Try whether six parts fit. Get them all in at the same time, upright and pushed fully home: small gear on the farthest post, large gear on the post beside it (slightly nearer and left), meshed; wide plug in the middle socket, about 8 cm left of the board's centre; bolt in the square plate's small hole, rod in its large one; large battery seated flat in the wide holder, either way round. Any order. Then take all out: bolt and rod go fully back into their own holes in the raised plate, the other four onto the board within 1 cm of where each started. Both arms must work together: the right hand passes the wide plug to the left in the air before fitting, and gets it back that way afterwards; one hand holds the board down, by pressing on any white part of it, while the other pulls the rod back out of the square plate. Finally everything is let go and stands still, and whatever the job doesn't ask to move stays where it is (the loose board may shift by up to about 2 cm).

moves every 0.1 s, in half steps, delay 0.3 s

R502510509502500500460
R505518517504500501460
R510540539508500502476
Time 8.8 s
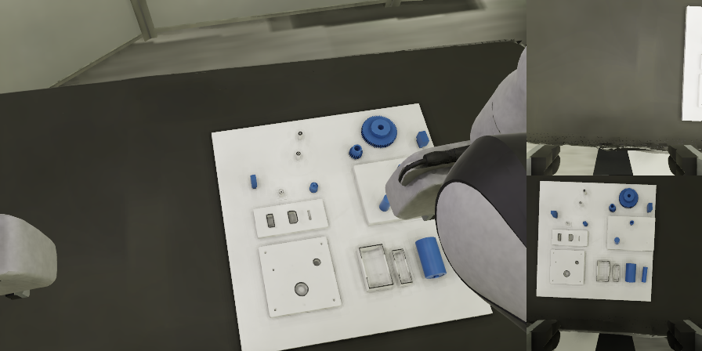C565 R555622299500600499598501520078e577535187 L432622275503600499598497519078e454535163

R518564555510500502500
R527598577514500503510
R536622595516500501500
R541640608516500501500
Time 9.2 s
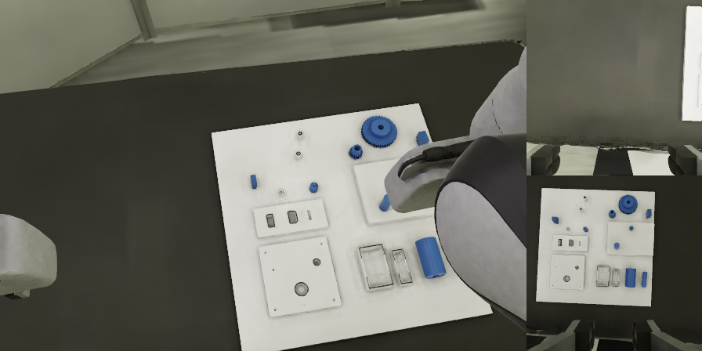C565 R555623303498600504598501520039e577534191 L432622275503600499598497519078e454535163

R544648615516500499500
R543652621518500500500
R542650625518500500500
R539648630518500502500
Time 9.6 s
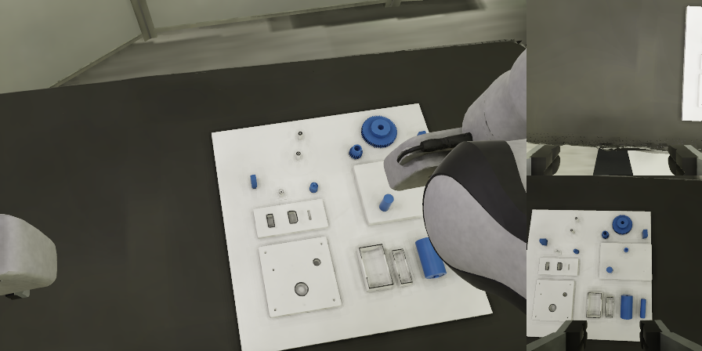C565 R559639317495599516598501519038e574530209 L432622275503600499598497519078e454535163

R536646634520500502500
R533642631520500500500
R528640626520500500500
R526628613516502503500
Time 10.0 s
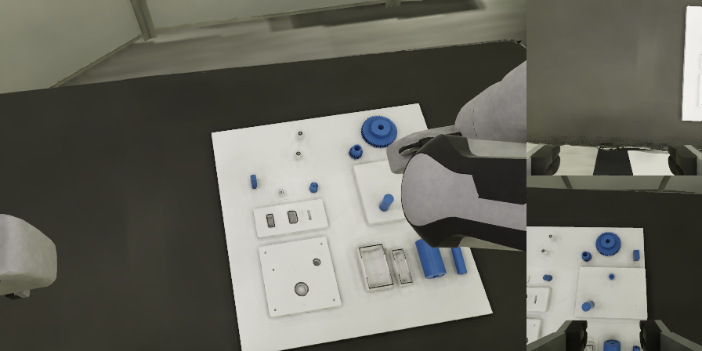C565 R565657333493596528598501519038e571532238 L432622275503600499598497519078e454535163

R526614601515504505500
R523594580511504506500
R514578560509504504500
R502558539505502503500
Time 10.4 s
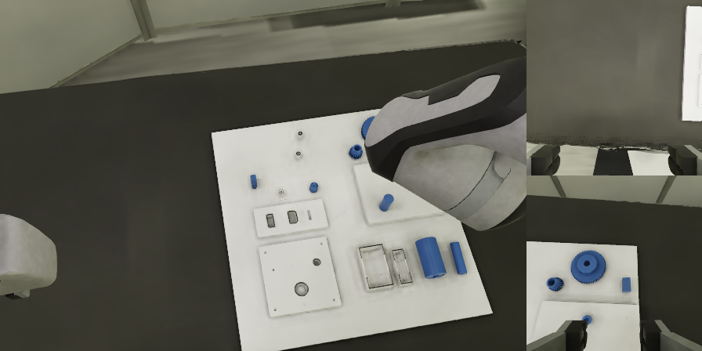C565 R569674348494593537598499520038e573543263 L432622275503600499598497519078e454535163

R495542524
R493526515
R496516509
R500510508
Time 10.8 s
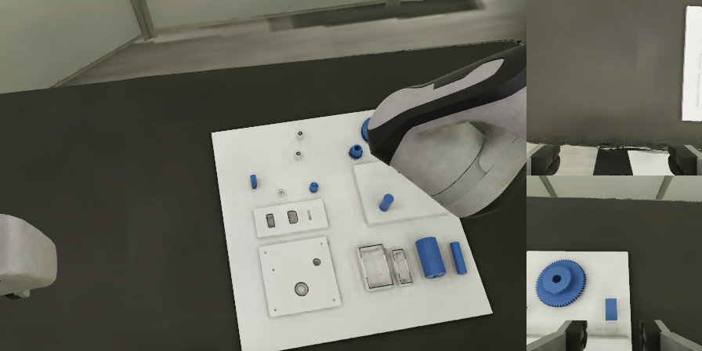C565 R571684355493591540599500517038e581552274 L432622275503600499598497519078e454535163

R501510506
R501510506
R501510504
R501512504
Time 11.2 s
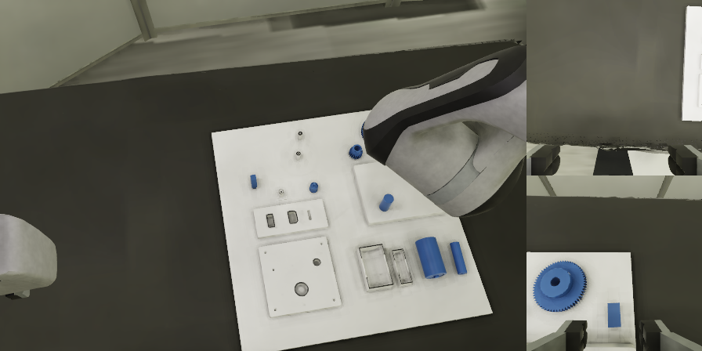C565 R571684355493591540599500517038e581554276 L432622275503600499598497519078e454535163

R501510504
R501508504
R500504502
hold
hold
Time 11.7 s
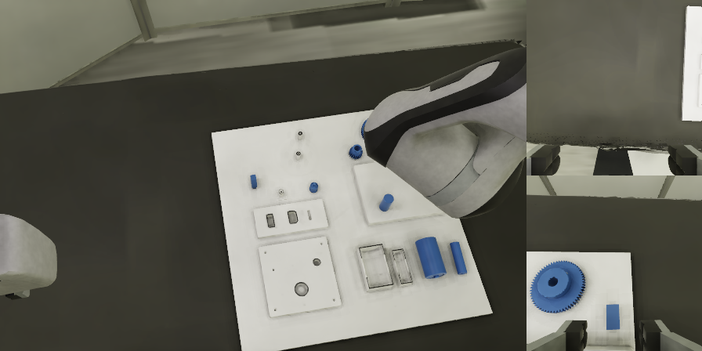C565 R571686356493591541598500518038e582555276 L432622275503600499598497519078e454535163

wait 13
R500506498500498500500
R500516498
R500532498500496500500
R498550498500494500500
R499556496
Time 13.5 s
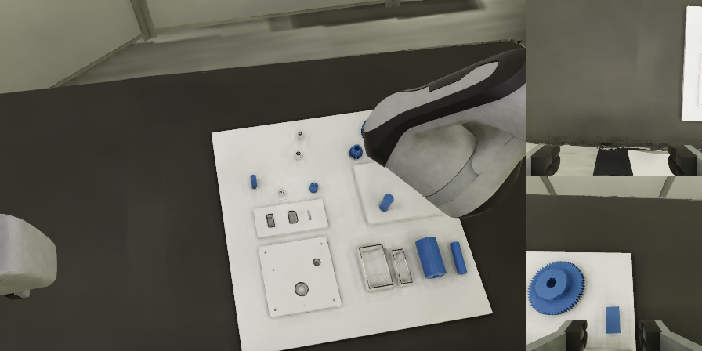C565 R571686356492591541598500518038e583556277 L432622275503600499598497519078e454535163

R496556497
R496546501
R494538507
R496526511
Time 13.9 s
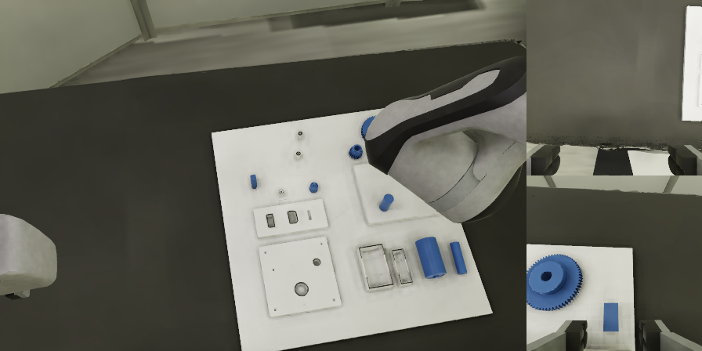C565 R571690355492591541598499521038e585558279 L432622275503600499598497519078e454535163

R496520511
R498516512
R498516510
R498516510
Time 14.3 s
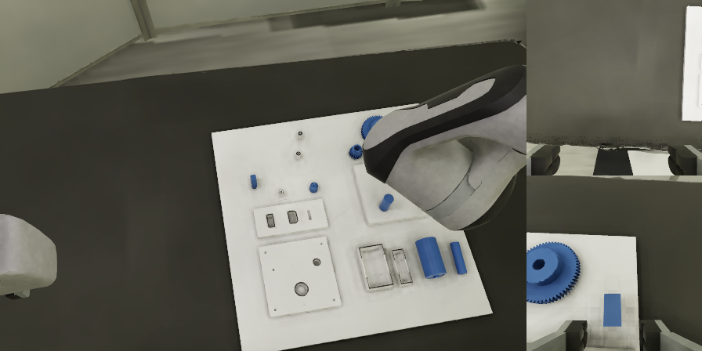C565 R571693355492591541598500521038e586561281 L432622275503600499598497519078e454535163

R498516510
R498516508
R499514506
R499508504
R498504502
hold
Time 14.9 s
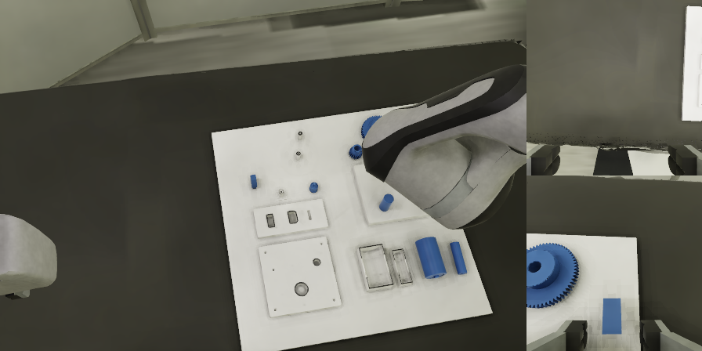C565 R571694355491591541598500521038e587562281 L432622275503600499598497519078e454535163

R498494500
R500494498
R500494498
R500496498
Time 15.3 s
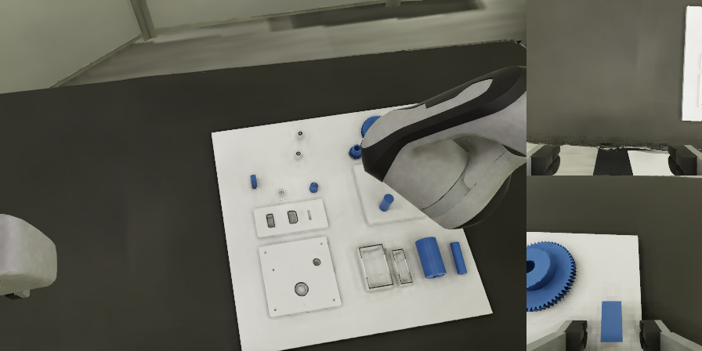C565 R571695356491591541598500521038e588563282 L432622275503600499598497519078e454535163

R500496498
R500496498
R500496498
R500496498
R500496498
R500496498
R500496498
R500496498
R500496498
R500496498
R501498496
R501498496
R499500494
R499500494
R499500494
R499500496
R499500496500500500461
R500500498500500500461
R500500498500500502478
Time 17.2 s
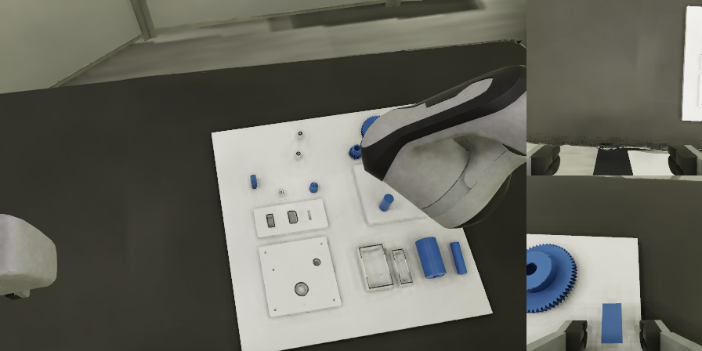C565 R571695356491591541598500521038e587563282 L432622275503600499598497519078e454535163

R500500500500500502489
R500500500500500502489
R500500500500500502489
hold
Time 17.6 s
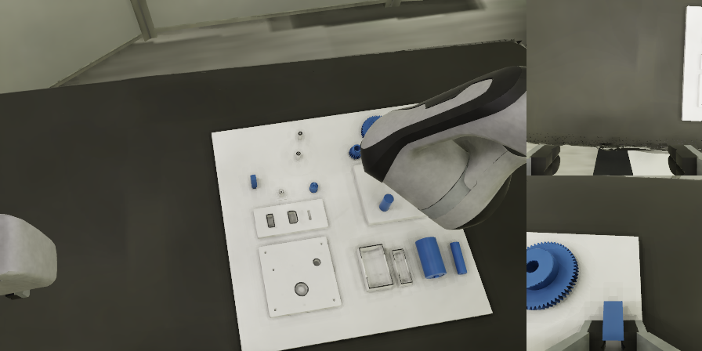C565 R570695356491591541598500521011e587563282 L432622275503600499598497519078e454535163

hold
hold
hold
hold
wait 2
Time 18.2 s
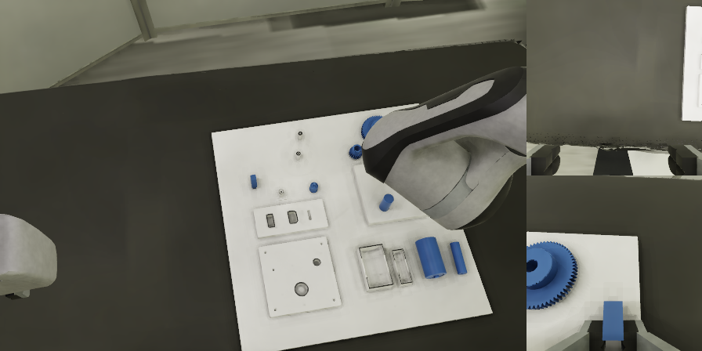C565 R571695356491591541598500521011e588563282 L432622275503600499598497519078e454535163

hold
R500490502 L511506506498500500460
R500480502 L522510513496498499460
R496456497 L546524526492498498470
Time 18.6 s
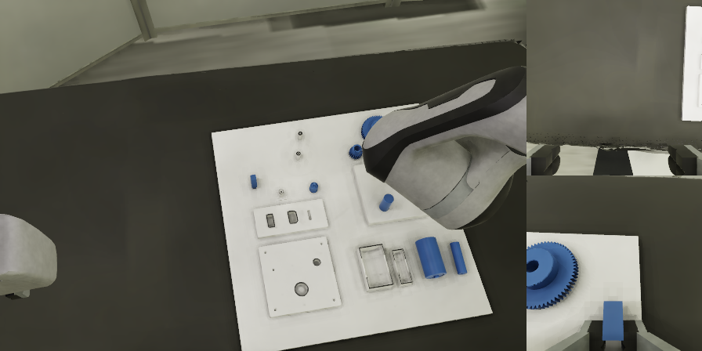C565 R571695356490591541598501521011e588562282 L432622275503600499598497519078e454535163

R493434493 L569536541489496496492
R462434466500498498490 L602554561483494494509
R435440440500494498490 L621568580479494494500
R401454413498492498490 L636578593473492492500
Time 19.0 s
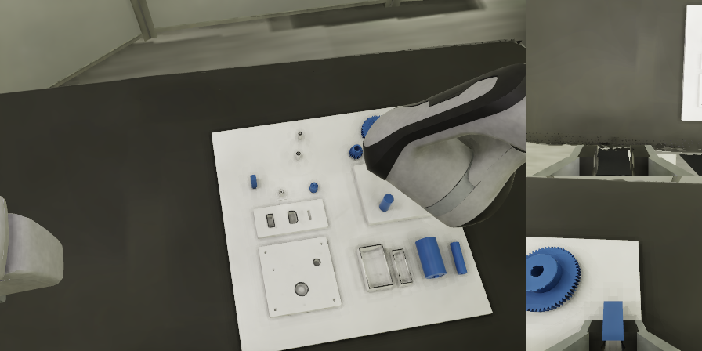C565 R570690356490591541598501522011e586559279 L437623276502600497598498520032e454534167

R386464397499492496490 L643584600471492490500
R381466394501492494490 L644588603469490490500
R383466395503494495490 L646590603471490490500
R389464402505494495490 L646590603471490490500
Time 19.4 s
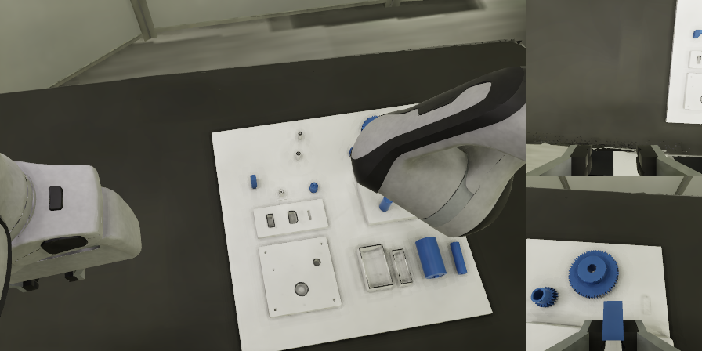C565 R558684347486591539596503527011e581552274 L453630284503599489598499522032e453531181

R400464408505494495490 L647588601472490488500
R415468424505496495490 L647586599472490488500
R428470434505498495490 L648586597471490490500
R444474452505500497490 L650584596469490490500
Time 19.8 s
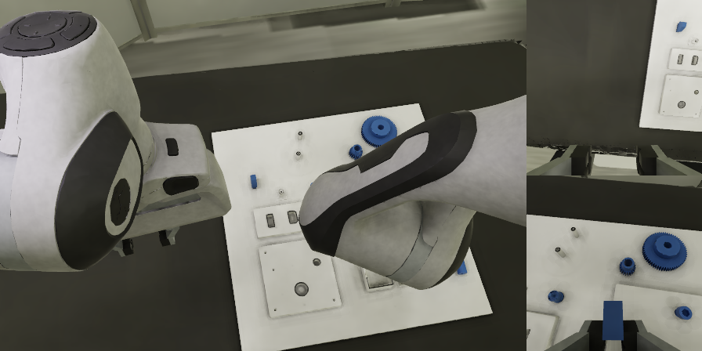C565 R539681331484591538595503532011e572547269 L474641297507597477597499525032e453530206

R457478463505500497490 L650582594467490489500
R472482478e463486472 L647580591469490490500
R482484486505502497490e466488477 L643580590469490492500
R491488494505504497490 L628572581473490492500
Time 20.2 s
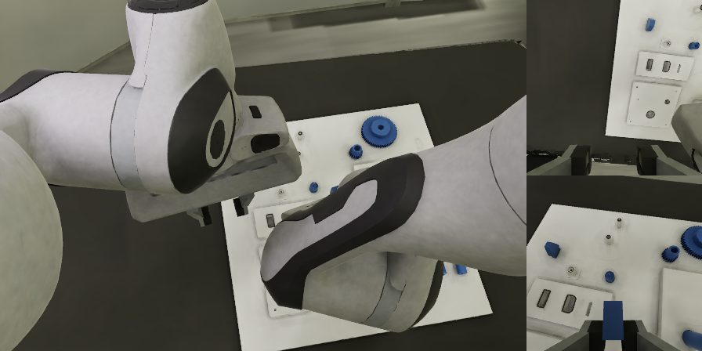C565 R528678321483591537593502536011e565544265 L494652309511594467596499528032e456538230

R496488501505502497490 L616564572475490493500
R499490506 L594552560479492494500
R500492508 L578542548481492494500
R501492506 L558528536485494495500
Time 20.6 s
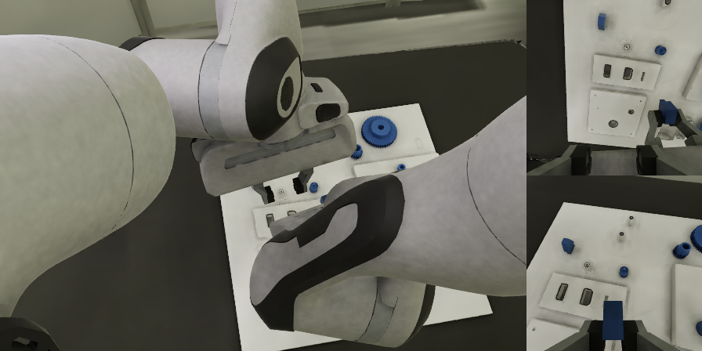C565 R525677318484591538593502536011e562543263 L512662320514589458595500531032e460551249

R501492506 L545520528487494495500
R499492506 L531512517491494496500
R499494506 L523508509492496498500
R499496504 L518506504492496498500
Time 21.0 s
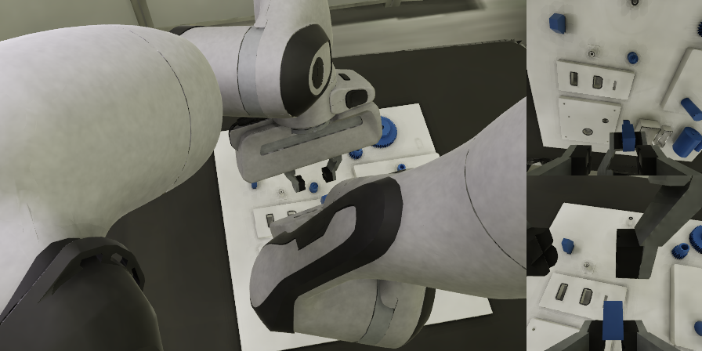C565 R526677319484591538593501536011e561543262 L521667326516587453594500533032e464561257

L514504501494496499500
L514504501494496499500
L514506501494496499500
L512506500494498499500
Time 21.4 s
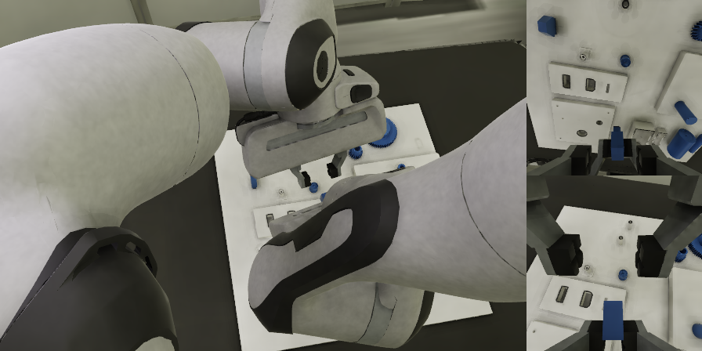C565 R525676319485591539594500535011e561542261 L522667327517586452594500533032e465563259

L508506502
L504504501
hold
hold
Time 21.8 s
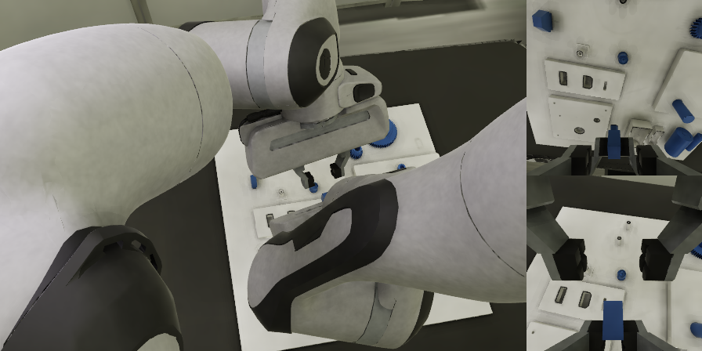C565 R526676319485591540594500535011e561542261 L523667327518585450594500534032e465564260

L498496500
L498496500
hold
hold
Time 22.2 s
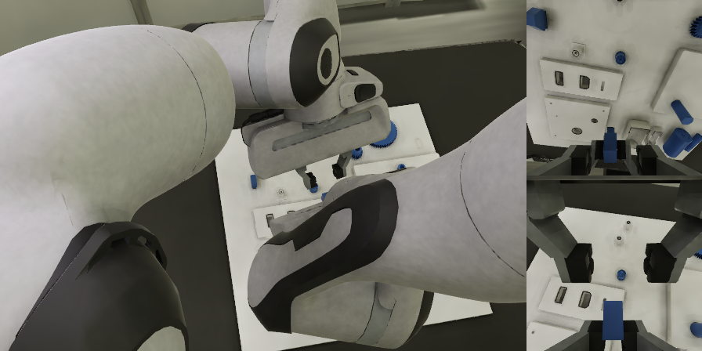C565 R526676319485591540594500535011e561542261 L524668327518585450594500535032e465565260

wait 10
L500506492
L501512486502498498500
L500524478
L502532472
L501532474504496499500
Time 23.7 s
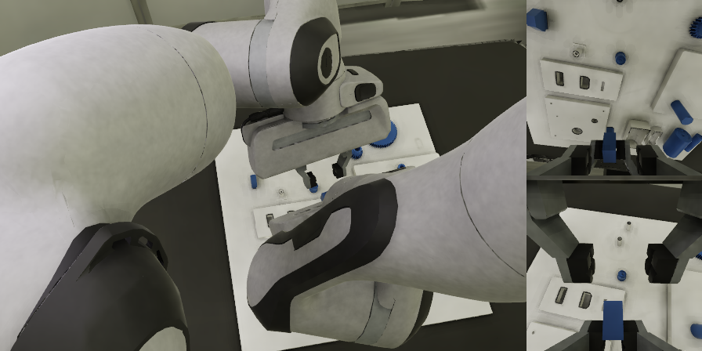C565 R525676319485591540594500535011e561542261 L524668327518584450594501535032e465565260

L503526476505496497500
L501514484505498497500
L500506490
L499500494
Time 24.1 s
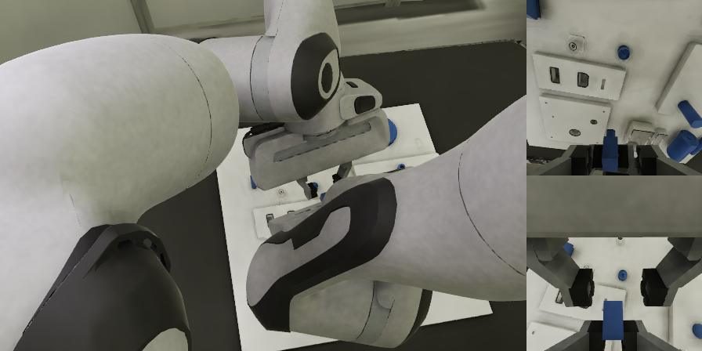C565 R525676319485591539594500535011e561542262 L524672324519584449593501536032e466565260

hold
hold
L499502496
L499502496
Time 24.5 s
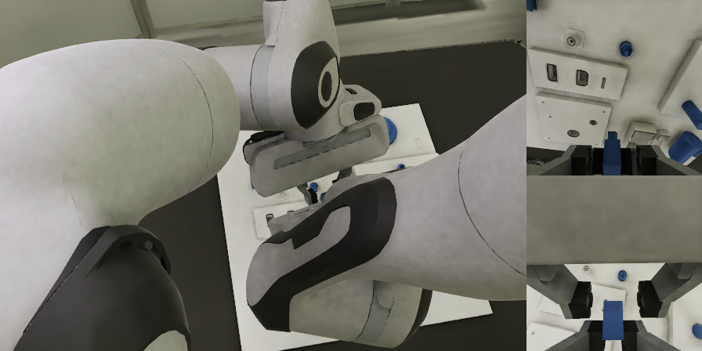C565 R525676319485591539594500535011e561542262 L524673323519584450593500536032e466565260

hold
hold
hold
hold
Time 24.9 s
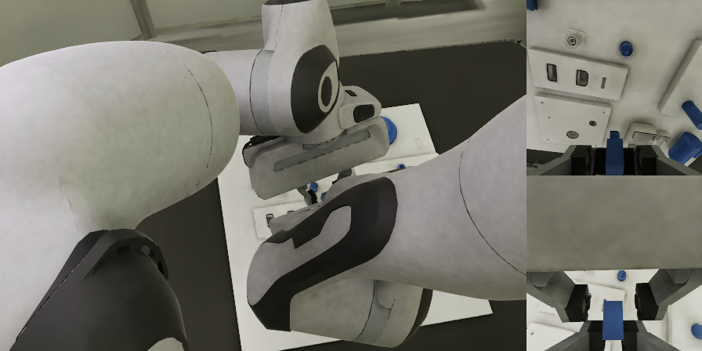C565 R525676319485591539594500535011e561542262 L524673322520585451593500537032e465564259

hold
hold
L502500502
L502500502500500500468
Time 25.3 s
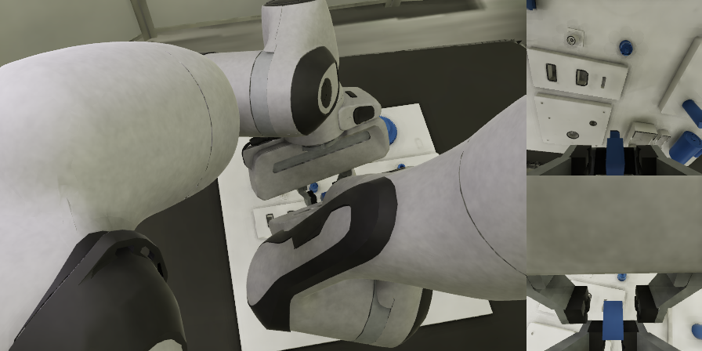C565 R525676319485591539594500535011e561542262 L524673322520585451593499536032e465563259

L504500503500500500468
L504500503500500500484
L502500502500500500489
L502500502500500500489
L502500502500500502489
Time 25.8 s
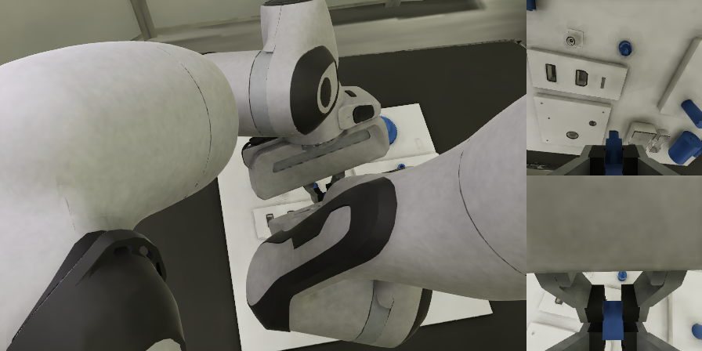C565 R525676319485591539594500535011e561542262 L524673322520585451593499536011e465563259

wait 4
R500500498500500500518
R500500498500500500518
R500500498500500500517
hold
L496504499
L496504499
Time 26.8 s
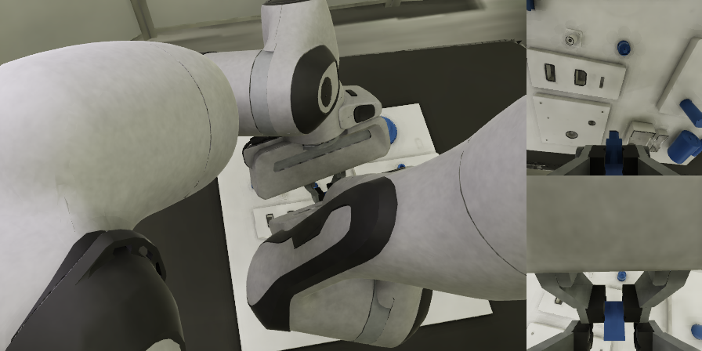C565 R525676320485591540594500535030e561542262 L525672322520585452593498536011e465563259

L496506499
L496504499
R501492494 L496504501
R502484490 L498504502
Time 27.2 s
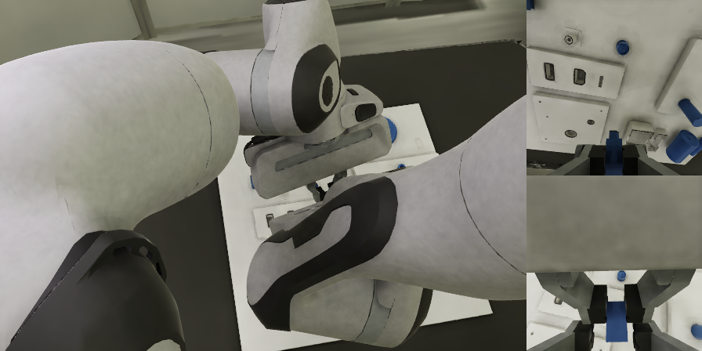C565 R525676320485591540594500535028e561542262 L525672322520585451593499537011e465563259

R506462481 L498504502
R511440474 L500504502
R520442473498494498500 L493508503504504501490
R529452475497488493500 L485512505510506502490
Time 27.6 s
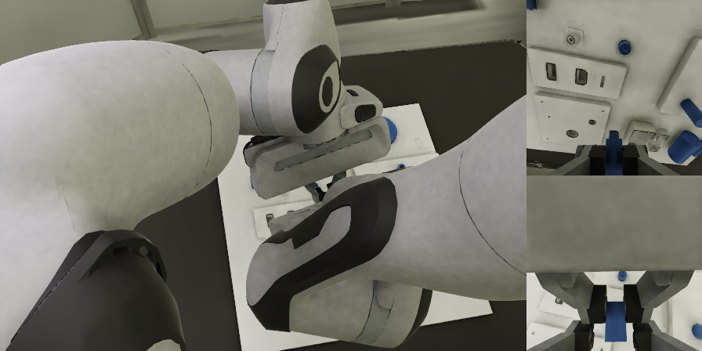C565 R525676319485591539594500535028e561542260 L524673322519585451593499536011e465563259

R544470474496474489540 L470522506520514504490
R554488474493460484540 L458534508530522504490
R571502472490446480535 L446544503538528506490
R583508472488436477513 L442550496540532506490
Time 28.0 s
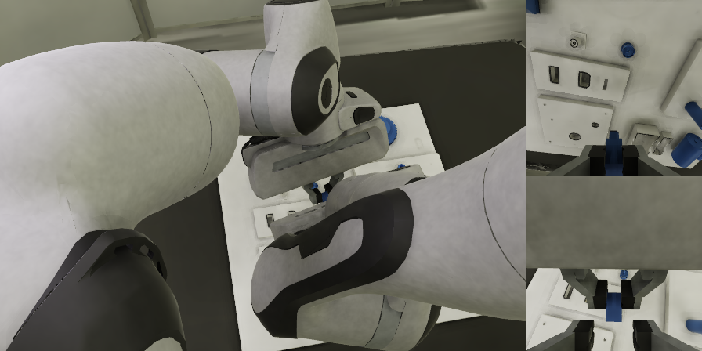C565 R526671317483591538592500540042e563538255 L523674323517587453594501534011e465564259

R588510471489430475500 L451546488532526504490
R592512470489428473500 L464540485524518503490
R590514467488426471500 L479524483516512501490
R588514467488426469500 L487514485510508500490
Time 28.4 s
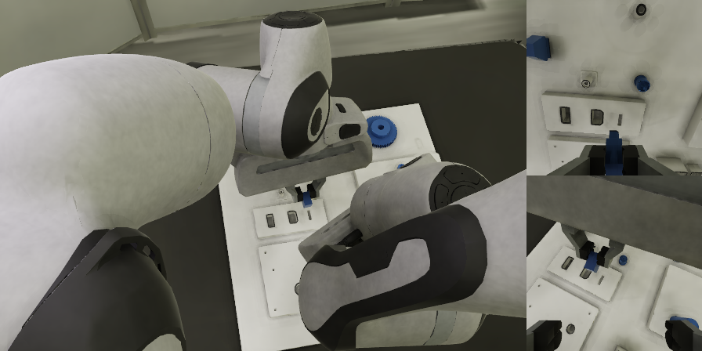C565 R535673314480594528576497565076e570537253 L516684326509594466597499523011e465564259

R584514468488426469500 L492508488508506500490
R586512468490426469500 L494506491506506499490
R589512471490426469500 L495504493506506499490
R593510476490426467500 L495502493506506499490
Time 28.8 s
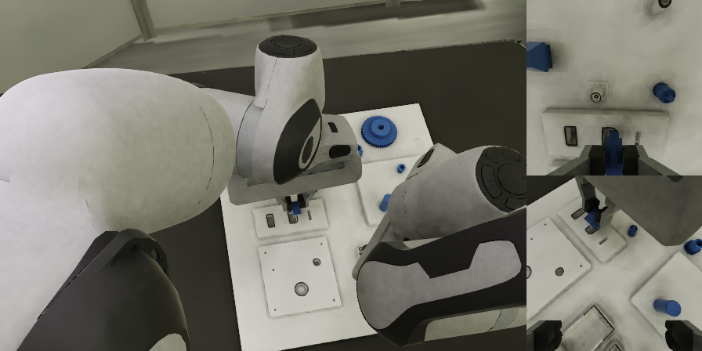C565 R546677311482597515547495588076e578536251 L514688325507595469598499520011e466564259

R588508479490432469500 L497502495506506499490
R580506486491436472500 L497502495506504499490
R563506492493448476500 L497502495506504499490
R552508496494460478500 L497500493506504499490
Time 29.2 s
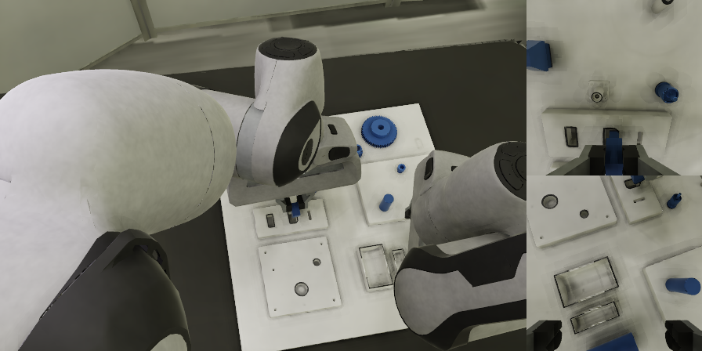C565 R557682306489599505511496599076e581536251 L513688325507595469598499519011e466564259

R535510501497474483500 L497498493
R524512503497486487500 L497494493
R513508505498494491500 L497494493
R509506508497498493500 L497494493
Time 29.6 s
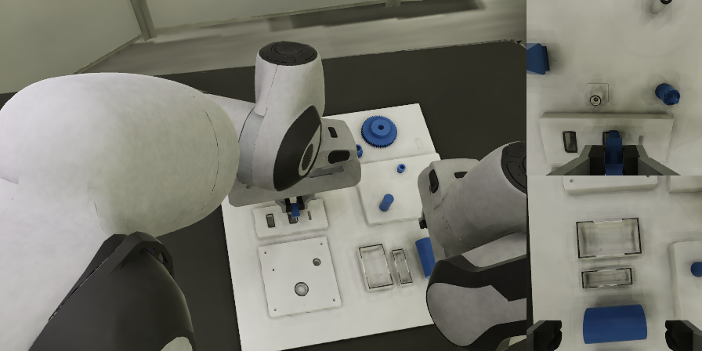C565 R564684304496600501488498599076e582537251 L513689325507596472598498517011e466564259

R507504507 L497494495
R508502510 L498494498
R509502508e511504504 L500494502
R509502508e511504504 L502494502
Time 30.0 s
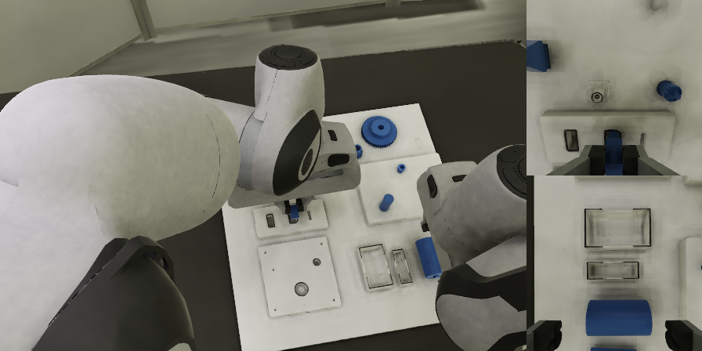C565 R565685303498600501485499599076e581537252 L513689324506596472599498517011e466563258

R509502508 L502496502
R507502506
R502502502
hold
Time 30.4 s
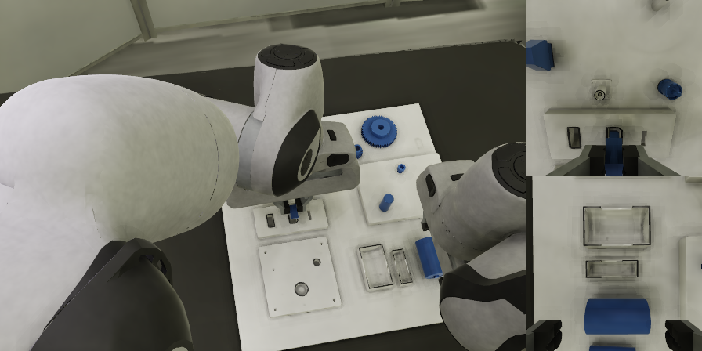C565 R566685304500600500485500599076e582537252 L513688324506596473599498517011e466562258

hold
hold
hold
hold
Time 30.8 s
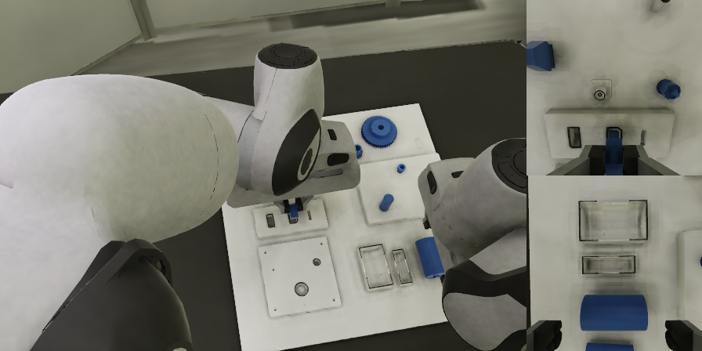C565 R566685305500600500485500599076e583538253 L513688324506596473599498517011e466562258

hold
L502508498
L502516498
L502518498
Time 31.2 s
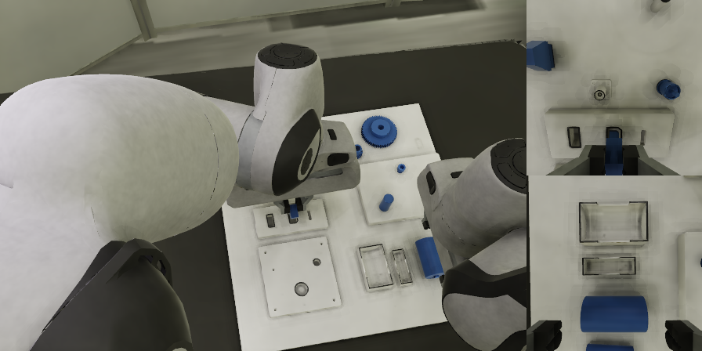C565 R566685305500600500485500599076e583538253 L513688324506596473599498517011e466562258

L502518500
L502518502
L504516503
L504516501
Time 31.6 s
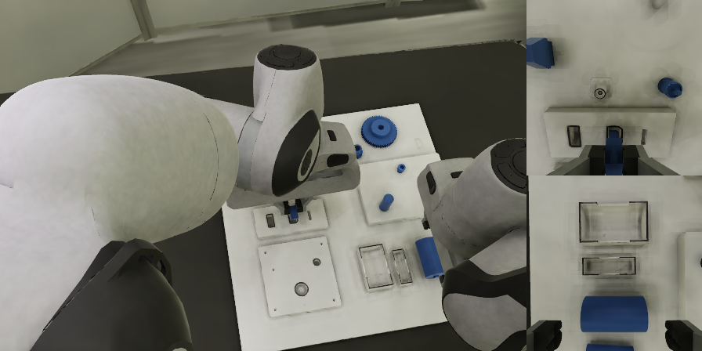C565 R566685305500600500485500599076e583538253 L513689324506596472599498517011e466562258

L505516495
L506518489
L508516489
L508516491
L508516491
L508516491
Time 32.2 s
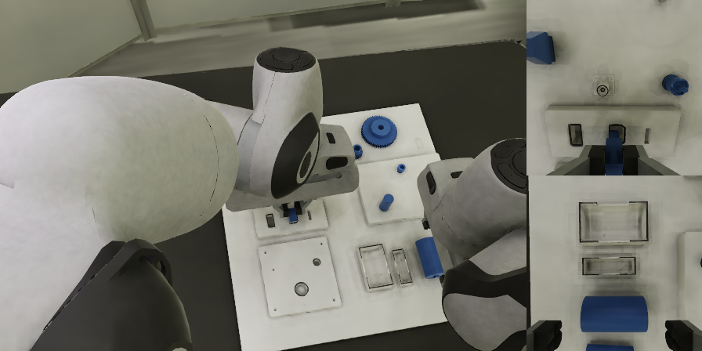C565 R566685305500600500485500599076e583538253 L512689323506596472599499517011e466562258

L508516491
L508516491
L508516491
L508516491
L508516491
L508516491
L508516491
L510516492
L514516493
L514518491
L514520491
L512520490
L512520492
L508518491
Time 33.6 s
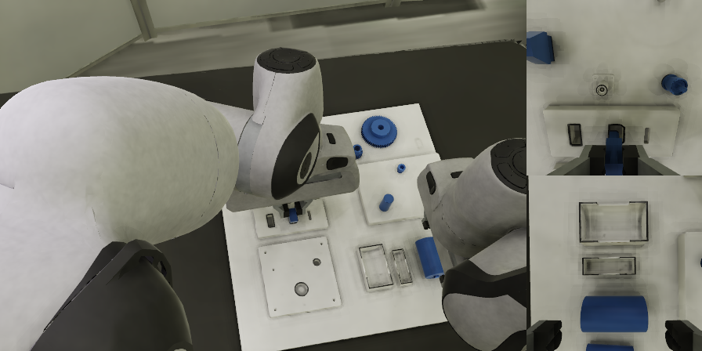C565 R566685305500600500485500599076e583538253 L513689323506596472599499517011e466562258

L508518491
L508516491
L508516491
L508516491
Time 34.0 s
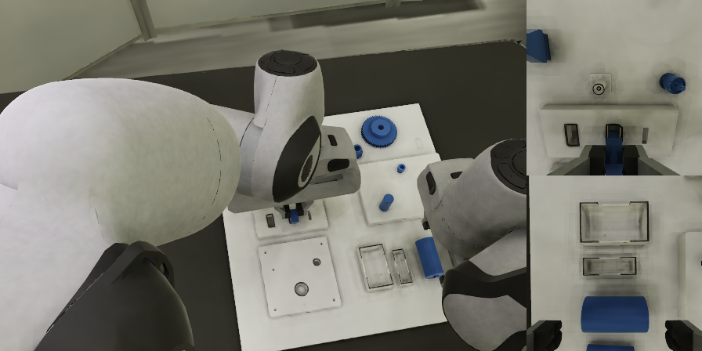C565 R566685304500600500485500599076e583538253 L513689323507596473599498517011e467562258

L508516491
L506514491
L504512491
L504514491
L504518489
L504518489
L504516489
L504516489
L504516489
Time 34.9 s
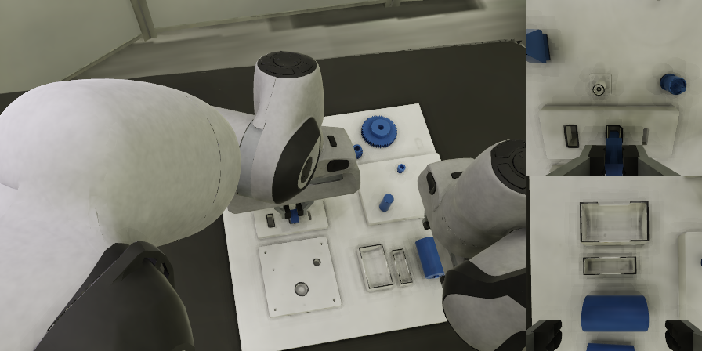C565 R566685304500600500485500599076e583538253 L513690323507596474598498517011e467562258

L504516489
L504516489
L504516489
L504516489
L503512495488500500490
L502510500480500498490
L502510500478500498490
L502512502470502496490
L501514504464502495490
L501516506460502494490
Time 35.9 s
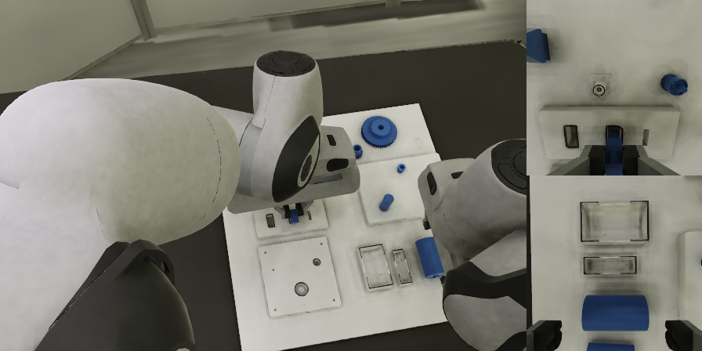C565 R566685304500600500485500599076e583537253 L513690323507595471598498518011e467563259

L500518508456500493490
L501520506467500493490
L501522506477500493490
L501518504487500495490
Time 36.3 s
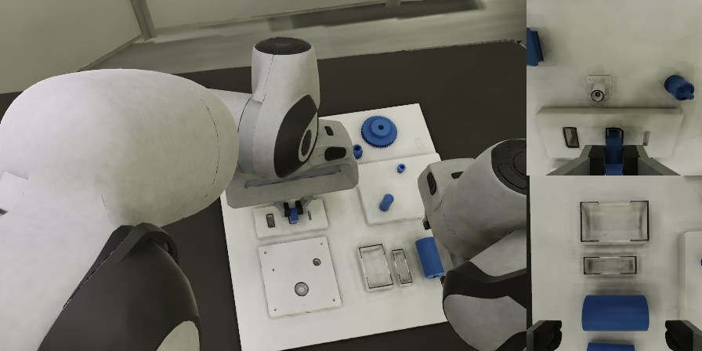C565 R566685304500600500485500599076e583537253 L513690323508590457598499517011e466568262

L499510504491500496490
L500500500500500500490
hold
hold
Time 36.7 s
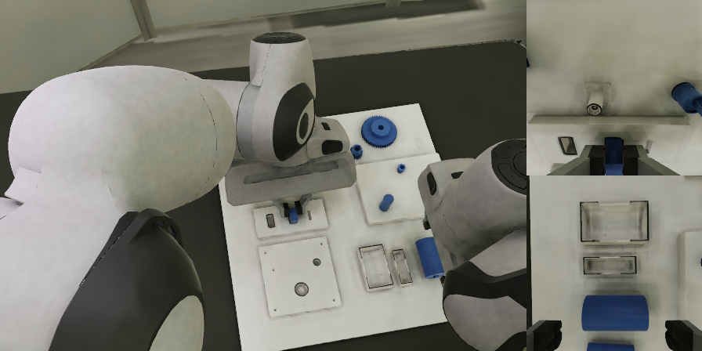C565 R566685304500600500485500599076e583537253 L513692324509587452598499517011e466572264

hold
R500508500
R500516502
R500526502
R495536505
R492538509
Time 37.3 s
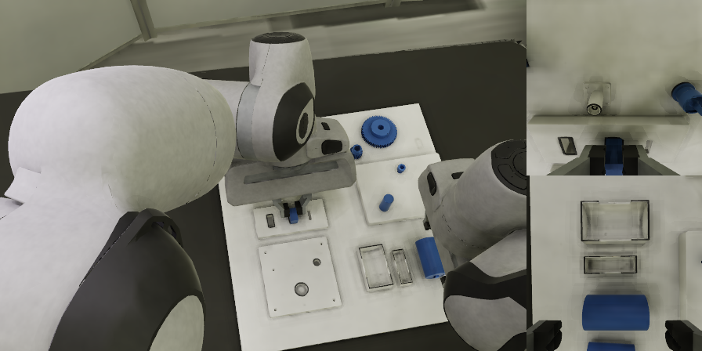C565 R567685304501600500485500599076e582538253 L513692324509587452598499517011e466572264

R490540510499500506500
R489536514498500508500
R491530516498500508500
R491526516498500508500
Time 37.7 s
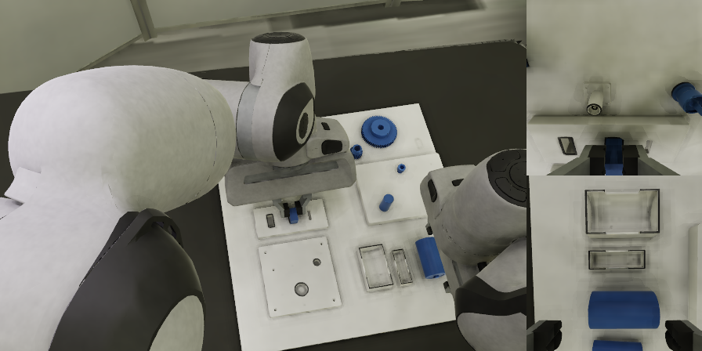C565 R567687303503600501485500599076e582538255 L513692324509587452598499517011e466572264

R493522517499500506500
R493520517
R493520517
R493520513
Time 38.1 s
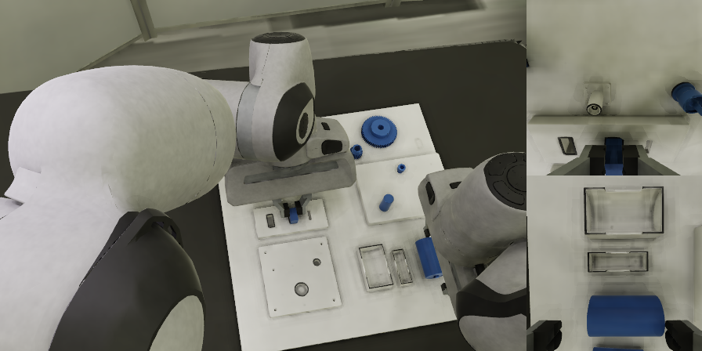C565 R567688303502600500485500599076e582539257 L513692324509587452598499517011e466572264

R494518507
R496514501
R498506500
hold
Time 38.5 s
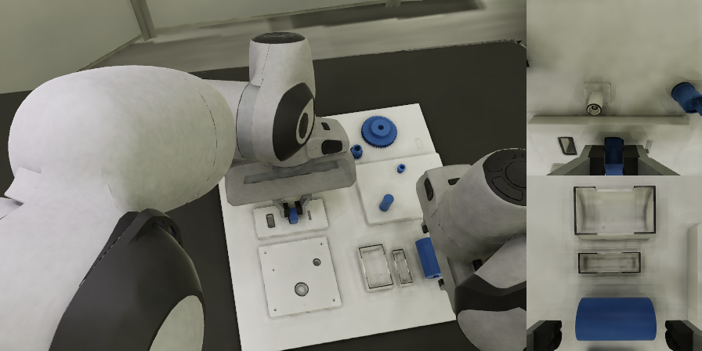C565 R566690305500600500485500599076e583541259 L513692324509587452598499517011e466572264

R502494498
R502492498
R502492498
R502492498
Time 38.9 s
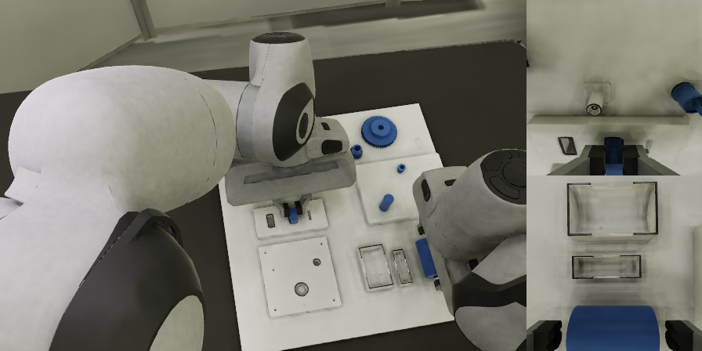C565 R566692305499600499485500599076e584542261 L513692324509587452598499517011e466572264

R502492498
R502492498
R502492498
R502492498
R502492498
R503494496
R501496494
R500498492
R500500492
R499500494
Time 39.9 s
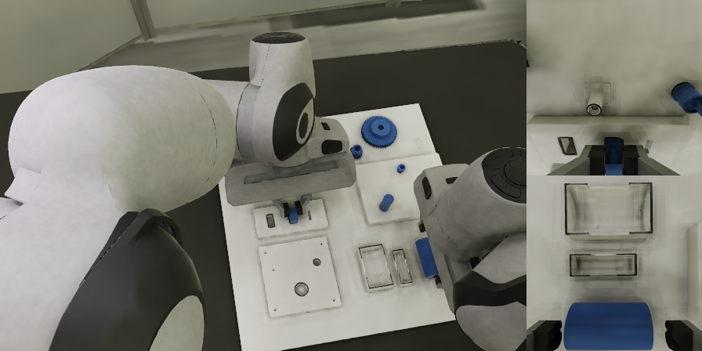C565 R566691306499600500485499599076e584542260 L513692324509587452598499517011e466572264

hold
hold
hold
hold
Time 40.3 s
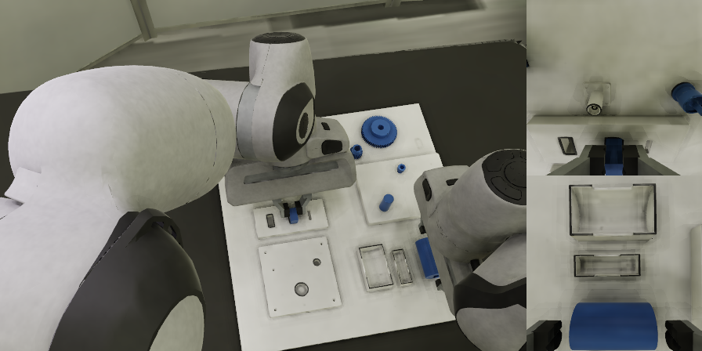C565 R566691305500600500485500599076e584542260 L513692324509587452598499517011e466572264

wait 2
R500500500500500500460
R500500500500500500460
R500500500500500500460
R500500500500500500460
R500500500500500500460
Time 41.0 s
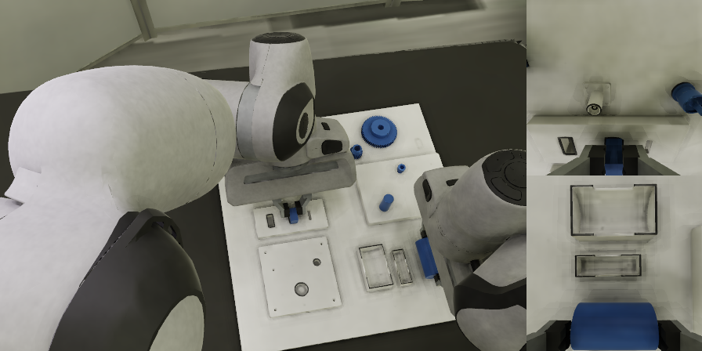C565 R566691305500600500485500599057e584542260 L513692324509587452598499517011e466572264

R500500500500500500460
hold
hold
hold
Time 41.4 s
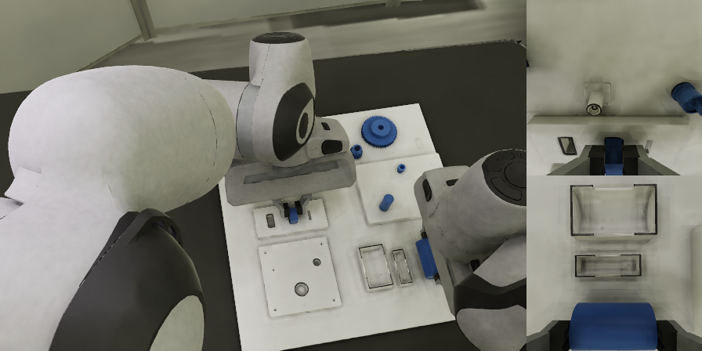C565 R566691305500600500485500599057e584541259 L513692324509587452598499517011e466572264

hold
R500490500 L498496502
R500478500 L498492502
R492452498 L498492502500500500519
R487430495496500499490 L498492502500500500519
R451432488492496498490 L498492502500500500518
R420440480489494496490 L495492503
R401458476487496493490 L494480507
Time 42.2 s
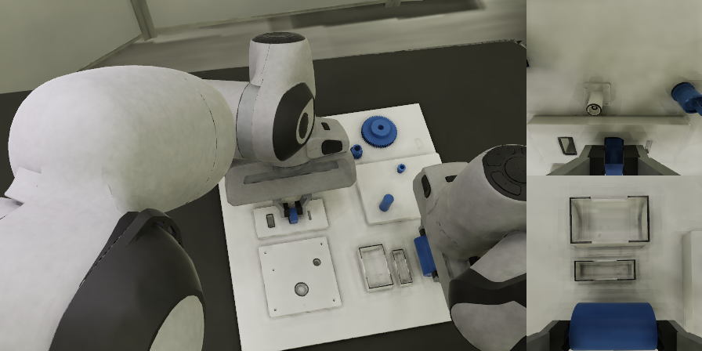C565 R564687305498600499486500599057e582539255 L513692323509587452599499517030e466572264

R392470478487496495490 L494470509
R417496487490498498490 L487446512
R442520496491500502490 L483424511504498501500
R466528507495502505490 L449424522511494504500
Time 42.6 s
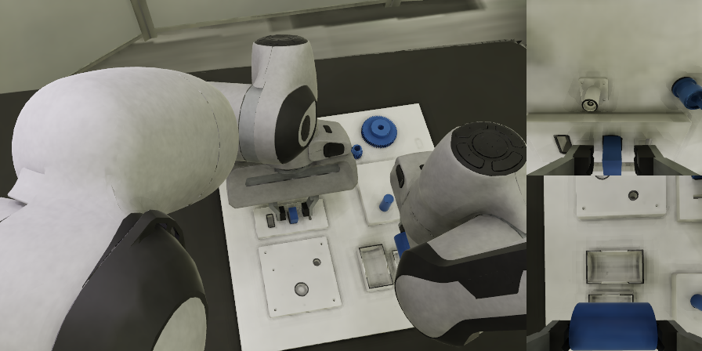C565 R551679302502600493484507598057e576534247 L513692323509587451599499517029e466571264

R479534514494502507490 L412434531519492506500
R480534516494502509490 L371450541529488510500
R476534516494502511490 L347464549536486511500
R474530517496500511490 L335470548540488512500
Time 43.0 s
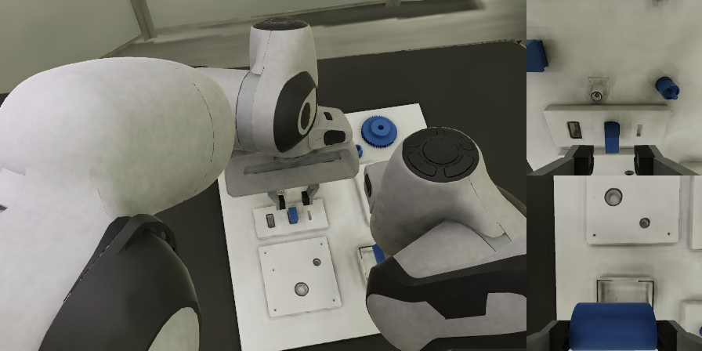C565 R547680300506600492484509598057e573534247 L511684327509589456598499518029e465567261

R472524517496500511490 L336472546540492514500
R474520517498500510490 L348470543538494514500
R474518517498500510490 L363470540536494513500
R476516516498500510490 L385472534530496512500
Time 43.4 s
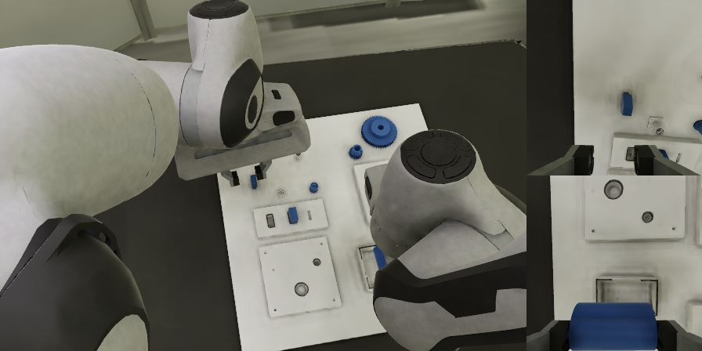C565 R547682299506599491484510598057e574535250 L489681336508596475596499528029e459560257

R476516516498500510490 L400476529526498511500
R479516512498502510490 L420480521520500510500
R482516507496502507490 L435482517519502508500
R488514500497500505490 L453484511513502507500
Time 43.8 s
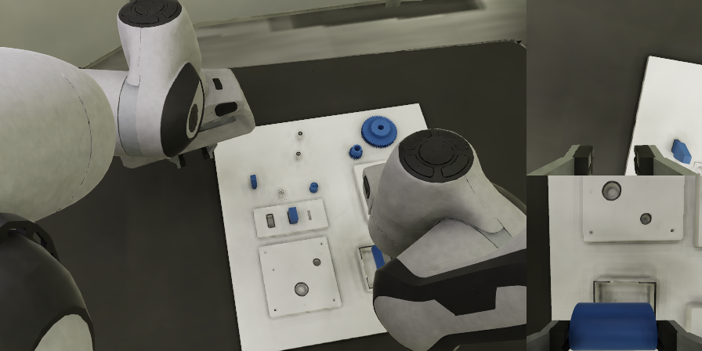C565 R546682301505600491484509598057e575536251 L471678343504600491594499533029e455556255

R495508497 L462486507509504506500
L473486503505504505500
R502496498 L480488500505506505500
R504494501 L484488499503506505500
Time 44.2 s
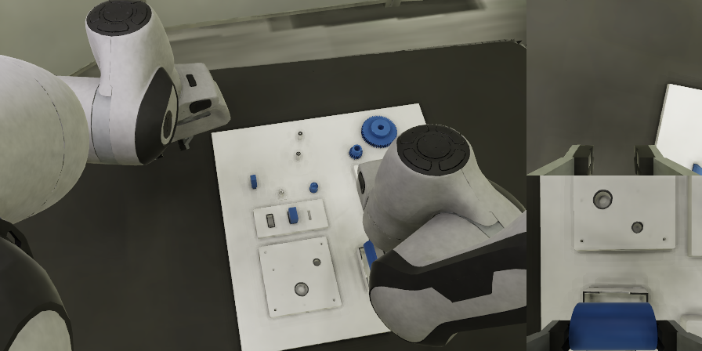C565 R544684302501599490484510598057e577538255 L464678345502600499594498535029e453555254

R504494501 L486488497503506505500
R504494501 L486488497501506504500
R504494499 L486488499501506504500
R504494499 L488488498
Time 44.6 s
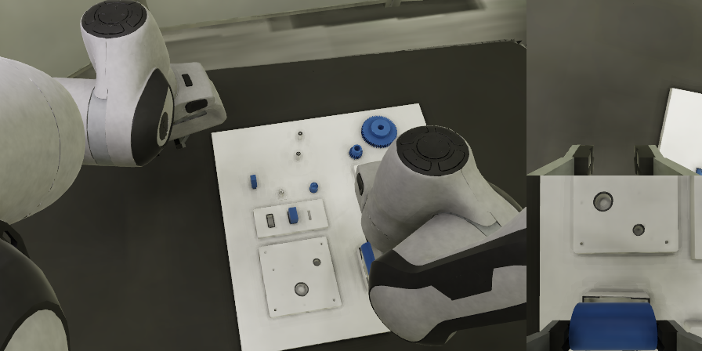C565 R543685302500599489484511598057e578538256 L463678346502600500594498535029e453554253

R504494499 L490492498
R504494499 L496496497
R504494499
R504494499
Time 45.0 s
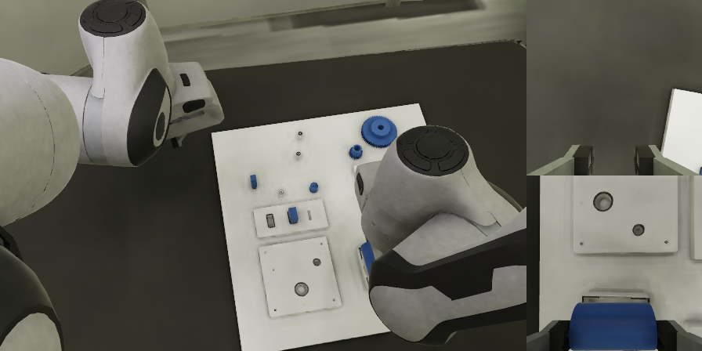C565 R543685302500599489484511598057e577538256 L461676346500600500594500533029e453554253

R502496498 L504502501
R503498496 L504502501
R501498494
R500500492
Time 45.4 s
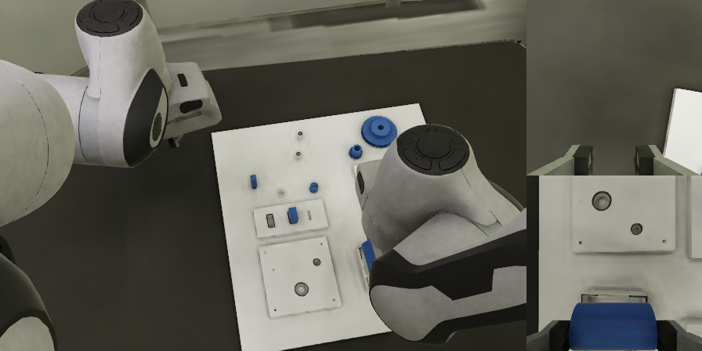C565 R544684302501600490484510598057e577538255 L461676345500600500595500533029e452553252

R500500492
R501500494
hold
hold
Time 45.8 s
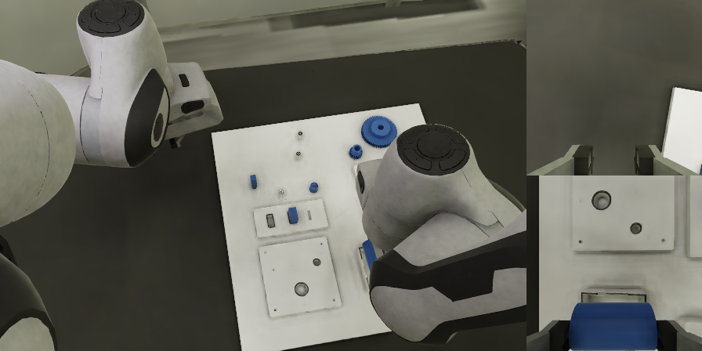C565 R544684302501600490483510598057e577538255 L461676345500600500595500533029e452553252

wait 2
R502510502
R502518502
R502520502
R499520504
R495518505
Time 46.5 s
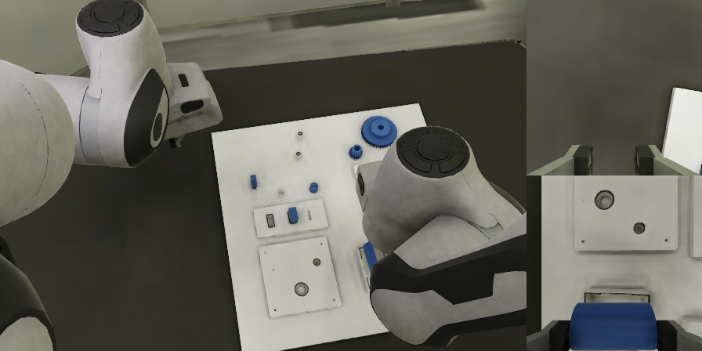C565 R544684301502600491484510598057e577538255 L461676345500600500595500533029e452553252

R493516505
R491516506499502506490
R490516510499502506490
R489516512497502505490
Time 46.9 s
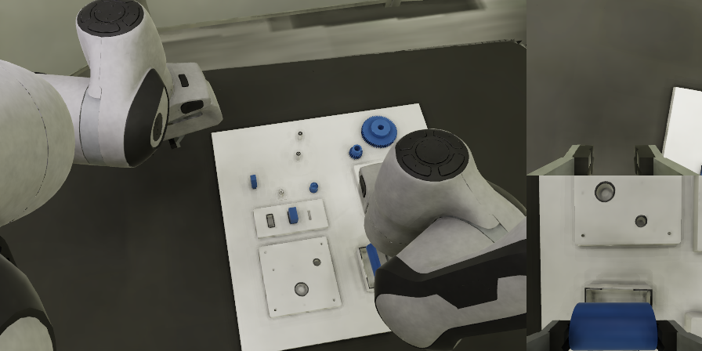C565 R545685301503600491484510598057e576538255 L461676345500600500595500533029e452553252

R489516514
R491514514
R491512513499500504490
R492514511501500504490
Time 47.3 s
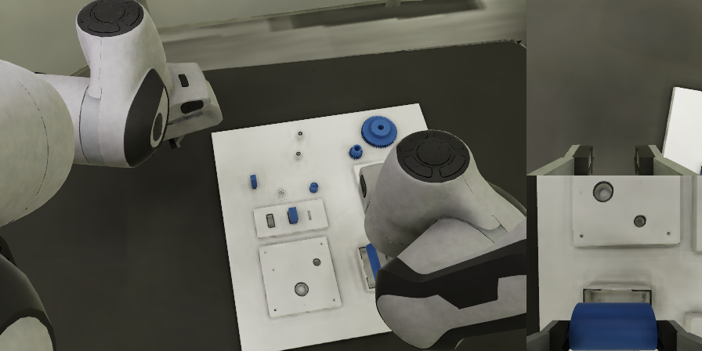C565 R545685302503600491484509598057e577538255 L461676345500600500595500533029e452553252

R492516509503500505490
R493518505505500505490
R493520503507500504490
R496522501507500504490
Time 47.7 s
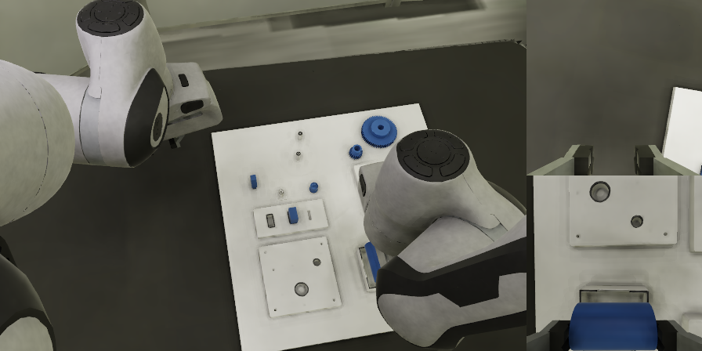C565 R545686302502600492484508598057e577539257 L461676345500600500595500533029e452553252

R494520499507500504490
R496520499507500504490
R496520499507500504490
R498520502505502503490
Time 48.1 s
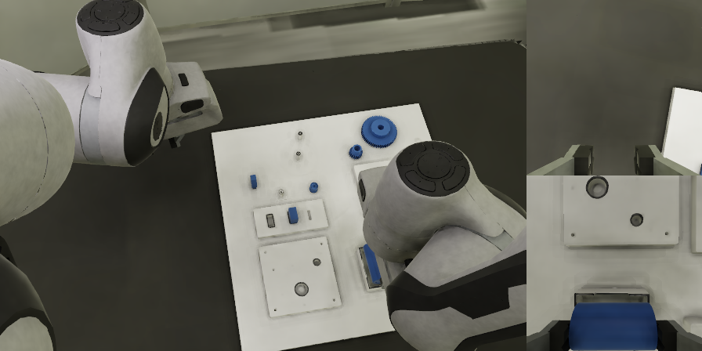C565 R545688302501600497484504599057e576540259 L461676345500600500595500533029e452553252

R497518504
R497514505
R497510505
R497510505
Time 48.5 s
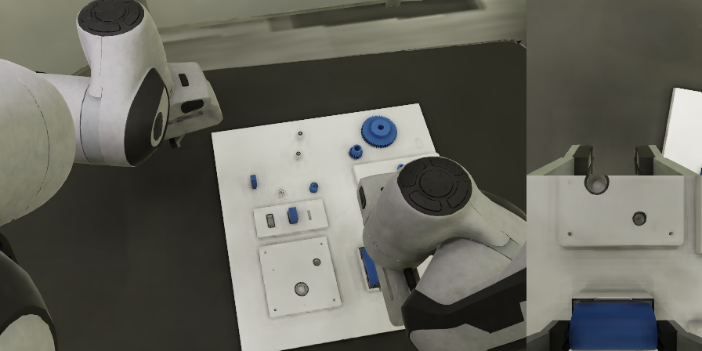C565 R544690301500600500484500599057e574541261 L461676345500600500595500533029e452553253

R499508506
R497508505
R497508505
R497506505
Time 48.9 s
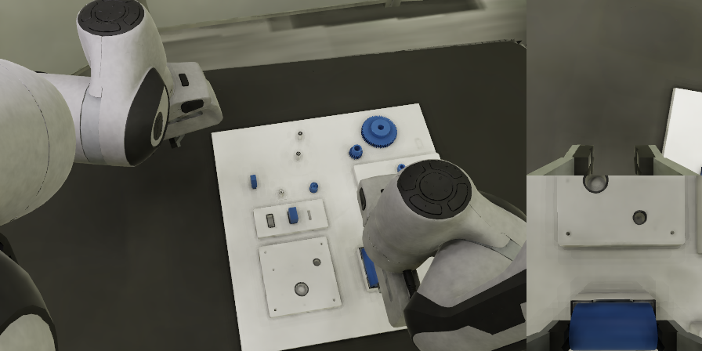C565 R544690301500600500485500599057e574542262 L461676346500600500595500533029e452553253

R499504506
R499504506
R499502506
R499498506
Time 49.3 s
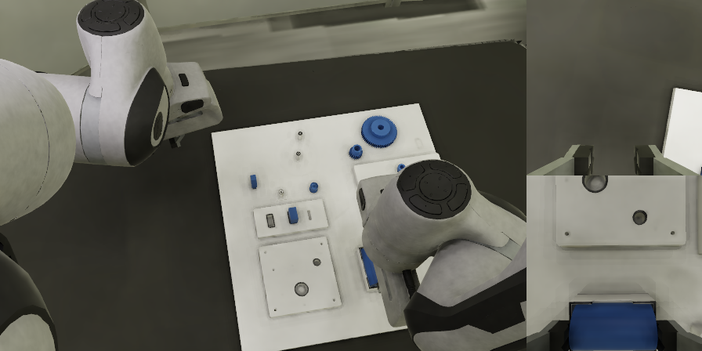C565 R544691302500600500484500599057e574542262 L461676346500600500595500533029e452553253

R499498506500500502517
R499498506500500502517
R499498504500500502516
hold
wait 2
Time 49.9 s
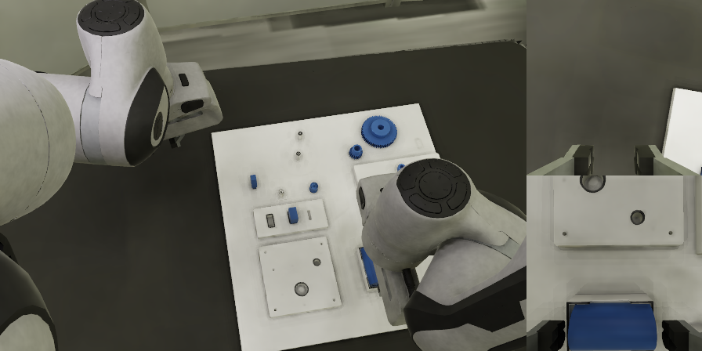C565 R544691302500600501485499599075e574542263 L461676346500600500595500533029e452553253

R500496498
hold
R503488496
R501478496
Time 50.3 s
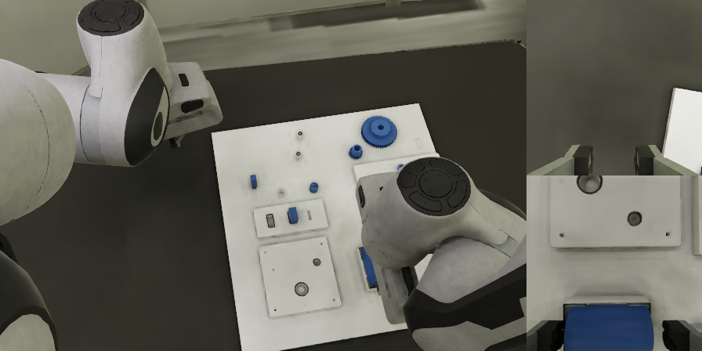C565 R544691303499600501485499599072e575542263 L461676346500600500595500533029e452553253

R503452495
R509430494
R522414521502498492500
R539408549504496489500
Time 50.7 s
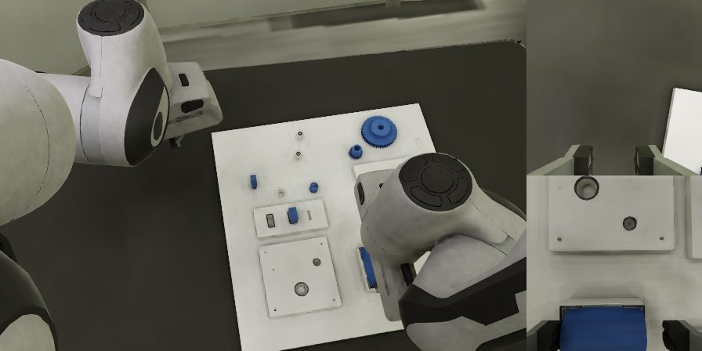C565 R542690303496600499485500599072e576541261 L461676346500600500595500533029e452553253

R551416580505494487479
R557426603505494487479
R550454604502496488492
R538478595500496492510
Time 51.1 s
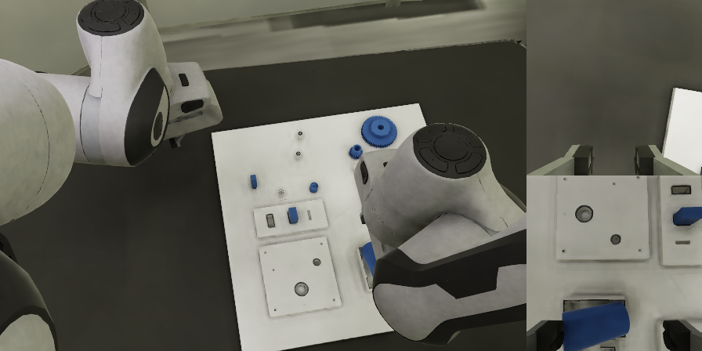C565 R543679310494600499484500599060e578538254 L461676346500600500595500533029e452553253

R522522562497498493500
R510562533495496495500
R500588510495498497500
R494596501494500499500
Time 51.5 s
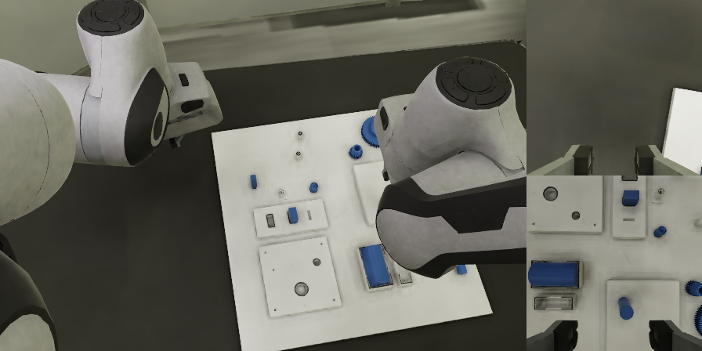C565 R550672325498600502482497598052e580538253 L461676346500600500595500533029e452553253

R491580502
R493560505
R496540507
R498528508
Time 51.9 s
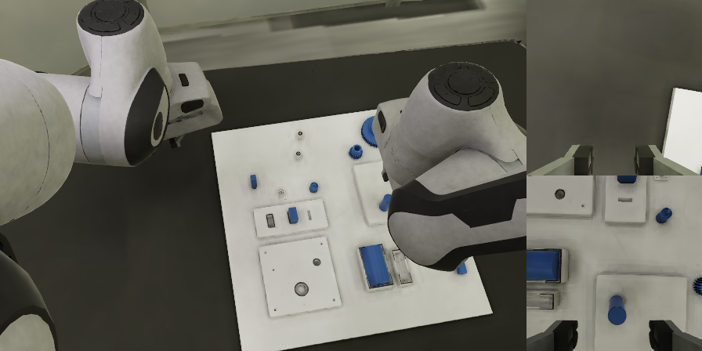C565 R551684325498600499481500598052e583543262 L461676346500600500595500533029e452553253

R498520508503500495500
R499518506503500495500
R499514506503500495500
R499510504
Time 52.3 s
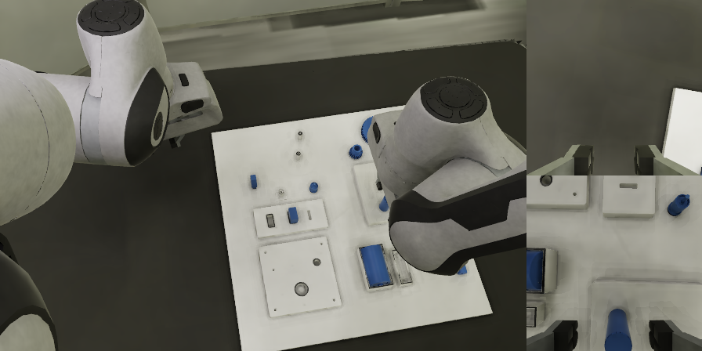C565 R551689326497600498481501598052e585547268 L461676346500600500595500533029e452553253

R499506504
R501504504
R501504504
R501504504
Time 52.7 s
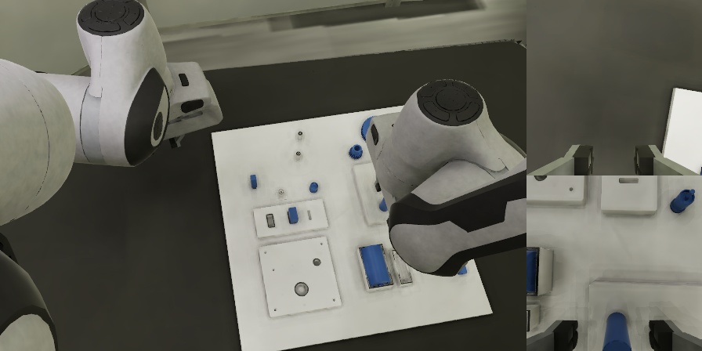C565 R550691326498600498481501598052e584548269 L461676346500600500594500533029e452553253

R499504504
R497502504
hold
hold
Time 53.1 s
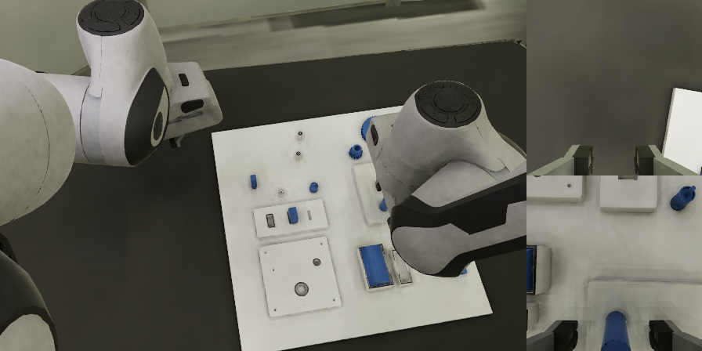C565 R551691326499600499481500598052e584548269 L461676346500600500594500533029e452553253

hold
hold
hold
hold
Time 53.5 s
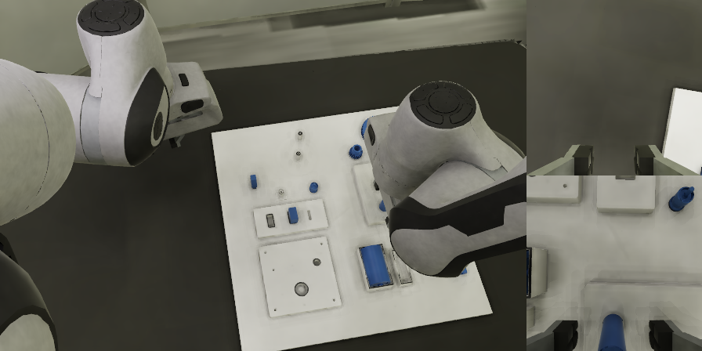C565 R550691327500600500481500598052e583548269 L461676346500600500594500533029e452553253

hold
R500500498500500500460
R500500498500500500460
R500500498500500500464
R500500498500500500485
R500500500500500500485
R500500500500500500485
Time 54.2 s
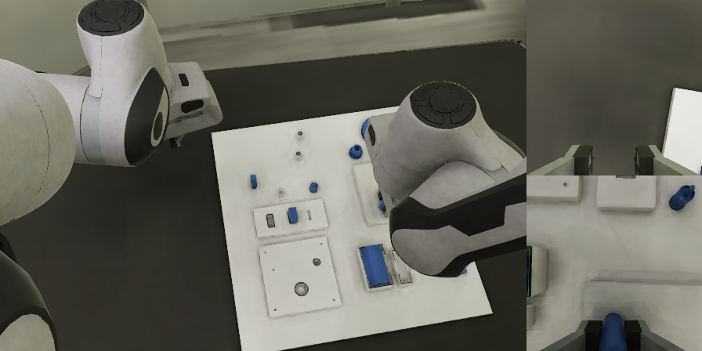C565 R550691326500600500481500598015e583548269 L461676346500600500594500533029e452553253

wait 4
R500490500
R500478500
R500452498
R502426498
R480418478496492497490
R460416457495484495490
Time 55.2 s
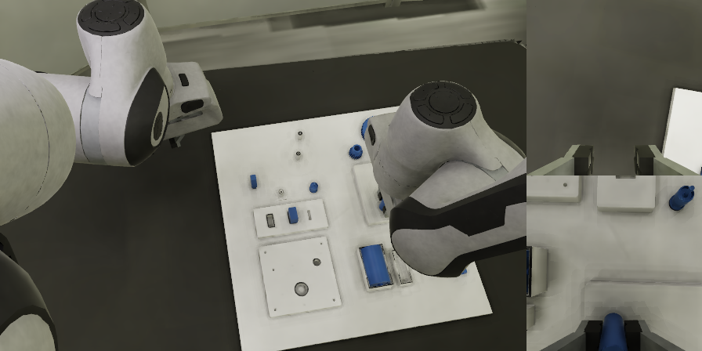C565 R550691327499600500482500598015e584548268 L461676346500600500594500533029e452553253

R428434424490472490490
R414456391483464484490
R406476371477458483490
R405486366475456483490
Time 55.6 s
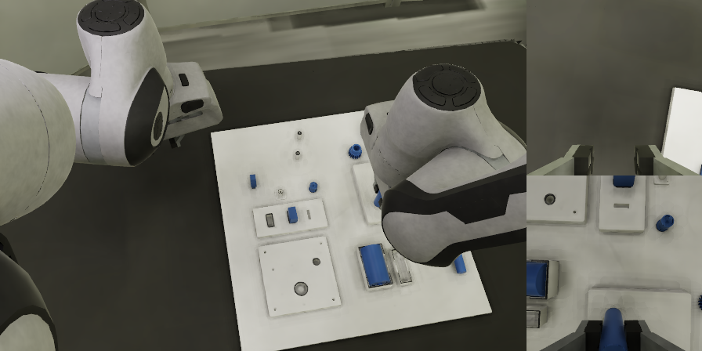C565 R544683325498600498477502597015e583545264 L461676346500600500594500533029e452553253

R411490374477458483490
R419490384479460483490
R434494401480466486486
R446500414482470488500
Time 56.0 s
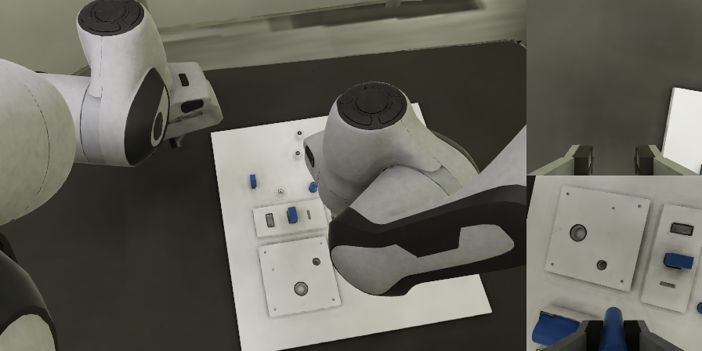C565 R526681309505599487457514589014e576542262 L461676346500600500594500533029e452553253

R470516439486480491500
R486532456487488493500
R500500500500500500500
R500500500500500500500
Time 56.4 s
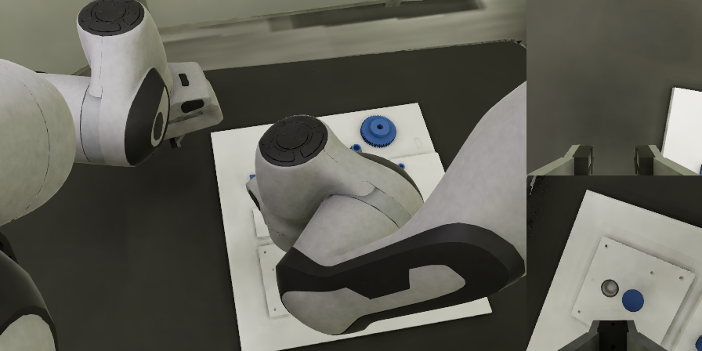C565 R515681297513598483444521580000e571542262 L461676346500600500595500533029e452553253

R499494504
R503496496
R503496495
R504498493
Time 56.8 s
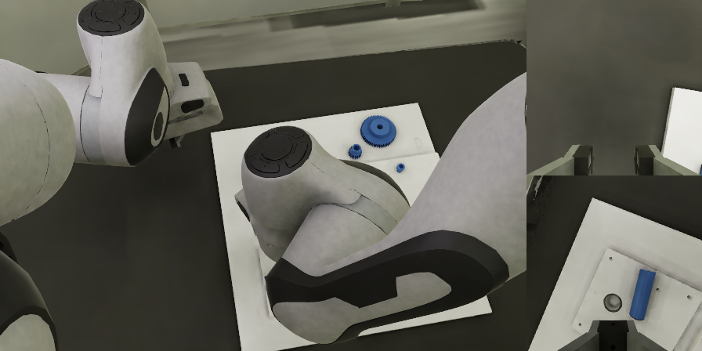C565 R514682296513598483444521580000e569542263 L461676346500600500595500533029e452553253

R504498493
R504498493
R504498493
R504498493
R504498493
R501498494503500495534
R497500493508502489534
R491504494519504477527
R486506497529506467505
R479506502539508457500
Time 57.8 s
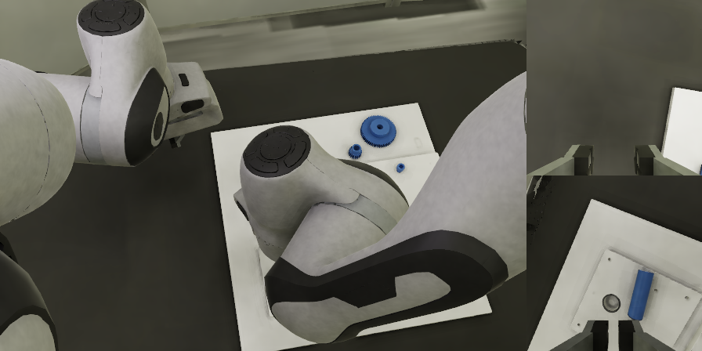C565 R513682296513598483444521580029e568542263 L461676346500600500595500533029e452553253

R472504509546510452500
R467502514549512449500
R462504517551512449500
R464510517546512454500
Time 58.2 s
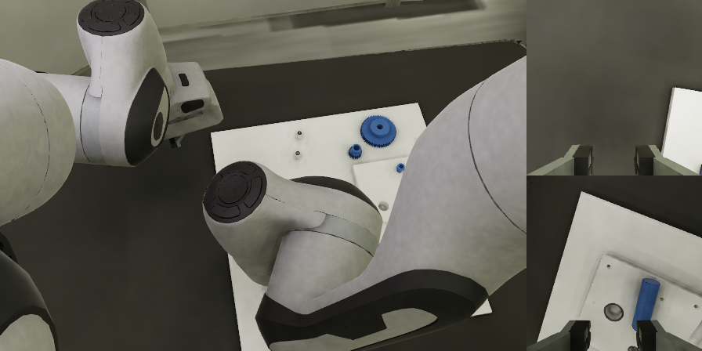C565 R511685293531595498450518585033e560543262 L461676346500600500595500533029e452553253

R464520517541512457500
R470526516531512466500
R476530518524510472500
R482528519517508479500
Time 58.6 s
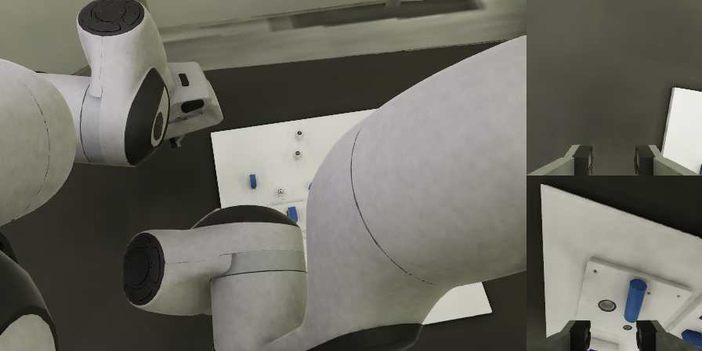C565 R506683293554582519457507590033e548545261 L461676346500600500595500533029e452553253

R488522520513506484500
R492516519508504489500
R494512517506504493500
R497510514505502497500
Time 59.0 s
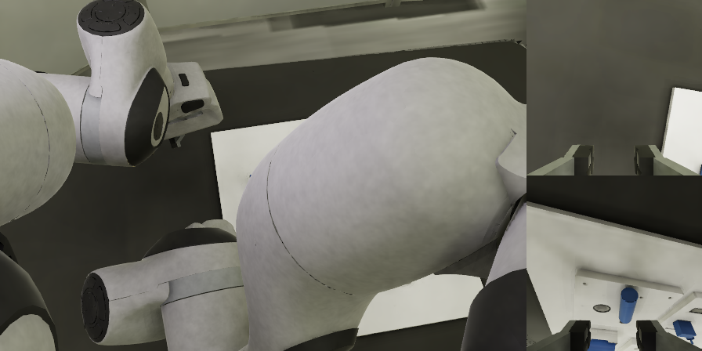C565 R503685293563573525461502592033e541550264 L461676346500600500595500533029e452553253

R497508514
R498508512
R496508509
R497508505
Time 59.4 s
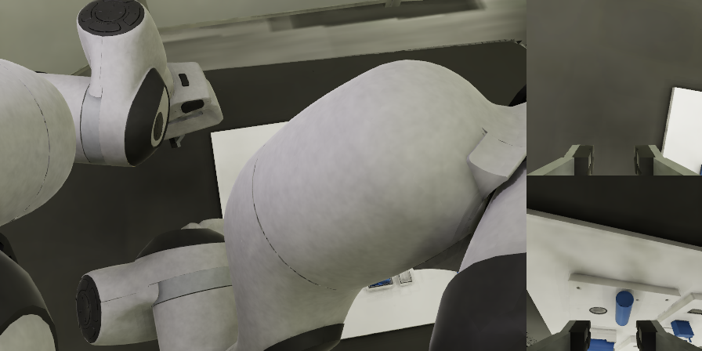C565 R503686294565572526461501592033e539552265 L461676345500600500595500533029e452553253

R498506502
hold
hold
hold
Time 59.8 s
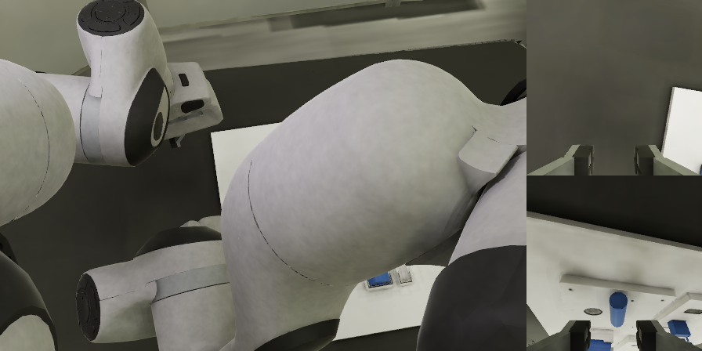C565 R503687295565571527462500592033e539553266 L461676345500600500595500533029e452553253

R500496500
R500496500
R500496500
R500496500
R500496500
R500496500
R500496500
R500496500
R500496500
R502496500
R502496500
R502496500
R502496500
R502496500
R507502504
R513506509
R518512512
R520516512
R520520510
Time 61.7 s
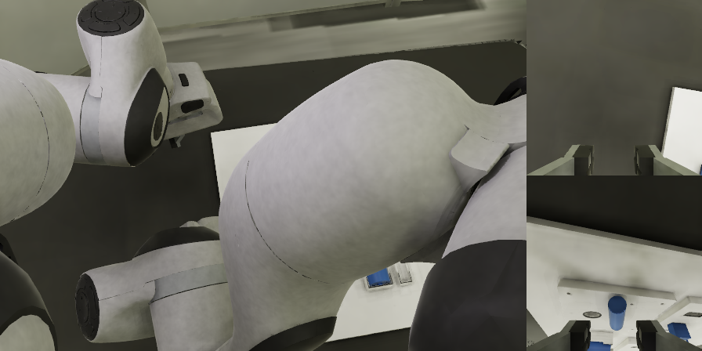C565 R503687295565571527462500592033e538554266 L461676345500600500594500533029e452553253

R515520505
R514524501
R515526499
R515530497
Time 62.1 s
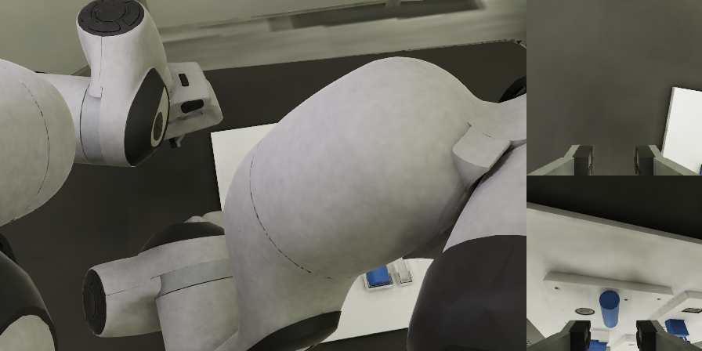C565 R505687298566569528462499592033e539554267 L461676345500600500594500533029e452553253

R515532495495502503500
R514532493495502503500
R510530492495502505500
R506530491495502505500
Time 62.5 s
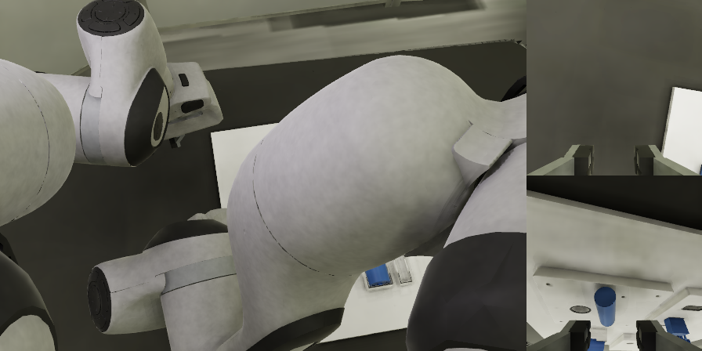C565 R506688299567569529461499592033e539554267 L461676345500600500594500533029e452553253

R506528491495502505500
R506528493495502505500
R506526491495502505500
R506524493
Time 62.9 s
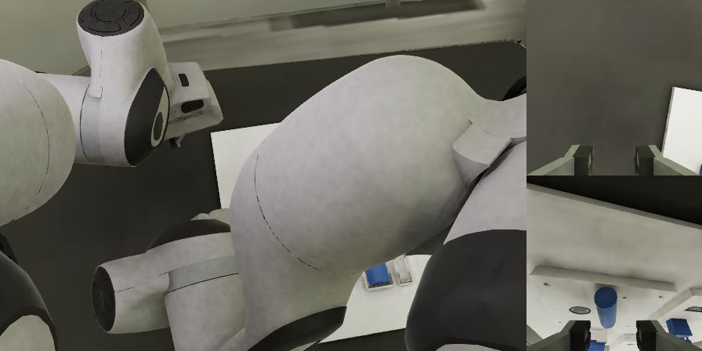C565 R507688299567569528461499592033e539554267 L461676345500600500594500533029e452553253

R505518495
R502508498
hold
R496496501
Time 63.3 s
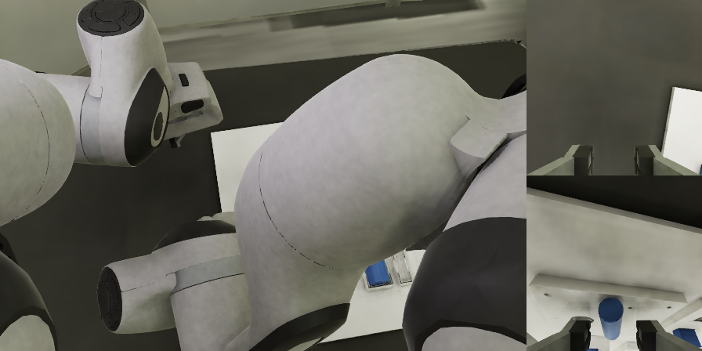C565 R508691298565571527462500593033e539555268 L461676345500600500594500533029e452553253

R496494501
R496494501
R496494501
R496494501
R496494501
R497494504
R499494504
R499496504
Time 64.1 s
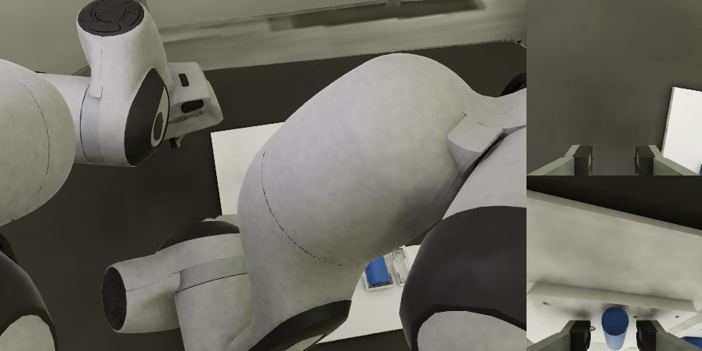C565 R508692298565571526462501593033e539556269 L461676345500600500594500533029e452553253

R500496502
R502496502
R502496500
R502496500
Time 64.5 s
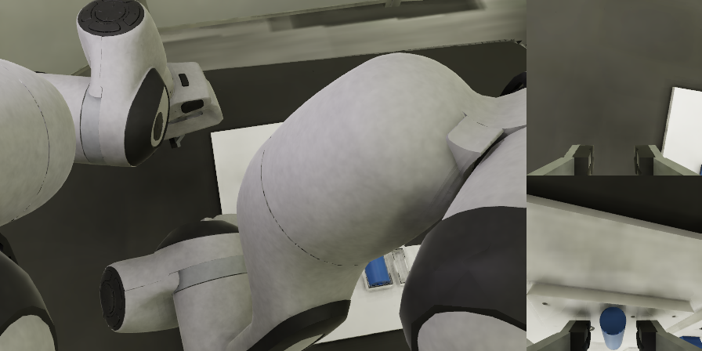C565 R507692298565571526462500593033e539556269 L461676345500600500594500533029e452553253

R502496500
R502496500
R502498498
hold
R503500496500500498466
R503500496500500498466
R503500496500500498482
R501502496500500498485
R500502498500500500485
R500502498500500500485
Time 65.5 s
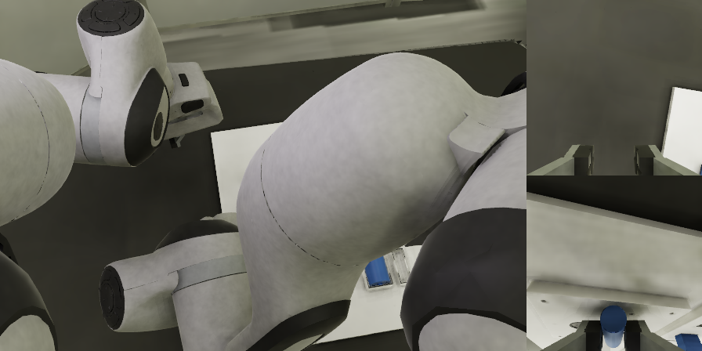C565 R507692298565571526462500593015e539556269 L461676345500600500594500533029e452553253

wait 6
R502490498
R500478498
R505462497493502513490
R507446495487504526490
R512448490475508544490
R522452490466510558490
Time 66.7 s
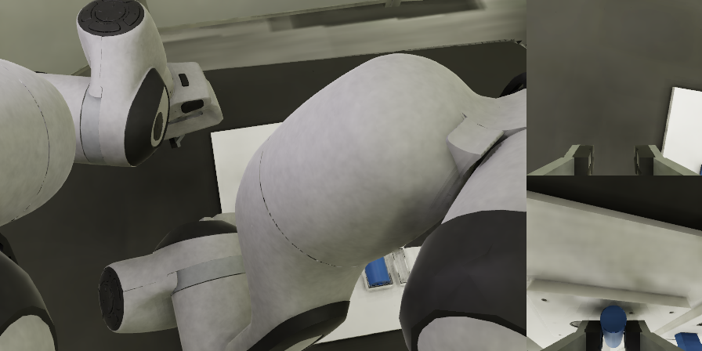C565 R507691298565571527462500593015e541554268 L461676345500600500594500533029e452553253

R529460489462512568490
R533468488461512570490
R529474488463512570490
R525476487463510570490
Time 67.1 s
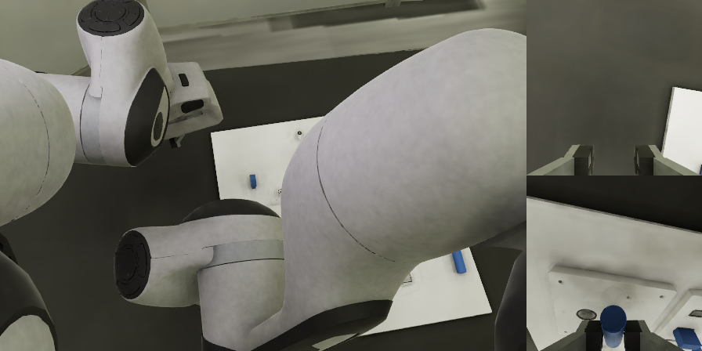C565 R507686298546588513466504594015e550547264 L461676345500600500594500533029e452553253

R519478487465510571490
R517478489467510571490
R516478493467512571490
R513480495467512573490
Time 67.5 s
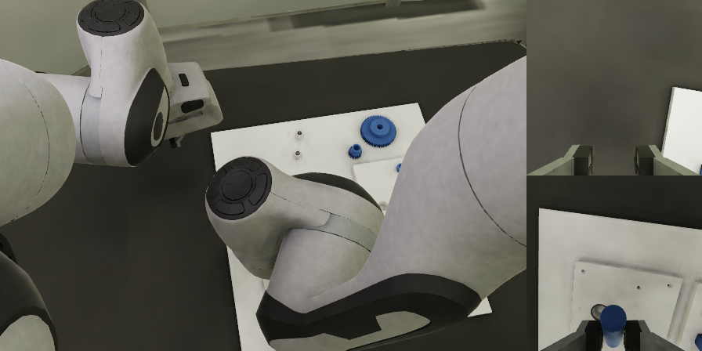C565 R511683296512599491470512595015e565542261 L461676345500600500594500533029e452553253

R503484496464514578490
R492486500462516586490
R481490502462516588490e731636551
R477490503462516588490e723658539
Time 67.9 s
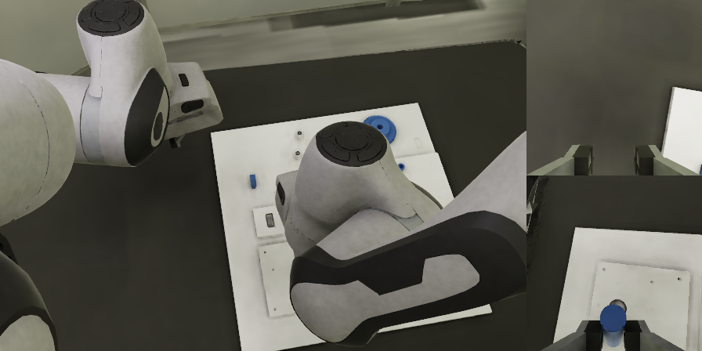C565 R517680294484596475470519594015e583544261 L461676345500600500594500533029e452553253

R472504507470514569490
R469516514479510551490
R469518520489508534490
R475516522496504522490
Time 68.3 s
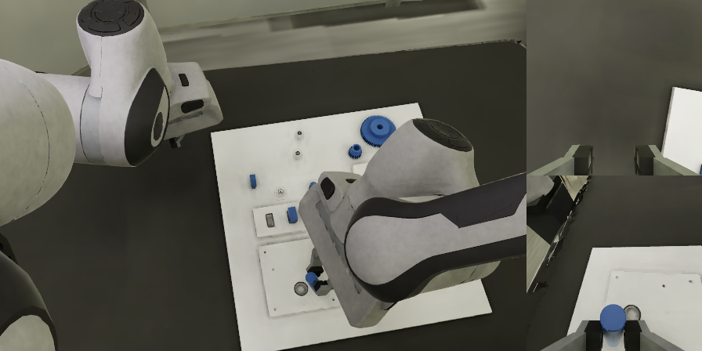C565 R519681292452579462469525592015e607556266 L461676345500600500594500533029e452553253

R479512524499502514490
R485510525502502511490
R486506528502502509490
R489502526502502509490
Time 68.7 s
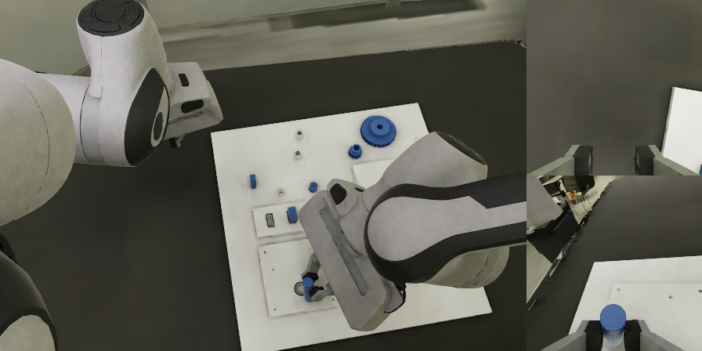C565 R517685291443571459468527591015e616566269 L461676345500600500594500533029e452553253

R489500526504502509490
R489500526502504509490
R489500524502504509490
R491498525502504509490
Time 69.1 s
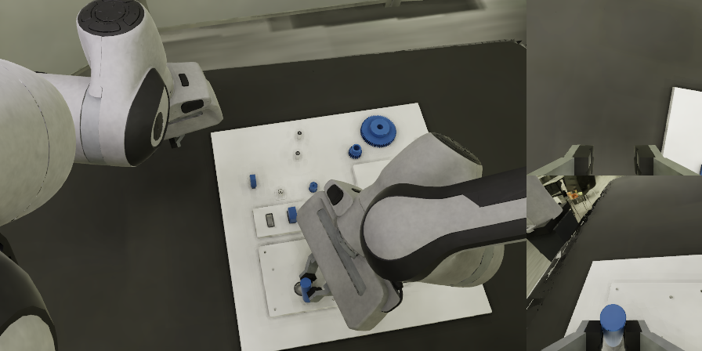C565 R517686291443571459468527591015e616567270 L461676345500600500594500533029e452553253

R489498522502504509490
R491500514500502508490
R493500507501502506490
R496500501
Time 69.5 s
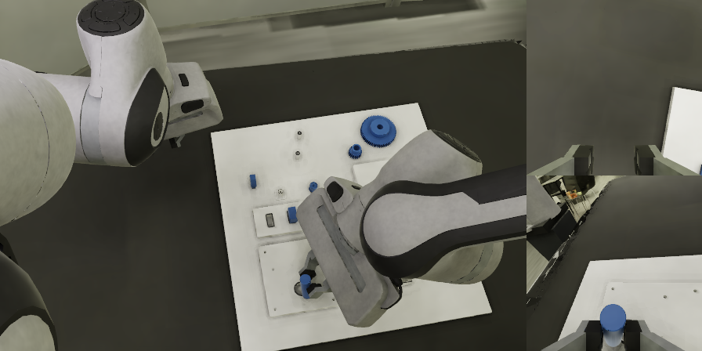C565 R517685293442571460468525591015e616568271 L461676345500600500594500533029e452553253

hold
hold
hold
R504498499
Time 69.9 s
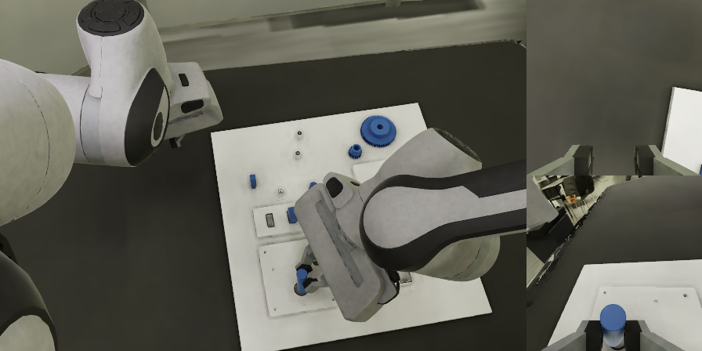C565 R515686294439569460468524592015e617570271 L461676345500600500594500533029e452553253

R504498499
R504498499
R504498499
R504498499
R504498499
R504498499
R504498499
R504498499
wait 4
R501506496
R501512496
R499514494
R499516494
R499520496
R498518498
R496516497
R494514501
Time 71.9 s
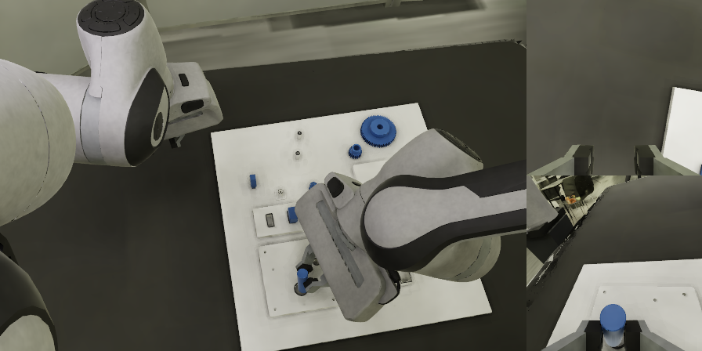C565 R516686295439569461468524592015e617570271 L461676345500600500594500533029e452553253

R493514503
R493514507
R492514509
R494516509
R494516509
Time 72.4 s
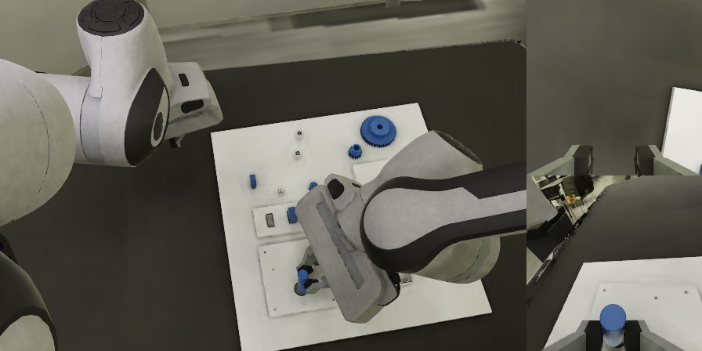C565 R516687294440569461468524592015e617570272 L461676345500600500594500533029e452553253

R494516509
R494514509
R494514509
R492512509
R494510507
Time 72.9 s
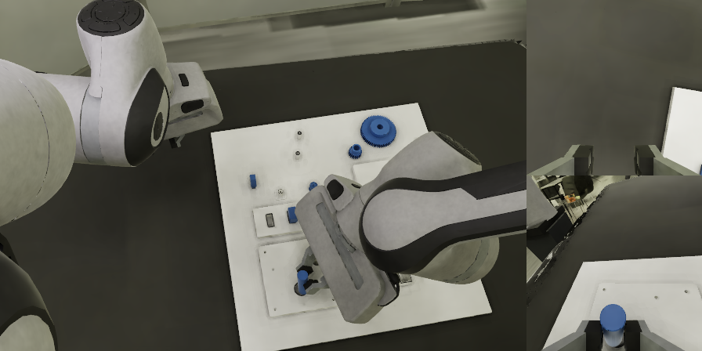C565 R516687294440570461468524592015e616570272 L461676345500600500594500533029e452553253

R497510505
R499508504
R499504506
R501502506
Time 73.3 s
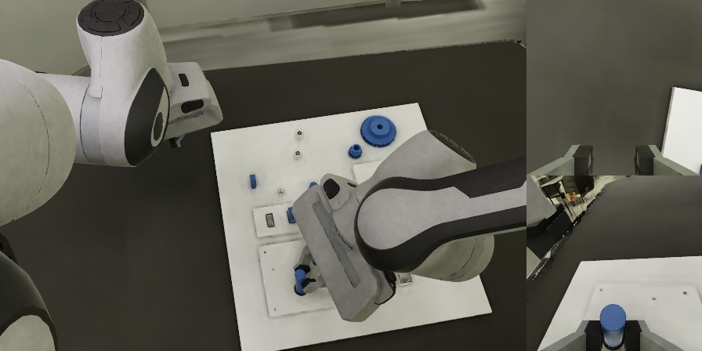C565 R515688295441570460467524591015e615570273 L461676345500600500594500533029e452553253

R501502506
R502504502507502506490
R502506500516502509490
R502506498526502513490
R503506495534502515490
R504506493536502515490
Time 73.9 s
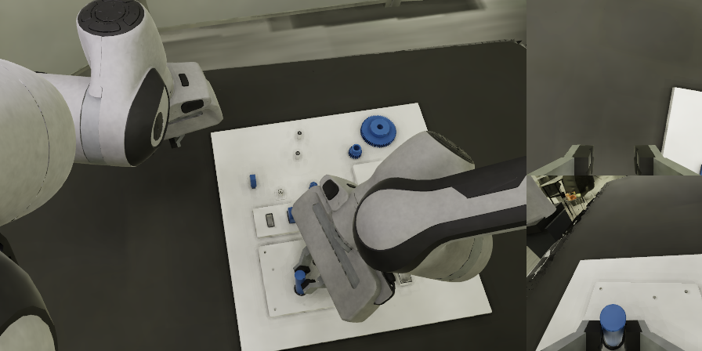C565 R515689295441570461467523592015e615570273 L461676345500600500594500533029e452553253

R506504491536502515490
R504506493526502513490
R503506495516502509490
R503506496507502507490
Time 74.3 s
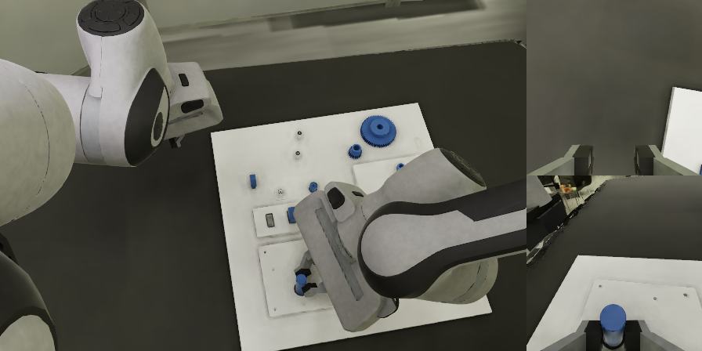C565 R515689294437573472466507594015e617571273 L461676345500600500594500533029e452553253

R503506496503500505490
R503506496
R503506496
R503506496
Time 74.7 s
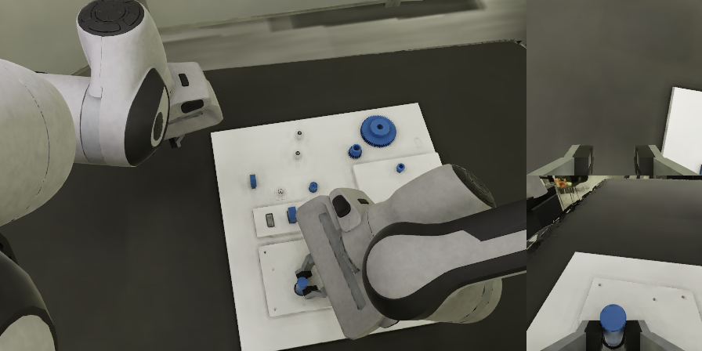C565 R515689293435573477467501594015e618572272 L461676345500600500594500533029e452553253

R503506496
R503506496
R503506496
R505496495
R509488496
R509488496503500505519
R507488493503500505519
R507488493503500505519
R504488491
R498488487
R495488485
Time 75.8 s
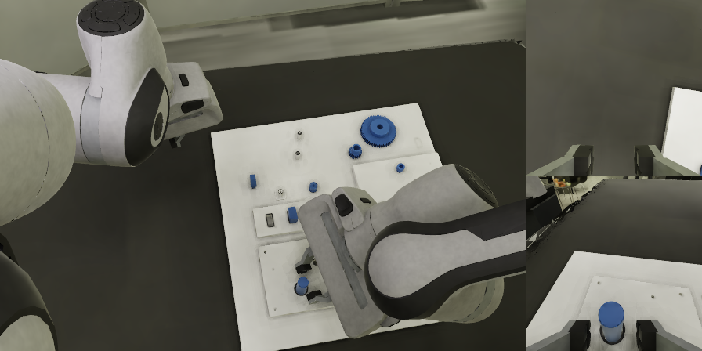C565 R517689294435572478468500595035e619572272 L461676345500600500594500533029e452553253

R495488485
R495488487
R496490491
R497484495
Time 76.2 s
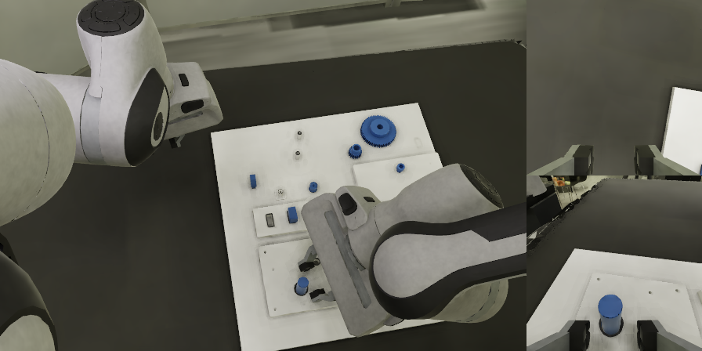C565 R517689294435572478467499594034e620572271 L461676345500600500594500533029e452553253

R496476499
R511470517500502492513
R526468532501504484513
R557478561502508468508
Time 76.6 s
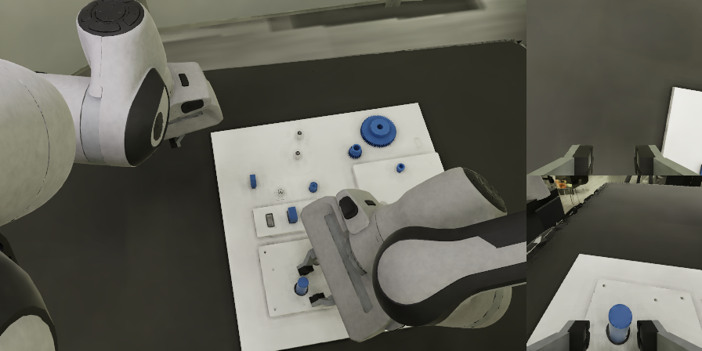C565 R516687293433571478467498594034e622572269 L461676345500600500594500533029e452553253

R585490585505510454500
R610498610506512438500
R621496629508512428500
R625492640510514422500
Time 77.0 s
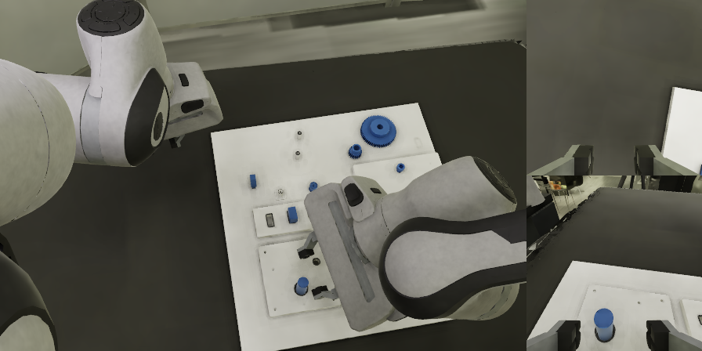C565 R520683299434573483472497596048e621567266 L461676345500600500594500533029e452553253

R623488647512514421500
R615480648514514423500
R607472646515514427500
R593468635515512436500
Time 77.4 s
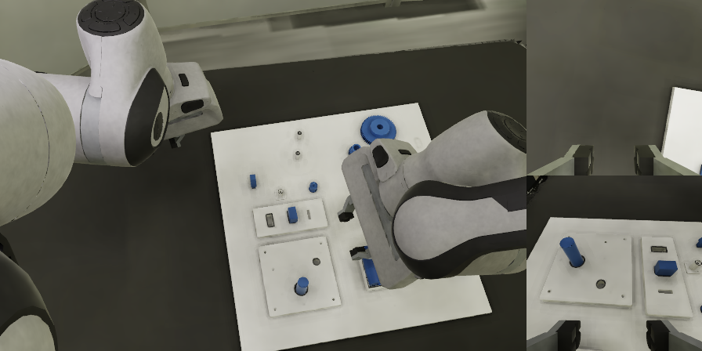C565 R538685315457589489479502598048e609555264 L461676345500600500594500533029e452553253

R580466626513512444500
R557484601511510457500
R539502581508508469500
R517510557508504481500
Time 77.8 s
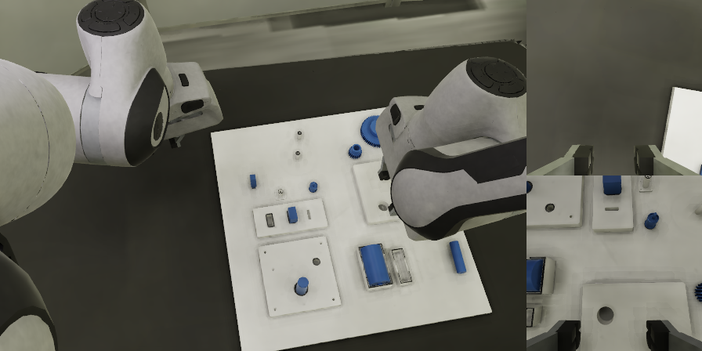C565 R554686333486599495486503599048e593549267 L461676345500600500594500533029e452553253

R500516543506502489500
R489516536505502495500
R484512538507502497500
R482508537507502497500
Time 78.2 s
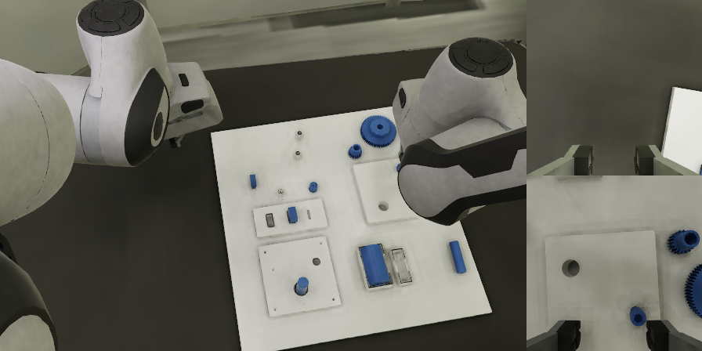C565 R561689338499600497489503599048e588550270 L461676345500600500594500533029e452553253

R483514535506502499500
R483512535
R483512533
R483512533
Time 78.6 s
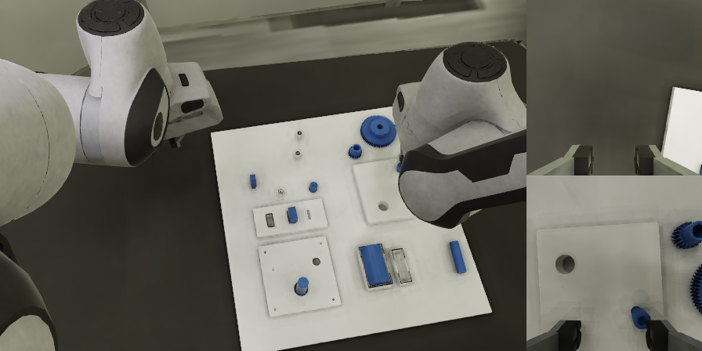C565 R561690339500600498489502599046e587551271 L461676345500600500594500533029e452553253

R483512533
R483512533
R483512533
R483512533
R483512533
R493504517502500498500
R502496500500500498500
R500484500
R500474502
R493466517
R485460534504502499500
R482464537
R482468539
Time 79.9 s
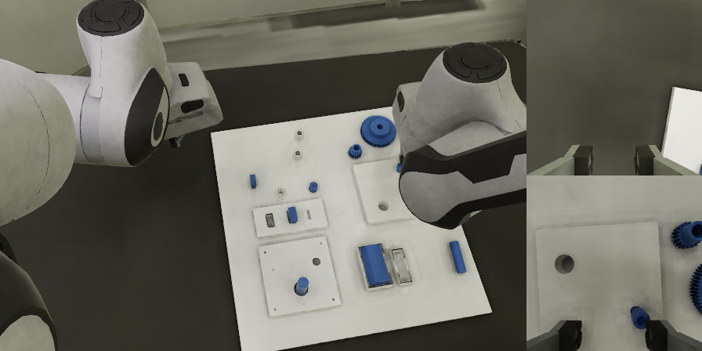C565 R561690338500600498489502599046e587551271 L461676345500600500594500533029e452553253

R482470537
R483472535
R483472533
R483472533
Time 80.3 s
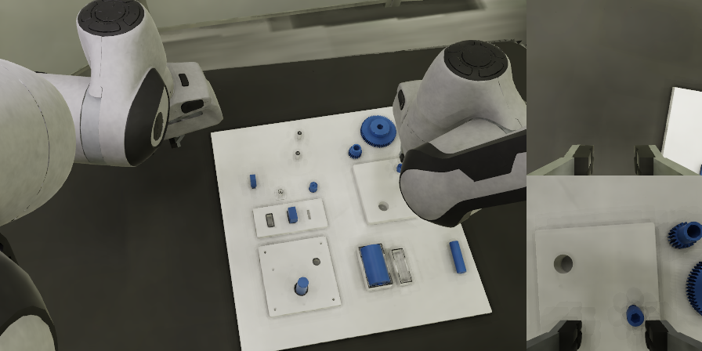C565 R561689339500600498489502599046e588551271 L461676345500600500594500533029e452553253

R481472533
R481472533
R484476527
R488482518
R495488505
R500492498
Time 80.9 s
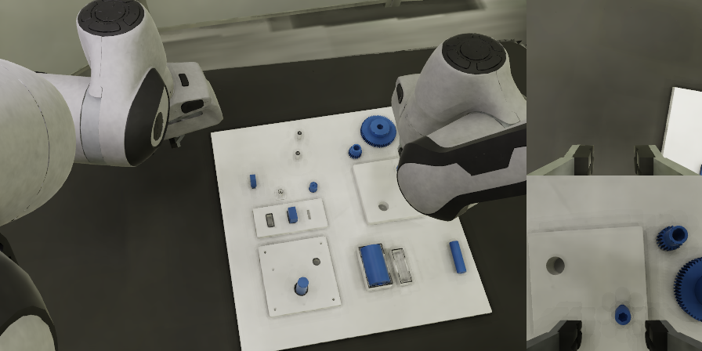C565 R559687343500600499490501599046e587551271 L461676345500600500594500533029e452553253

R505494495
R507494493
R507496493
R506496493
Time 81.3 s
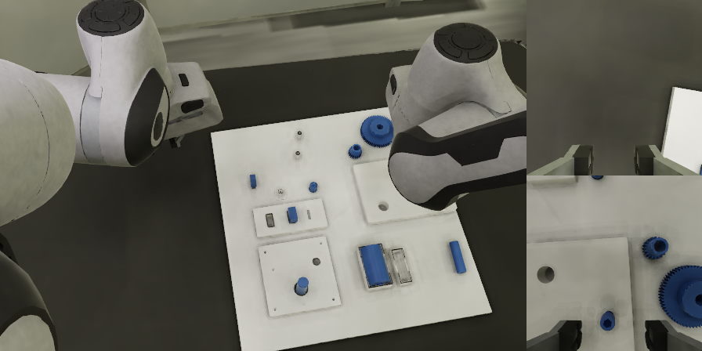C565 R558686344500600500490500599046e586551271 L461676345500600500594500533029e452553253

R506498493
R504500493
R502500492
R501500494
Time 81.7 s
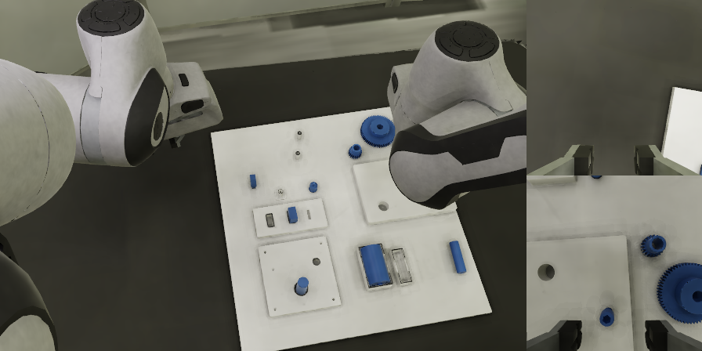C565 R559686344500600500490500600046e586550271 L461676345500600500594500533029e452553253

hold
hold
hold
hold
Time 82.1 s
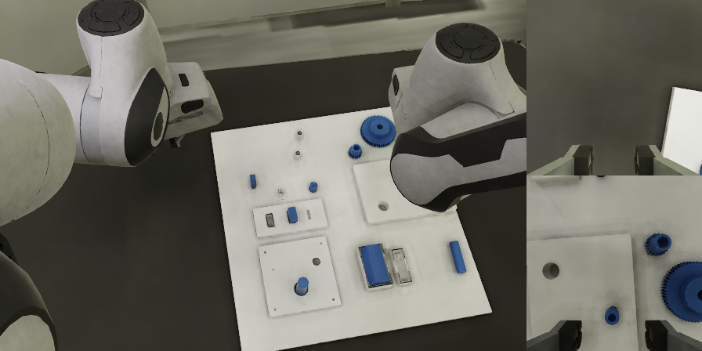C565 R559686343501600499490501599046e585550271 L461676345500600500594500533029e452553253

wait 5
R498510502
R498518500
R498528500
R496538499
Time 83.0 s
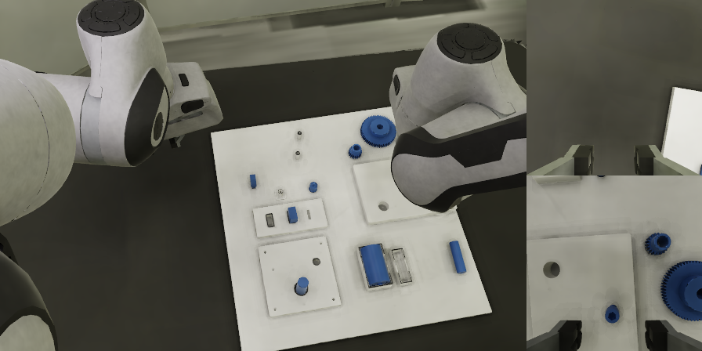C565 R559685343501600500490500599046e585550270 L461676345500600500594500533029e452553253

R494540501
R491540502
R491536506
R490530508
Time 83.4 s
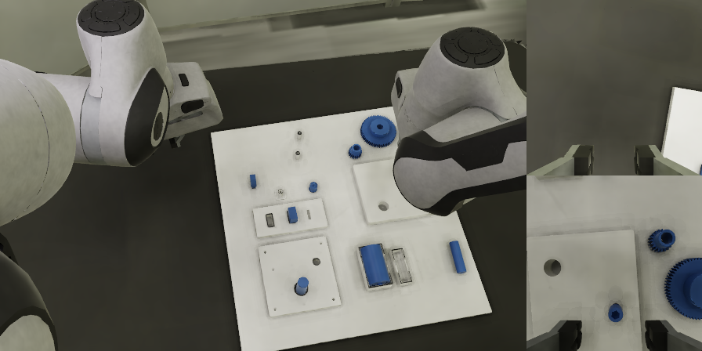C565 R560687342500600500491500600046e585550271 L461676345500600500594500533029e452553253

R492526509
R492522511
R494522511
R494522511
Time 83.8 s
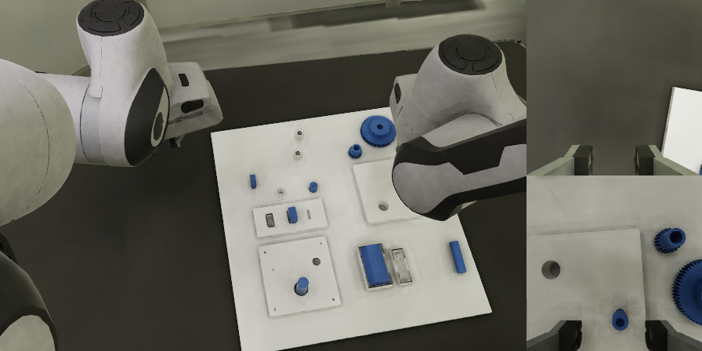C565 R559689342500600499490500600046e585551272 L461676345500600500594500533029e452553253

R494520511
R494516511
R498510512
R500504510
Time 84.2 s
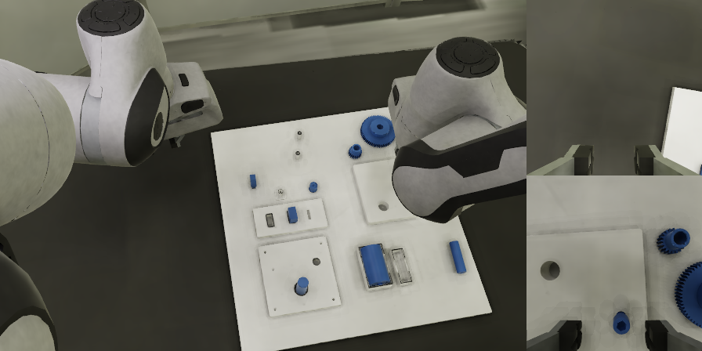C565 R559691342500600500490500599046e585552273 L461676345500600500594500533029e452553253

R501498506
R502496500
R500494498
R501496496
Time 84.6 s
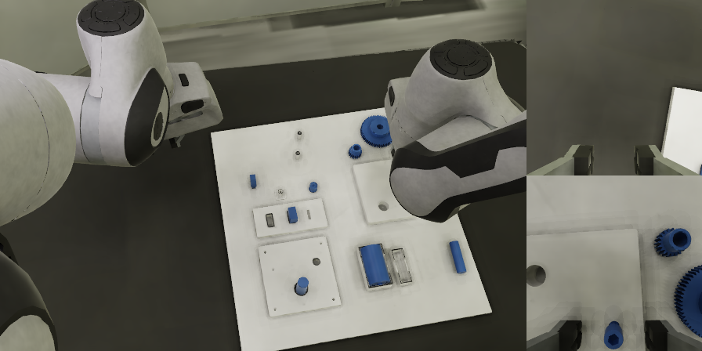C565 R558692343500600500490500599046e586554275 L461676345500600500594500533029e452553253

R501496496
R501496496
R501496496
R501496496
R501496496
R501496496
R501496496
R501496496
R501496496
R501496496
R501496496
R501496496
R501494496
R501494496500500500460
R501496496500500500460
R501498494500500502468
R501500496500500502488
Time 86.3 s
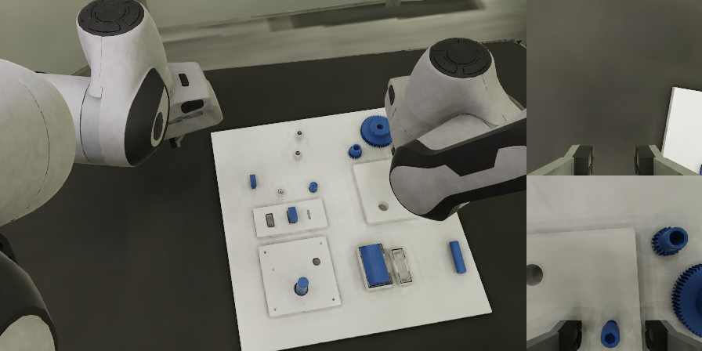C565 R559692343500600500490500599031e586554275 L461676345500600500594500533029e452553253

R501500496500500502488
R501500496500500502488
R501500496
hold
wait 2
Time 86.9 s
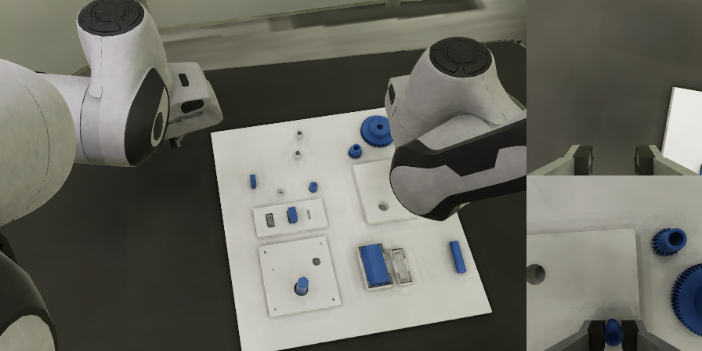C565 R558691343500600500490500599012e586553274 L461676345500600500594500533029e452553253

hold
hold
R500490498
R500480498
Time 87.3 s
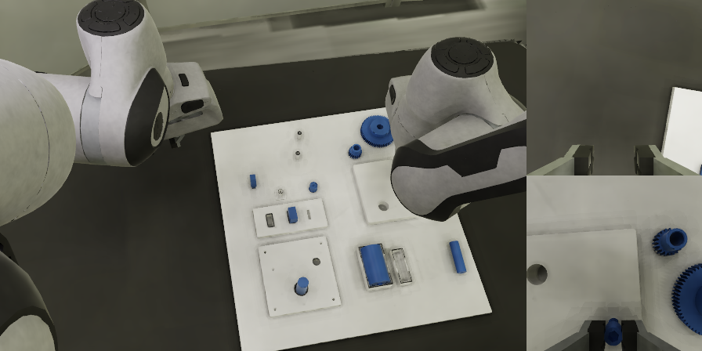C565 R559691343500600500490500600011e586552273 L461676345500600500594500533029e452553253

R500450498
R500426498
R477426475493492496490
R453438452485484493490
R420464423477476491490
R399484404471468490490
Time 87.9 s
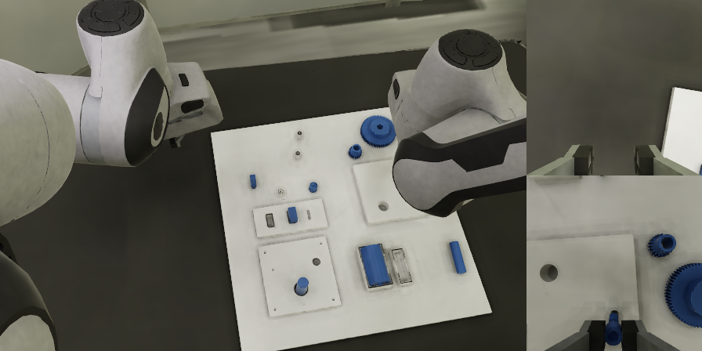C565 R558684342499600499489501599011e586549270 L461676345500600500594500533029e452553253

R387496393469464490490
R381502392467464489490
R384500399469464490490
R390500408471466492490
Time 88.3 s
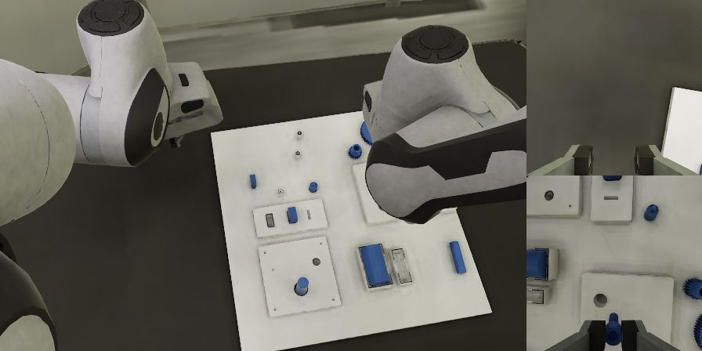C565 R546681327506599486475515596011e581545265 L461676345500600500594500533029e452553253

R403502425475470495490
R413506437476476495490e457516522
R436524465482484498490e469526534
R452540484485490501490
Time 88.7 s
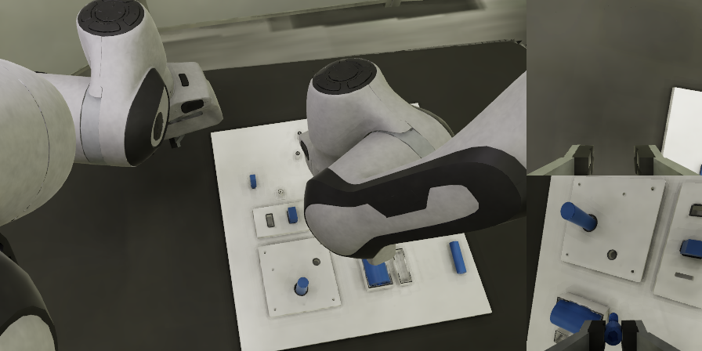C565 R530681309517595473460532586011e574544265 L461676345500600500594500533029e452553253

R469546504491496504490
R477546514493500507490
R479542522494502507490
R476538528497502505490
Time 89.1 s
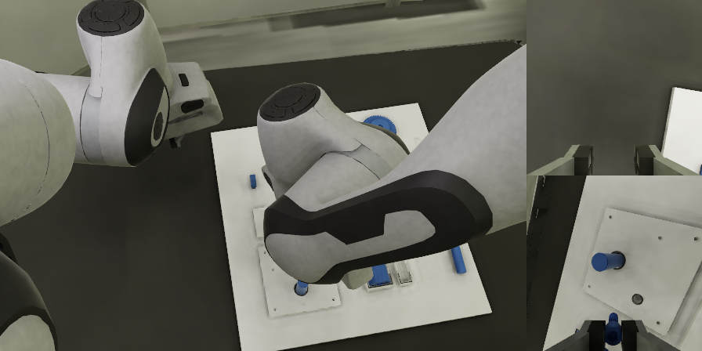C565 R524683302522592469454538580011e570544266 L461676345500600500594500533029e452553253

R475532532
R473526531
R473522531
R475520532
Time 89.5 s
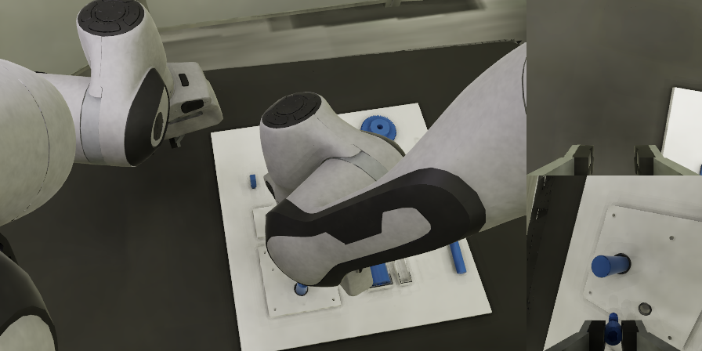C565 R525686301522591466455540580011e570546268 L461676345500600500594500533029e452553253

R476520530
R476520530
R476520526
R482518519
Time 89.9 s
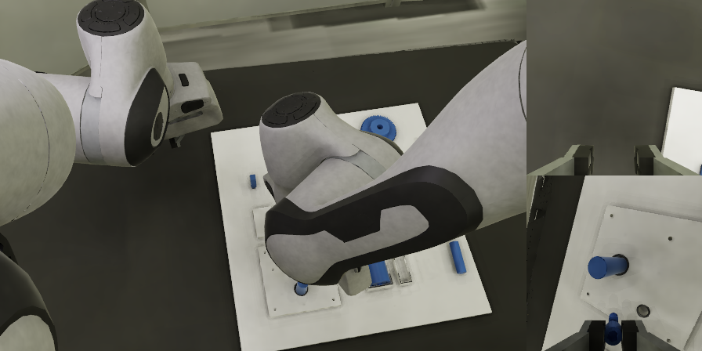C565 R524686301522591466455540580011e570547269 L461676345500600500594500533029e452553253

R487514512
R495508505
hold
R502494498
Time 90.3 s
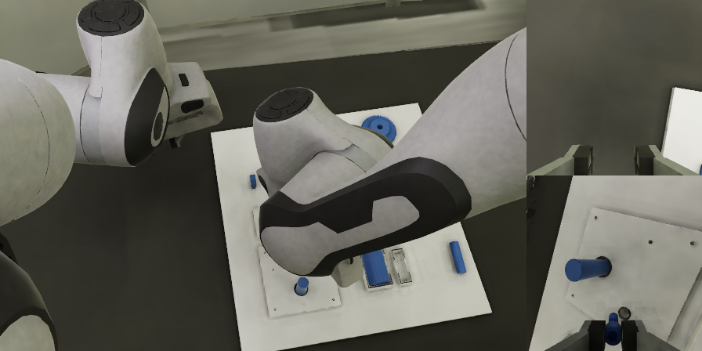C565 R521689304520592466454540579011e569549272 L461676345500600500594500533029e452553253

R503492496
R503492496
R503492496
R503492496
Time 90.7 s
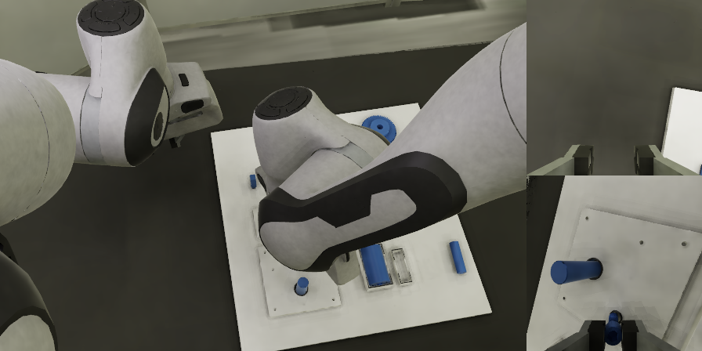C565 R521690305519592465454540580011e570551274 L461676345500600500594500533029e452553253

R503492496
R503492496
R503494496
R505494497
R505494497
R505494497
R505496497
R503498496
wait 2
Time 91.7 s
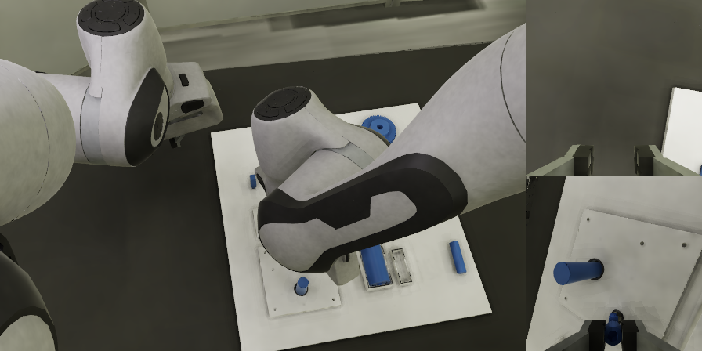C565 R521689305520592466454539580011e569550273 L461676345500600500594500533029e452553253

hold
hold
hold
R500508502499502504490
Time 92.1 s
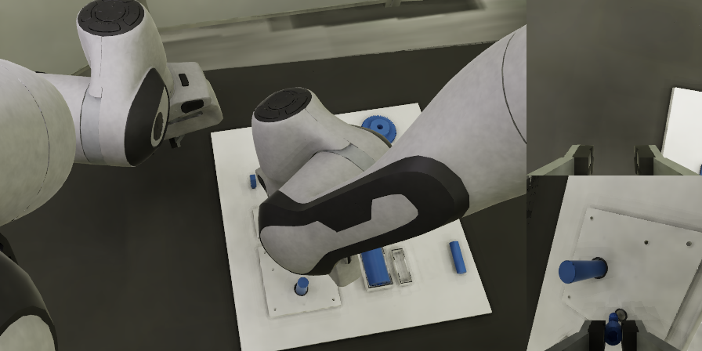C565 R521688304520592466454539580011e569550272 L461676345500600500594500533029e452553253

R500514502496502507490
R502516500496502507490
R502516500494502507490
R500516500495502505490
R496514501495500505490
R493514503495500505490
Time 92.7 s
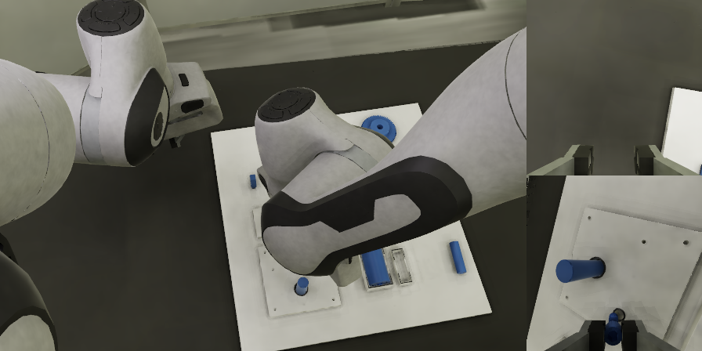C565 R522689305519592467455538581011e570550272 L461676345500600500594500533029e452553253

R490516508495500505490
R487516512495500505490
R487518512495500505490
R489518512493500505490
R490518510493500503490
R490518510493500503490
R490518510493500503490
R490518510493500503490
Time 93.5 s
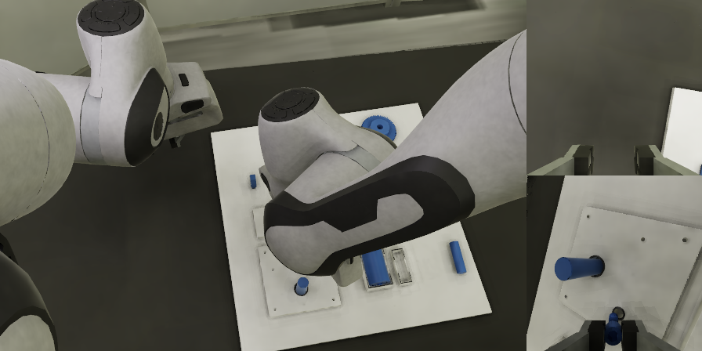C565 R522689305518593467455538581011e570550273 L461676345500600500594500533029e452553253

R490518510493500503490
R493514507493498503490
R494514507
R496510507
R496508507
R496508507
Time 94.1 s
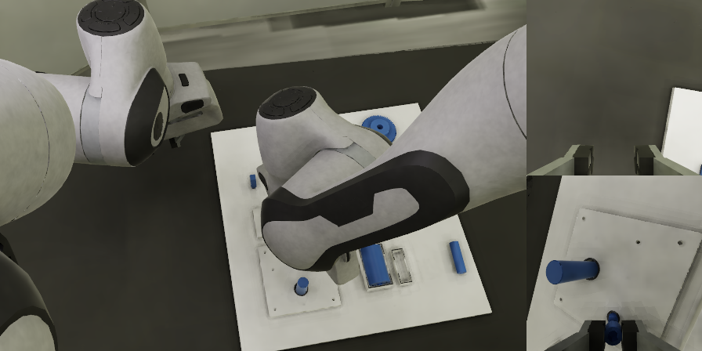C565 R521690305518592465454539580011e570551274 L461676345500600500594500533029e452553253

R496508507
R499508504511502508490
R500506500520502514490
R502508498529502520490
R503508496538500524490
R503508495542500525490
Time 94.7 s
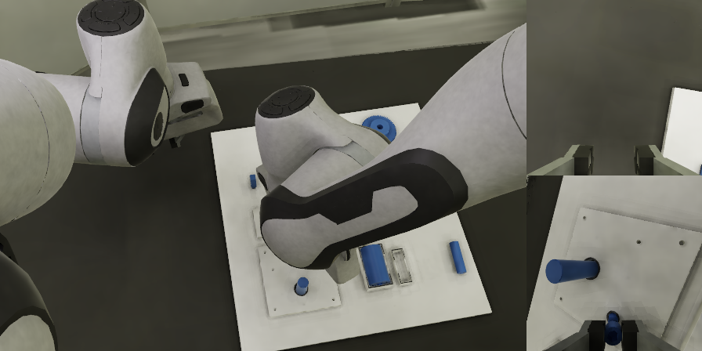C565 R521690305518592465454539580011e571551274 L461676345500600500594500533029e452553253

R503508495544502525490
R506510493542502527490
R506510493540502526490
R503512495527502520490
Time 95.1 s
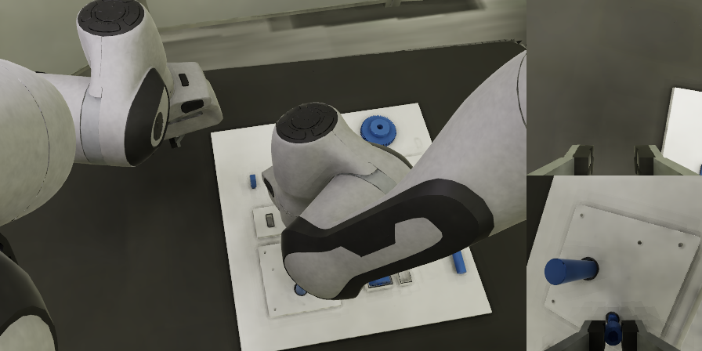C565 R521691305509598482450520584011e570548270 L461676345500600500594500533029e452553253

R503510496514504511490
R500500500500500500490
hold
R500498500
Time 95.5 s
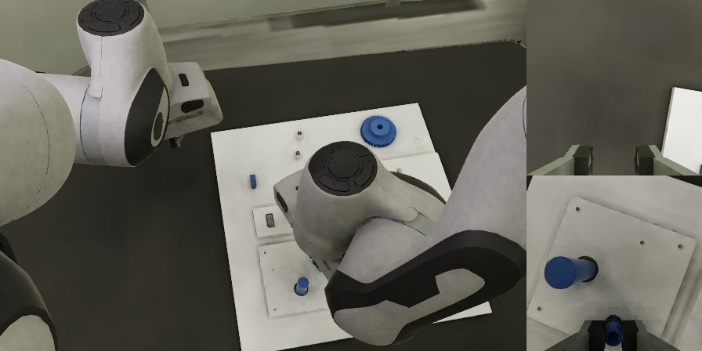C565 R522692304500600495449504586011e569546268 L461676345500600500594500533029e452553253

hold
R500496500
R502492500
R502494500498500500519
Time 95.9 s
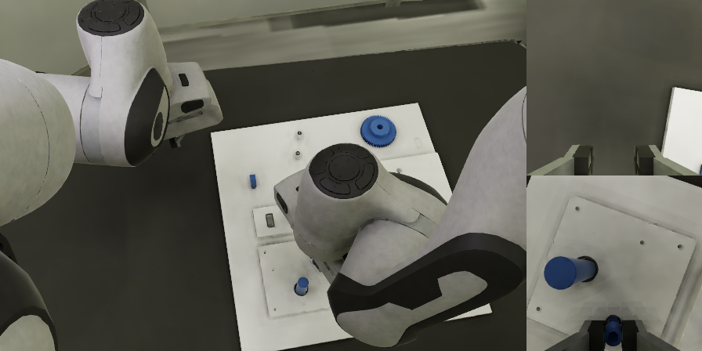C565 R522692304500600496449503586011e569546268 L461676345500600500594500533029e452553253

R502494500498500500519
R500494500498500500518
R500494498
R501494496
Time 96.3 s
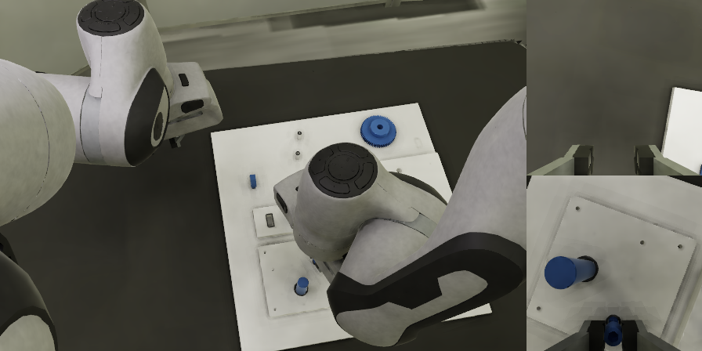C565 R522692304500600496449503586030e569546268 L461676345500600500594500533029e452553253

R501494496
R503496496
R503496496
R502486498
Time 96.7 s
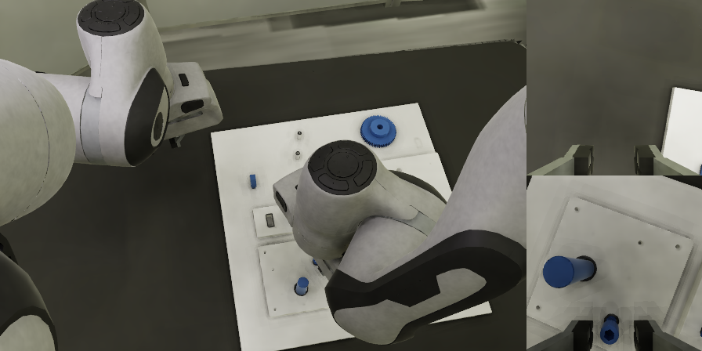C565 R521691304500600495449504586030e570546268 L461676345500600500594500533029e452553253

R502474498
R518470524502492500528
R535470550504486499528
R557470589507476497516
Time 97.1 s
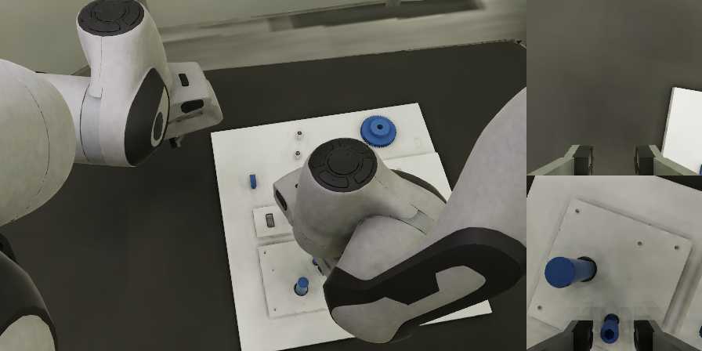C565 R521691304499600494449505586030e571546268 L461676345500600500594500533029e452553253

R570474618507470497500
R576476640506464499500
R574482650506460501500
R571490653504458503500
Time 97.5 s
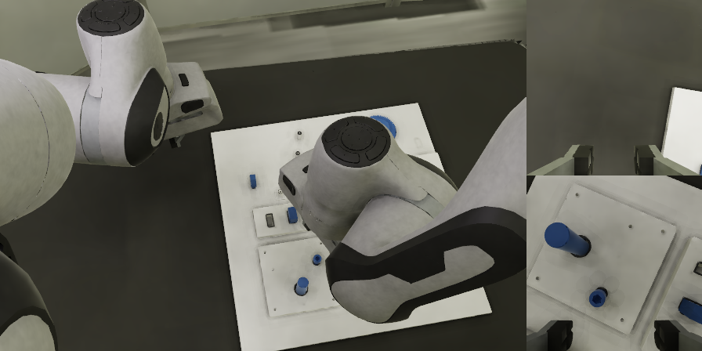C565 R527687314499600495440504580057e576546268 L461676345500600500594500533029e452553253

R566498656502458502500
R559502651499458504500
R554504646499460504500
R545506630501466504500
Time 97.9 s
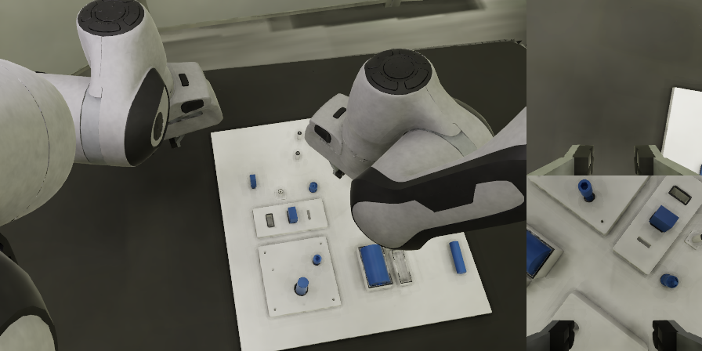C565 R541683336501600498424502565057e584549270 L461676345500600500594500533029e452553253

R538508616501470504500
R524524584502478502500
R512538560500484502500
R501542533500492500500
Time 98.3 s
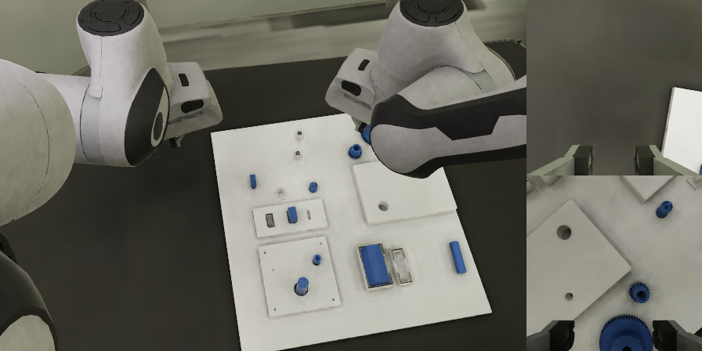C565 R551682356500600499413501549057e591556276 L461676345500600500594500533029e452553253

R498540518502494498500
R500528512503496495500
R500516512506496493500
R499506514506496493500
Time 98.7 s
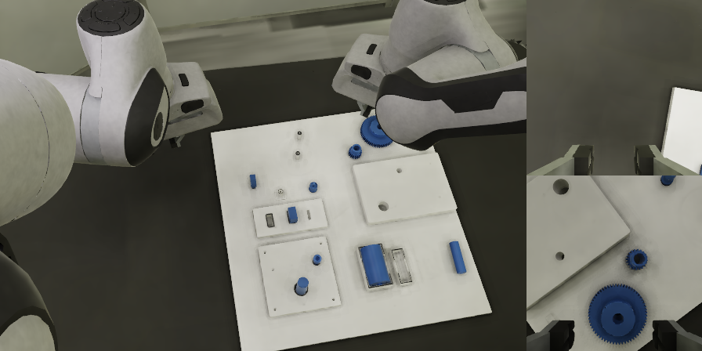C565 R552686362497600497411499545057e594562280 L461676345500600500594500533029e452553253

R499504514506496493500
R500504512506496493500
R502506511506496493500
R500506508505498495500
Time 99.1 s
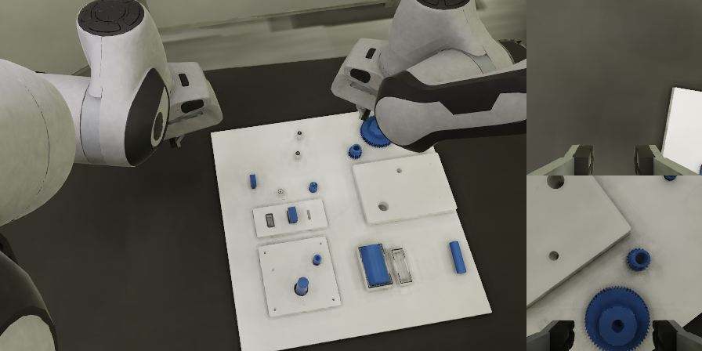C565 R552688362497600496411499545057e594564281 L461676345500600500594500533029e452553253

R499504506
R499502506
R499502504
hold
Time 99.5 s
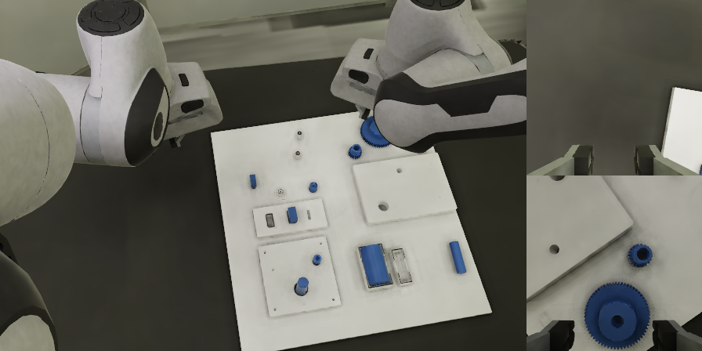C565 R553688363500600498410501543057e593564281 L461676345500600500594500533029e452553253

hold
hold
hold
hold
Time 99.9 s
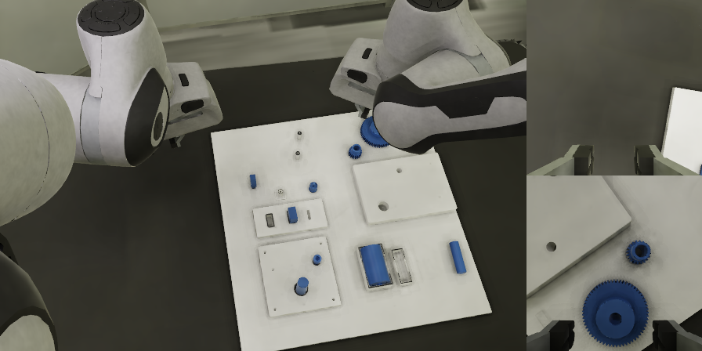C565 R553688363500600499410500544057e593564282 L461676345500600500594500533029e452553253

hold
R498506500
R498512498
R498522498
R498530500
R496528499
R496524501
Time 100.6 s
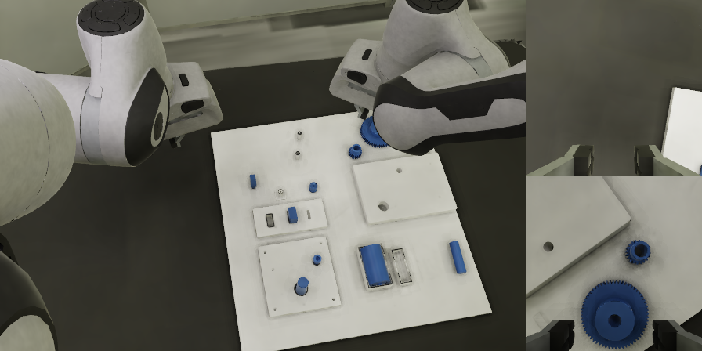C565 R553690363499600499410500544057e593566282 L461676345500600500594500533029e452553253

R495514503
R497506504
R499500504
hold
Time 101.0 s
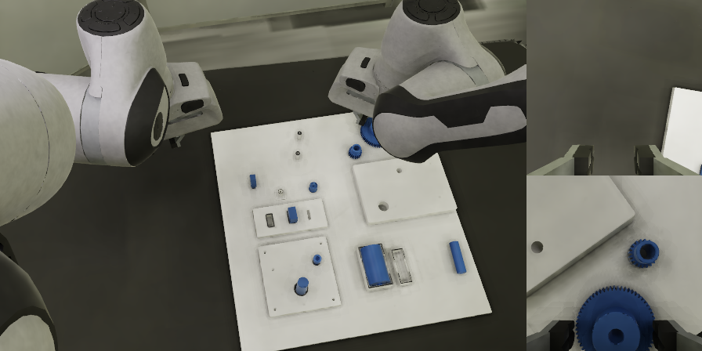C565 R552694363499600499410499544057e593567283 L461676345500600500594500533029e452553253

hold
hold
hold
hold
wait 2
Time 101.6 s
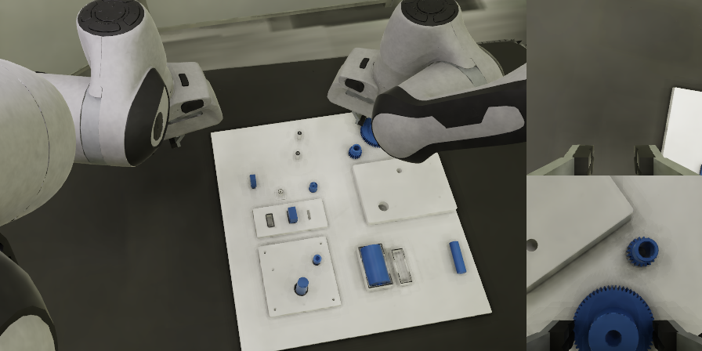C565 R552694363499600499410499544057e593568284 L461676345500600500594500533029e452553253

hold
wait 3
R500498500502500498460
R500498500502500498460
R500498500500500500460
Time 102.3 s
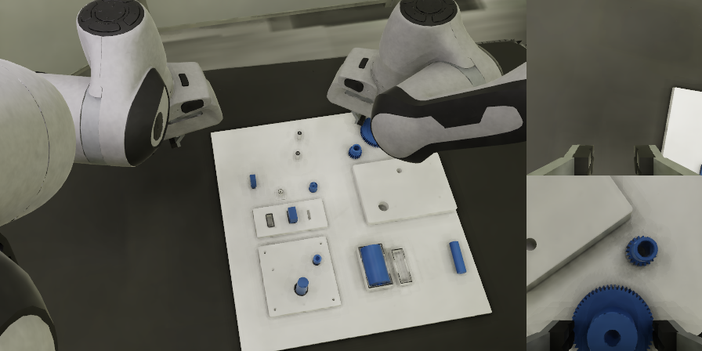C565 R552694363499600499410500544057e593568284 L461676345500600500594500533029e452553253

R500498498500500500468
R500498498500500500468
R500498498500500500468
hold
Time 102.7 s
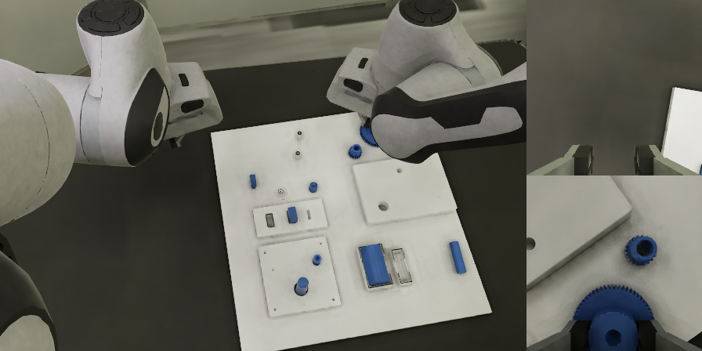C565 R552694363499600499410500544033e593567284 L461676345500600500594500533029e452553253

hold
R500488498
R500476498
R500450498
R501424496
R471422482502500502490
R446428463503500505490
R406452438507498506490
R377472422511500508490
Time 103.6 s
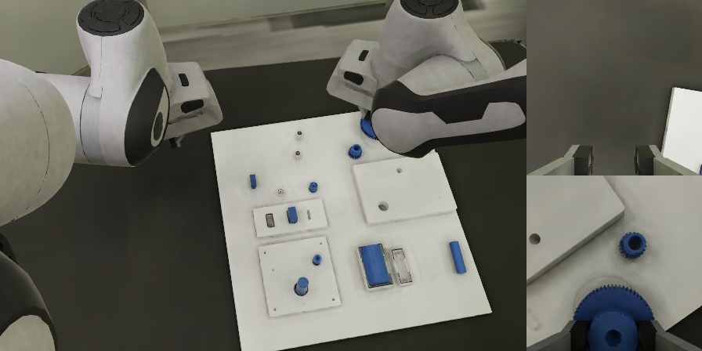C565 R551688366499600503410498544033e592565282 L461676345500600500594500533029e452553253

R365484420514500509490
R367490422515500507490
R391494435515500505490
R413498446514500503490
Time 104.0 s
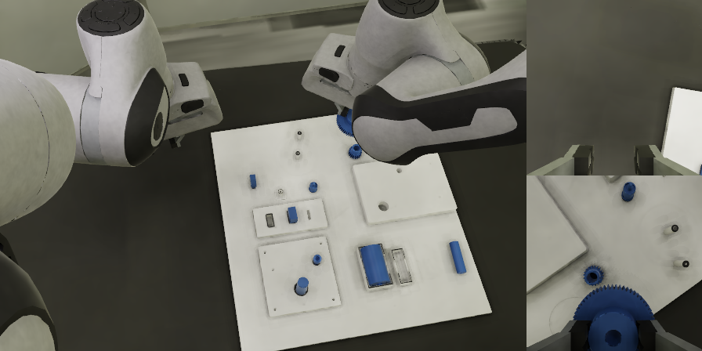C565 R534682359495600508410492543033e587560280 L461676345500600500594500533029e452553253

R450512463510500500490
R478524477506500499490
R500526488
R509524494
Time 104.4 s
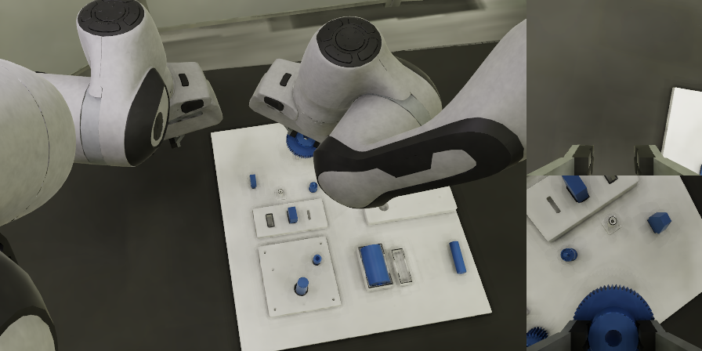C565 R515684351491598516410486542033e578558280 L461676345500600500594500533029e452553253

R507520493
R503520495
R499518494
R497516493
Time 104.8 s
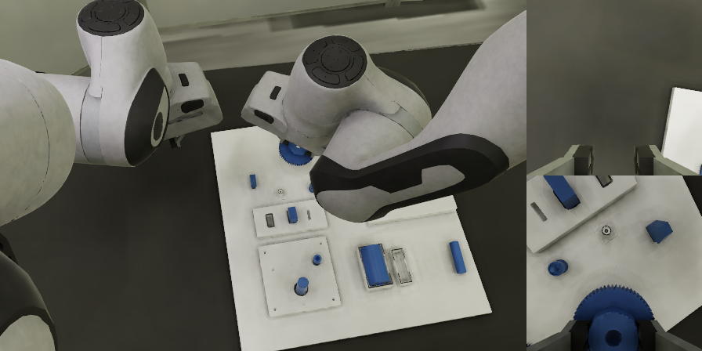C565 R516686350493598517410486542033e575558280 L461676345500600500594500533029e452553253

R495514493
R497514495
R497512495
R498508498
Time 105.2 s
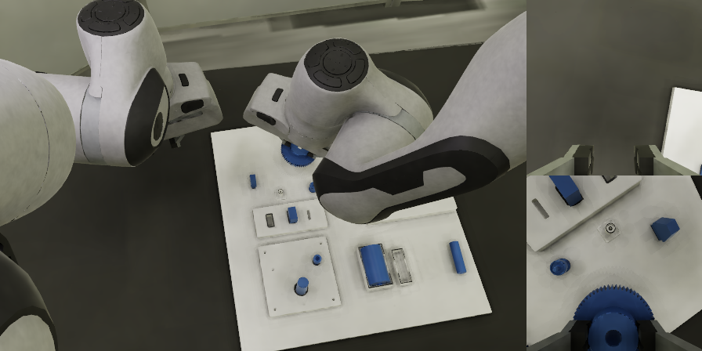C565 R516687350493598517410486542033e575559281 L461676345500600500594500533029e452553253

hold
hold
R501498504
R501498504
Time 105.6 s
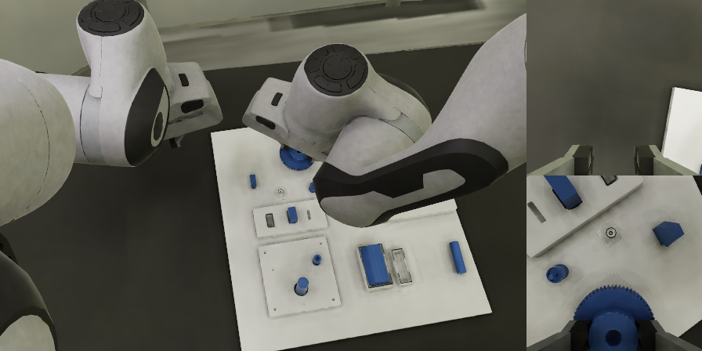C565 R516688349492598516410486542033e575560281 L461676345500600500594500533029e452553253

R501498504
R501498504
R501498504
R502498502
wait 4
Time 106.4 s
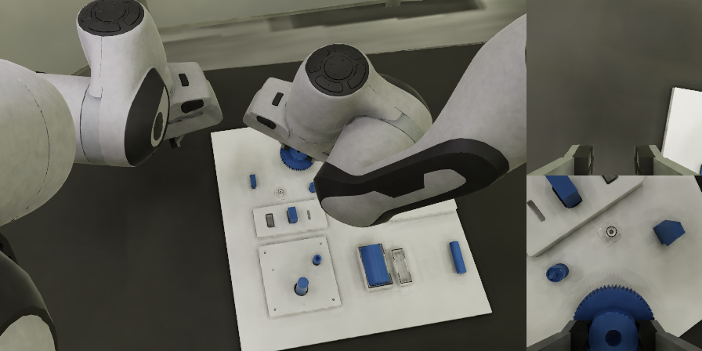C565 R516688349492598517410485542033e575560282 L461676345500600500594500533029e452553253

R498504502
R500510502
R500516502
R500516502
R499516504
R497514505
R494510507
R494510509
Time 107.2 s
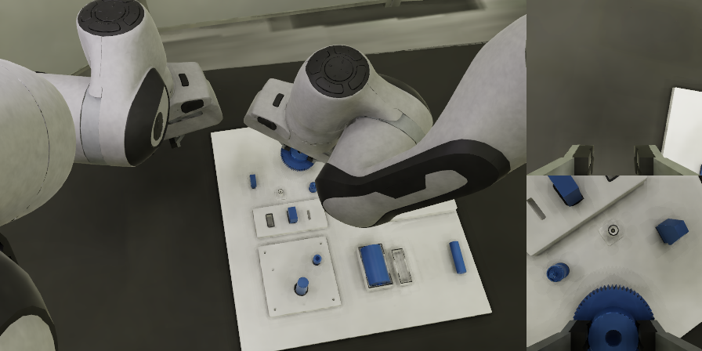C565 R516689349492598517410485542033e575560282 L461676345500600500594500533029e452553253

R493510513
R494510511
R493512507
R493512505
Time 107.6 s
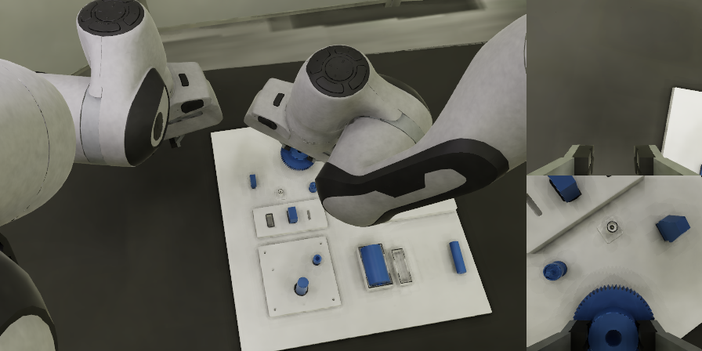C565 R516689350492598517410485542033e575561282 L461676345500600500594500533029e452553253

R493512505
R493512505
R493512505
R495512505
R495510505
R495510505
R495510505
R494510507
R496508507
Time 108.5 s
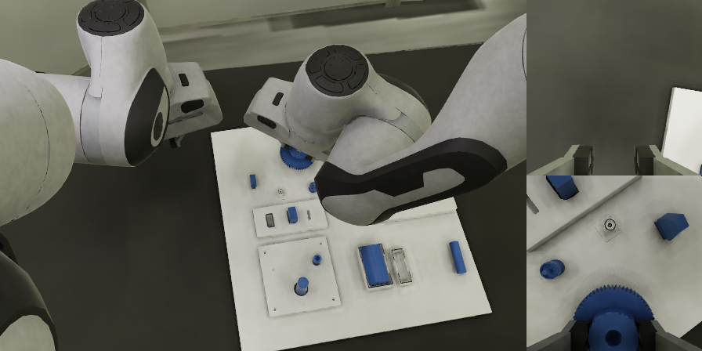C565 R516690350492598517410485542033e575561283 L461676345500600500594500533029e452553253

R496506507
R496502507
R497498505
R497494505496500499490
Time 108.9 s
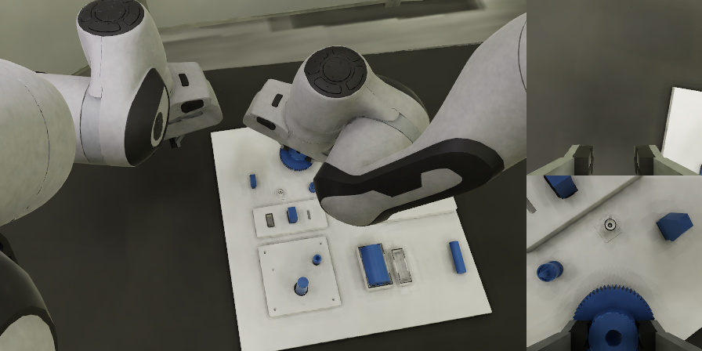C565 R516691350492598516410486542033e575562283 L461676345500600500594500533029e452553253

R497494504493500496490
R497498504487500495490
R497500504483500494490
R499504504480500496490
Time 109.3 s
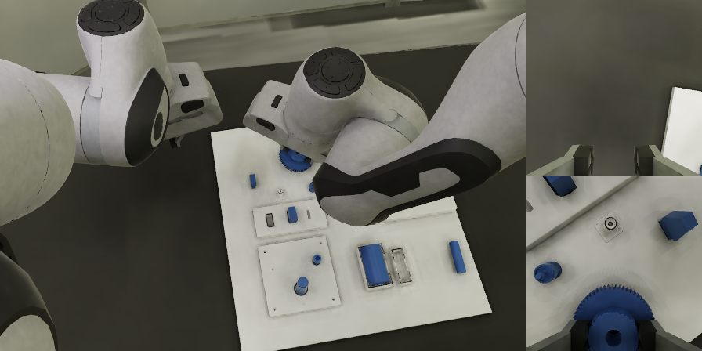C565 R516692350493599516410487542033e575563284 L461676345500600500594500533029e452553253

R499508504478500498490
R500510502478500498490
R500514500478500498490
R500512498484500501490
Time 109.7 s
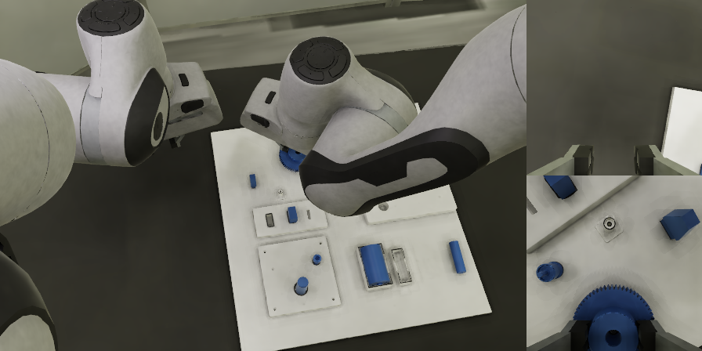C565 R516692351498600508410495543033e575564285 L461676345500600500594500533029e452553253

R501510496489500504490
R501508496491500504490
R501508496493500505490
R501508496493500505490
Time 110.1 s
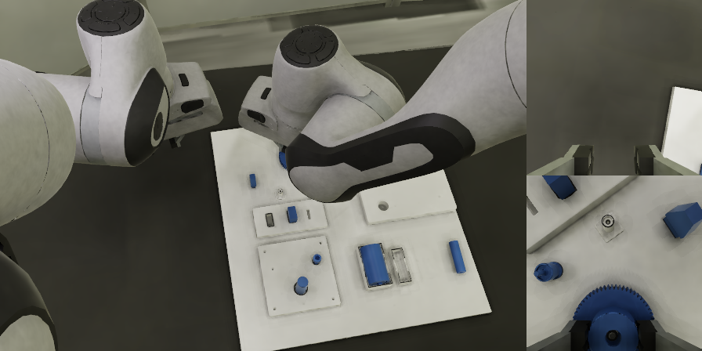C565 R516694351501600502410500543033e575566286 L461676345500600500594500533029e452553253

R501508496493500505490
R501508496493500505490
R501508496493500505490
R501508496493500505490
R501508496493500505490
R504502493493500505490
R507498487493500505490
R507498487493500505518
R507498487493500505518
R507498487493500505517
R507498485493500505500
R506498483493500505500
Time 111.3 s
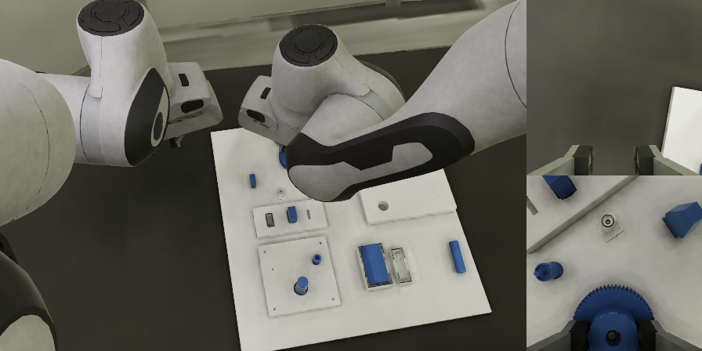C565 R516694351501600502410500543047e575566286 L461676345500600500594500533029e452553253

R503498484495500503500
R503498484
R501498484
R500488488
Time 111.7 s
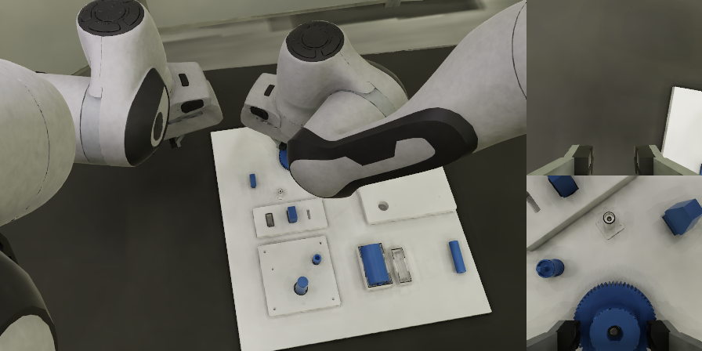C565 R516694351499600500410499544048e577567286 L461676345500600500594500533029e452553253

R502476492
R505452497
R510428500
R542428502503492495500
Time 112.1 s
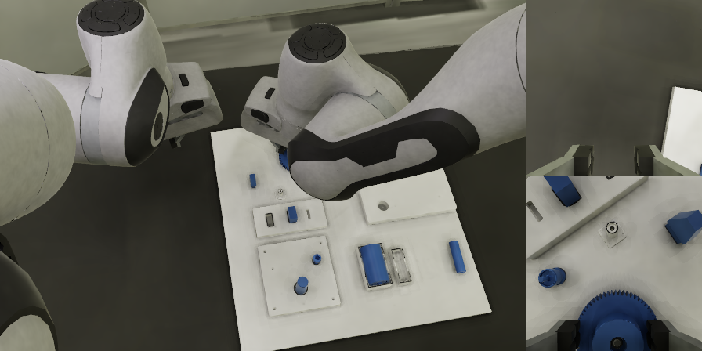C565 R515694349497600498410498544048e578566286 L461676345500600500594500533029e452553253

R575436505504486493500
R607458505504482493492
R623480507504480493492
R618492503503480495500
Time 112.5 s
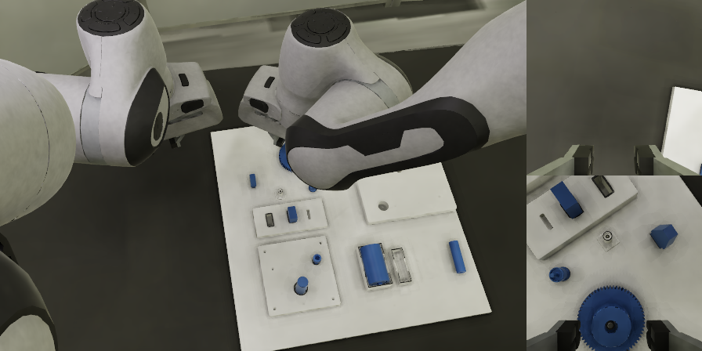C565 R517687351496600498409497541048e581563284 L461676345500600500594500533029e452553253

R601496504503482495505
R573502503505486495500
R551506502507488495500
R526508501507492495500
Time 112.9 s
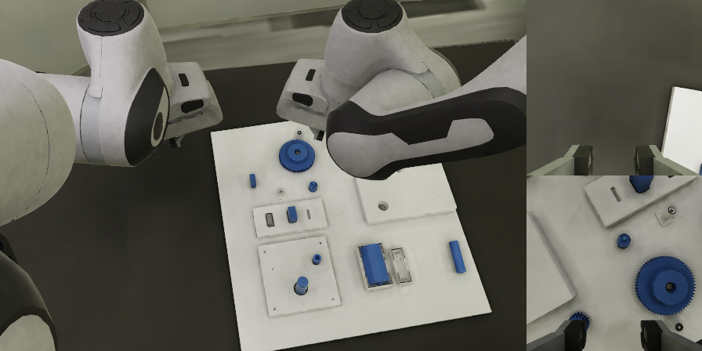C565 R535686352498600497405499532040e587561280 L461676345500600500594500533029e452553253

R514510503507494495500
R509506504507496495500
R507504506509496496500
R507504507509496496500
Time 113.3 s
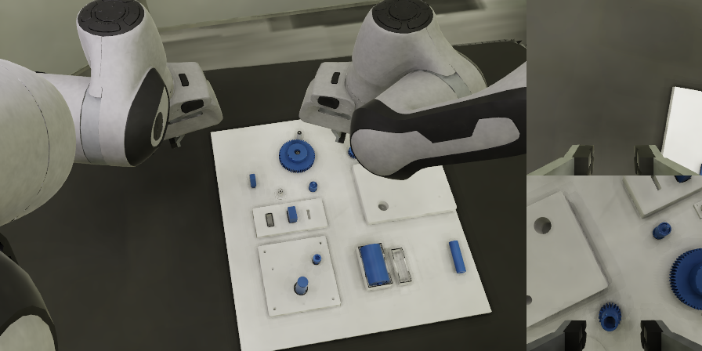C565 R540687352497600496404499529040e591561279 L461676345500600500594500533029e452553253

R507504507509496496500
R507504507507496495500
R507504507507498495500
R505502505507498495500
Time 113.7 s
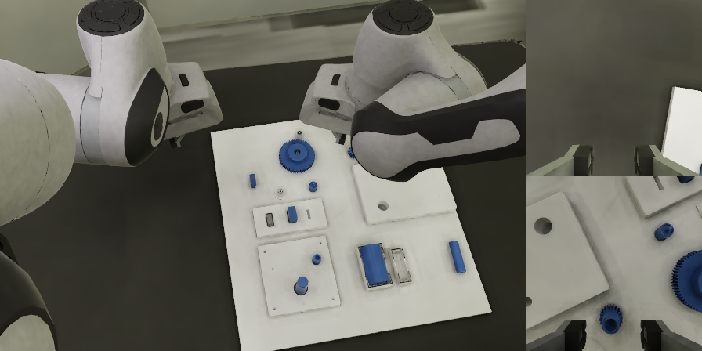C565 R540687352497600496404499528040e591561280 L461676345500600500594500533029e452553253

R504502503
R500498500
hold
R500494500
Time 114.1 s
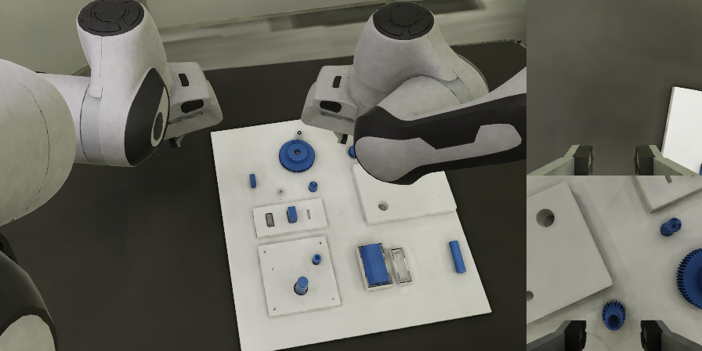C565 R541688353499600499403499526040e590561280 L461676345500600500594500533029e452553253

R502494500
R504494501
R504494501
R504496501
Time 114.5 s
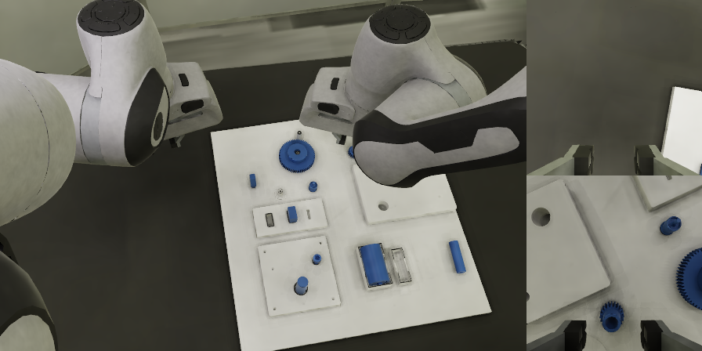C565 R540688353499600500404499527040e590561280 L461676345500600500594500533029e452553253

R502496498
hold
hold
hold
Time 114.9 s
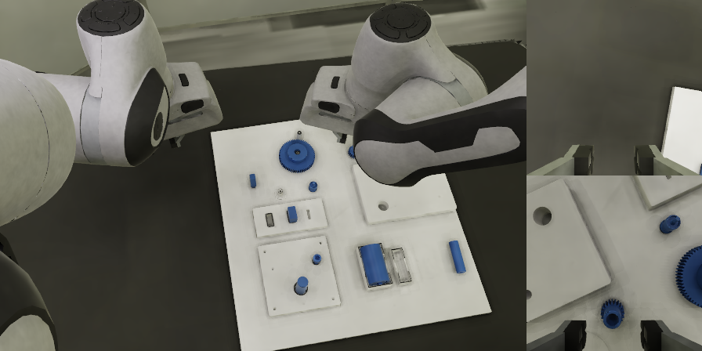C565 R541688353499600500404499527040e590560280 L461676345500600500594500533029e452553253

hold
hold
hold
hold
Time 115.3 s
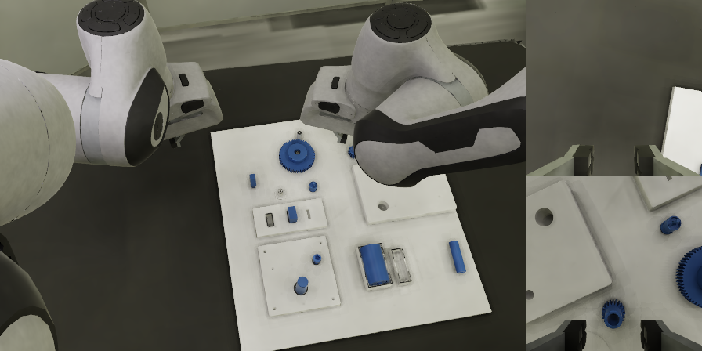C565 R541688353500600500404500527040e589560279 L461676345500600500594500533029e452553253

R502508500
R502514500
R500524500
R498534502
R493534503
R491534504
R489528506
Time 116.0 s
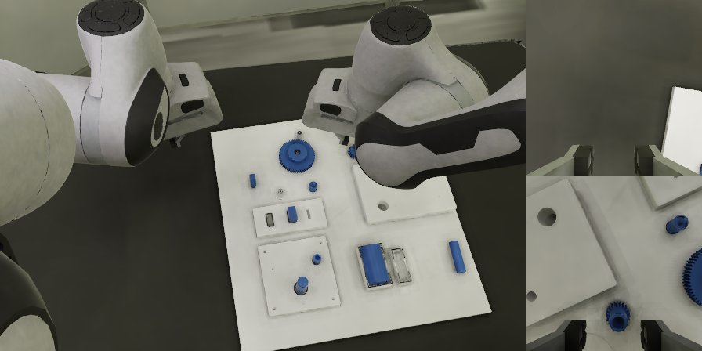C565 R542689352501600500404501527040e589560280 L461676345500600500594500533029e452553253

R489526506497500505500
R489524506497500505500
R488522508499500506500
R488522508499500506500
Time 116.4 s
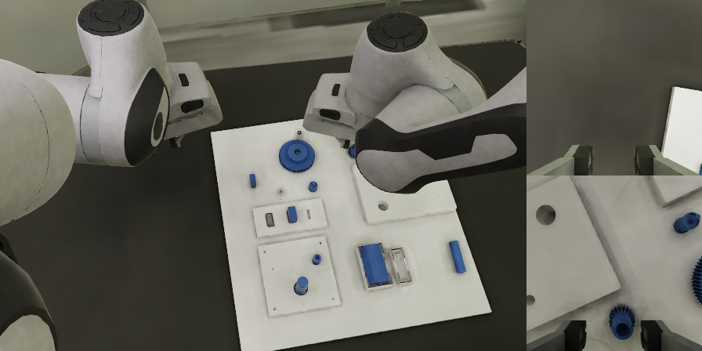C565 R542690352502600500404502527040e588561280 L461676345500600500594500533029e452553253

R488522508499500506500
R490520508499500506500
R492516511
R495508513
R498502512
R501498506
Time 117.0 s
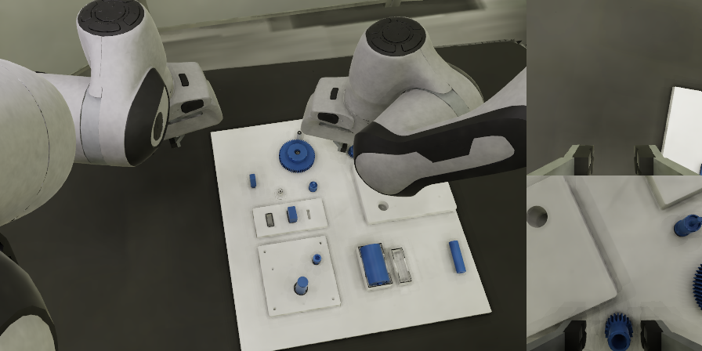C565 R541693351500600499404501527040e589562281 L461676345500600500594500533029e452553253

R502494502
R500494498
R501494496
R501494496
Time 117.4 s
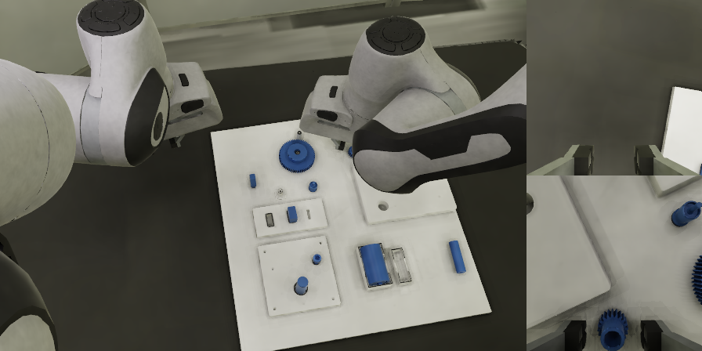C565 R541694353499600500404500527040e589564283 L461676345500600500594500533029e452553253

R501496496
R503496496
R505496497
R505496497
R505496497
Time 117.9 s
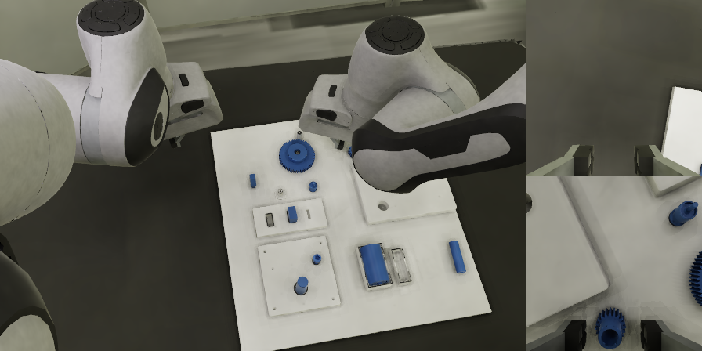C565 R540694353499600500404499527040e589564283 L461676345500600500594500533029e452553253

R503496495
R503498495
R501498494
R501498494
R501498494
R503498495
R503498496
R503496496500500498460
R502496498500502498460
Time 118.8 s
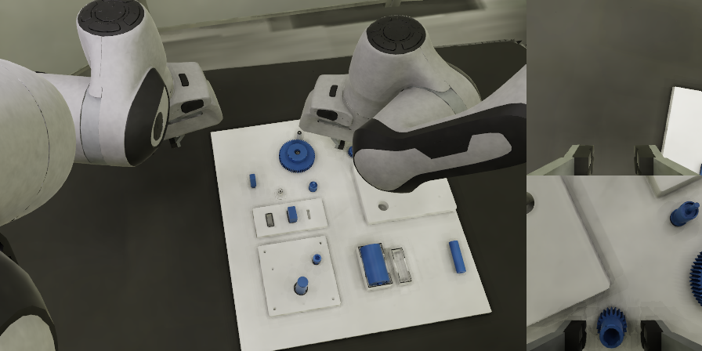C565 R541694353499600500404499527040e590564282 L461676345500600500594500533029e452553253

R502496498500502500477
R502498500500502500485
R500498500500502500485
R500500500500502500485
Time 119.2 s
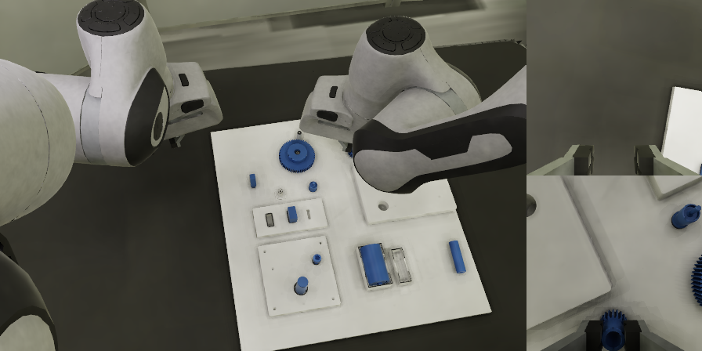C565 R541693353500600500404500527015e589564282 L461676345500600500594500533029e452553253

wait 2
R498492500
R498482500
R496458501
R491438502
R459438510507510506490
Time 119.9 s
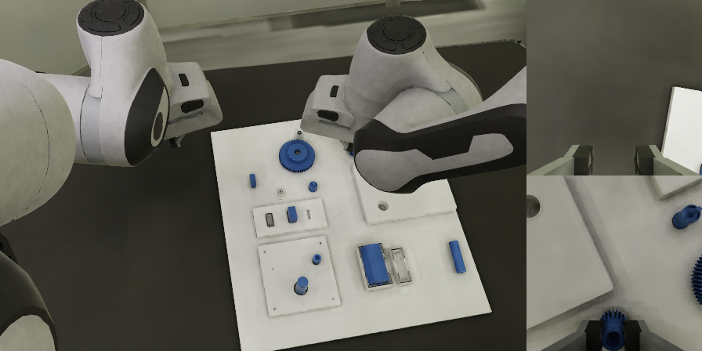C565 R541693353500600500404500527015e589563281 L461676345500600500594500533029e452553253

R429446518514516509490
R401462523518522512490
R384476528522524515490
R392492529520522512490
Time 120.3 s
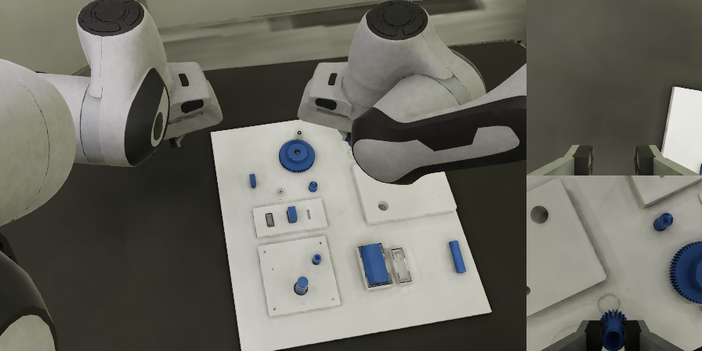C565 R538684355499600503404498529015e588560280 L461676345500600500594500533029e452553253

R407502534520520510490
R442520535517514507490
R469534532511508504490
R486538528507504504490
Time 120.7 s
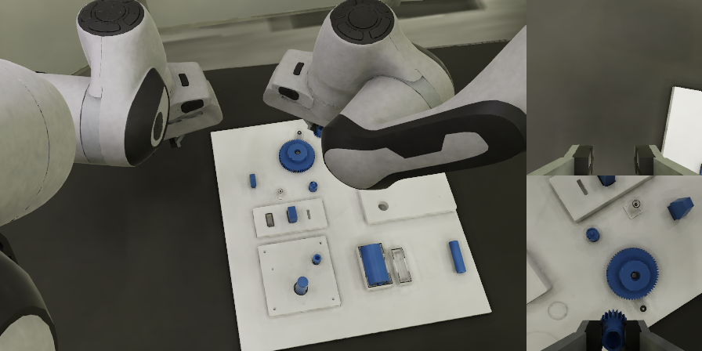C565 R521681356494599512409490540015e581558280 L461676345500600500594500533029e452553253

R492538527505502505490
R489536526503500505490
R485536525503500507490
R483534525503500507490
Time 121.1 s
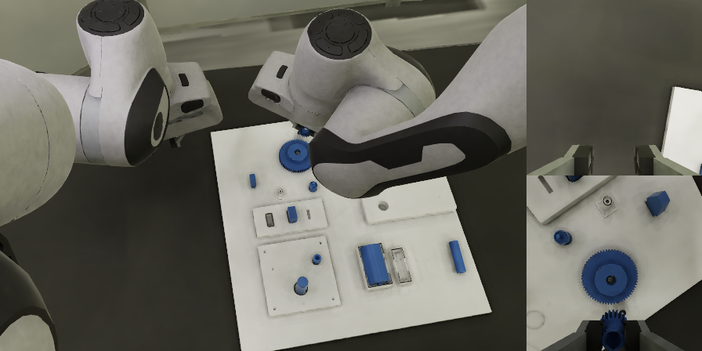C565 R519683357495599517410489542015e577559281 L461676345500600500594500533029e452553253

R481530525503500507490
R481526523503500505490
R481524523
R483522523
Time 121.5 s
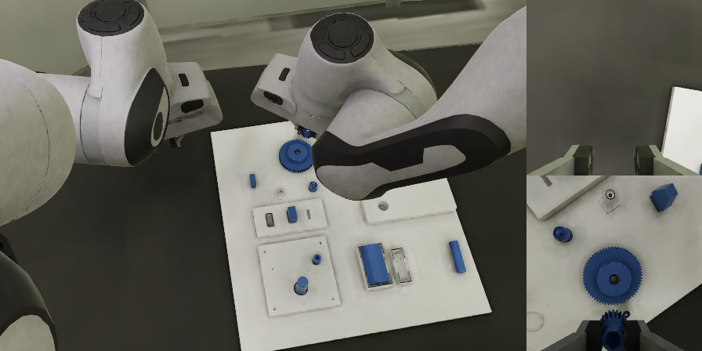C565 R520685357495599516410488543015e577560282 L461676345500600500594500533029e452553253

R483522523
R485522522
R489518514
R494512509
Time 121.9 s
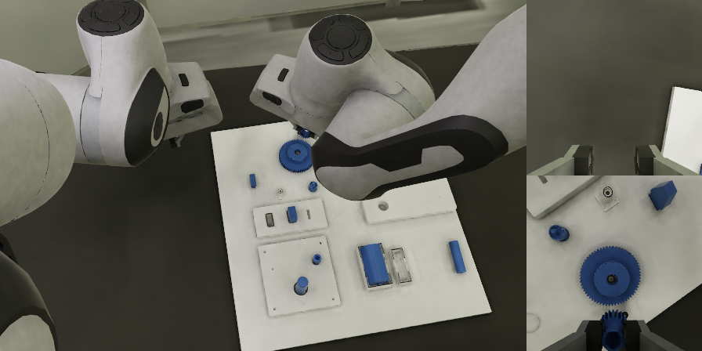C565 R519685358495598517410488542015e577561283 L461676345500600500594500533029e452553253

R497504504
R500496500
R502492498
R503492496
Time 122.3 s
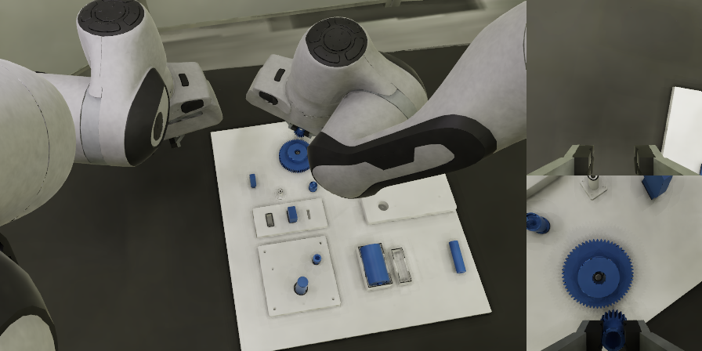C565 R517689360493598517411486542015e576564285 L461676345500600500594500533029e452553253

R503492496
R503492495
R503492495
R503492495
R503492495
R503492495
R503494495
R502496492
R502498492
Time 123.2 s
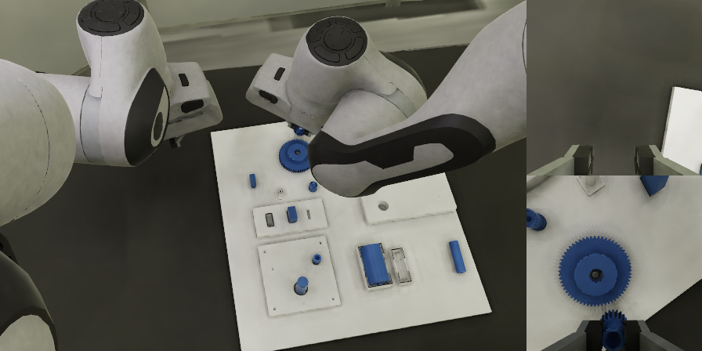C565 R517688361493598518411485542015e576565285 L461676345500600500594500533029e452553253

R502500492
R501500494
hold
hold
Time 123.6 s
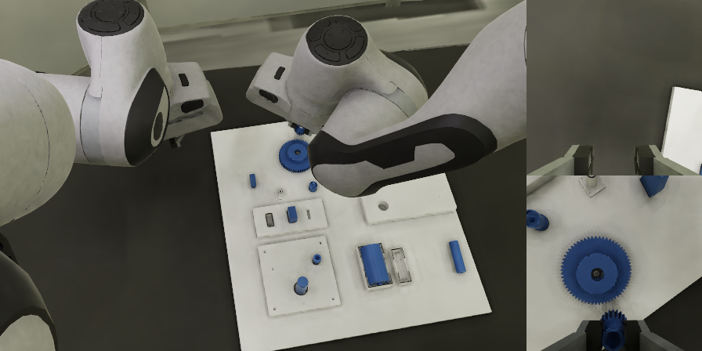C565 R517688360493598518410486542015e576564285 L461676345500600500594500533029e452553253

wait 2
R500508500500490500490
R500514500500482498490
R498520500501472496490
R500520500500476498490
R500520502500482500490
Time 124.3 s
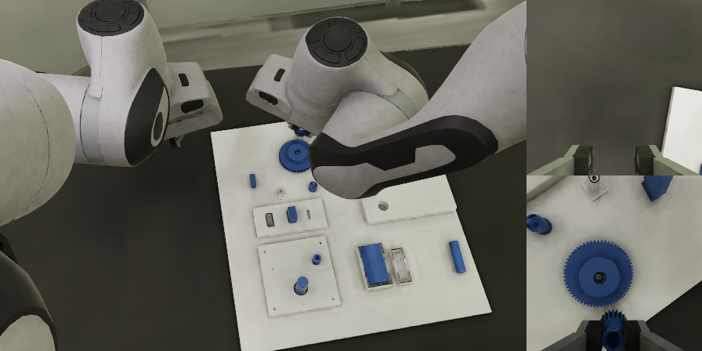C565 R517688360493598518410486540015e576564284 L461676345500600500594500533029e452553253

R499518504500490500490
R498518508500492502490
R498518510500494502490
R497518514500494502490
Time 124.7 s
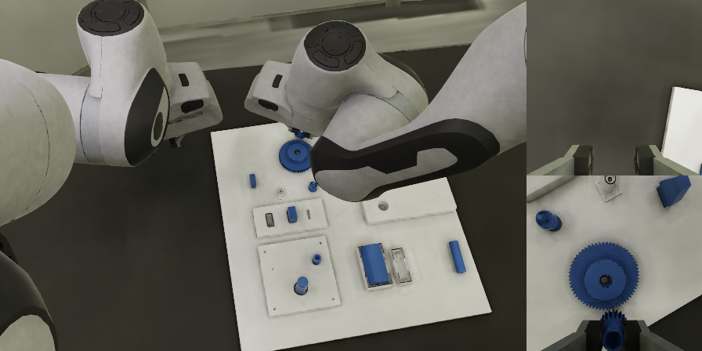C565 R517688359494598518406488533015e576564284 L461676345500600500594500533029e452553253

R494520517500494502490
R494520517500494502490
R494522517
R494522517
R494522517
R494522517
R494522517
R494520517
R495516513
R498512510
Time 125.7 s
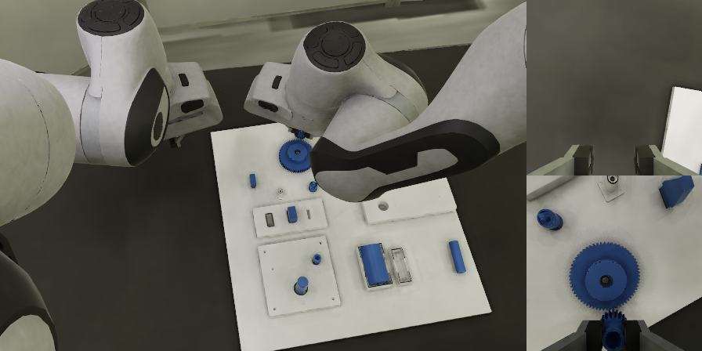C565 R517689359494598518406488531015e576564285 L461676345500600500594500533029e452553253

R499504506
R499496506
R497492504
R497490504
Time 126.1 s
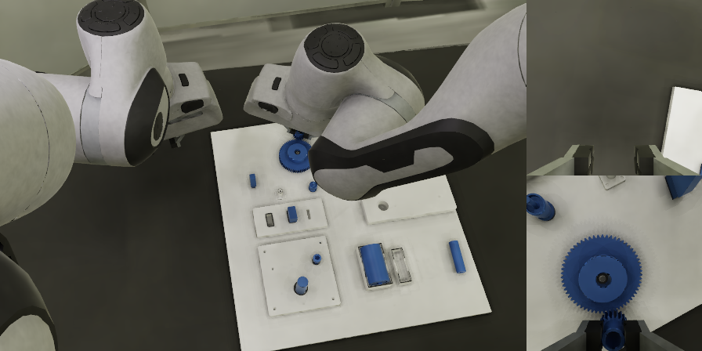C565 R517692360493598517405488530015e577567287 L461676345500600500594500533029e452553253

R497490504
R500496502494500499490
R500502500487500495490
R500508498481502494490
R500510498480502496490
R500512498476504495490
R499512496471504494490
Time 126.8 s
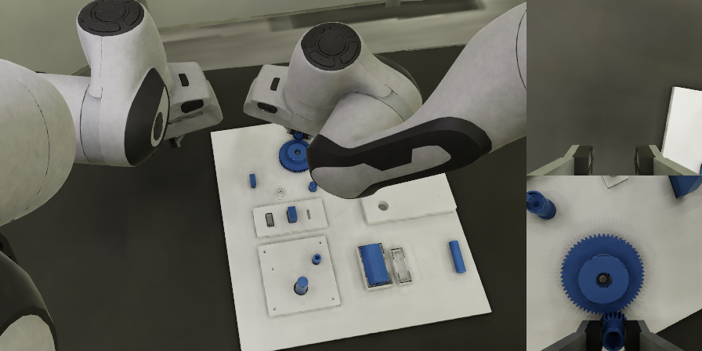C565 R517692361496599513405492530015e577568287 L461676345500600500594500533029e452553253

R499512494475504495490
R500512492482502498490
R500510492489502502490
R500508492491502504490
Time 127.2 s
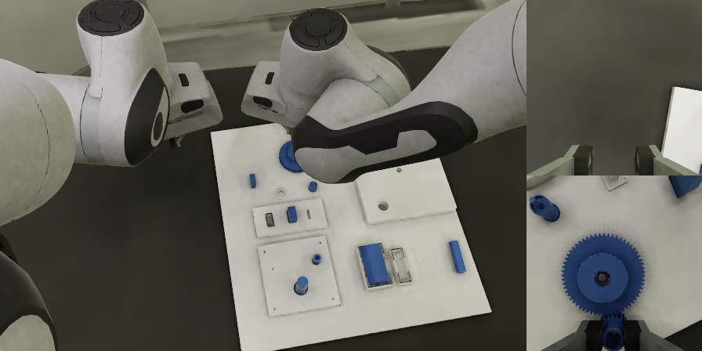C565 R517693361500600505405499530015e577570288 L461676345500600500594500533029e452553253

R500506490493504505490
R500506490493504505490
R500506490493504505490
R500506490493504505490
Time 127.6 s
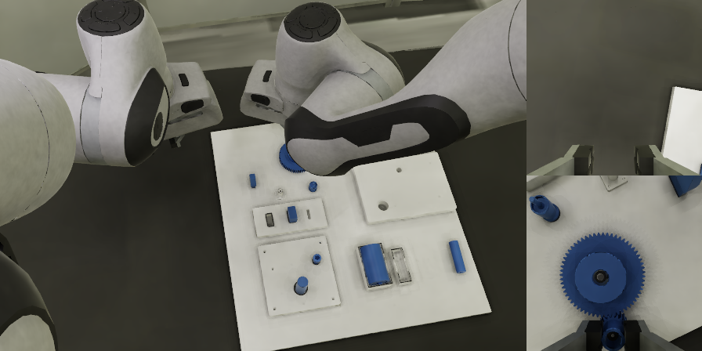C565 R517694361501600503405500530015e577571289 L461676345500600500594500533029e452553253

R500506490493504505490
R500506490493504505490
R500504490493504505490
R500502488493504505490
R500502488493502503519
R500502488494500501519
R500502488496500501519
R498500487
R498498489
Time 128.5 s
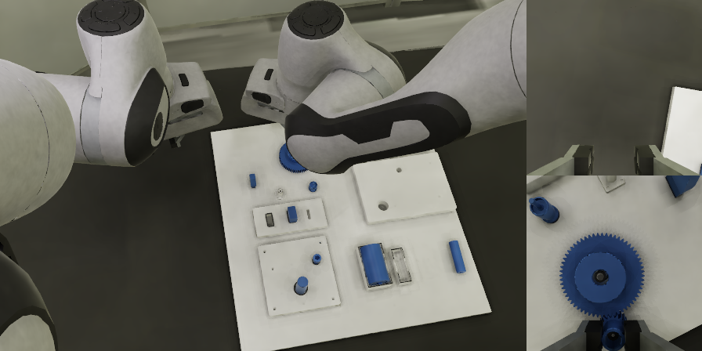C565 R517694361499600502405499531033e577571289 L461676345500600500594500533029e452553253

R498496489
R500496490
R502496492
R504498493
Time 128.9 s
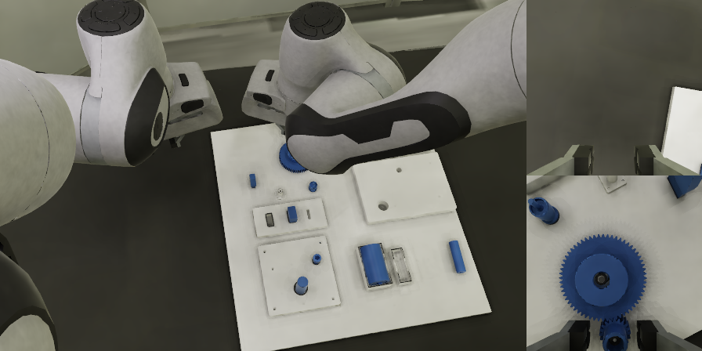C565 R517694360499600501405498532034e577572289 L461676345500600500594500533029e452553253

R504488493
R504478493
R501464476498508498523
R500454457498516498523
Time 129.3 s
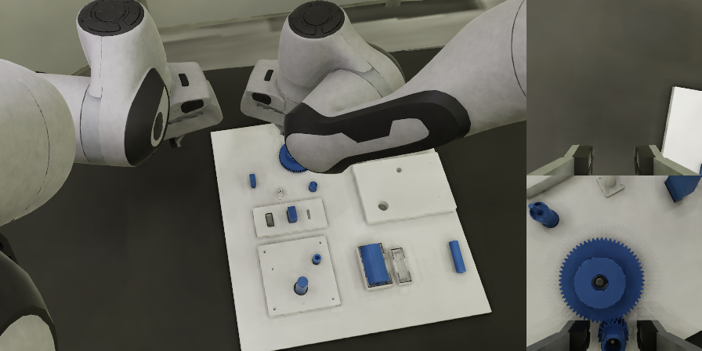C565 R517694360499600500405499532034e578571289 L461676345500600500594500533029e452553253

R501460443501522496513
R503466435502524492500
R506484450504518493500
R507500467505512495500
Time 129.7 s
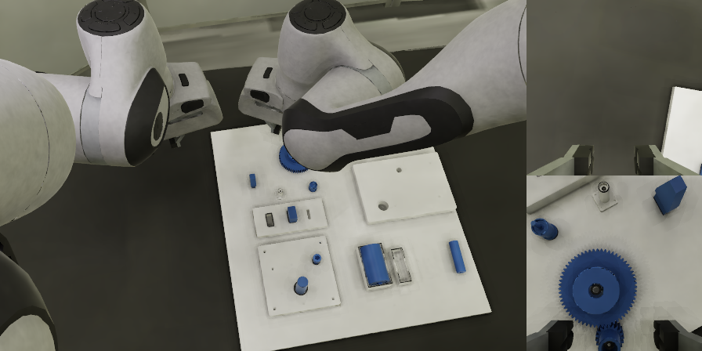C565 R515691357497600498407498536059e578570288 L461676345500600500594500533029e452553253

R507508485505508497500
R507514495507506497500
R506514499507506497500
R502514500507504497500
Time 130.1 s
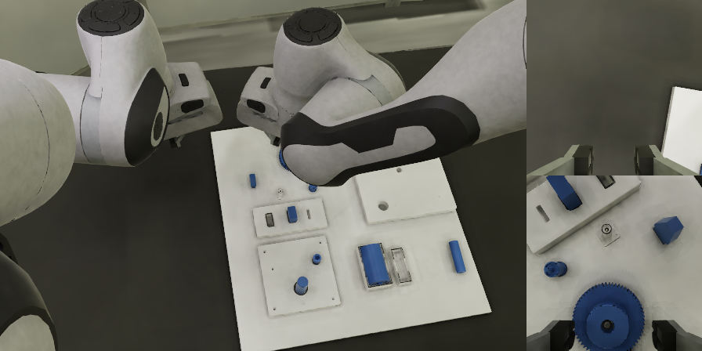C565 R515691351499600496409500541056e578566286 L461676345500600500594500533029e452553253

R500510502507504497500
R498508502506504499500
R497506504508504500500
R497506504508504500500
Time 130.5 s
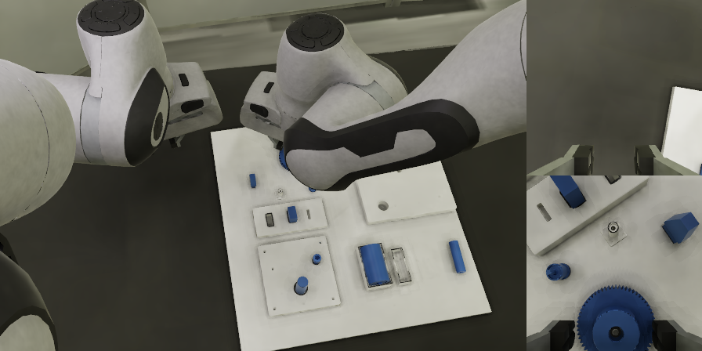C565 R516693350499600496409501542056e578566286 L461676345500600500594500533029e452553253

R497506504506504499500
R498506502507504497500
R498504502507502497500
hold
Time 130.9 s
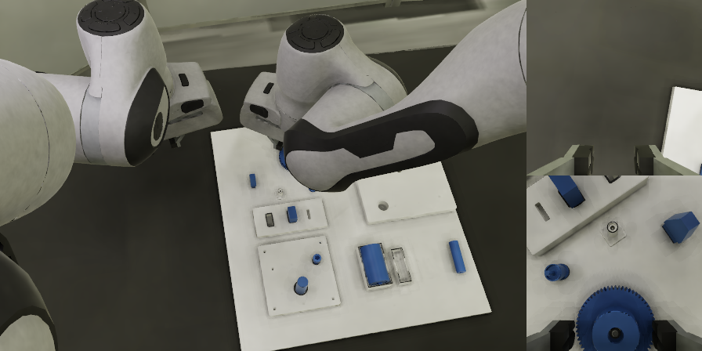C565 R516693350499600497410500543056e577567286 L461676345500600500594500533029e452553253

hold
R506496501
R506494501
R506494501
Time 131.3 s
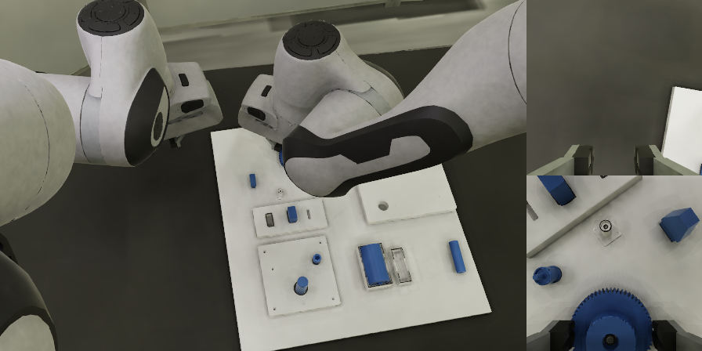C565 R515694350499600499410500544056e576567287 L461676345500600500594500533029e452553253

R504494501
R504494501
R504494501
R504496499
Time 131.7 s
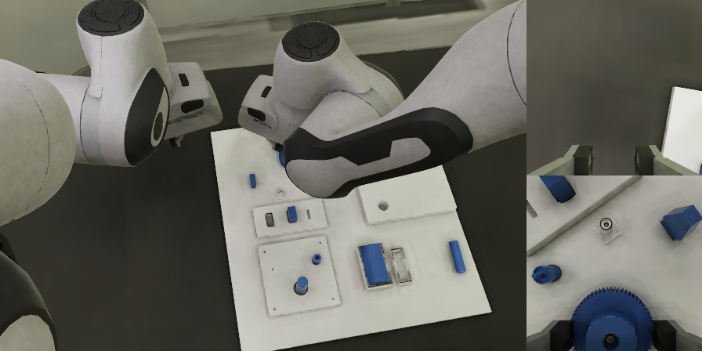C565 R515694351500600499410500543056e576567287 L461676345500600500594500533029e452553253

R502496498
R503498496
hold
hold
hold
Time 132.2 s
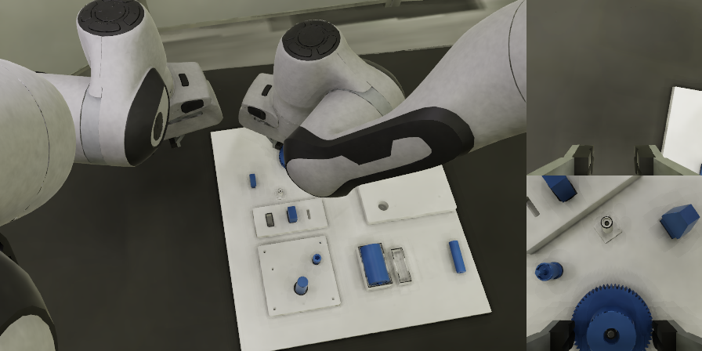C565 R516693351500600500410500543056e576566286 L461676345500600500594500533029e452553253

hold
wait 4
R500500500500500502460
R500500500500500502460
R498500500500500502460
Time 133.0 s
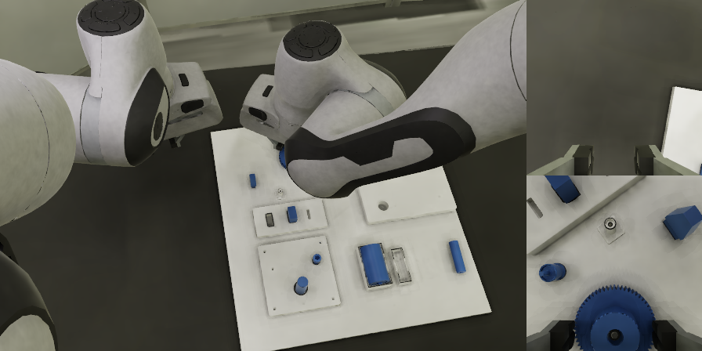C565 R516693351500600500410500543056e576566286 L461676345500600500594500533029e452553253

R500502500498500500468
R498502500498500500468
R498502500500500500468
hold
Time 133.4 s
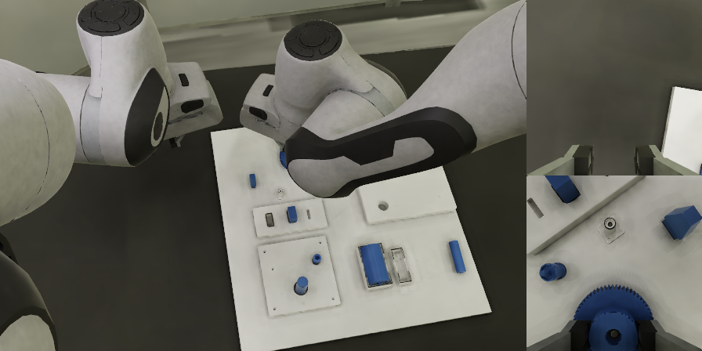C565 R516693351500600500410500544033e576566286 L461676345500600500594500533029e452553253

hold
R500488500
R500476500
R500446500
R502420498
R527414508
R550416514
R596450528
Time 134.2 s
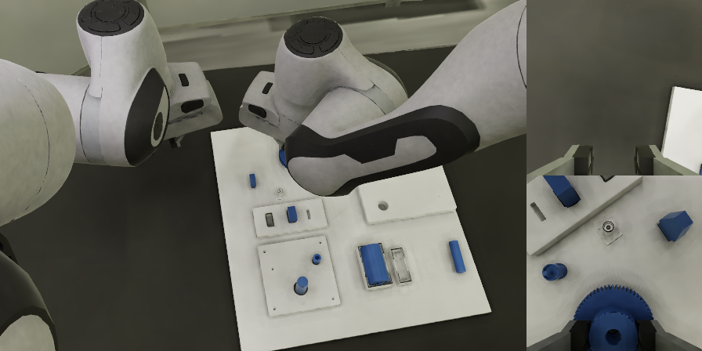C565 R516689351499600500410499544033e577564284 L461676345500600500594500533029e452553253

R632484535
R649508540
R652522543493500503490
R631530541495500503490
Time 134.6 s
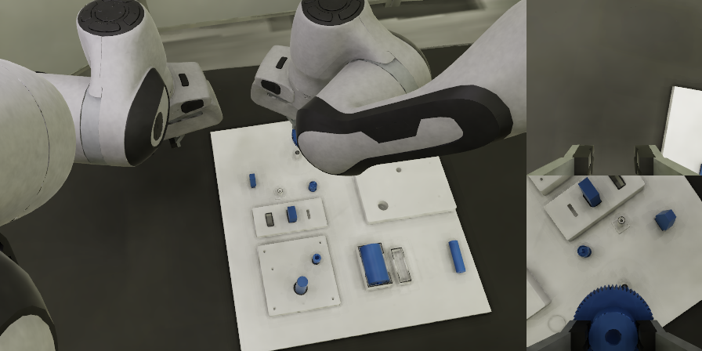C565 R529680356501600502410500544033e583559279 L461676345500600500594500533029e452553253

R602538539495498505490
R553550531497498505490
R515562527498498508490
R493558523498498508490
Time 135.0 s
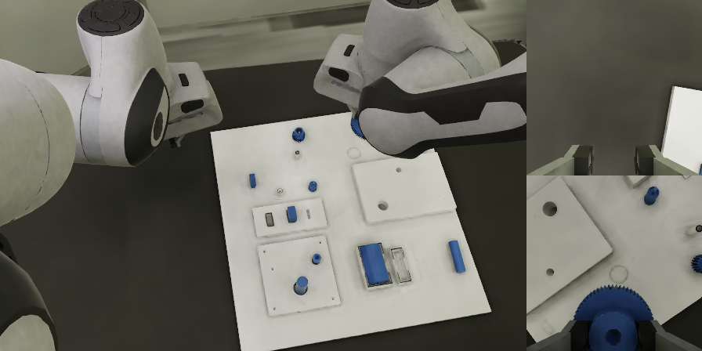C565 R550682360503600501410502544033e590559278 L461676345500600500594500533029e452553253

R485552522499498506490
R489542524
R491536527
R495532525
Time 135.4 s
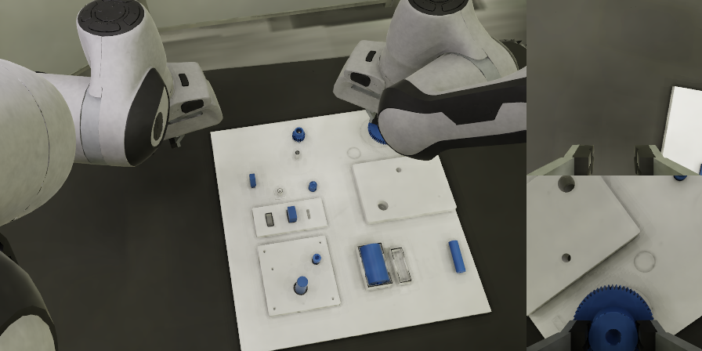C565 R553687360501600499411501545033e593562280 L461676345500600500594500533029e452553253

R495532525
R495532524
R495534524
R495530524
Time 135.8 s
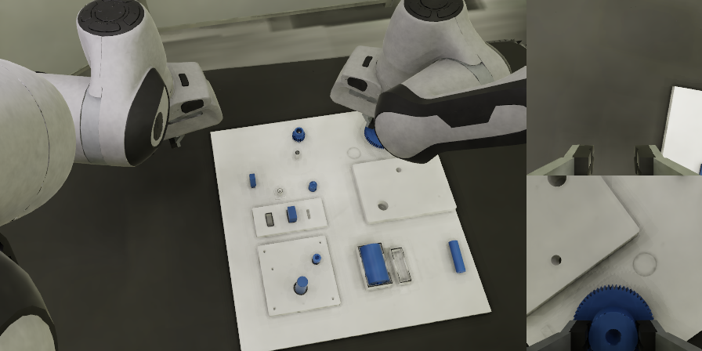C565 R553690360500600498411501545033e593564281 L461676345500600500594500533029e452553253

R495526524
R495522525
R495520525
R494518521
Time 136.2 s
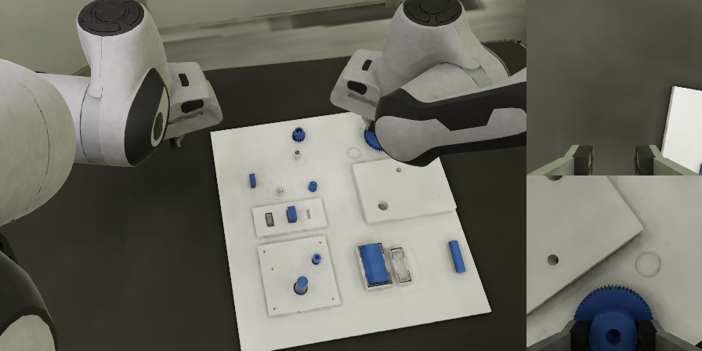C565 R553692360500600498410501544033e593565282 L461676345500600500594500533029e452553253

R495514515
R496508507
R500506502
R500504498
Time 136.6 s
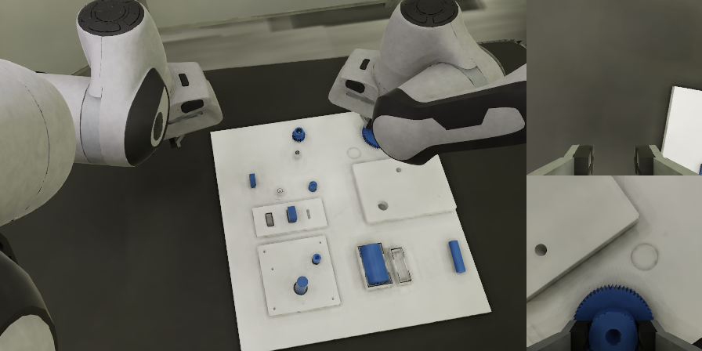C565 R552693363500600499410500544033e592567283 L461676345500600500594500533029e452553253

R501504496
R501504496
R503502496
R503498495
R503498495500498500518
R503498495500498500518
R503498495500498500517
R503496496
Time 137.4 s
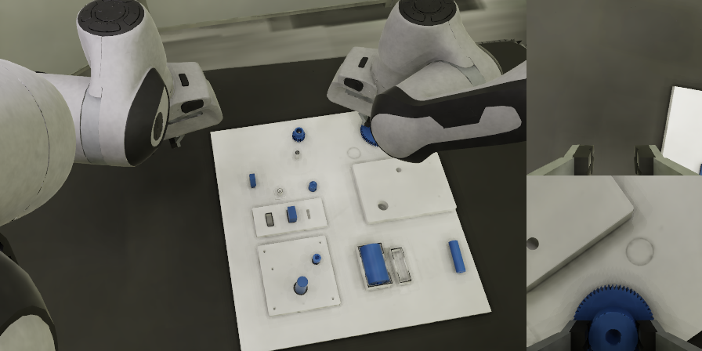C565 R552694364500600500410500544033e592567284 L461676345500600500594500533029e452553253

R503494496
R503494496
R503494496
R503494496
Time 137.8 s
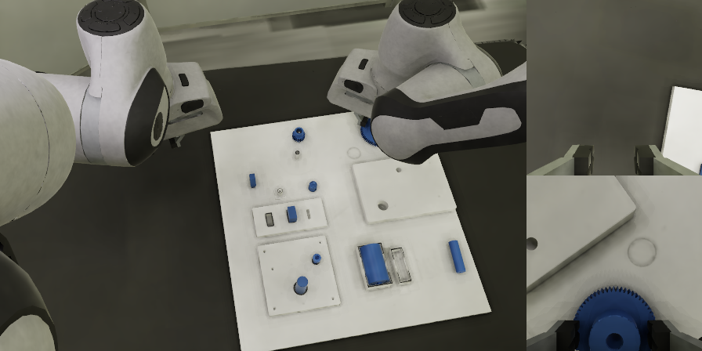C565 R552694363500600500410500544048e592568284 L461676345500600500594500533029e452553253

R503482496
R503472496
R489454496
R473436494
R433434490
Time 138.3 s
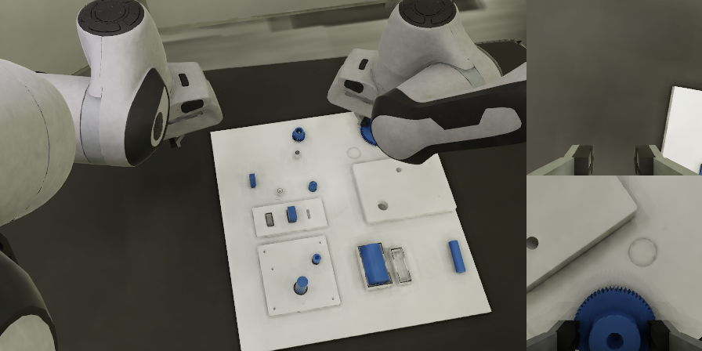C565 R552694363500600500410500543048e592567284 L461676345500600500594500533029e452553253

R400438482
R370444476495504497491
R355450473493506496491
R362458476493508494500
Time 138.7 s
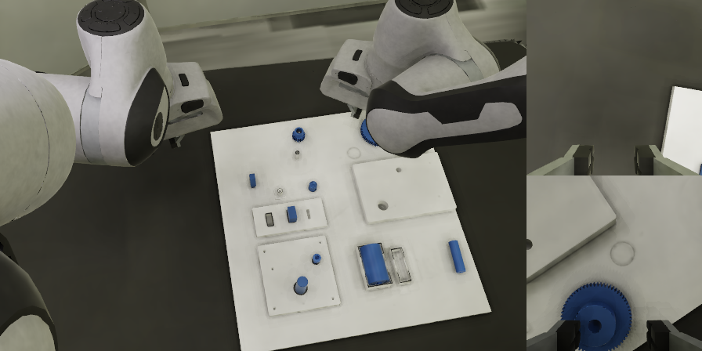C565 R545688365498600502409497541048e590566283 L461676345500600500594500533029e452553253

R377466483495508495506
R416494489495508495500
R450520494495508497500
R482534498494508499500
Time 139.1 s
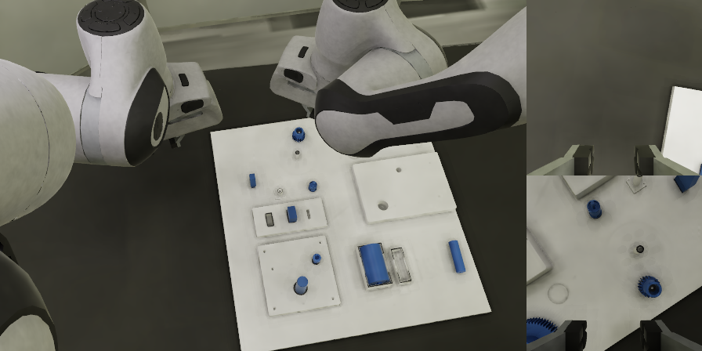C565 R523684362498600502408498540039e582565284 L461676345500600500594500533029e452553253

R496542501494508499500
R497538505496508501500
R493532507496508501500
R488526508498506500500
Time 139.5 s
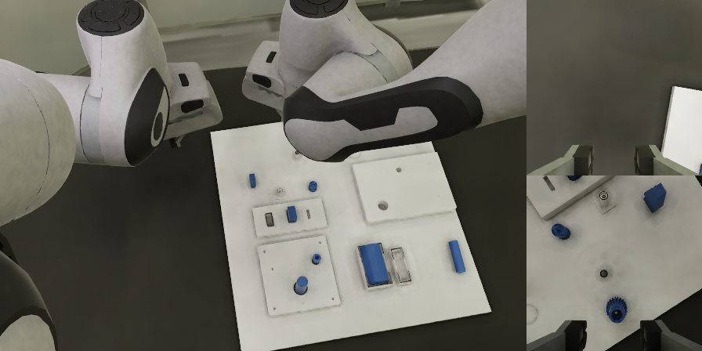C565 R518686360500600501409500540039e578566286 L461676345500600500594500533029e452553253

R486522507
R486520507
R488518508
R490514508
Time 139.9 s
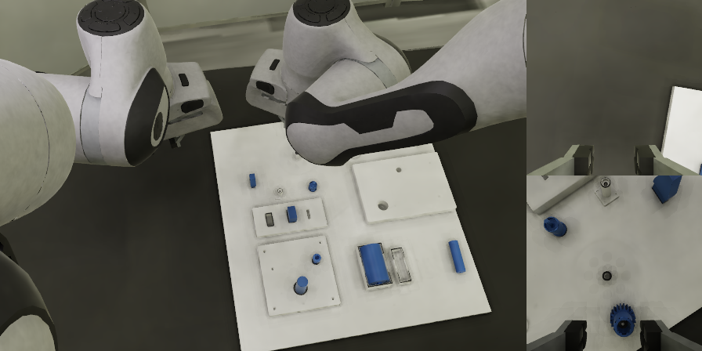C565 R518691360500600499409500541039e578569288 L461676345500600500594500533029e452553253

R492508509
R493504507
R491502506
R491502506
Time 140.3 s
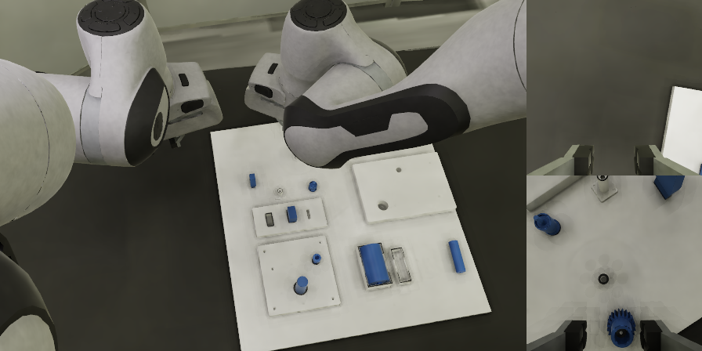C565 R518693360500600498409500541039e577570288 L461676345500600500594500533029e452553253

R491502506
R493502507
R495504505
R497504504
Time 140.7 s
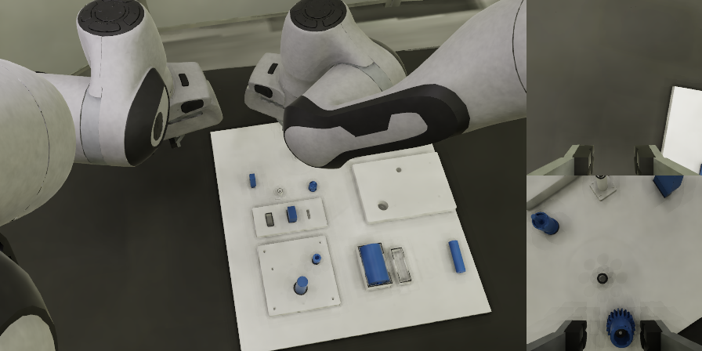C565 R518693360500600499409500542039e577570289 L461676345500600500594500533029e452553253

R500502500
hold
hold
hold
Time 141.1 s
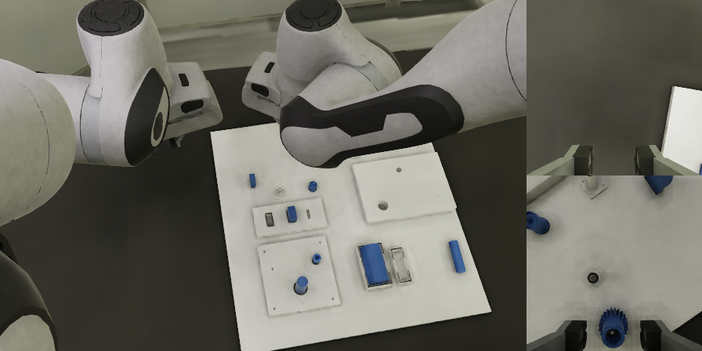C565 R517693361500600499410500543039e576571289 L461676345500600500594500533029e452553253

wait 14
R502498498500500500461
R502498500500500500461
R502498500500500500476
R502498500500500500485
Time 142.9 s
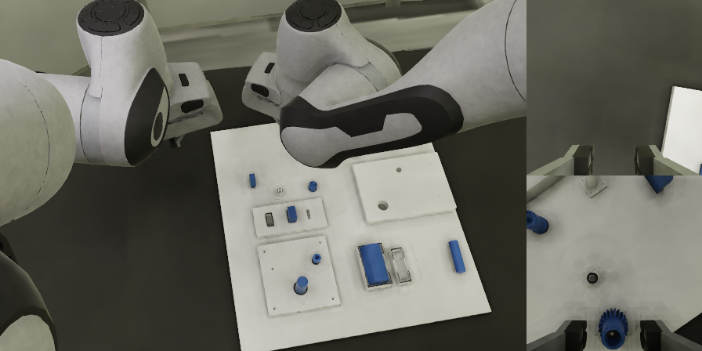C565 R517693361500600499410500543023e576571289 L461676345500600500594500533029e452553253

R502498500500500500485
R502498500500500500485
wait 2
R500486500
R500476500
R500450500
R502428500
R517414495
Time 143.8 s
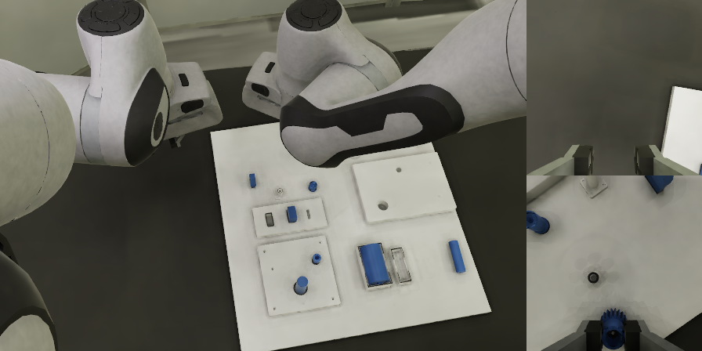C565 R517693361500600499410500544015e577570289 L461676345500600500594500533029e452553253

R533410488
R572442468
R604478448
R617508438495500503490
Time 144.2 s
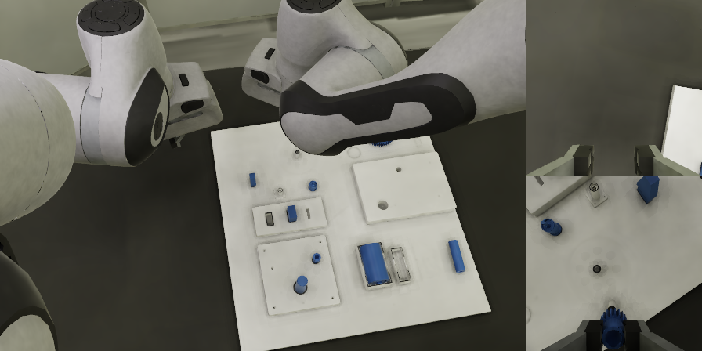C565 R518683363501600501410500544015e579566286 L461676345500600500594500533029e452553253

R612524439495500505490
R577540450496500507490
R546552464499498506490
R515550477
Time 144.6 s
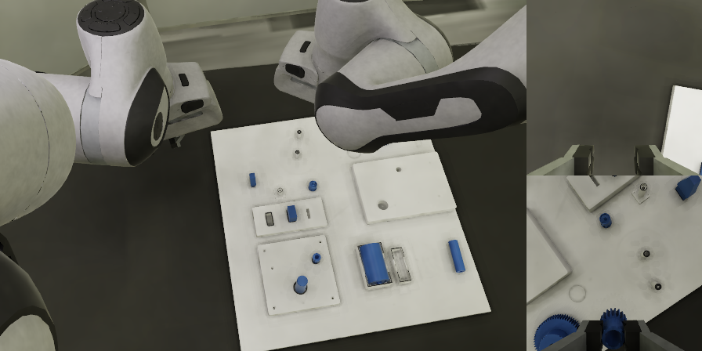C565 R535681358503600499410503544015e585560281 L461676345500600500594500533029e452553253

R497546487
R487538493503496505490
R484534497
R486534497
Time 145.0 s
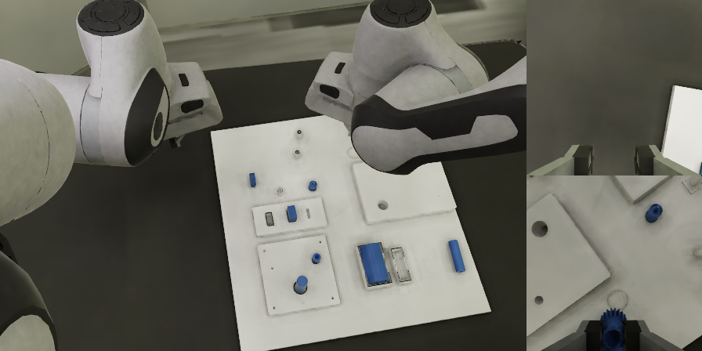C565 R543686354502600498410503544015e589560279 L461676345500600500594500533029e452553253

R488534498
R490534498
R489534496
R489532496
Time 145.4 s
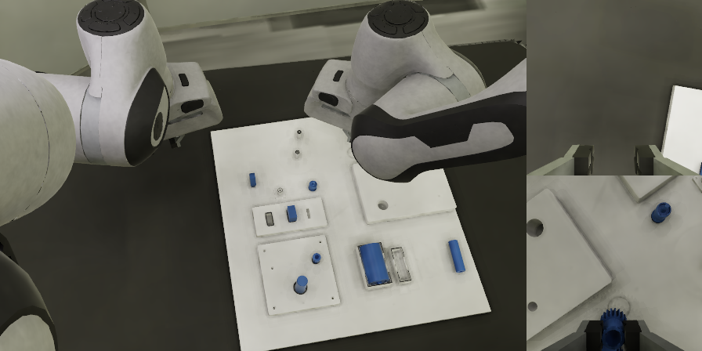C565 R542689353502600498410502543015e588560280 L461676345500600500594500533029e452553253

R489532496
R488528498
R488524500
R488520500
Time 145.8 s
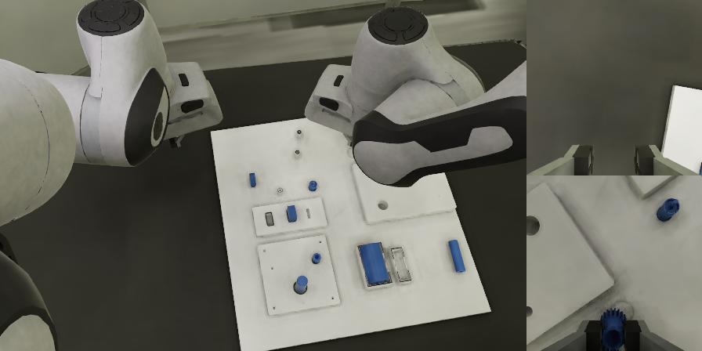C565 R542691353502600498410502543015e588561281 L461676345500600500594500533029e452553253

R487520502
R487518502
R488518500
R492514500
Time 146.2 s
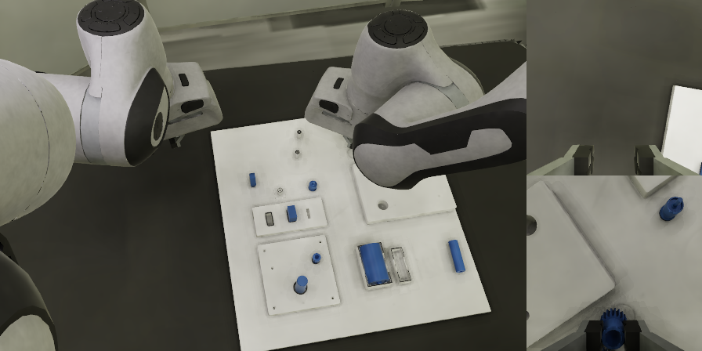C565 R542692353501600499410502543015e588562281 L461676345500600500594500533029e452553253

R496506501
hold
hold
hold
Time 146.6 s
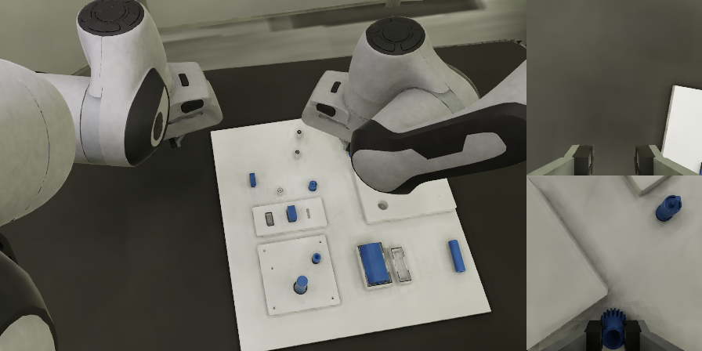C565 R541693352500600499410500543015e588563282 L461676345500600500594500533029e452553253

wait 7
R502500500 L507504504500500500471
R502498498 L517508507500500500471
R502498498500500500519 L537520518500500500486
R502498498500500500519 L556530528
R502488498500500500519 L581544541
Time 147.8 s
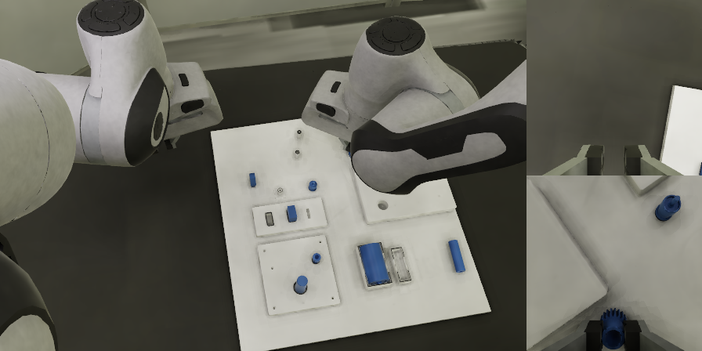C565 R541693352500600499410500543015e588563282 L462676345500600500594500533000e453554253

R504474499 L600554551
R498462479498506498517 L607560554
R490450461498510498517 L605560556
R475444420498518498511 L584558550
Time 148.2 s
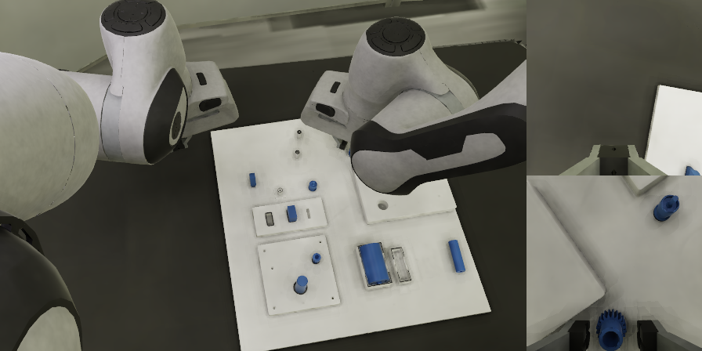C565 R541694352499600500410500543034e587563282 L471680349501600500594499533000e456558256

R469442380496524497500 L563554543
R462438347497530495500 L534548531
R461436329499534494500 L514542521
R460434323500538492500 L503532515
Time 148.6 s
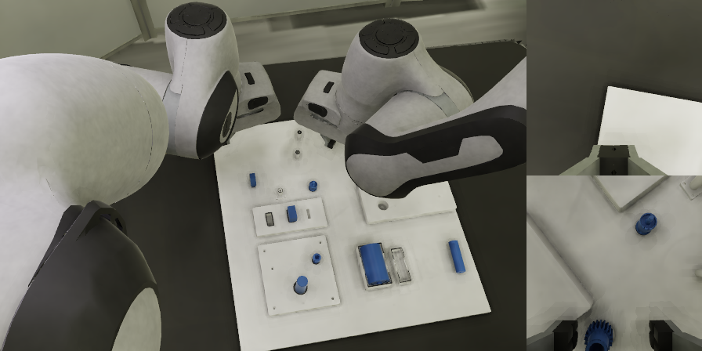C565 R535692347497600500413498549052e586560280 L486688354502600500594498533000e461567262

R462434323500538492500 L500522510
R466436328500538490500 L500512510
R471440333502536490500 L500504510
R478448349502534488500 L500500510
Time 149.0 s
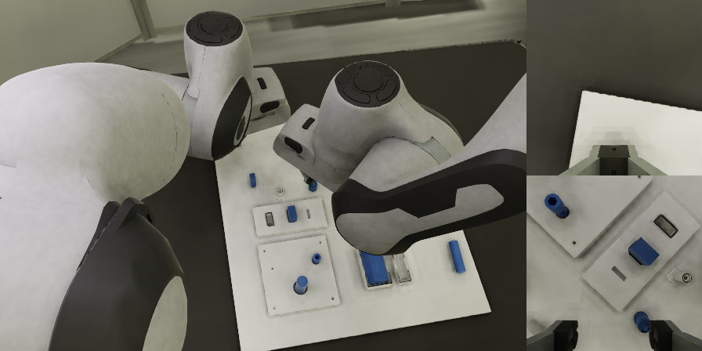C565 R522686322495600498424497565052e579550271 L488694356502600499594499533000e463572265

R485456360504532489500 L498500508
R502486398504524489500 L498502508
R514514429504518489500 L499502506
R524528462504512491500 L499502506
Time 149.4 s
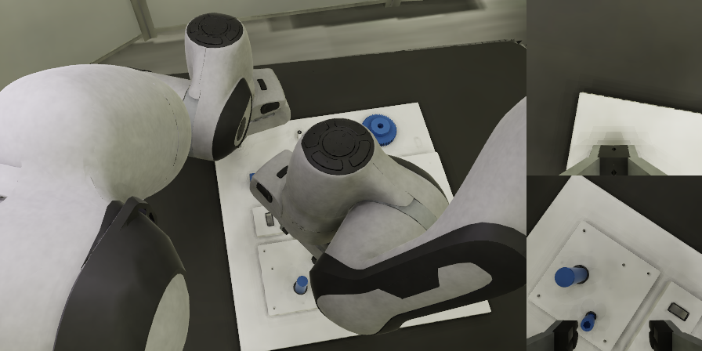C565 R513682302495600497434499576052e571542263 L488694356502600499594499533000e463573265

R526534483504506493500 L499502506
R522530492501504496500
R517528495
R513526498
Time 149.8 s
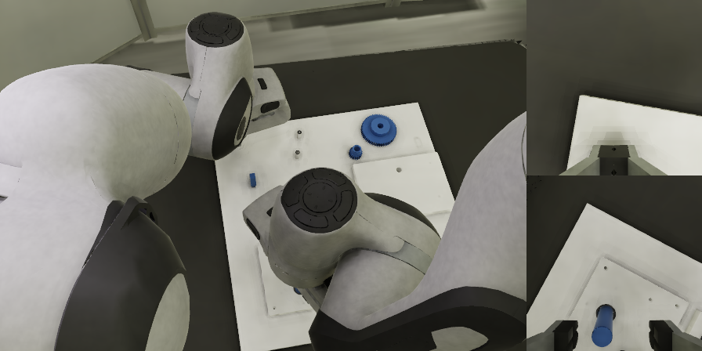C565 R513685294498600500440499580052e566541260 L487695357501600500594499533000e463573265

R508524502
R505520505
R503518507
R505512507
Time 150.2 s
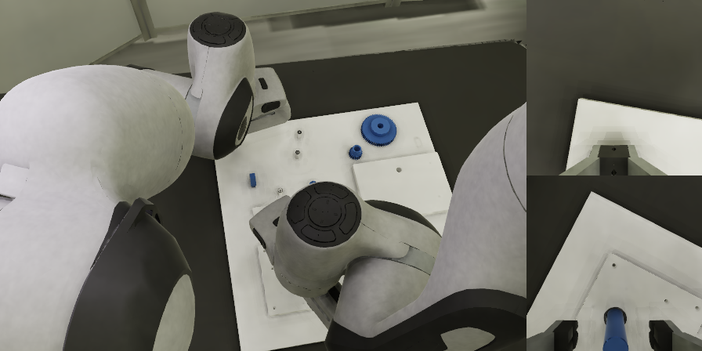C565 R515688293498600499440500580052e564542262 L488695357500600500595500533000e464574266

R505506507
R507502507
R507498507
R507498507
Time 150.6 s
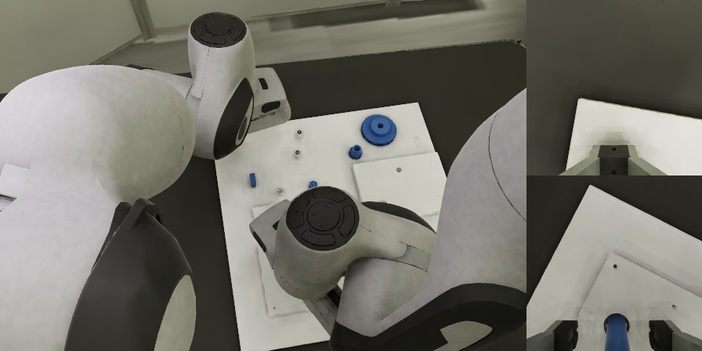C565 R514691292498600499441500580052e564544265 L488695357500600500595500533000e464574266

R507498507
R505498507
R505498505
R504498503
R504498501
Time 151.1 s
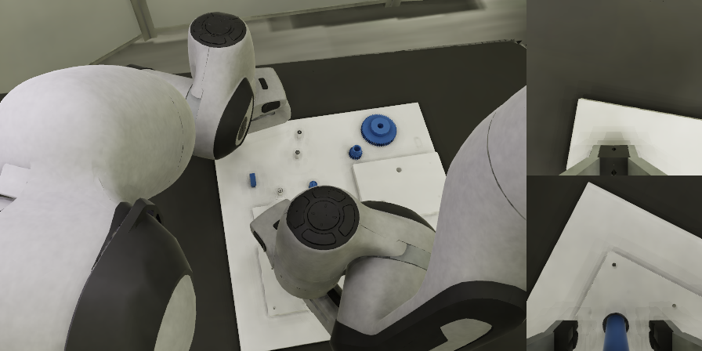C565 R515691293498600499441500581052e563544265 L488695357500600500595500533000e464574266

hold
hold
hold
hold
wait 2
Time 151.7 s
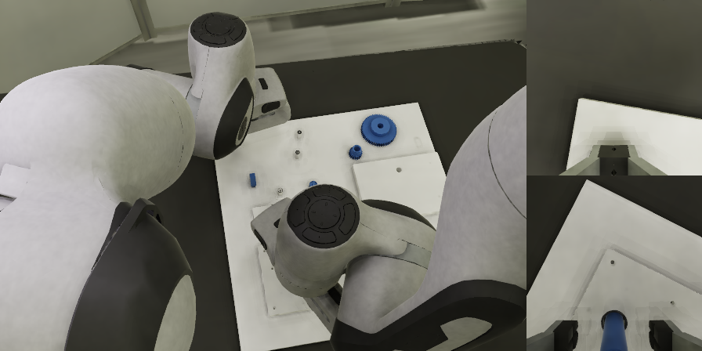C565 R515691293499600499441500581052e564544265 L487695357500600500595500533000e464574266

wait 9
L500502498
L500506498
R500498500500500498460 L501510496
R500498500500500498460 L501514496
R500498500500500500464 L501516496
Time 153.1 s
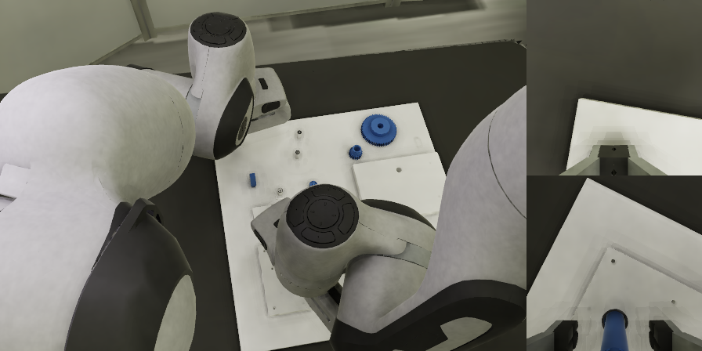C565 R515691293499600499441500581052e563544265 L487695357500600500595500533000e464574266

R500500500500500500485 L499520496
R500500500500500500485 L499524496
R500500500500500500485 L499526496
L501526496
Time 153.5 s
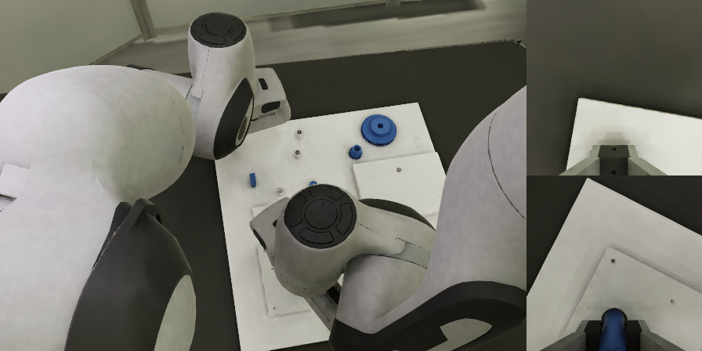C565 R515691294500600499441500580015e563544265 L487695357500600500595500533000e464574266

L500526498
L500524498
L500524498
L500524498
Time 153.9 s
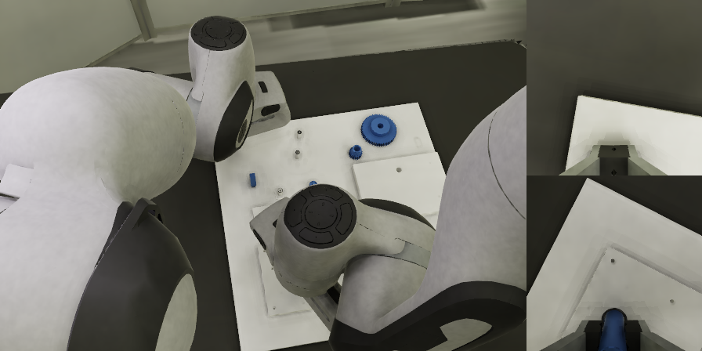C565 R515690294500600500440500580015e564543264 L487696357500600499595500533000e464574266

L500524498
L500524498
L500524498
L500524498
L500524498
R500488500 L500524498
R500476500 L500524498
R504448503 L500524498
R507420506500502502490 L500524498
R538424532494510499490 L500524498
R574442556491520494490 L500524498
R612468582484530491490 L500524498
R623486598477538491490 L500524498
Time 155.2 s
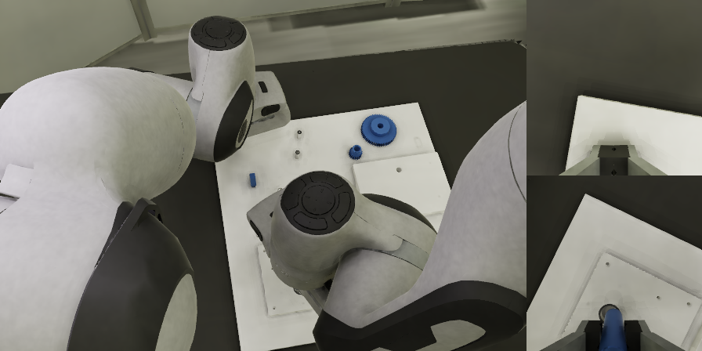C565 R514683296499600498443501582015e567540259 L487696357500600499595500533000e464574266

R619494610475542495490 L500524498
R607498616472542498490 L500524498
R587508605473538503490 L500524498
R570518596473536505490 L500524498
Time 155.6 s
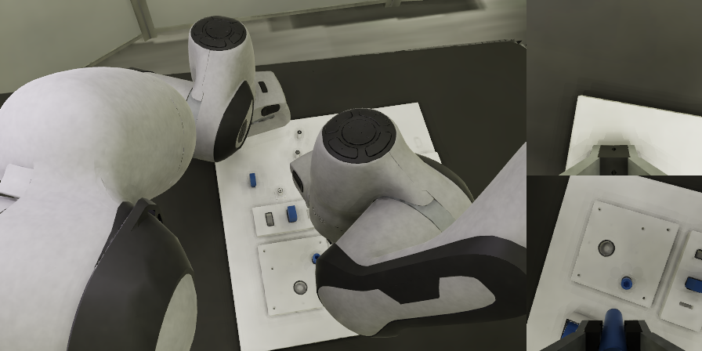C565 R534677309508599491459512591015e572537254 L487696357500600499595500533000e464574266

R543544572476526509490 L500512498
R522564551480520510490 L500502498
R500570529485512511490 L500474498
R489568514490506510490 L501446496
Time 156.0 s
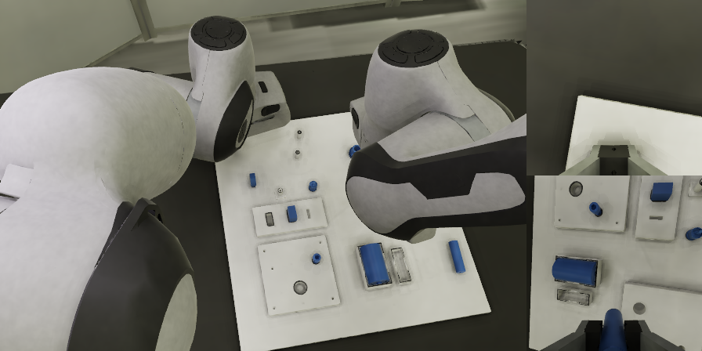C565 R550674324511598481478521595015e578540258 L487696357500600499595500533000e464574266

R484558507493502507490 L505426475485508495500
R484548507495502505490 L506416448469514492500
R486542509 L510422433460520488538
R490540510 L512436431458522483538
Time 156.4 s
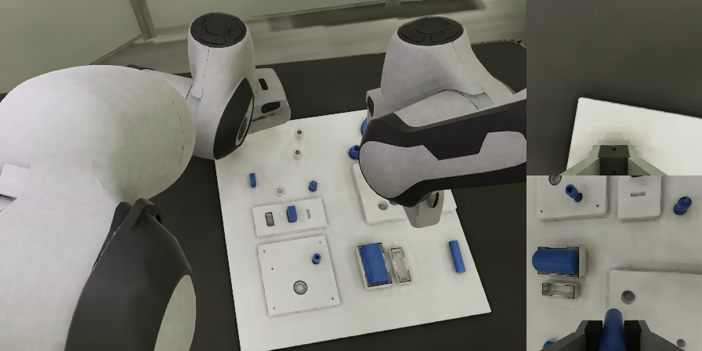C565 R551681326507597475482526595015e582545265 L487693357500600498595501533000e463572265

R490536510 L512456441463520482530
R490534508 L514470452469518481508
R490530508 L515484466478512485500
R490530508 L515488477484508487500
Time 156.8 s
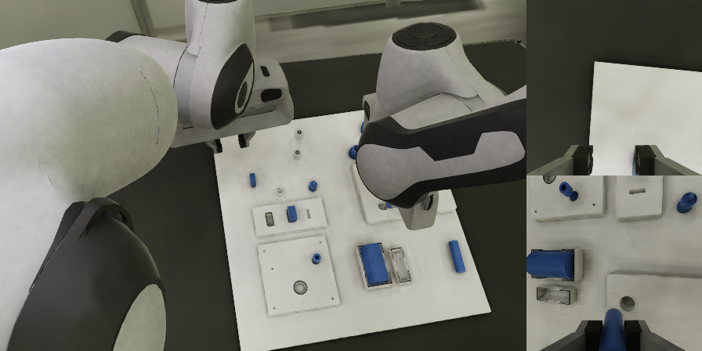C565 R551682326507596474483527595015e583546267 L488682347501597477597505523040e461567262

R490528510 L513492486490506488500
R490528510 L512496492494504489500
R490528508 L511498496498502489500
R493522505 L511500498498502489500
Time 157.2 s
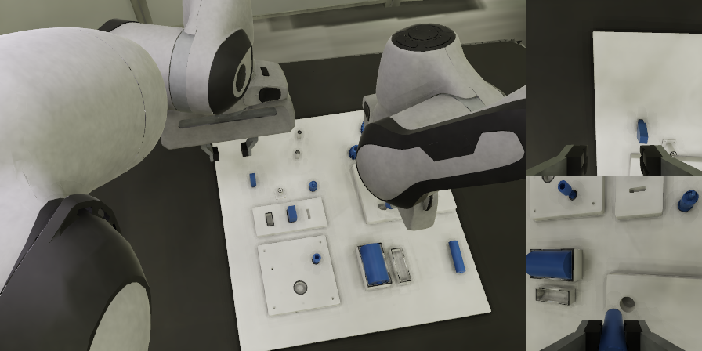C565 R551683326507596474483527595015e583547268 L488679343502595468598504518037e459566262

R495514503 L511500498498500489500
R498504502 L511500498498500489500
R500496502 L509500498500500492500
R502492500 L504500499
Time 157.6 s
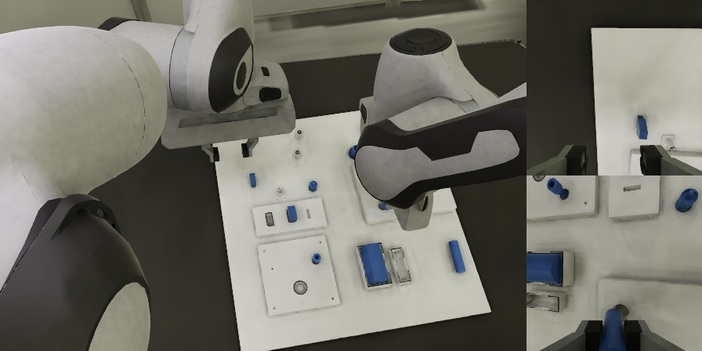C565 R550687327504596473482527595015e584549270 L489679343503594467598503517037e459566262

R502490498
R503492496
R503492496
R503492496
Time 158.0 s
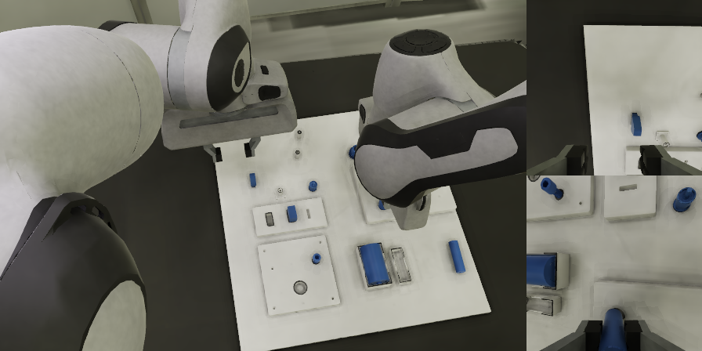C565 R549687328504596473482527595015e584550271 L490679343506594466599500517037e459566262

R503492496
R503492496
R503492496
R501494494
R501496494
R502498492
R502500492
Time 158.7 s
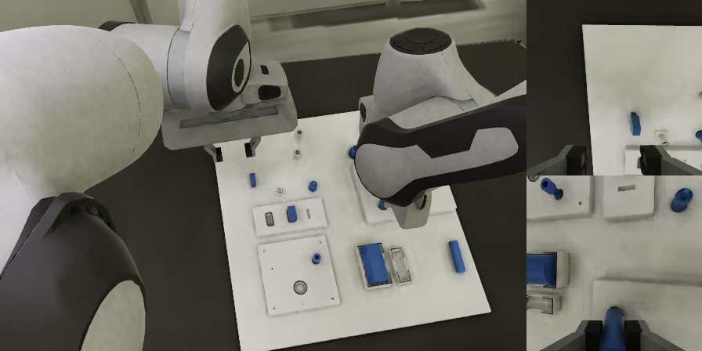C565 R550687328504596474482526595015e584550271 L490679343506594466599500517037e459566262

R502500492
R501500496
hold
hold
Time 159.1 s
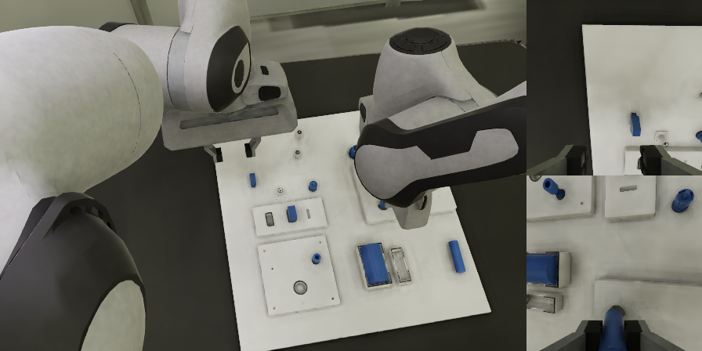C565 R550686328505596474482527595015e584549271 L490679343506594467599499517037e459566262

hold
R500506500
R500512500502500500490
R500516500
R500516502
R499516504
R498516508
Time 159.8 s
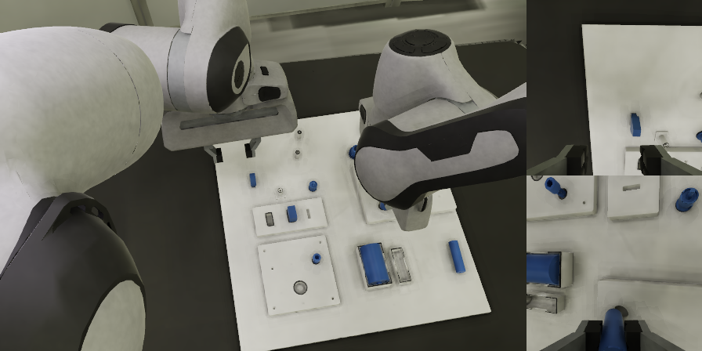C565 R550687327505596474482527595015e584549270 L490679343506594467599499517037e459566262

R498514510
R497516514
R496516518
R494518517
R494518517
R494518517
R496518518
R496518518
R497518516
R493516513
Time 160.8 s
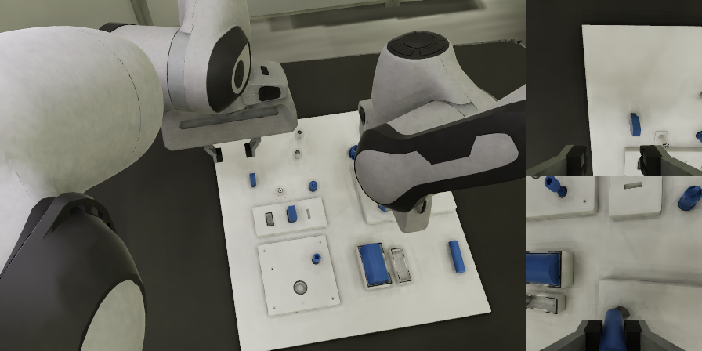C565 R550687327506596474482526595015e584549271 L490679343506594467599499517037e459566262

R494514509
R496512507
R499510506
R499506506
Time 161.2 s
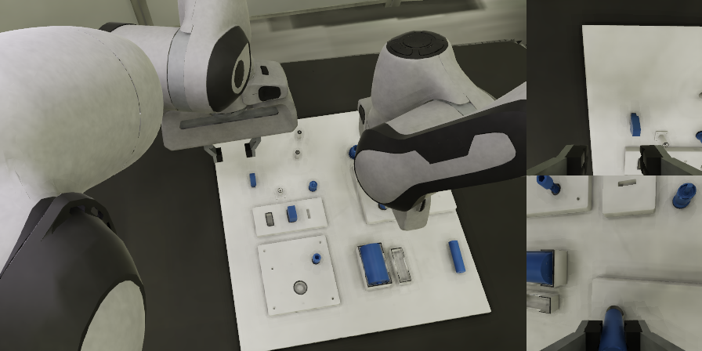C565 R550688328506597475482526595015e583550271 L490679343506594467599499517037e459566262

R499502506
R499502506
R499504504510500502490
R500506500520500504490
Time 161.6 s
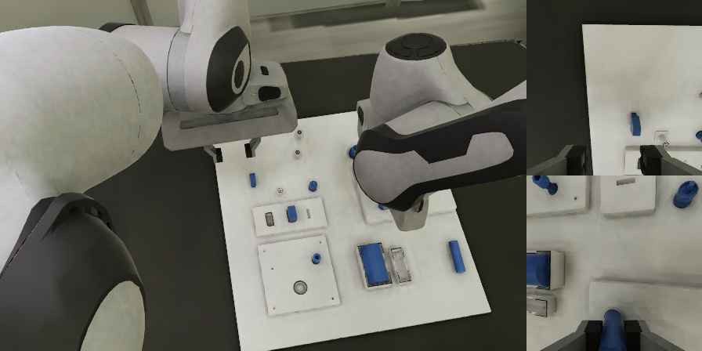C565 R550689328505596474482526595015e584551272 L490679343506594467599499517037e459566262

R500508498529500508490
R501510496537500510490
R502512492538500512490
R502512492538500512490
R502514492527500509490
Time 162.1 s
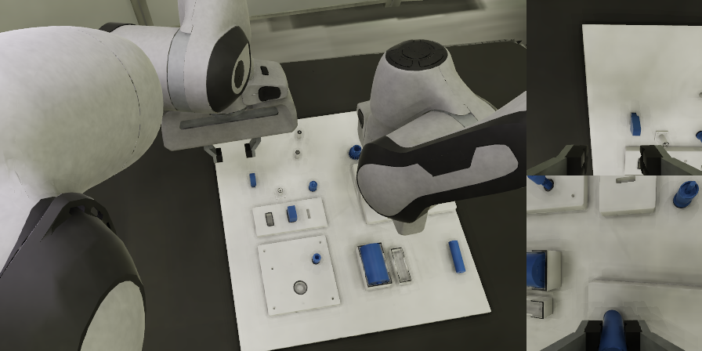C565 R550689328505598483481517597015e583550271 L490679343506594467599499517037e459566262

R501508494515500505490
R500500500500500500490
hold
R500498500
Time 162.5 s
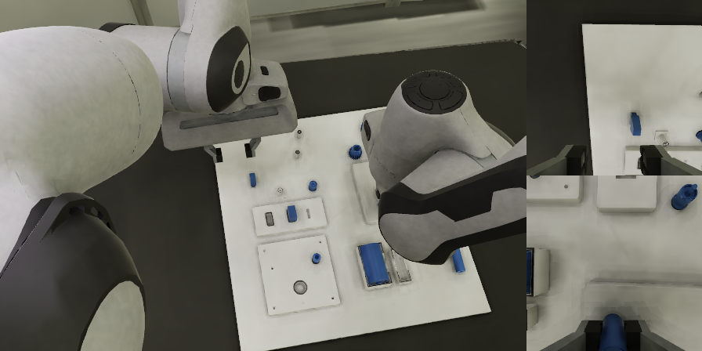C565 R550691327502600496481505598015e583549270 L490679343506594467599499517037e459566262

hold
R502494498
R503492496
R503492496498500500519
R503492496498500500519
R503492496498500500518
R503492495
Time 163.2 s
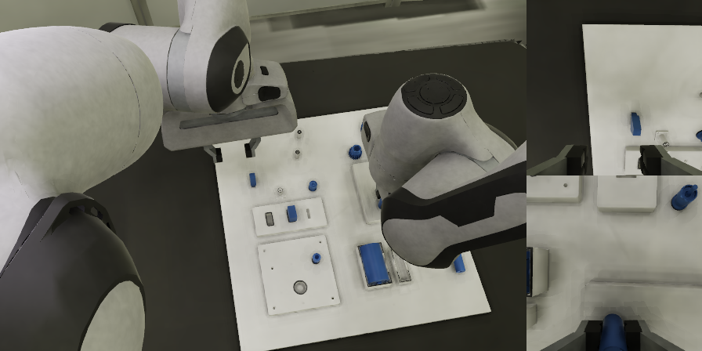C565 R550691327502600497481503598015e582549270 L490679343506594467599499517037e459566262

R503492495
R503492495
R503492495
R503492495
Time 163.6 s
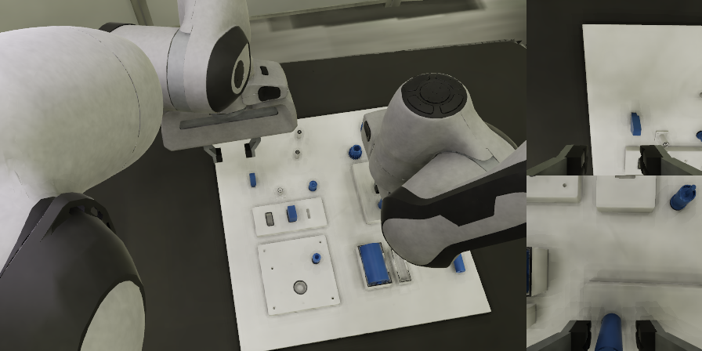C565 R550691327502600497481503598032e582549270 L490679343506594467599499517037e459566262

R505484495
R505474497
R487466483500494500515
R469458469500488498515
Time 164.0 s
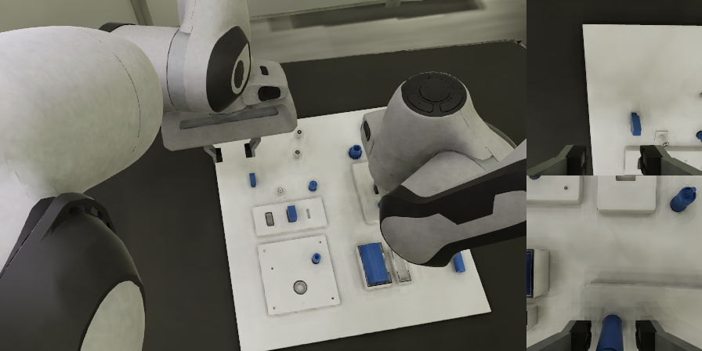C565 R549691327501600496481504598032e583548269 L490679343506594467599500517037e459566262

R442456443502478498509
R424456419504472499500
R412456403504468499500
R405454395506464499500
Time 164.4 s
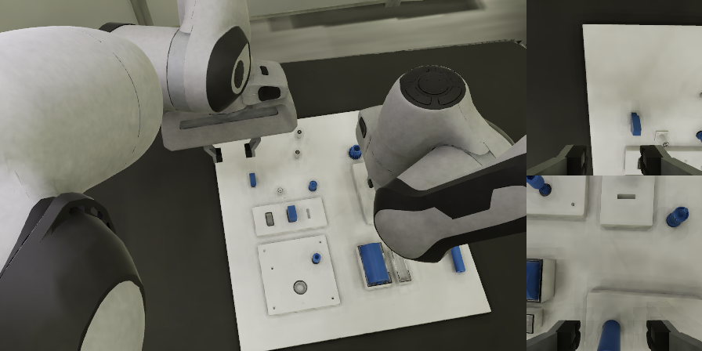C565 R545687326500600495476504597048e582546267 L490679343506594467599500517037e459566262

R411460404508466500500
R420468412508468500500
R450498437508478500500
R472526458506486499500
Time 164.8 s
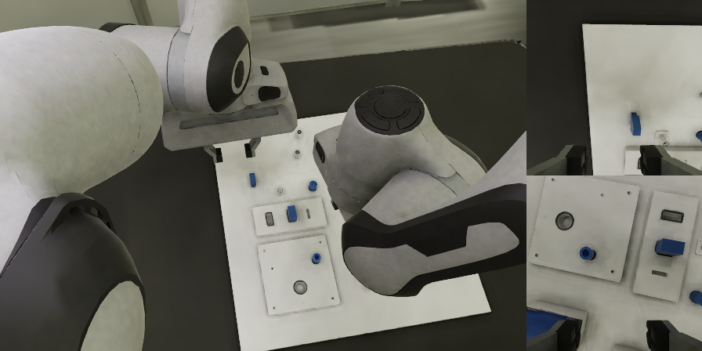C565 R528682313499600495459504591048e577542263 L490679343506594467599500517037e459566262

R492538478506494499500
R500542490
R498540491
R495538493
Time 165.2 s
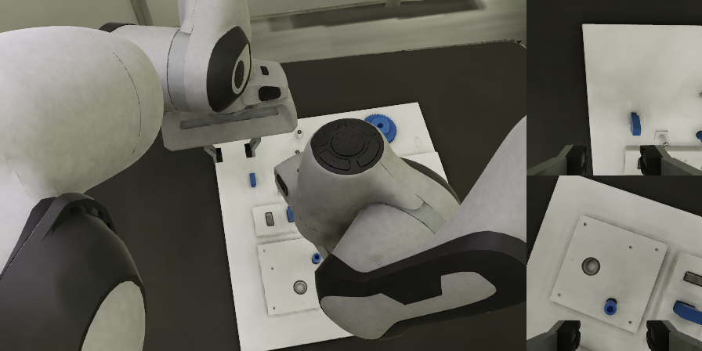C565 R522683305501600497450503587048e572541260 L490679343506594467599500517037e459566262

R493536496
R490536500
R487532502
R487532503
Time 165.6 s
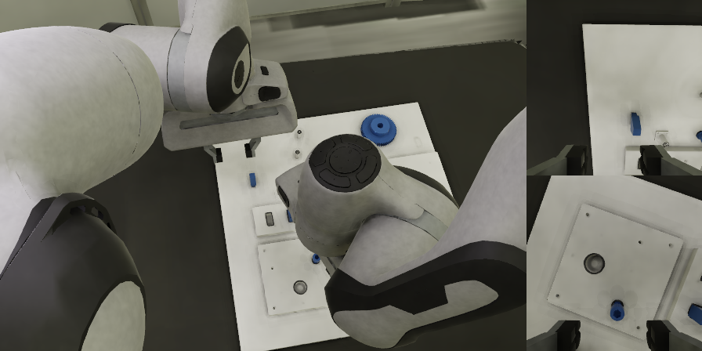C565 R523686304502600497450503586048e570542263 L490679343506594467599500517037e459566262

R487526503
R487520503
R489516504
R489514504
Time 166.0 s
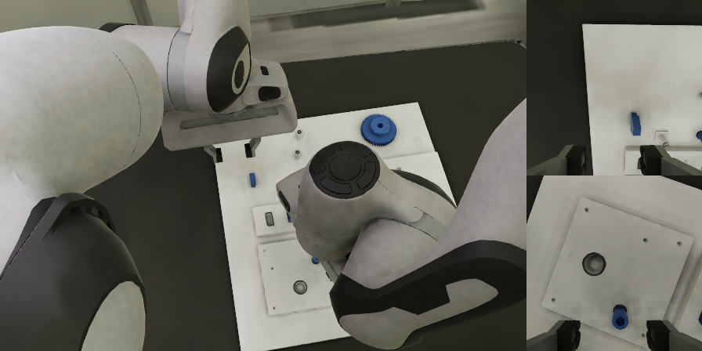C565 R523689304502600497450503587048e570544265 L490679343506594467599500517037e459566262

R489512504
R489512502
R492512500
R494510501
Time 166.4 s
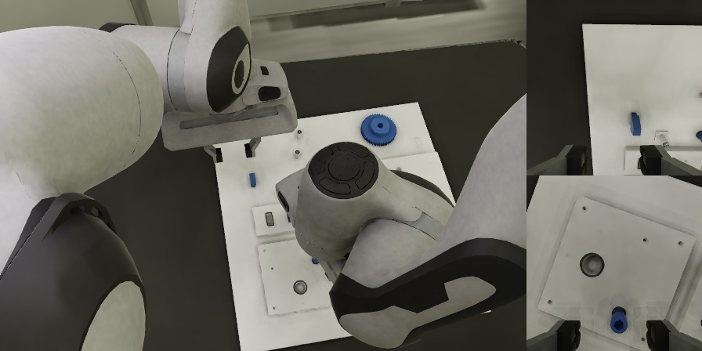C565 R523690304501600498450503587048e569545266 L490679343506594467599500517037e459566262

R496506501
hold
hold
R502496500
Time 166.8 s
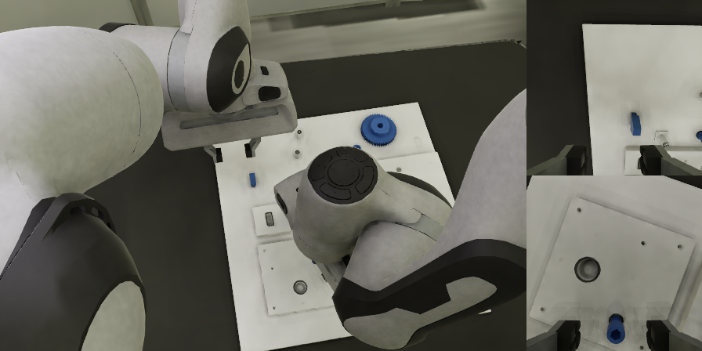C565 R521691304500600498450502587048e569546268 L490679343506594467599500517037e459566262

R502496500
R502496498
R502496498
R502496498
R502496498
R502496498
R502496498
R502496498
R502496498
R502496498
R502496498
R502496498
R502496498
R502496498
R502496498
R502496498500500500460
R502496498500500500460
R503498496500500500468
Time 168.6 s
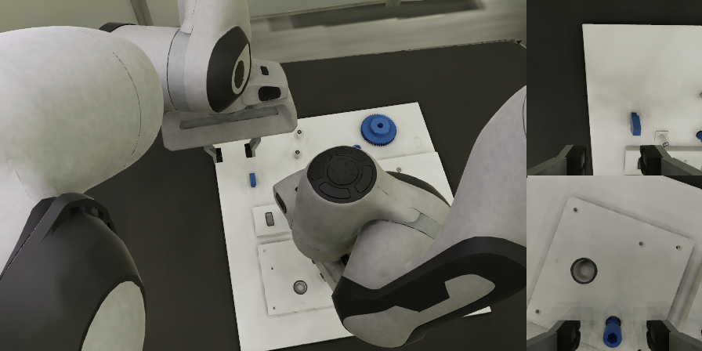C565 R521692305500600498450501587040e569546268 L490679343506594467599500517037e459566262

R503498496500500500488
R503500496500500500488
R503500496500500500488
hold
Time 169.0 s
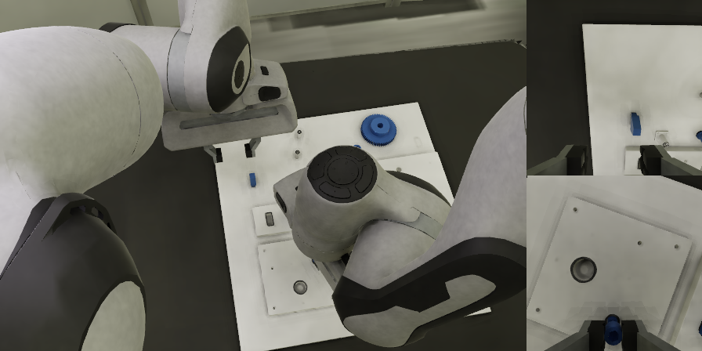C565 R521691305500600498450501587011e569546268 L490679343506594467599500517037e459566262

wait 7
R500490498
R500478498
R504450501
R505424503498502498490
R532424533489508494490
R559436563484514491490
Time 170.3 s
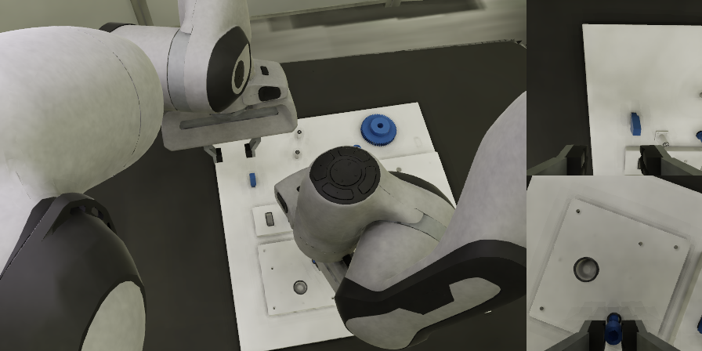C565 R521689304499600499451500587011e570544265 L490679343506594467599500517037e459566262

R586452599476524489490
R595466623471530492490
R592474639466534497490
R585480646461536500490
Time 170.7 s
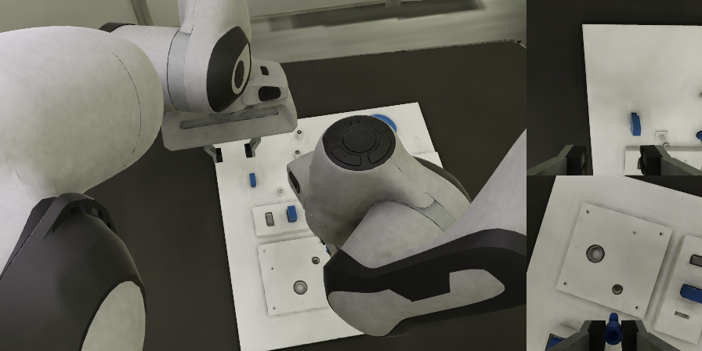C565 R533679311506599491460510591011e575540258 L490679343506594467599500517037e459566262

R573492643460536504490
R564502639460536508490
R545526621463530511490
R532544606467526512490
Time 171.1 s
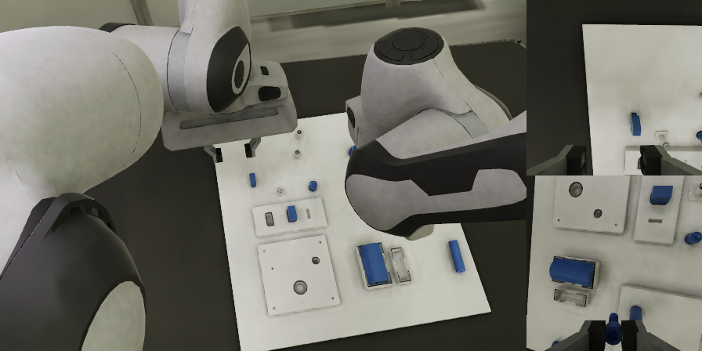C565 R550673326512597478477524594011e580541260 L490679343506594467599500517037e459566262

R503570576477516514490
R481586551483510515490
R469580532487504512490
R467566524490502510490
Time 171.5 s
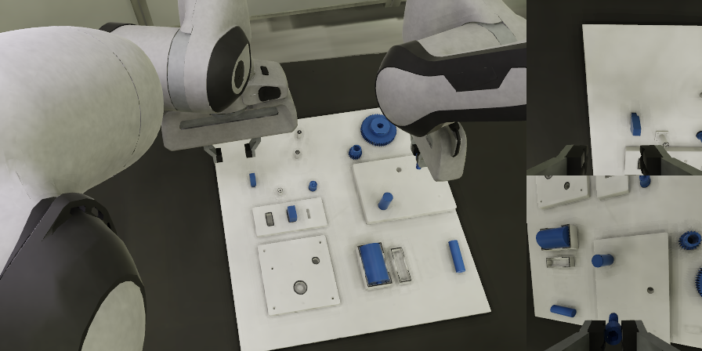C565 R562674340509593465491536593011e587549270 L490679343506594467599500517037e459566262

R471548525494500507490
R476536526497500505490
R478532526
R480532527
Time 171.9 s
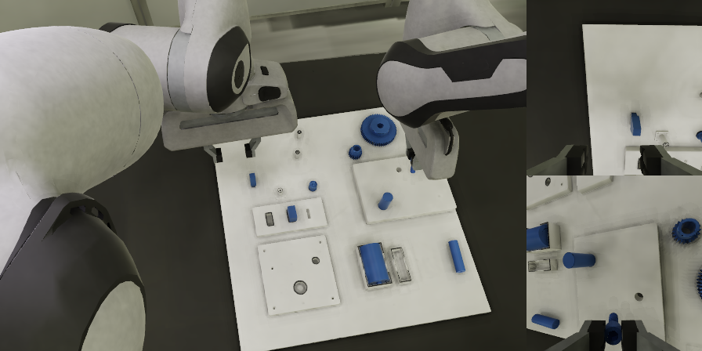C565 R561683341505592460492540591011e589556276 L490679343506594467599500517037e459566262

R478532526
R478530526
R478528526
R478526526
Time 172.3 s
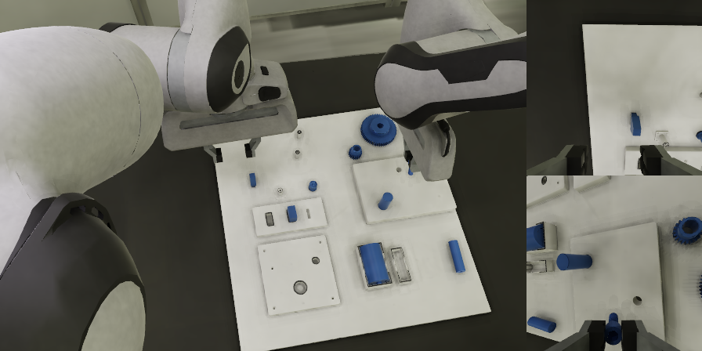C565 R561684341505592460492540591011e589557277 L490679343506594467599500517037e459566262

R478526526
R481524523
R486520518
R494512511
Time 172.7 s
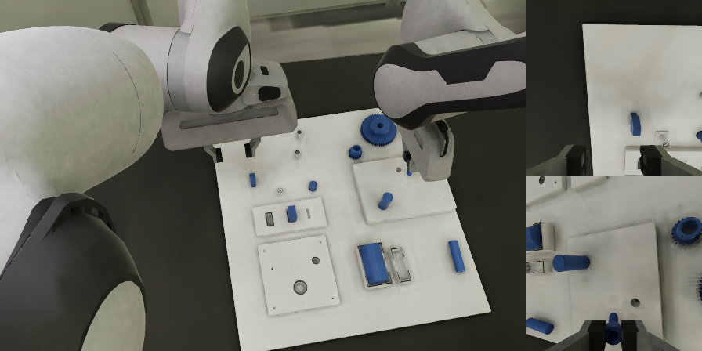C565 R560685342505592460491540591011e589559278 L490679343506594467599500517037e459566262

R499502506
R504496501
R503494496
R501494494
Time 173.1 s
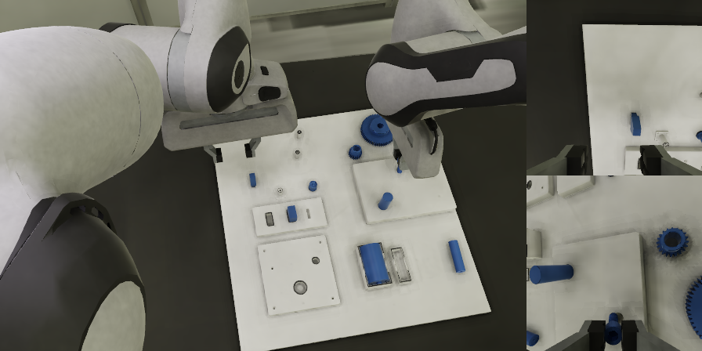C565 R558688345503592460491540591011e589562281 L490679343506594467599500517037e459566262

R501494494
R501494494
R501494494
R501494494
R501494494
R501494494
R501494494
R501494494
R501494494
R501494496
R501494496
R501494496
R503496496
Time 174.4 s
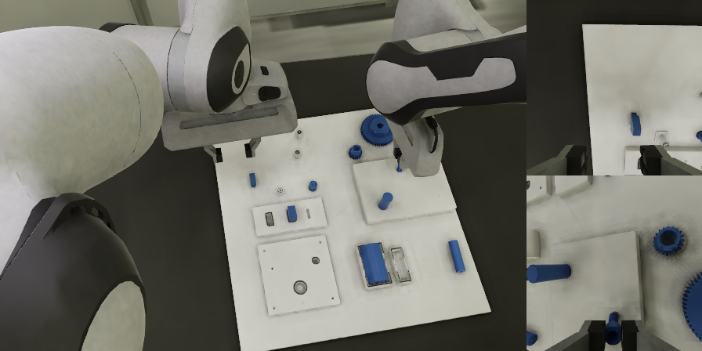C565 R558688345503591460491541591011e589562281 L490679343506594467599500517037e459566262

R502498498
hold
hold
hold
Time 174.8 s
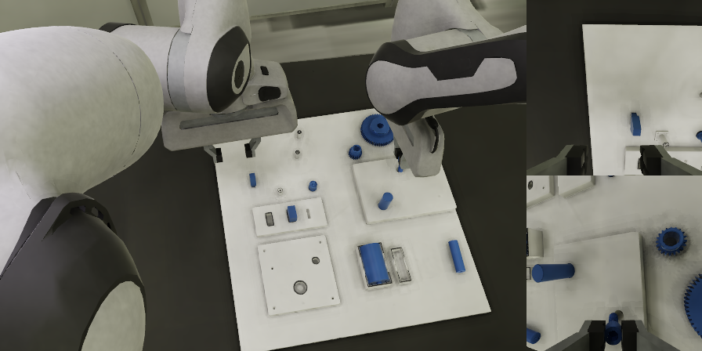C565 R558687344504591460491540591011e589561280 L490679343506594467599500517037e459566262

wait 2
R498510500501500504490
R498516500501502506490
R498518500501502506490
R496518501503502507490
R493516505503502507490
R492514509503502507490
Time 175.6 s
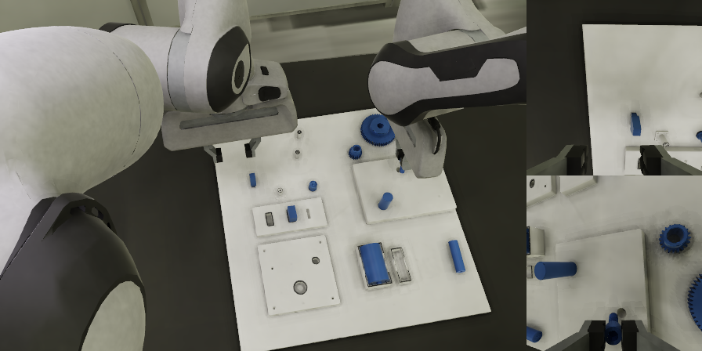C565 R559688343503591459491541591011e589561280 L490679343506594467599500517037e459566262

R492514511501502506490
R491514514
R490516520
R492516521
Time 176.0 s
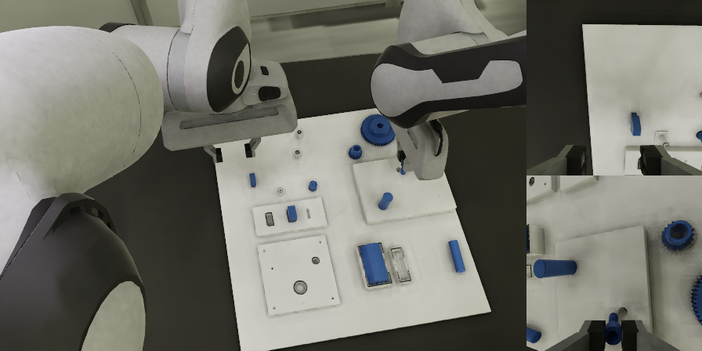C565 R560688343503592460490540591011e590561280 L490679343506594467599500517037e459566262

R492518521
R492518521
R492518521
R490518520
R490518520
R490518518
R491518514
R492518511
R490518508
R490516508
R491516506
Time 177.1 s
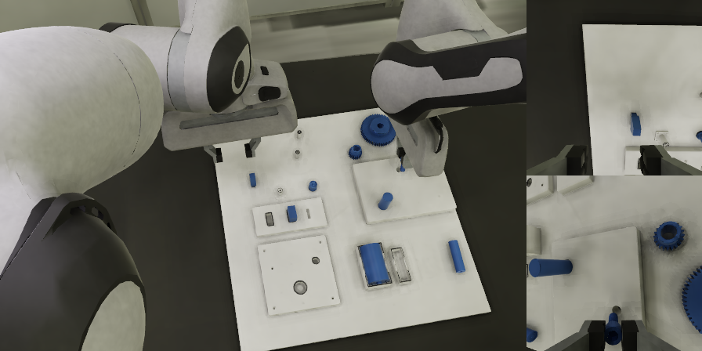C565 R559688345502592460490540591011e590562280 L490679343506594467599500517037e459566262

R491518506
R498506502
R503496496
R501490494504502503490
R499484494507502504490
R494480491512502502490
R493476482512500502490
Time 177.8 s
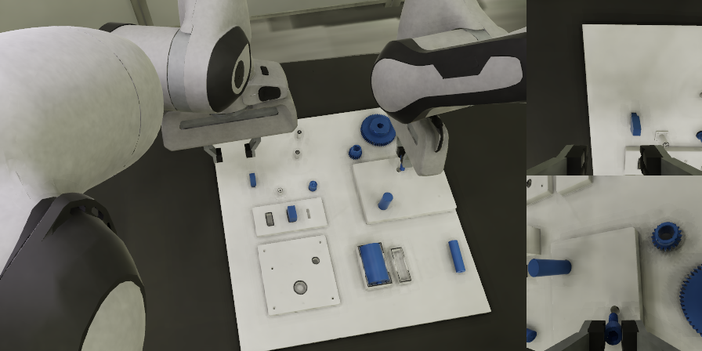C565 R560688345501592460490540591011e590562280 L490679343506594467599500517037e459566262

R496484479504500499490
R503488476496500497490
R504490480495500495490
R506492481493500494490
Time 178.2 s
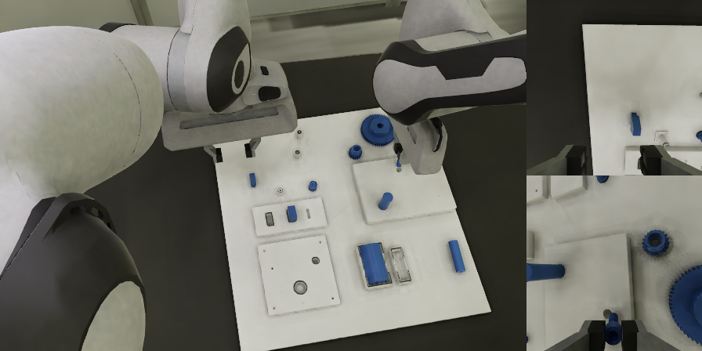C565 R558688346499593464490535593011e591562280 L490679343506594467599500517037e459566262

R506496483491500496490
R506496483491500496490
R503496486495500497490
R502496490
R502496492
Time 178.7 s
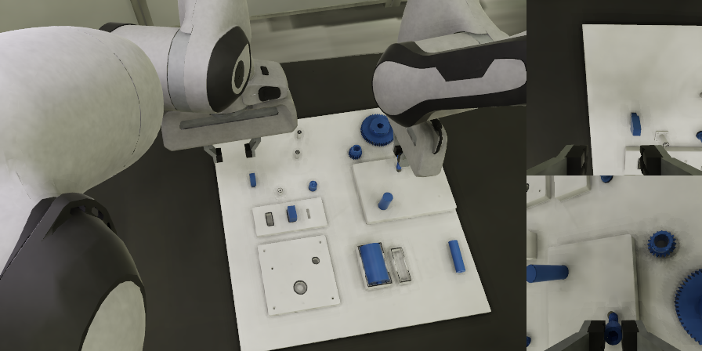C565 R558688345499593462490537592012e591561280 L490679343506594467599500517037e459566262

R502496492
R502496492
R502496492
R501496494
R501494496
R500494498
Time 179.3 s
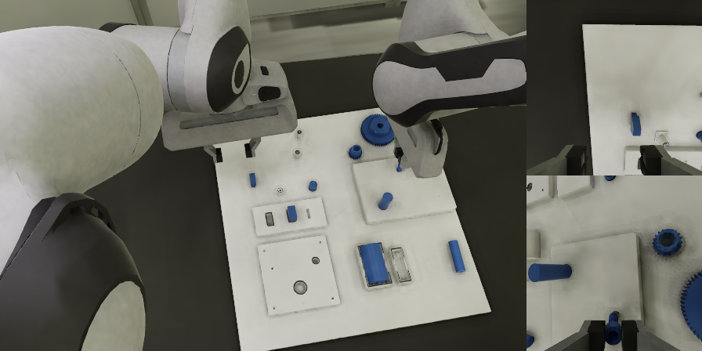C565 R558688344500592461490538592012e591561280 L490679343506594467599500517037e459566262

R502494498
R502494498
R502494498
R502494500
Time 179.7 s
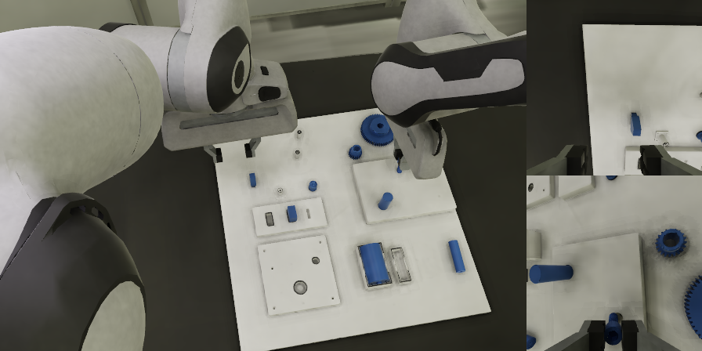C565 R558688344500592461490539591012e590561280 L490679343506594467599500517037e459566262

R502494500
R502496500
hold
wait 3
R498508498
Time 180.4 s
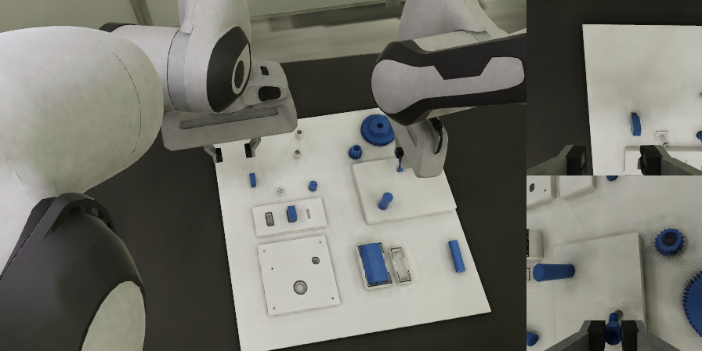C565 R559687344500592461490539592012e590561280 L490679343506594467599500517037e459566262

R496516497
R495520497
R495520497
R494518499
R496516501
R495516503
R495516505
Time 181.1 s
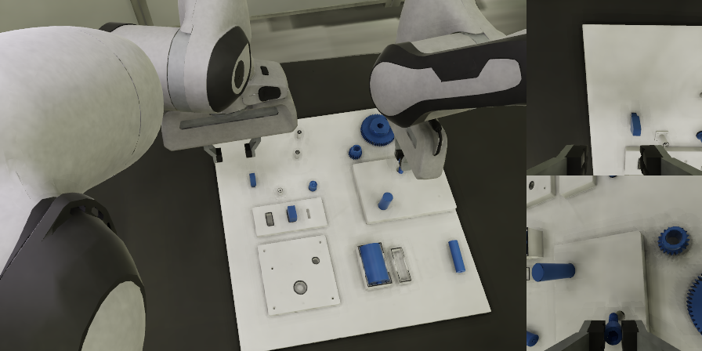C565 R559688344501592460490540591012e590561280 L490679343506594467599500517037e459566262

R496516511
R494518517
R496518518
R496520518
R496520518
R496520518
R496520518
R496520518
R497518514
R500518512
R498516508
R499512506
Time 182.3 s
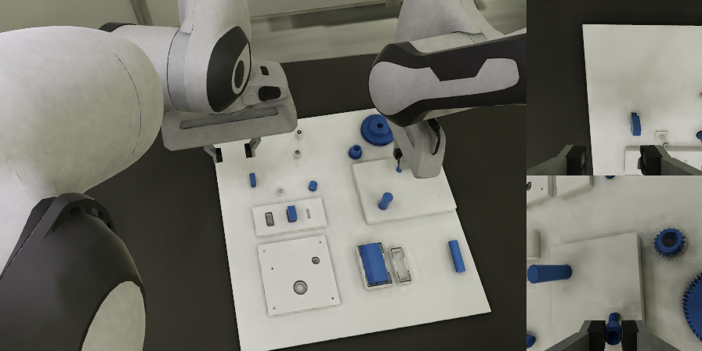C565 R558689345501592461490539592011e589562281 L490679343506594467599500517037e459566262

R499512506
R499510504510500502490
R502510500522500502490
R502510498534500503490
R501512496544500505490
R501514494548500504490
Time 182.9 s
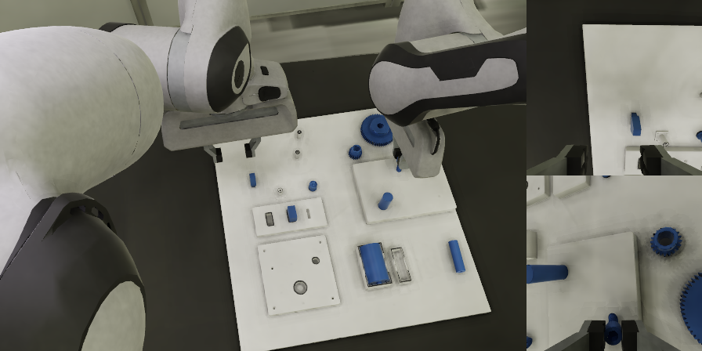C565 R558689345500592461490538592011e590561280 L490679343506594467599500517037e459566262

R502514492548500506490
R502516492548502506490
R502518490546502505490
R502520492534502505490
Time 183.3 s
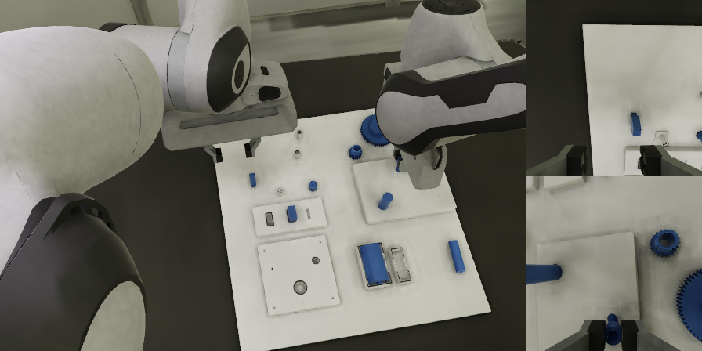C565 R558689344499598479489520597011e590557277 L490679343506594467599500517037e459566262

R501518494520500504490
R503508496508500500490
R503508496
R503508496
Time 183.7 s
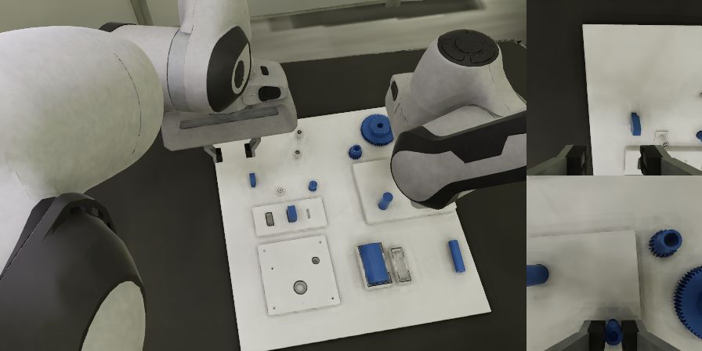C565 R558691343496600498490502599011e590555274 L490679343506594467599500517037e459566262

R503508496
R503508496
R503508496
R503508496
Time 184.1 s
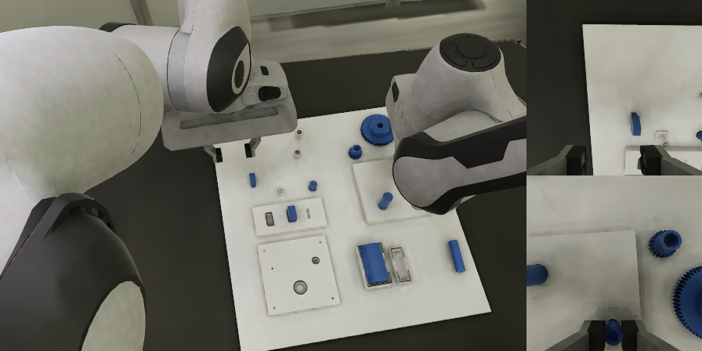C565 R558691343496600498490502599011e589554274 L490679343506594467599500517037e459566262

R503508496
R504500491
R505490487
R505490487502500498519
R505490487502500498519
R505490487502500498518
R505490487
R505490487
R506488489
R508488491
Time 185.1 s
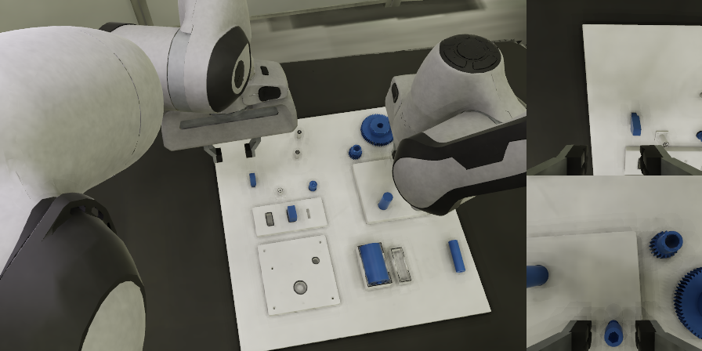C565 R558692343496600498490501599030e589554274 L490679343506594467599500517037e459566262

R507486493
R505476495
R503468496
R492456480500500498540
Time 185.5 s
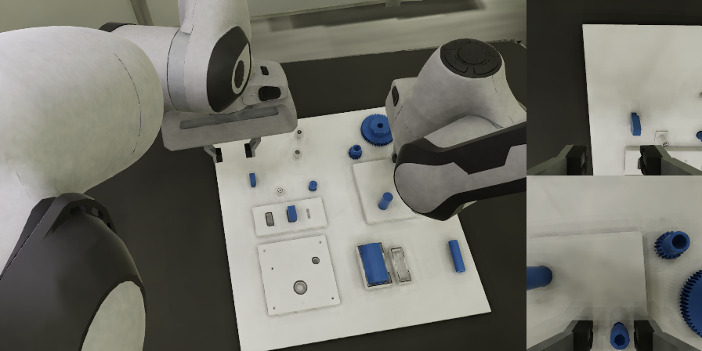C565 R559692342496600499490501599030e590554274 L490679343506594467599500517037e459566262

R485450462500498500540
R471448423498498498533
R461448392498498498512
R452448364498498498500
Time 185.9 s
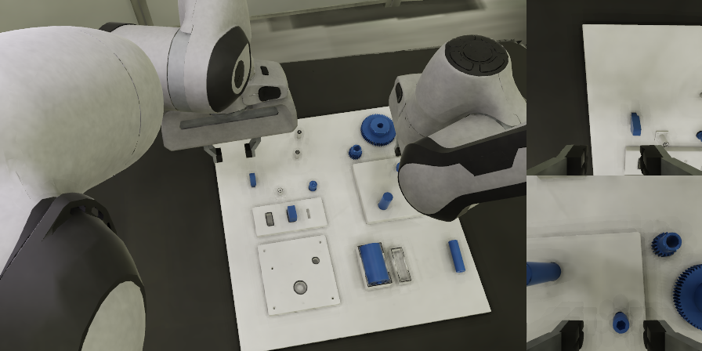C565 R558687341496600500489499599065e589550270 L490679343506594467599500517037e459566262

R449446351499498496500
R454444352499498496500
R461446359501498494500
R476472387504496493500
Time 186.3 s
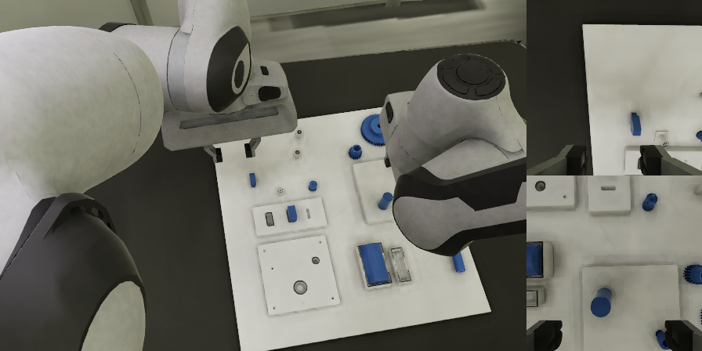C565 R551681324496600499486500599075e583542260 L490679343506594467599500517037e459566262

R487500412504494491500
R496534450503498495500
R491554482
R489558502
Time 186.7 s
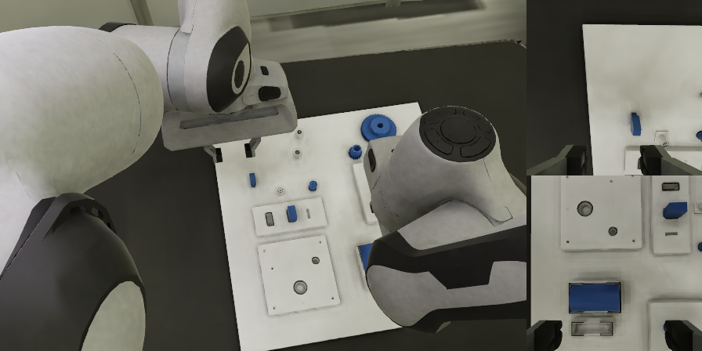C565 R545677304500600499484501599075e575535248 L490679343506594467599500517037e459566262

R483560511494500509500
R480554516494500509500
R481546525494500507500
R482542527495500505500
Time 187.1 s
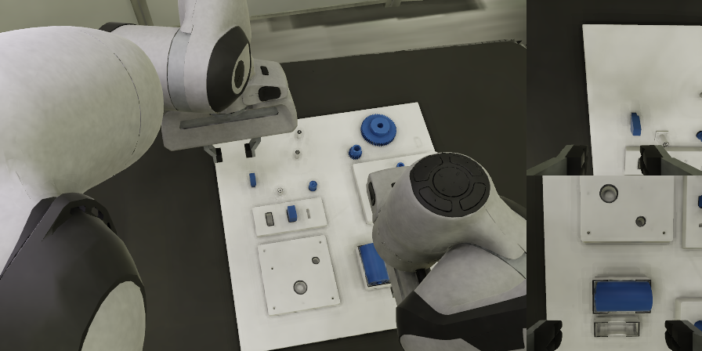C565 R546682299502600502484498599075e574535249 L490679343506594467599500517037e459566262

R484540527
R485538525
R485536525
R487532524
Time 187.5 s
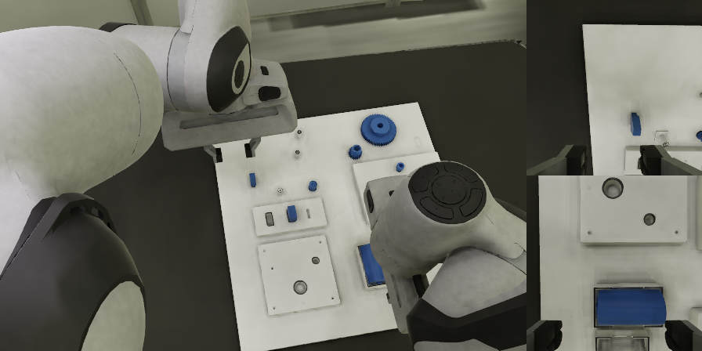C565 R546686299501600501484499599075e575538255 L490679343506594467599500517037e459566262

R487526524
R489522524
R489520524
R489520524
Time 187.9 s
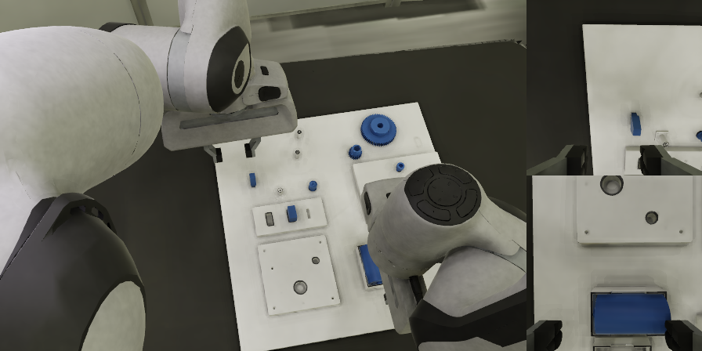C565 R545688299500600500484500599075e575539258 L490679343506594467599500517037e459566262

R489520524
R489520522
R491518514
R497514505
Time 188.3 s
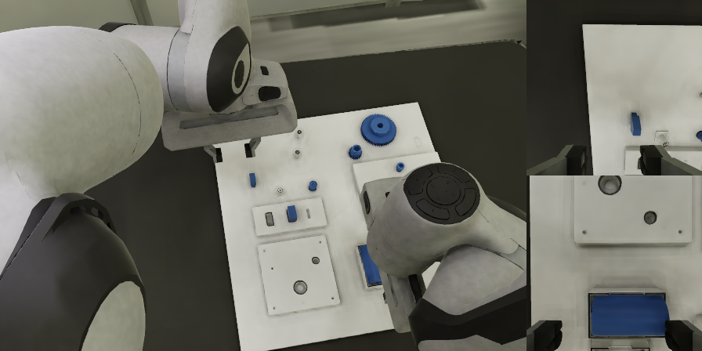C565 R545688300500600501484499599075e575540260 L490679343506594467599500517037e459566262

R500506500
hold
R504494499
R504492499
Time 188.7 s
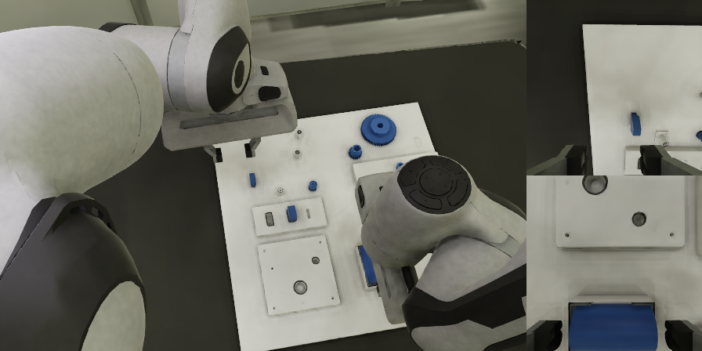C565 R544691302498600499484501599075e576543263 L490679343506594467599500517037e459566262

R504492499
R504492499
R504492499
R504492499
R504492499
R504492499
R502492498
R501494496
R499496494
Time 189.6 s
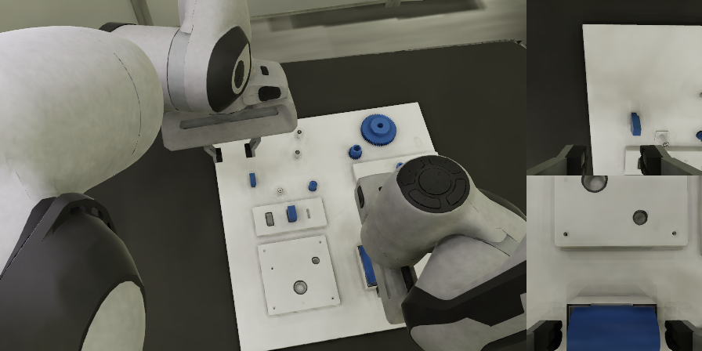C565 R544691303499600499484501599075e576543264 L490679343506594467599500517037e459566262

R500498492
R500500492
R499500494
hold
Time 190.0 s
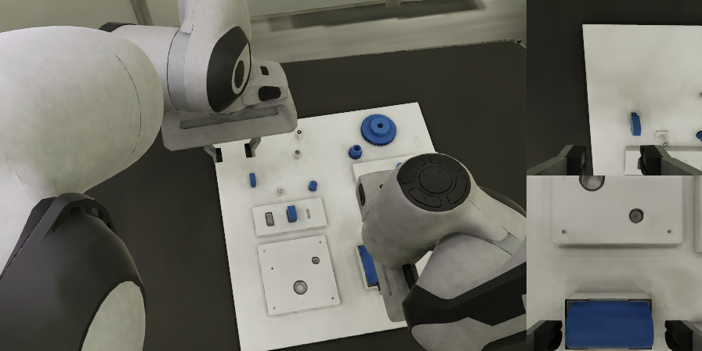C565 R544691303500600500484500599075e576542263 L490679343506594467599500517038e459566262

hold
hold
hold
hold
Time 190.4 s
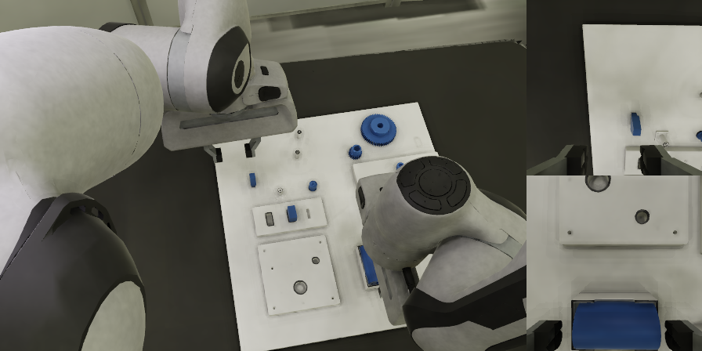C565 R544691302500600499484501599075e576542262 L490679343506594467599500517038e459566262

R500500502
R500500502502500500460
R500500502502500500460
R500500502502500500460
R500502500500500500460
R500502500500500500460
R500502500500500500460
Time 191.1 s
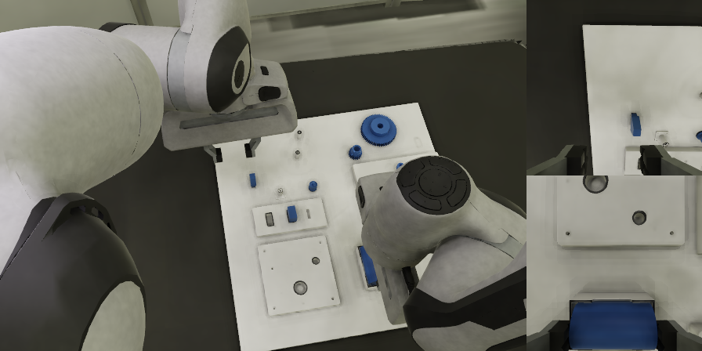C565 R544690302500600500484500599057e576542262 L490679343506594467599500517038e459566262

hold
hold
hold
hold
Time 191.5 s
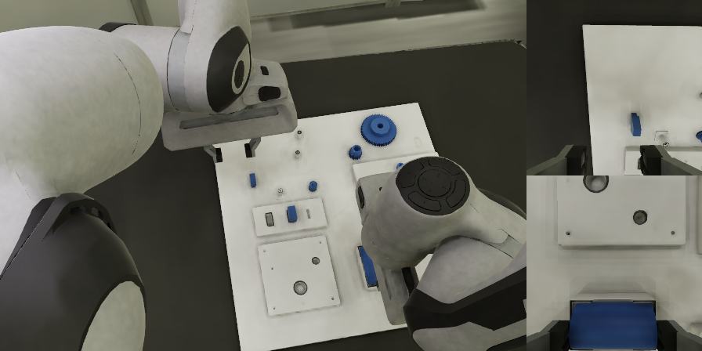C565 R544691302500600500484500599057e575542262 L490679343506594467599500517038e459566262

R500488502 L509502494498500500500
R500476502 L517502487494500499500
R500446502 L539504469490500498500
R502420500 L560504457486500497500
R518408502 L588508440480500496500
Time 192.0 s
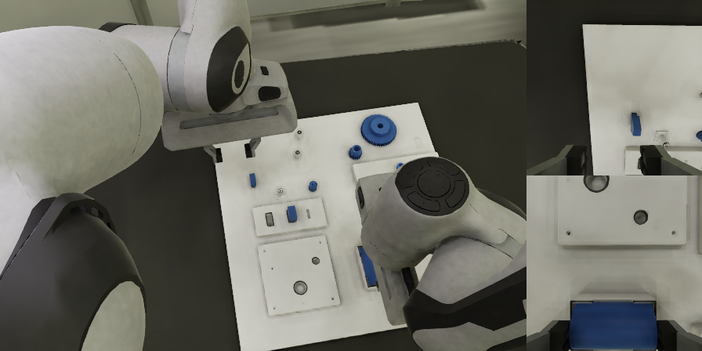C565 R544690302500600500484500599057e576541260 L490679342506594466599500517038e459566262

R540406504 L605510425475498495500
R589450504502498492490 L607520424473496492500
R624496503500498490490 L605528427473494492500
R628530503499502494490 L575550452481494492500
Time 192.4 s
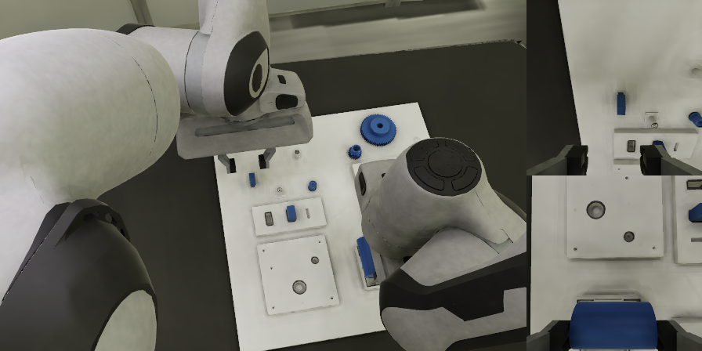C565 R542679304496600500486500599057e576536252 L499679335504591458599502515038e462566262

R611548506 L551566471487494493500
R565556509494502507490 L528566491491494492500
R523564509494502511490 L518558502495492493500
R493556513494500511490 L517548507498492491500
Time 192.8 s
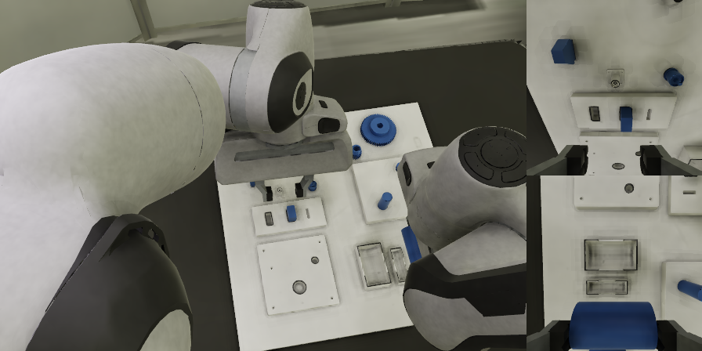C565 R563678305505600503485498599057e576534245 L510682325504586449599503513038e465569262

R482548517496500509490 L516538509500492492500
R482540517496500507490 L516532509502492492500
R487536516497500505490 L516528509502492492500
R491534514497500505490 L514524509502494492500
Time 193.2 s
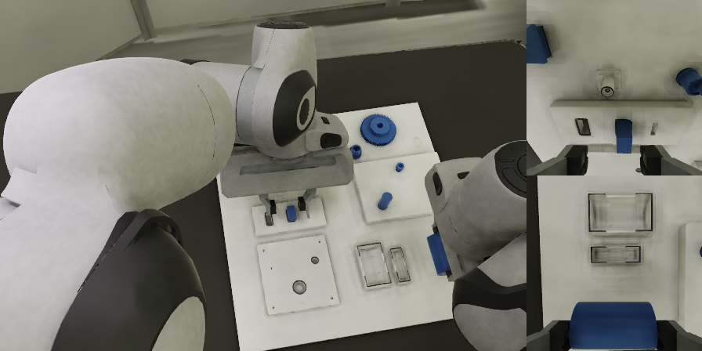C565 R568684304503600501485499599057e582536250 L511689324504585447599504514038e466572264

R491534514497500505490 L514520509500494492500
R493534515497500505490 L514516509500494492500
R491536514497500505490 L514516509502494492500
R491536514497500505490 L515514507499494494500
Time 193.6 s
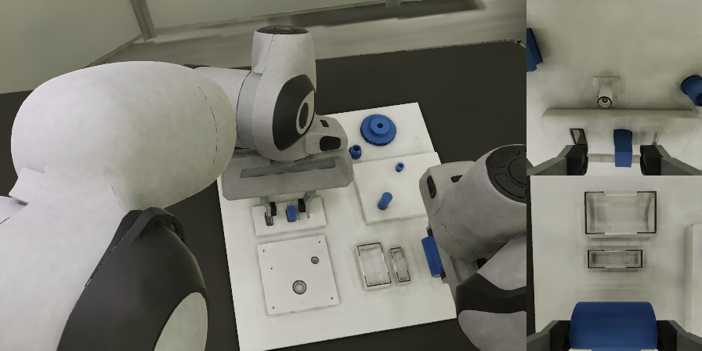C565 R567686304503600501485499599057e583538254 L511691324505585447599503514038e467574265

R491536514497500505490 L515514507499494494500
R493532515497500505490 L513514507499494494500
R493528515497500505490 L509512506
R493524515 L504506503
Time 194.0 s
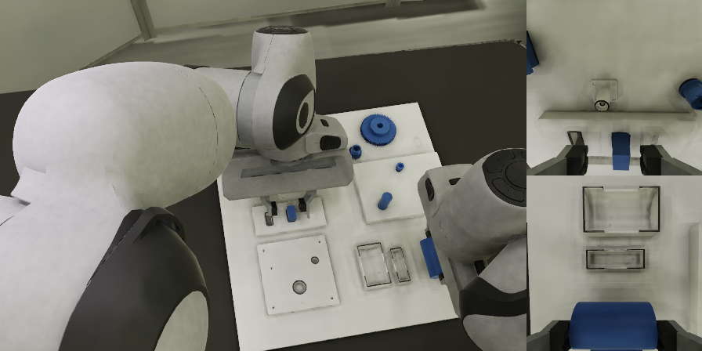C565 R567688304502600501485499599057e584539256 L512691324506585447599502515038e467575265

R493522515
R493522513 L498496500
R493520513 L498496500
R494520511
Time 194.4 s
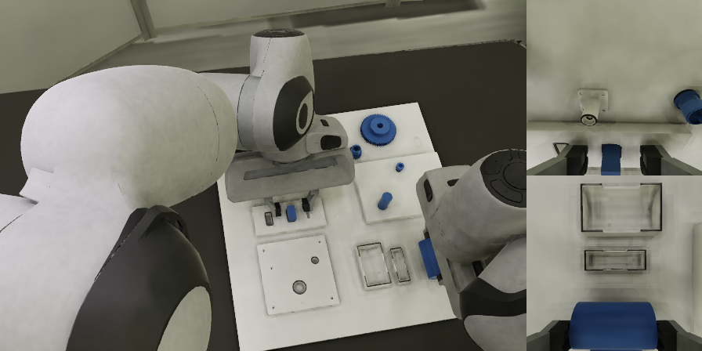C565 R567689304502600501485500599057e584540258 L513693325509585447598501517037e467576266

R496518507
R497512504
R500506502
R500504502
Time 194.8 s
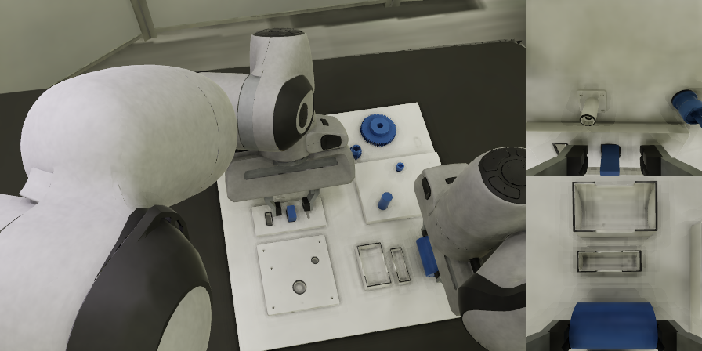C565 R566691305501600500485500599057e585541259 L513693325509585447599500517037e467576266

R500504502
R500504502
R500504502
R500504502
R500504502
R500504502
R500504502
R500504502
R500504502
R500504502
R500504502
R500504502
R500504502
R500504502
R500504502 L499500496
R500500500 L497500495
R500496500 L497500495
R500496500500500502516 L496500497500500500462
R500496500500500502516 L498500500502500500462
R500496500500500502516 L498500500502500500478
R500496498 L500500500502500500489
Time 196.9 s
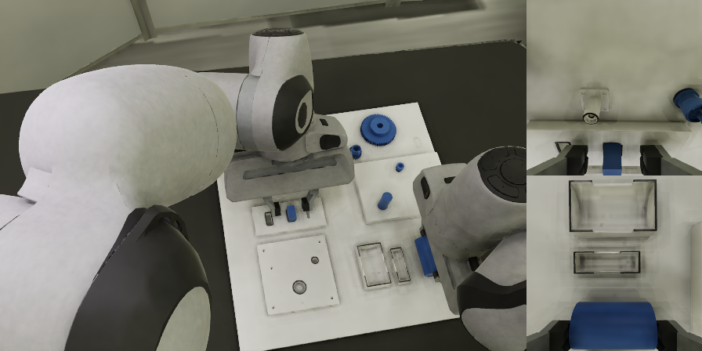C565 R566691306501600500485500599057e585542260 L512693325509584447599500517022e467576266

R500496498 L500502502502500500489
R503496496 L500502502500502500489
R503496496
R503498496
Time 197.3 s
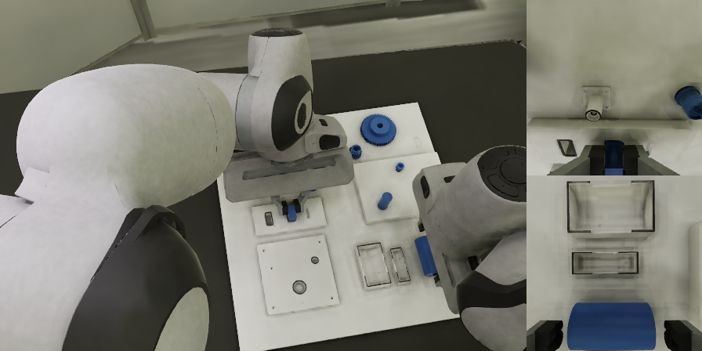C565 R566691306500600500485500599073e586542260 L512692325509585448599500517011e466575266

R501498494
R499498494
R500498492
R500486492
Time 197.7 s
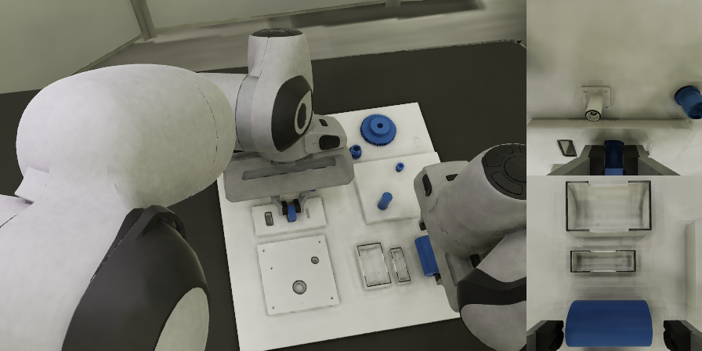C565 R566690306499600500485499599073e586542260 L512692325509585448599500517011e466575266

R501474494
R498448498502506498500 L500492502
R500424500503510496500 L500484502
R486424507506530499500 L500460502
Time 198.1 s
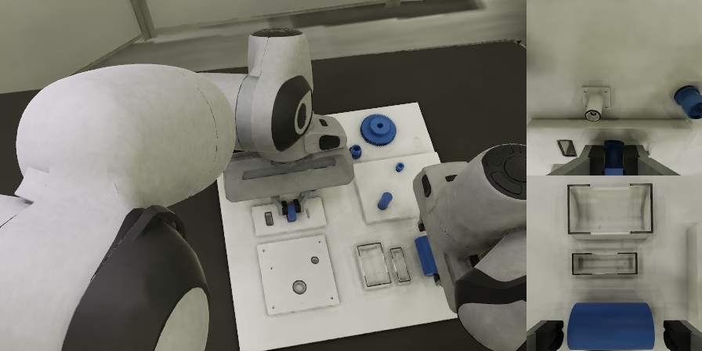C565 R565690306498600500485500599073e586541258 L512692325509585448599500517011e466575266

R473432511510548500500 L500436502
R461448510512562502460 L520420512500498500490
R450460516513570507460 L539412520500496500490
R441466521514574511475 L554422525500492500490
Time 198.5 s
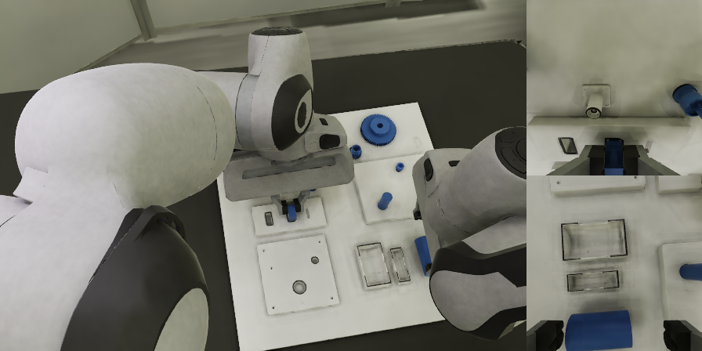C565 R561682309492600502498498600073e585538253 L512690325509585447599500516011e466574265

R438470526516576513500 L568436528498490502490
R435470528516576513510 L567454524496490501490
R435470528516576513500 L561468523496492501490
R435468530516576513500 L547482518496492501490
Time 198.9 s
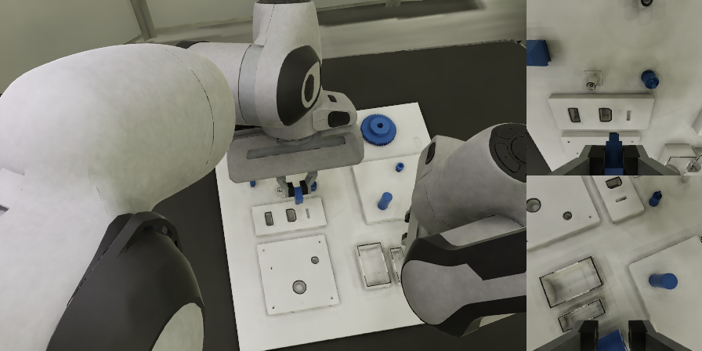C565 R552678313487599511534494594033e580537251 L516678329510586449599499517012e467570263

R434464532515576515500 L538494516496492501490
R432460533517576516500 L528504512494492501490
R429456537517574518500 L523510509494494501490
R431456539517570518500 L519510508494494499490
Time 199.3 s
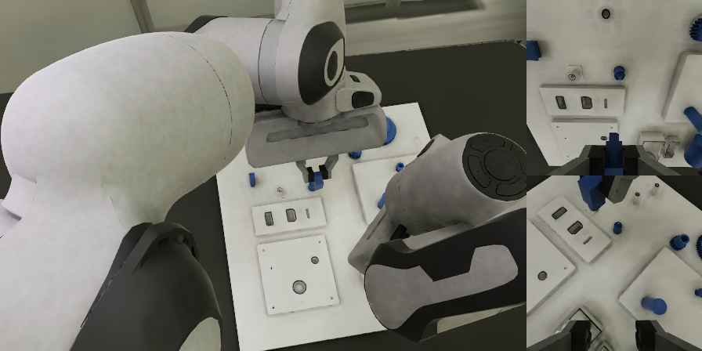C565 R543677317485596522568494573032e571537253 L522672331510586450598500518012e469571262

R430458541517566518500 L519510506494494499490
R440462537513554515500 L519508506494494499490
R446470534511546515500 L519506506496494499490
R457476530510534512500 L517506507
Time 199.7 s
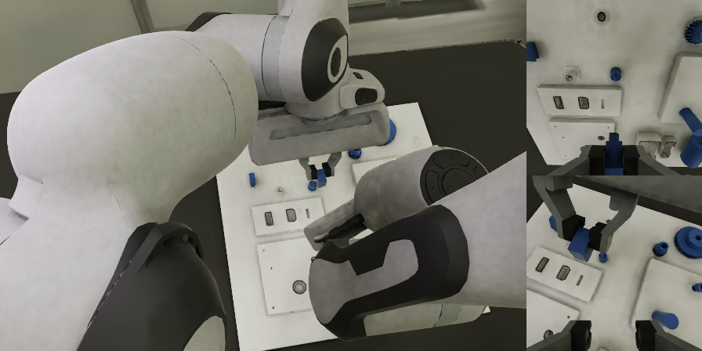C565 R534673320489593534590496543032e560537252 L522673331510586450598500519012e470572263

R468482526508524510500 L511504504
R479490522507516507500 L505502503
R483494521505510505500
R484496519504506503500
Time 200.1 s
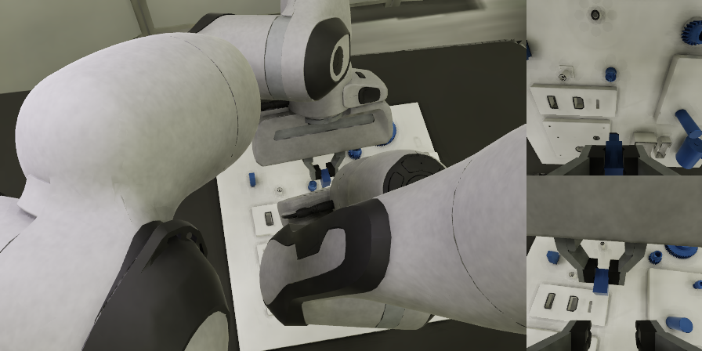C565 R529670322491592539597499525032e553537250 L525674332511585448598500521012e470573264

R484496517504506503500
R482496517
R481498513
R486500509
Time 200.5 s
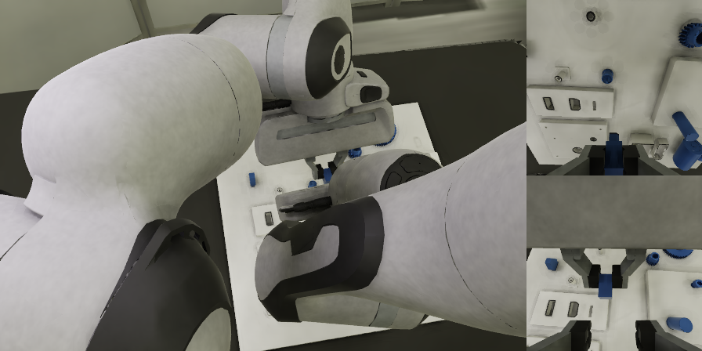C565 R529670323492591540598499522032e552538250 L525674332511585448598500521012e470574264

R495500505
hold
hold
hold
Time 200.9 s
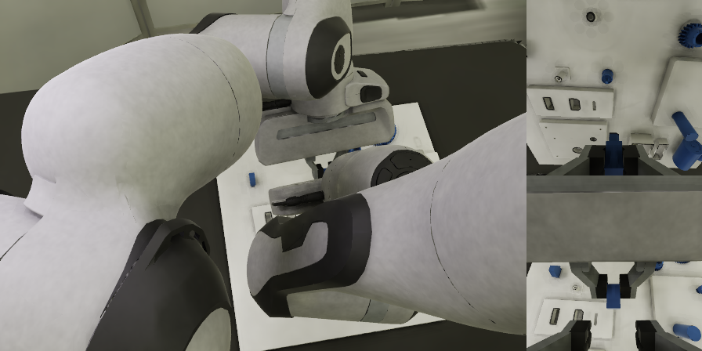C565 R526669325491591541598500521032e551538250 L525674332511585448598500521012e470574264

hold
hold
hold
hold
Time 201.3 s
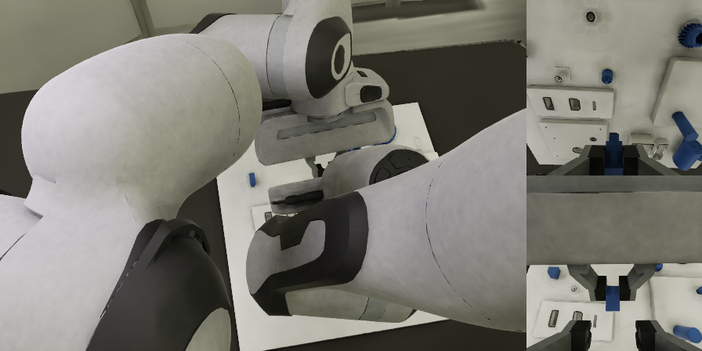C565 R527670325491591541598500520032e551538250 L525674332511585448598500521012e470574264

hold
hold
hold
hold
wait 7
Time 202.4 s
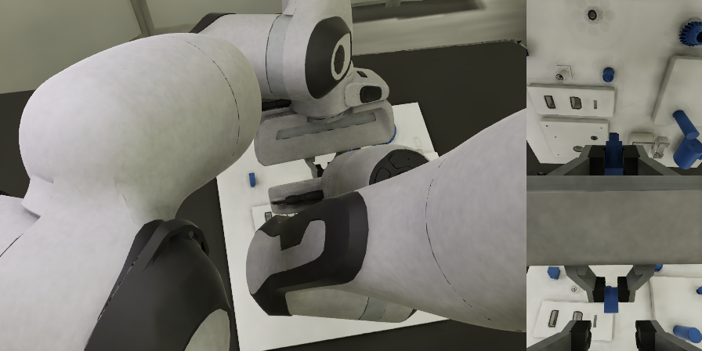C565 R527670325491591541598500520032e551538250 L525673332511585448598500521012e470574264

hold
R498506502
R497514505
R493526513
R494540521500498500500
R493544523
R493546525
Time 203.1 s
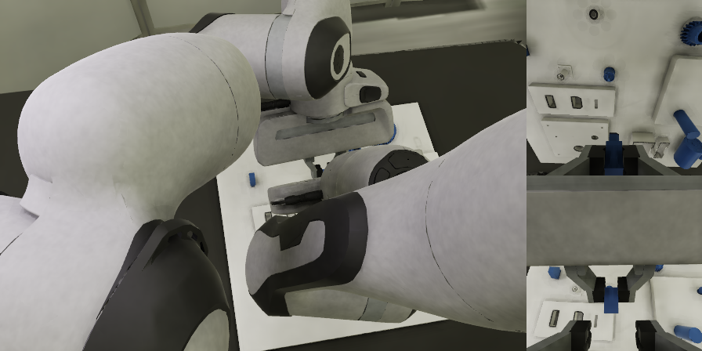C565 R526669325491591541598501520032e551539251 L525673332511585448598500521012e470574264

R491540525
R489532522
R490524518
R491520516
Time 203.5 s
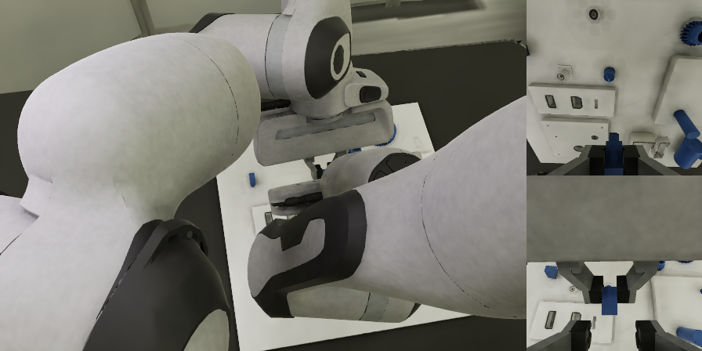C565 R527673326491591541598500520032e551540254 L525673332511585448598500521012e470574264

R493518517
R495518515
R496514511
R497510505
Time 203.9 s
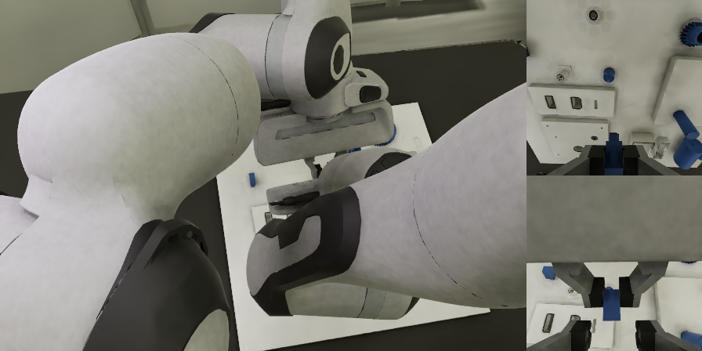C565 R526674327491591541598500521032e550541256 L525673332511585448598500521012e470574264

R498504502
hold
R500494498
R500494498
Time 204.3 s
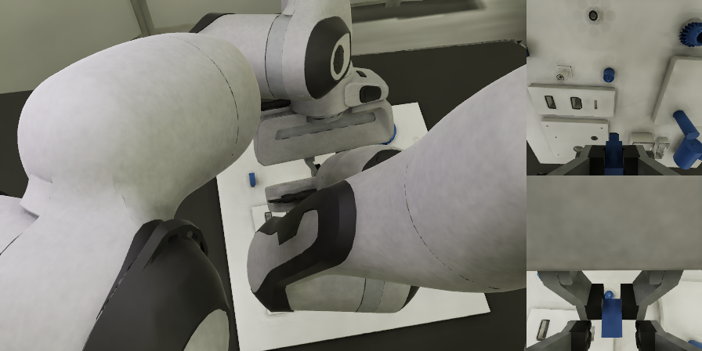C565 R525676329491591541598500521032e550543259 L525673332511585448598500521012e470574264

R502494498
R502494498
R500494498
R500494498
R501494496
R501494496
R501494496
R501494496
R501494496
R501496496
R501498496
R503500495
R503500495
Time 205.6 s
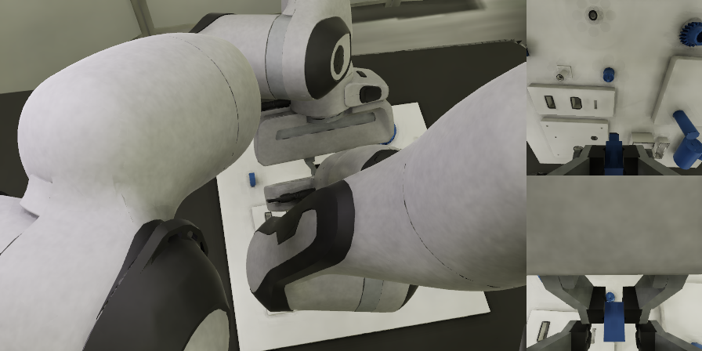C565 R525676329491590542598500521032e550543259 L525673332511585448598500521012e470574264

R503500495
R501500494
hold
hold
hold
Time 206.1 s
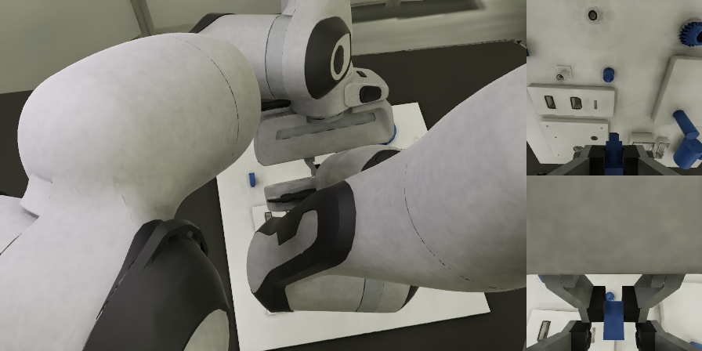C565 R525676329491590542598500521032e550543258 L525673332511585448598500521012e470574264

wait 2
R500500500
hold
R500500502500500500467
R500500502500500500467
R500500502500500500484
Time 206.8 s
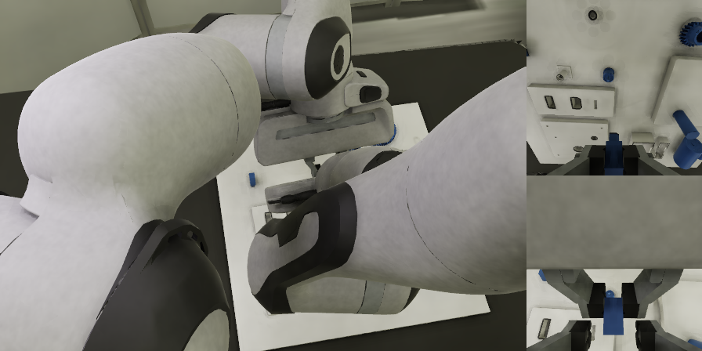C565 R525676328491591541598500521032e550543258 L525673332511585448598500521012e470574264

R500500502500500500489
R500500502500500500489
R500500502500500500489
hold
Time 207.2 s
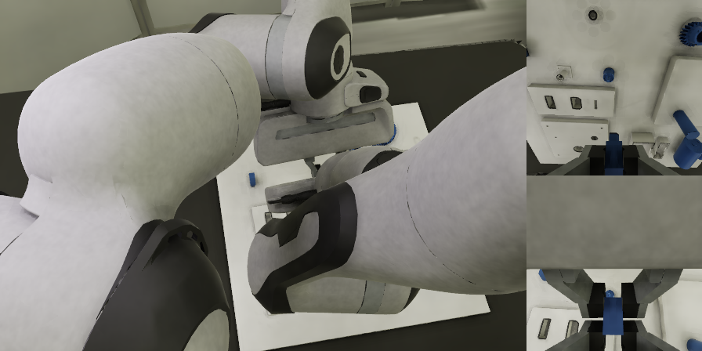C565 R525676328491591541598500521011e550543258 L525673332511585448598500521011e470574264

hold
hold
hold
L502502500500500500518
L502502500500500500518
L502502500500500500517
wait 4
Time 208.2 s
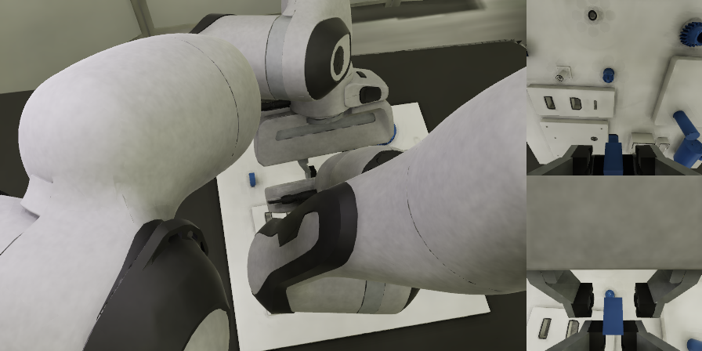C565 R525675328491591541598500521011e550543258 L525674332511585448598500521028e470574264

hold
L499490506
L498482512
L495460524
L491442535
R511504508 L478446526
R520506514 L468458516
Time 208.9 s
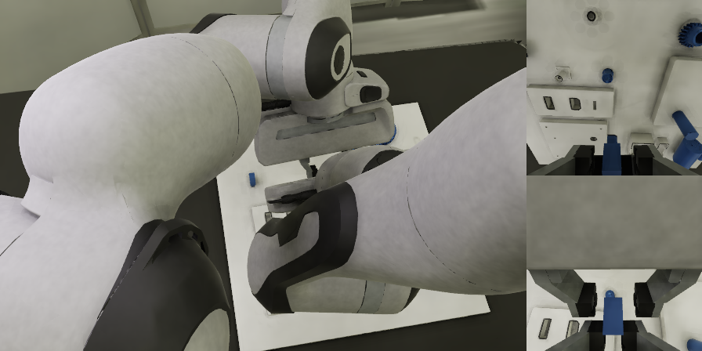C565 R525675328491591541598500521011e550543258 L525673333512585449598499521028e470574264

R543512527 L441468500
R563518539 L419468488
R589528555 L400462480495502503500
R607538567 L387454471497502505500
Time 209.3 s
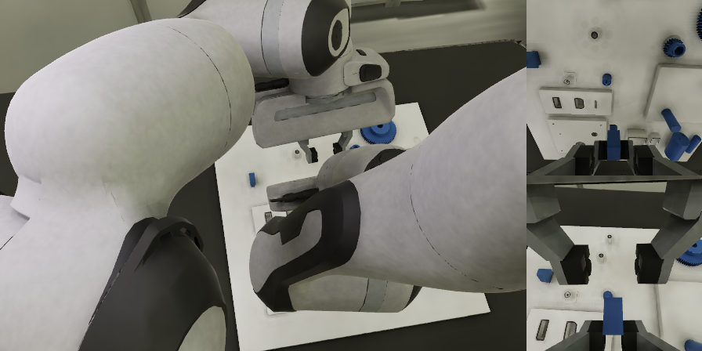C565 R527675330491591542598500521011e552543259 L523668337513585450598498522028e468573264

R619548577 L395454466497502505500
R624556584 L409456463497502505500
R617558585 L431464466499502506500
R609558585 L449472467499504506500
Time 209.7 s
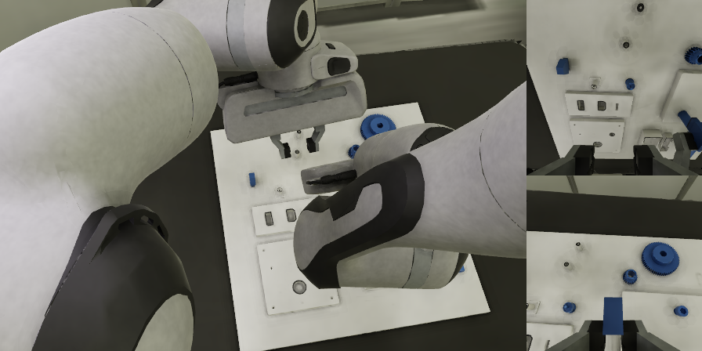C565 R544676338492590542598499521011e562544264 L511665337514585449597498522028e464570263

R591554576 L467478473499504506500
R574550568 L476484477499502506500
R547554552 L479486482
R527556540 L481486484
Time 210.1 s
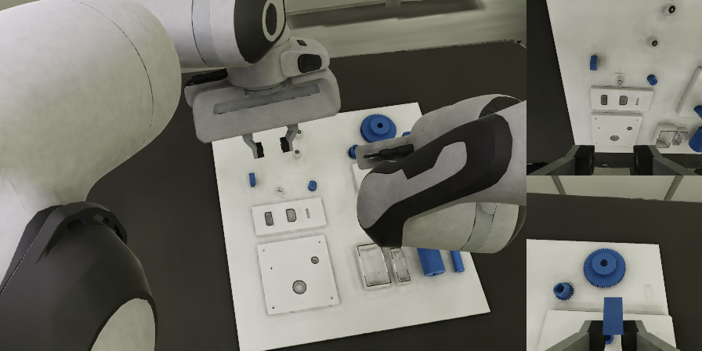C565 R564681349493591541598499520011e574548271 L504662335513585448598498522028e461565261

R505554526499496504490 L480486486
R493550517499496504490 L480486486
R487540512 L482486486
R488530508 L488488489
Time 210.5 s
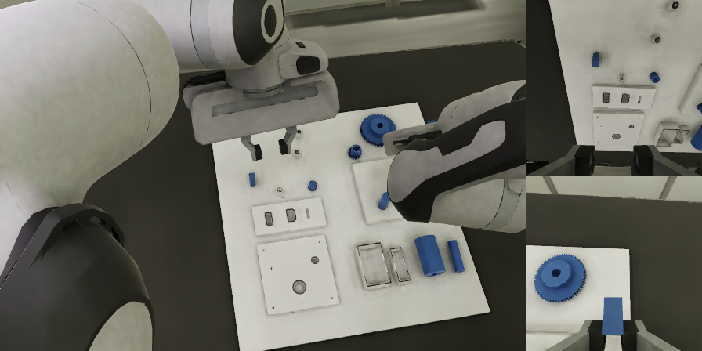C565 R572685355493591541598499520011e581553275 L504662334513584448598498522028e460564260

R490522508 L493492493
R493518507 L497498495
R493518507
R493518507 L500506502
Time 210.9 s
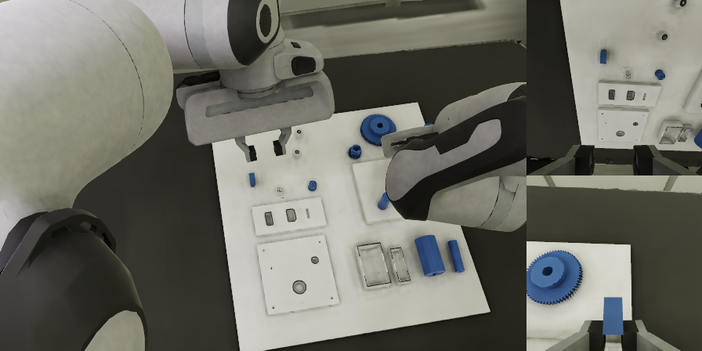C565 R571688355492591540598500520011e582555277 L502660333512585448597500522028e460562259

R494518507 L499506504
R497514505 L501504504
R499510506 L503504505
R502504502 L503504505
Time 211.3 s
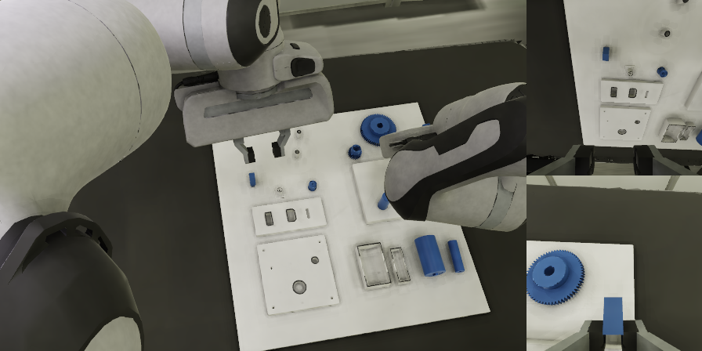C565 R570689355491591540598501521011e582556278 L501660332511585448598500522028e460561258

L503504505
R500496500 L501502504
R498494498 L501502504
R498494498 L501502504
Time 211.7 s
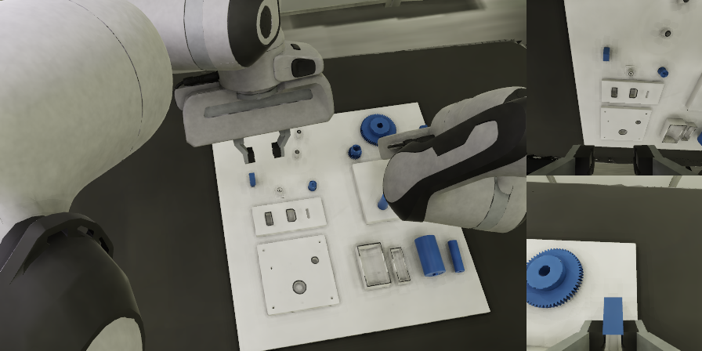C565 R571691356490591541598501521011e583558279 L501660332511585448598501521028e460561258

R500496498 L501502504
R500496498 L501502504
R500496498 L503502505
R500496498 L501502504
R500496498 L501502504
R500496498
R500496498
R500496498
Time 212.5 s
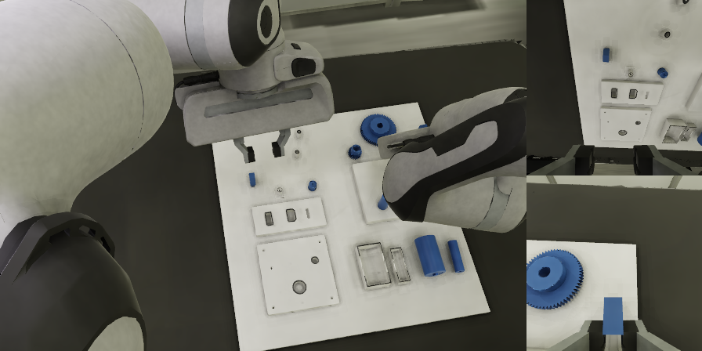C565 R570691356490591541598501521011e583558279 L502660333511585448598500521028e460561259

R500496498
R500496498
R500496498
R501502496
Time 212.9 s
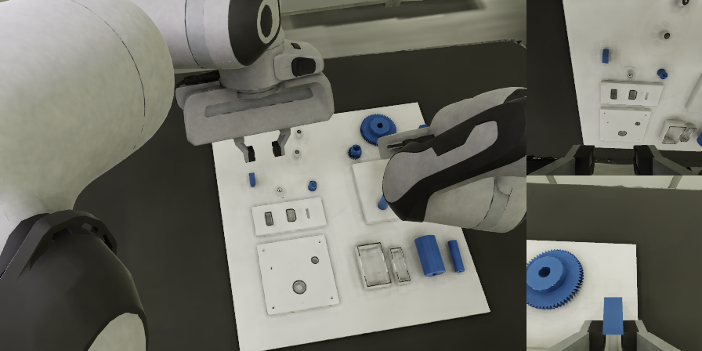C565 R570691356490591541598501521011e583558279 L502660333511585448598500521028e460562259

R499510494
R499512494
R499516494
R500522492
R500526492
R500530492
R499532494
R499534496
R498532498
R498528498
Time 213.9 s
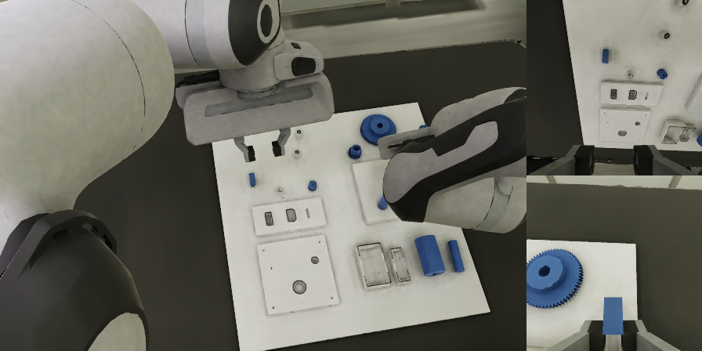C565 R570691356490591541598501521011e583558280 L502660333511585448598500521028e460562259

R500526500
R500524502
R500522502
R500522502
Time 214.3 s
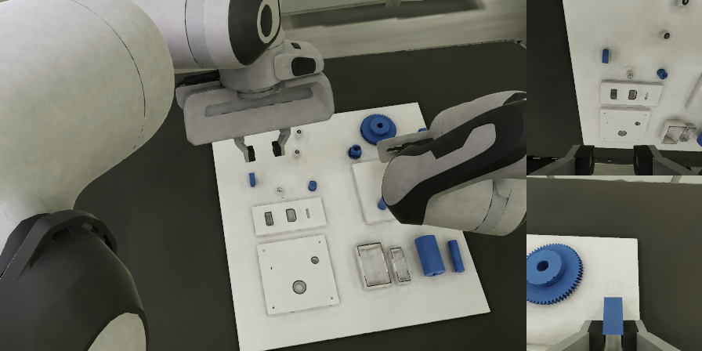C565 R570692355490591540598501521011e583559280 L502660333511585448598500521028e460562259

R500520502
R499516504
R501510506
R501506506
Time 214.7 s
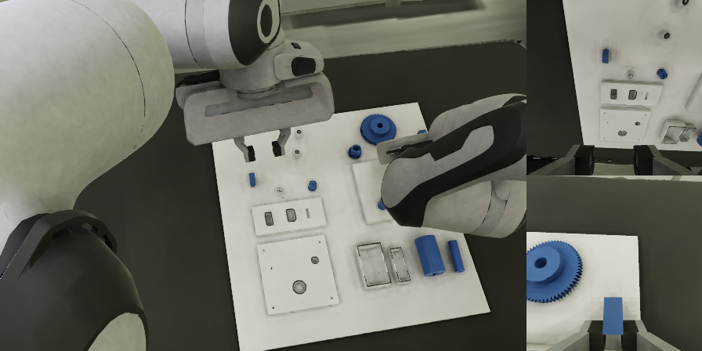C565 R570694355490591540598501521011e583560281 L502660333511585448598500521028e460562259

R501506504
R501506504
R502506502
R500506500
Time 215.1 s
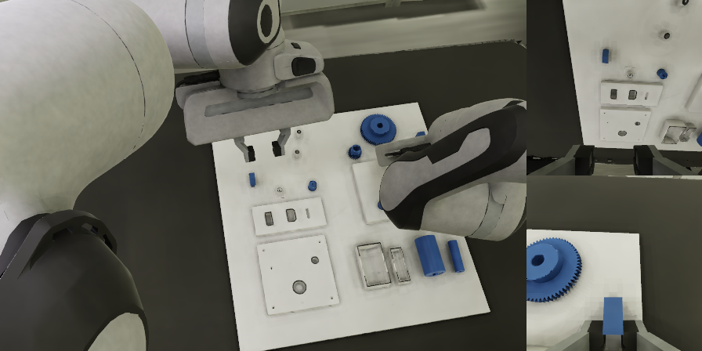C565 R570695355491591541598500521011e583561282 L502660333511585448598500521028e460562259

R500506500
R500506500
R502502500
R504498501
R504498499498500500518
R504498499498500500518
R502498498498500500517
hold
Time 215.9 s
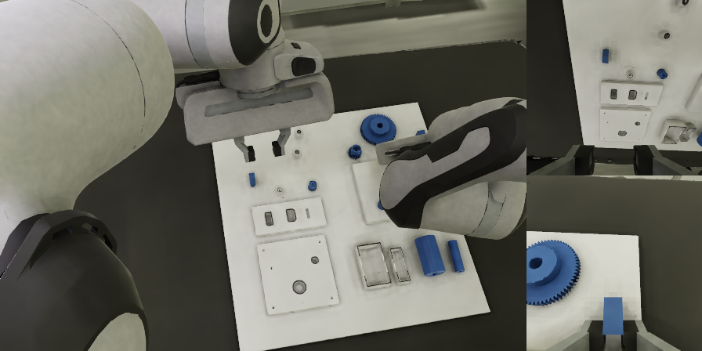C565 R570695356491590542598500521011e583561282 L502660333511585448598500521028e460562259

R500494500
R500494500
R498494500
R498494498
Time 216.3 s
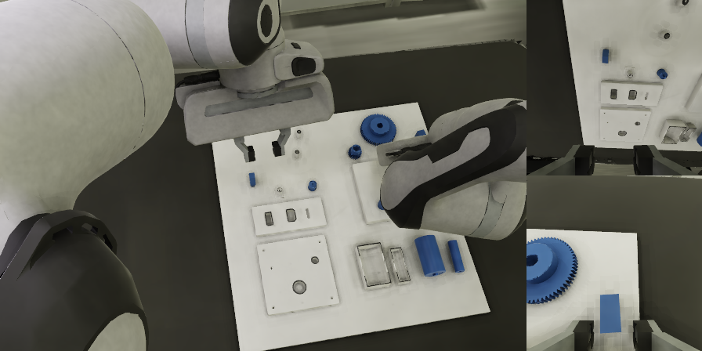C565 R571695356491591541598500521028e584562282 L502660333511585448598500521028e460562259

R498484498
R500472498
R500446498
R501420496
R505402485
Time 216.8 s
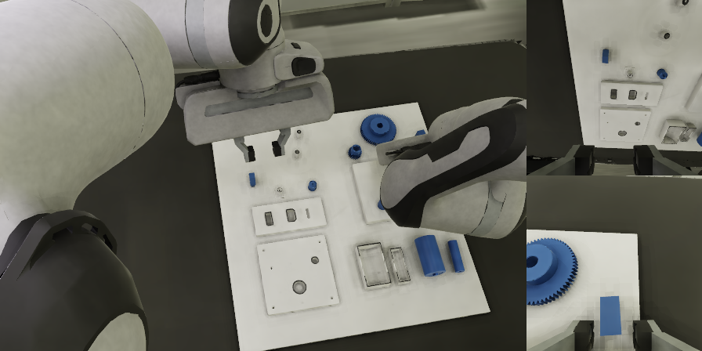C565 R571695356491591541598500521028e583561281 L502660333511585448598500521028e460562259

R511394467
R519408449
R523428435
R521450437
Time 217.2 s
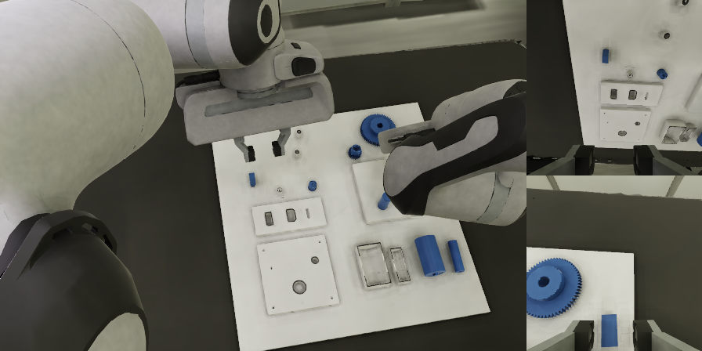C565 R571686359490590542597500523028e583556277 L502660333511585448598500521028e460562259

R515466444
R509478457
R502484468
R501488474
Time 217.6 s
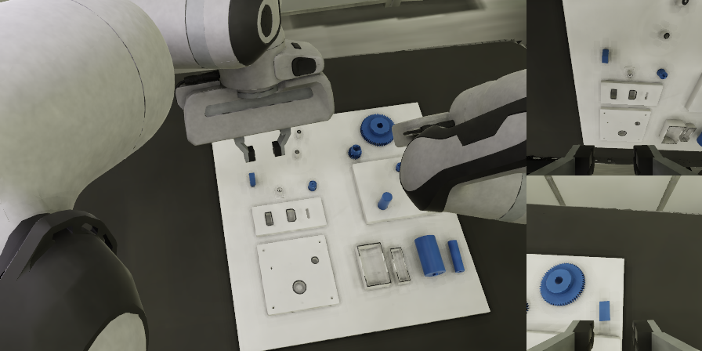C565 R574678354491590542598500521028e584549270 L502660333511585448598500521028e460562259

R500488478
R500488478
R500488478
R502488480
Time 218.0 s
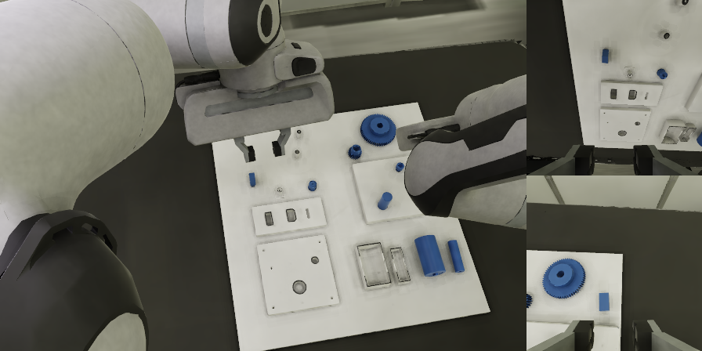C565 R574677353491591541598500521028e585548268 L502660333511585448598500521028e460562259

R501488484
R500492490
R499496496
hold
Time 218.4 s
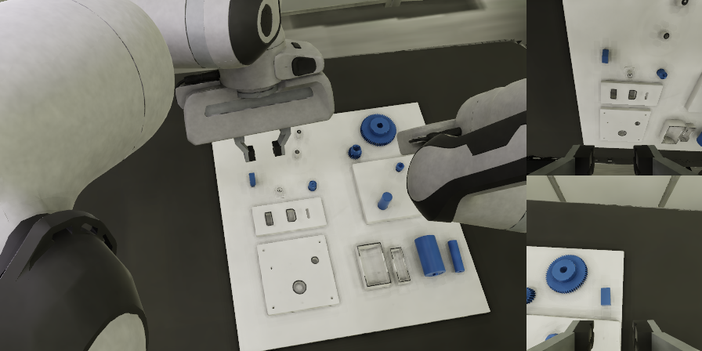C565 R574676350491591541598500522028e585547267 L502660333511585448598500521028e460562259

R497502504
R499504506
R499504506
R499504506
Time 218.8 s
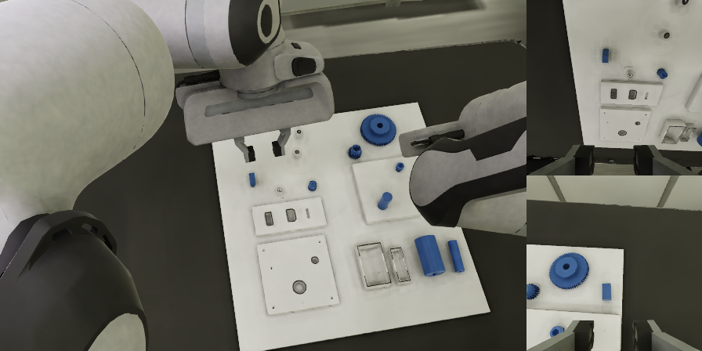C565 R574675349491591541598500522028e585545265 L502660333511585448598500521028e460562259

R499504506
R499504506
R499504506
R499504506
R499504506
R499502506
R499504506
R499504504
R499504504
R500504502
R500504502
R500504502
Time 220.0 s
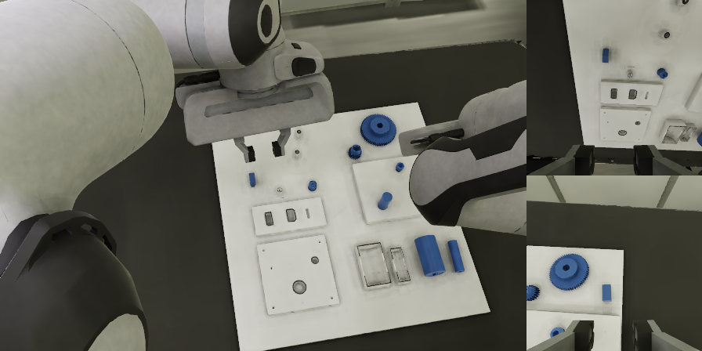C565 R574675350491591541598500521028e585546265 L502660333511585448598500521028e460562259

R500504502
hold
hold
hold
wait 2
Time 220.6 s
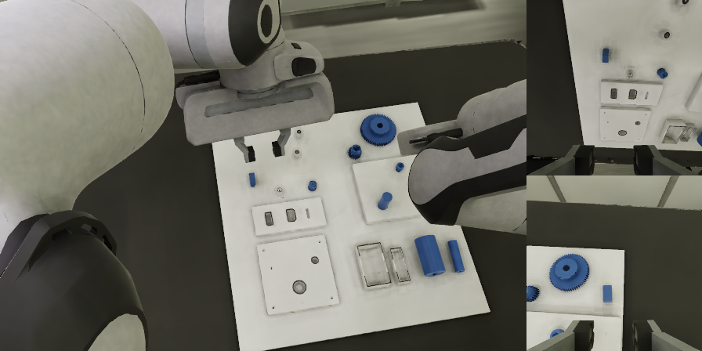C565 R574676350491591541598501521028e585546266 L502660333511585448598500521028e460562259

hold
hold
hold
hold
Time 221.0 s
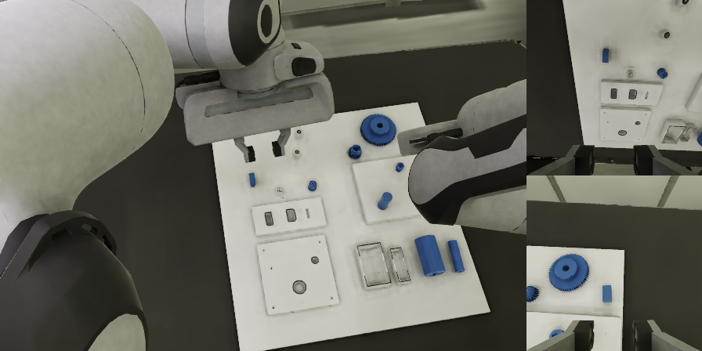C565 R574676350491591541598501521028e585546266 L502660333511585448598500521028e460562259

hold
hold
hold
hold
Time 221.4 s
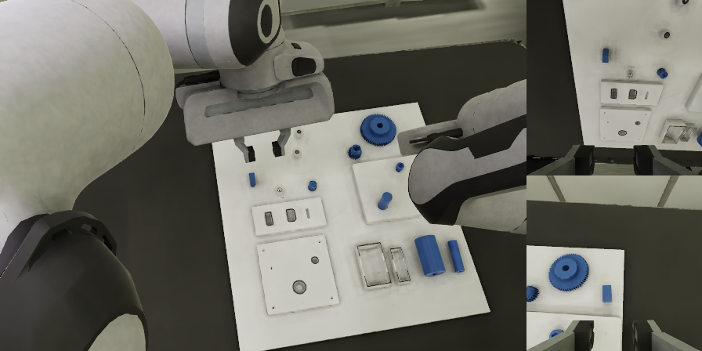C565 R574676350491591541598501521028e585546266 L502660333511585448598500521028e460562259

hold
hold
hold
hold
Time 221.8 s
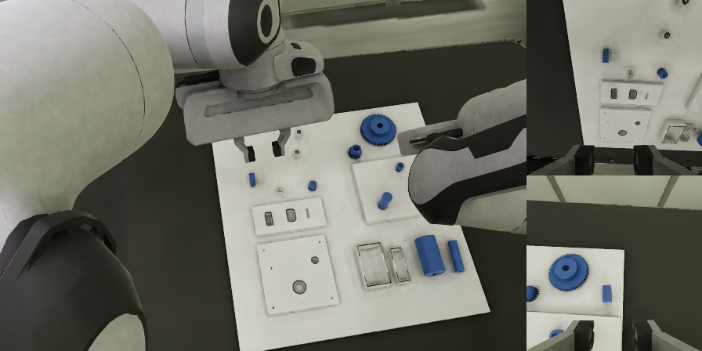C565 R574676350491591541598501521028e585546266 L502660333511585448598500521028e460562259

done
